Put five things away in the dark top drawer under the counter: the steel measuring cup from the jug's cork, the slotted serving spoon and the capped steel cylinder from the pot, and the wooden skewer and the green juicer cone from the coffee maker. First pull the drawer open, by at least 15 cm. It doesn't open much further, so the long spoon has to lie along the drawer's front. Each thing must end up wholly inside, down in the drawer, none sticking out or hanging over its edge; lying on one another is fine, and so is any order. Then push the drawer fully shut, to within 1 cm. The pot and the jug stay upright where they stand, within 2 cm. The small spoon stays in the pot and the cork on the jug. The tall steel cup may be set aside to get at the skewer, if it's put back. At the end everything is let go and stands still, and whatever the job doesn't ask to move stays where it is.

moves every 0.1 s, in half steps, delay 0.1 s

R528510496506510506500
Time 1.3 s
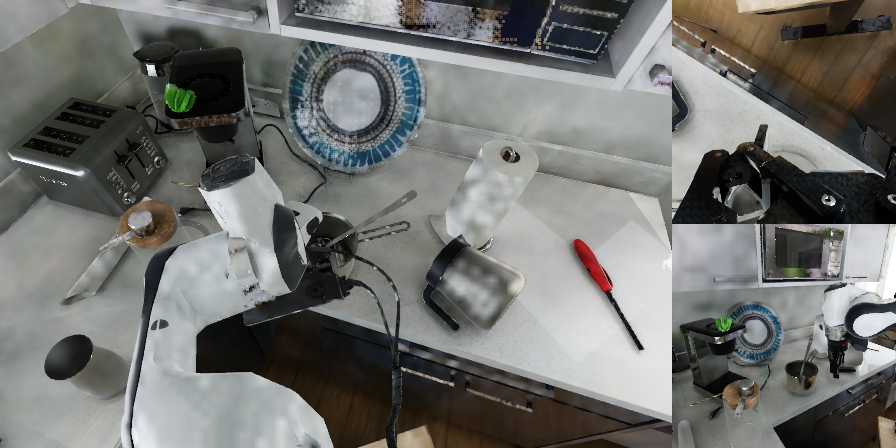C554 R485665319522597493404521483087e490574208

R554518490511520512500
R580526487519528517500
R591526482522532520500
R588526476526534522500
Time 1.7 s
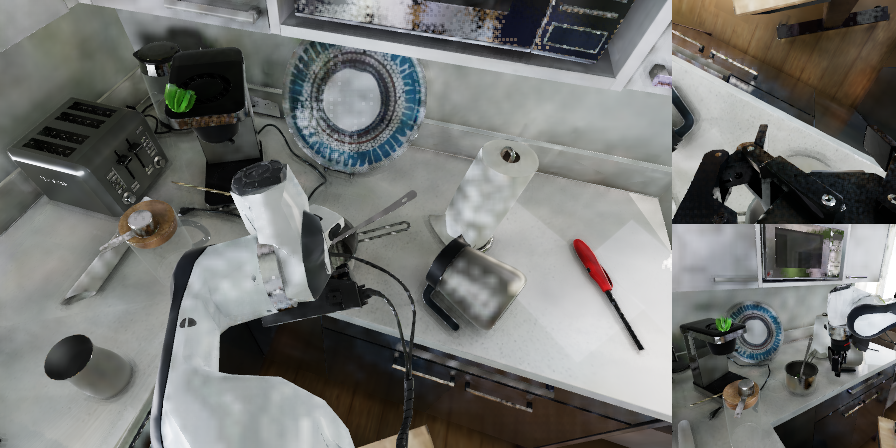C554 R493668319518598495402517493087e490575206

R582524475526532522500
R579524477526532522500
R577524478526532522500
R578526480526532522500
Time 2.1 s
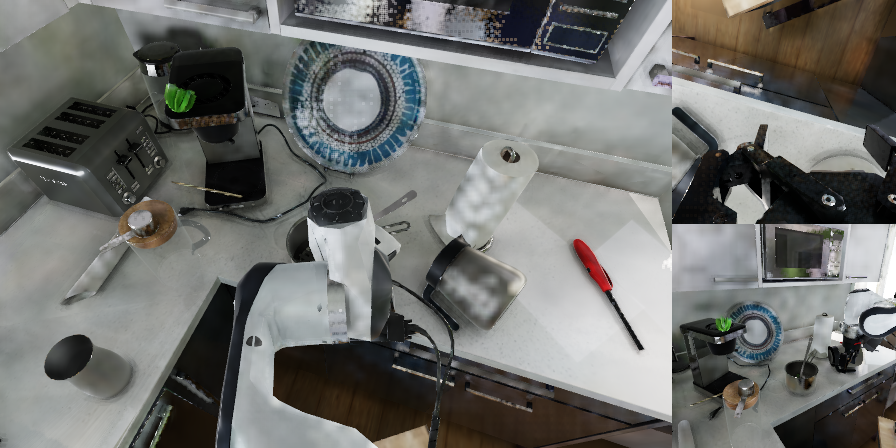C554 R508672317508600503401508512087e491577199

R579526481526532522500
R579526481526530522500
R578524484526530522500
R578524484526530522500
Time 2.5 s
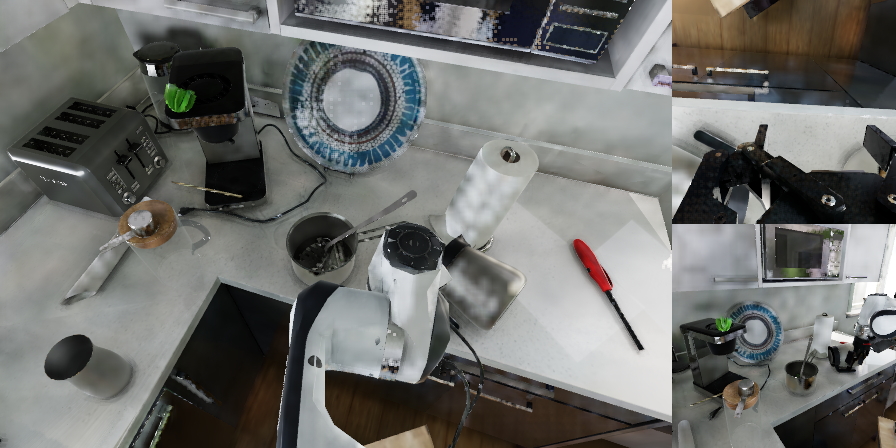C554 R521677314500599513404496529087e491578194

R578524484528530521500
R579526486528530521500
R580526483528530521500
R580528483525532520460
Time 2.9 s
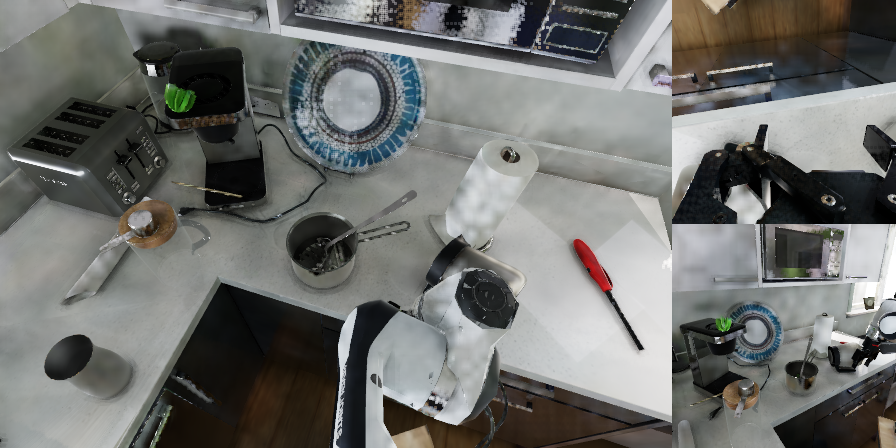C554 R534681311493597525412482543087e492579192

R582530482525532520460
R583536481525534520460
R584540478525534520462
R582544475524534519473
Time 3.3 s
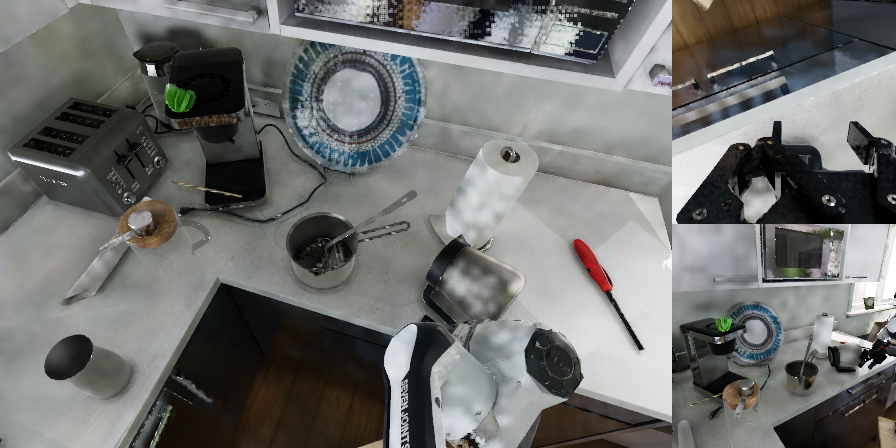C554 R547685307488592538424467555059e495580191

R578544472524534519483
R572546474525534520493
R570548473525536520500
R568550469525536520500
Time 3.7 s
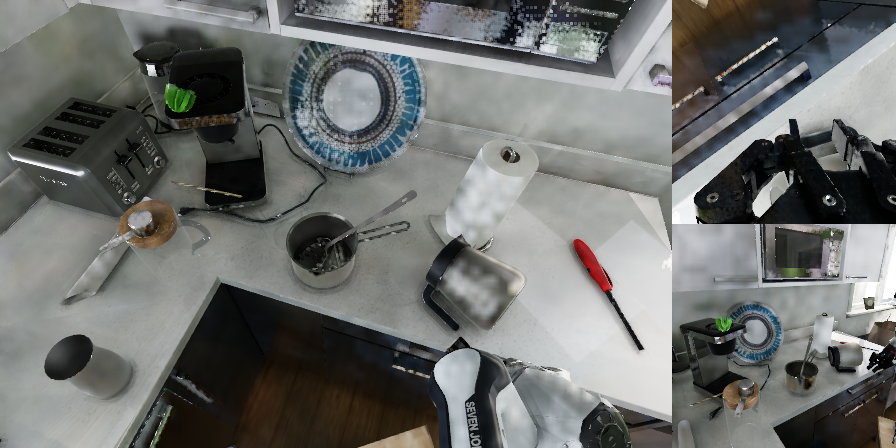C554 R559692301487585551439452564036e500582190

R565550468525536520500
R564550467526538522500
R565548468528538521500
R567544472531538522500
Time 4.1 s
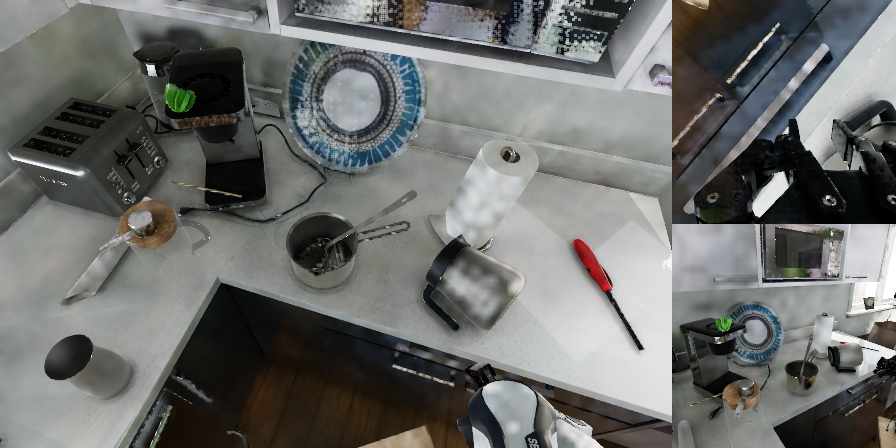C554 R569701294489577562459439568036e508585186

R569542475531540522500
R573544482533540523500
R574546489533540523500
R572548501533540523500
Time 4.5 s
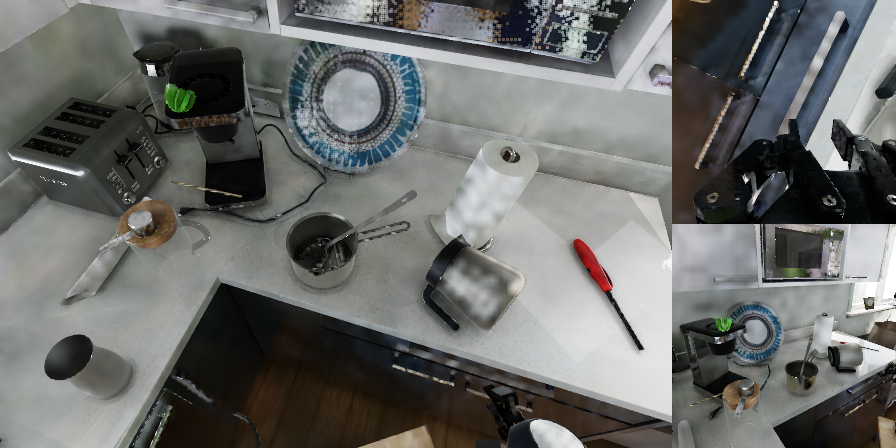C554 R578710287495569572481428567036e516594179

R566544511532536521500
R558538518529532518500
R550532525526526513500
R544526526522522511500
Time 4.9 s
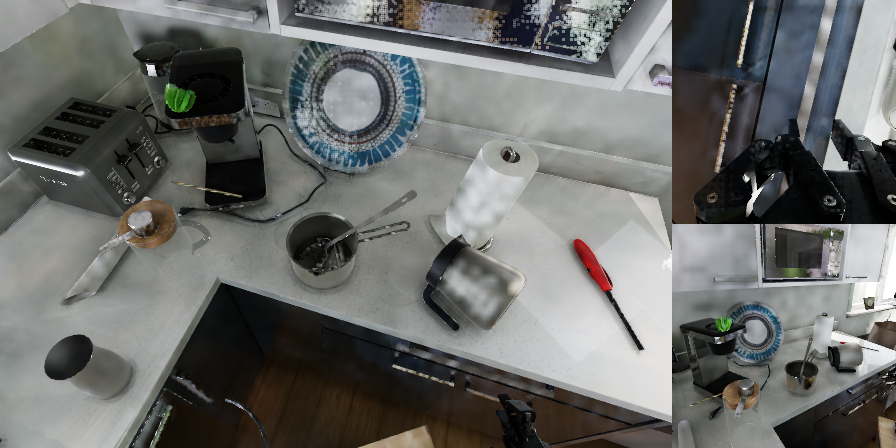C554 R586717285502559580501420559036e524606170

R538522527518520508500
R532520525514516508500
R529518523512514505500
R527518519509512504500
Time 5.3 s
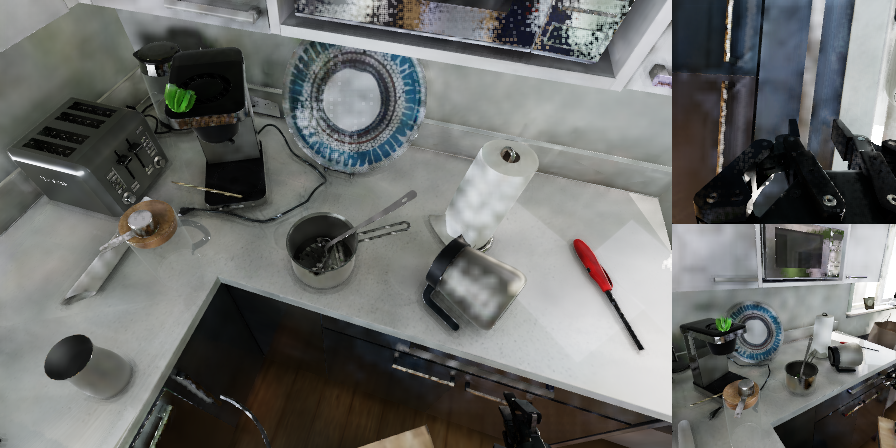C554 R590720287506553584510416553036e528616166

R528520517509512504500
R523516512506510503500
R520516512506508503500
R518514513505508502500
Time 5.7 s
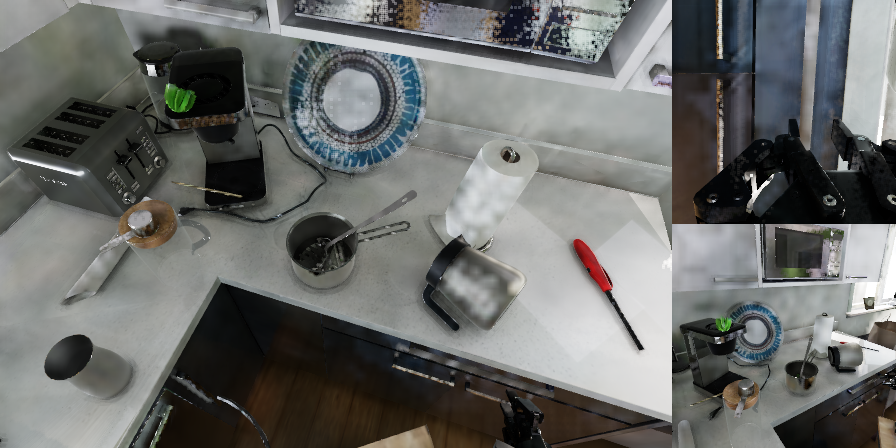C554 R592721288509551586515414549036e530621164

R516512512503506501500
R513512511
R512510509
R510510506
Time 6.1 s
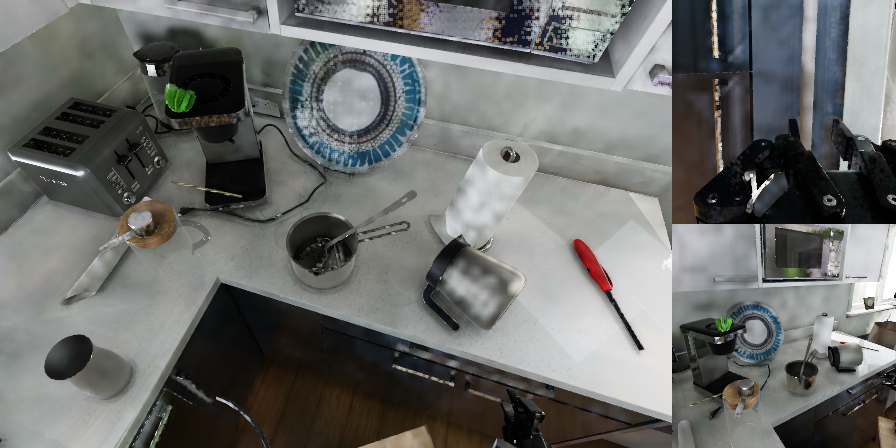C554 R592722289510550586517414548036e531624163

R512510505
R512510505
R510508506
R506506506
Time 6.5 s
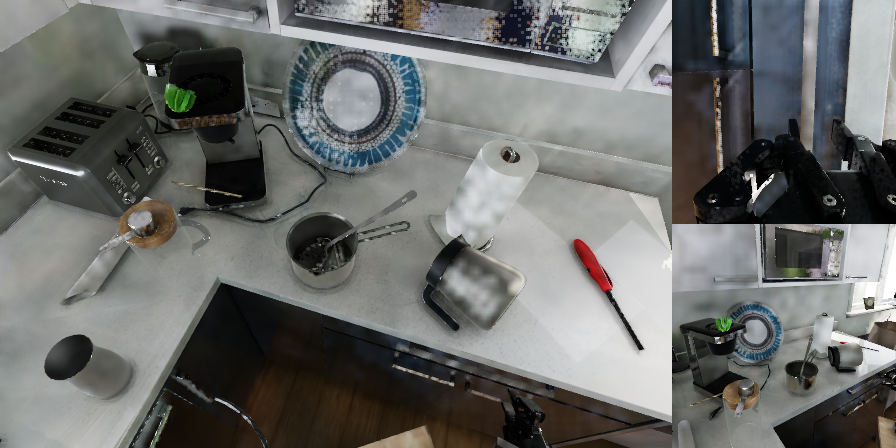C554 R593723289511550586517414548036e531624163

R502502503
hold
hold
hold
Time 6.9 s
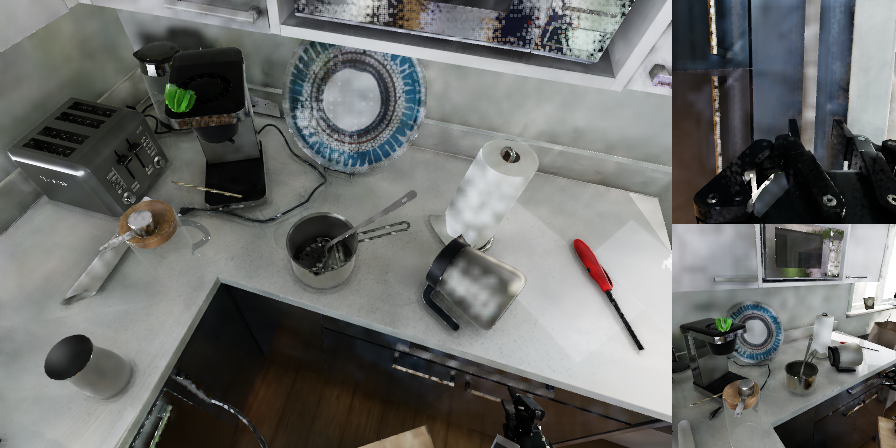C554 R594723290511550586517414548036e533626164

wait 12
R499508519
R501516534
R502522545
R505526550
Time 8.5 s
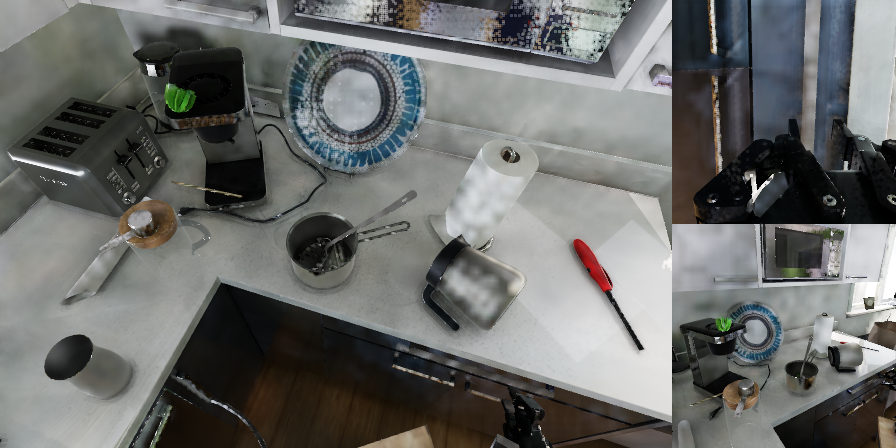C554 R594724291511550586516414548036e533626164

R507528546
R512526539
R514524533
R516522528
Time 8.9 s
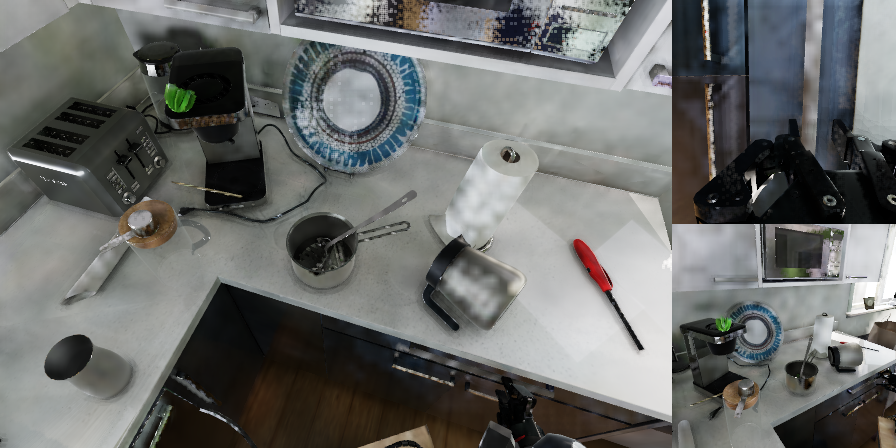C554 R593726296510550586516414548036e538630166

R515520526
R515520526
R514520524
R512518521
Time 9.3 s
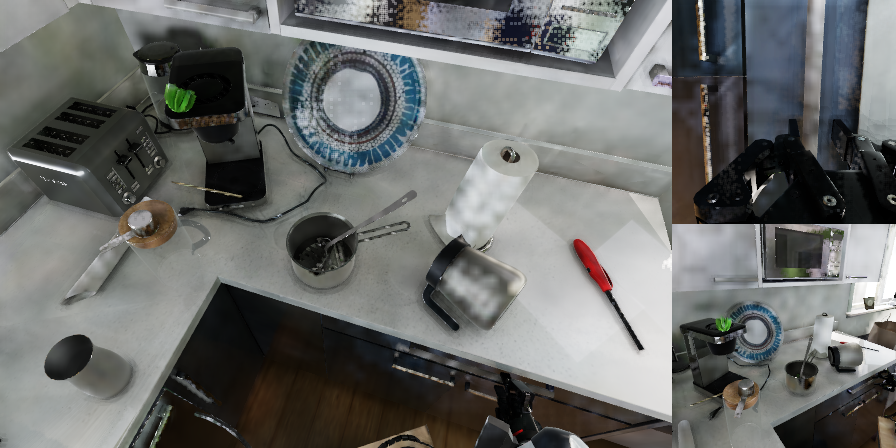C554 R593727299511550586516414548036e540632167

R511516517
R511514512
R512512509
R512512509
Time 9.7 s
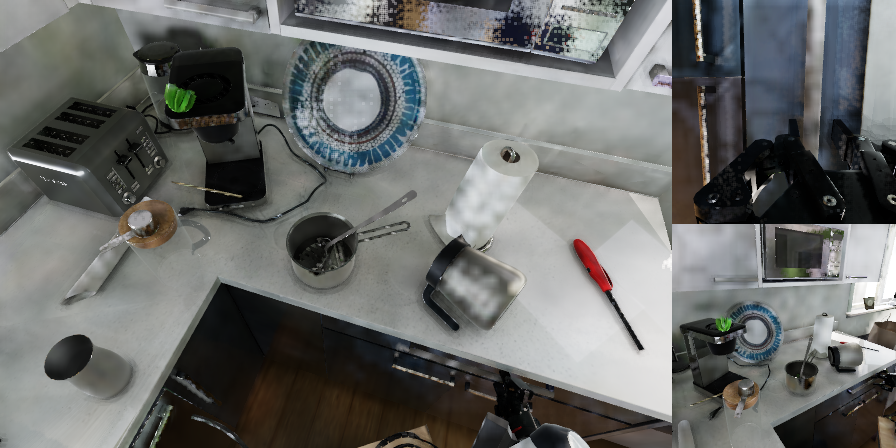C554 R594728300511549586517414548036e541634168

R509510509
R507508508502500499464
R503504505502498499464
R501500502502498499467
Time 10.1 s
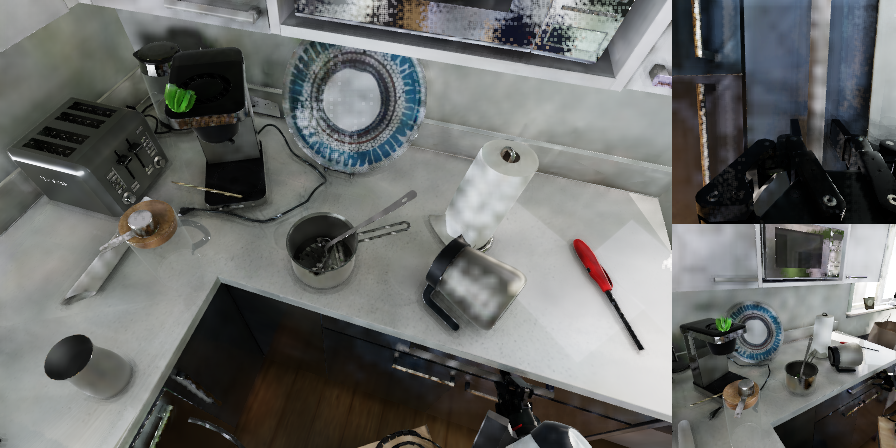C554 R595729301511550586517414548028e543635168

R499498498500500500478
R496496493500500500485
R496496493500500500485
R496496493500500500485
R496496493
R496496493
R496496493
R496496493
R496496493
R496496493
R496496493
R496496493
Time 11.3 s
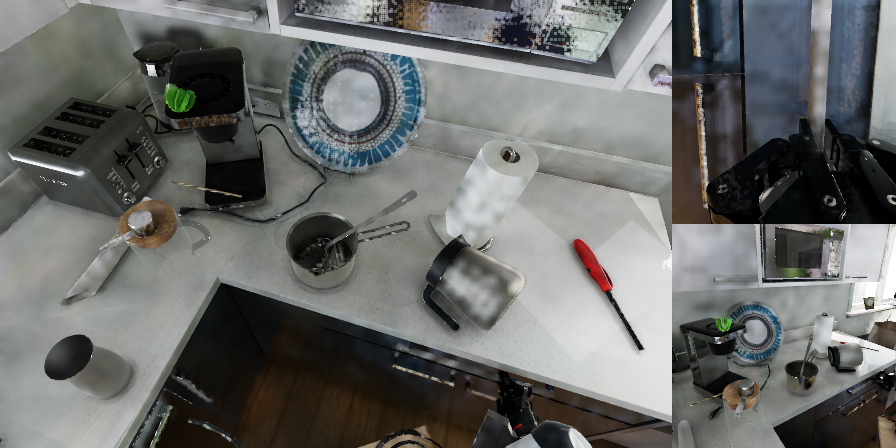C554 R595729301511549586517413547016e543636168

R496496493
R498496497
R497496499
hold
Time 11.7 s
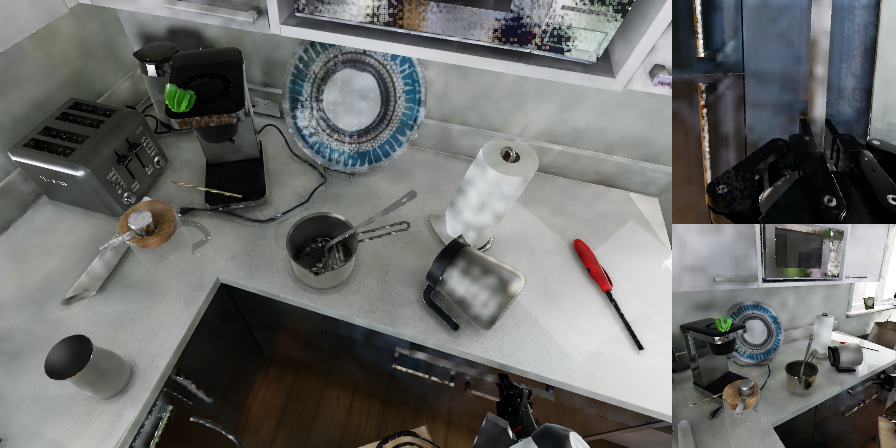C554 R595729300511549586517413547016e542636167

R490496474
R480496447
R471496420
R465496400
R462496391
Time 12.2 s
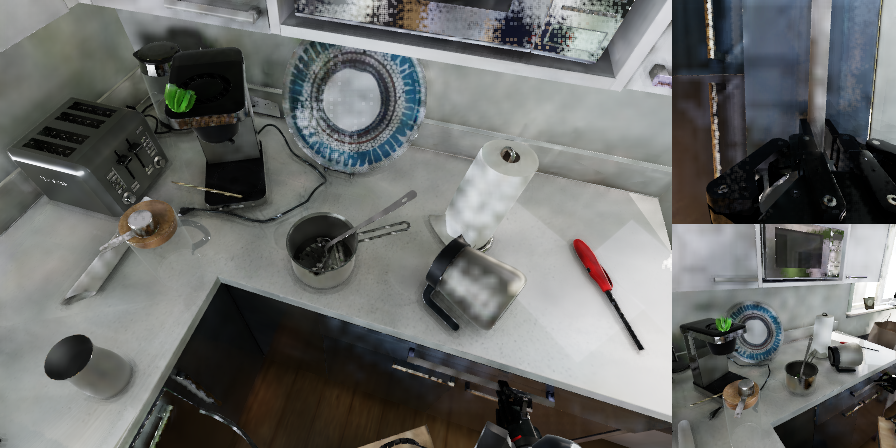C554 R593729295512549586517413547016e537634164

R462496391
R462496395
R465496400
R467496404
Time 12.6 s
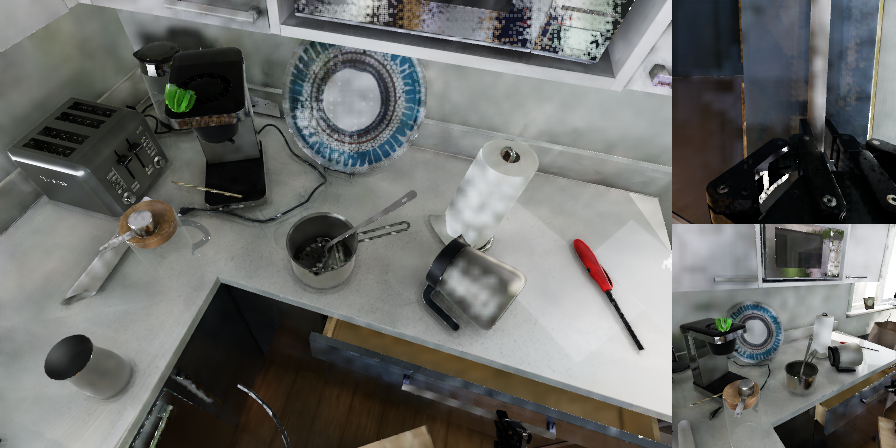C554 R587729279512548587517413546016e524628158

R468496406
R468496410
R471496420
R476496433
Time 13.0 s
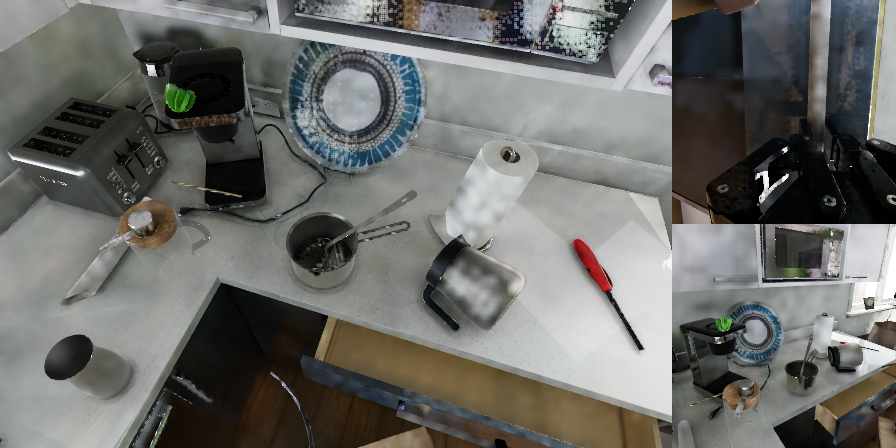C554 R583729266512548587517413546016e512621155

R485496456
R488496466
R490496474
R491496475
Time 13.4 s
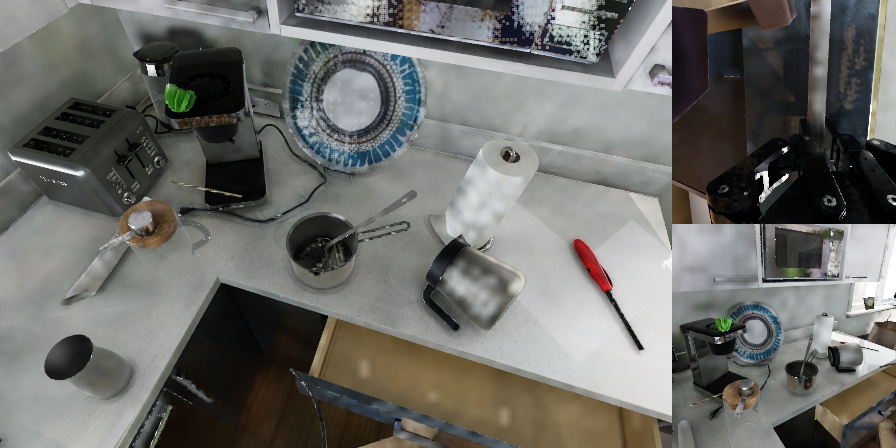C554 R580729258513549586518413547016e505617155

R491496475
R491496475
R493496479
R493496479
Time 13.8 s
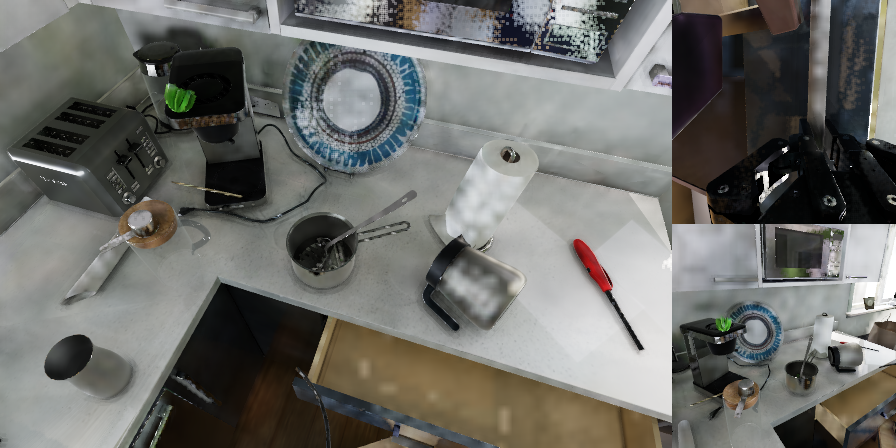C554 R579729255512549586518414547016e503615155

R493496479
R493496479
R493496479
R493496479
R493496479
R493496479
R493496479
R493496479
R493496479
R493496479
R493496479502494499521
R493496479502494499521
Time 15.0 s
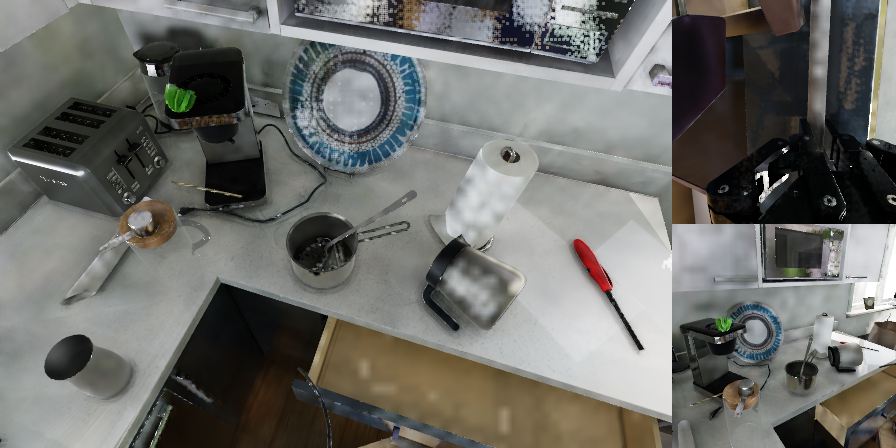C554 R579729254512549586518413547016e502615156

R493496479502494499521
R498500480499496498512
R504502491
R505502502
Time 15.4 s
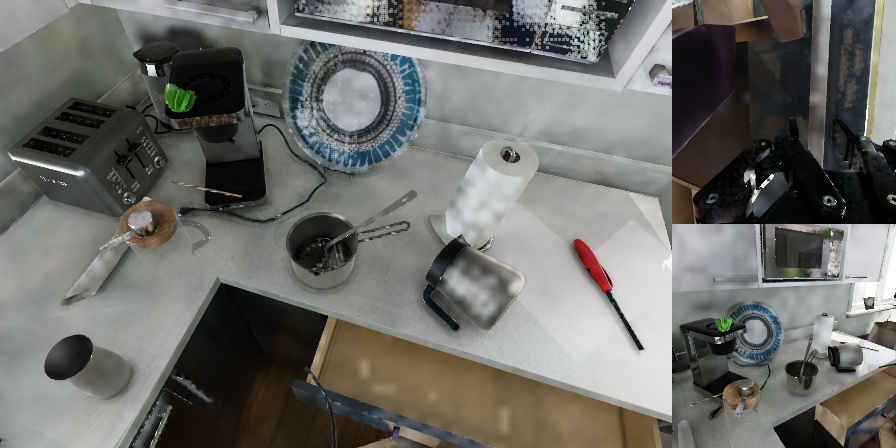C554 R577729251511549587517413547037e500613156

R507502508
R508502510
R507502508
R506502506
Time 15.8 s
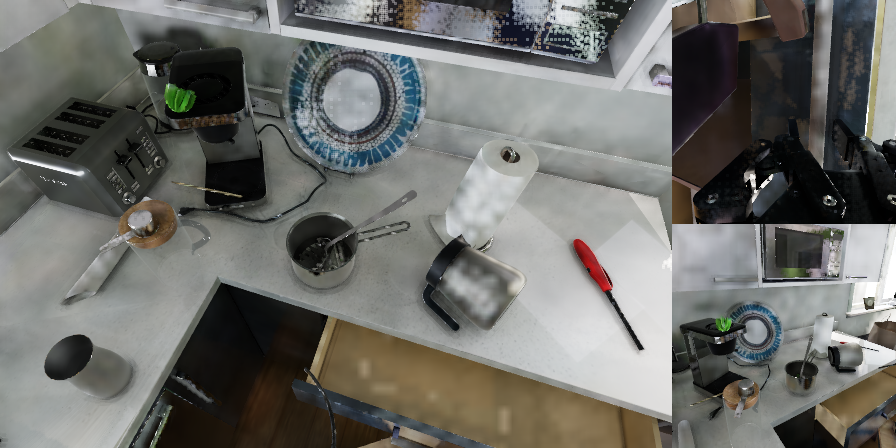C554 R577729251510549587516413547037e500613156

R504502503
hold
hold
hold
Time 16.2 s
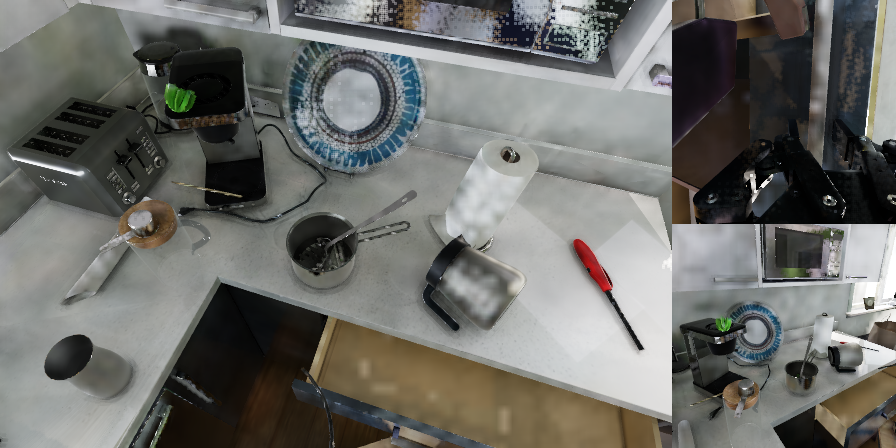C554 R578729252510549586515413548037e501613157

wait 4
R500492488
R501484477
R499474466
R496464461
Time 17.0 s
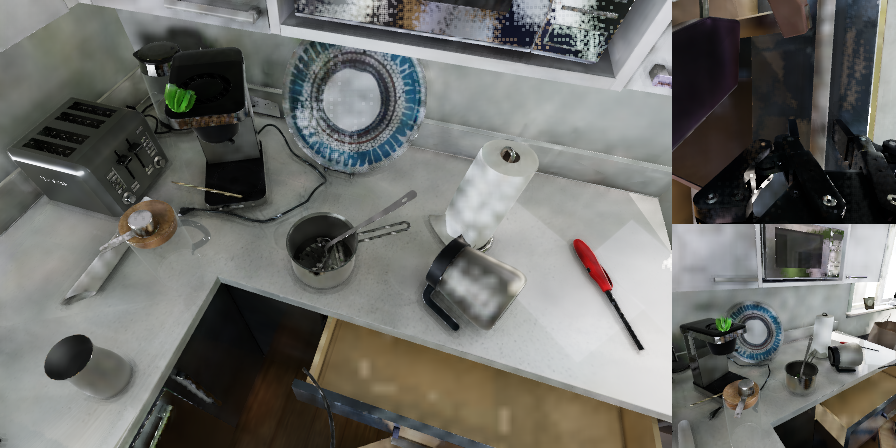C554 R578729250511549586516413547037e500612157

R499440473492498498500
R500422488484494495500
R504410516476490493500
R503410537471488493500
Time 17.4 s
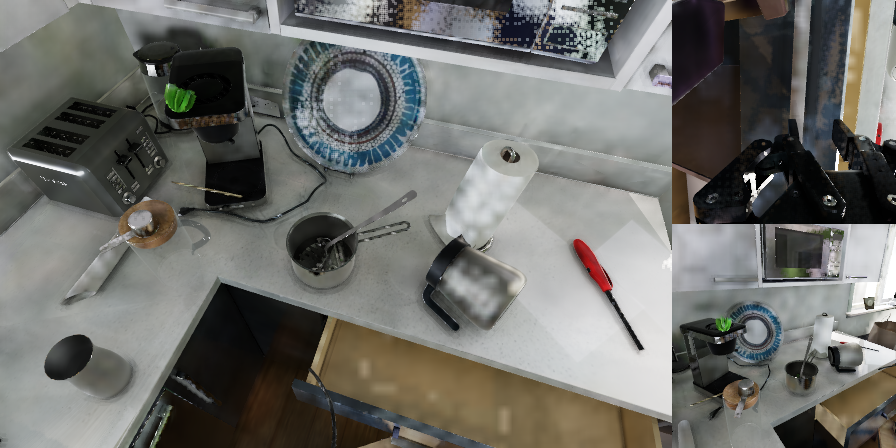C554 R582720247514549586513413548037e494608158

R506416563467488493500
R513422577462488494500
R517430589460490490500
R516434594460492490500
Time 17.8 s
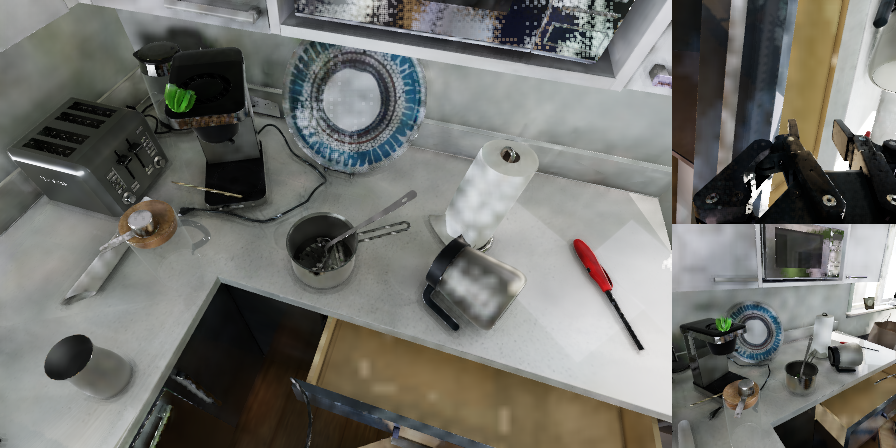C554 R587703257513559580504419559037e492598167

R506440597460494490500
R499444601462494489500
R486448602461494487500
R476452600460494486500
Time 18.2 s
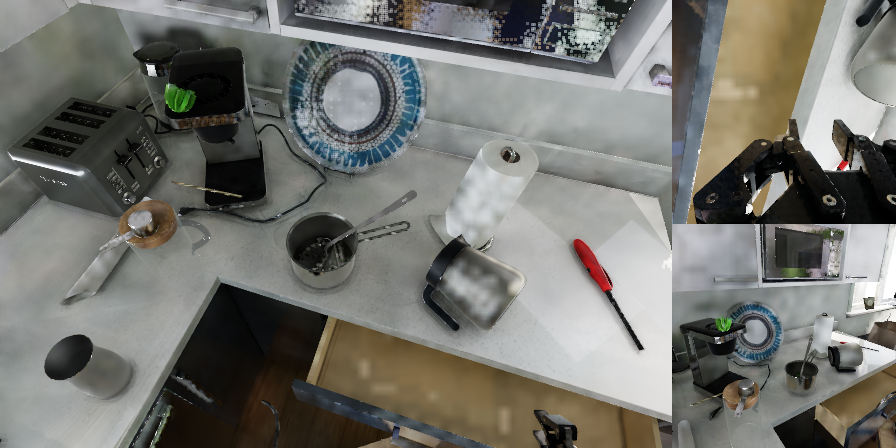C554 R590689275513569571495429570037e494587179

R467462585463496486500
R462474567465498487500
R461482554469498490500
R456486548471498489500
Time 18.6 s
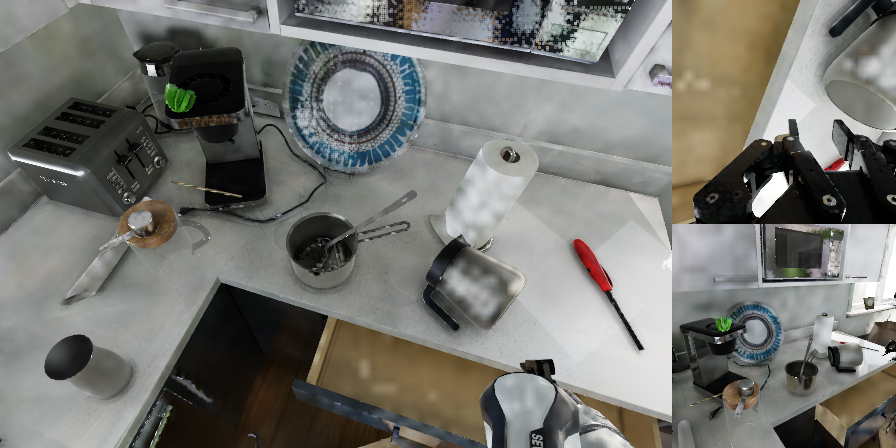C554 R585679292516578560488441580037e490580191

R450488546472498491500
R444488547472498491500
R436494545473496492500
R430500543473496492500
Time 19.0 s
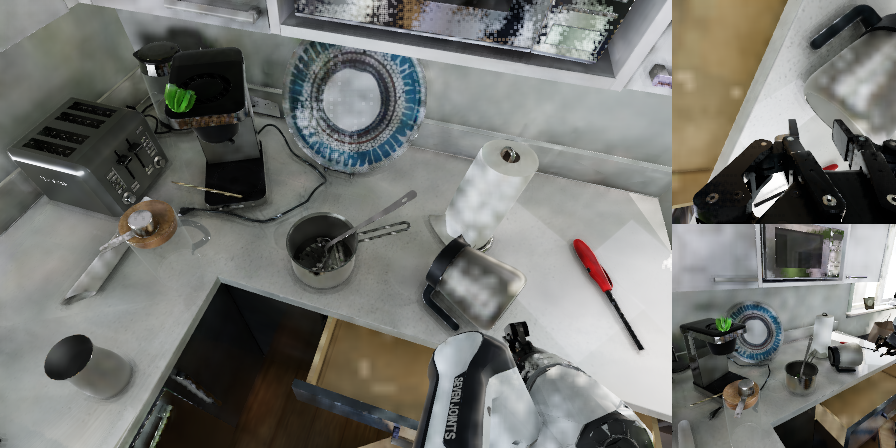C554 R577674302520583552483451585037e484577199

R430504539473496492500
R427508538473496492500
R426510536473496492500
R427510538473496492500
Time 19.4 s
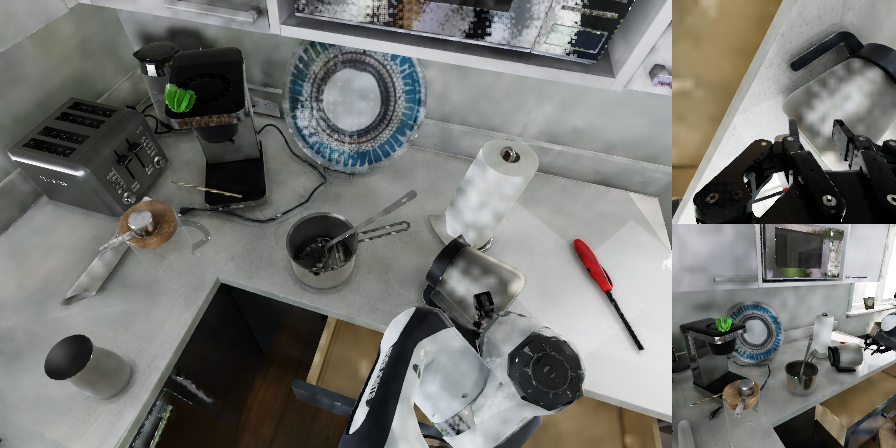C554 R566671312523587544478461589037e478576204

R429508537475498491500
R433506540475498491500
R435506539475498491500
R436508540472498491500
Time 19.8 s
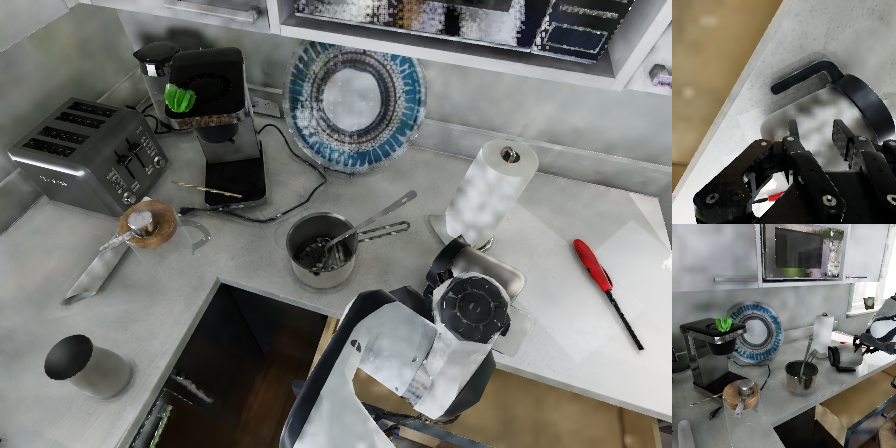C554 R554671321526589536473470592037e473576207

R437510542472498491500
R438512546472498491500
R440512549475498491500
R443514550476500493500
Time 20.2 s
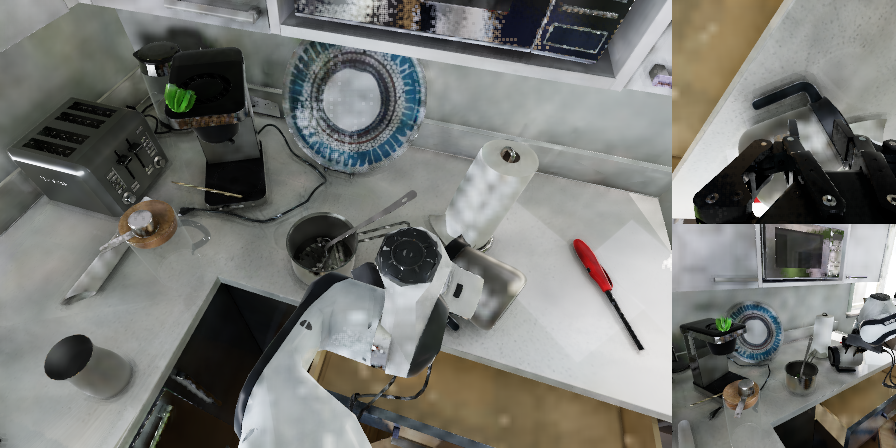C554 R542670329531591529469481593037e470575211

R443514550476500495500
R442514553482502496500
R441512554486502499500
R442514553488502500500
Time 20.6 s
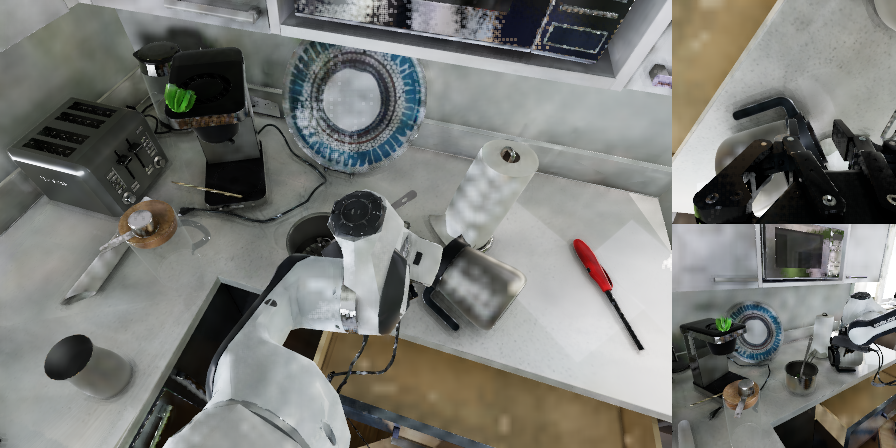C554 R531669338533591524467488594037e470575217

R441514554488502500500
R439514555490504499500
R437514556491504500500
R437514556491504500500
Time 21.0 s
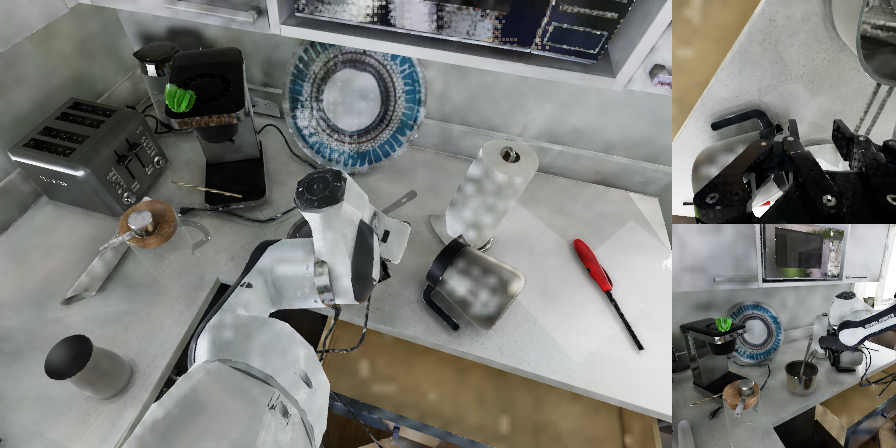C554 R520669347533591523467489594037e471574222

R438516557491502500500
R438516557491502500500
R439520559489502501500
R444522556489504501500
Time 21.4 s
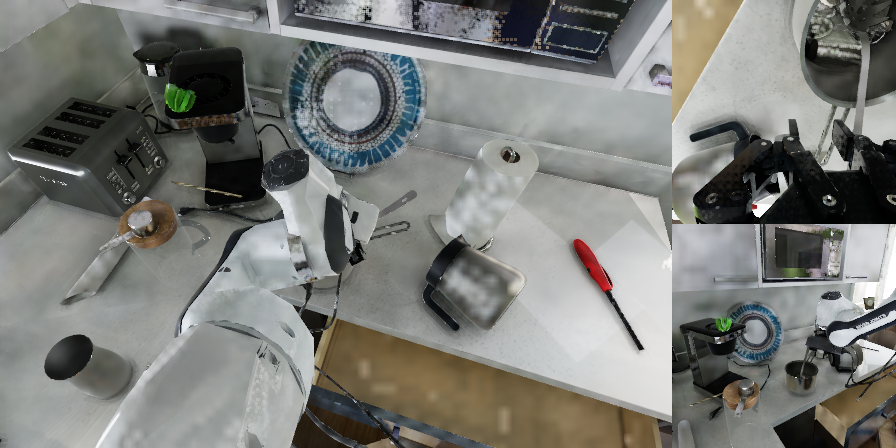C554 R508668356533591523467489594037e474573228

R453524551491504500500
R465524545491504500500
R480522530491504500500
R488524523491502500500
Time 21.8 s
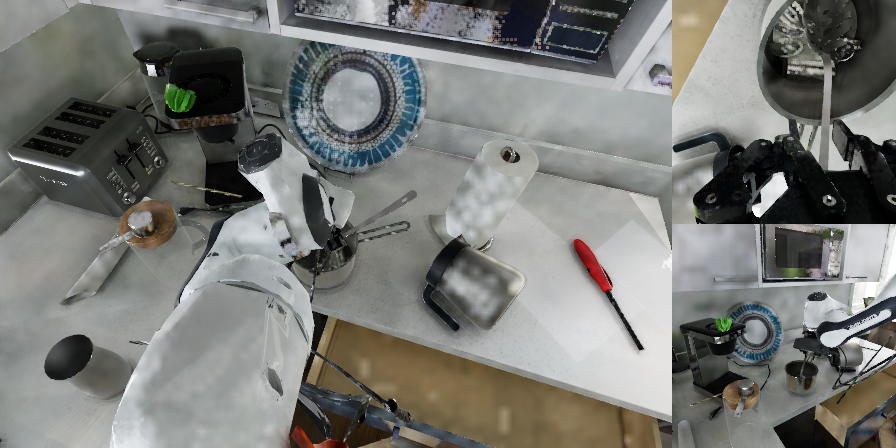C554 R499669363533592522467489594037e478573235

R493524520493502499500
R495526516493502499500
R495524512493502499500
R497524511493504499500
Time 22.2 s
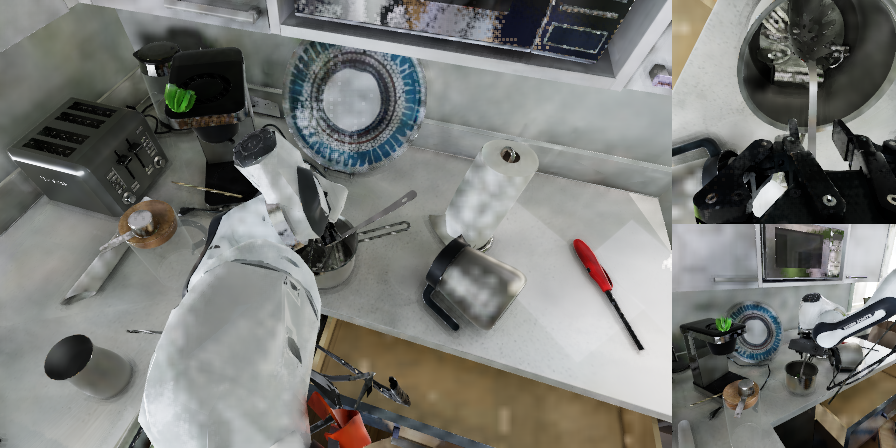C554 R497671367533592522467489594037e480574240

R498522508492504498500
R498522508492502498500
R498522508492502498500
R500518504493502499500
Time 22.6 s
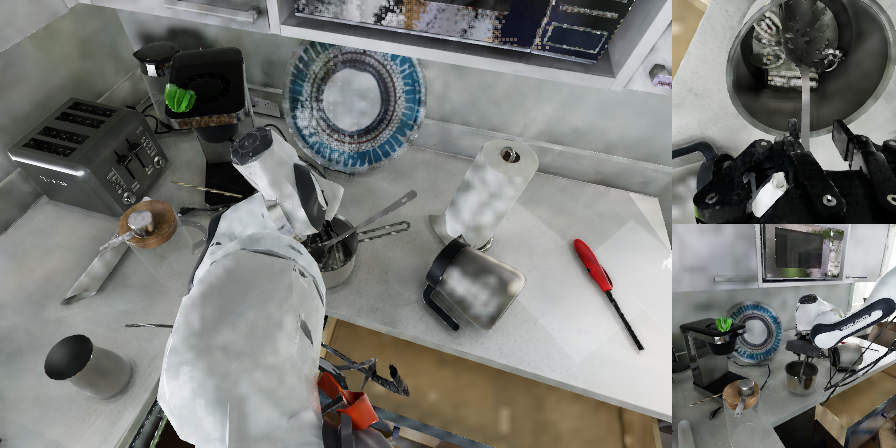C554 R495672369533592522468489594037e482574242

R504516500493502499500
R507514496493502499500
R508512493492502498500
R508512493494502497500
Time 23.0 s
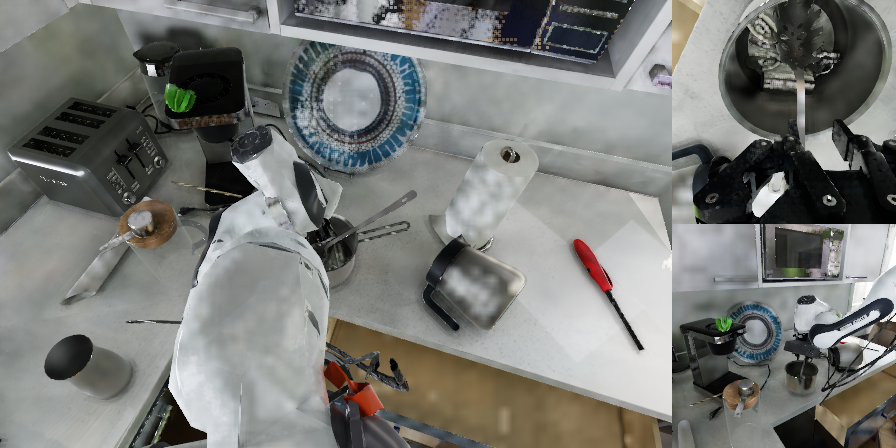C554 R495673370532592522468489594037e483574244

R508512493494502497500
R506512494
R505508497
R503504498
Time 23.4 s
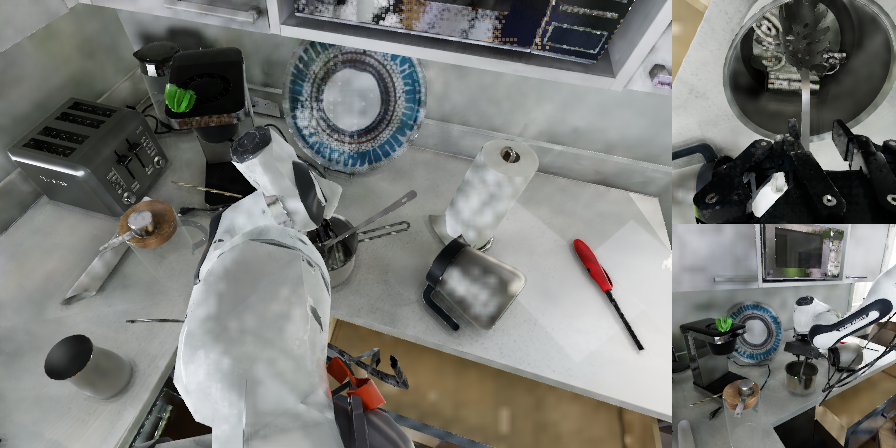C554 R495674370533592519468492594037e484574245

hold
R500500500
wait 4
R508522502
R515540506
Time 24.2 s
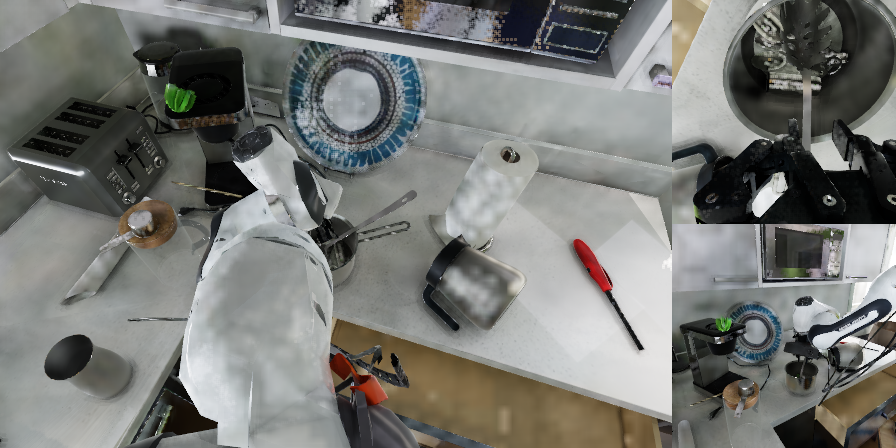C554 R496675370534592519468492595037e485575246

R518554508
R515556510
R511552512
R509544511
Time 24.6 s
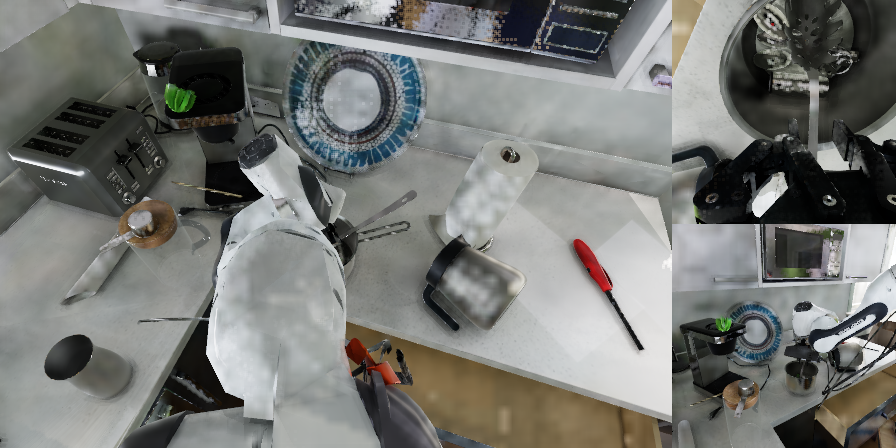C554 R498680370535592517469495595037e487575249

R506534510
R505528509
R505524509
R502520508
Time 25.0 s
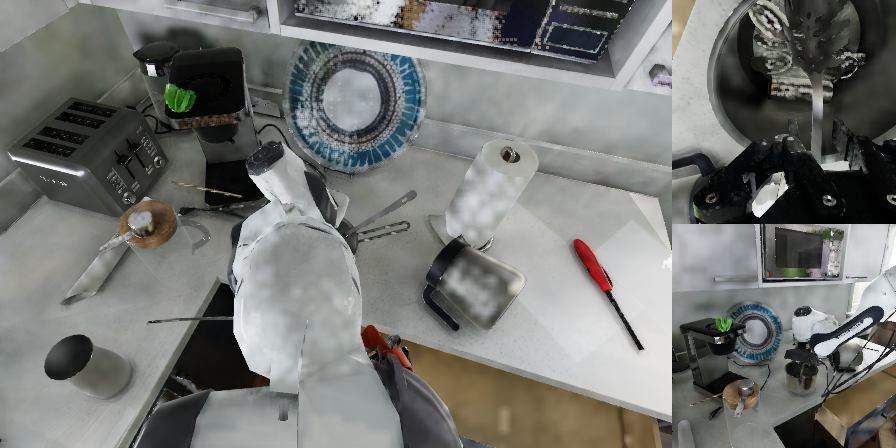C554 R500685371535592516469495595037e490576252

R502520508
R502522508
R502520508
R501516506
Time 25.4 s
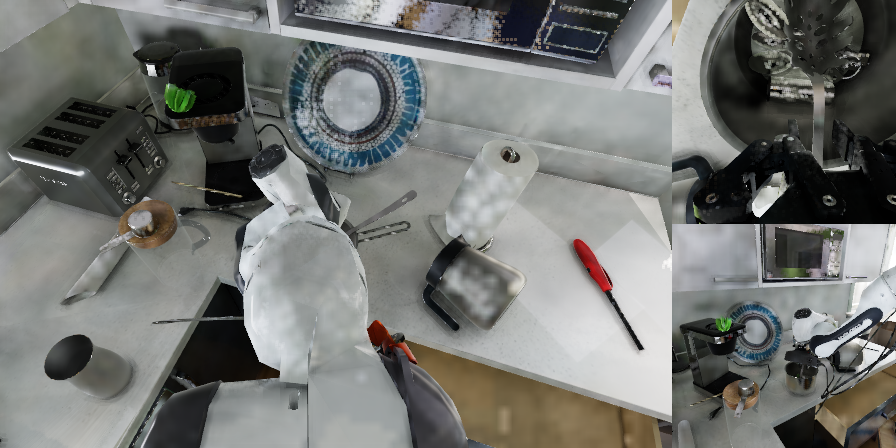C554 R500687371535592516469495595037e491577253

R498512505
R497508504
R496506505
R497504504504498503463
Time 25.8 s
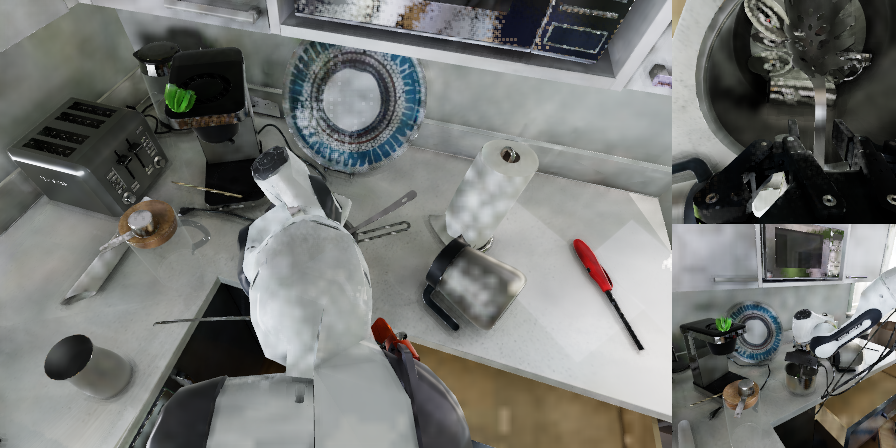C554 R501688372535592517469494595037e492577254

R498506501504498503463
R497506499501498502467
R496504497500498500477
R496500497500498500487
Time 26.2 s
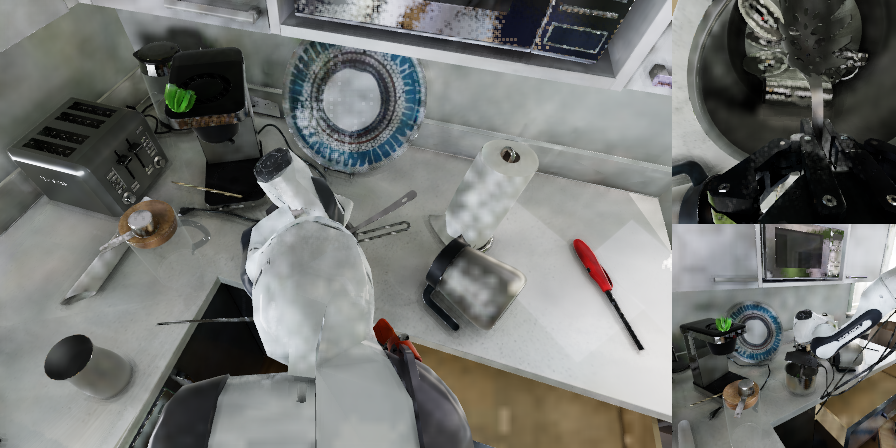C554 R501689372533592518469492595012e492577254

R496500497500498500490
R496500497500498500490
R495500496498500501490
R495500496
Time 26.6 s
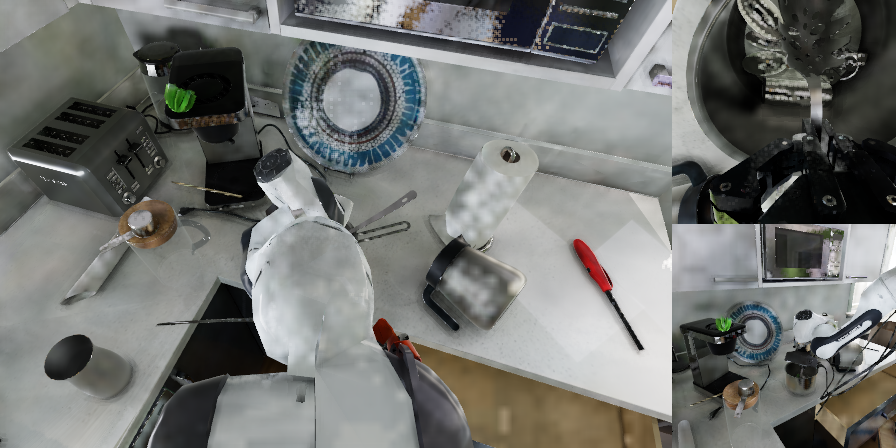C554 R501689373533592519469492595011e492577254

R497500495
R497500495
R498500497
R498500497
R498500497
R498500497
R500500496
R500500496
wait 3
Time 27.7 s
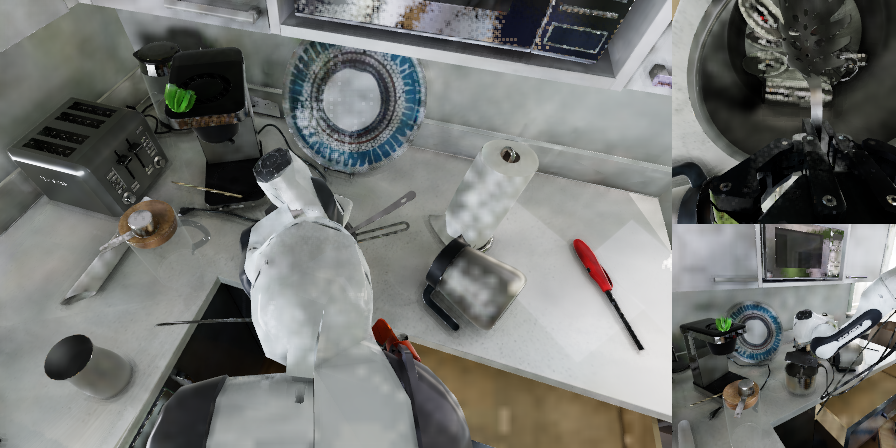C554 R500689372533593518468492595010e492577254

R503480498
R507460501
R513440502
R516420507
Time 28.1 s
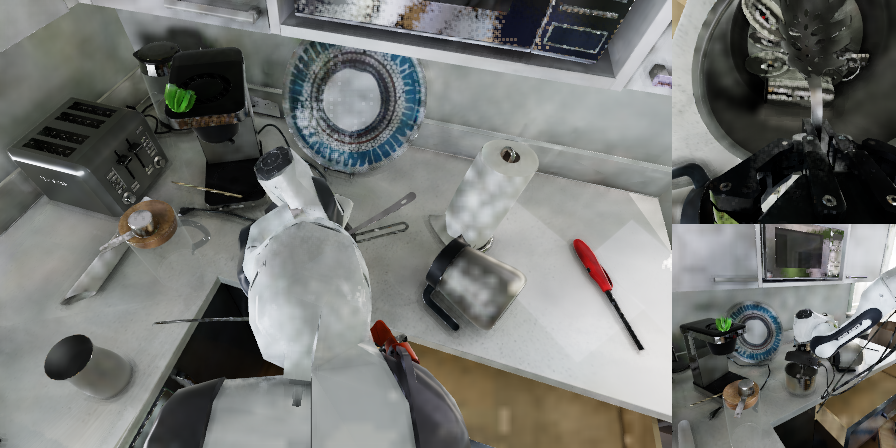C554 R500688371532593517469493595010e491577253

R523408508
R528404509503498494490
R539404504503498494490
R545406498
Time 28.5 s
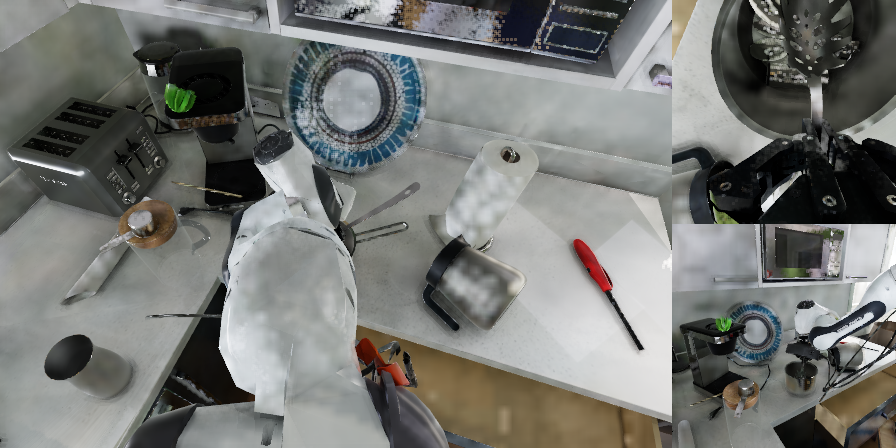C554 R501678371532593517469493595010e488575248

R551404490
R557402482
R571398463
R583396444
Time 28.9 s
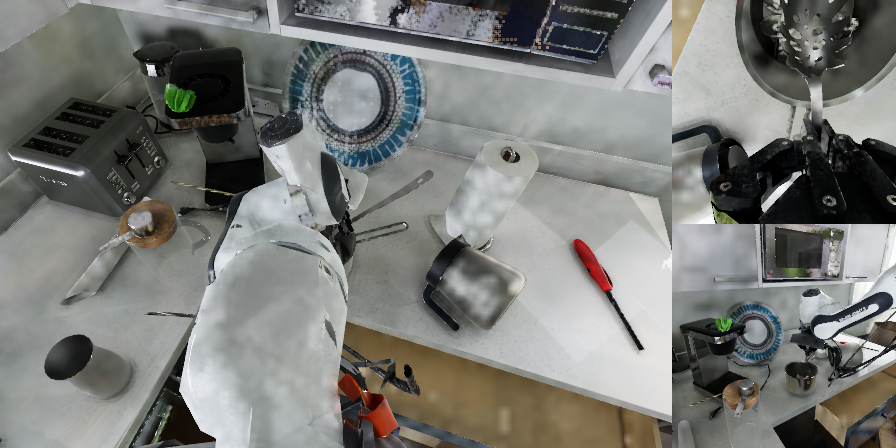C554 R506667369532593518468493595010e483574242

R586418429
R585444418
R576468414
R570488413
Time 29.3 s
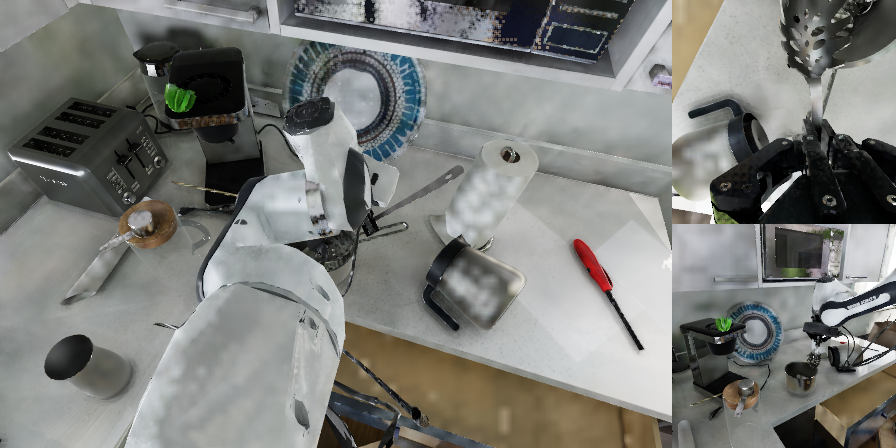C554 R517657360531593518468492595010e478573232

R566500417
R565506423504500495490
R565510427504498495490
R563514428506498494490
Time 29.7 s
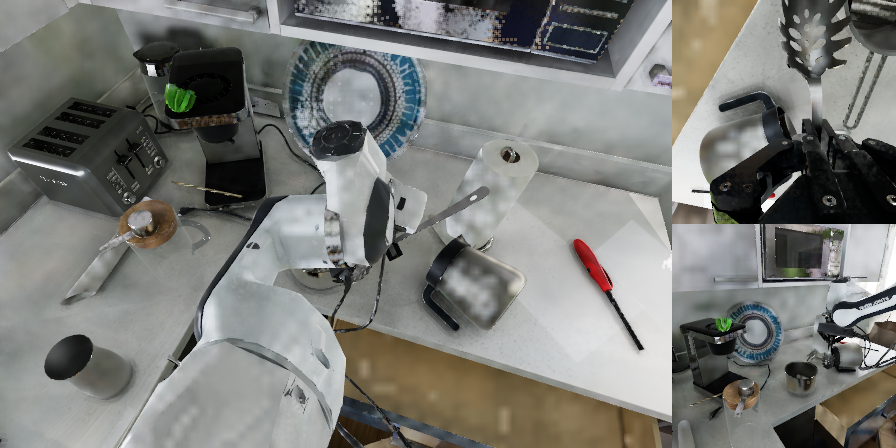C554 R526658346531594516469494595010e473573223

R561514429506498494490
R561516429505502497490
R560516430503504501490
R561516432505506504490
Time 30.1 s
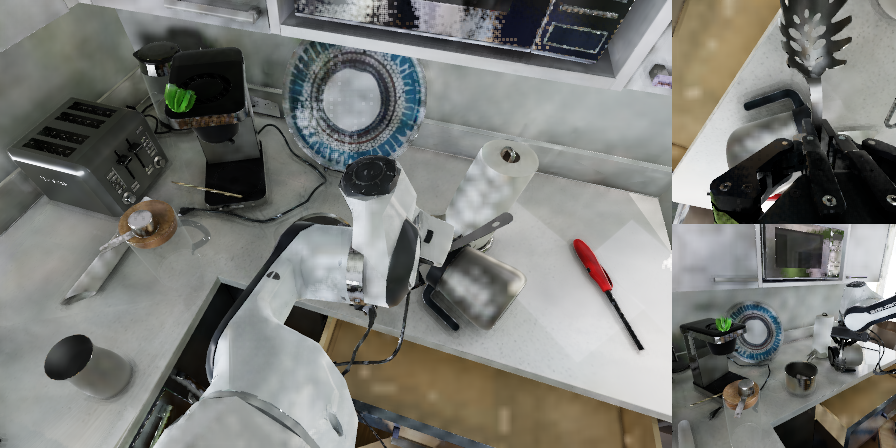C554 R535662334531594515471494595010e471574217

R562518434504510507490
R562520435503512510490
R562520435501514511490
R565522436501516511490
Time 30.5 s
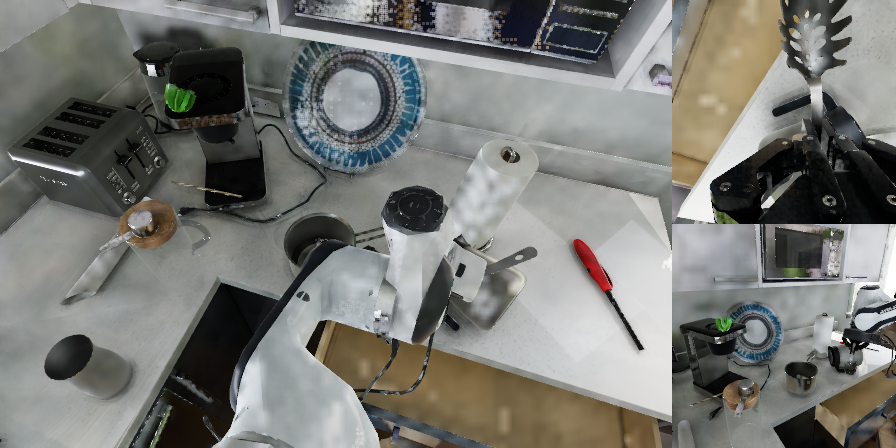C554 R542667323525596513477492597010e471575213

R567524435500516512490
R570526433497516511490
R571532438497516511490
R572540440496518514490
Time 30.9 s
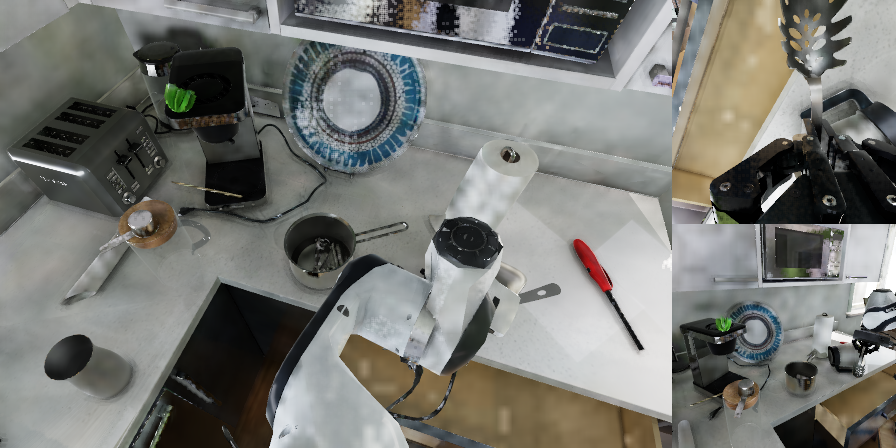C554 R550672313517598512486491599010e472575212

R572546444496518514490
R575552449494518515490
R577556453494518515490
R577558457494516515490
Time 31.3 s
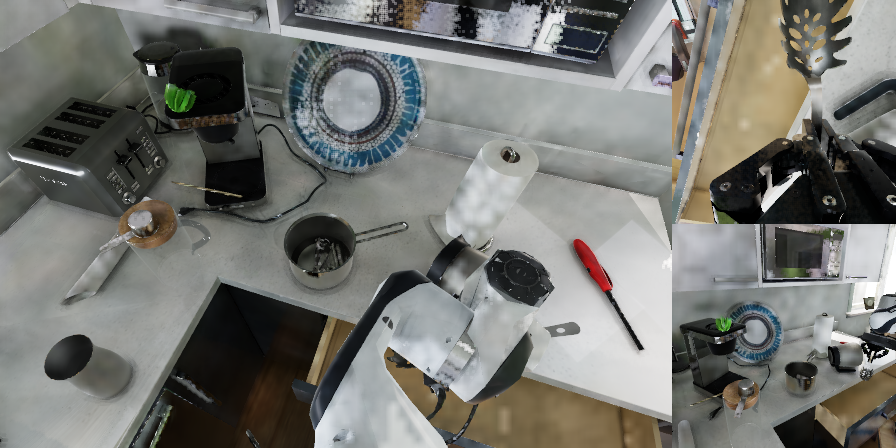C554 R557680303509599509496491600010e476574214

R581560460493516513490
R587560463495516512490
R591558466495518512490
R593560466495518512490
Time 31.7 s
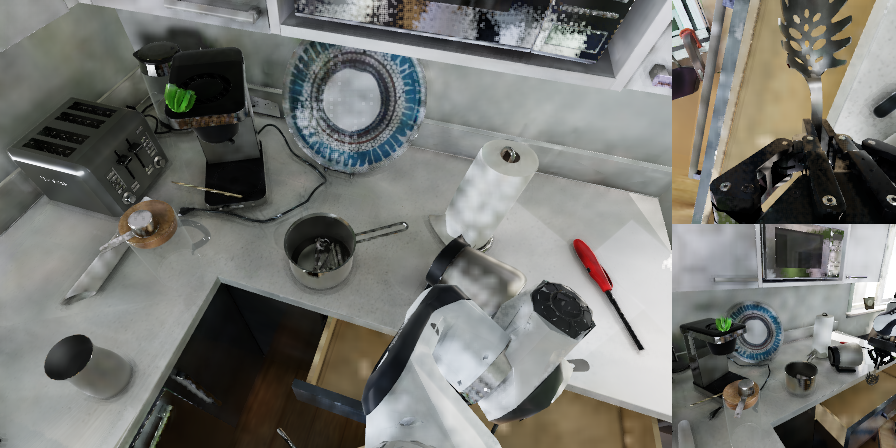C554 R563689295500600507505493600010e483573220

R594562468495518512490
R594564468495516512490
R594568468495516512490
R596572467493516513490
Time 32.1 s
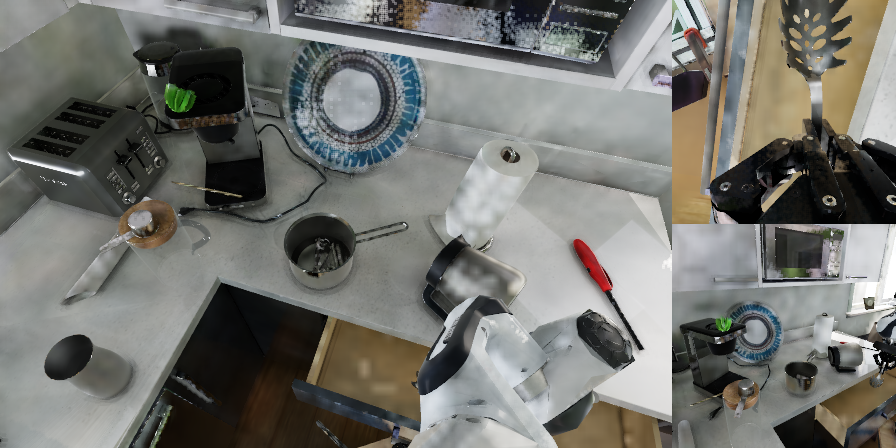C554 R571699289491599506515495599010e492572227

R598574466492516511490
R595578465492516511490
R592580467493516513490
R589582466493516513490
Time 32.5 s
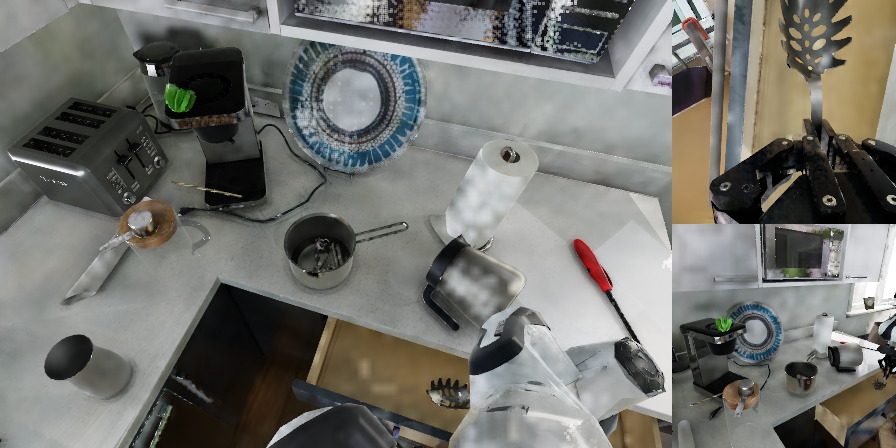C554 R579709283483598506524498597010e504574236

R582588470493510508490
R577594473493504504490
R564582480
R556582494
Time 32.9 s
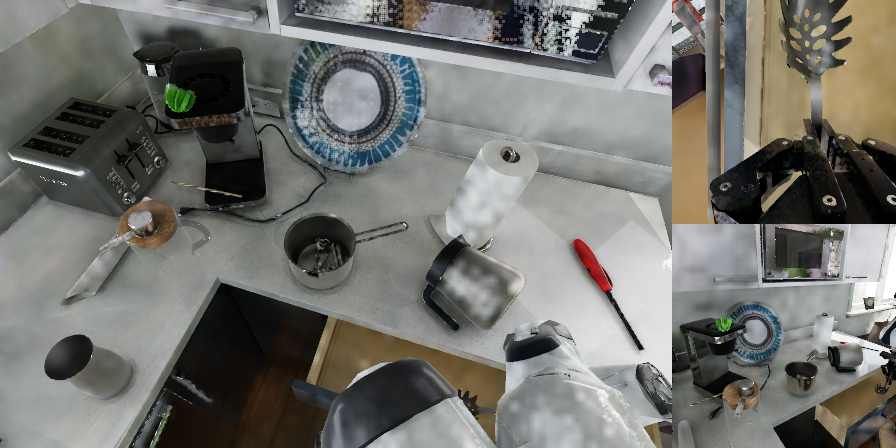C554 R586720279477597505529501596010e515579244

R549578505
R544572510
R540556510
R538550511
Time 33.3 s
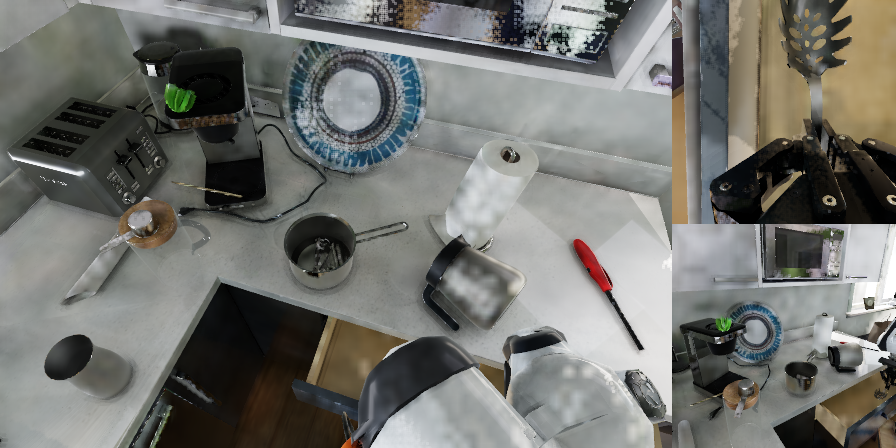C554 R588731279477597504530503595010e522584249

R537542509
R535538510
R533536507
R533532507
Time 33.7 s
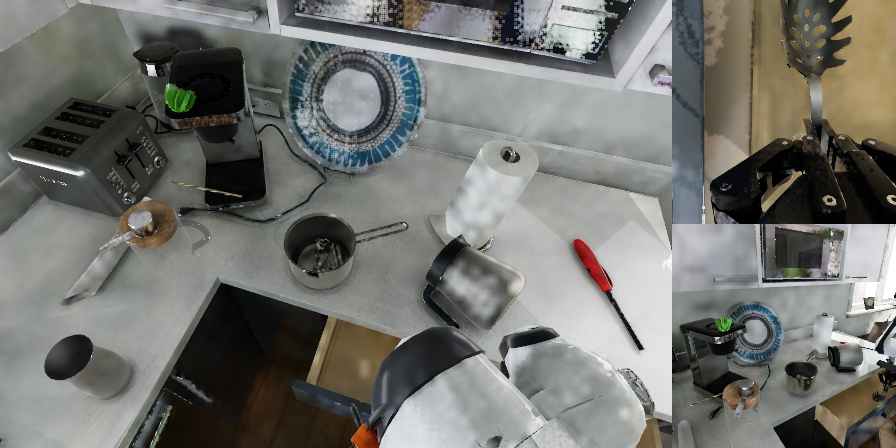C554 R589736280477597504529503596010e526587253

R532532505
R532530505
R532530505
R532526505
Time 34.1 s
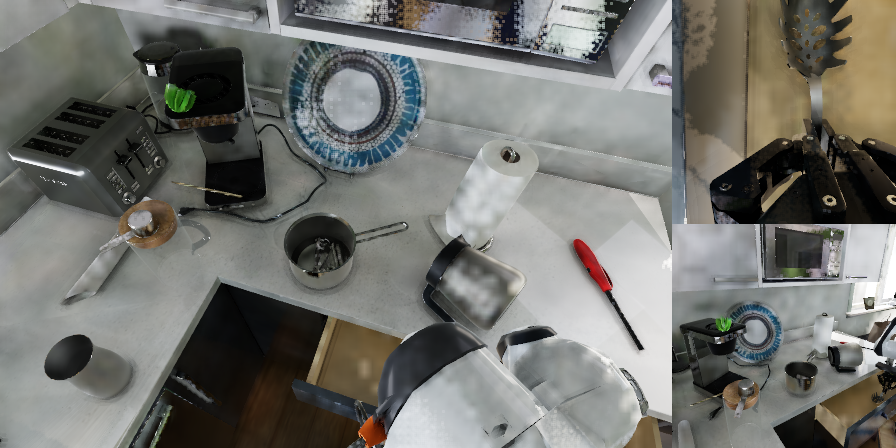C554 R589739281477597504529503596010e528588254

R531522503
R530516501
R529512502500500496514
R528510501502500495513
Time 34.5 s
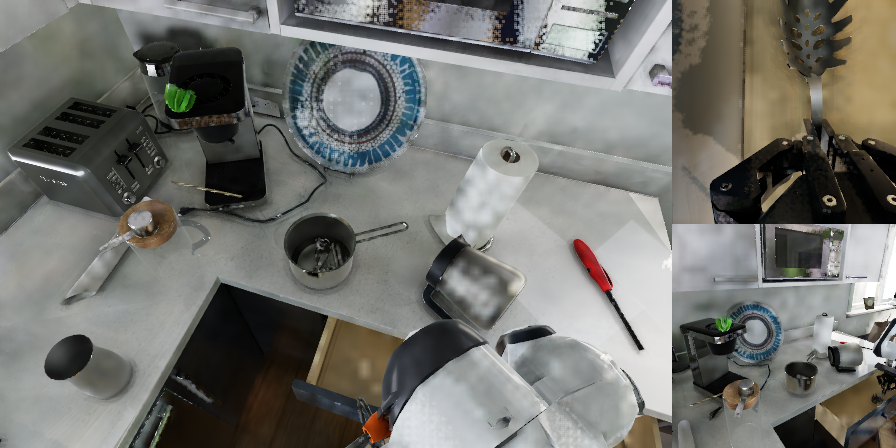C554 R589741281477597504529503596010e529590255

R528510501502500495513
R522510499
R515510498
R508508498
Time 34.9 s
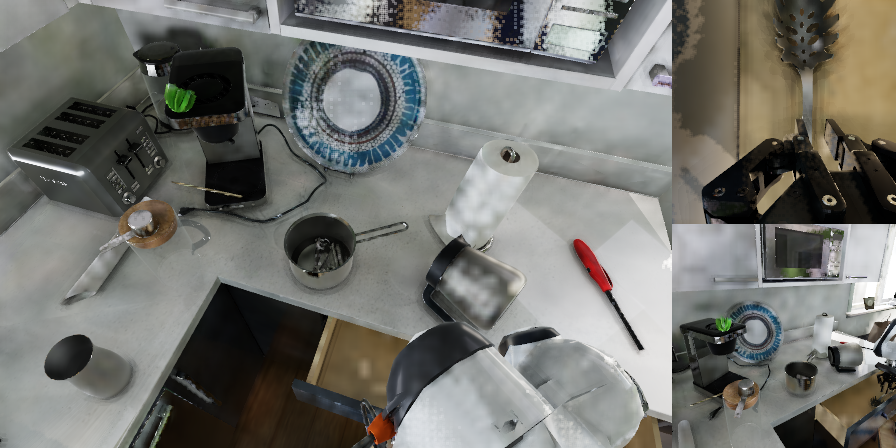C554 R592741281479598505530502595024e530590255

R503506501
hold
hold
R499496498
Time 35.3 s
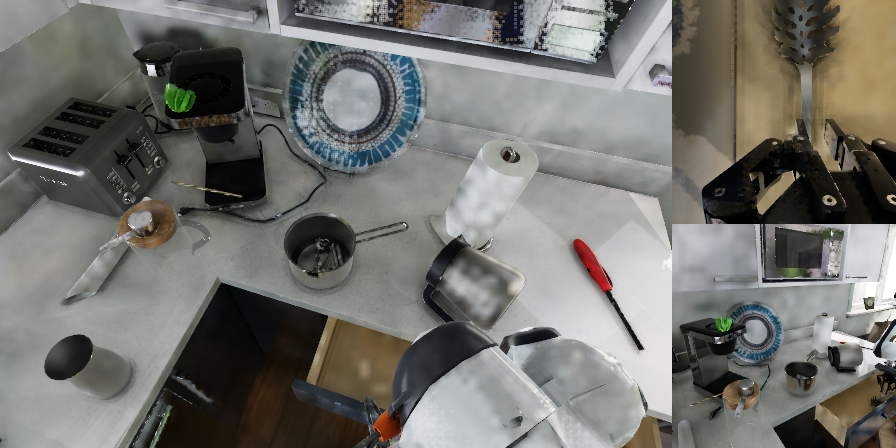C554 R593742281479598505530502595024e531591255

R498496497
R498496497
R498496497
R498496497
R498496497
R498496497
R498496497
R498496497
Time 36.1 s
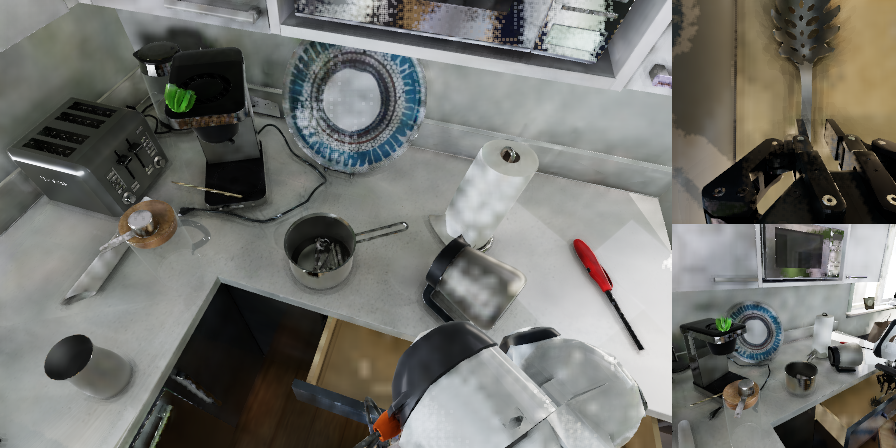C554 R593742281479598504529502596024e531591255

R499496498
R497496499
R497496499
R497498499
R496498500
R495500498
R495500498
R496500500
hold
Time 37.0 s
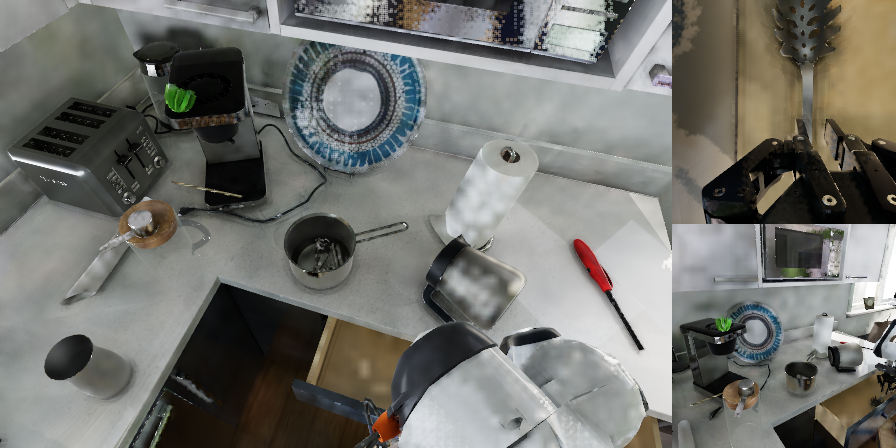C554 R593742281479598504529502596024e531591255

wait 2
R498484497
R497468495
R494452490
R491440489
R488432486
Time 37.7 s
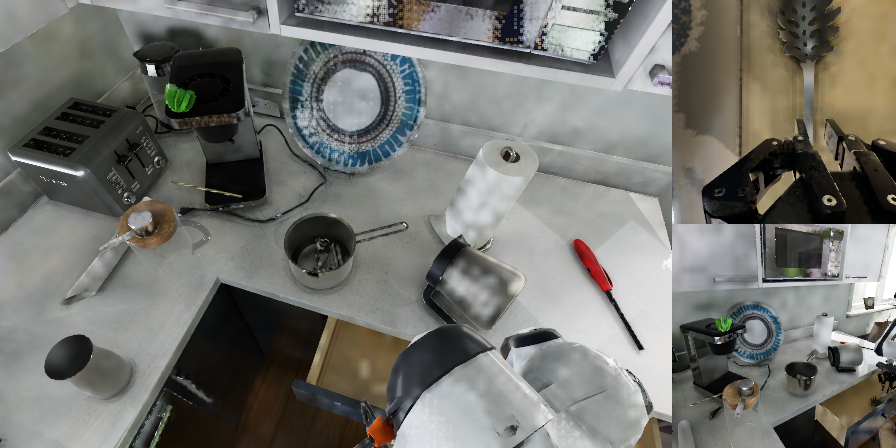C554 R594738280481598504529502596024e529589253

R485428485
R480424488500496504500
R476420493499494503500
R463418504497482499500
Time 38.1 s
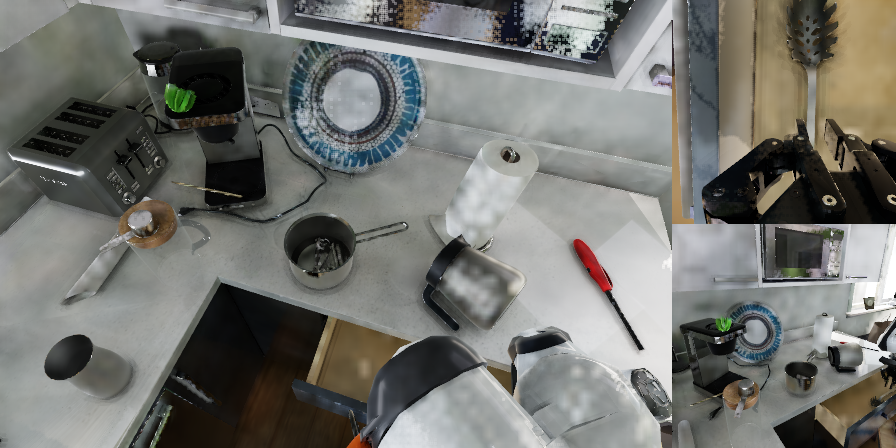C554 R593729278480598504529502596024e523584249

R450418514496474497500
R426414527497462495500
R405412535496454493500
R400420538498454492500
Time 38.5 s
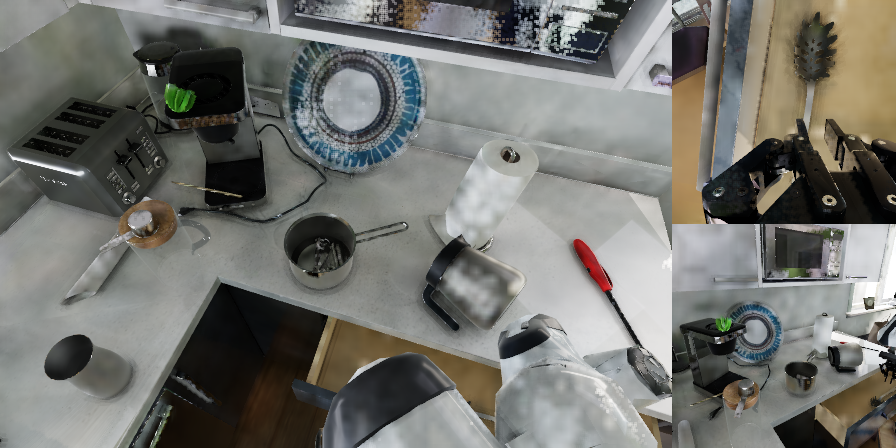C554 R587717280483598499514504599024e513578243

R401428537498458492500
R409436534498462492500
R416444538496464493500
R420450542497464495500
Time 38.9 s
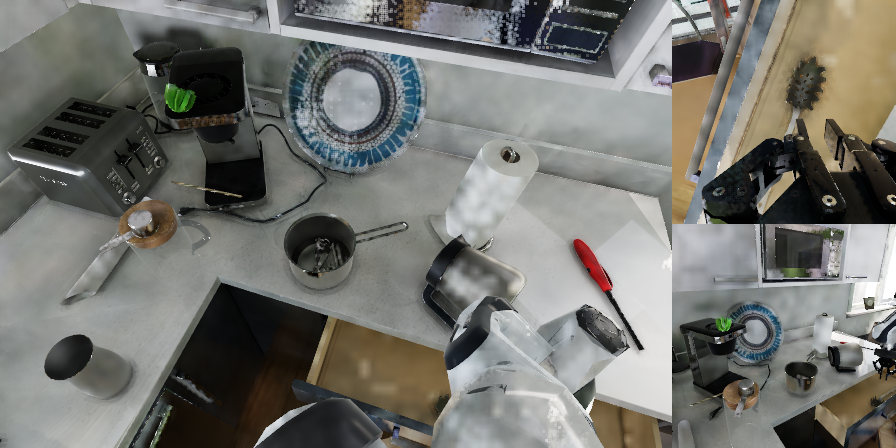C554 R574707287489599494492505600024e501574235

R425454546497466495500
R428456552496466493500
R432456554496466493500
R433456556494466494500
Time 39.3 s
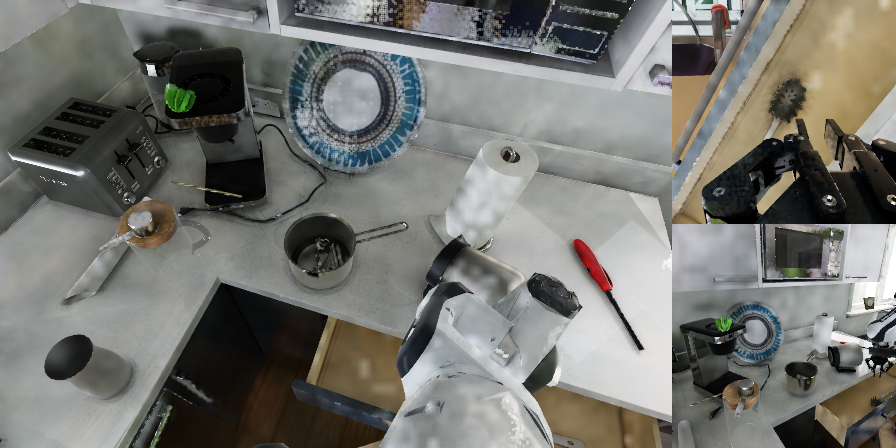C554 R562701294494599491475507597024e493572230

R433456556494466494500
R435458557494466494500
R436458558494468494500
R437458560494468494500
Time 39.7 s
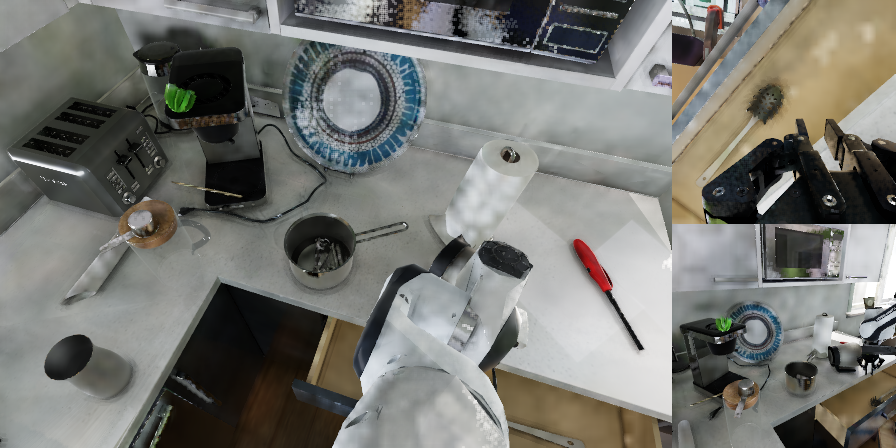C554 R552695303500599489459510591024e489572227

R439456564494468494500
R440454565494468494500
R442454569494466494514
R440454570493466495514
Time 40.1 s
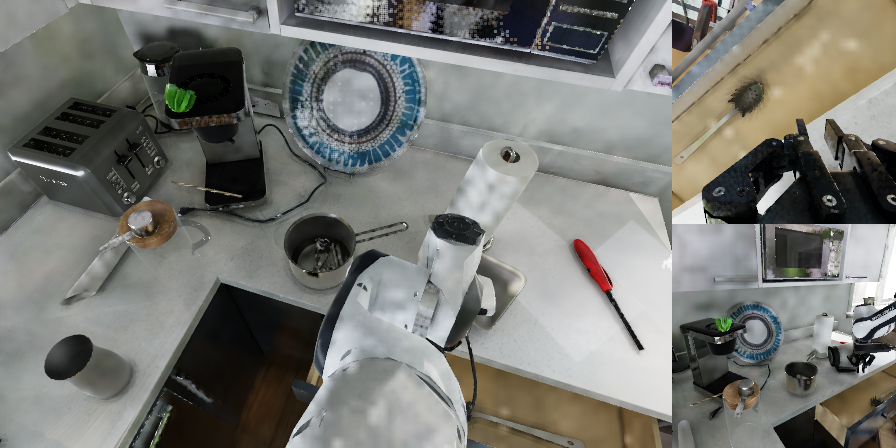C554 R542690312506599489445513582025e486572225

R440454570493466495512
R441454572493464495500
R440456573493464495500
R440458573493462495500
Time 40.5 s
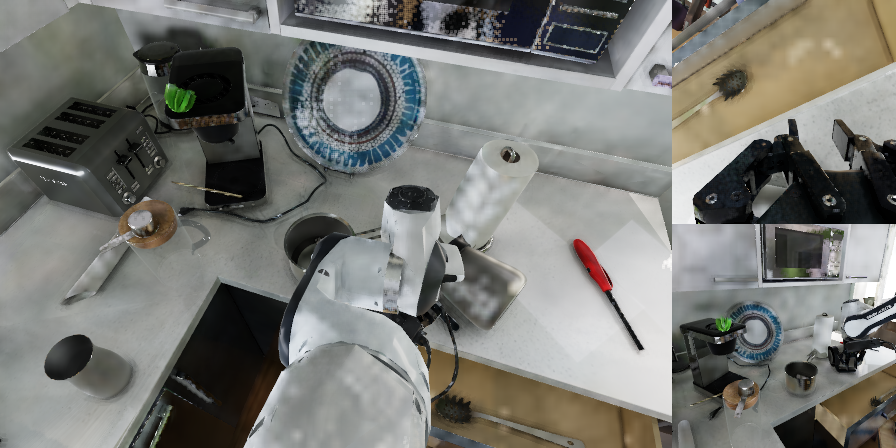C554 R532684321512599489433517572038e484572225

R441460574491462496500
R440462577491462496500
R441466579489462497500
R438468582489462497500
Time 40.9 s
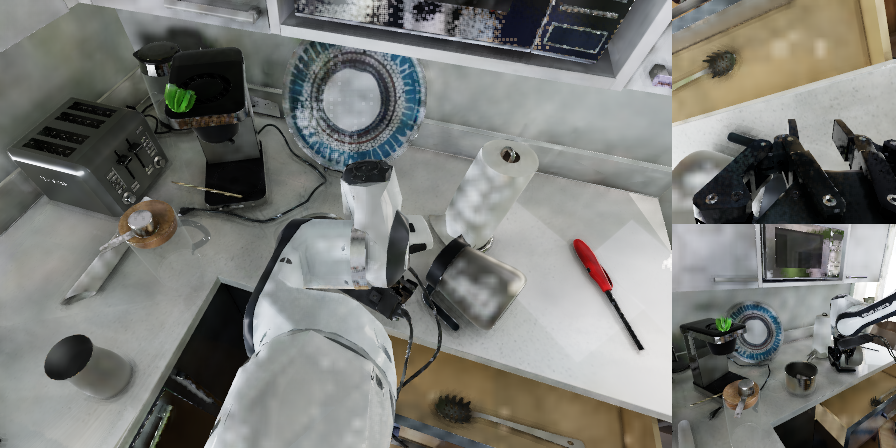C554 R523678329519598490423521560038e483572226

R437472583489462497500
R437474583489462497500
R436480586488460495500
R434486587488458495500
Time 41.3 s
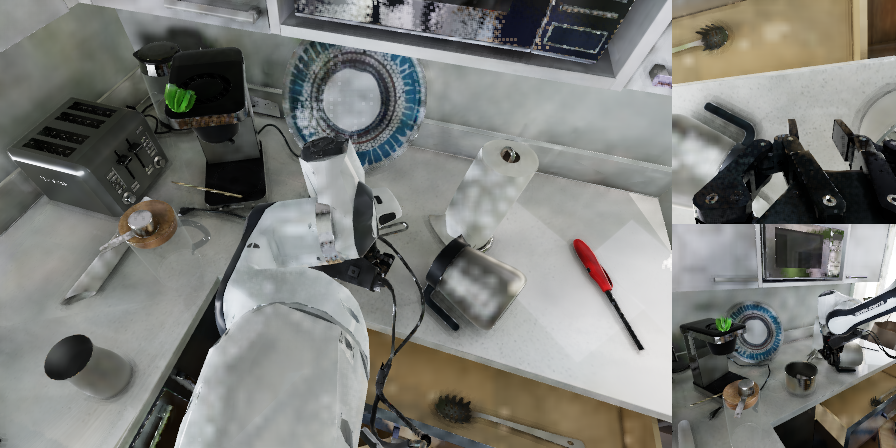C554 R513673339525597493415525545038e484572230

R432490588488458495500
R432506588488458495500
R433520590488458495500
R439528584486460496500
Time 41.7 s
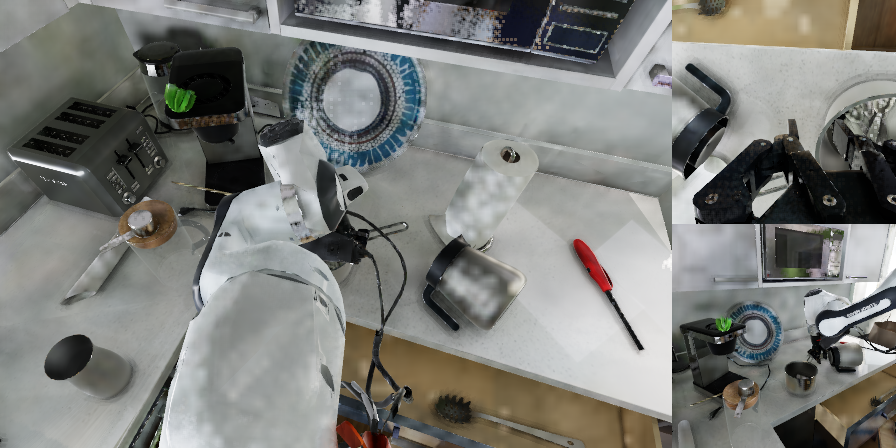C554 R503671349531595496409531528038e484573237

R450546583486458496500
R457562583488458495500
R465566581489460497500
R479572573492464498500
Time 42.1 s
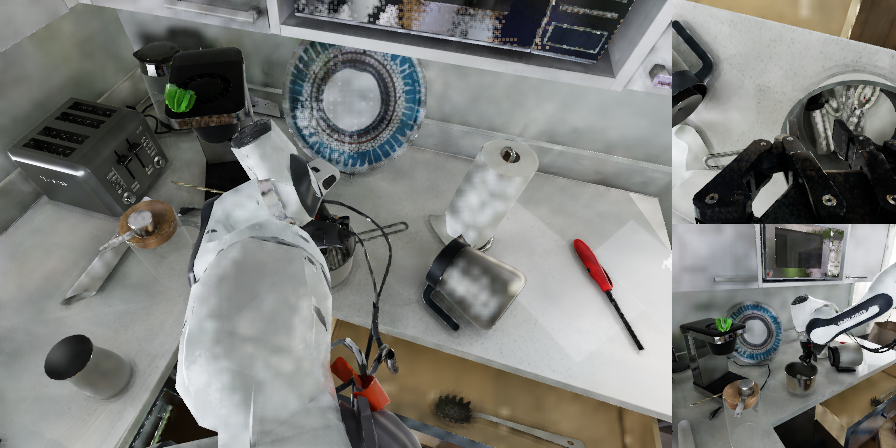C554 R496676357536593498407536509038e485575245

R489570563493468499500
R498564554494472501500
R498554547494476501500
R500544541497480502500
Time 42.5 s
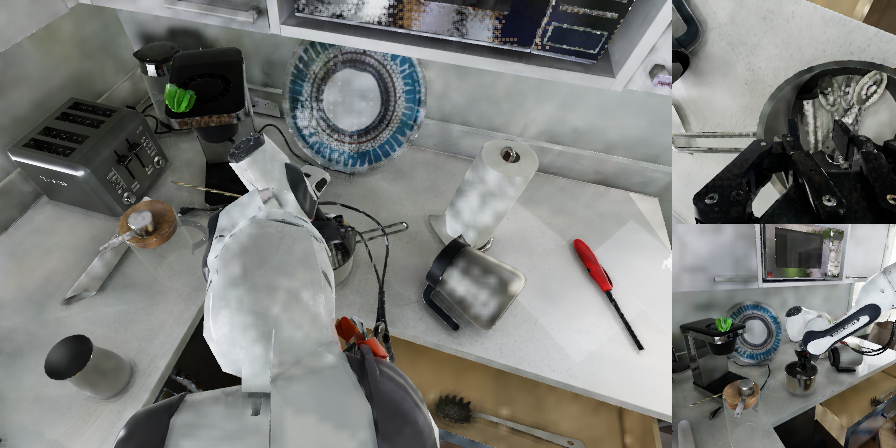C554 R495685363539592501408539495038e486577253

R501536538497482502500
R502532533497486502500
R503530530497486502500
R502530529497488502500
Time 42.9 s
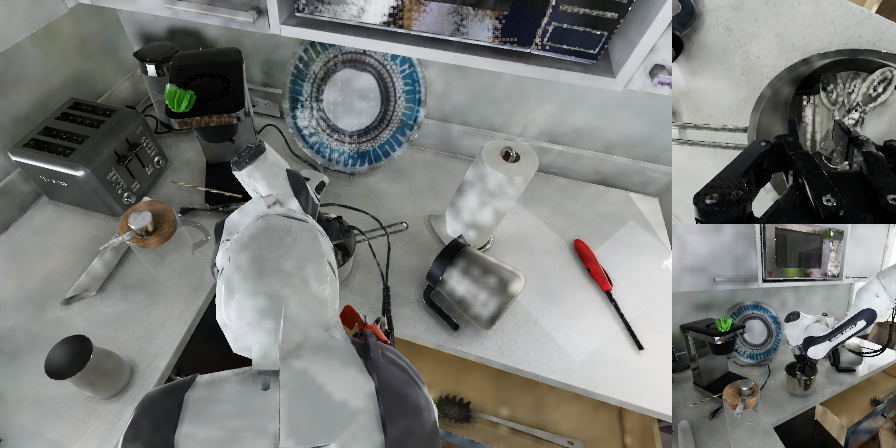C554 R496689365540592503409540489038e487578256

R502530529497488504500
R502530529497488504500
R500526525497490504500
R501520522497492504500
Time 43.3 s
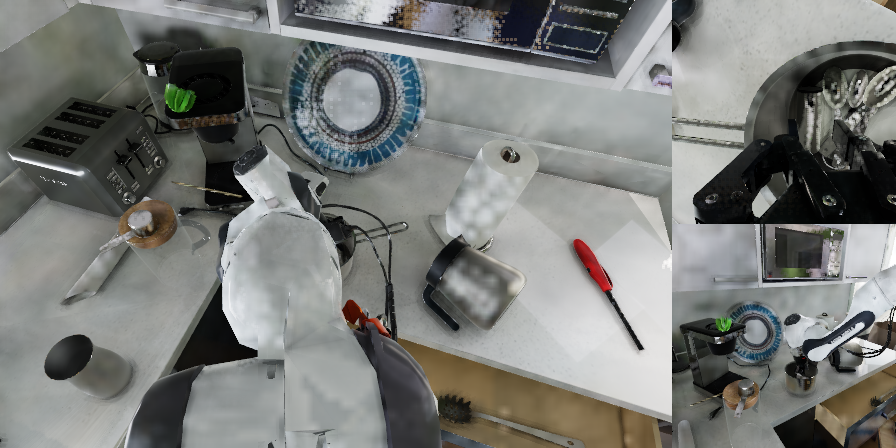C554 R497692367541591504410541486038e488579258

R497516520497494504500
R497514520497494504500
R497514520497494504500
R497514520497494504500
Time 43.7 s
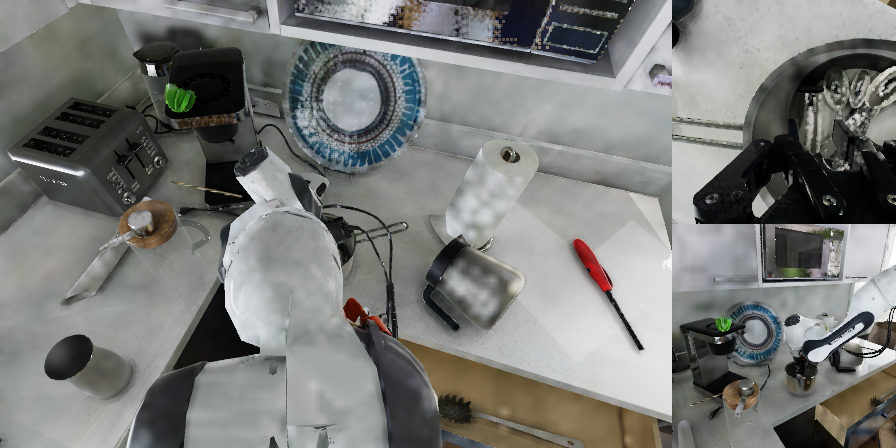C554 R497692367541591504410541485038e488579259

R499512519497496504500
R500508516
R499504510
R498500505
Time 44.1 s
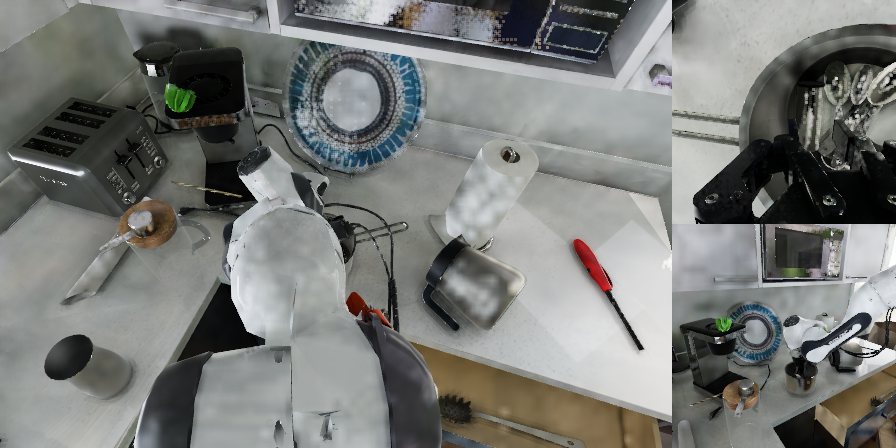C554 R497694369540592504410540483038e488580260

hold
R498498497
R497498495
R499498494
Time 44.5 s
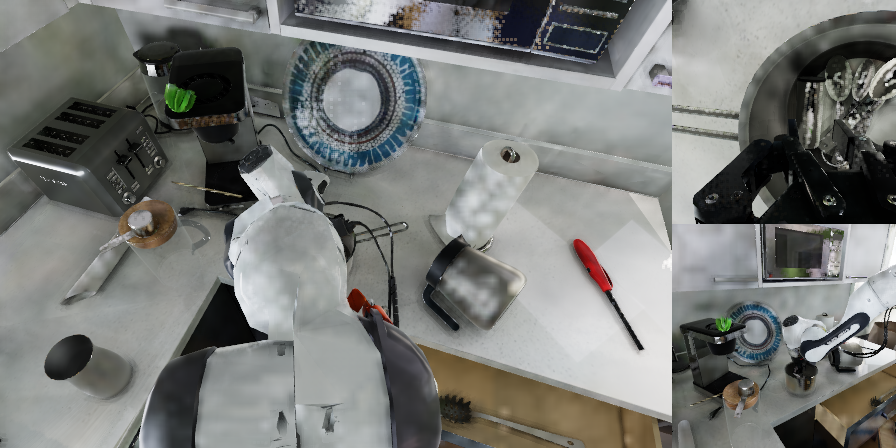C554 R497694370539592504410539483038e488580261

R499498494
R499498494
R499498494
R499498494
R499498494
R499498494
R500498496
R500498496
R500498496
R500498496
R500498496
R500498496
R500498496
R500500496
hold
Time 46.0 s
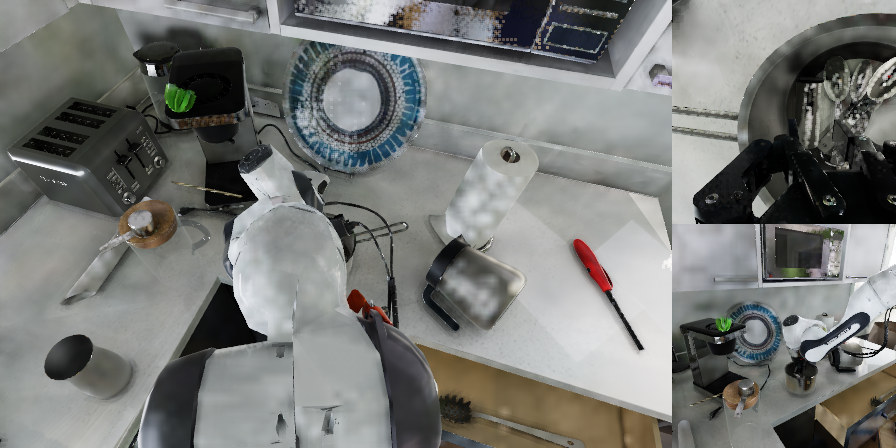C554 R497694370539592504409539483038e488580261

hold
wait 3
R505512502
R510526501
R514538501
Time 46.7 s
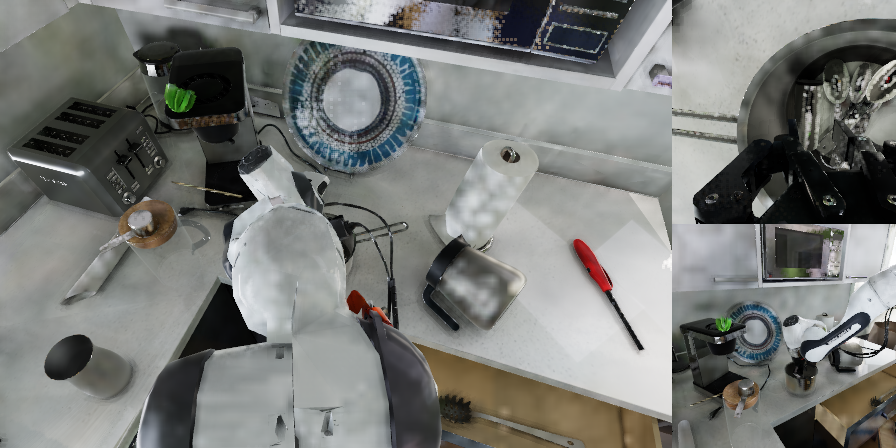C554 R497694369539592504410539483038e488580261

R519546505
R517540514
R516542521
R515540523506500499500
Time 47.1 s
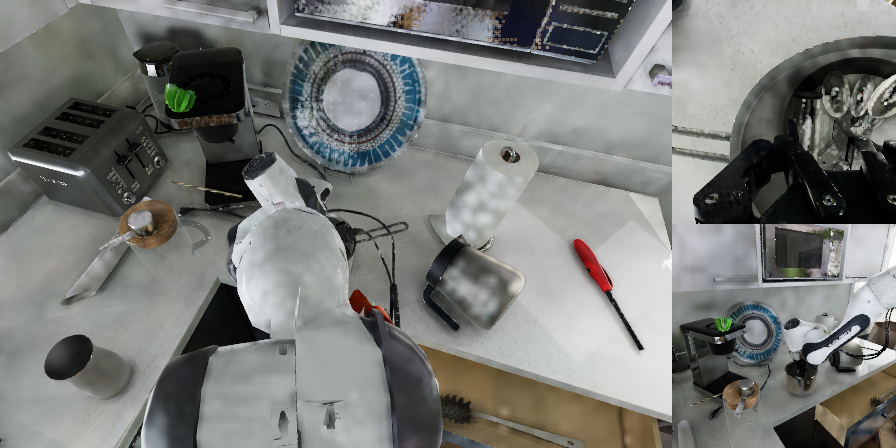C554 R498698366539592501409538482038e489580262

R515540523506500499500
R513534523507500501500
R507532521506500506500
R502530520504500511500
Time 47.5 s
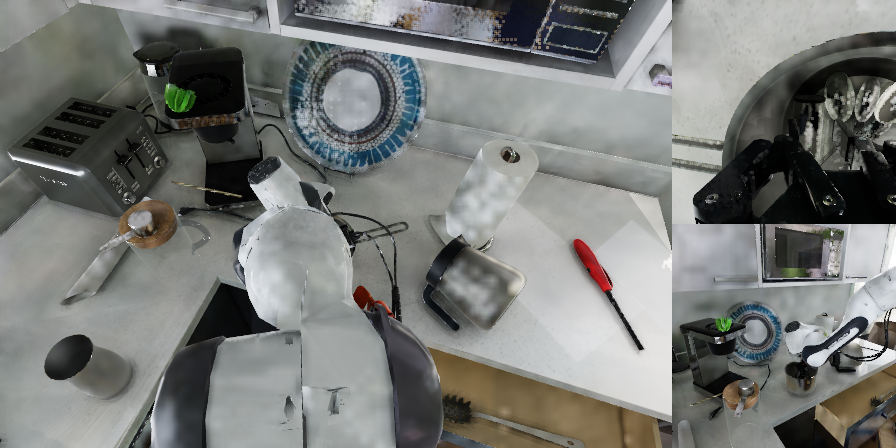C554 R499701367538592501409538482038e490581264

R499528519503500514500
R491528517504498519500
R488526516502498520500
R487524514503498517500
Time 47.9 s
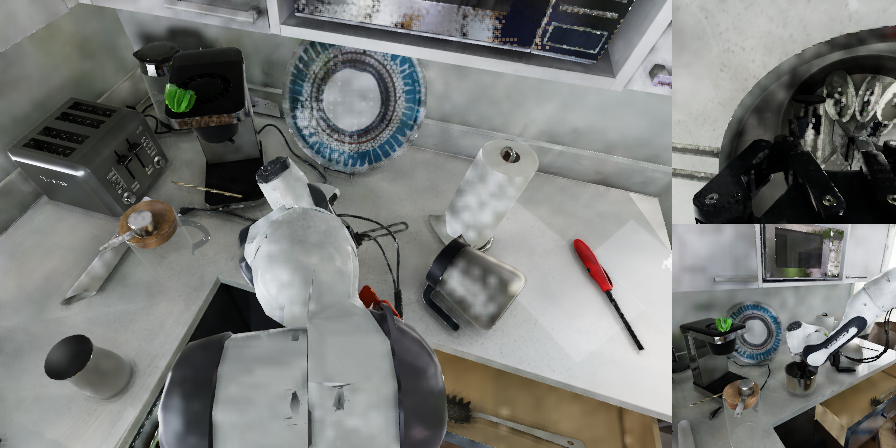C554 R499703367533594501407533483038e490582264

R490520515502498512500
R493518516502498508500
R493518516503498505500
R494518515503498505462
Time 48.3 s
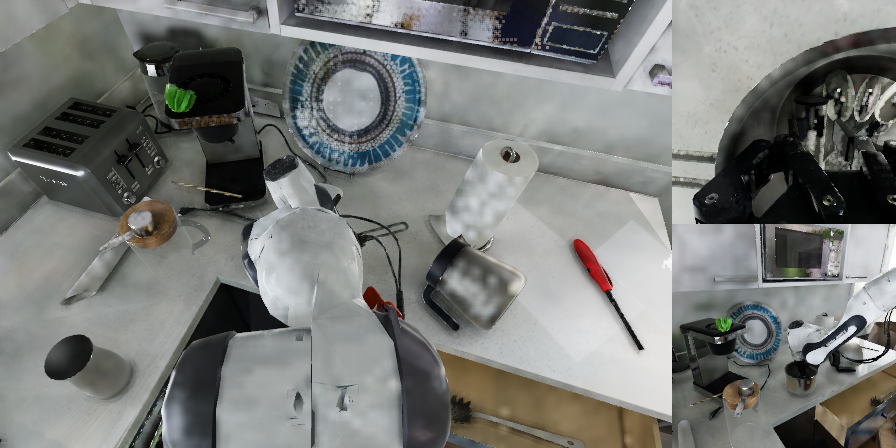C554 R499704367529596500406529482038e491582264

R495518516505498504462
R496516514502500503466
R497514511502500503470
R498514508501500502470
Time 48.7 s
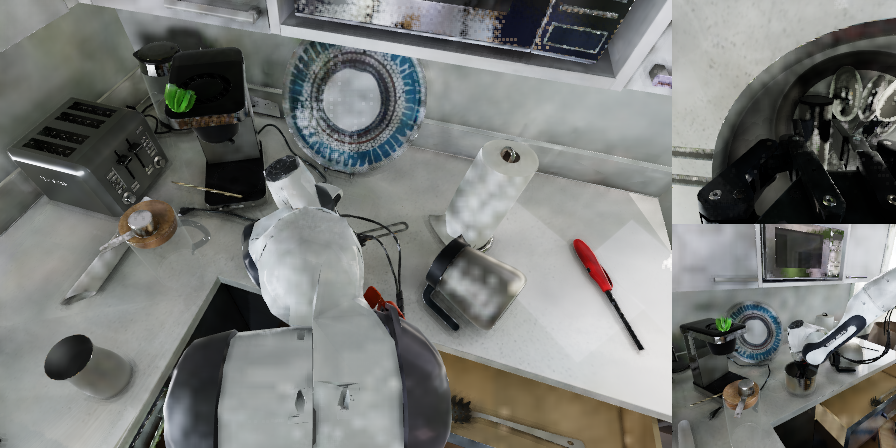C554 R498704368528596501406528482031e491582264

R498514508501500502470
R498514508
R498514508
R498514508
R498514508
R498514508
R498514508
R498514508
R498514508
R498514508
R498514508
R498514508
R498514508
R498514508501500502514
R498514508501500502508
R498514508501500502508
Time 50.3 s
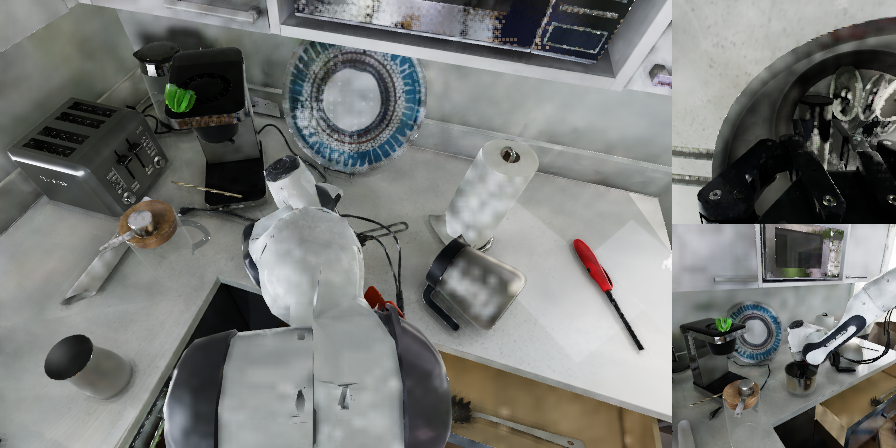C554 R498704368528596501406528482034e491582264

R499512507
R498508505
R497506504
R497504504
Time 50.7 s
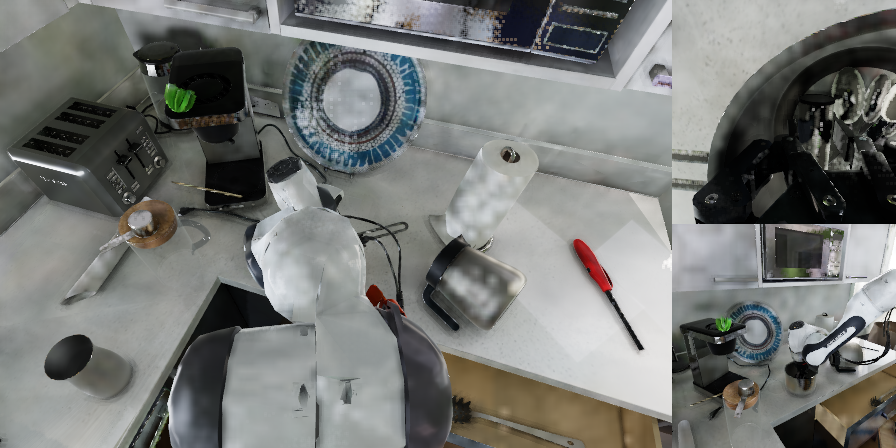C554 R498705368527596502405527482038e492582265

R497504504
R497504504
R497504504
R497504504
R499504503
R499504503
R499504503
R499504503
R499504503
R499504503
R499504503
R499504503
R499504503
R499504503500500500462
R499504503500500500462
R499502503500500500465
R501500502500500500469
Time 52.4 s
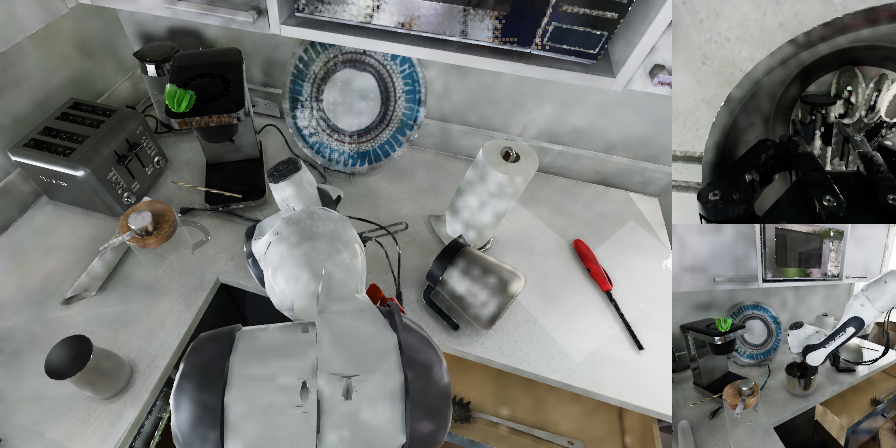C554 R498706369527596502405527482031e492582266

R501500502500500500470
R501500502500500500470
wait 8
R498486501
R496472500
R491456500
R490442499
R488424495
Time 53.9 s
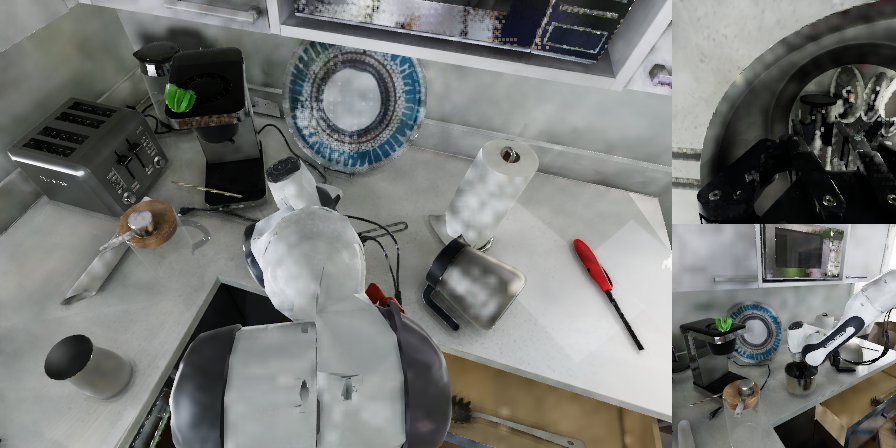C554 R497705369526596502405526482031e492582265

R491410491
R489396485
R492386482
R493376474
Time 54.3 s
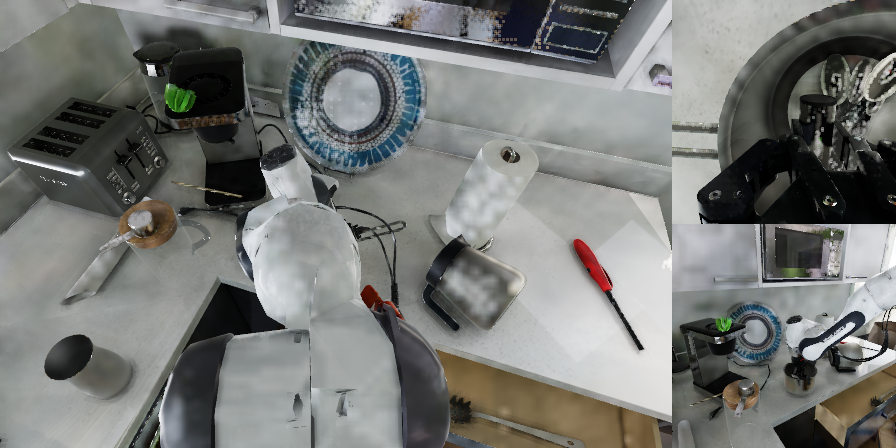C554 R494698371525597503405525482031e491581263

R492370470
R505368451
R519368435
R538390417498502497490
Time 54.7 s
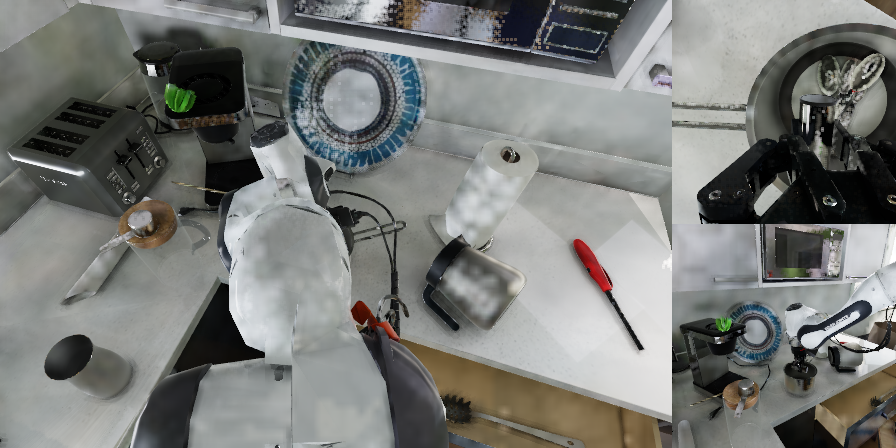C554 R493684369526597502405526482031e488578256

R553412402499504498490
R561436393497506499490
R566460383498510501490
R565474382499512503490
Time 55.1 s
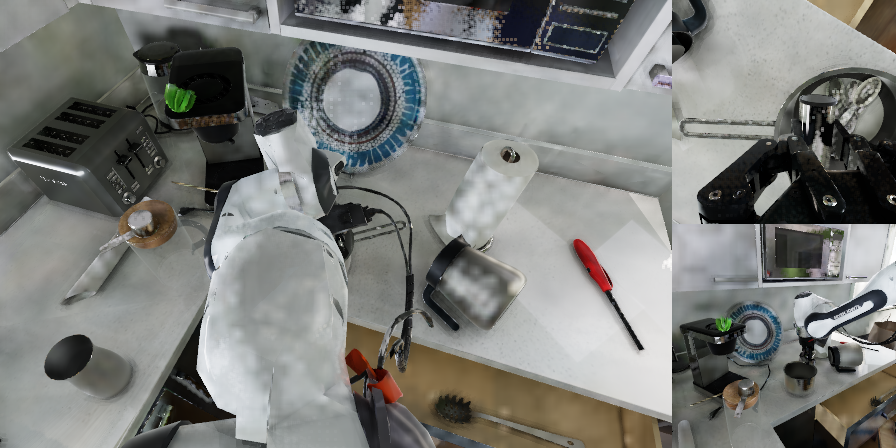C554 R499674361525597502405525484031e486575245

R561484384500514504490
R559496387501514506490
R557504393504512507490
R554512399506512506490
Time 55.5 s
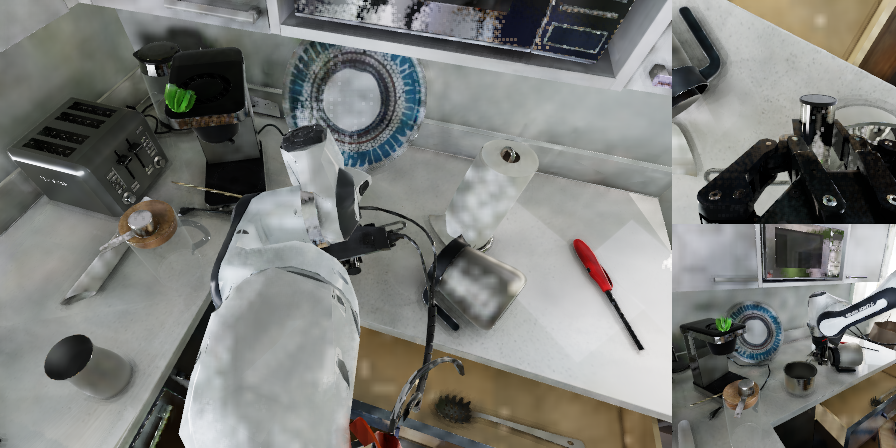C554 R508675348523597498403522491031e485573236

R553520402507512508490
R549524404507512508490
R548526405507512508490
R549528407506512506490
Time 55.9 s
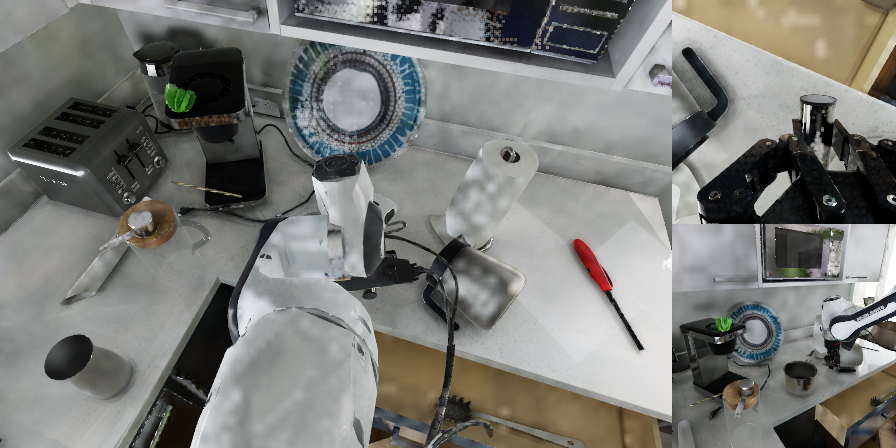C554 R516680336519598496402519497031e484572229

R547528407506512506490
R544528411507512508490
R544530414507512508490
R544532414507512508490
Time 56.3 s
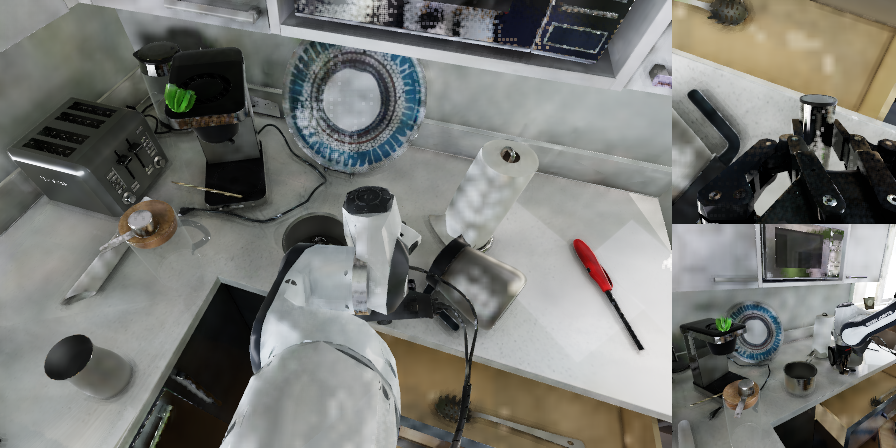C554 R524688325515599495401516504031e484572224

R543532417507512508490
R543534417507512508490
R542536419507512508490
R541536422507512508490
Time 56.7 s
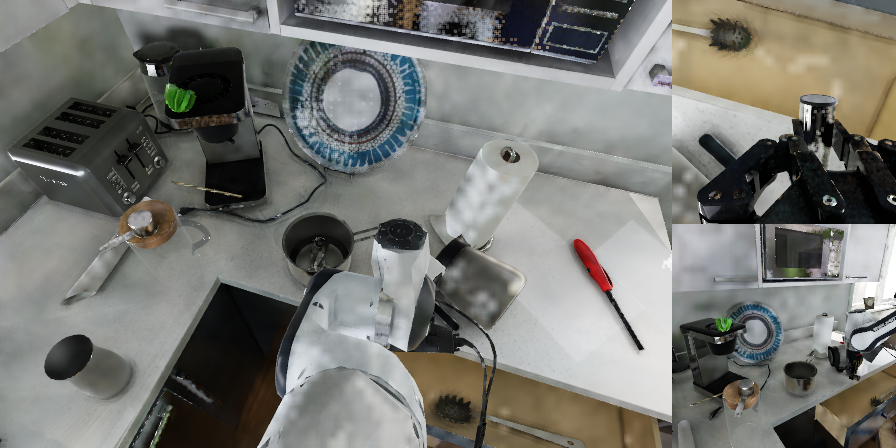C554 R531695314511599494401512511031e484572222

R540540428507512508490
R540544432508512507490
R540550436507512508490
R540560448507512508490
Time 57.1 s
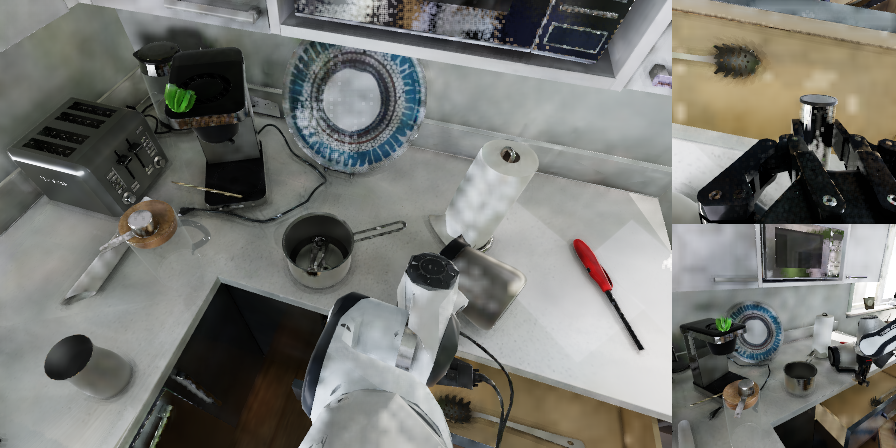C554 R538703304507600495402508518031e486572222

R540570457505512509490
R539576467504512507490
R536584473502512508490
R533588477502512508490
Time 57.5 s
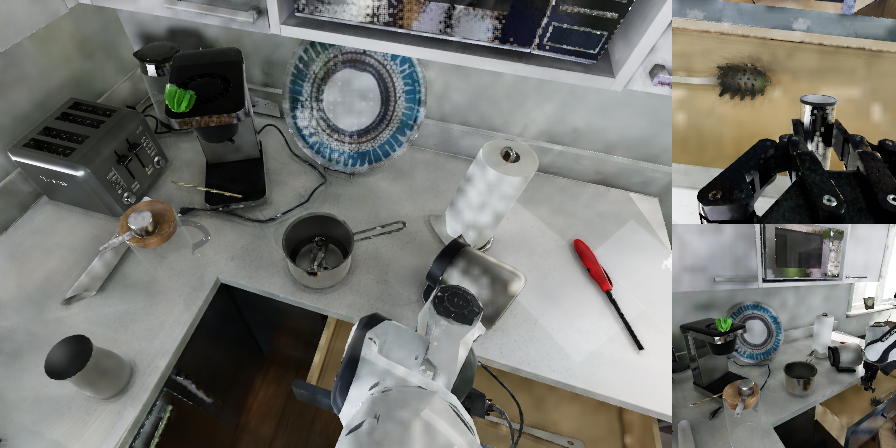C554 R545713298504600496403505525031e491572227

R530588481502512508490
R526592490501510506490
R524590498500508504490
R522582506
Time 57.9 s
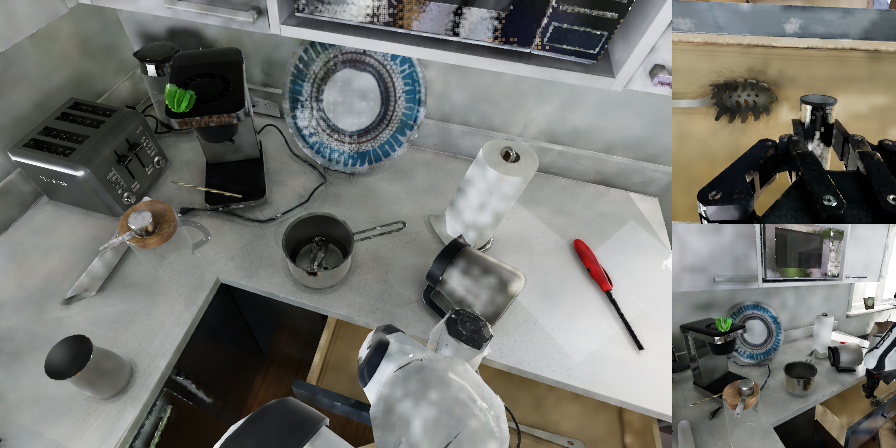C554 R548727294500600496405501531031e499574240

R518572513
R515560519
R510548522
R507538521
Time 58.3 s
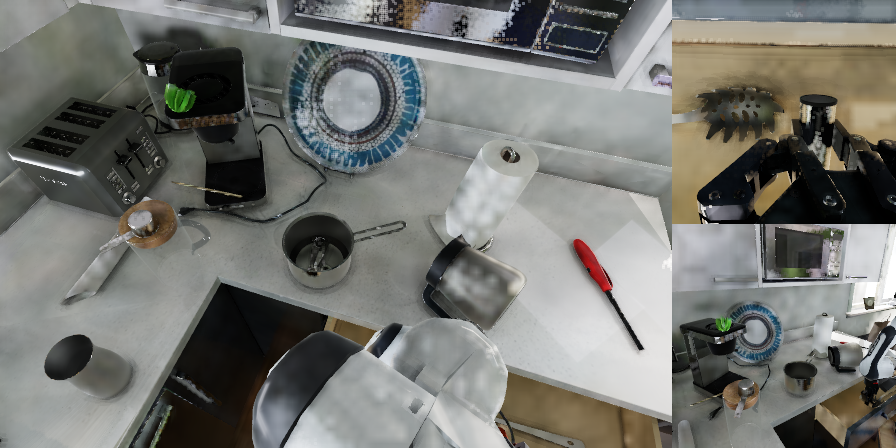C554 R550739294499600495405500533031e506579253

R508528518
R509518516
R510512513
R509508511
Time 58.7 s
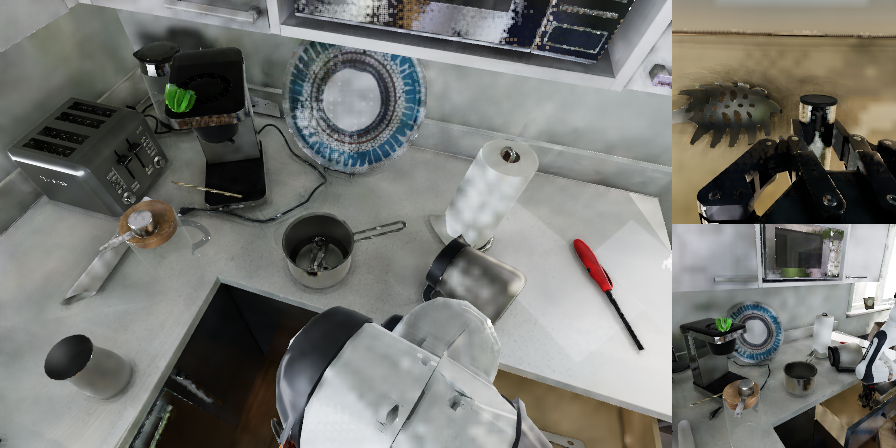C554 R550745296499600495405501532031e510583260

R509508511
R508508510
R508504510
R507498508
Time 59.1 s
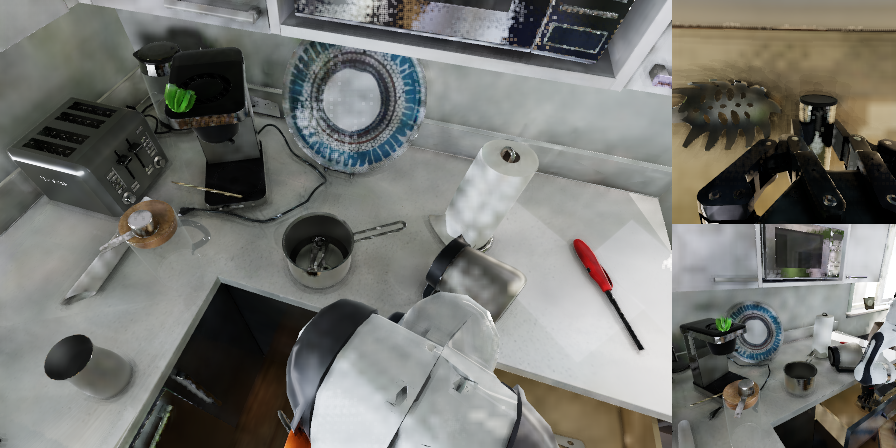C554 R550748297499600495405500532031e511585262

R507492508
R507490508504500500514
R506488506504500500513
R507488505504500500513
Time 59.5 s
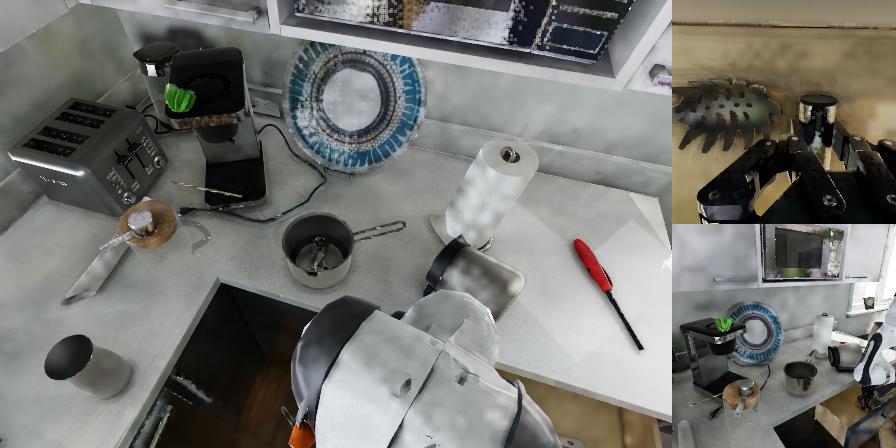C554 R551749297499600495405500532034e512585263

R505488504504500500506
R501488502
R498490501
R497490499
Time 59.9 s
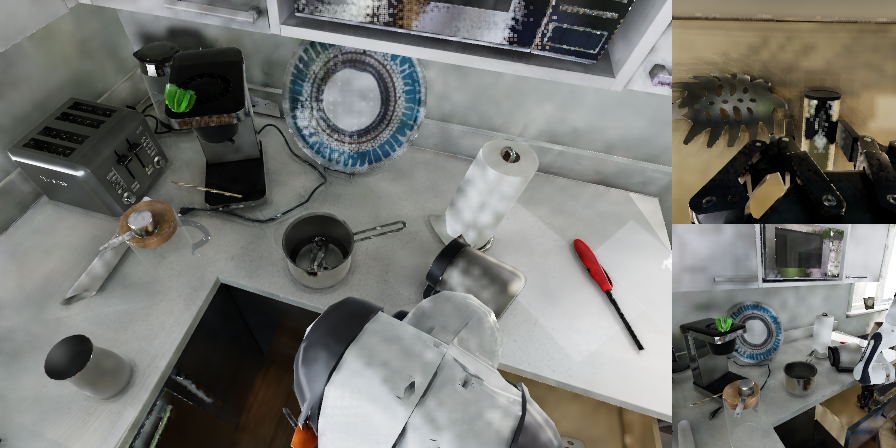C554 R552748298499600497405500532044e513585263

R496492497
R495496496
R494498494
R494500494
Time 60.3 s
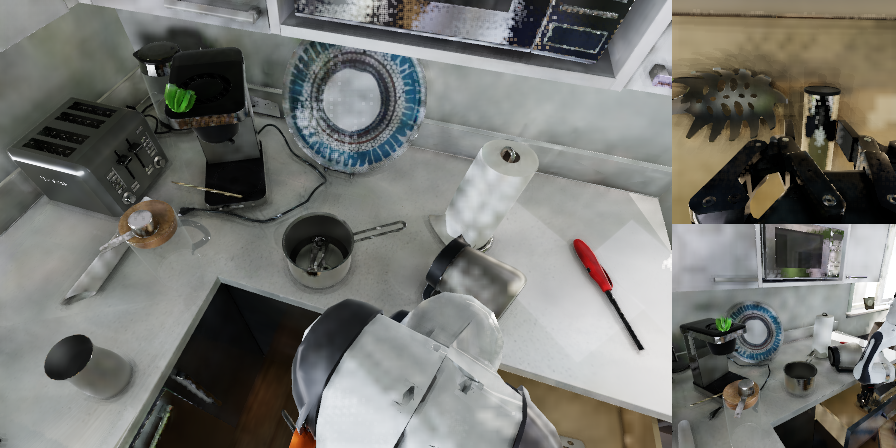C554 R552747299499600497405500532044e512585262

R495500496
hold
hold
hold
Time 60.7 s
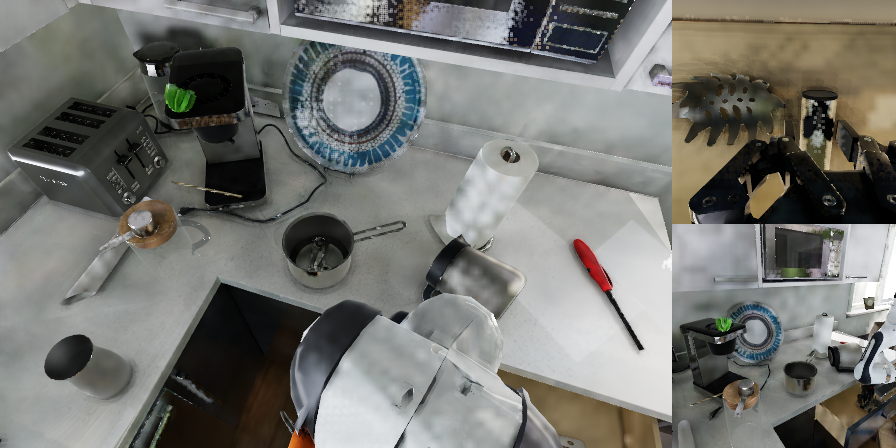C554 R551747298499600497405500532044e512584261

hold
R499478494
R497456490
R496436484
R493422479
R488414479
R484410479
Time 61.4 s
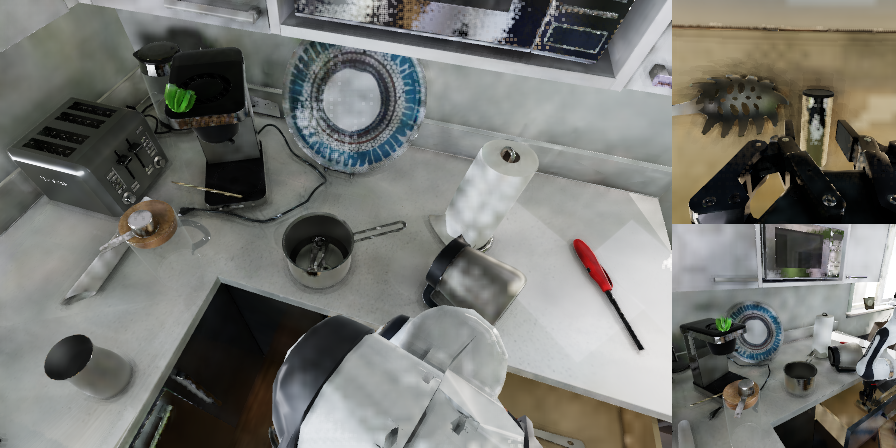C554 R552740296499600498405499532044e508580255

R473404492502490503500
R465398503507480505500
R451394523514470508500
R440390536517462509500
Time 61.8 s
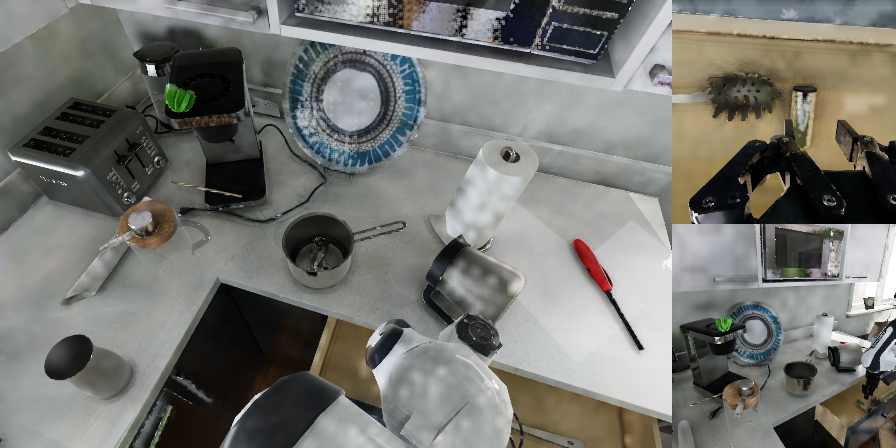C554 R549727296497600500404497527044e500575241

R427390550520458512500
R416390558523456512500
R410392564524454514500
R407396568524452514500
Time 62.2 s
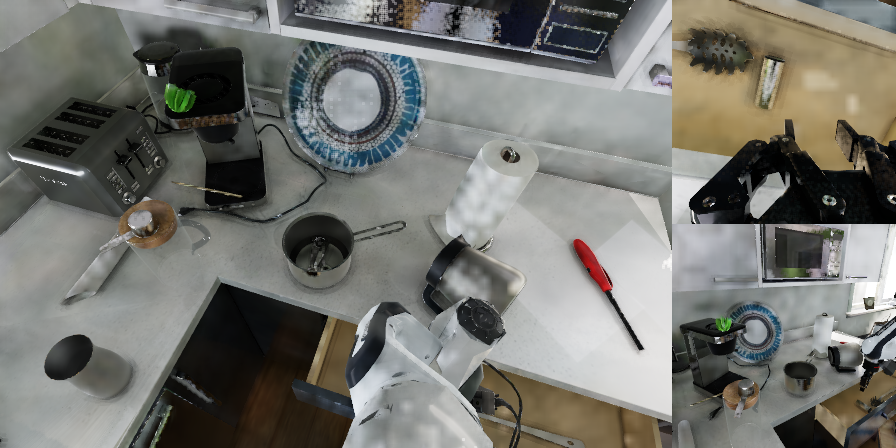C554 R540711304491599508401491505044e491572226

R407402572524452514500
R410406580524452514500
R414410589524452514500
R416414595522452515500
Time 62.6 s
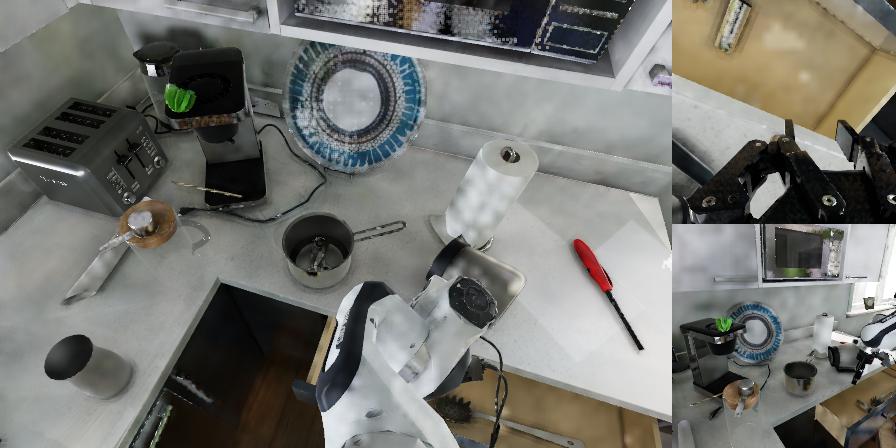C554 R525697314482597518403486479044e488573214

R418416599521452513500
R420418599519452514500
R430430592517456514500
R439440584516462512500
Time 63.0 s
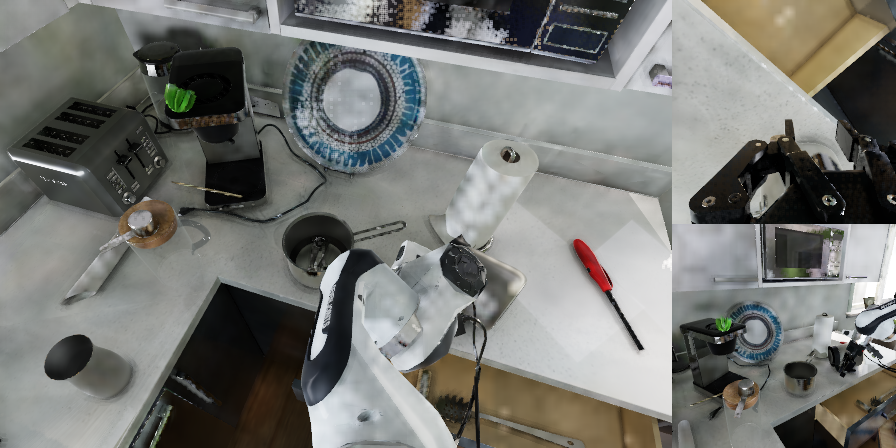C554 R512684327471592524413484454044e490573211

R448450579512466509500
R450462578512466509483
R450468583509466509483
R451472585509466509486
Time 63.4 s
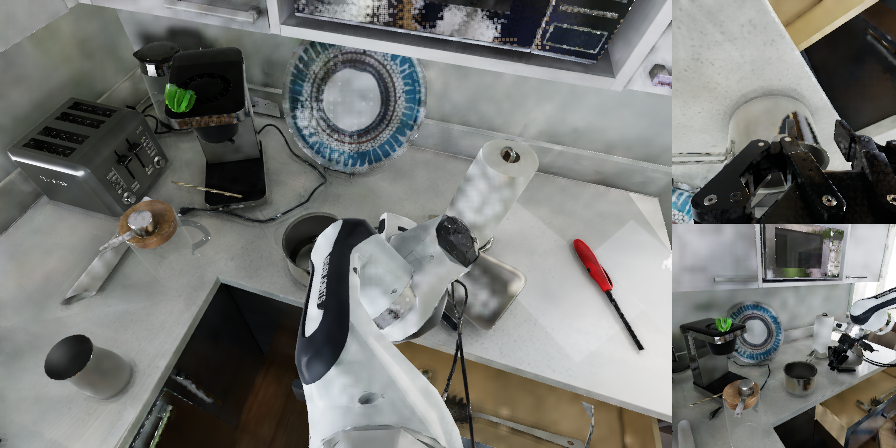C554 R501674337461588527423486437036e492573213

R448480588509468509500
R448488591508468507500
R446496592510468506500
R447502594510468506500
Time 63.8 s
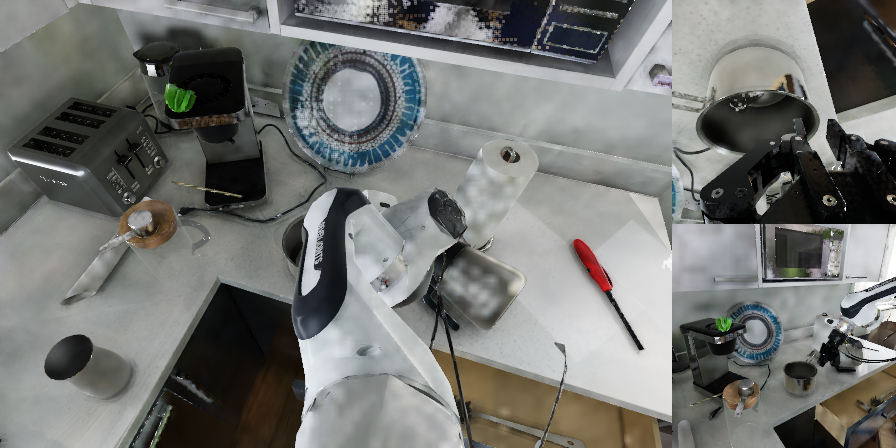C554 R492669347453584527435488425027e494573220

R446508596510468506500
R446510596510468506500
R446514596510468506500
R445518599509468504500
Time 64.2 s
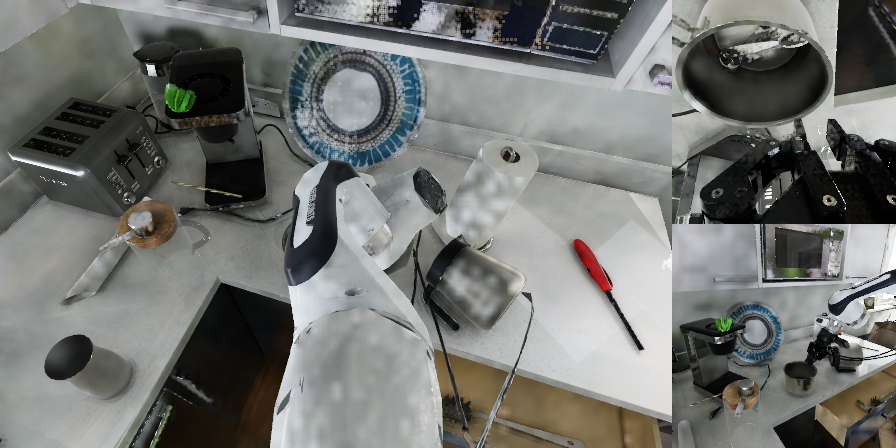C554 R482668357445579526449492414027e493573231

R445520599509468504500
R445524599509470504500
R444526600509470504500
R443530598508472502500
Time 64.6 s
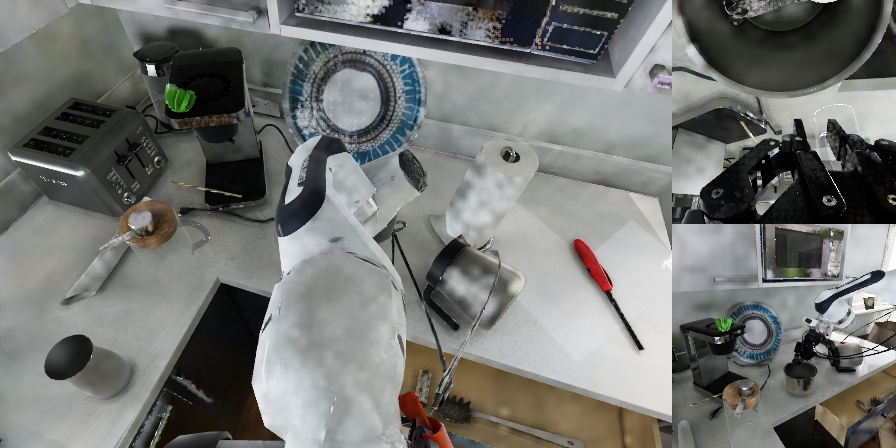C554 R472667368438575523463497407027e491574243

R441536599503480501500
R440542598499488498500
R440546598498494497500
R439548596496496497500
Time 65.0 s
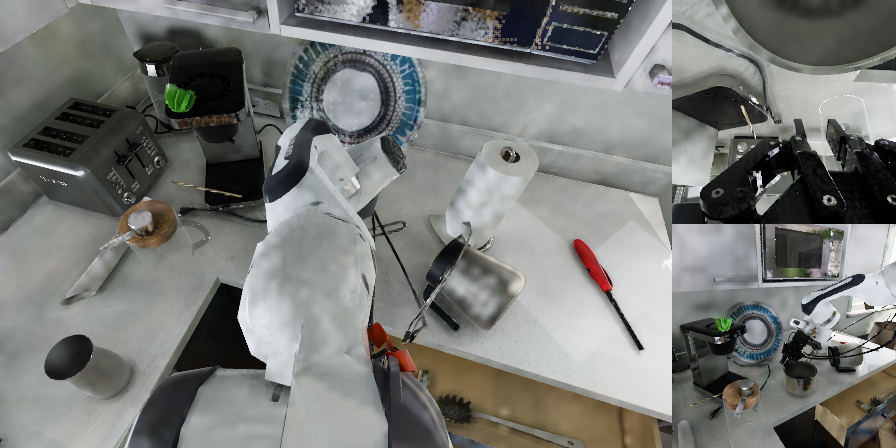C554 R463669379434573520471500404027e488578255

R440552598
R443554598495500496500
R441556599494502494500
R441558599496504493500
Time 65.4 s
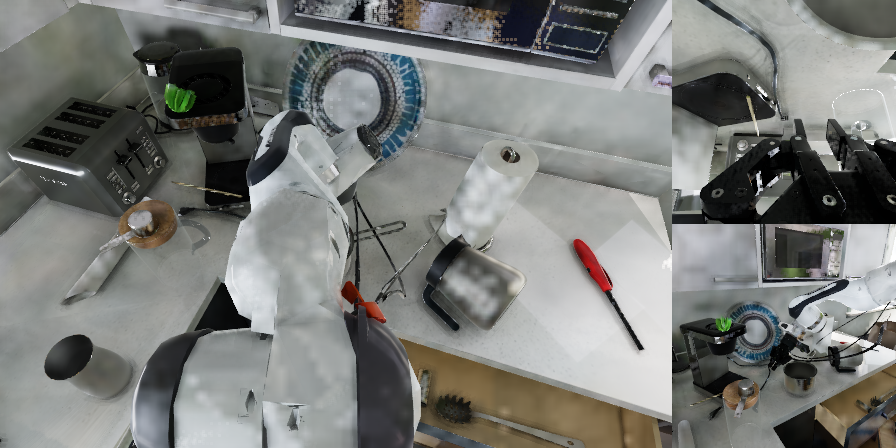C554 R453673388433572518474500403027e484582265

R439560600496504493500
R436560600497506495500
R436562600497506495500
R436564600497506495500
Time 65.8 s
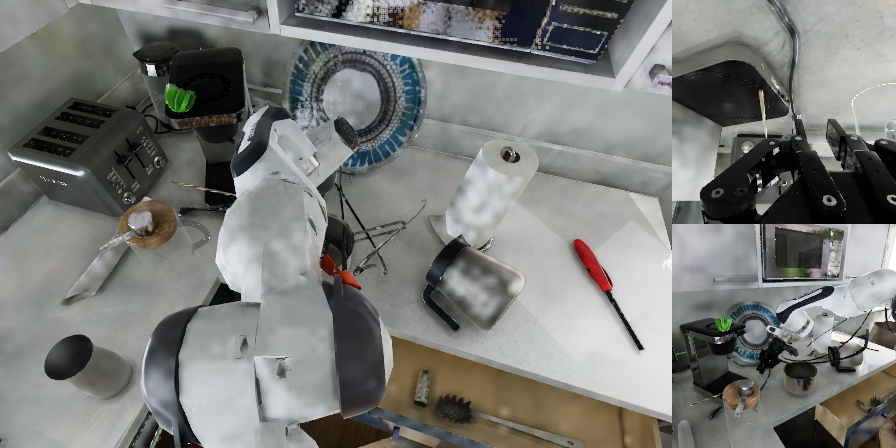C554 R444677399433572518475500403027e481589275

R437562592497504495500
R439560584497504495500
R446556576497506495500
R455550566497506495500
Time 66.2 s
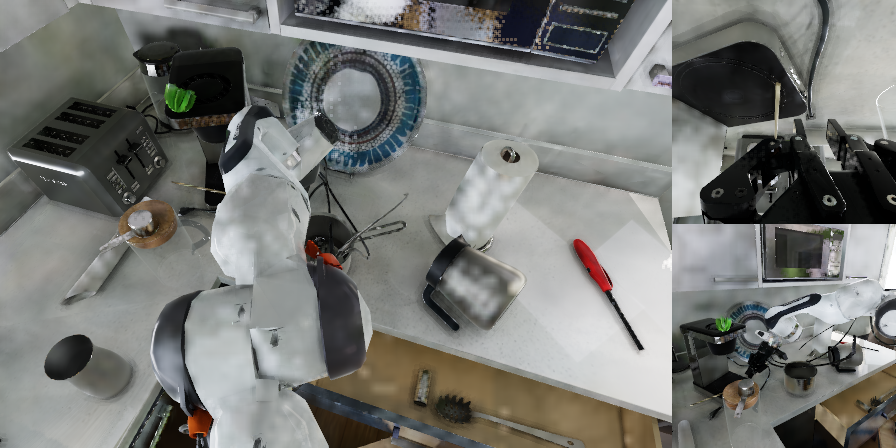C554 R435682408433572517475500403027e478596283

R461546558497506495500
R473540547497506495500
R477538540497506495500
R481538536496506493500
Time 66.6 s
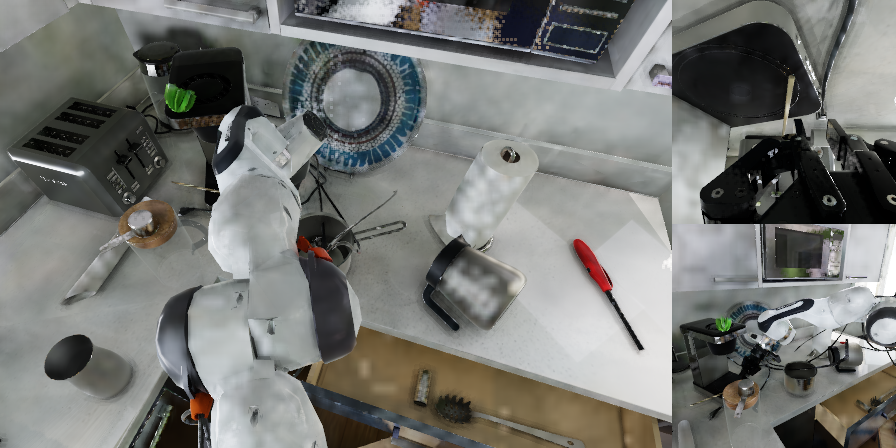C554 R430684412433572517475500403027e476601287

R479538532496506493500
R478538531498504492500
R478540531498504492500
R480540530498504492500
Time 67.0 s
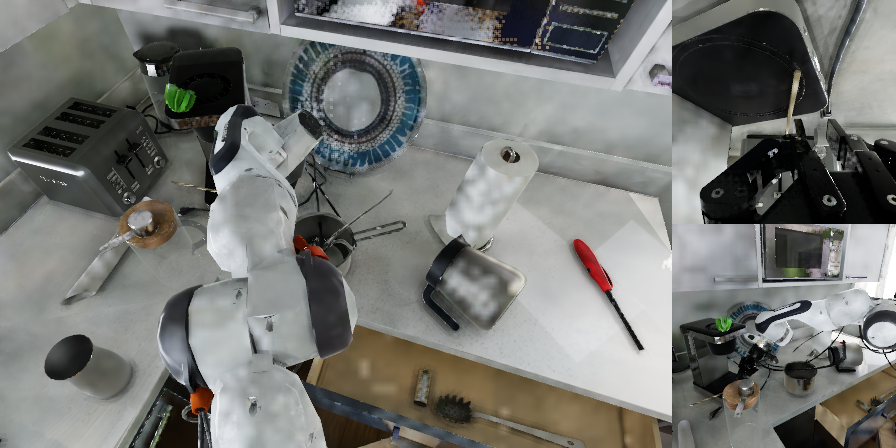C554 R427685414433572517475500403027e475603289

R485540527498506492500
R490538524498506492500
R494536522496506493500
R497534520496504493500
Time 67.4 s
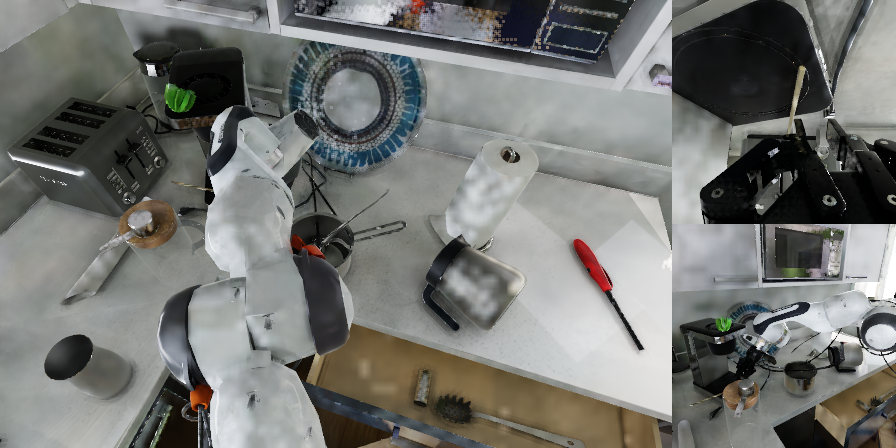C554 R425686416433572517475500403027e474605290

R496534518496504493500
R497532515498504492500
R500526512499502494500
R501514506
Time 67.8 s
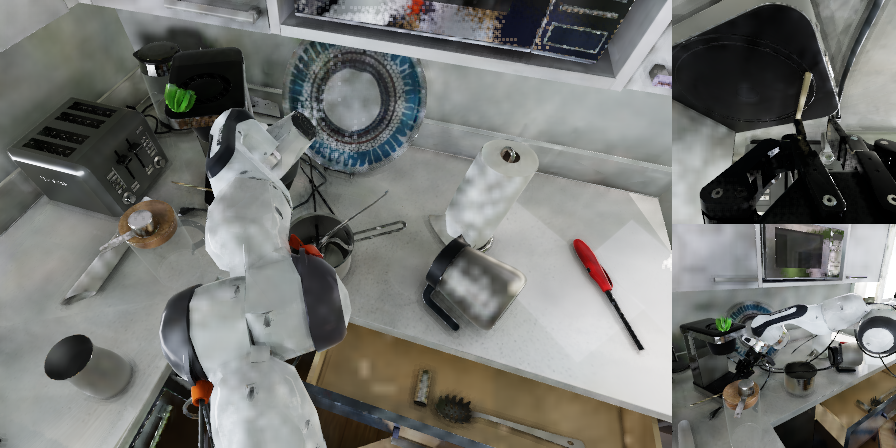C554 R424689417434573518473499404027e473607291

R504502503
R507494501
R505492497
R503496494
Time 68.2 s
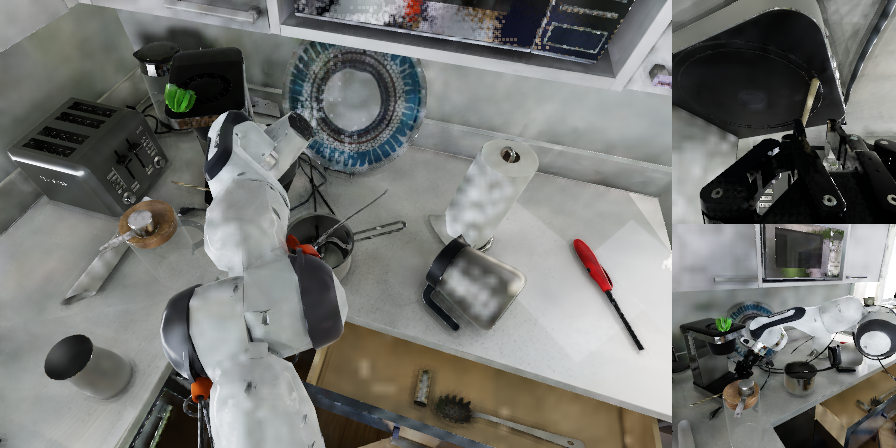C554 R424690419435574518472500404027e473609292

R500498491
R500498491
R500498491
R500498491
R500498491
R500498491
R500498491
R500498491
R501498493
R501498493
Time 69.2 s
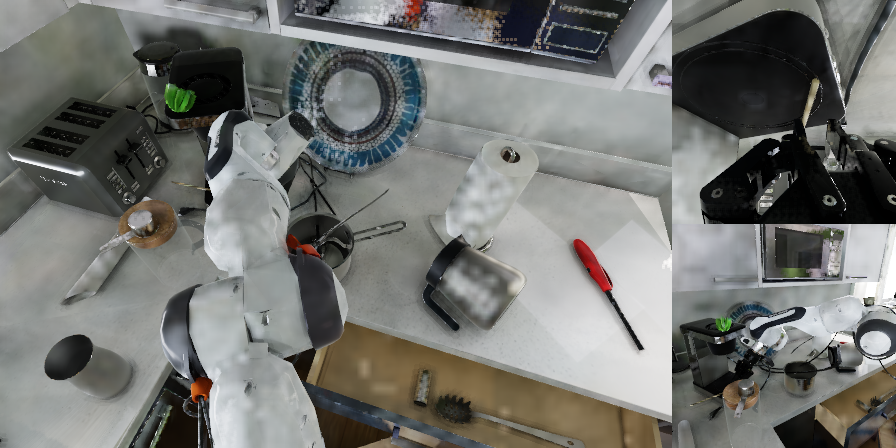C554 R425690419436574518472499404027e473608292

R500498496
hold
hold
hold
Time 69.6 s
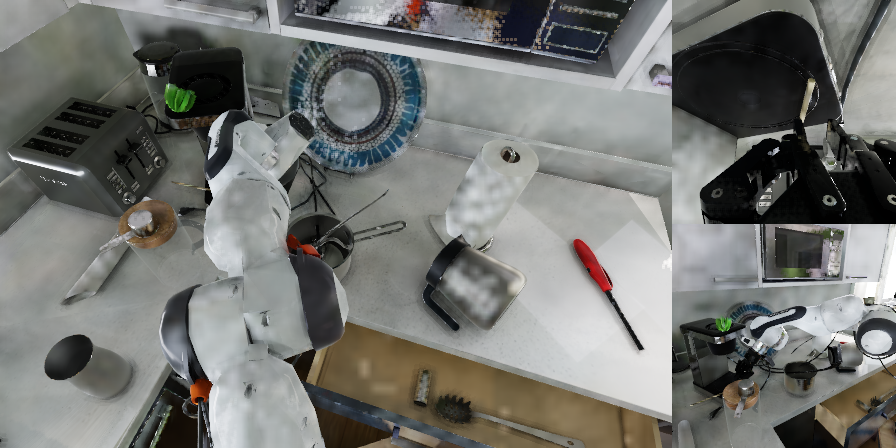C554 R425690418435574518472499404027e473608292

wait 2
R497514506
R493524508
R493532513
R494534517
R493534520
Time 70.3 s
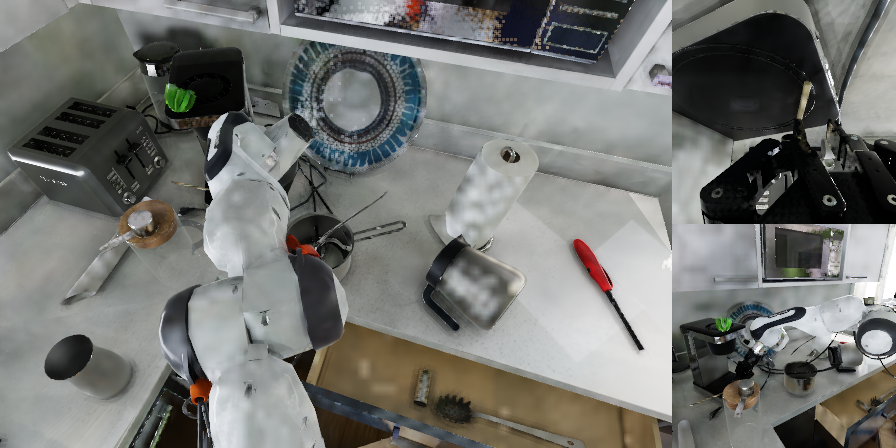C554 R424692417435574517473498404027e473608292

R492532523
R491528525
R491528528
R492524532506504499500
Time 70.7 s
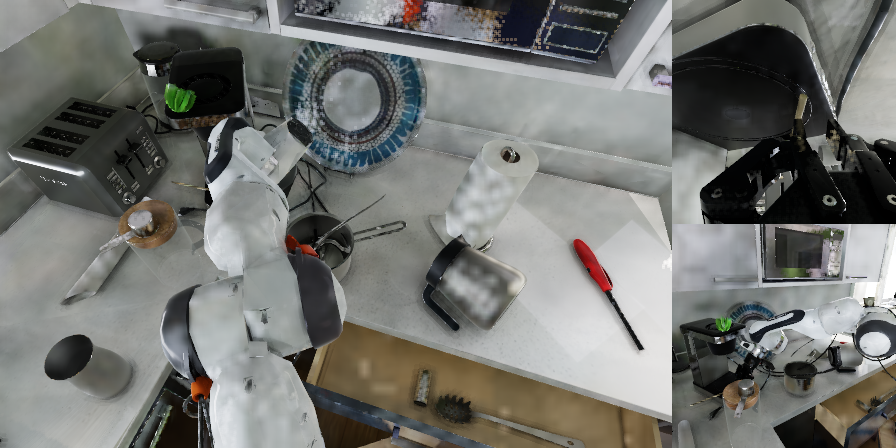C554 R423695416435575515474497403027e472609292

R493520533506504499500
R495516532506504499500
R497514531506504499500
R497514531506504499500
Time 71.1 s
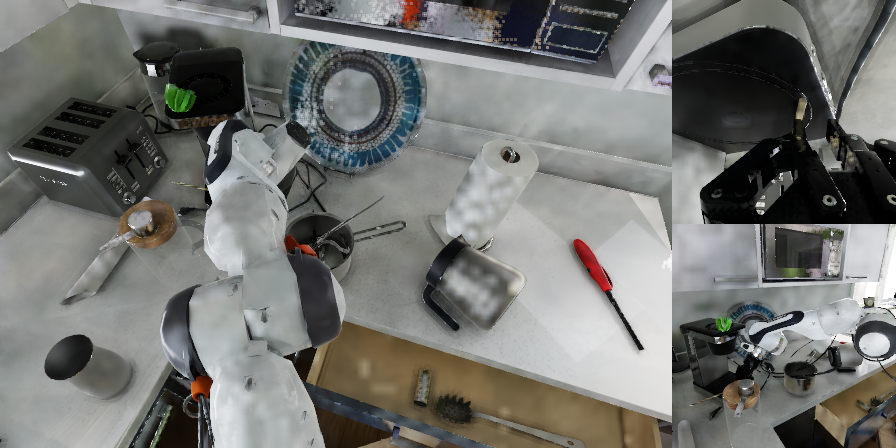C554 R422696416435575515474497404027e472610293

R497514531504502500500
R497514531504502500500
R497514527
R497512520
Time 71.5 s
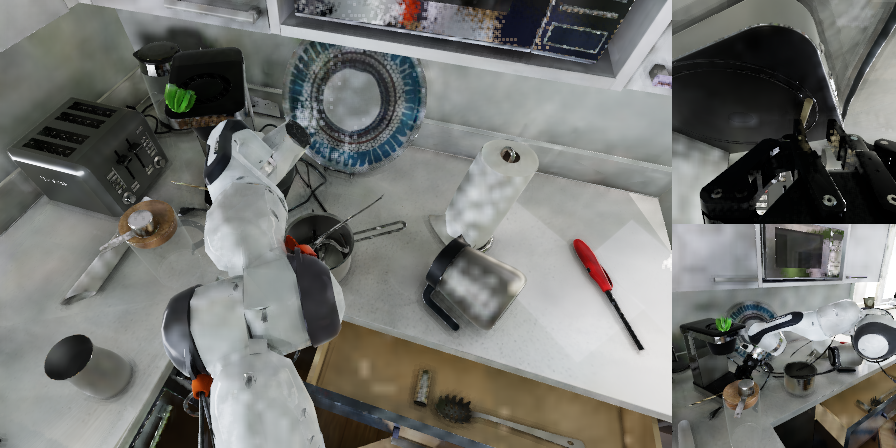C554 R422697418436575516474498404027e472611294

R498504513503502501474
R498502505501502502474
R501502502501502502477
R502502499498502501487
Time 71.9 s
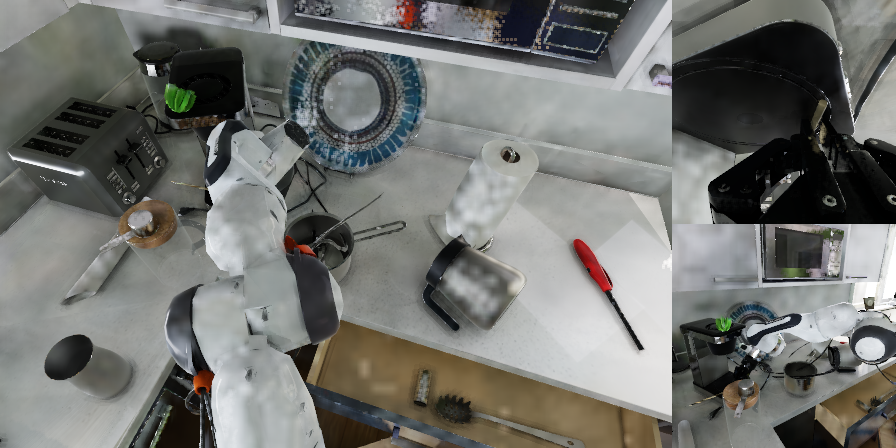C554 R422698420436575518473500404009e471613295

R503502498498500501495
R503502498498500501495
R503502498498500501495
R503502498
R503502498
R503502498
R503502496
R501502497
R500502496
R500502496
R500502496
R500502496
R500502496
R500502496
R500502496
R504488495
R506474494
R513460490
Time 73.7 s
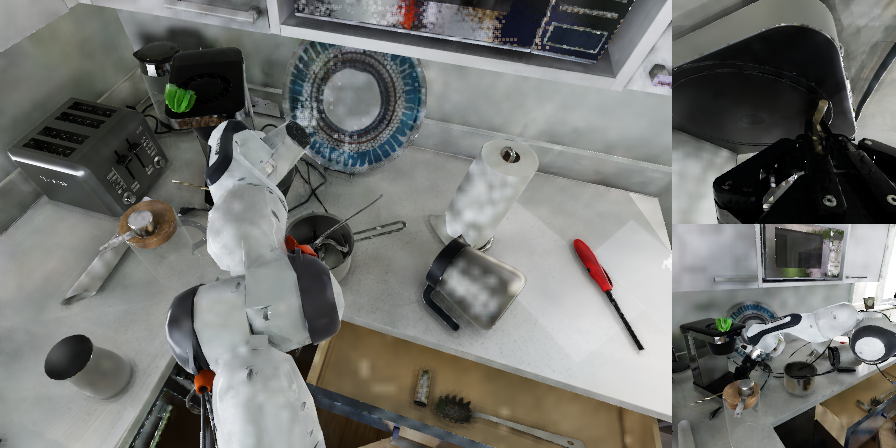C554 R422698420435574518473499404005e472613295

R519446489
R538436474
R555428458
R568428441
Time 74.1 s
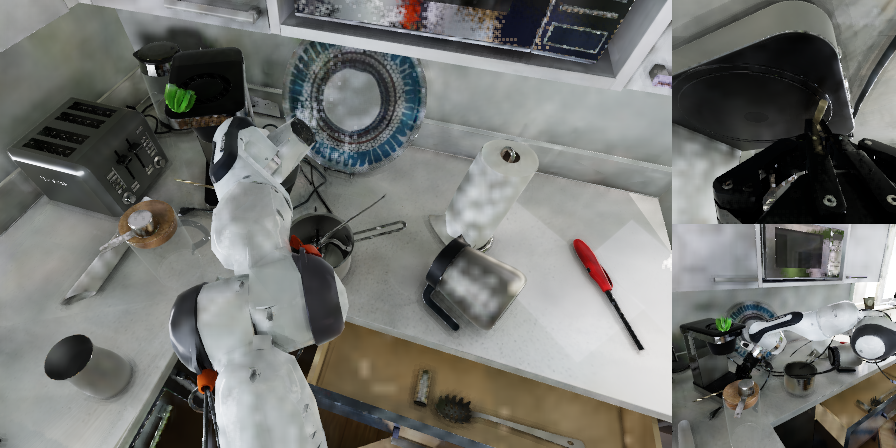C554 R425695420435574518472499404005e473611294

R573428425
R573430413
R569432406
R566434401
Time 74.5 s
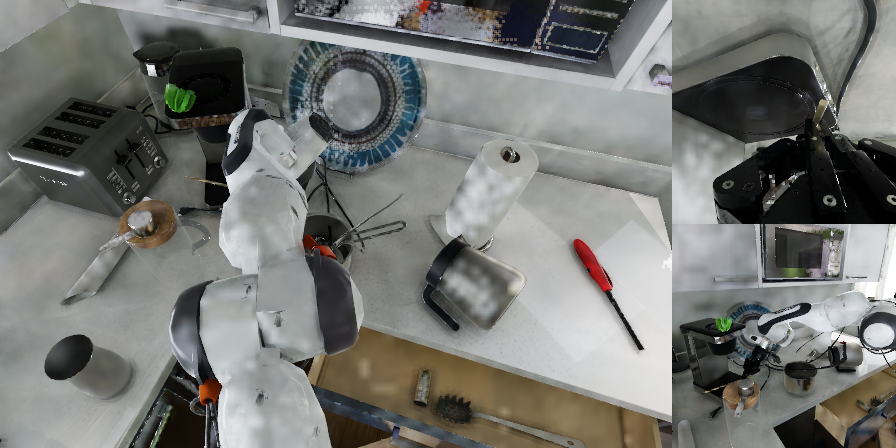C554 R436688415435574518471498404005e477604289

R564436398
R563436396
R565438395
R564438393
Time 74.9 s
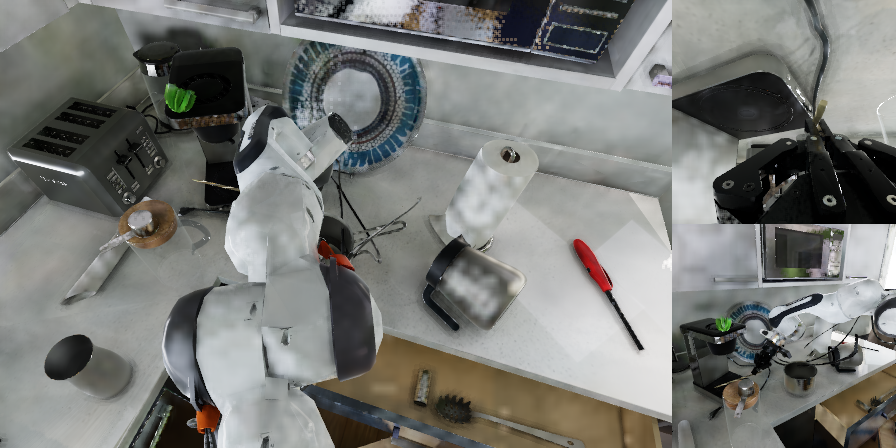C554 R445682406435574518472498404005e481594281

R562440394
R562442394
R561446393
R561448393
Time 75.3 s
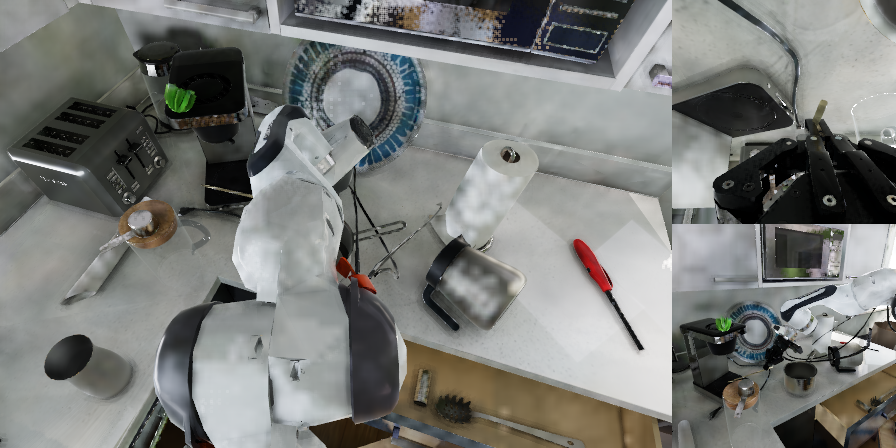C554 R455677395435574517472498404005e485587272

R560456391
R560462391
R560466389
R556470386
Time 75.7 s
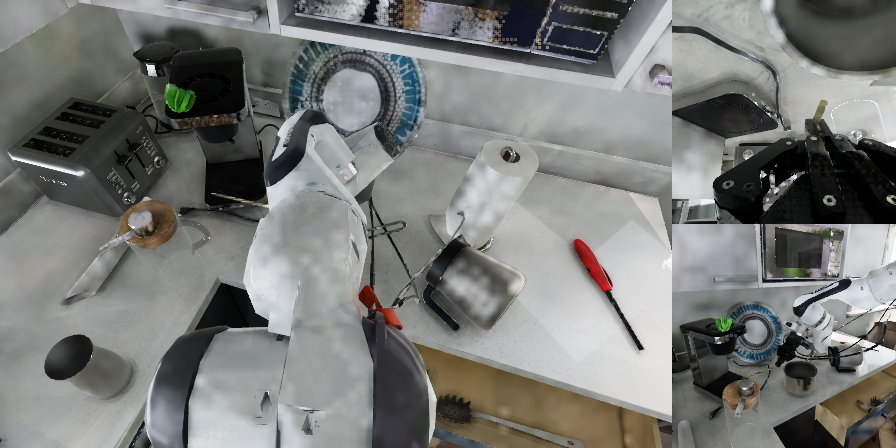C554 R465673384435574517472498404005e488581263

R550472385503500498495
R548474384
R544476382501502497495
R541478381501504497495
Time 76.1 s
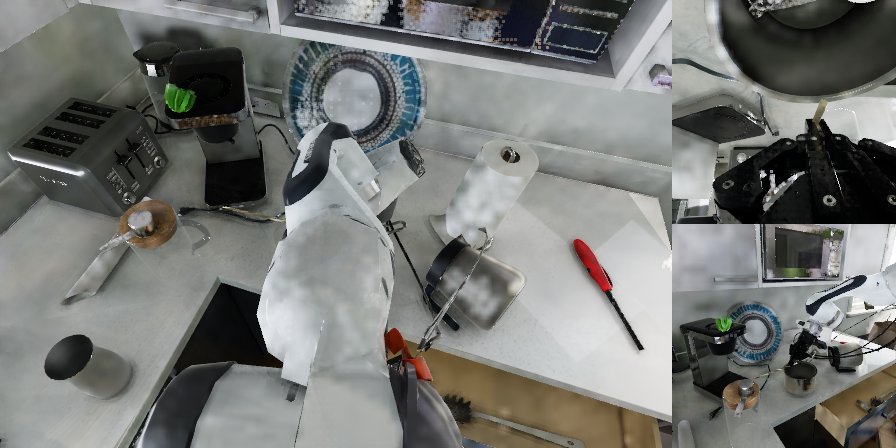C554 R474672372436575517471497404005e490577253

R540480382501506497495
R539482380500508496495
R540484382500510496495
R538486383500512496495
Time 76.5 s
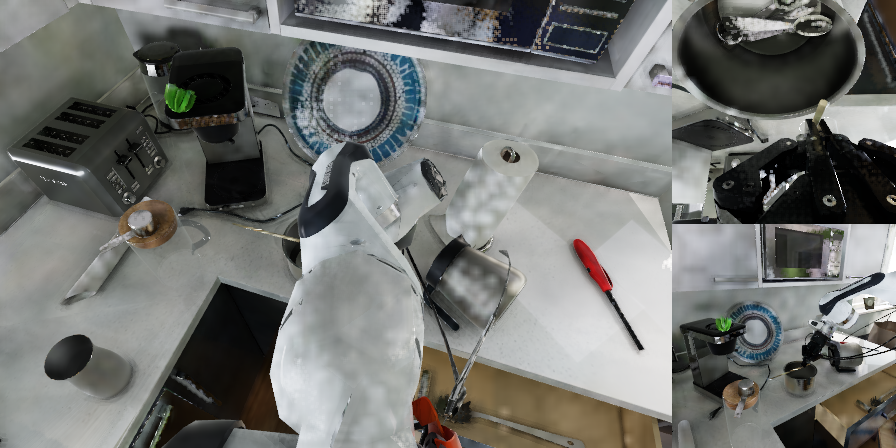C554 R481671359437576517468495405005e492574241

R540490386500512496495
R542496390499514494495
R542500394501514493495
R545510400501514493495
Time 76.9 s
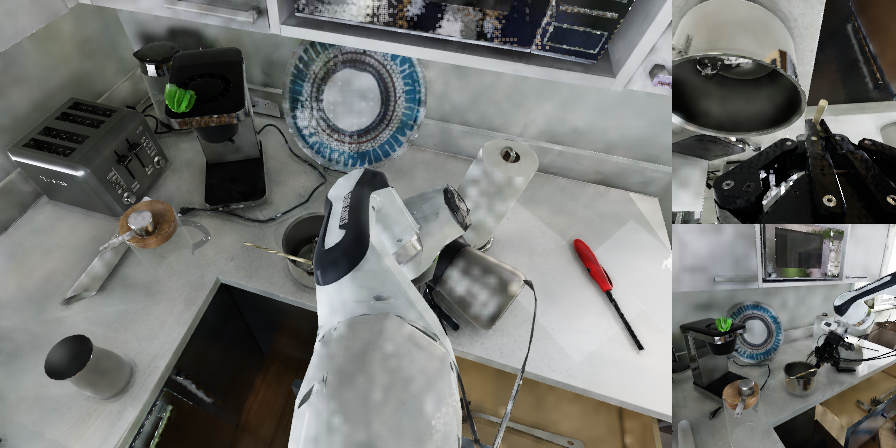C554 R488672344439577518464493407005e493572228

R545516404501514493495
R547520407501514493495
R550526413501514493495
R553530418501514493495
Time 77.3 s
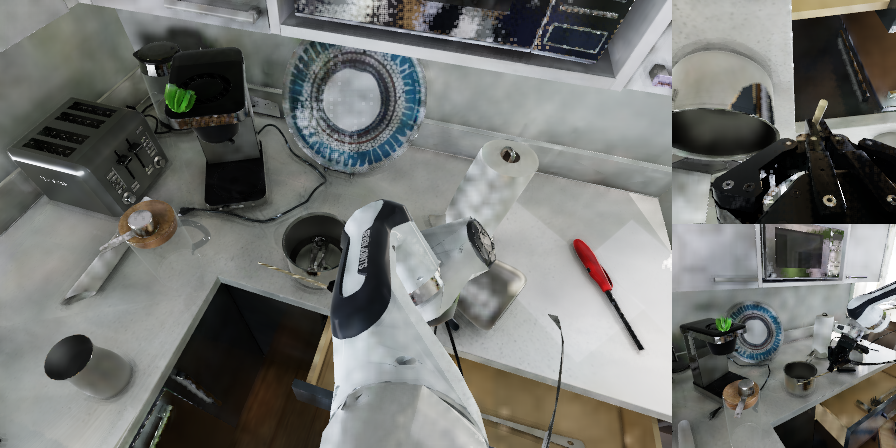C554 R496675332441579519459491409005e493573218

R552532421501514493495
R552534425501514493495
R553536427501512493495
R554536429502512492495
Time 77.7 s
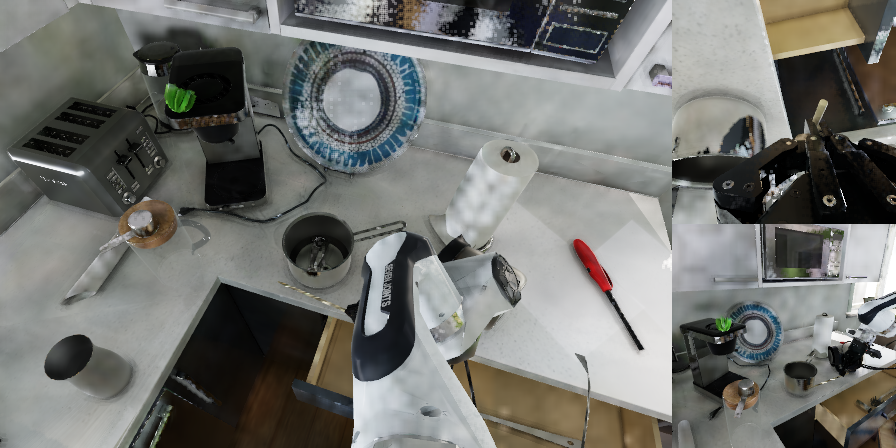C554 R505681321444580521452489413005e493573213

R555538430502510492495
R553540431502510492495
R553540434502508492495
R554542436502508492495
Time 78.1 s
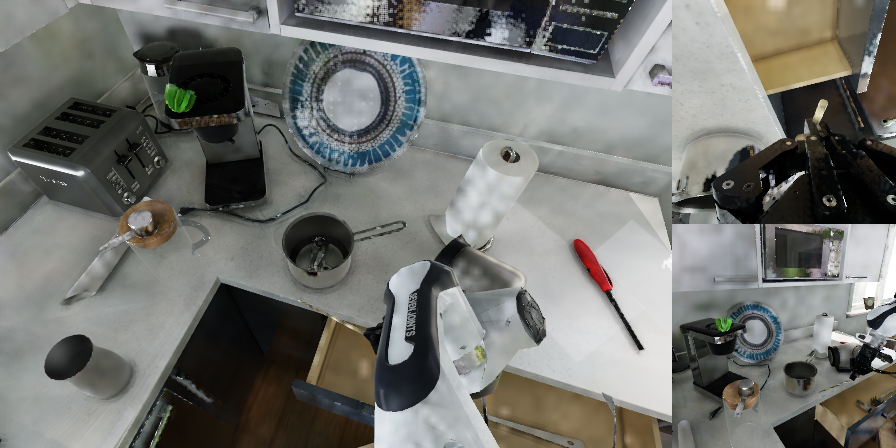C554 R515688311447582522446487417005e492574210

R555544438502508492495
R554546440502510492495
R554556445502508492495
R553564452500508491495
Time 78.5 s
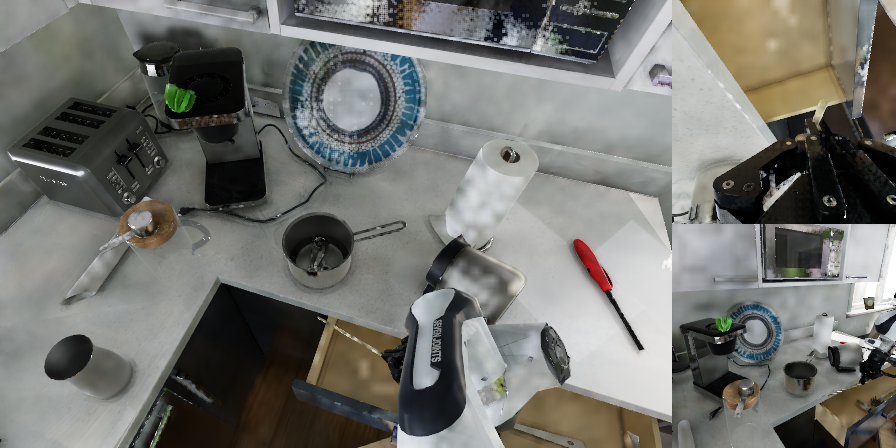C554 R523694302450583524441487420005e492574209

R553570455500506491495
R545582470498504492495
R537592484499500494495
R529596498
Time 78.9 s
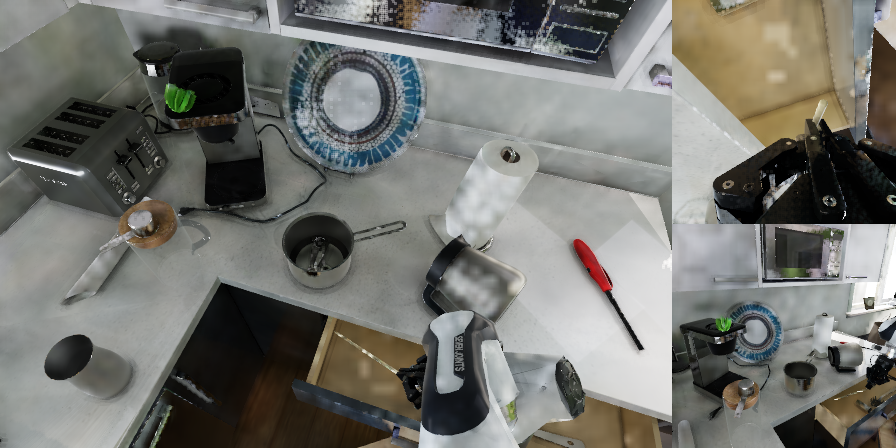C554 R531703296453584525437488423005e495573214

R519602514
R517604523
R516596525500496496495
R517584523499496494495
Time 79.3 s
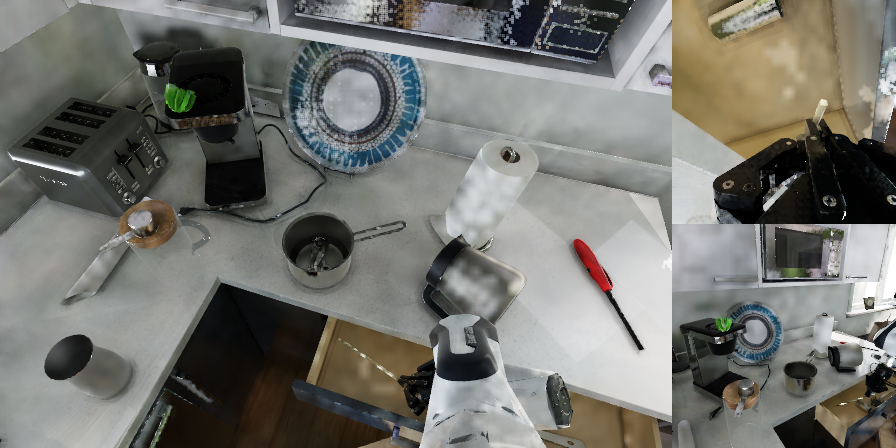C554 R533717296452584526437488424005e501573230

R518572520499496494495
R516560521501496493495
R513554520502496495495
R509548520502496495495
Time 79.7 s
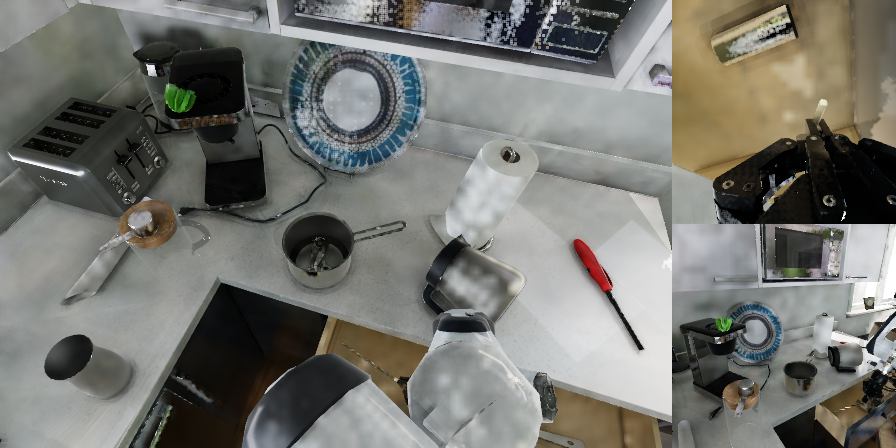C554 R534727298452584525437487423005e504576246

R506542519
R504530516
R503524514
R502518515
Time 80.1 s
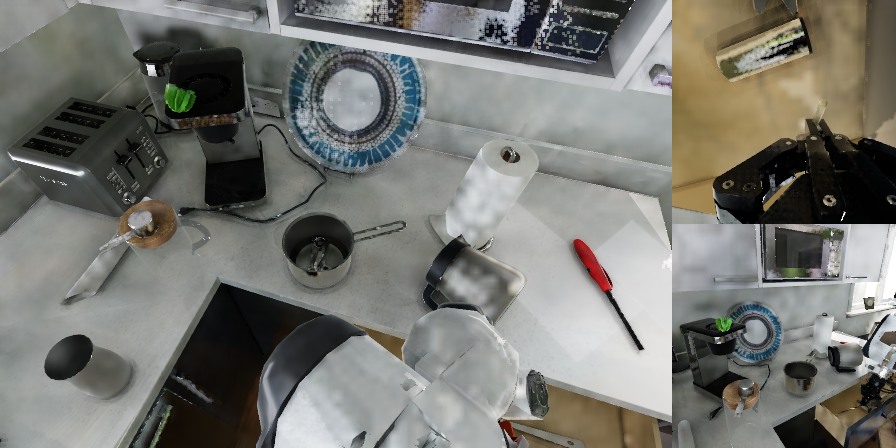C554 R536733299453585524438487423005e505580256

R502516515
R499512514
R499512514
R499512514
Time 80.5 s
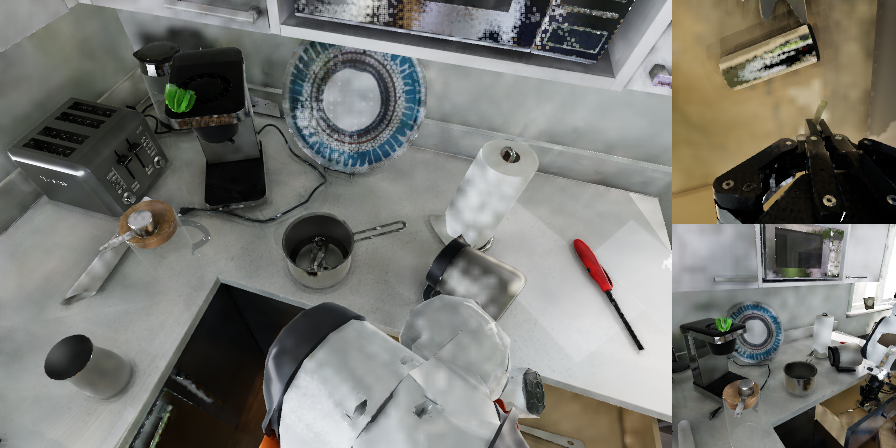C554 R536736300453585524438487423005e506582260

R501514513
R500510512
R499506510
R499500510
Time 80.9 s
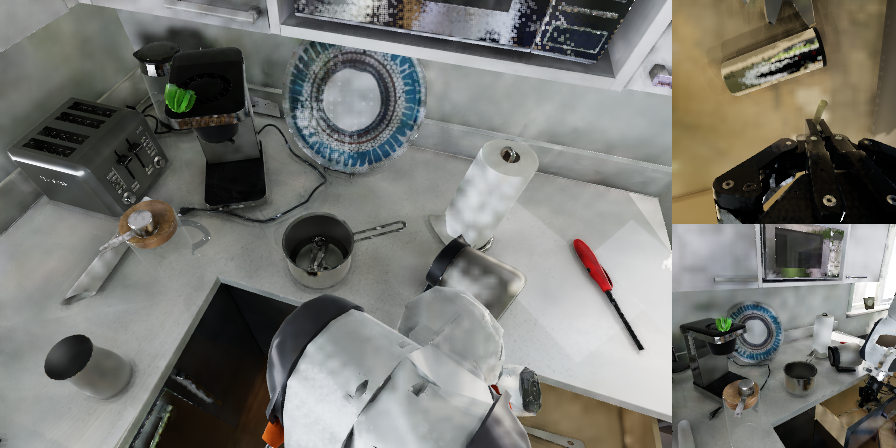C554 R536739301454585523438487423005e506583262

R499496510506500499514
R499494510506500499513
R499492510506500499512
R499494507
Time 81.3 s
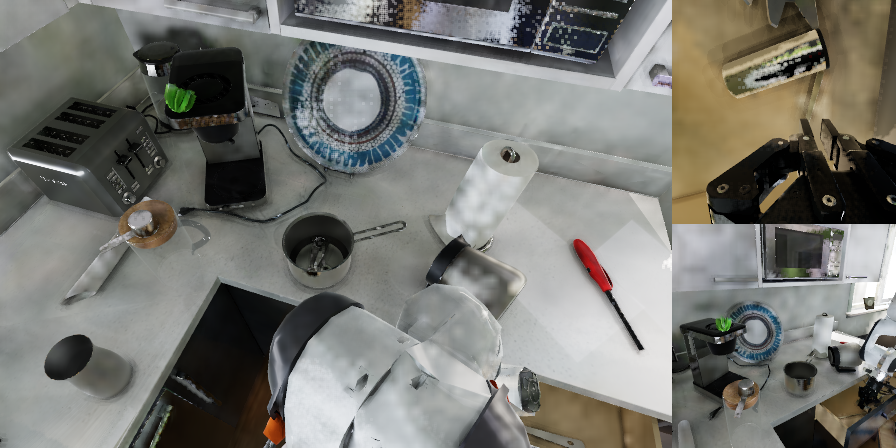C554 R536739301454585524438488422017e506584263

R498494505
R497494504
R498494501
R498494501
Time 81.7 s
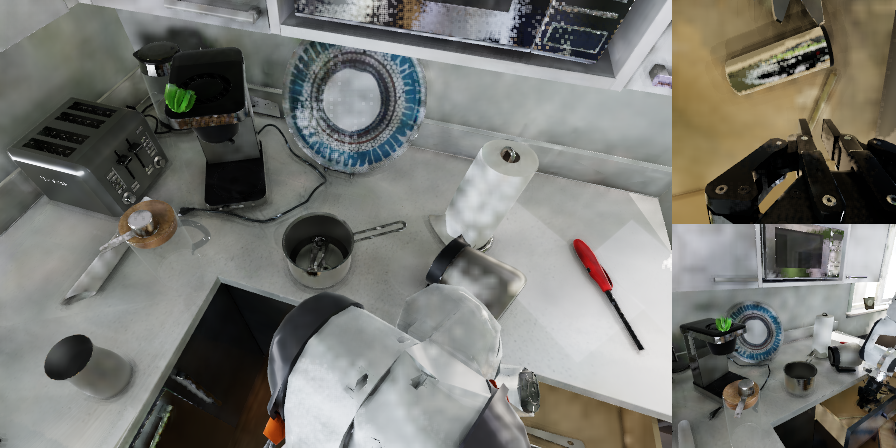C554 R536739302454585525438489422018e506583263

R498494501
R498494501
R499496498
R498498497
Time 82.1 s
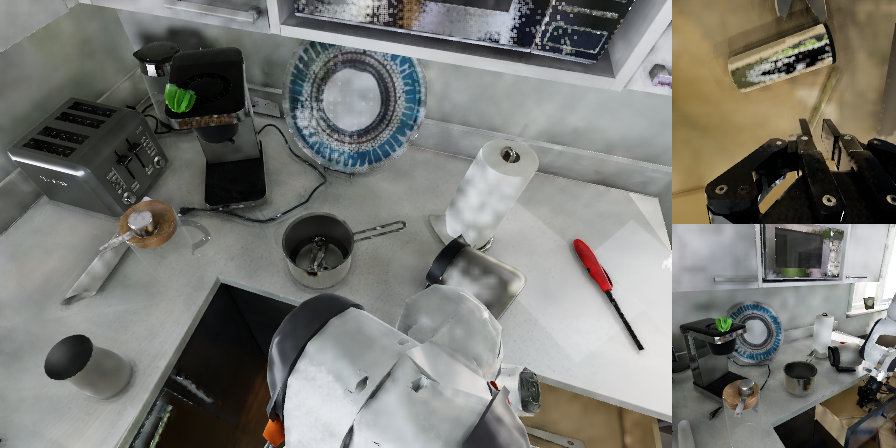C554 R536738302454585525438490422018e506583263

R497500495
R495502496
R495502496
hold
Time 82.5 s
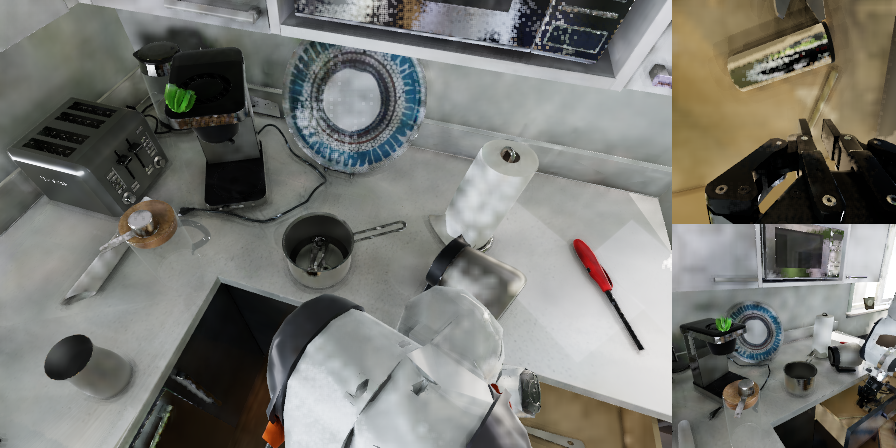C554 R536738302454585526438490422018e506583262

hold
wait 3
R503490496
R502478495
R500468491
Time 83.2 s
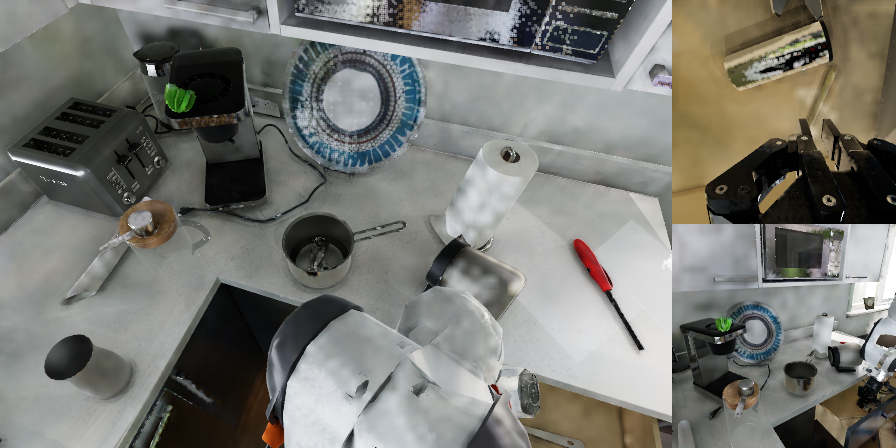C554 R536738302454585526438490422018e506583262

R500462488
R498452485
R497444483
R496434481
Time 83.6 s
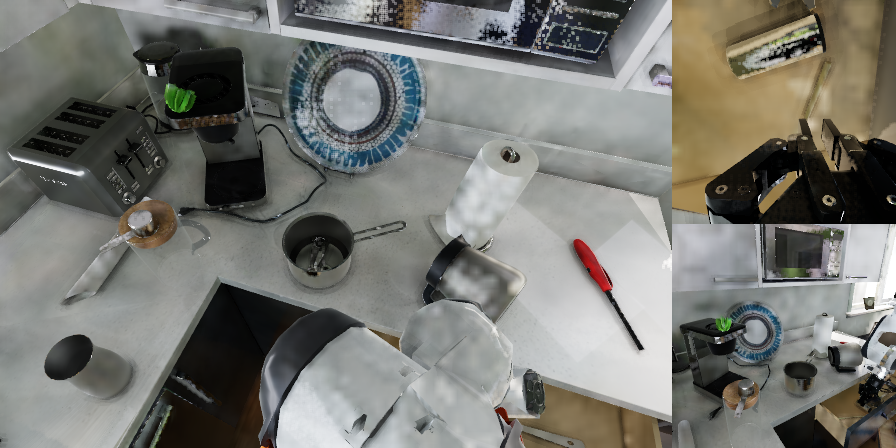C554 R536733301454585526439490422018e505580256

R494426481
R483414489
R470406496
R448396518
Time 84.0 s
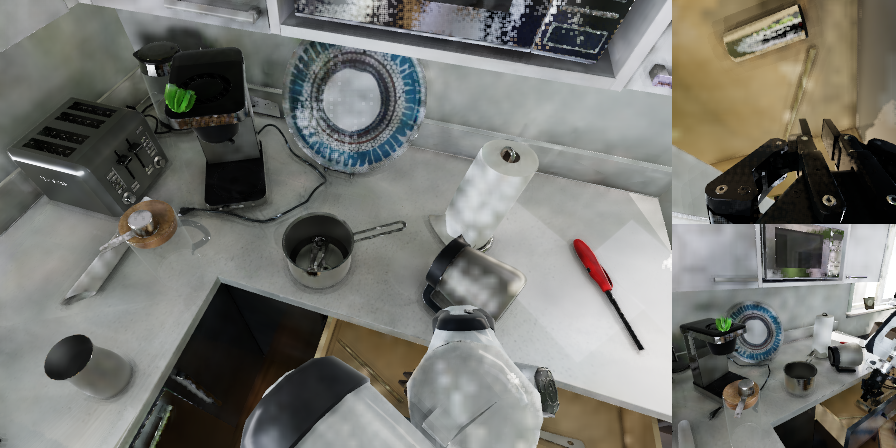C554 R535724299454585524439489421018e503575242

R431390536
R414392555
R405398564
R400406567495506498500
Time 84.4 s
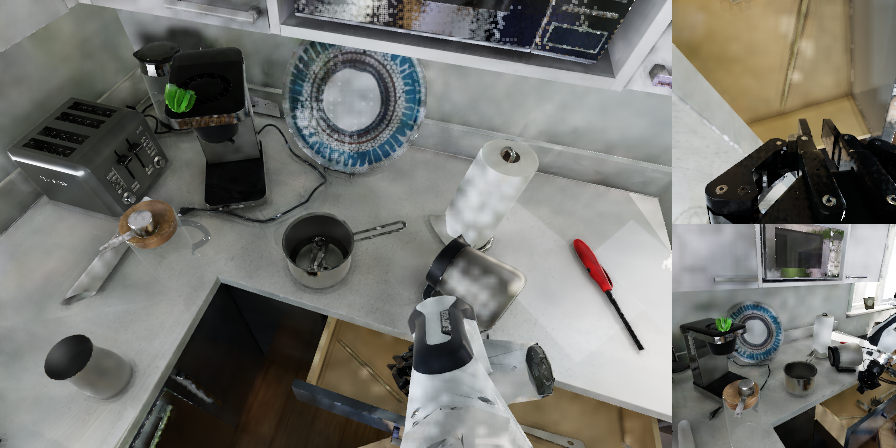C554 R526708306454585526438491422018e498573223

R400414567490510499500
R396422565484522495500
R394426561477532492500
R404438549476536490500
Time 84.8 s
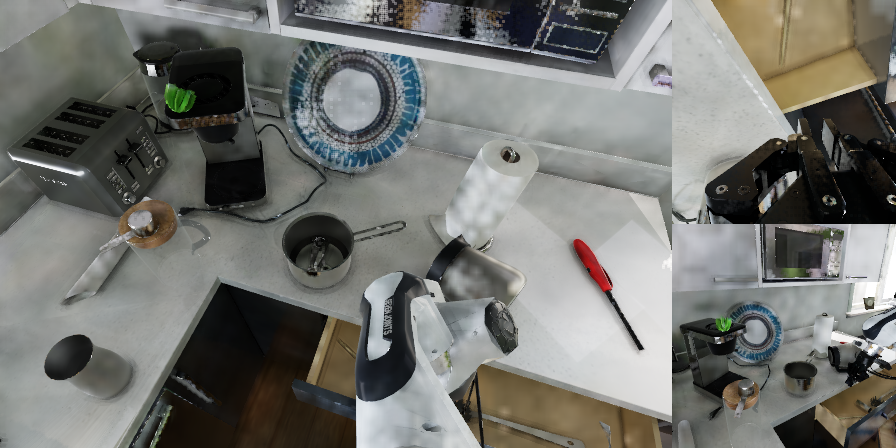C554 R512694317457586526433489426018e492573212

R410446541478534489500
R420454533478534489500
R425458530478534489500
R425458530479532491500
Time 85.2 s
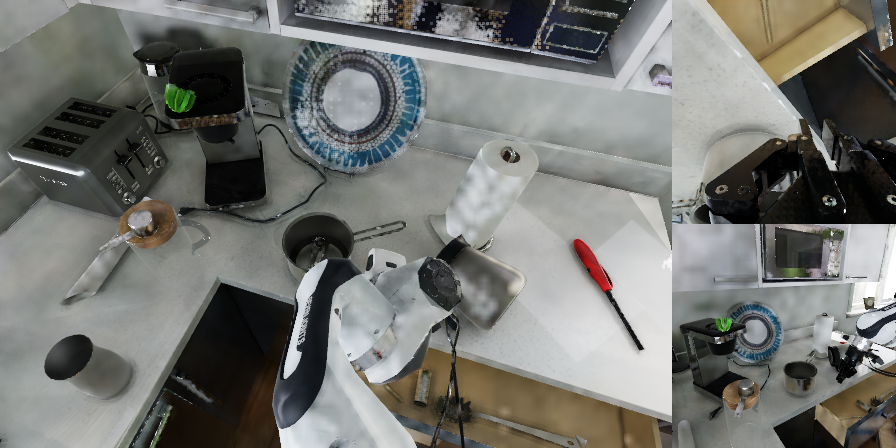C554 R498685323465591524421486440018e487575206

R425458535479532491500
R424456536479532491500
R423456534477532492500
R419456531476530493500
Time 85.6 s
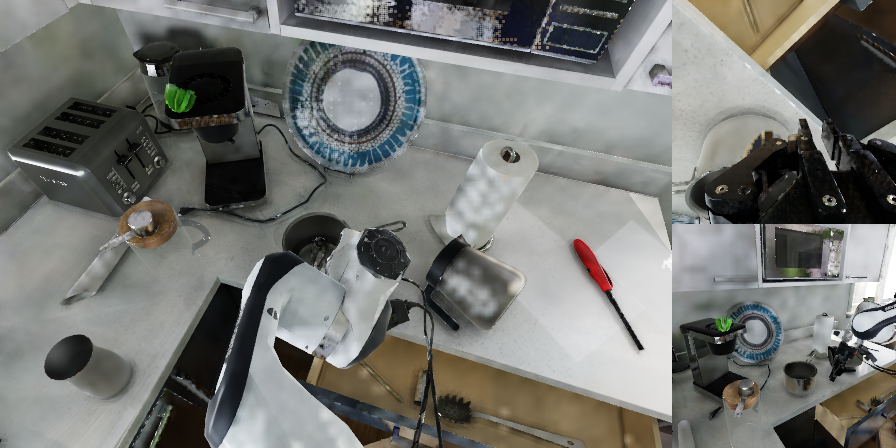C554 R486678328474594523412487455018e483575204

R418456530474530494540
R421456530473530492540
R422458532473530492540
R424462536473532492540
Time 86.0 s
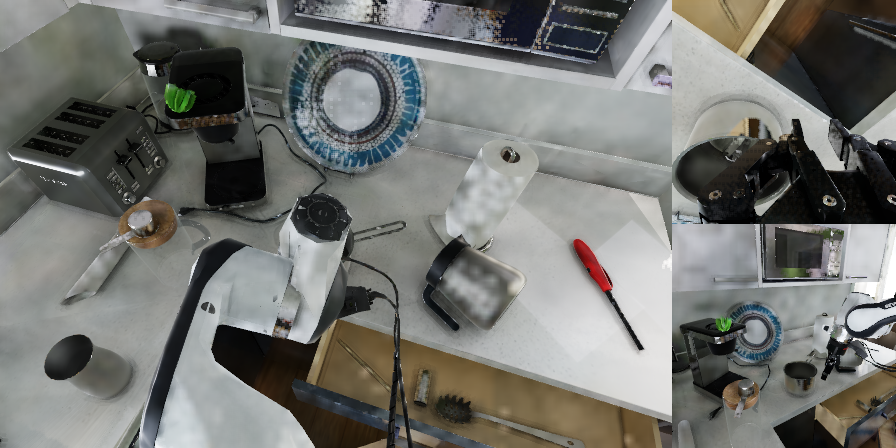C554 R474670332481596520405487470036e479575204

R423462538471532493540
R424464540471532493531
R425464542470532491521
R423464543470532491511
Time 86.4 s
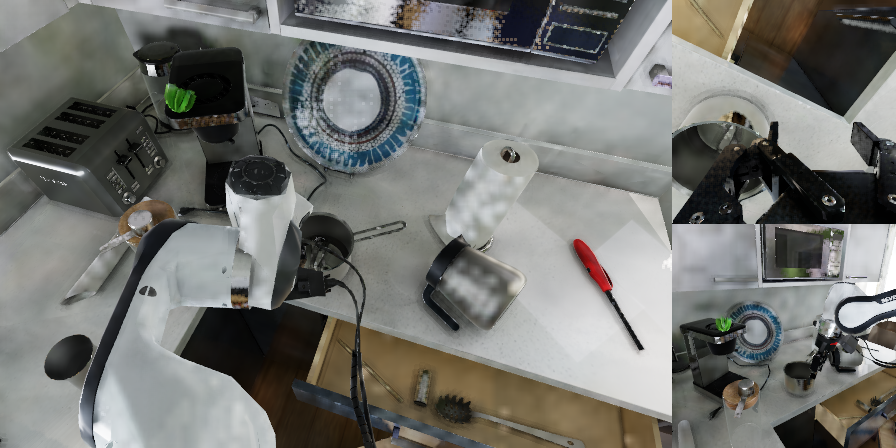C554 R462663336487598514402489486074e477575209

R423462543470532491500
R422462546471532493500
R422460546471534493500
R423462547471534493500
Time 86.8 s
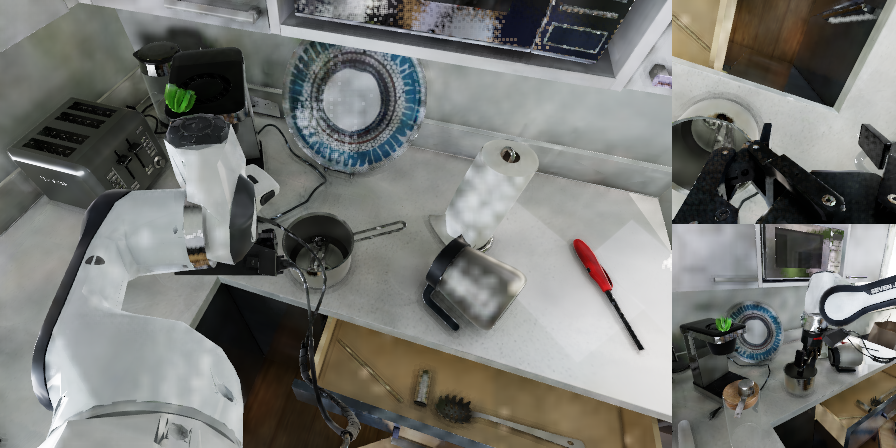C554 R450656340493599507400493502081e476573218

R423462547473530492500
R422462548473528492500
R422462548474526494500
R420464549479520496500
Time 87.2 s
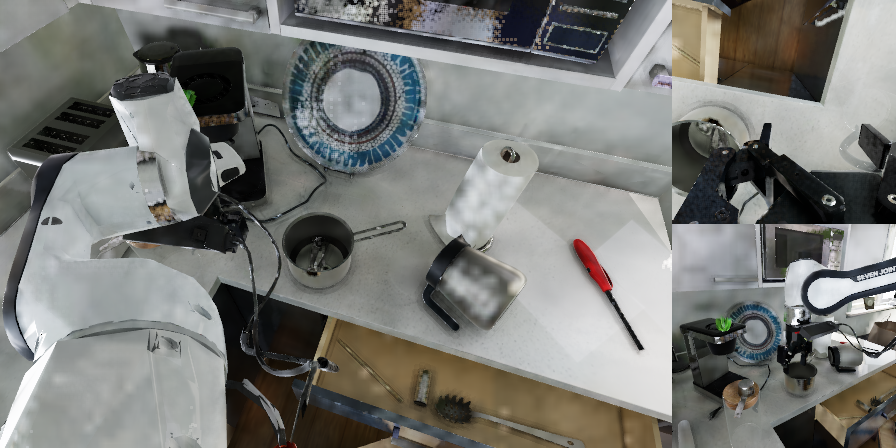C554 R438650344497600500401497517081e477573230

R418466550483512498500
R417468548486508499500
R413474546487506498500
R412478547487504498500
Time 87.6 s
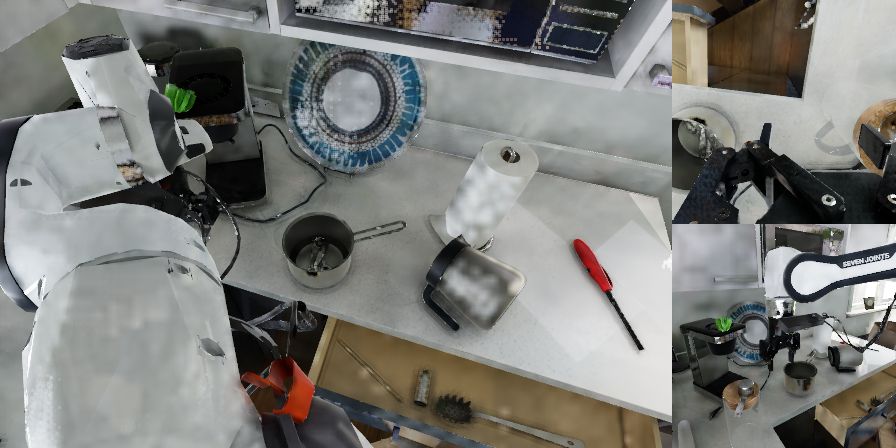C554 R426643349497600497402498522081e478575243

R412484547487504498500
R416496547487504498500
R424506545487504498500
R436514540487504498500
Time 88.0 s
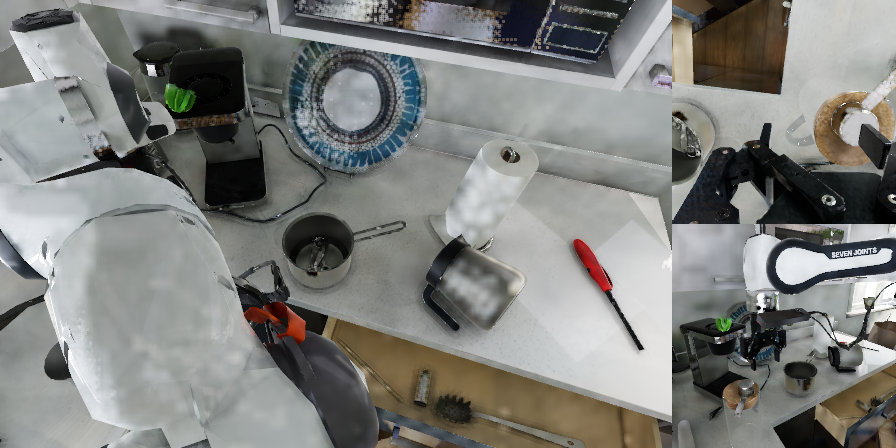C554 R413638354497600496402498522081e477578254

R449516535489504497500
R459516530489506497500
R468516525491506496500
R475518521491504496500
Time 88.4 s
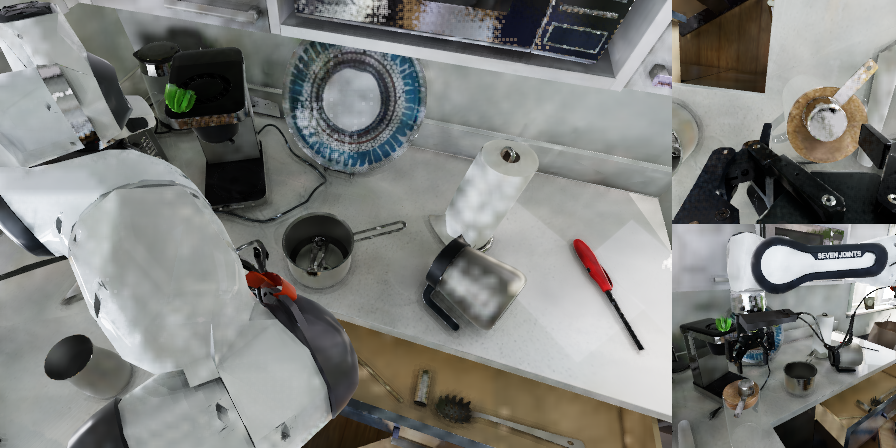C554 R404638357496600495402497522081e475582263

R480522518491504496500
R484526516491504496500
R487528514491504496500
R487528514492504493500
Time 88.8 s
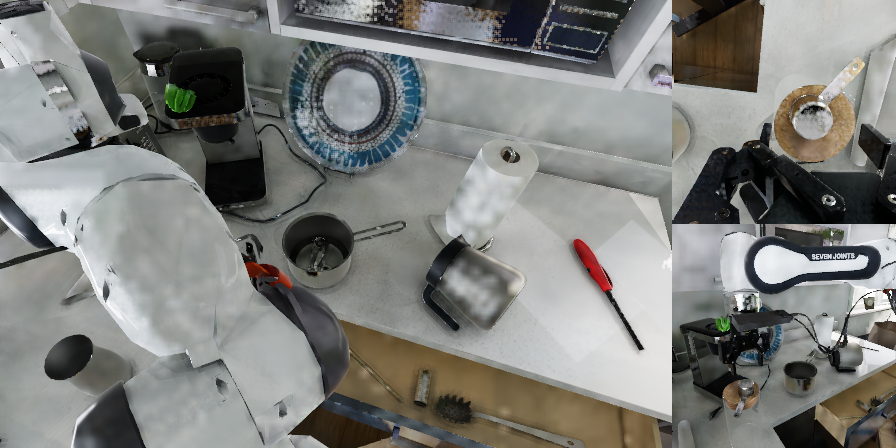C554 R401639359495600495402497522081e474584266

R491526512492506493500
R494524510492506493500
R499522510493504495500
R503522510493504495500
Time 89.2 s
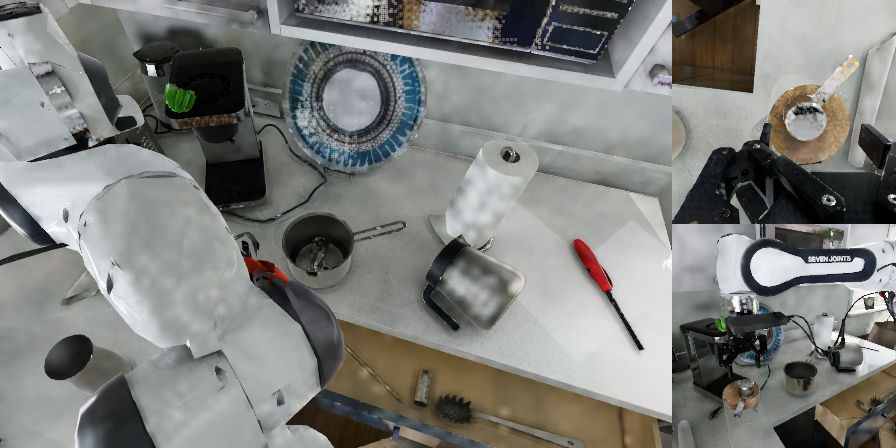C554 R399640359495600495402497522081e473585268

R505520509493504495500
R502518508493504495500
R500512509496504497500
R499506507
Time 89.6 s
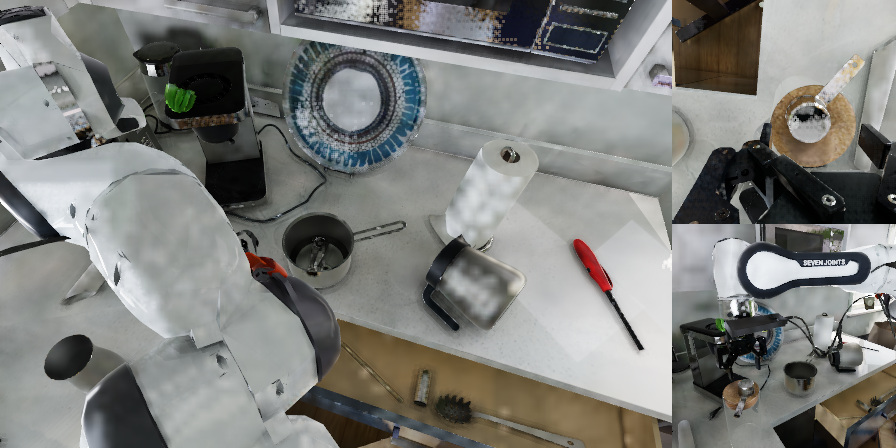C554 R399642360498600492403500523081e472587270

hold
R502494499
R503494496
R503496496
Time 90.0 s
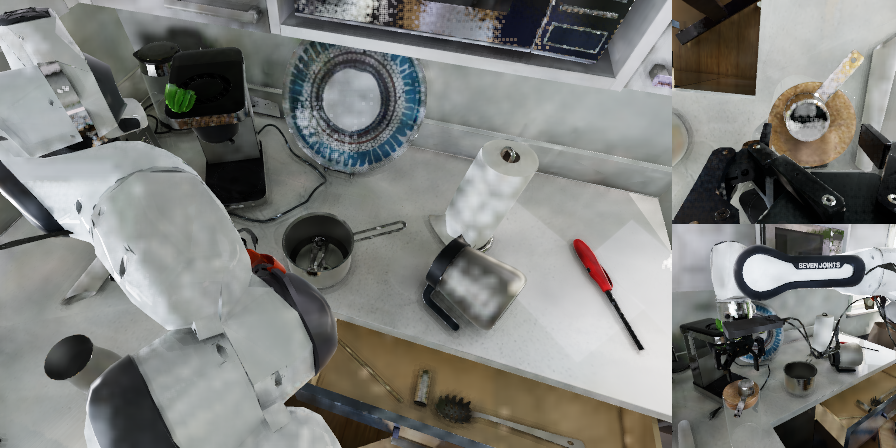C554 R399643361497600491403500524081e472588272

R504498495
R504500495
R504500495
R504500495
R504500495
R504500495
R504502495
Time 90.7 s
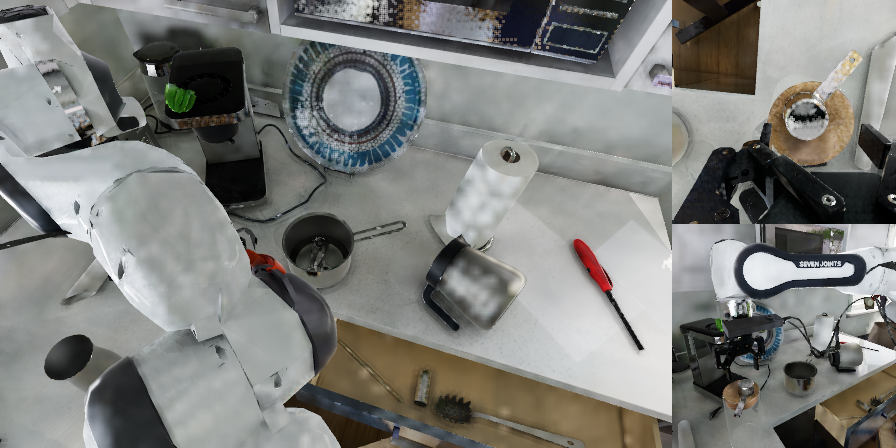C554 R399642361497600492403499524081e471588272

R503502496
hold
hold
hold
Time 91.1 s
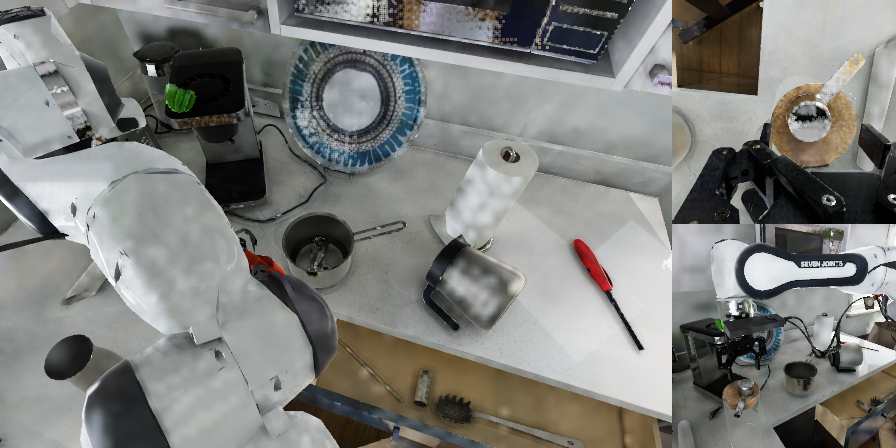C554 R399642360498600492403500524081e472588271

hold
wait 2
R497522504
R498540505
R500552504
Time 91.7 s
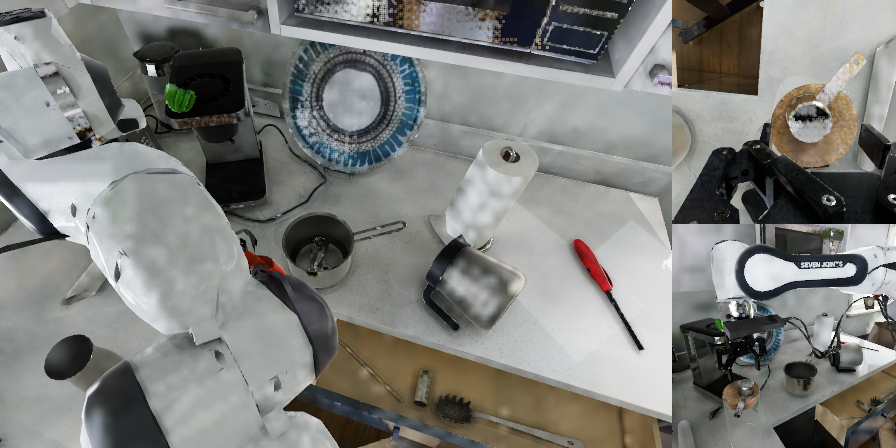C554 R399643360498600492403500524081e472588271

R499552503
R500536500
R499528498
R496520497
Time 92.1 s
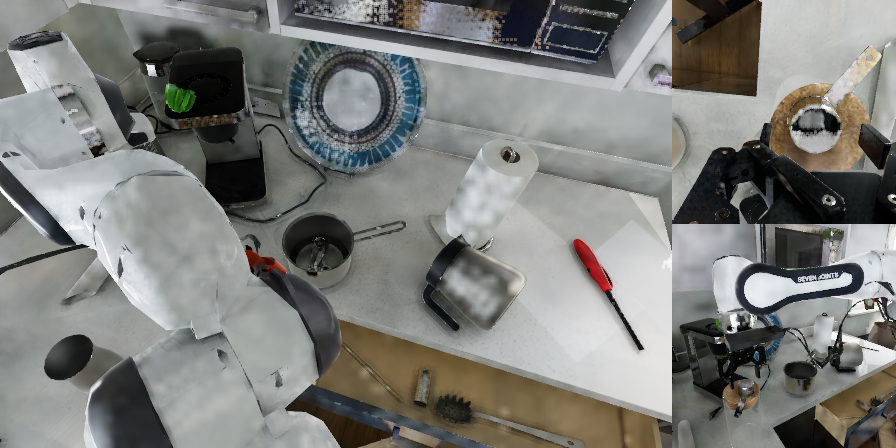C554 R400651361499600492403501525081e472588271

R496518497
R496518497
R496518497
R496518497
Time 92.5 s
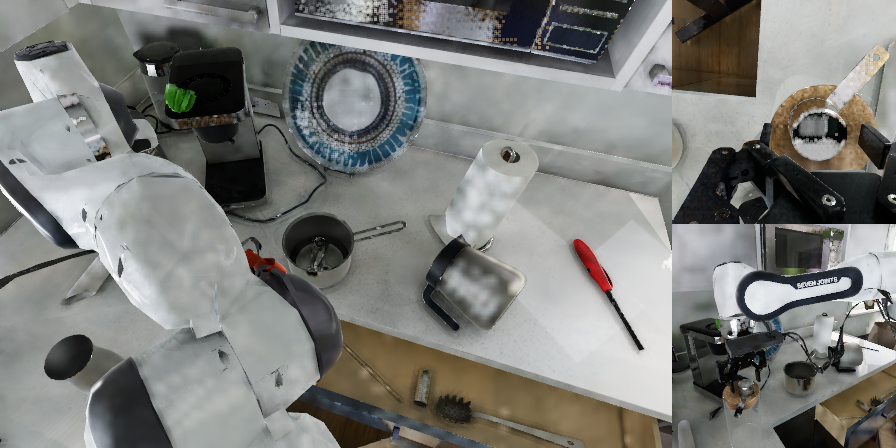C554 R400654361499600492403501525081e473587271

R496512497
R496508497
R496502497
R496500497
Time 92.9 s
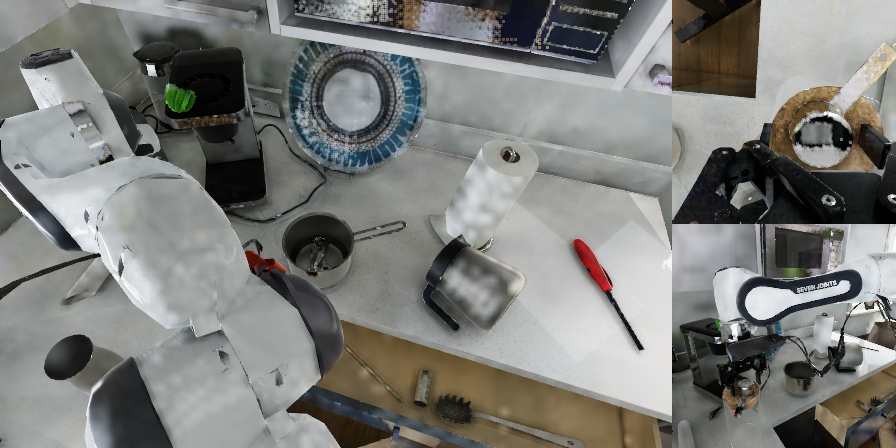C554 R400656361499600492403501525081e473587271

R496498497
R495498498
R496498497
R497500499498498501460
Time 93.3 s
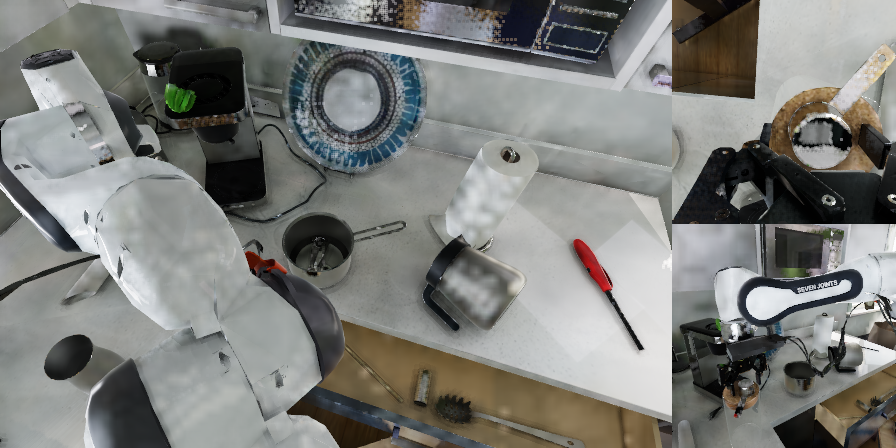C554 R400656361498600492403500525081e473587270

R497500499498498501460
R498500501498498501460
R500502500498498501460
R500502500500498500460
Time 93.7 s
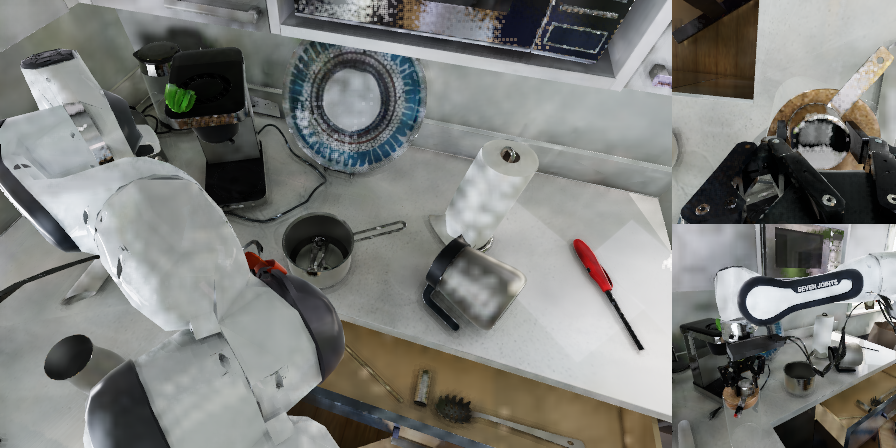C554 R399656360498600492403500524054e473587270

R500502500500500500460
R498502501500500500460
R498502501500500500460
hold
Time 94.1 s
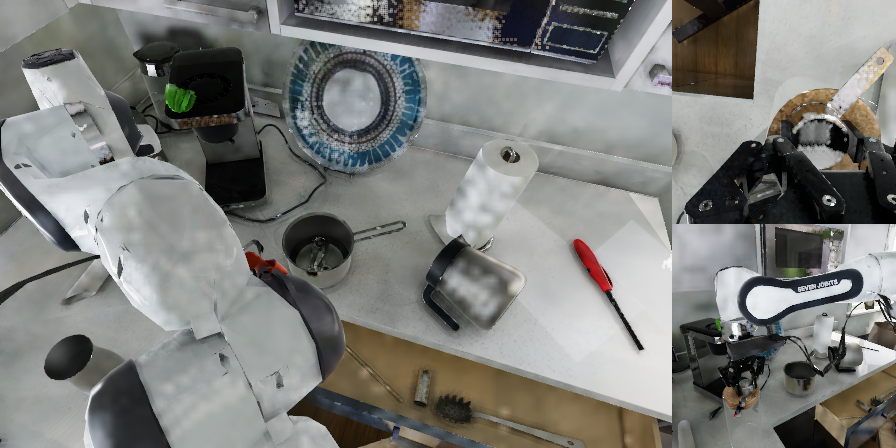C554 R399656360497600492403500524051e473587270

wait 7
R500484500
R500466500
R531444485
R561426470
R588440456
R605462446
R608490440
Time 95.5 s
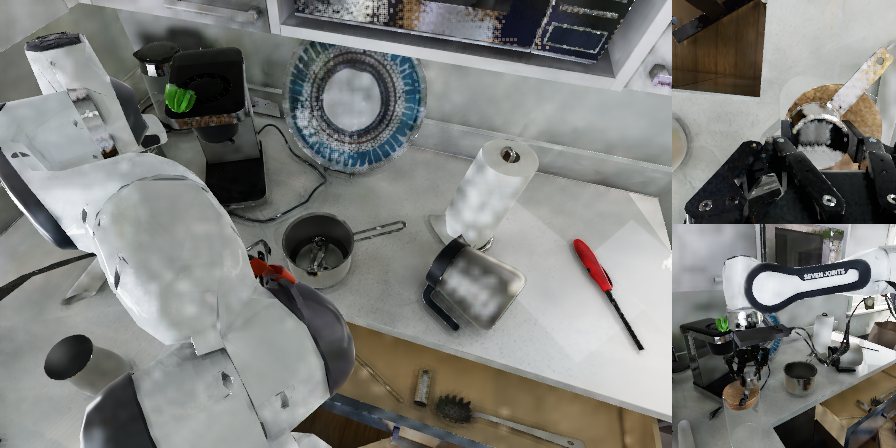C554 R405649359495600492403498524051e475584266

R604514440
R597528444
R593536446503502496490
R592540447503508498490
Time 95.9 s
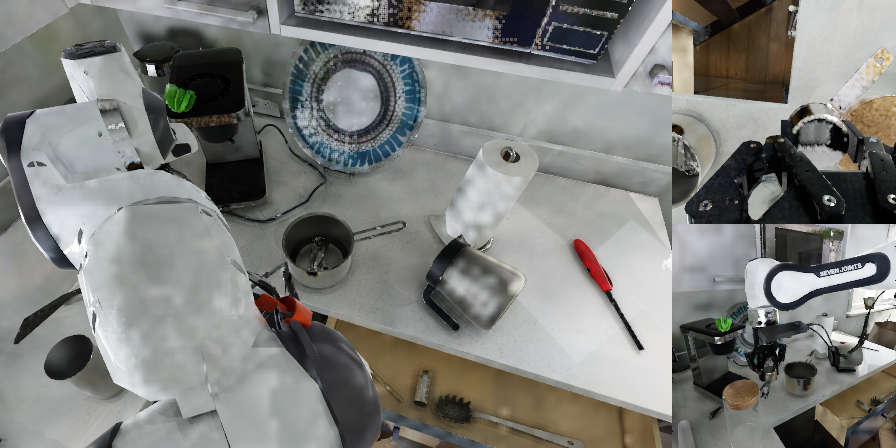C554 R419651353497599490403499524051e478578254

R591540449504512500490
R589540450505516502490
R586540450505516502490
R585540451505518502490
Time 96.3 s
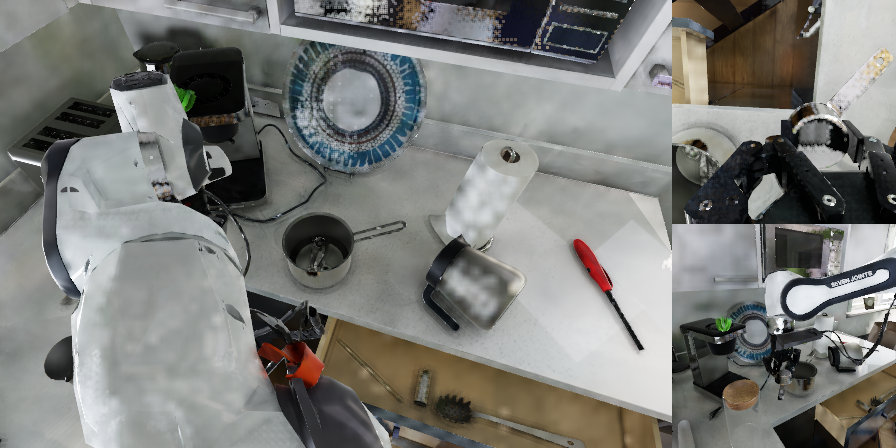C554 R432658347495599490405499530051e479575244

R583540452505516502490
R581540453505516502490
R579540453505516502490
R578540454505516502490
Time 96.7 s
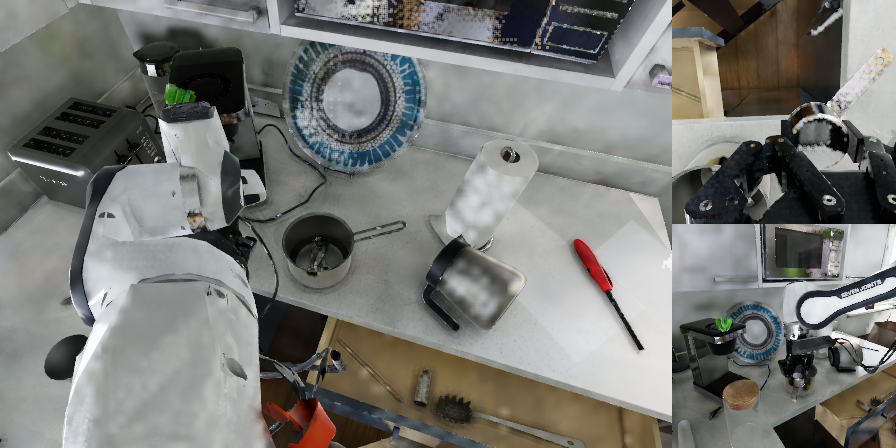C554 R444666342493599491408497538051e479573235

R578540454505516502490
R578540454505516502490
R576540455505516502490
R574540456505516502490
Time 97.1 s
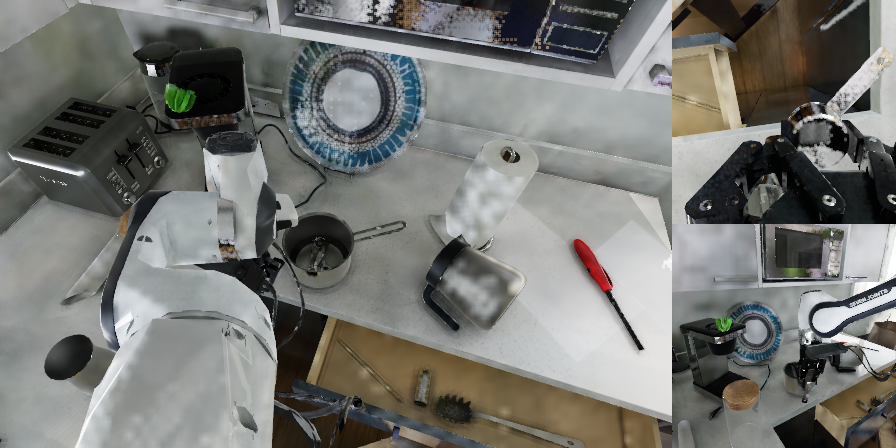C554 R456673336491599492412496547051e479573228

R573540459504516503490
R573540459504516503490
R574540461504516503490
R573540462505516502490
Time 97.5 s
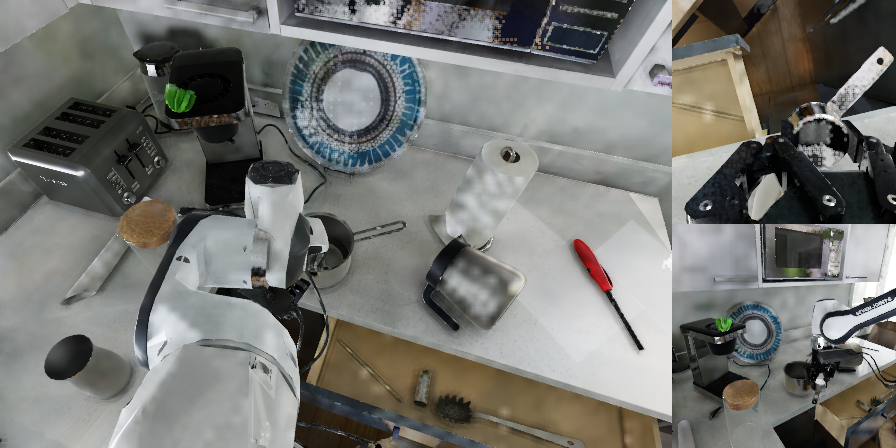C554 R468681331489599493416495555051e480573223

R573538462505516502490
R571538463504516503490
R571538463505516504490
R572538465505514504490
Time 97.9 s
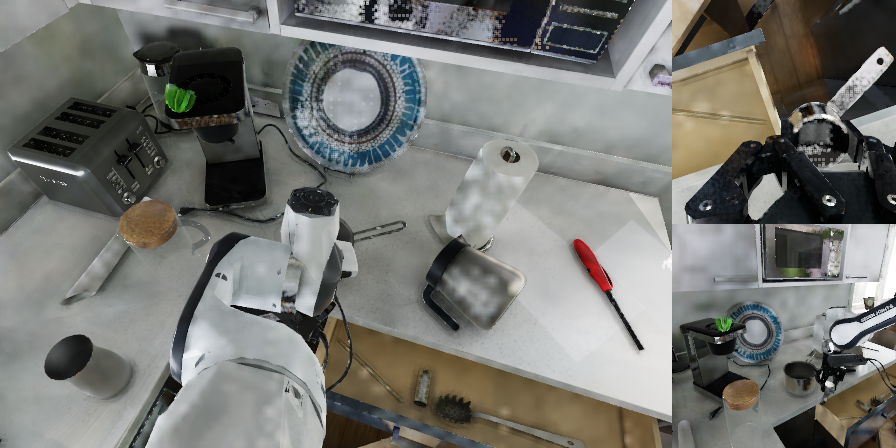C554 R480689325487599495422493562051e480573221

R572540465504514503490
R572540465504516503490
R570540466504516503490
R569540468504514503490
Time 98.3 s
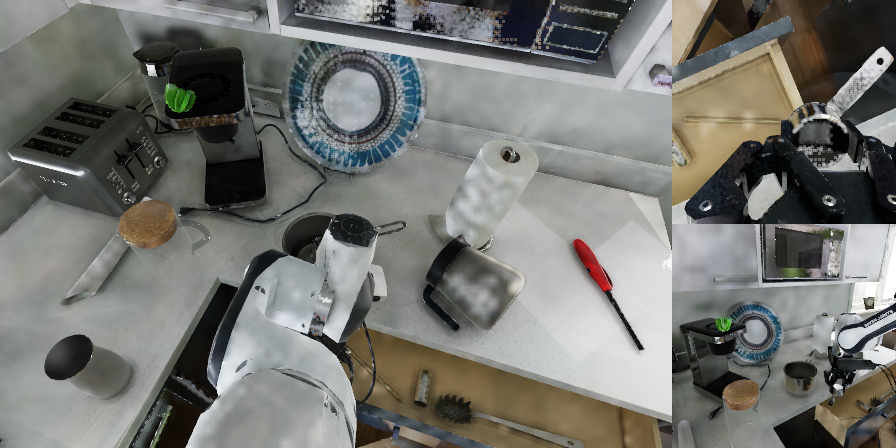C554 R492696320485599497428492569051e481573220

R569540468504512503490
R570542470504512503490
R571546472503508501490
R572548474
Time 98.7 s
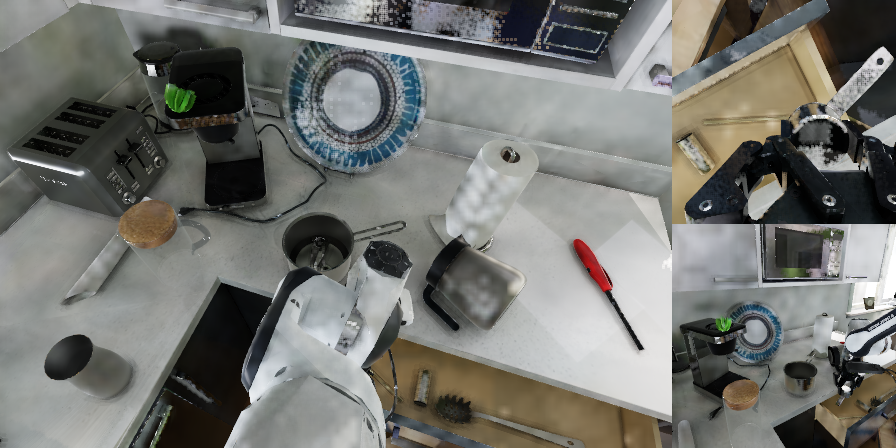C554 R503703314484599499434490574051e482572221

R573550475
R573552475
R576554476
R578556475
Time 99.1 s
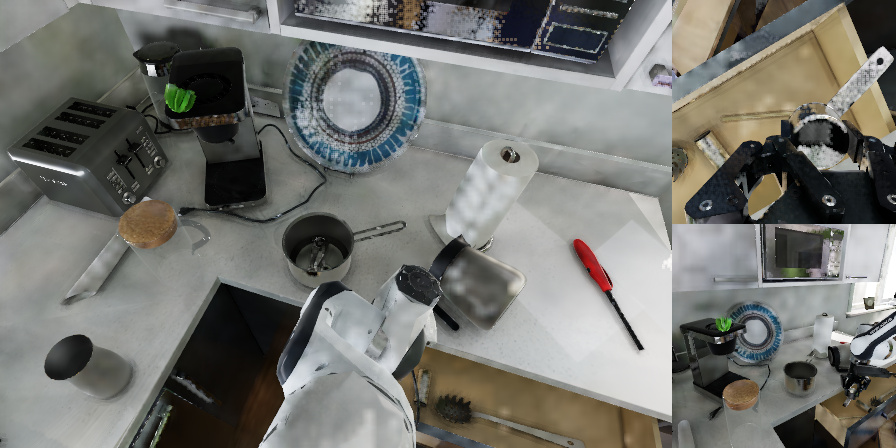C554 R514710309483599501436488576051e485572224

R577560473
R577564473
R575566474496494497490
R565576477497494499490
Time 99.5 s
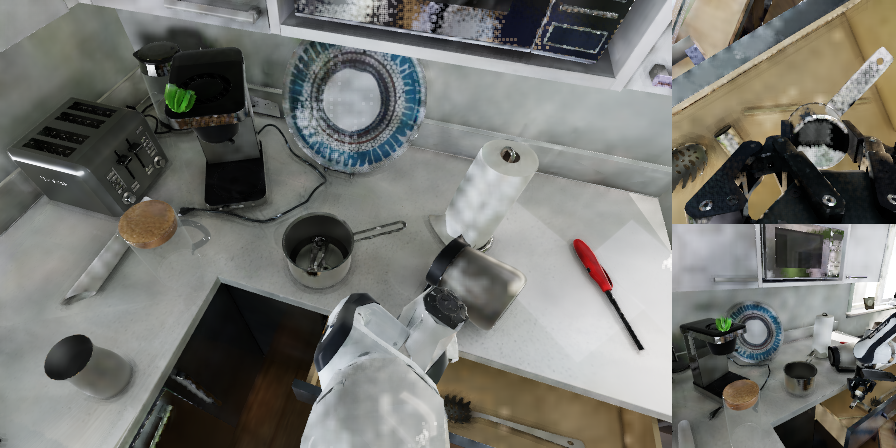C554 R524718304483599501436488576051e490572231

R557584484
R550586491
R535588506
R527584519
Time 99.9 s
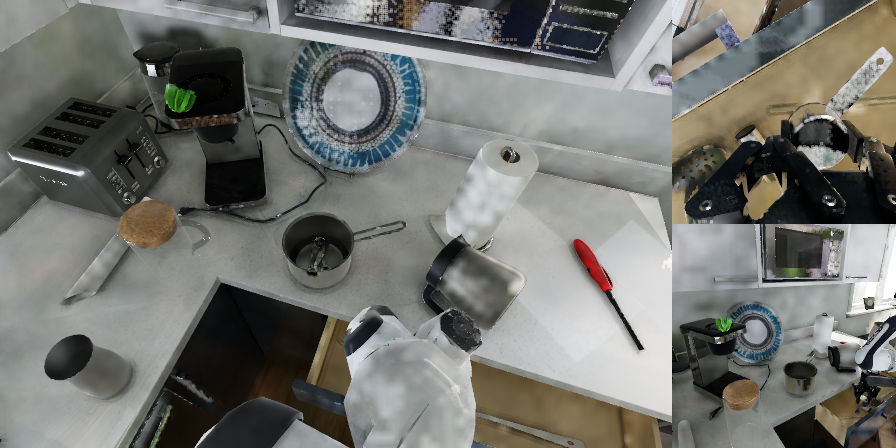C554 R532729299483599501435489575051e497574242

R518576529
R512566534
R508552535
R507542533
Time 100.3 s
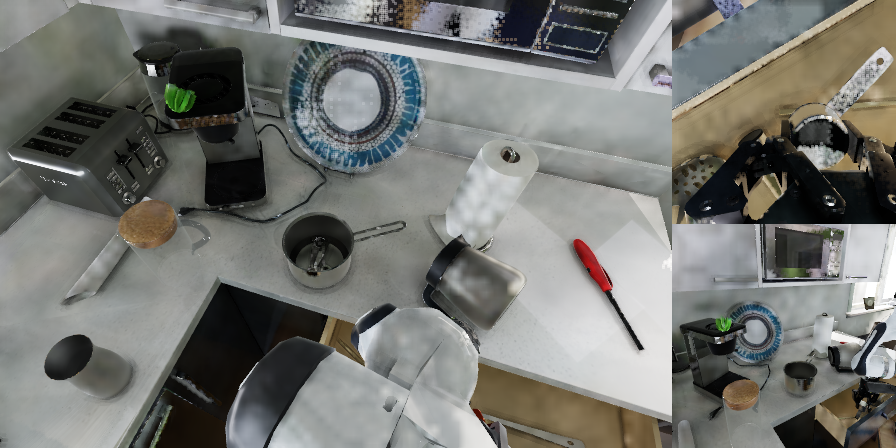C554 R534739299483599500435489576051e503578253

R506534531
R505530529
R504526528
R506526527
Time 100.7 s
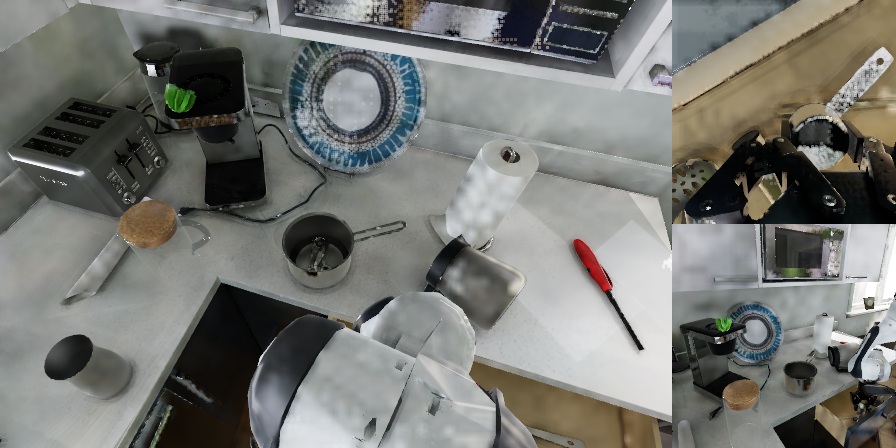C554 R535744300484599499435490575051e506581259

R505526525
R505524525
R504518523
R502512524
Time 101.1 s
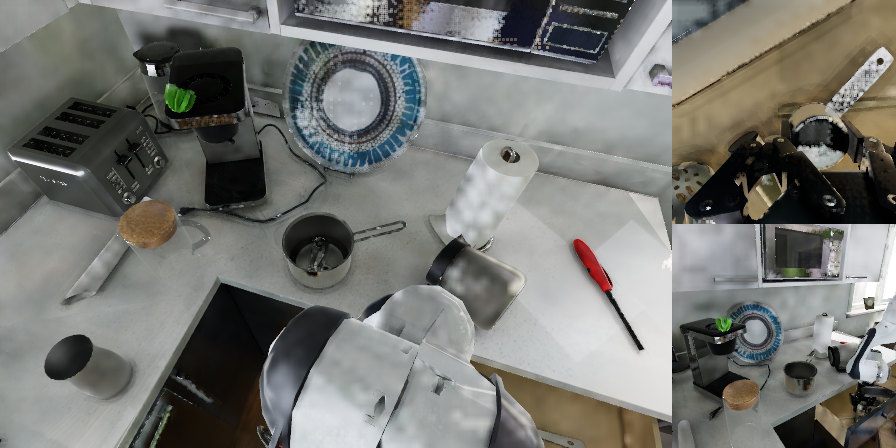C554 R535746301484599499435490575051e507583261

R501508522503498501514
R501504522503498501513
R500504521503498501513
R500504521503498501506
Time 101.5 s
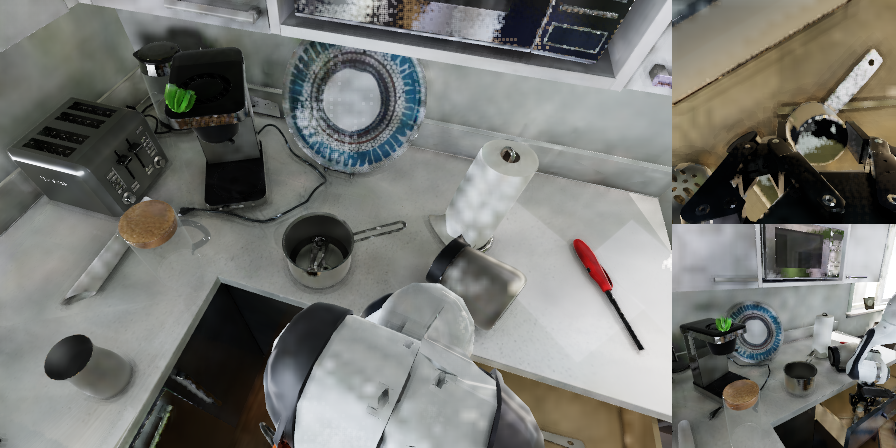C554 R535747301484599499435490575061e508584262

R501504518
R501504511
R501504506
hold
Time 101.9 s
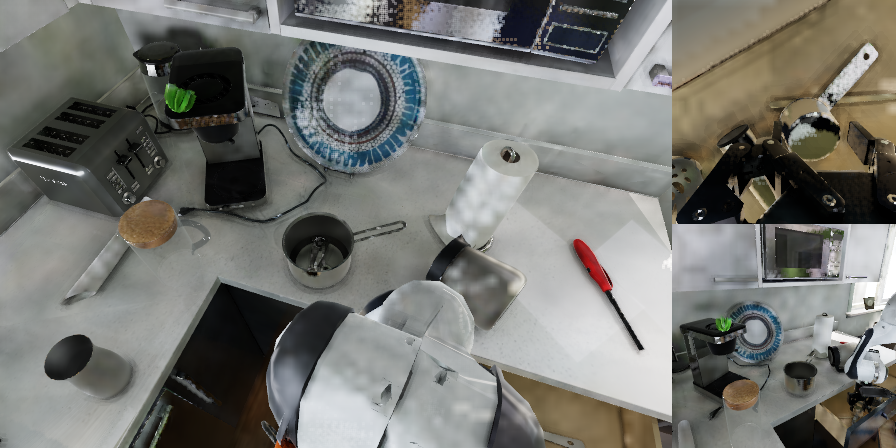C554 R535747304483599500434489575064e508584263

hold
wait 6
R498476492
R496454489
R495430482
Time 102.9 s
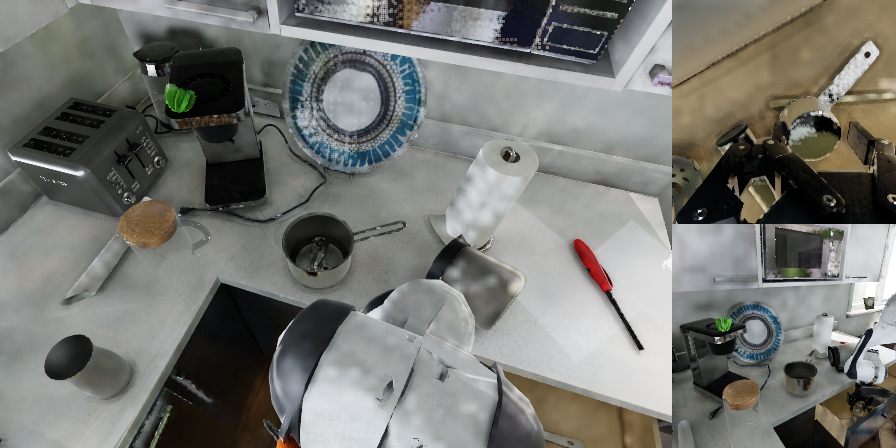C554 R536748304483599500434489575064e508584263

R488410475
R478394469
R471386468
R456384479
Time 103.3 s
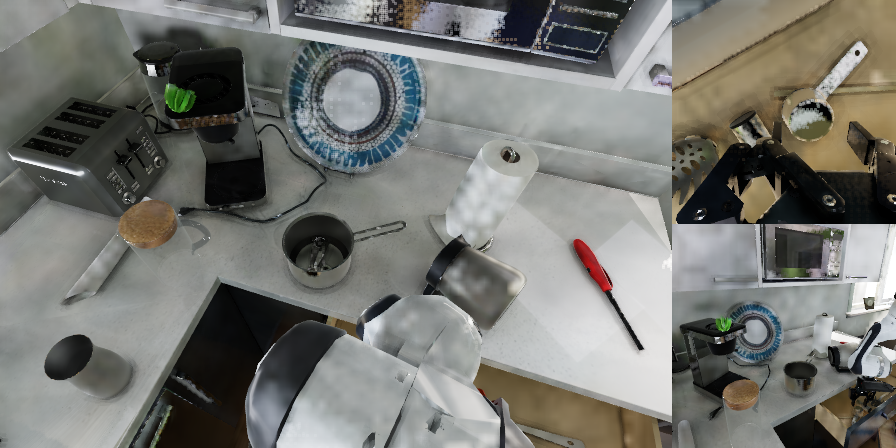C554 R537738303484599501434489574064e504579254

R446384489
R431388504
R423394511
R411394522
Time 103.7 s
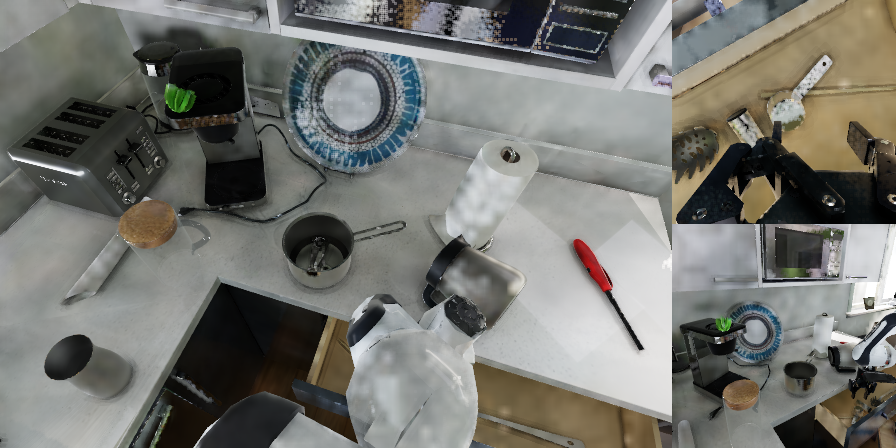C554 R532723305483599502434488574064e496574240

R405392530
R401392537
R402390541495502498500
R406390545494502497500
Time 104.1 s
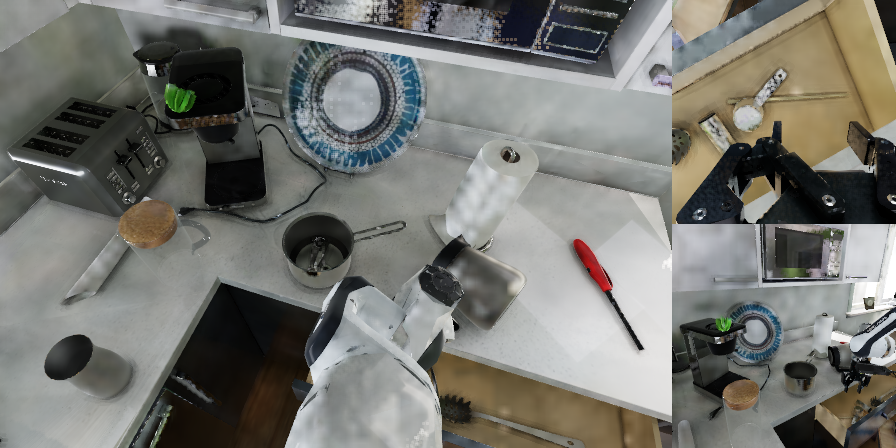C554 R519709313483598502434486574064e488572228

R408392549494502497500
R411396550492502498500
R412398551492502498500
R414400555492502498500
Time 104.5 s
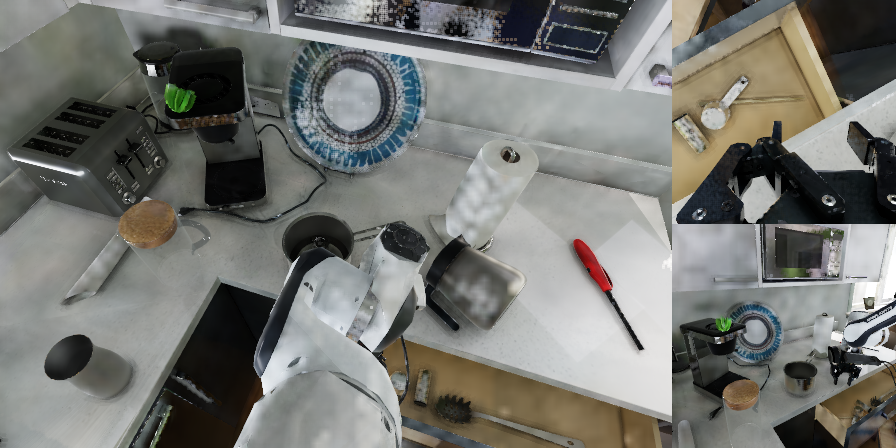C554 R505693322483599503434486573064e483572221

R415402557493504499500
R414404559495502498500
R415404561495502498500
R412406565501496493500
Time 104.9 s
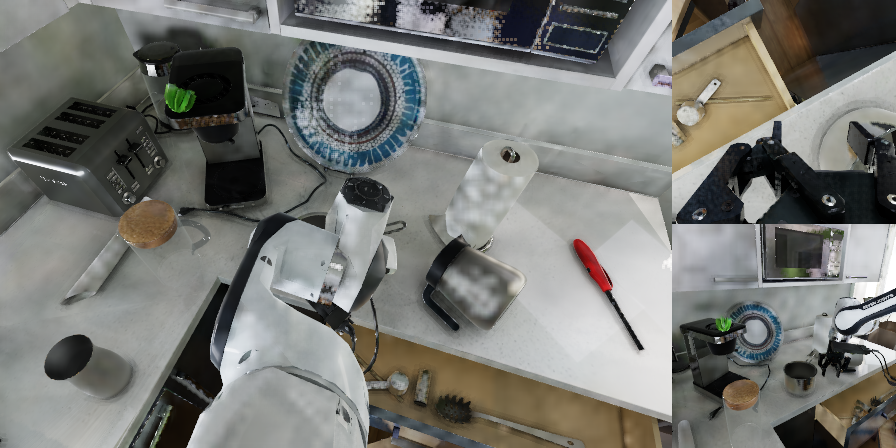C554 R492679333484599504433486573064e481573220

R414410568507490487500
R415414570511486483524
R420416570512484480524
R423414571513482479521
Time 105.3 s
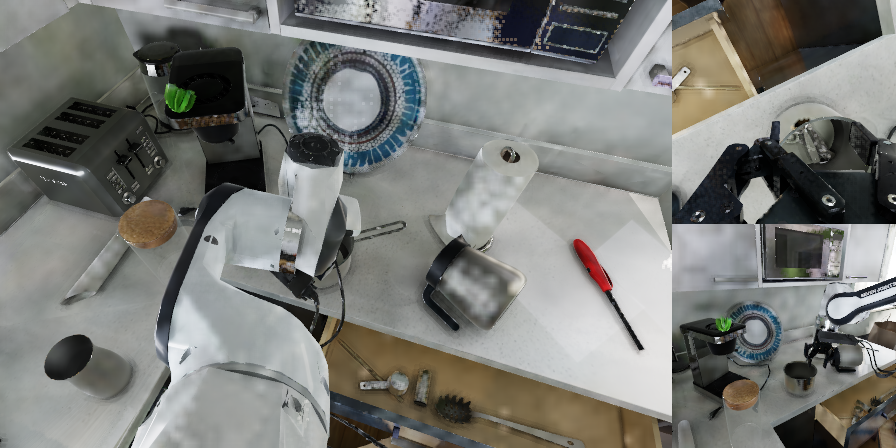C554 R477664344488599511427484567072e480573220

R424414577516482480512
R426416580518484479500
R425416583520484478500
R425416587521484479500
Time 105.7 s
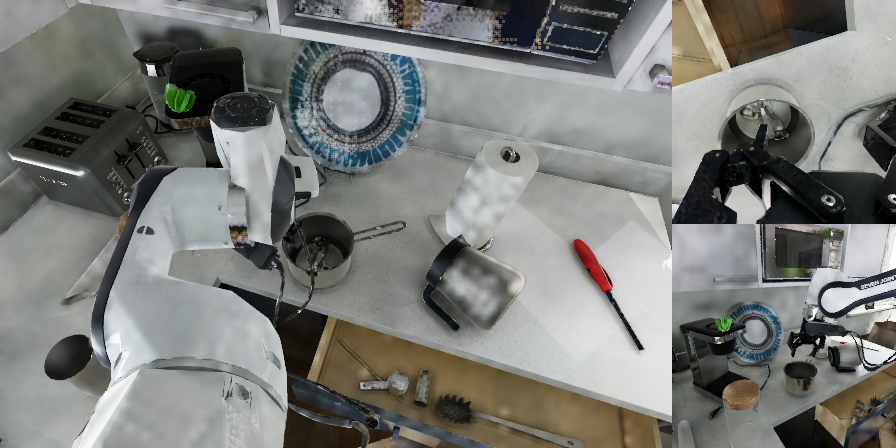C554 R464651354495598520419484556087e479573222

R423416588521484479500
R423416591522484481500
R422414594523484480500
R421414597523484480500
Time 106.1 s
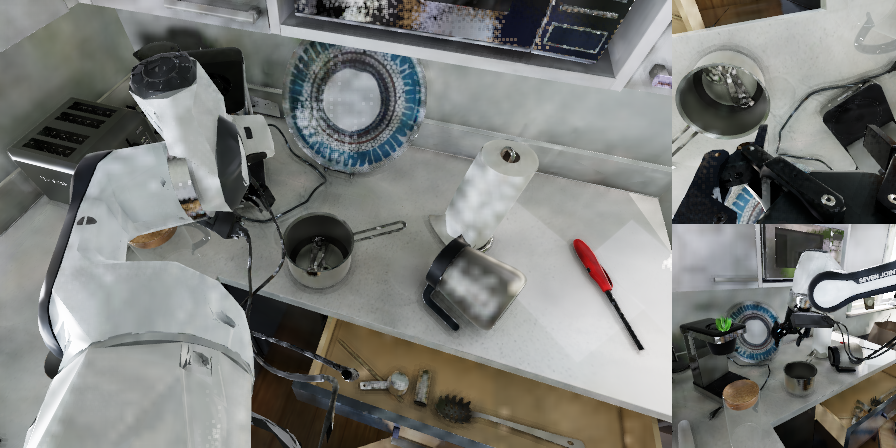C554 R451637365501595532412486545087e478573228

R421414597523484480500
R419414598523482480500
R420414599523482480500
R419414602524484482500
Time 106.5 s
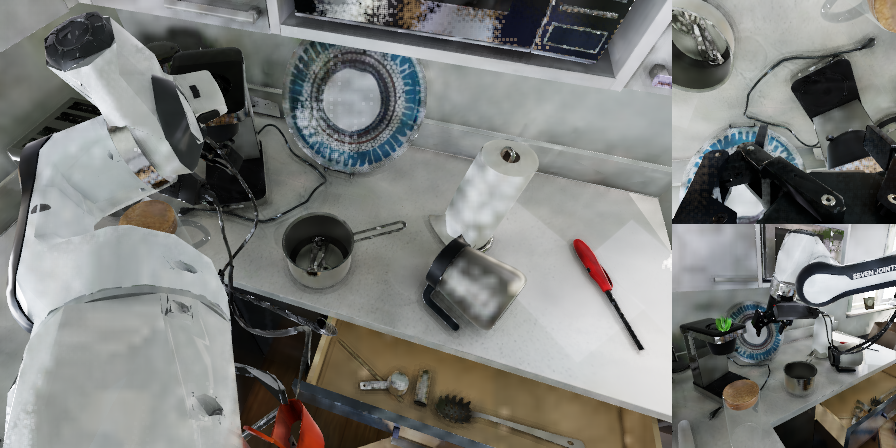C554 R438624377506589545406490532087e478573236

R419414602523484483500
R420418607523484483500
R422422610523484480500
R444448597515490485500
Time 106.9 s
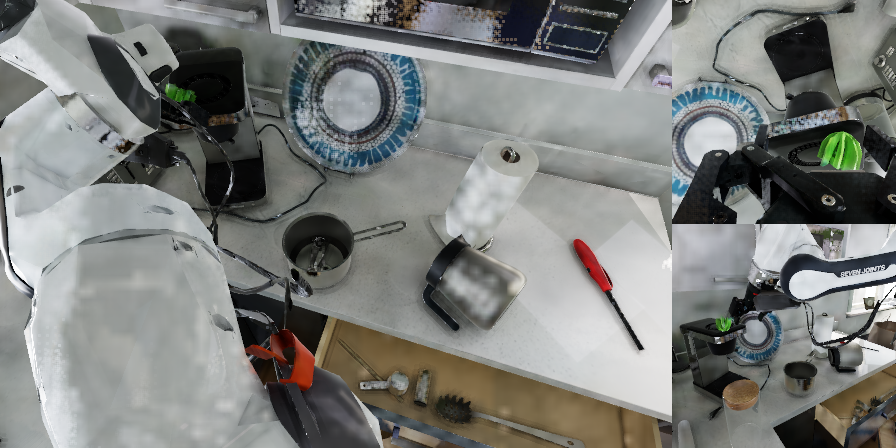C554 R425611390507581558402495519087e478576248

R465474581509498491500
R483490564503502496500
R494496551503506496500
R496494539500506496500
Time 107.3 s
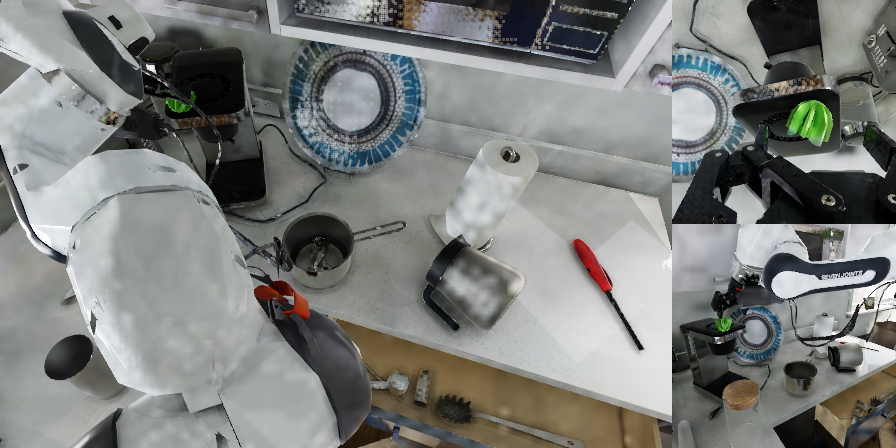C554 R418607400506577563401497513087e477580259

R499494530502506495500
R498492526502506495500
R500494525501506493500
R500496525501506493500
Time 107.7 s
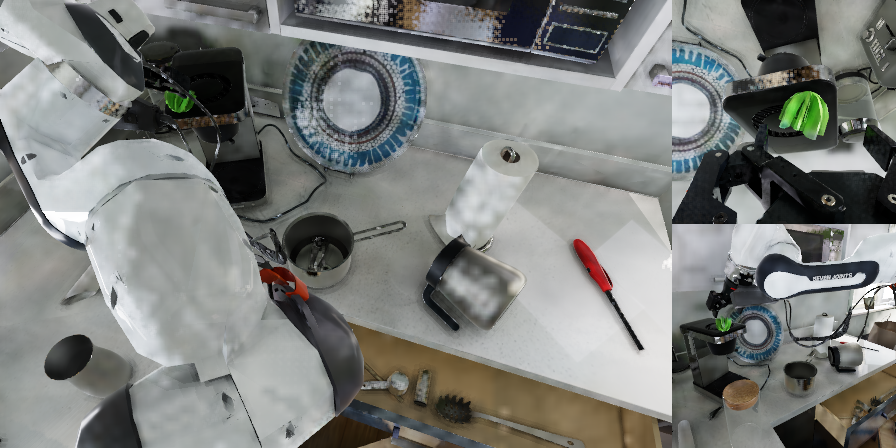C554 R417606404506577564401497512087e476583264

R503496521499506494500
R506498515500506496500
R509498511500506496500
R511498508501506493500
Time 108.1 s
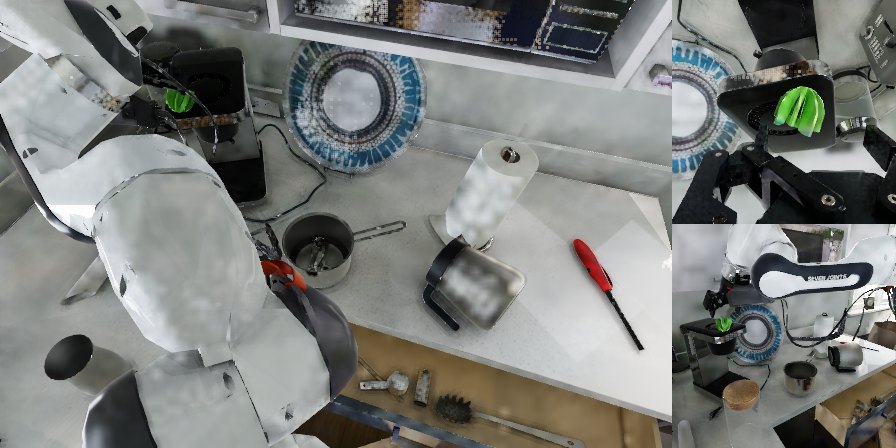C554 R415606406505577563401497512087e475584267

R512496505501506493500
R511496503501506493500
R509498504502506495500
R506500503
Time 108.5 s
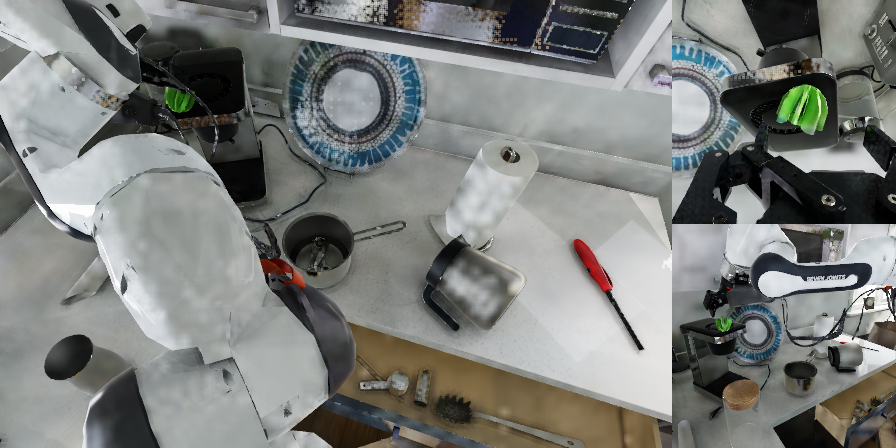C554 R416606407507577563401499513087e475585268

R504500503
hold
hold
hold
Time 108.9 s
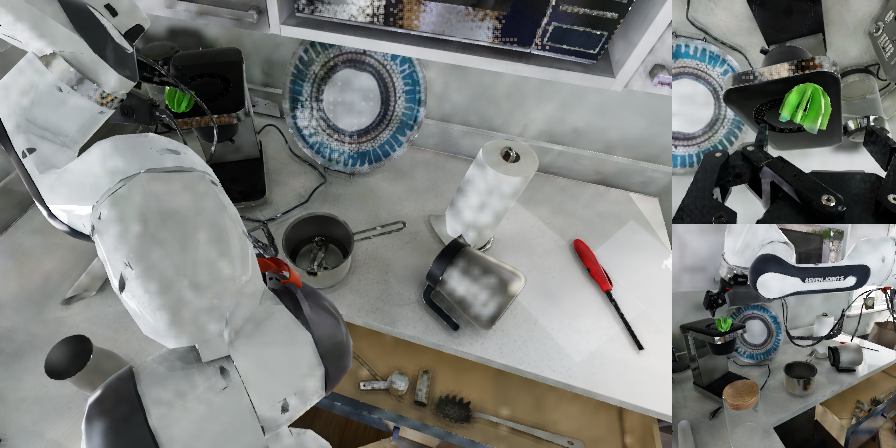C554 R417606407509577564401500515087e474585268

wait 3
R506522515
R508540527
R511552537
R507544533
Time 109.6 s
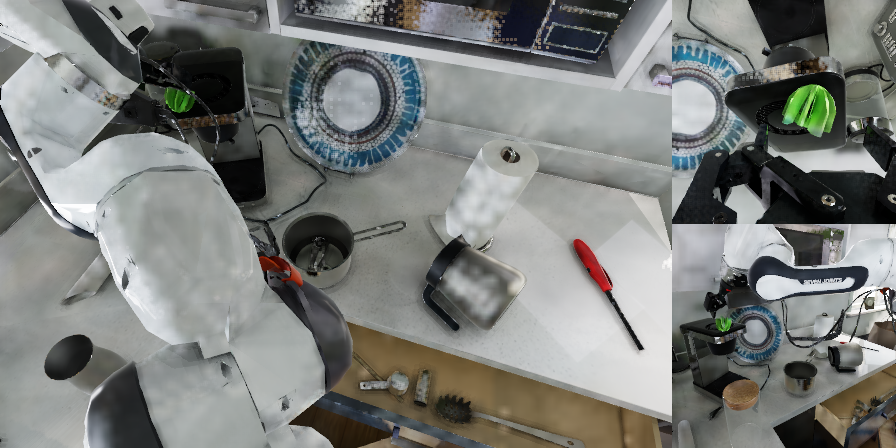C554 R418608409511577563401500516087e474586269

R501536531
R498528529
R497522527
R496518525
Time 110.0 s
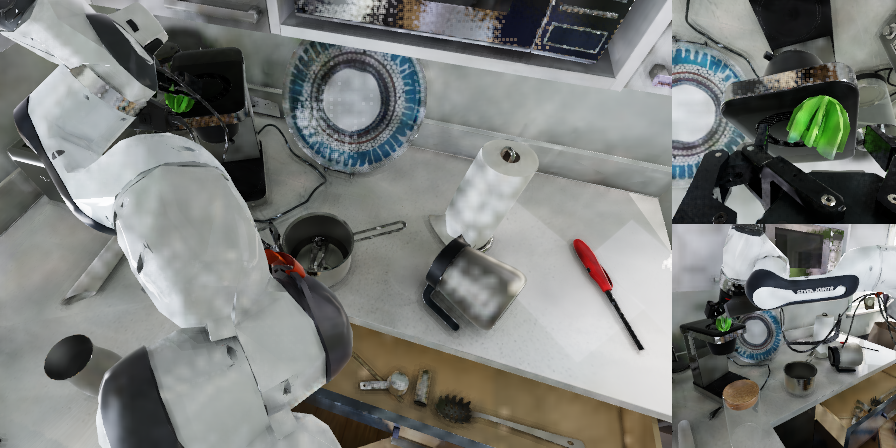C554 R419615413511578562401501516087e474588272

R497516523
R496514521
R494512522
R494512522
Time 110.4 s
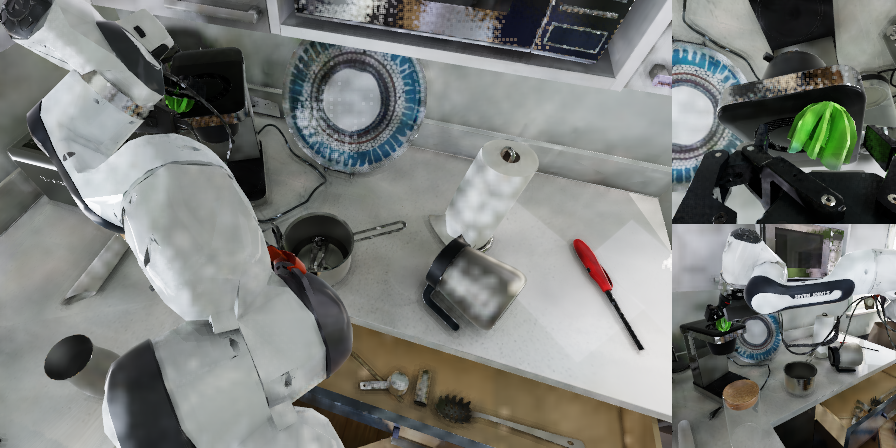C554 R420618415511578562401501516087e474589274

R494510522
R494504517
R494500515
R493496513
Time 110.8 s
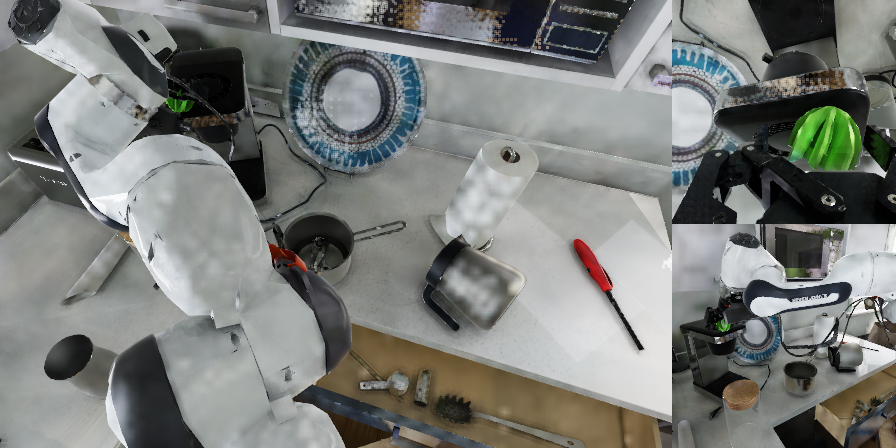C554 R420620416511578562401501516087e474590275

R494496510
R494496510504496503460
R494496510504496503460
R496498509504498503460
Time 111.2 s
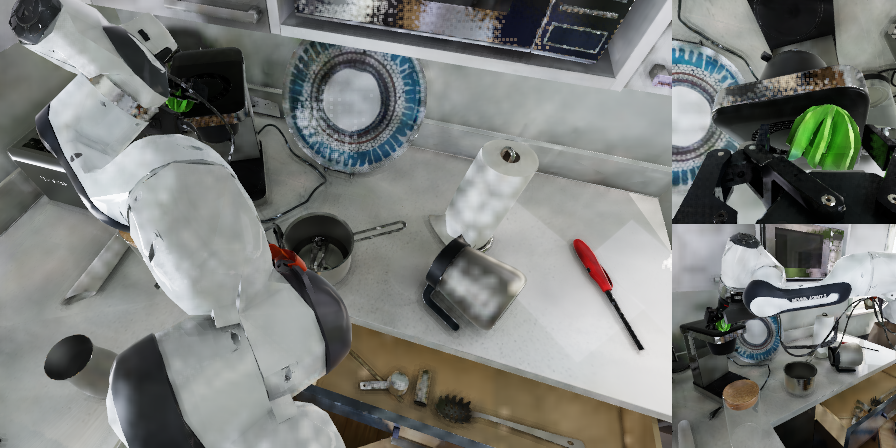C554 R420619417511577563401501516080e474590275

R497500506501498502460
R499500503500498500460
R500500500500500500460
R500500500500500500460
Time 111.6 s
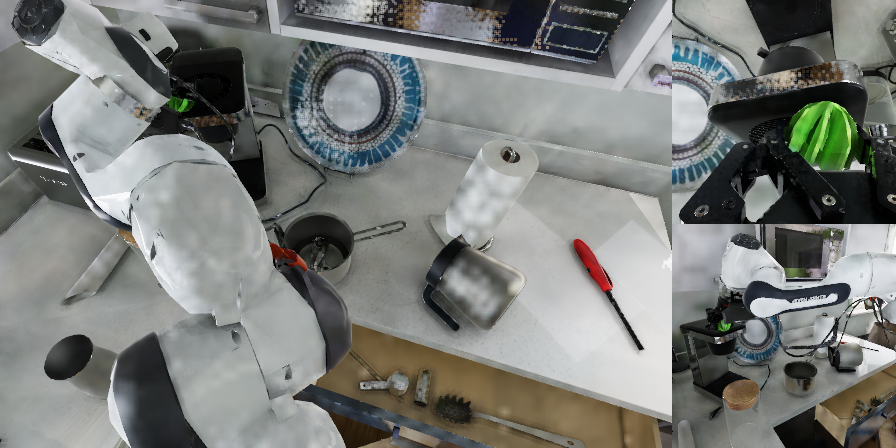C554 R419619418510577564401500515059e474590275

R500500500500500500460
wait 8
R498484492
R498466485
R506458458
R519456432
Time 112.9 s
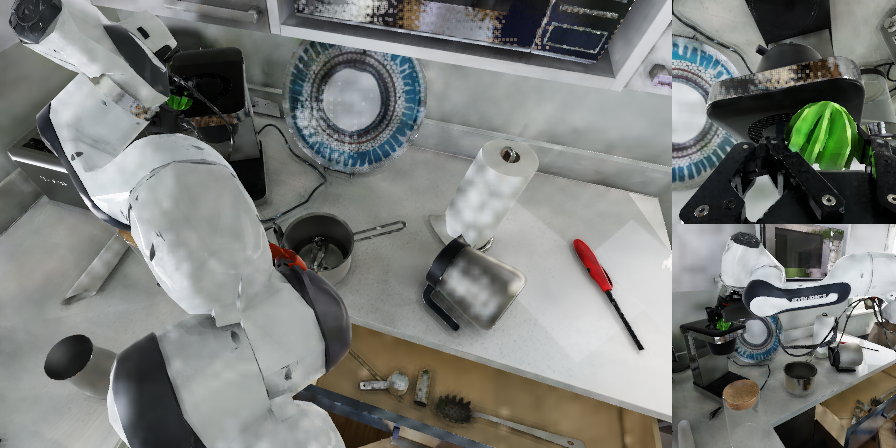C554 R419617418509576564401499515059e474590274

R527462416
R543490400494500497490
R555516394494500497490
R563540392495500496490
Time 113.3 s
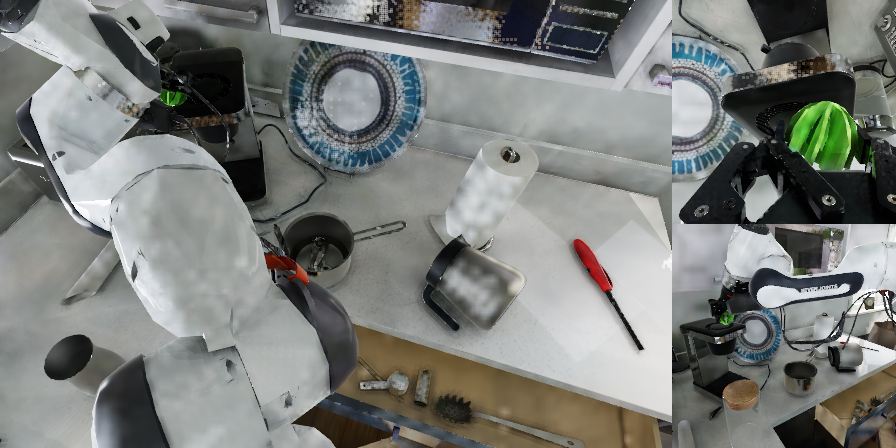C554 R420611411508576565401498515059e476585268

R569558393
R571568394
R571572394
R574574395
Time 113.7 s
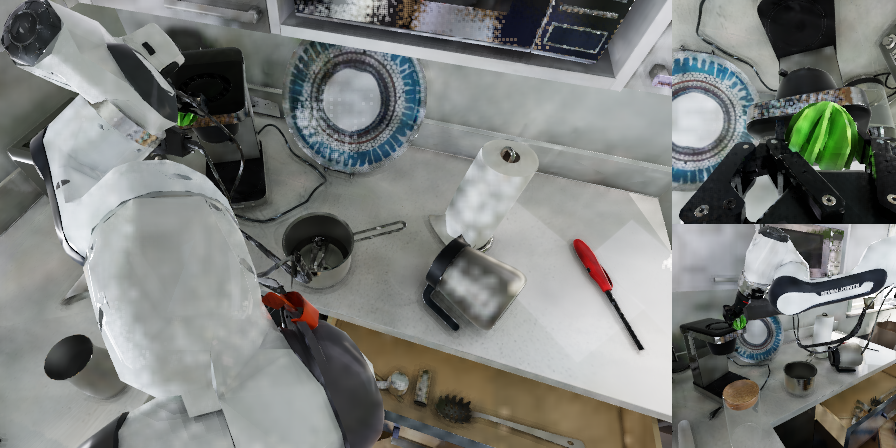C554 R426617401508576564401498515059e479578255

R575574396
R574572399
R573572400
R571572401
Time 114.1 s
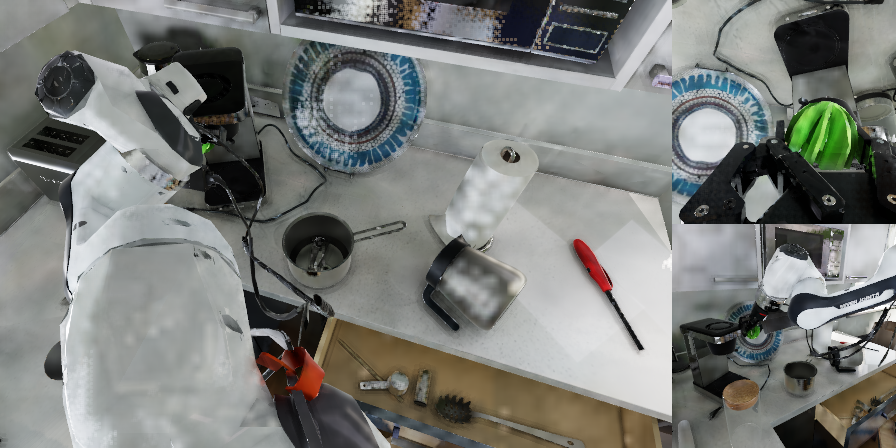C554 R434626391508576564401499515059e479574243

R571574401
R570574404
R570574404
R569572406
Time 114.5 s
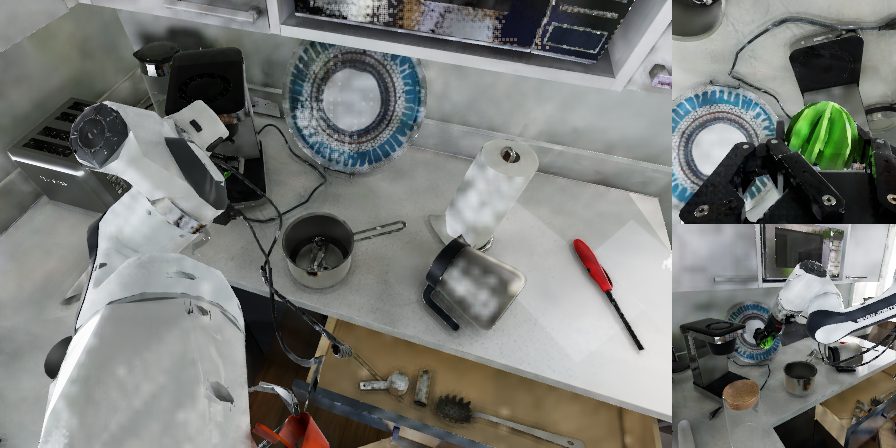C554 R442635382509577564401499515059e479573232

R567572406
R567572406497502499490
R565572407496502500490
R565570407490506503490
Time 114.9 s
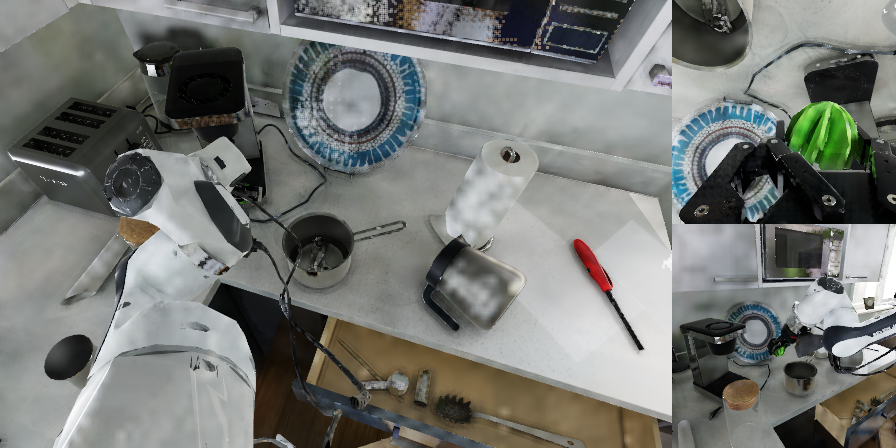C554 R450645373509577563401499515059e479573223

R560570407484508504490
R557570409481510506490
R555570410479510507490
R556574407476510506490
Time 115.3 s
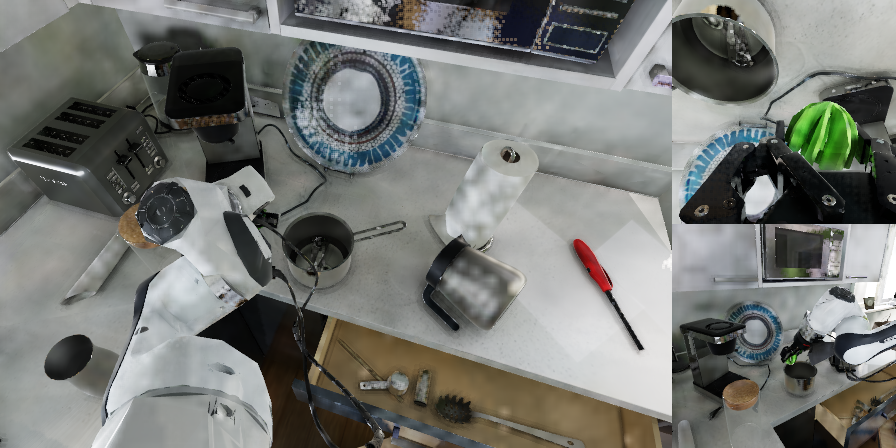C554 R457654363509581558402497519059e481573217

R558574406476512506490
R557574404473512506490
R557572404473512506490
R555572405474512507490
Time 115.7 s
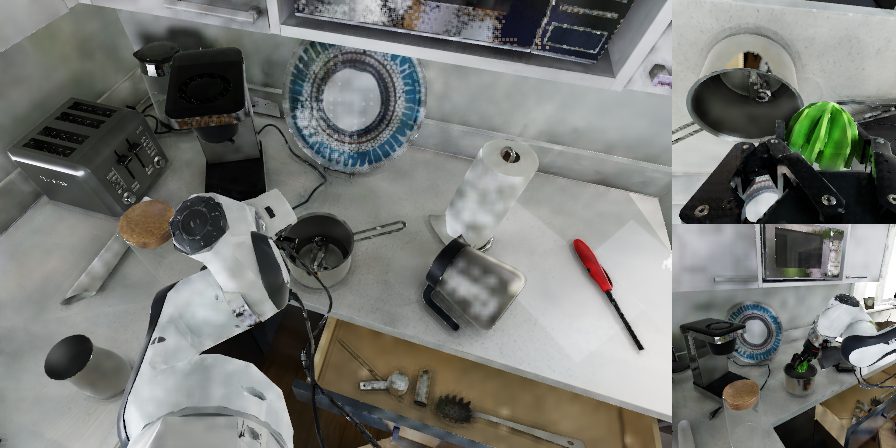C554 R465664355508587549403495525059e483573214

R553572406474512507490
R553572406474510507490
R551572407473510508490
R551572410473510508490
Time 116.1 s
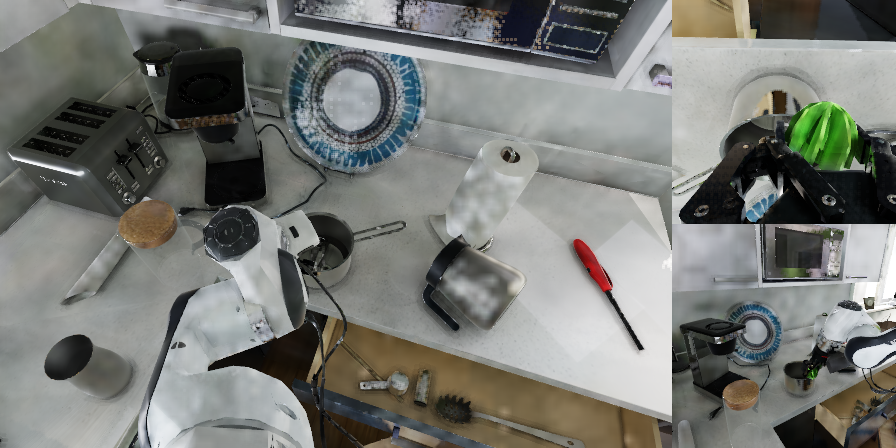C554 R473674345508592538405495531059e485573212

R550574413474512510490
R549574415475512509490
R548576418474512510490
R548578421474510510490
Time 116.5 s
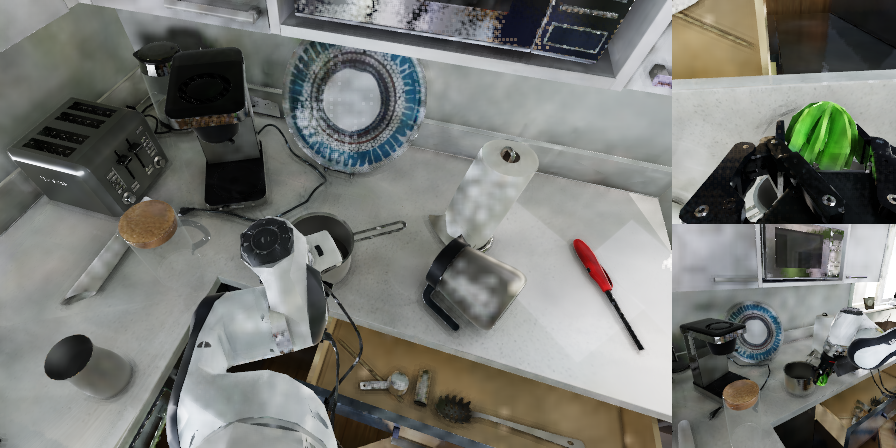C554 R481684337506596527407495537059e486573212

R548580425474510510490
R549582427474512510490
R550584429472512511490
R551582431472512511490
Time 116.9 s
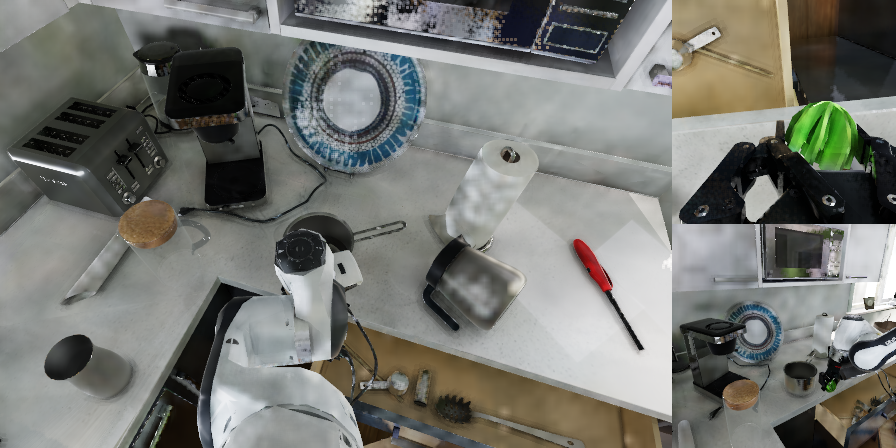C554 R489694329503599517410495543059e488573215

R551582431471512509490
R549582432473512508490
R546582431474512510490
R542584428474512510490
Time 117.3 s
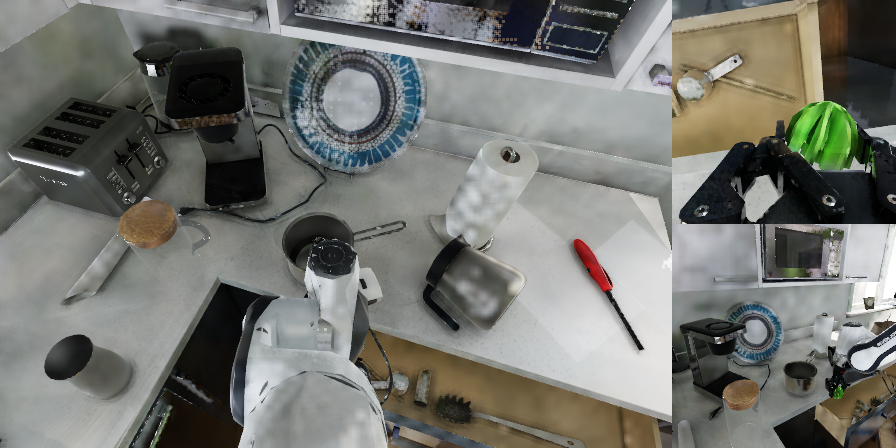C554 R496705322499600505412497548059e489572222

R541586429474512510490
R539586430475512512490
R532590439480510509490
R527594446486508508490
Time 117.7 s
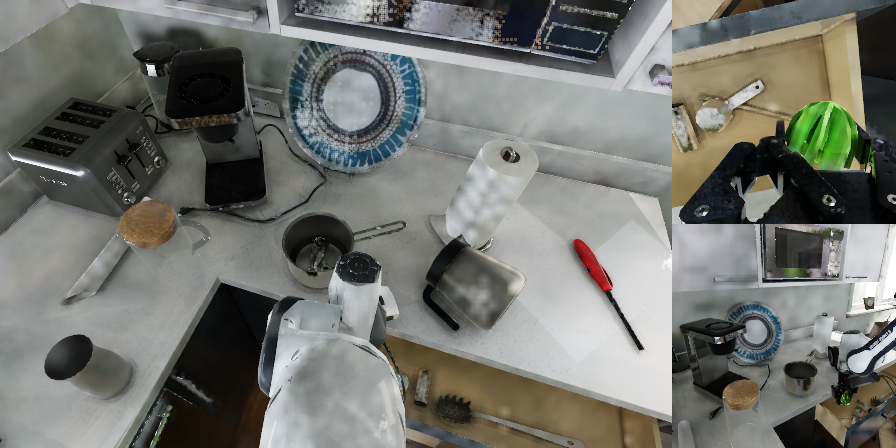C554 R503716314495600494415499553059e491572231

R525596454490506506490
R516602468493504504490
R512600480495502503490
R508592489
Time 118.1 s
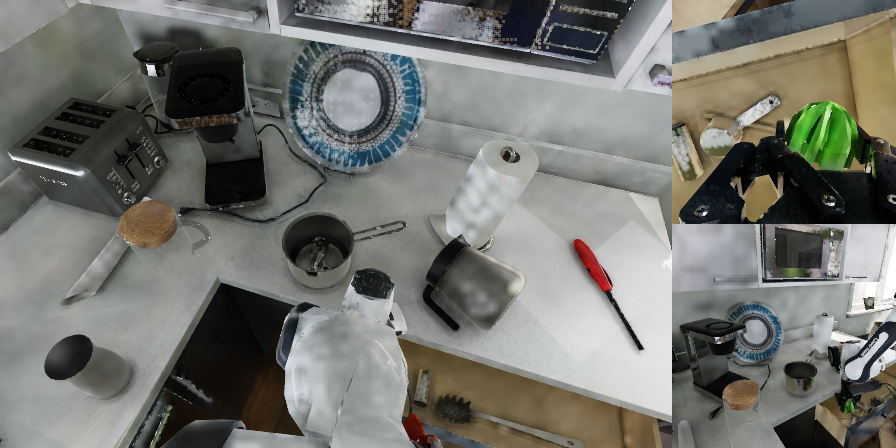C554 R507729310493599490416500555059e492574244

R503572494
R500560500
R497550502
R494542501
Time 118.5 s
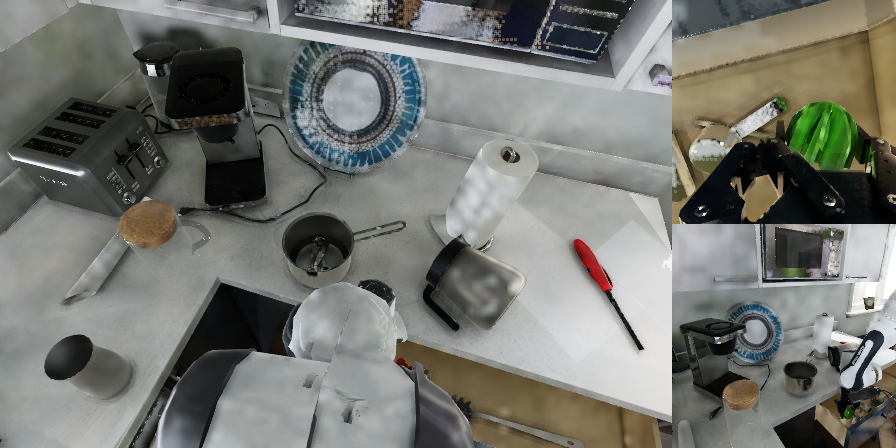C554 R509739310493599489416500555059e492578256

R495538498
R495526496
R494524494
R496522493
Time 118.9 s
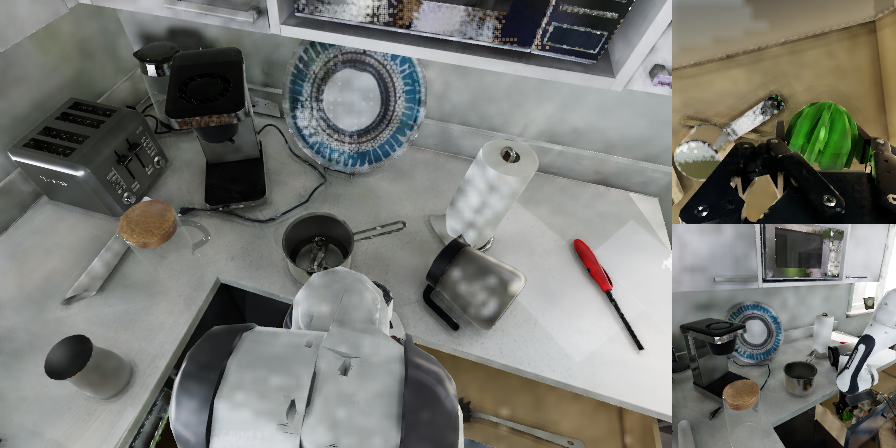C554 R509743311494599489416501554059e492581263

R496522493
R496524493
R496522493
R495516491
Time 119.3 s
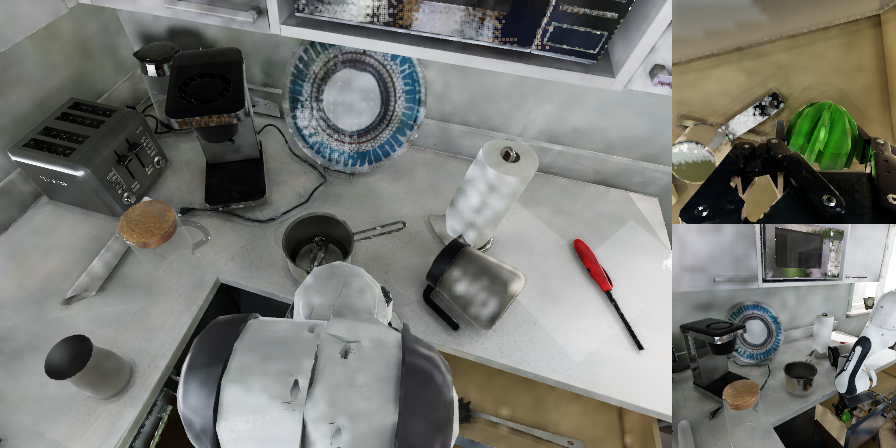C554 R509746312494599489416501554059e492583266

R494512490
R494506490499504503515
R493504488499504503515
R493502488499504503515
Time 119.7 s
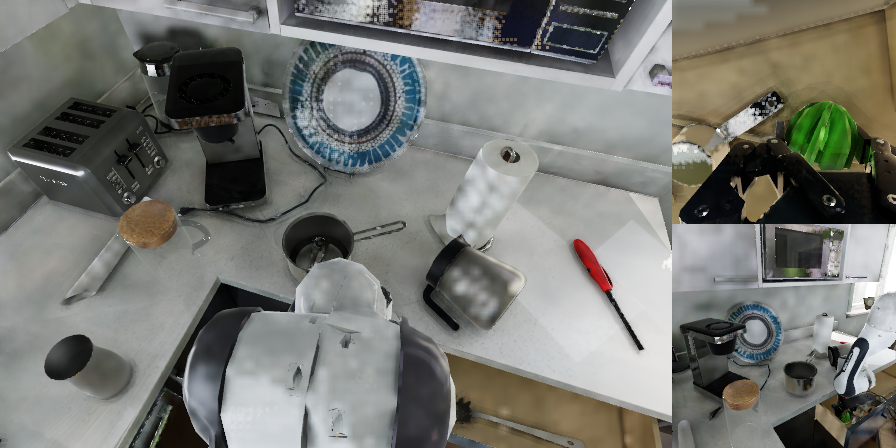C554 R509747312494599488416501554062e493584267

R493502488499504503508
R493502488
R495502487
R496502489
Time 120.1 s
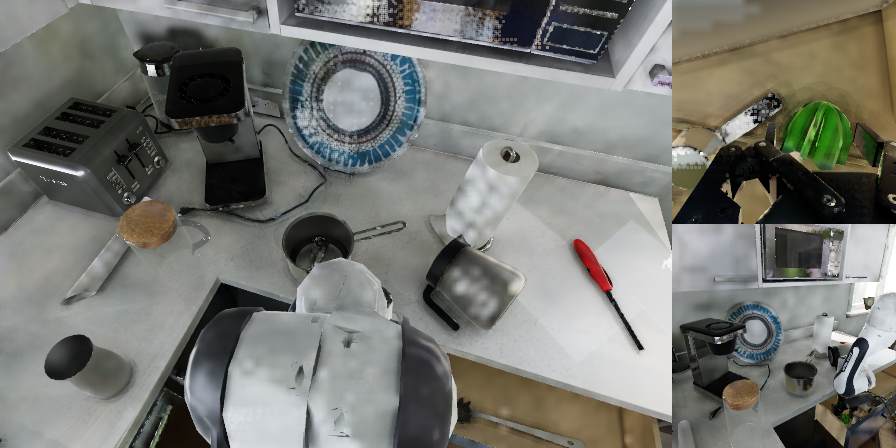C554 R509748312493599488417501556074e493584267

R498500492
R500498496
hold
hold
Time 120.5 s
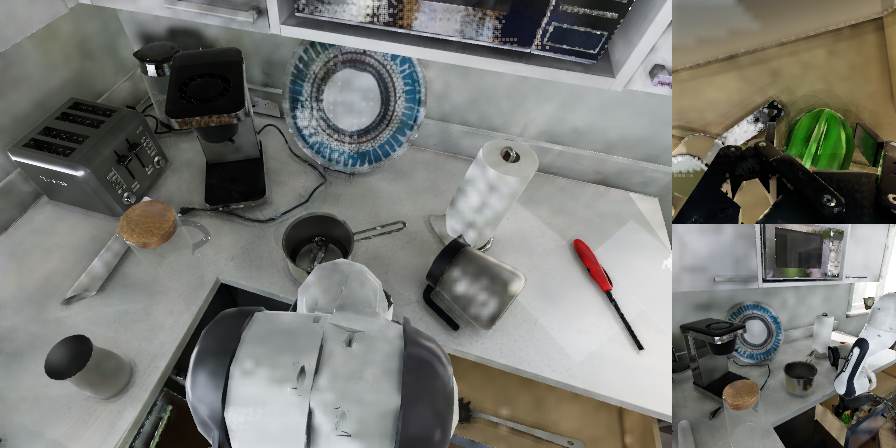C554 R508748310492599488417500556074e493584267

hold
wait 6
R498480497
R496462493
R495442487
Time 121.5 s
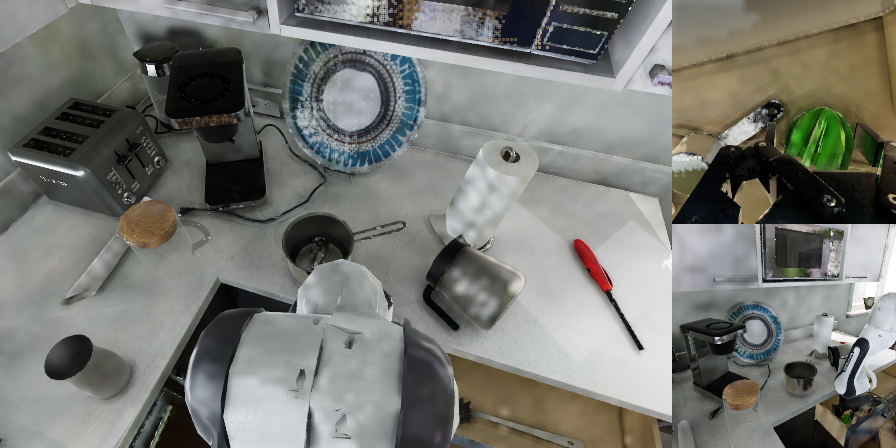C554 R508747311493599489417500556074e493583266

R494428481
R489416476
R485410474
R502408471
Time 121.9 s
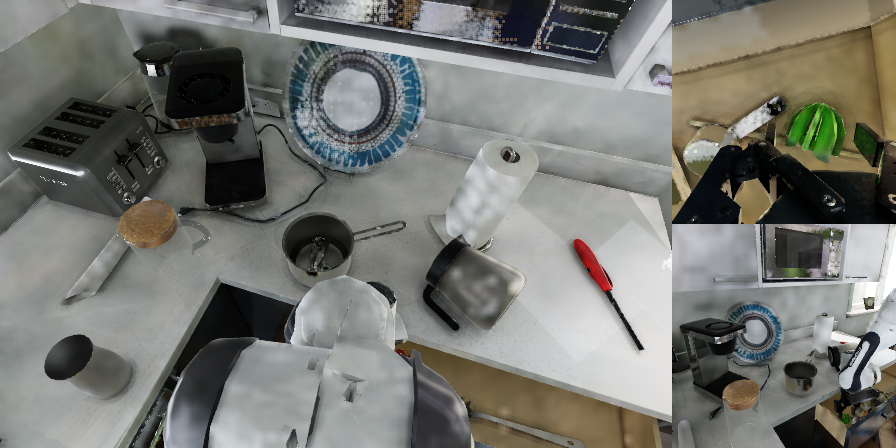C554 R509739310493599490416499555074e493578256

R520408470
R547418465
R565430461
R577442457
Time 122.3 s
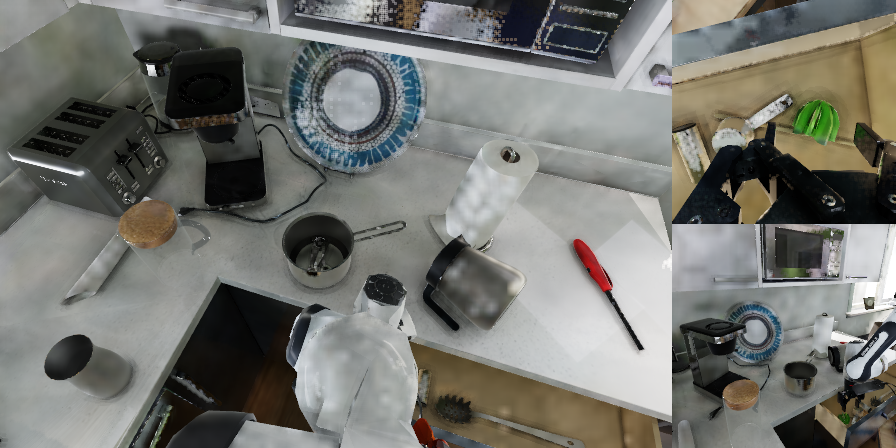C554 R512727307492599490416499555074e493574241

R583452452
R583458447
R584460446
R583462443
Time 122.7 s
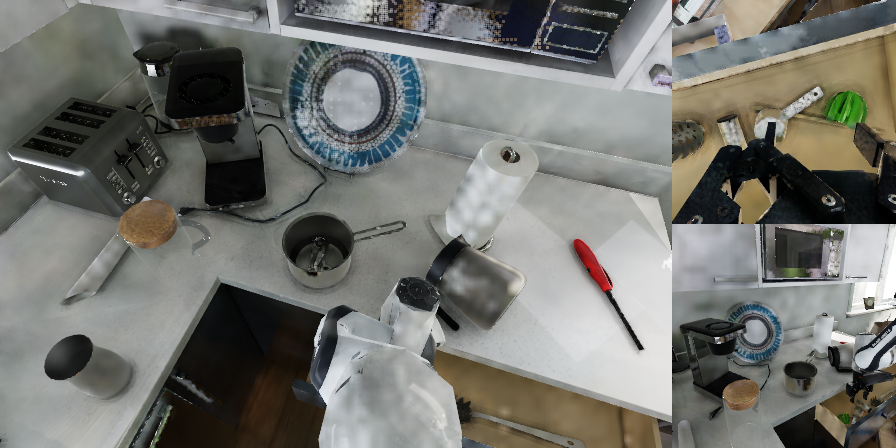C554 R524720301492599491417499556074e494573231

R583464440
R583466440
R582466438496498500500
R584468437497496499500
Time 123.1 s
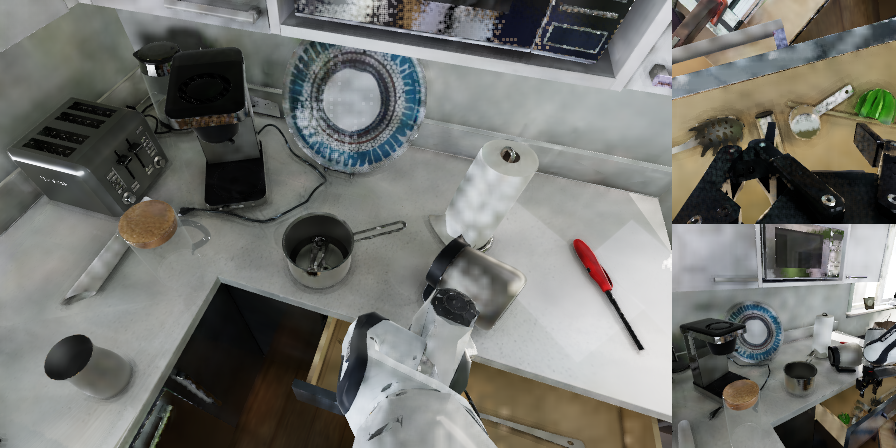C554 R535716294492599491417498556074e494572224

R584466437
R586468436503494498460
R588468435508494498460
R587470433511494499460
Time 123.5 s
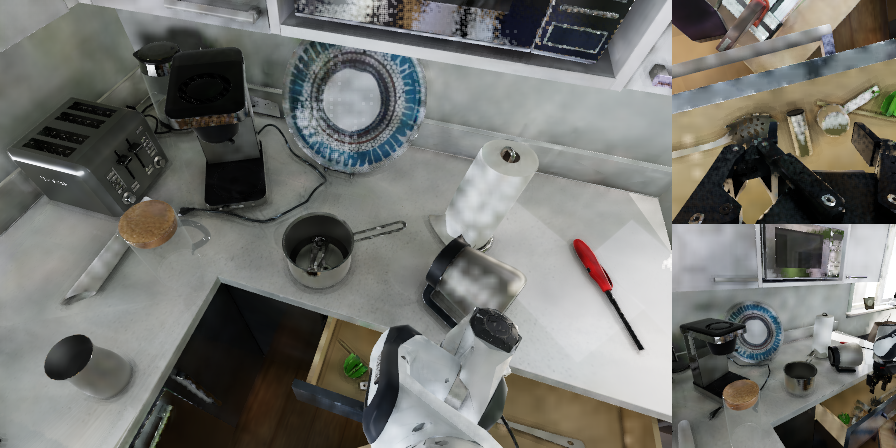C554 R546712286492599494416497555065e494573218

R585474430512492498460
R582478429514490497460
R579482428516490496461
R575488426519490496471
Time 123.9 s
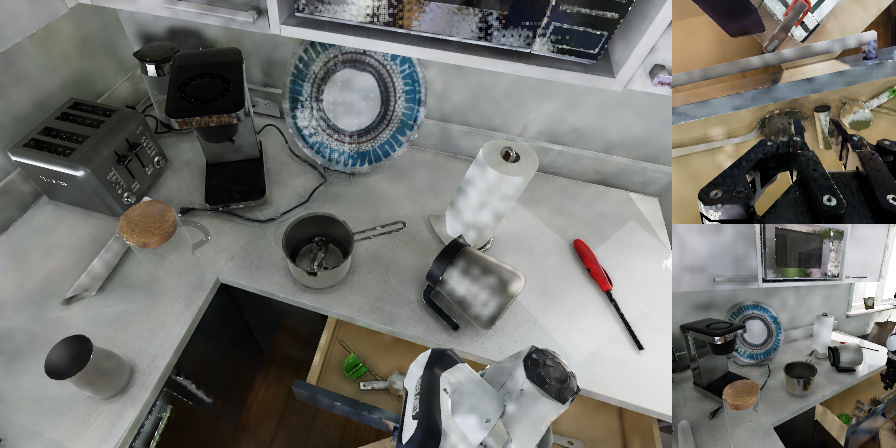C554 R558709276492600502415492551025e493574211

R573494421520490496481
R569498418520490496492
R558510415522490495500
R551520414525490495500
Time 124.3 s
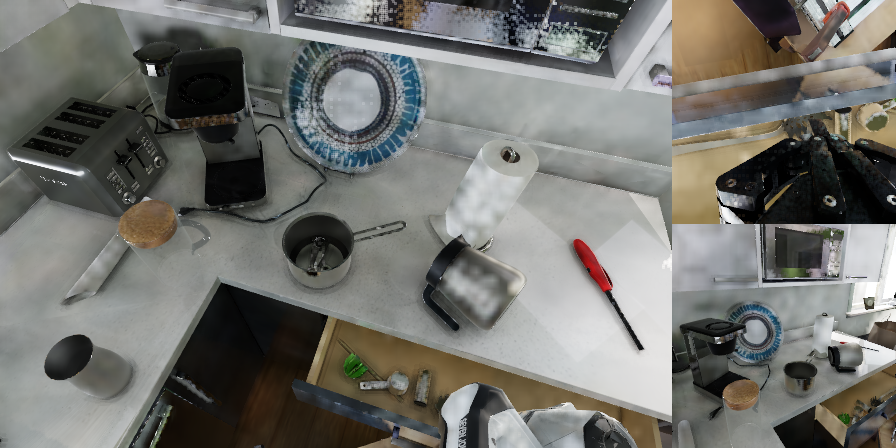C554 R567708265492599513412487546000e492575204

R543528417525490495500
R532544425526492497500
R524558436526490497500
R517566449523490496500
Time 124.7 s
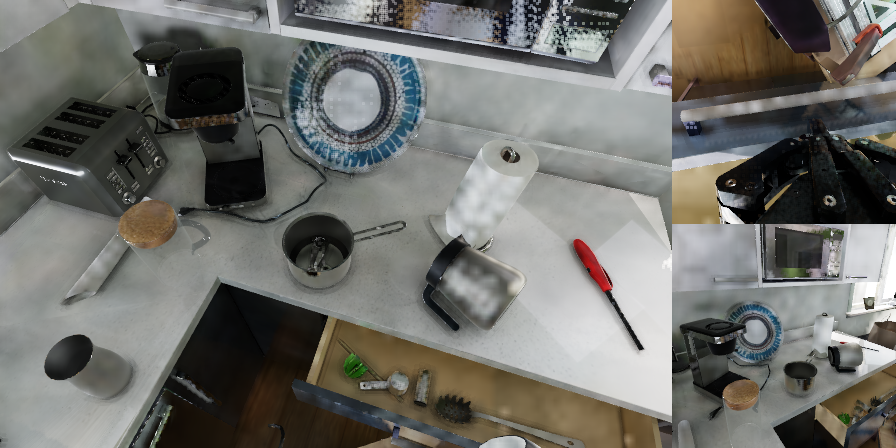C554 R572713252492596526410482539001e493578197

R515570464519492496500
R515566478511494496500
R516558484505496497500
R520548487
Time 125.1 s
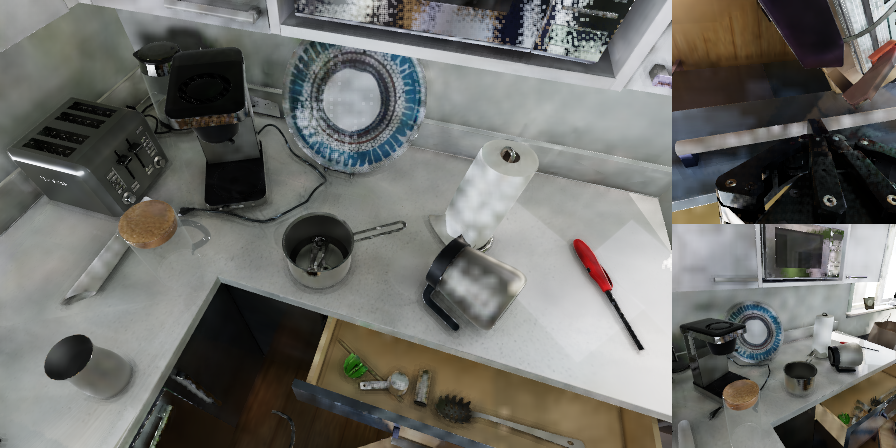C554 R571723248491592538408478533001e500580192

R522532486498498497500
R526524485
R530520483495500496500
R531518485497500495500
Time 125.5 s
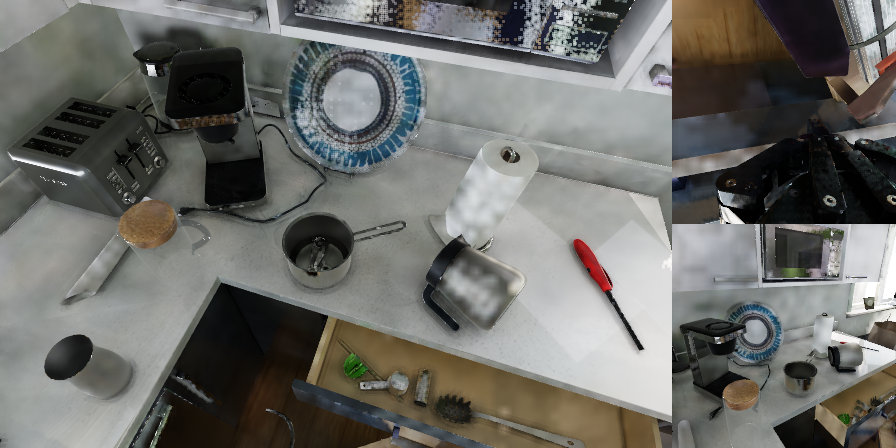C554 R570729249490591540408476531001e507582191

R532518487497502495500
R534516488497502495500
R534516488497502495500
R536510487495500496500
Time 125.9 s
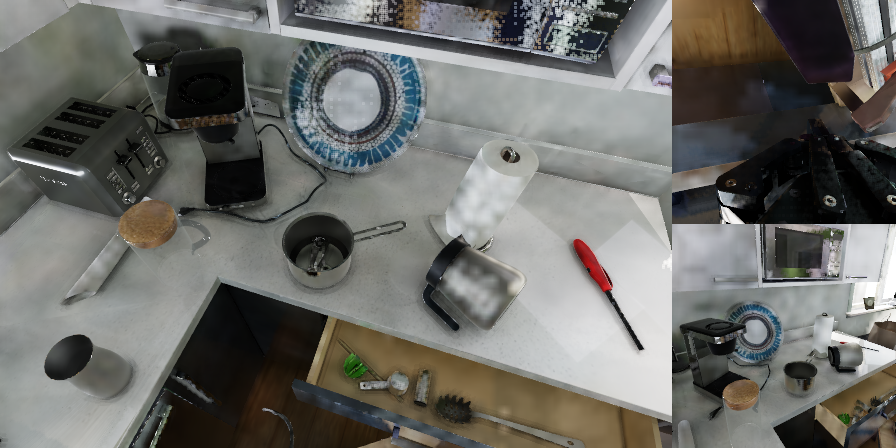C554 R569732249490591540408476531001e510583191

R536504487494500494500
R537500484494500494500
R539498483494502494500
R538496481494502494500
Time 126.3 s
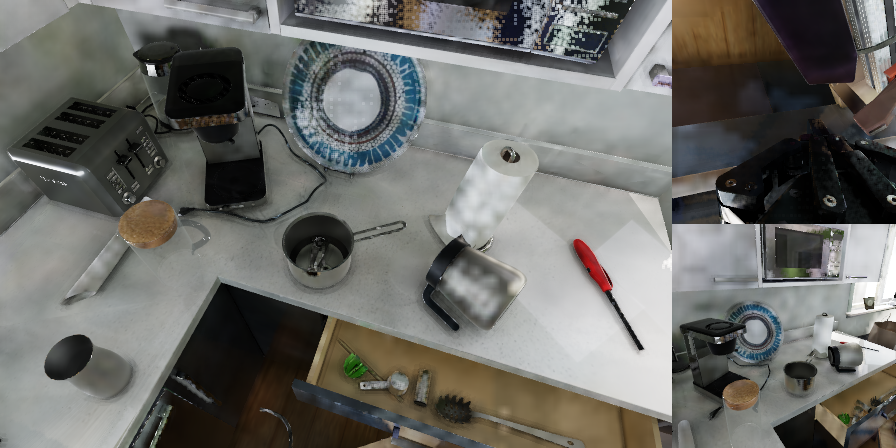C554 R569733249490591541408476530001e512584191

R538496481494502494500
R530496483495500496500
R520498487
R509500491
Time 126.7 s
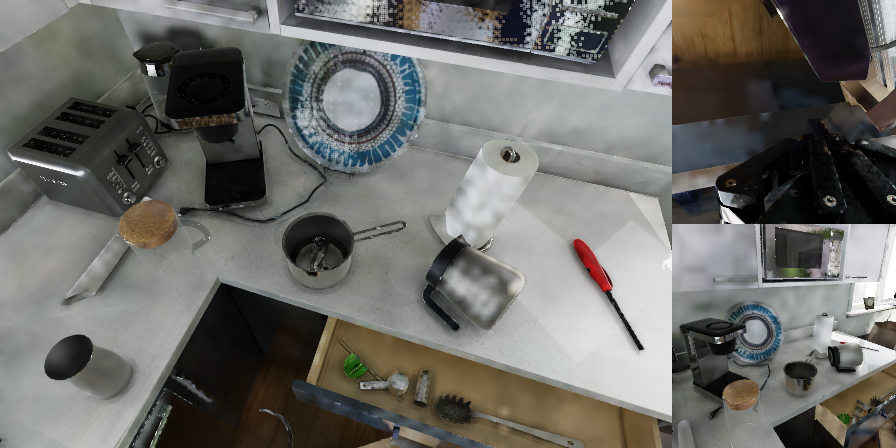C554 R573733248492591540408478532001e513584191

R501502493
R496502493
R494502494
R494502494
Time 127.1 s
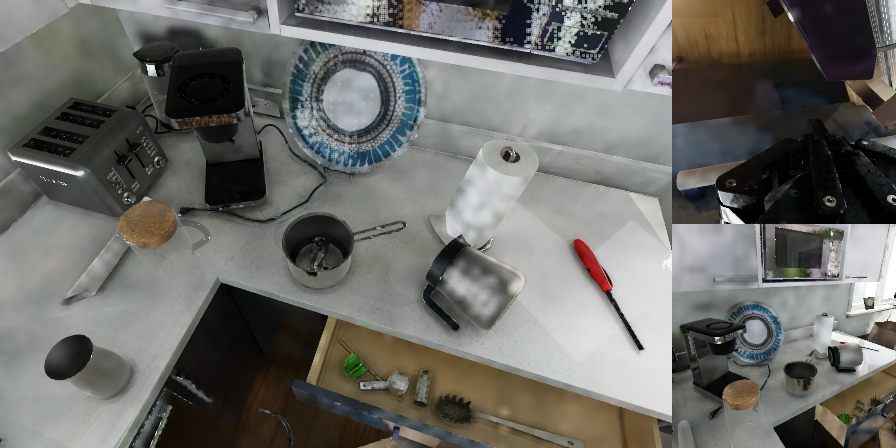C554 R575733248493592539407479531001e513584191

R494502497
R493502499
R494502501
R494502501
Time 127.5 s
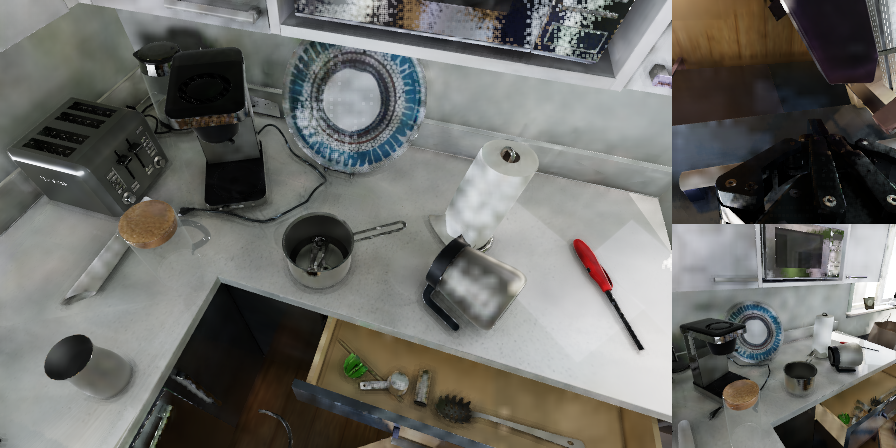C554 R575733247493592539407479531001e513584192

R494500501
R497500502
hold
hold
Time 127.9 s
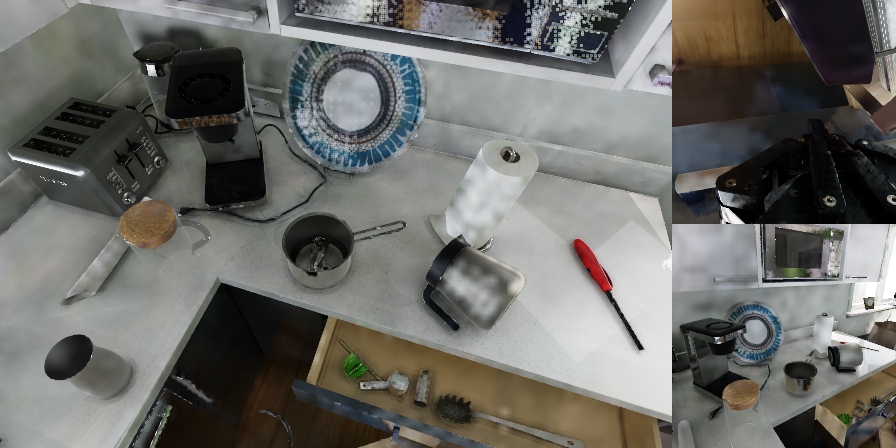C554 R574733247492592539407479531001e513584192

hold
R504500516
R510500531
R520500557
R532498578
R543498593
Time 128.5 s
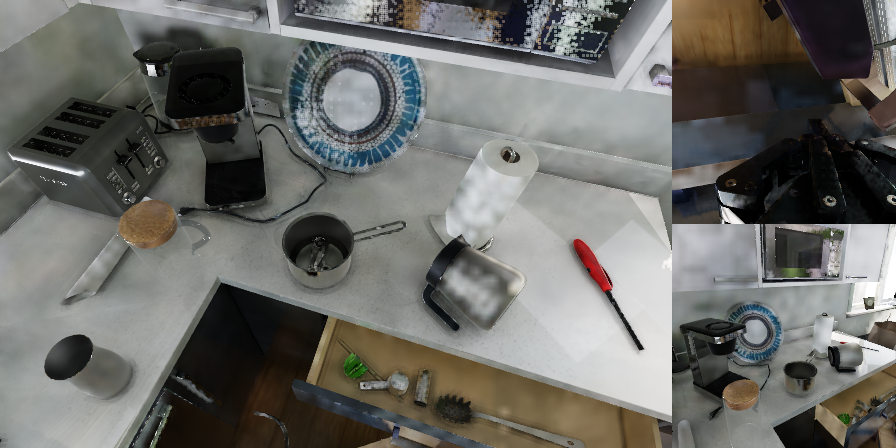C554 R573733250490592538407478529001e515584193

R500500500500500500500
hold
R499498494
R499498494
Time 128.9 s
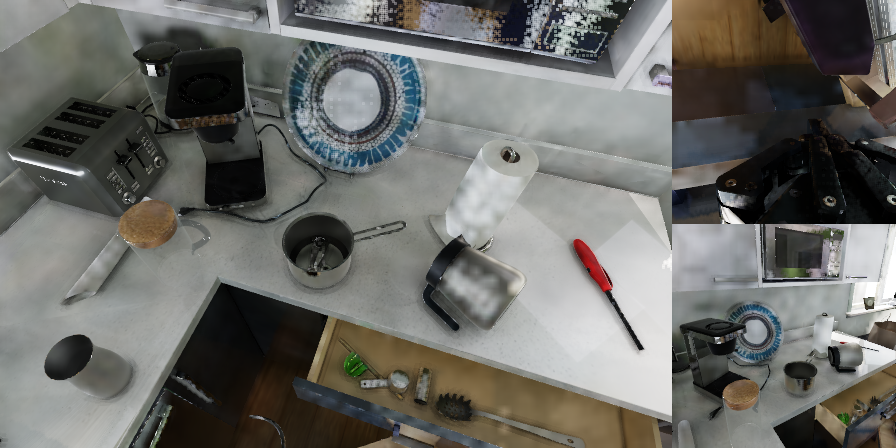C554 R573734251489592537407478529001e516584195

hold
hold
hold
hold
hold
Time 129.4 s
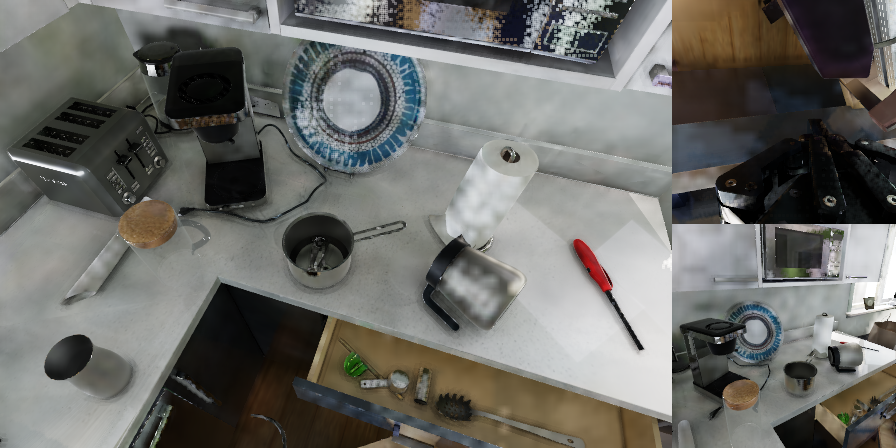C554 R573734251489592537407478529001e516584194

R502498503
R502498503
R502498503
hold
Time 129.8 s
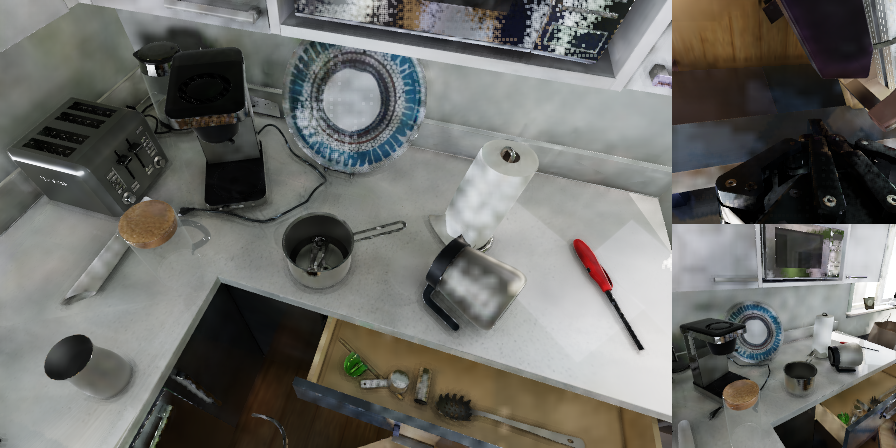C554 R573734250490592537407478529001e516584194

hold
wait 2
R504500511
R507498521503504498500
R511498528
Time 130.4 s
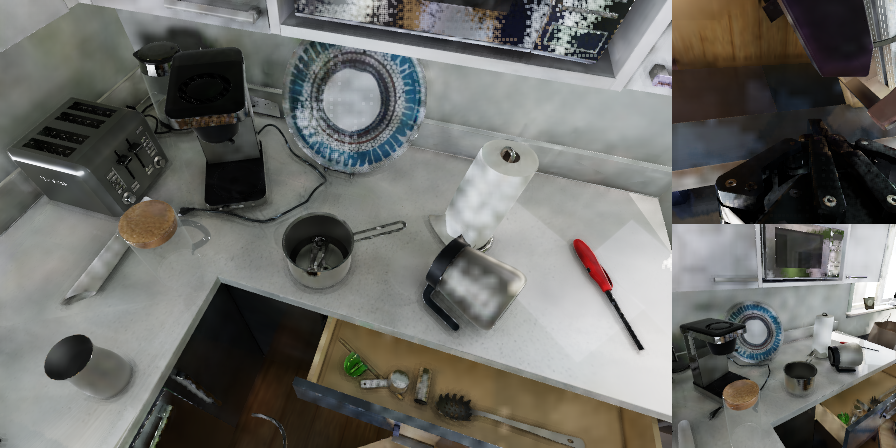C554 R573733251490592537407478529001e516584194

R515498535503506496500
R519498538503506496500
R521498546503508496500
R530498570503508496500
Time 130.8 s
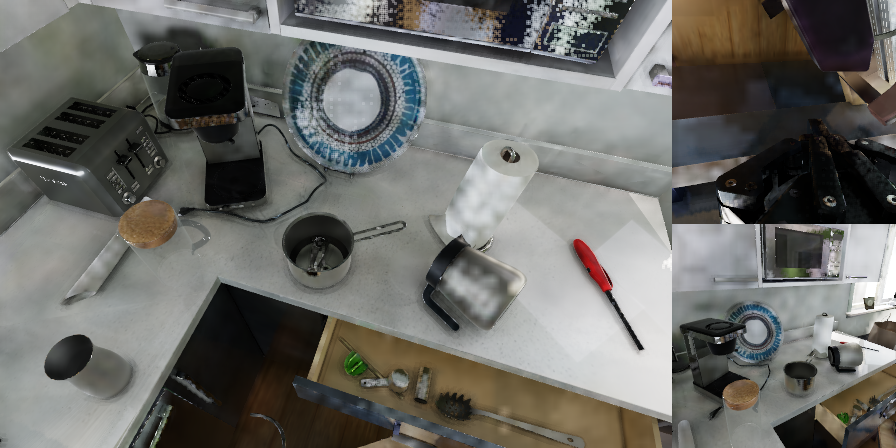C554 R573733253490592538407478529001e517585193

R536496594503508496500
R536496594503506498500
R543494606503506498500
R546494612504506500500
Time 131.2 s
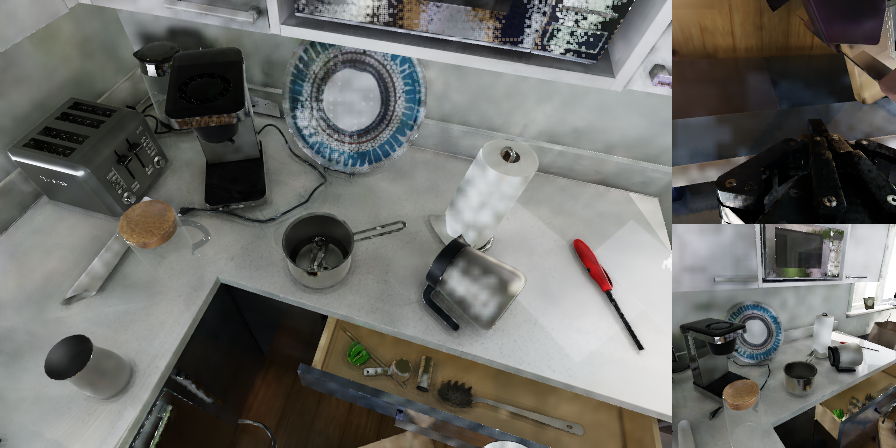C554 R576733261491592538407479529001e521585196

R548496615504508500500
R550496619504508500500
R552496622503508498500
R552494622503508498500
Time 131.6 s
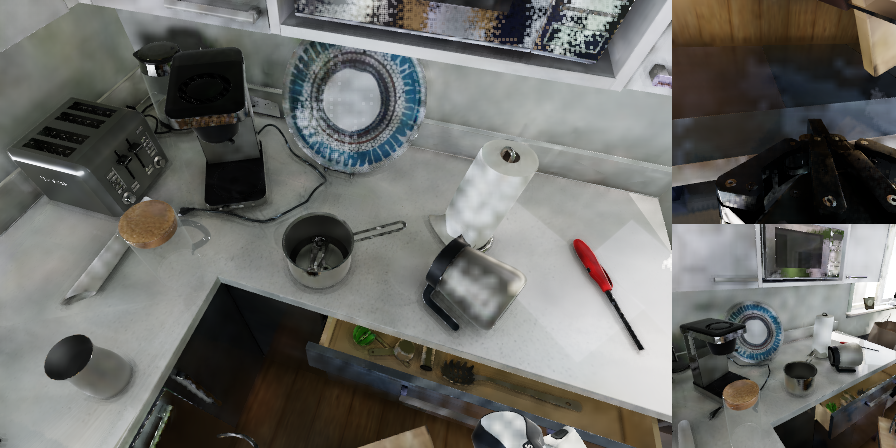C554 R580733273491592537407479529001e528587202

R548494611503508498500
R544494599504508500500
R540496583504508500500
R536496569504508500500
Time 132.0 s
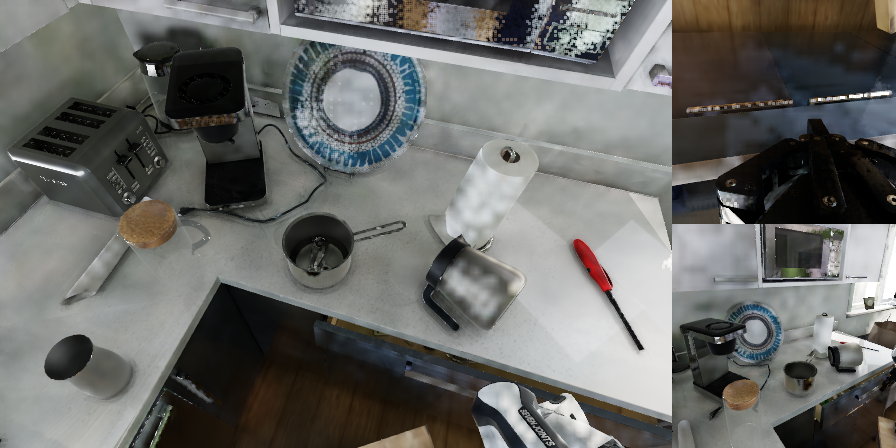C554 R584733286491592537407479529001e534589208

R534498561503508498500
R532498558503508498500
R529496548503508498500
R529496548503506498500
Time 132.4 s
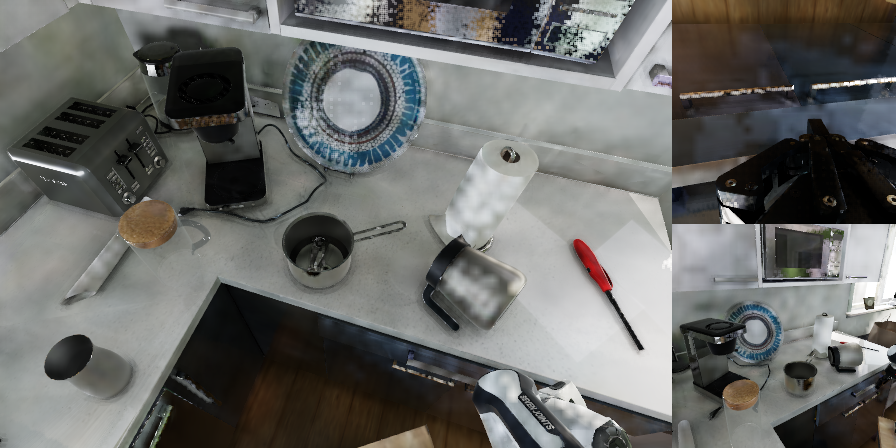C554 R586733292490592538407478529001e538591211

R530494545503506496500
R530494545501506497500
R529494543501506497500
R527492544501506497500
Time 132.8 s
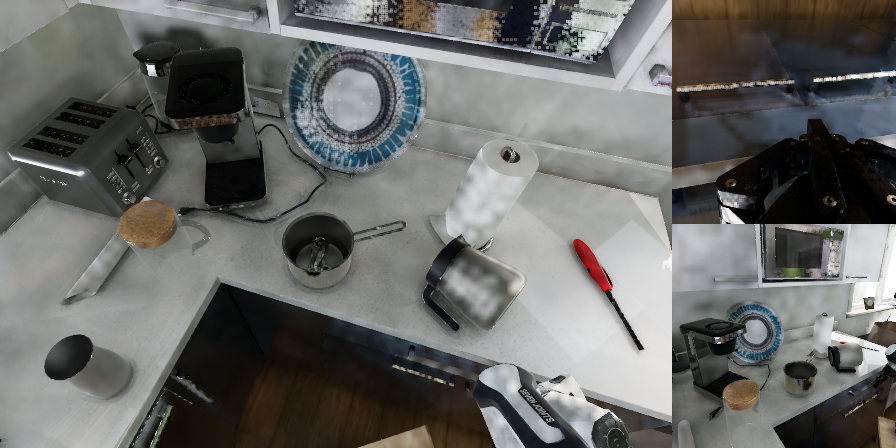C554 R587733295490592538407478529001e539592213

R527492544501506497500
R527492544503506496500
R526492538503506496500
R524492535503506496500
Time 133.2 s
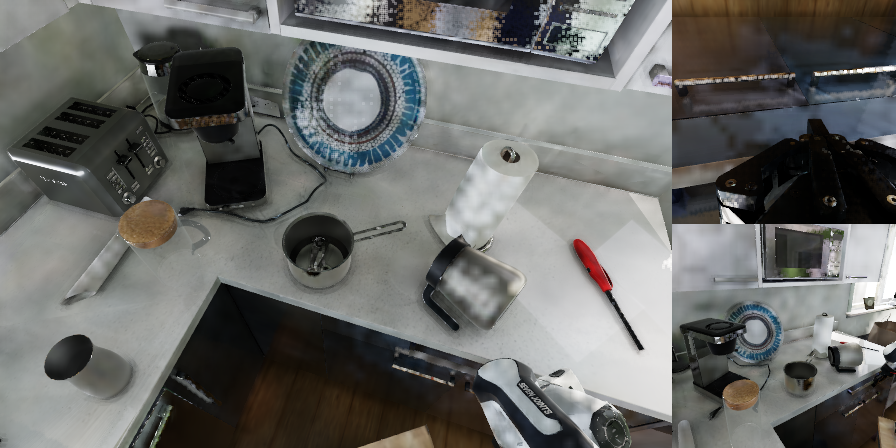C554 R588734297491592538407478530001e540592214

R524492530501506497500
R523492529501506497500
R522492527501506497500
R521492525501506497500
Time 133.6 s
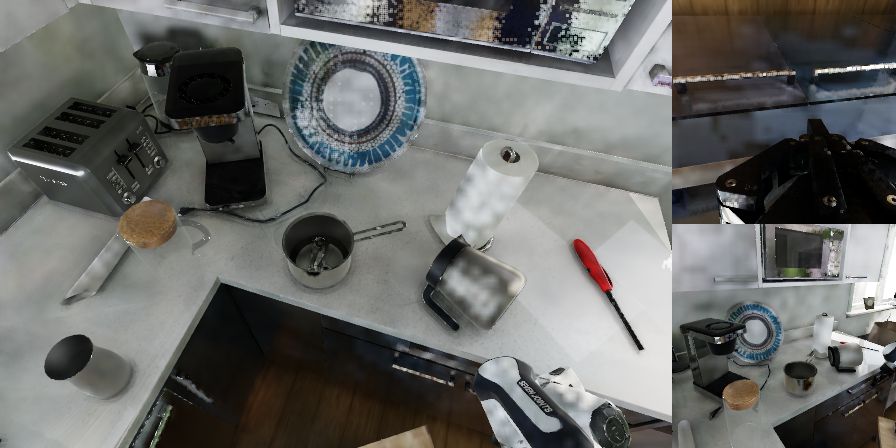C554 R588734298490592538407478530001e541592215

R521492525
R521490525
R510482497
R501474470
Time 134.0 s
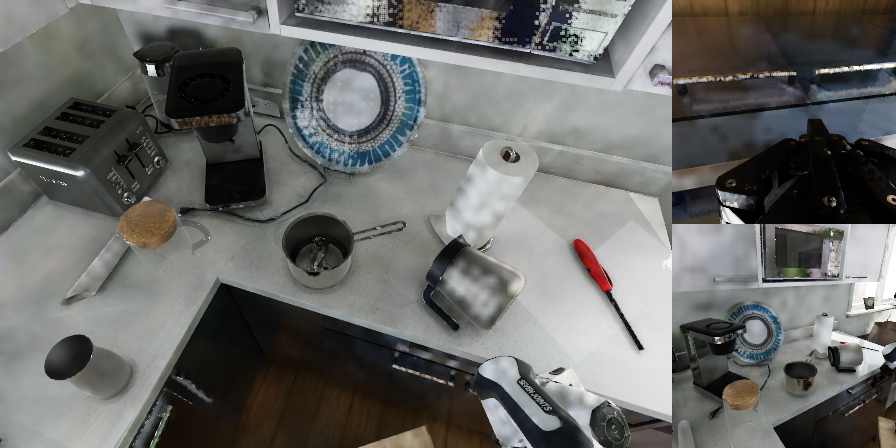C554 R588734298491592538407478531001e540592214

R492468445
R481432421501502497540
R471408406498500497540
R469422416495500498540
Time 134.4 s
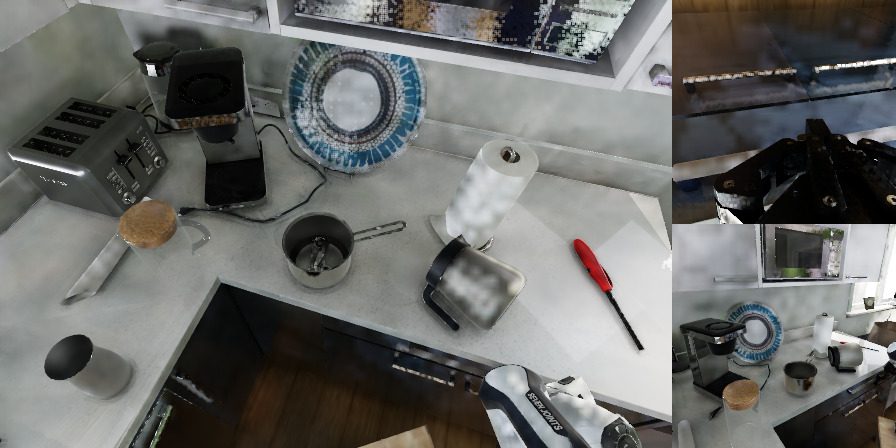C554 R589727294492590543408477531009e536590208

R468440426490498499540
R464458444488498500540
R467476466489498501540
R474492473489498501540
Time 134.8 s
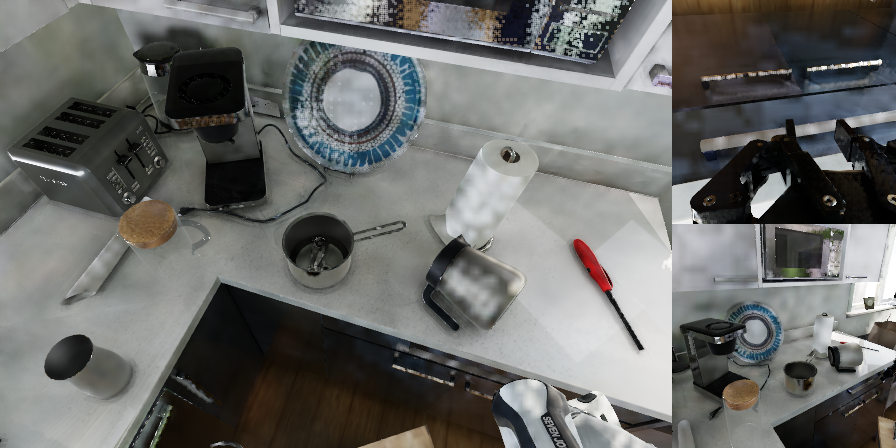C554 R587715286494590543408478532047e523584201

R479506479490498503536
R481512483493498504526
R482512485493500504517
R485510485495500503507
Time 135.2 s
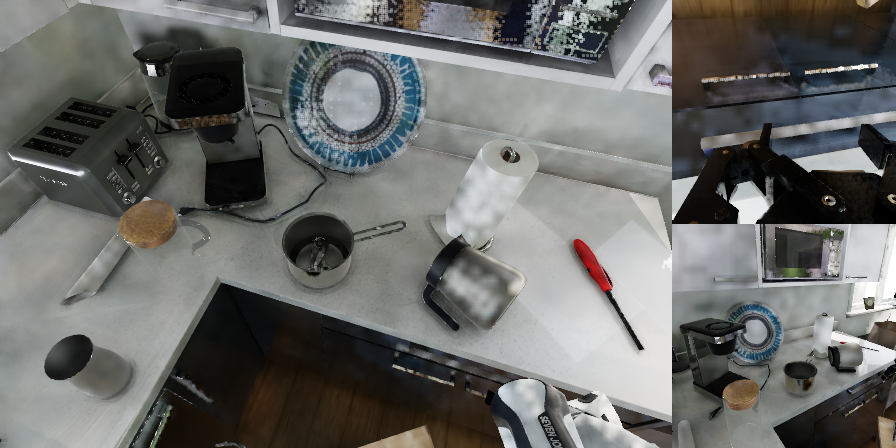C554 R586714285494591542407479532084e520583201

R488508486
R492506490
R497504495
hold
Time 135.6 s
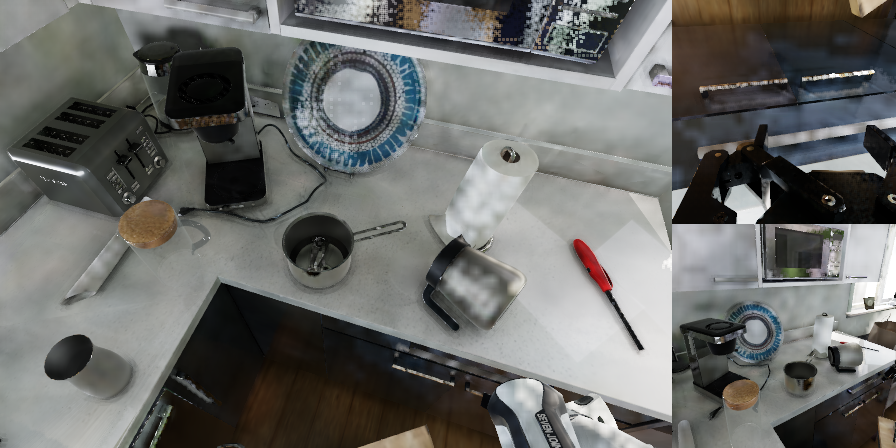C554 R584715283493591540408479532088e519582203

hold
hold
R500498504
R500498504
R500498504
R500498504
R500498504
R500498504
R500498504
R502498503
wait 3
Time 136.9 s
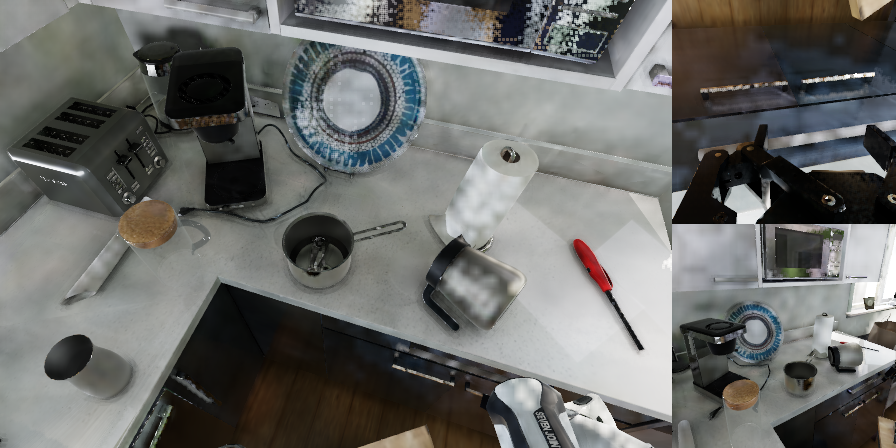C554 R584715283493592539408479532088e518581204

hold
hold
hold
hold
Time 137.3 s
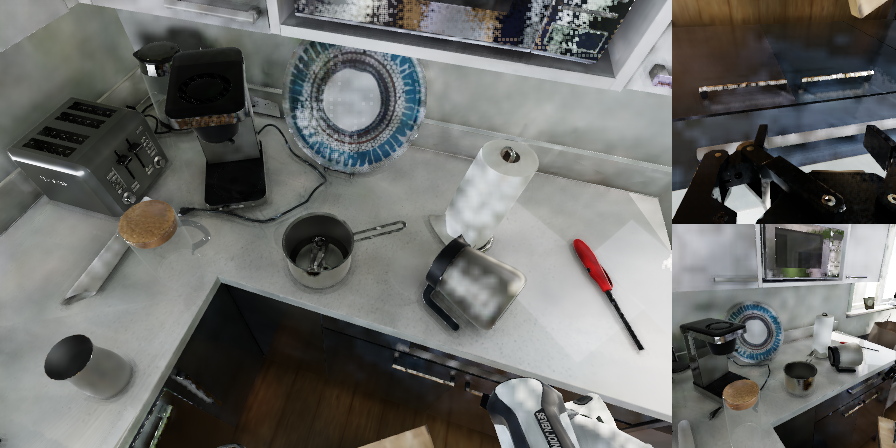C554 R584715283493591540408479532088e518582203

hold
hold
hold
hold
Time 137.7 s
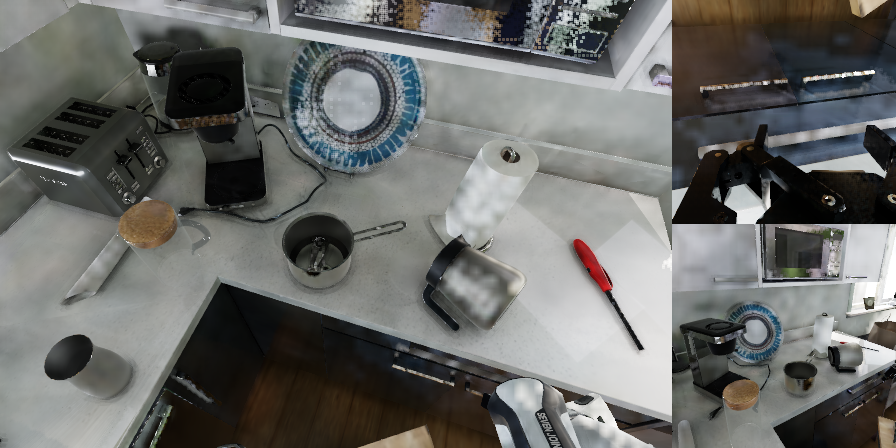C554 R585715283493591540408479532088e518582203

hold
hold
hold
hold
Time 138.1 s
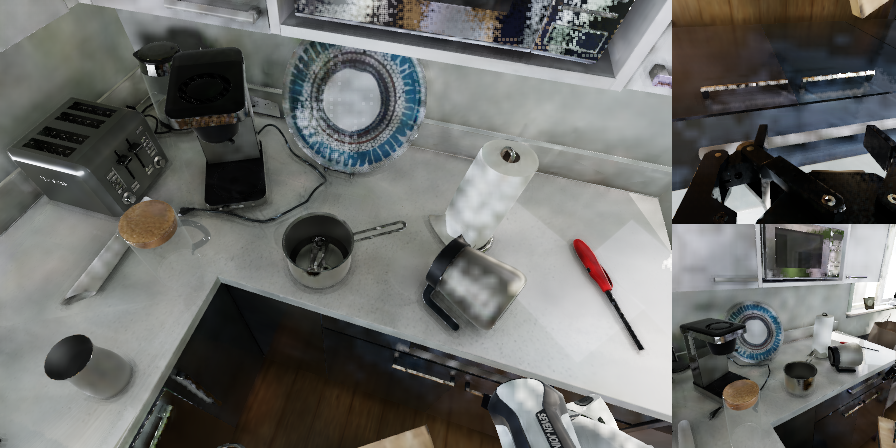C554 R585715283493591540408479532088e518582203

hold
hold
hold
hold
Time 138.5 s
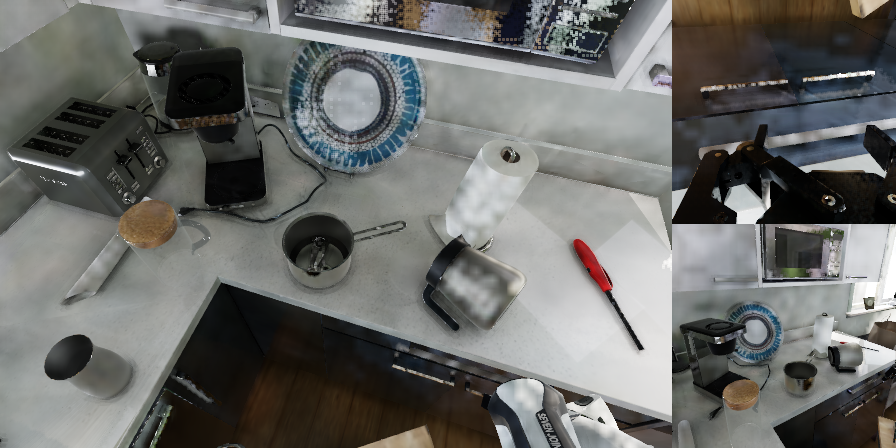C554 R585715283493591540408479532088e518582203

done
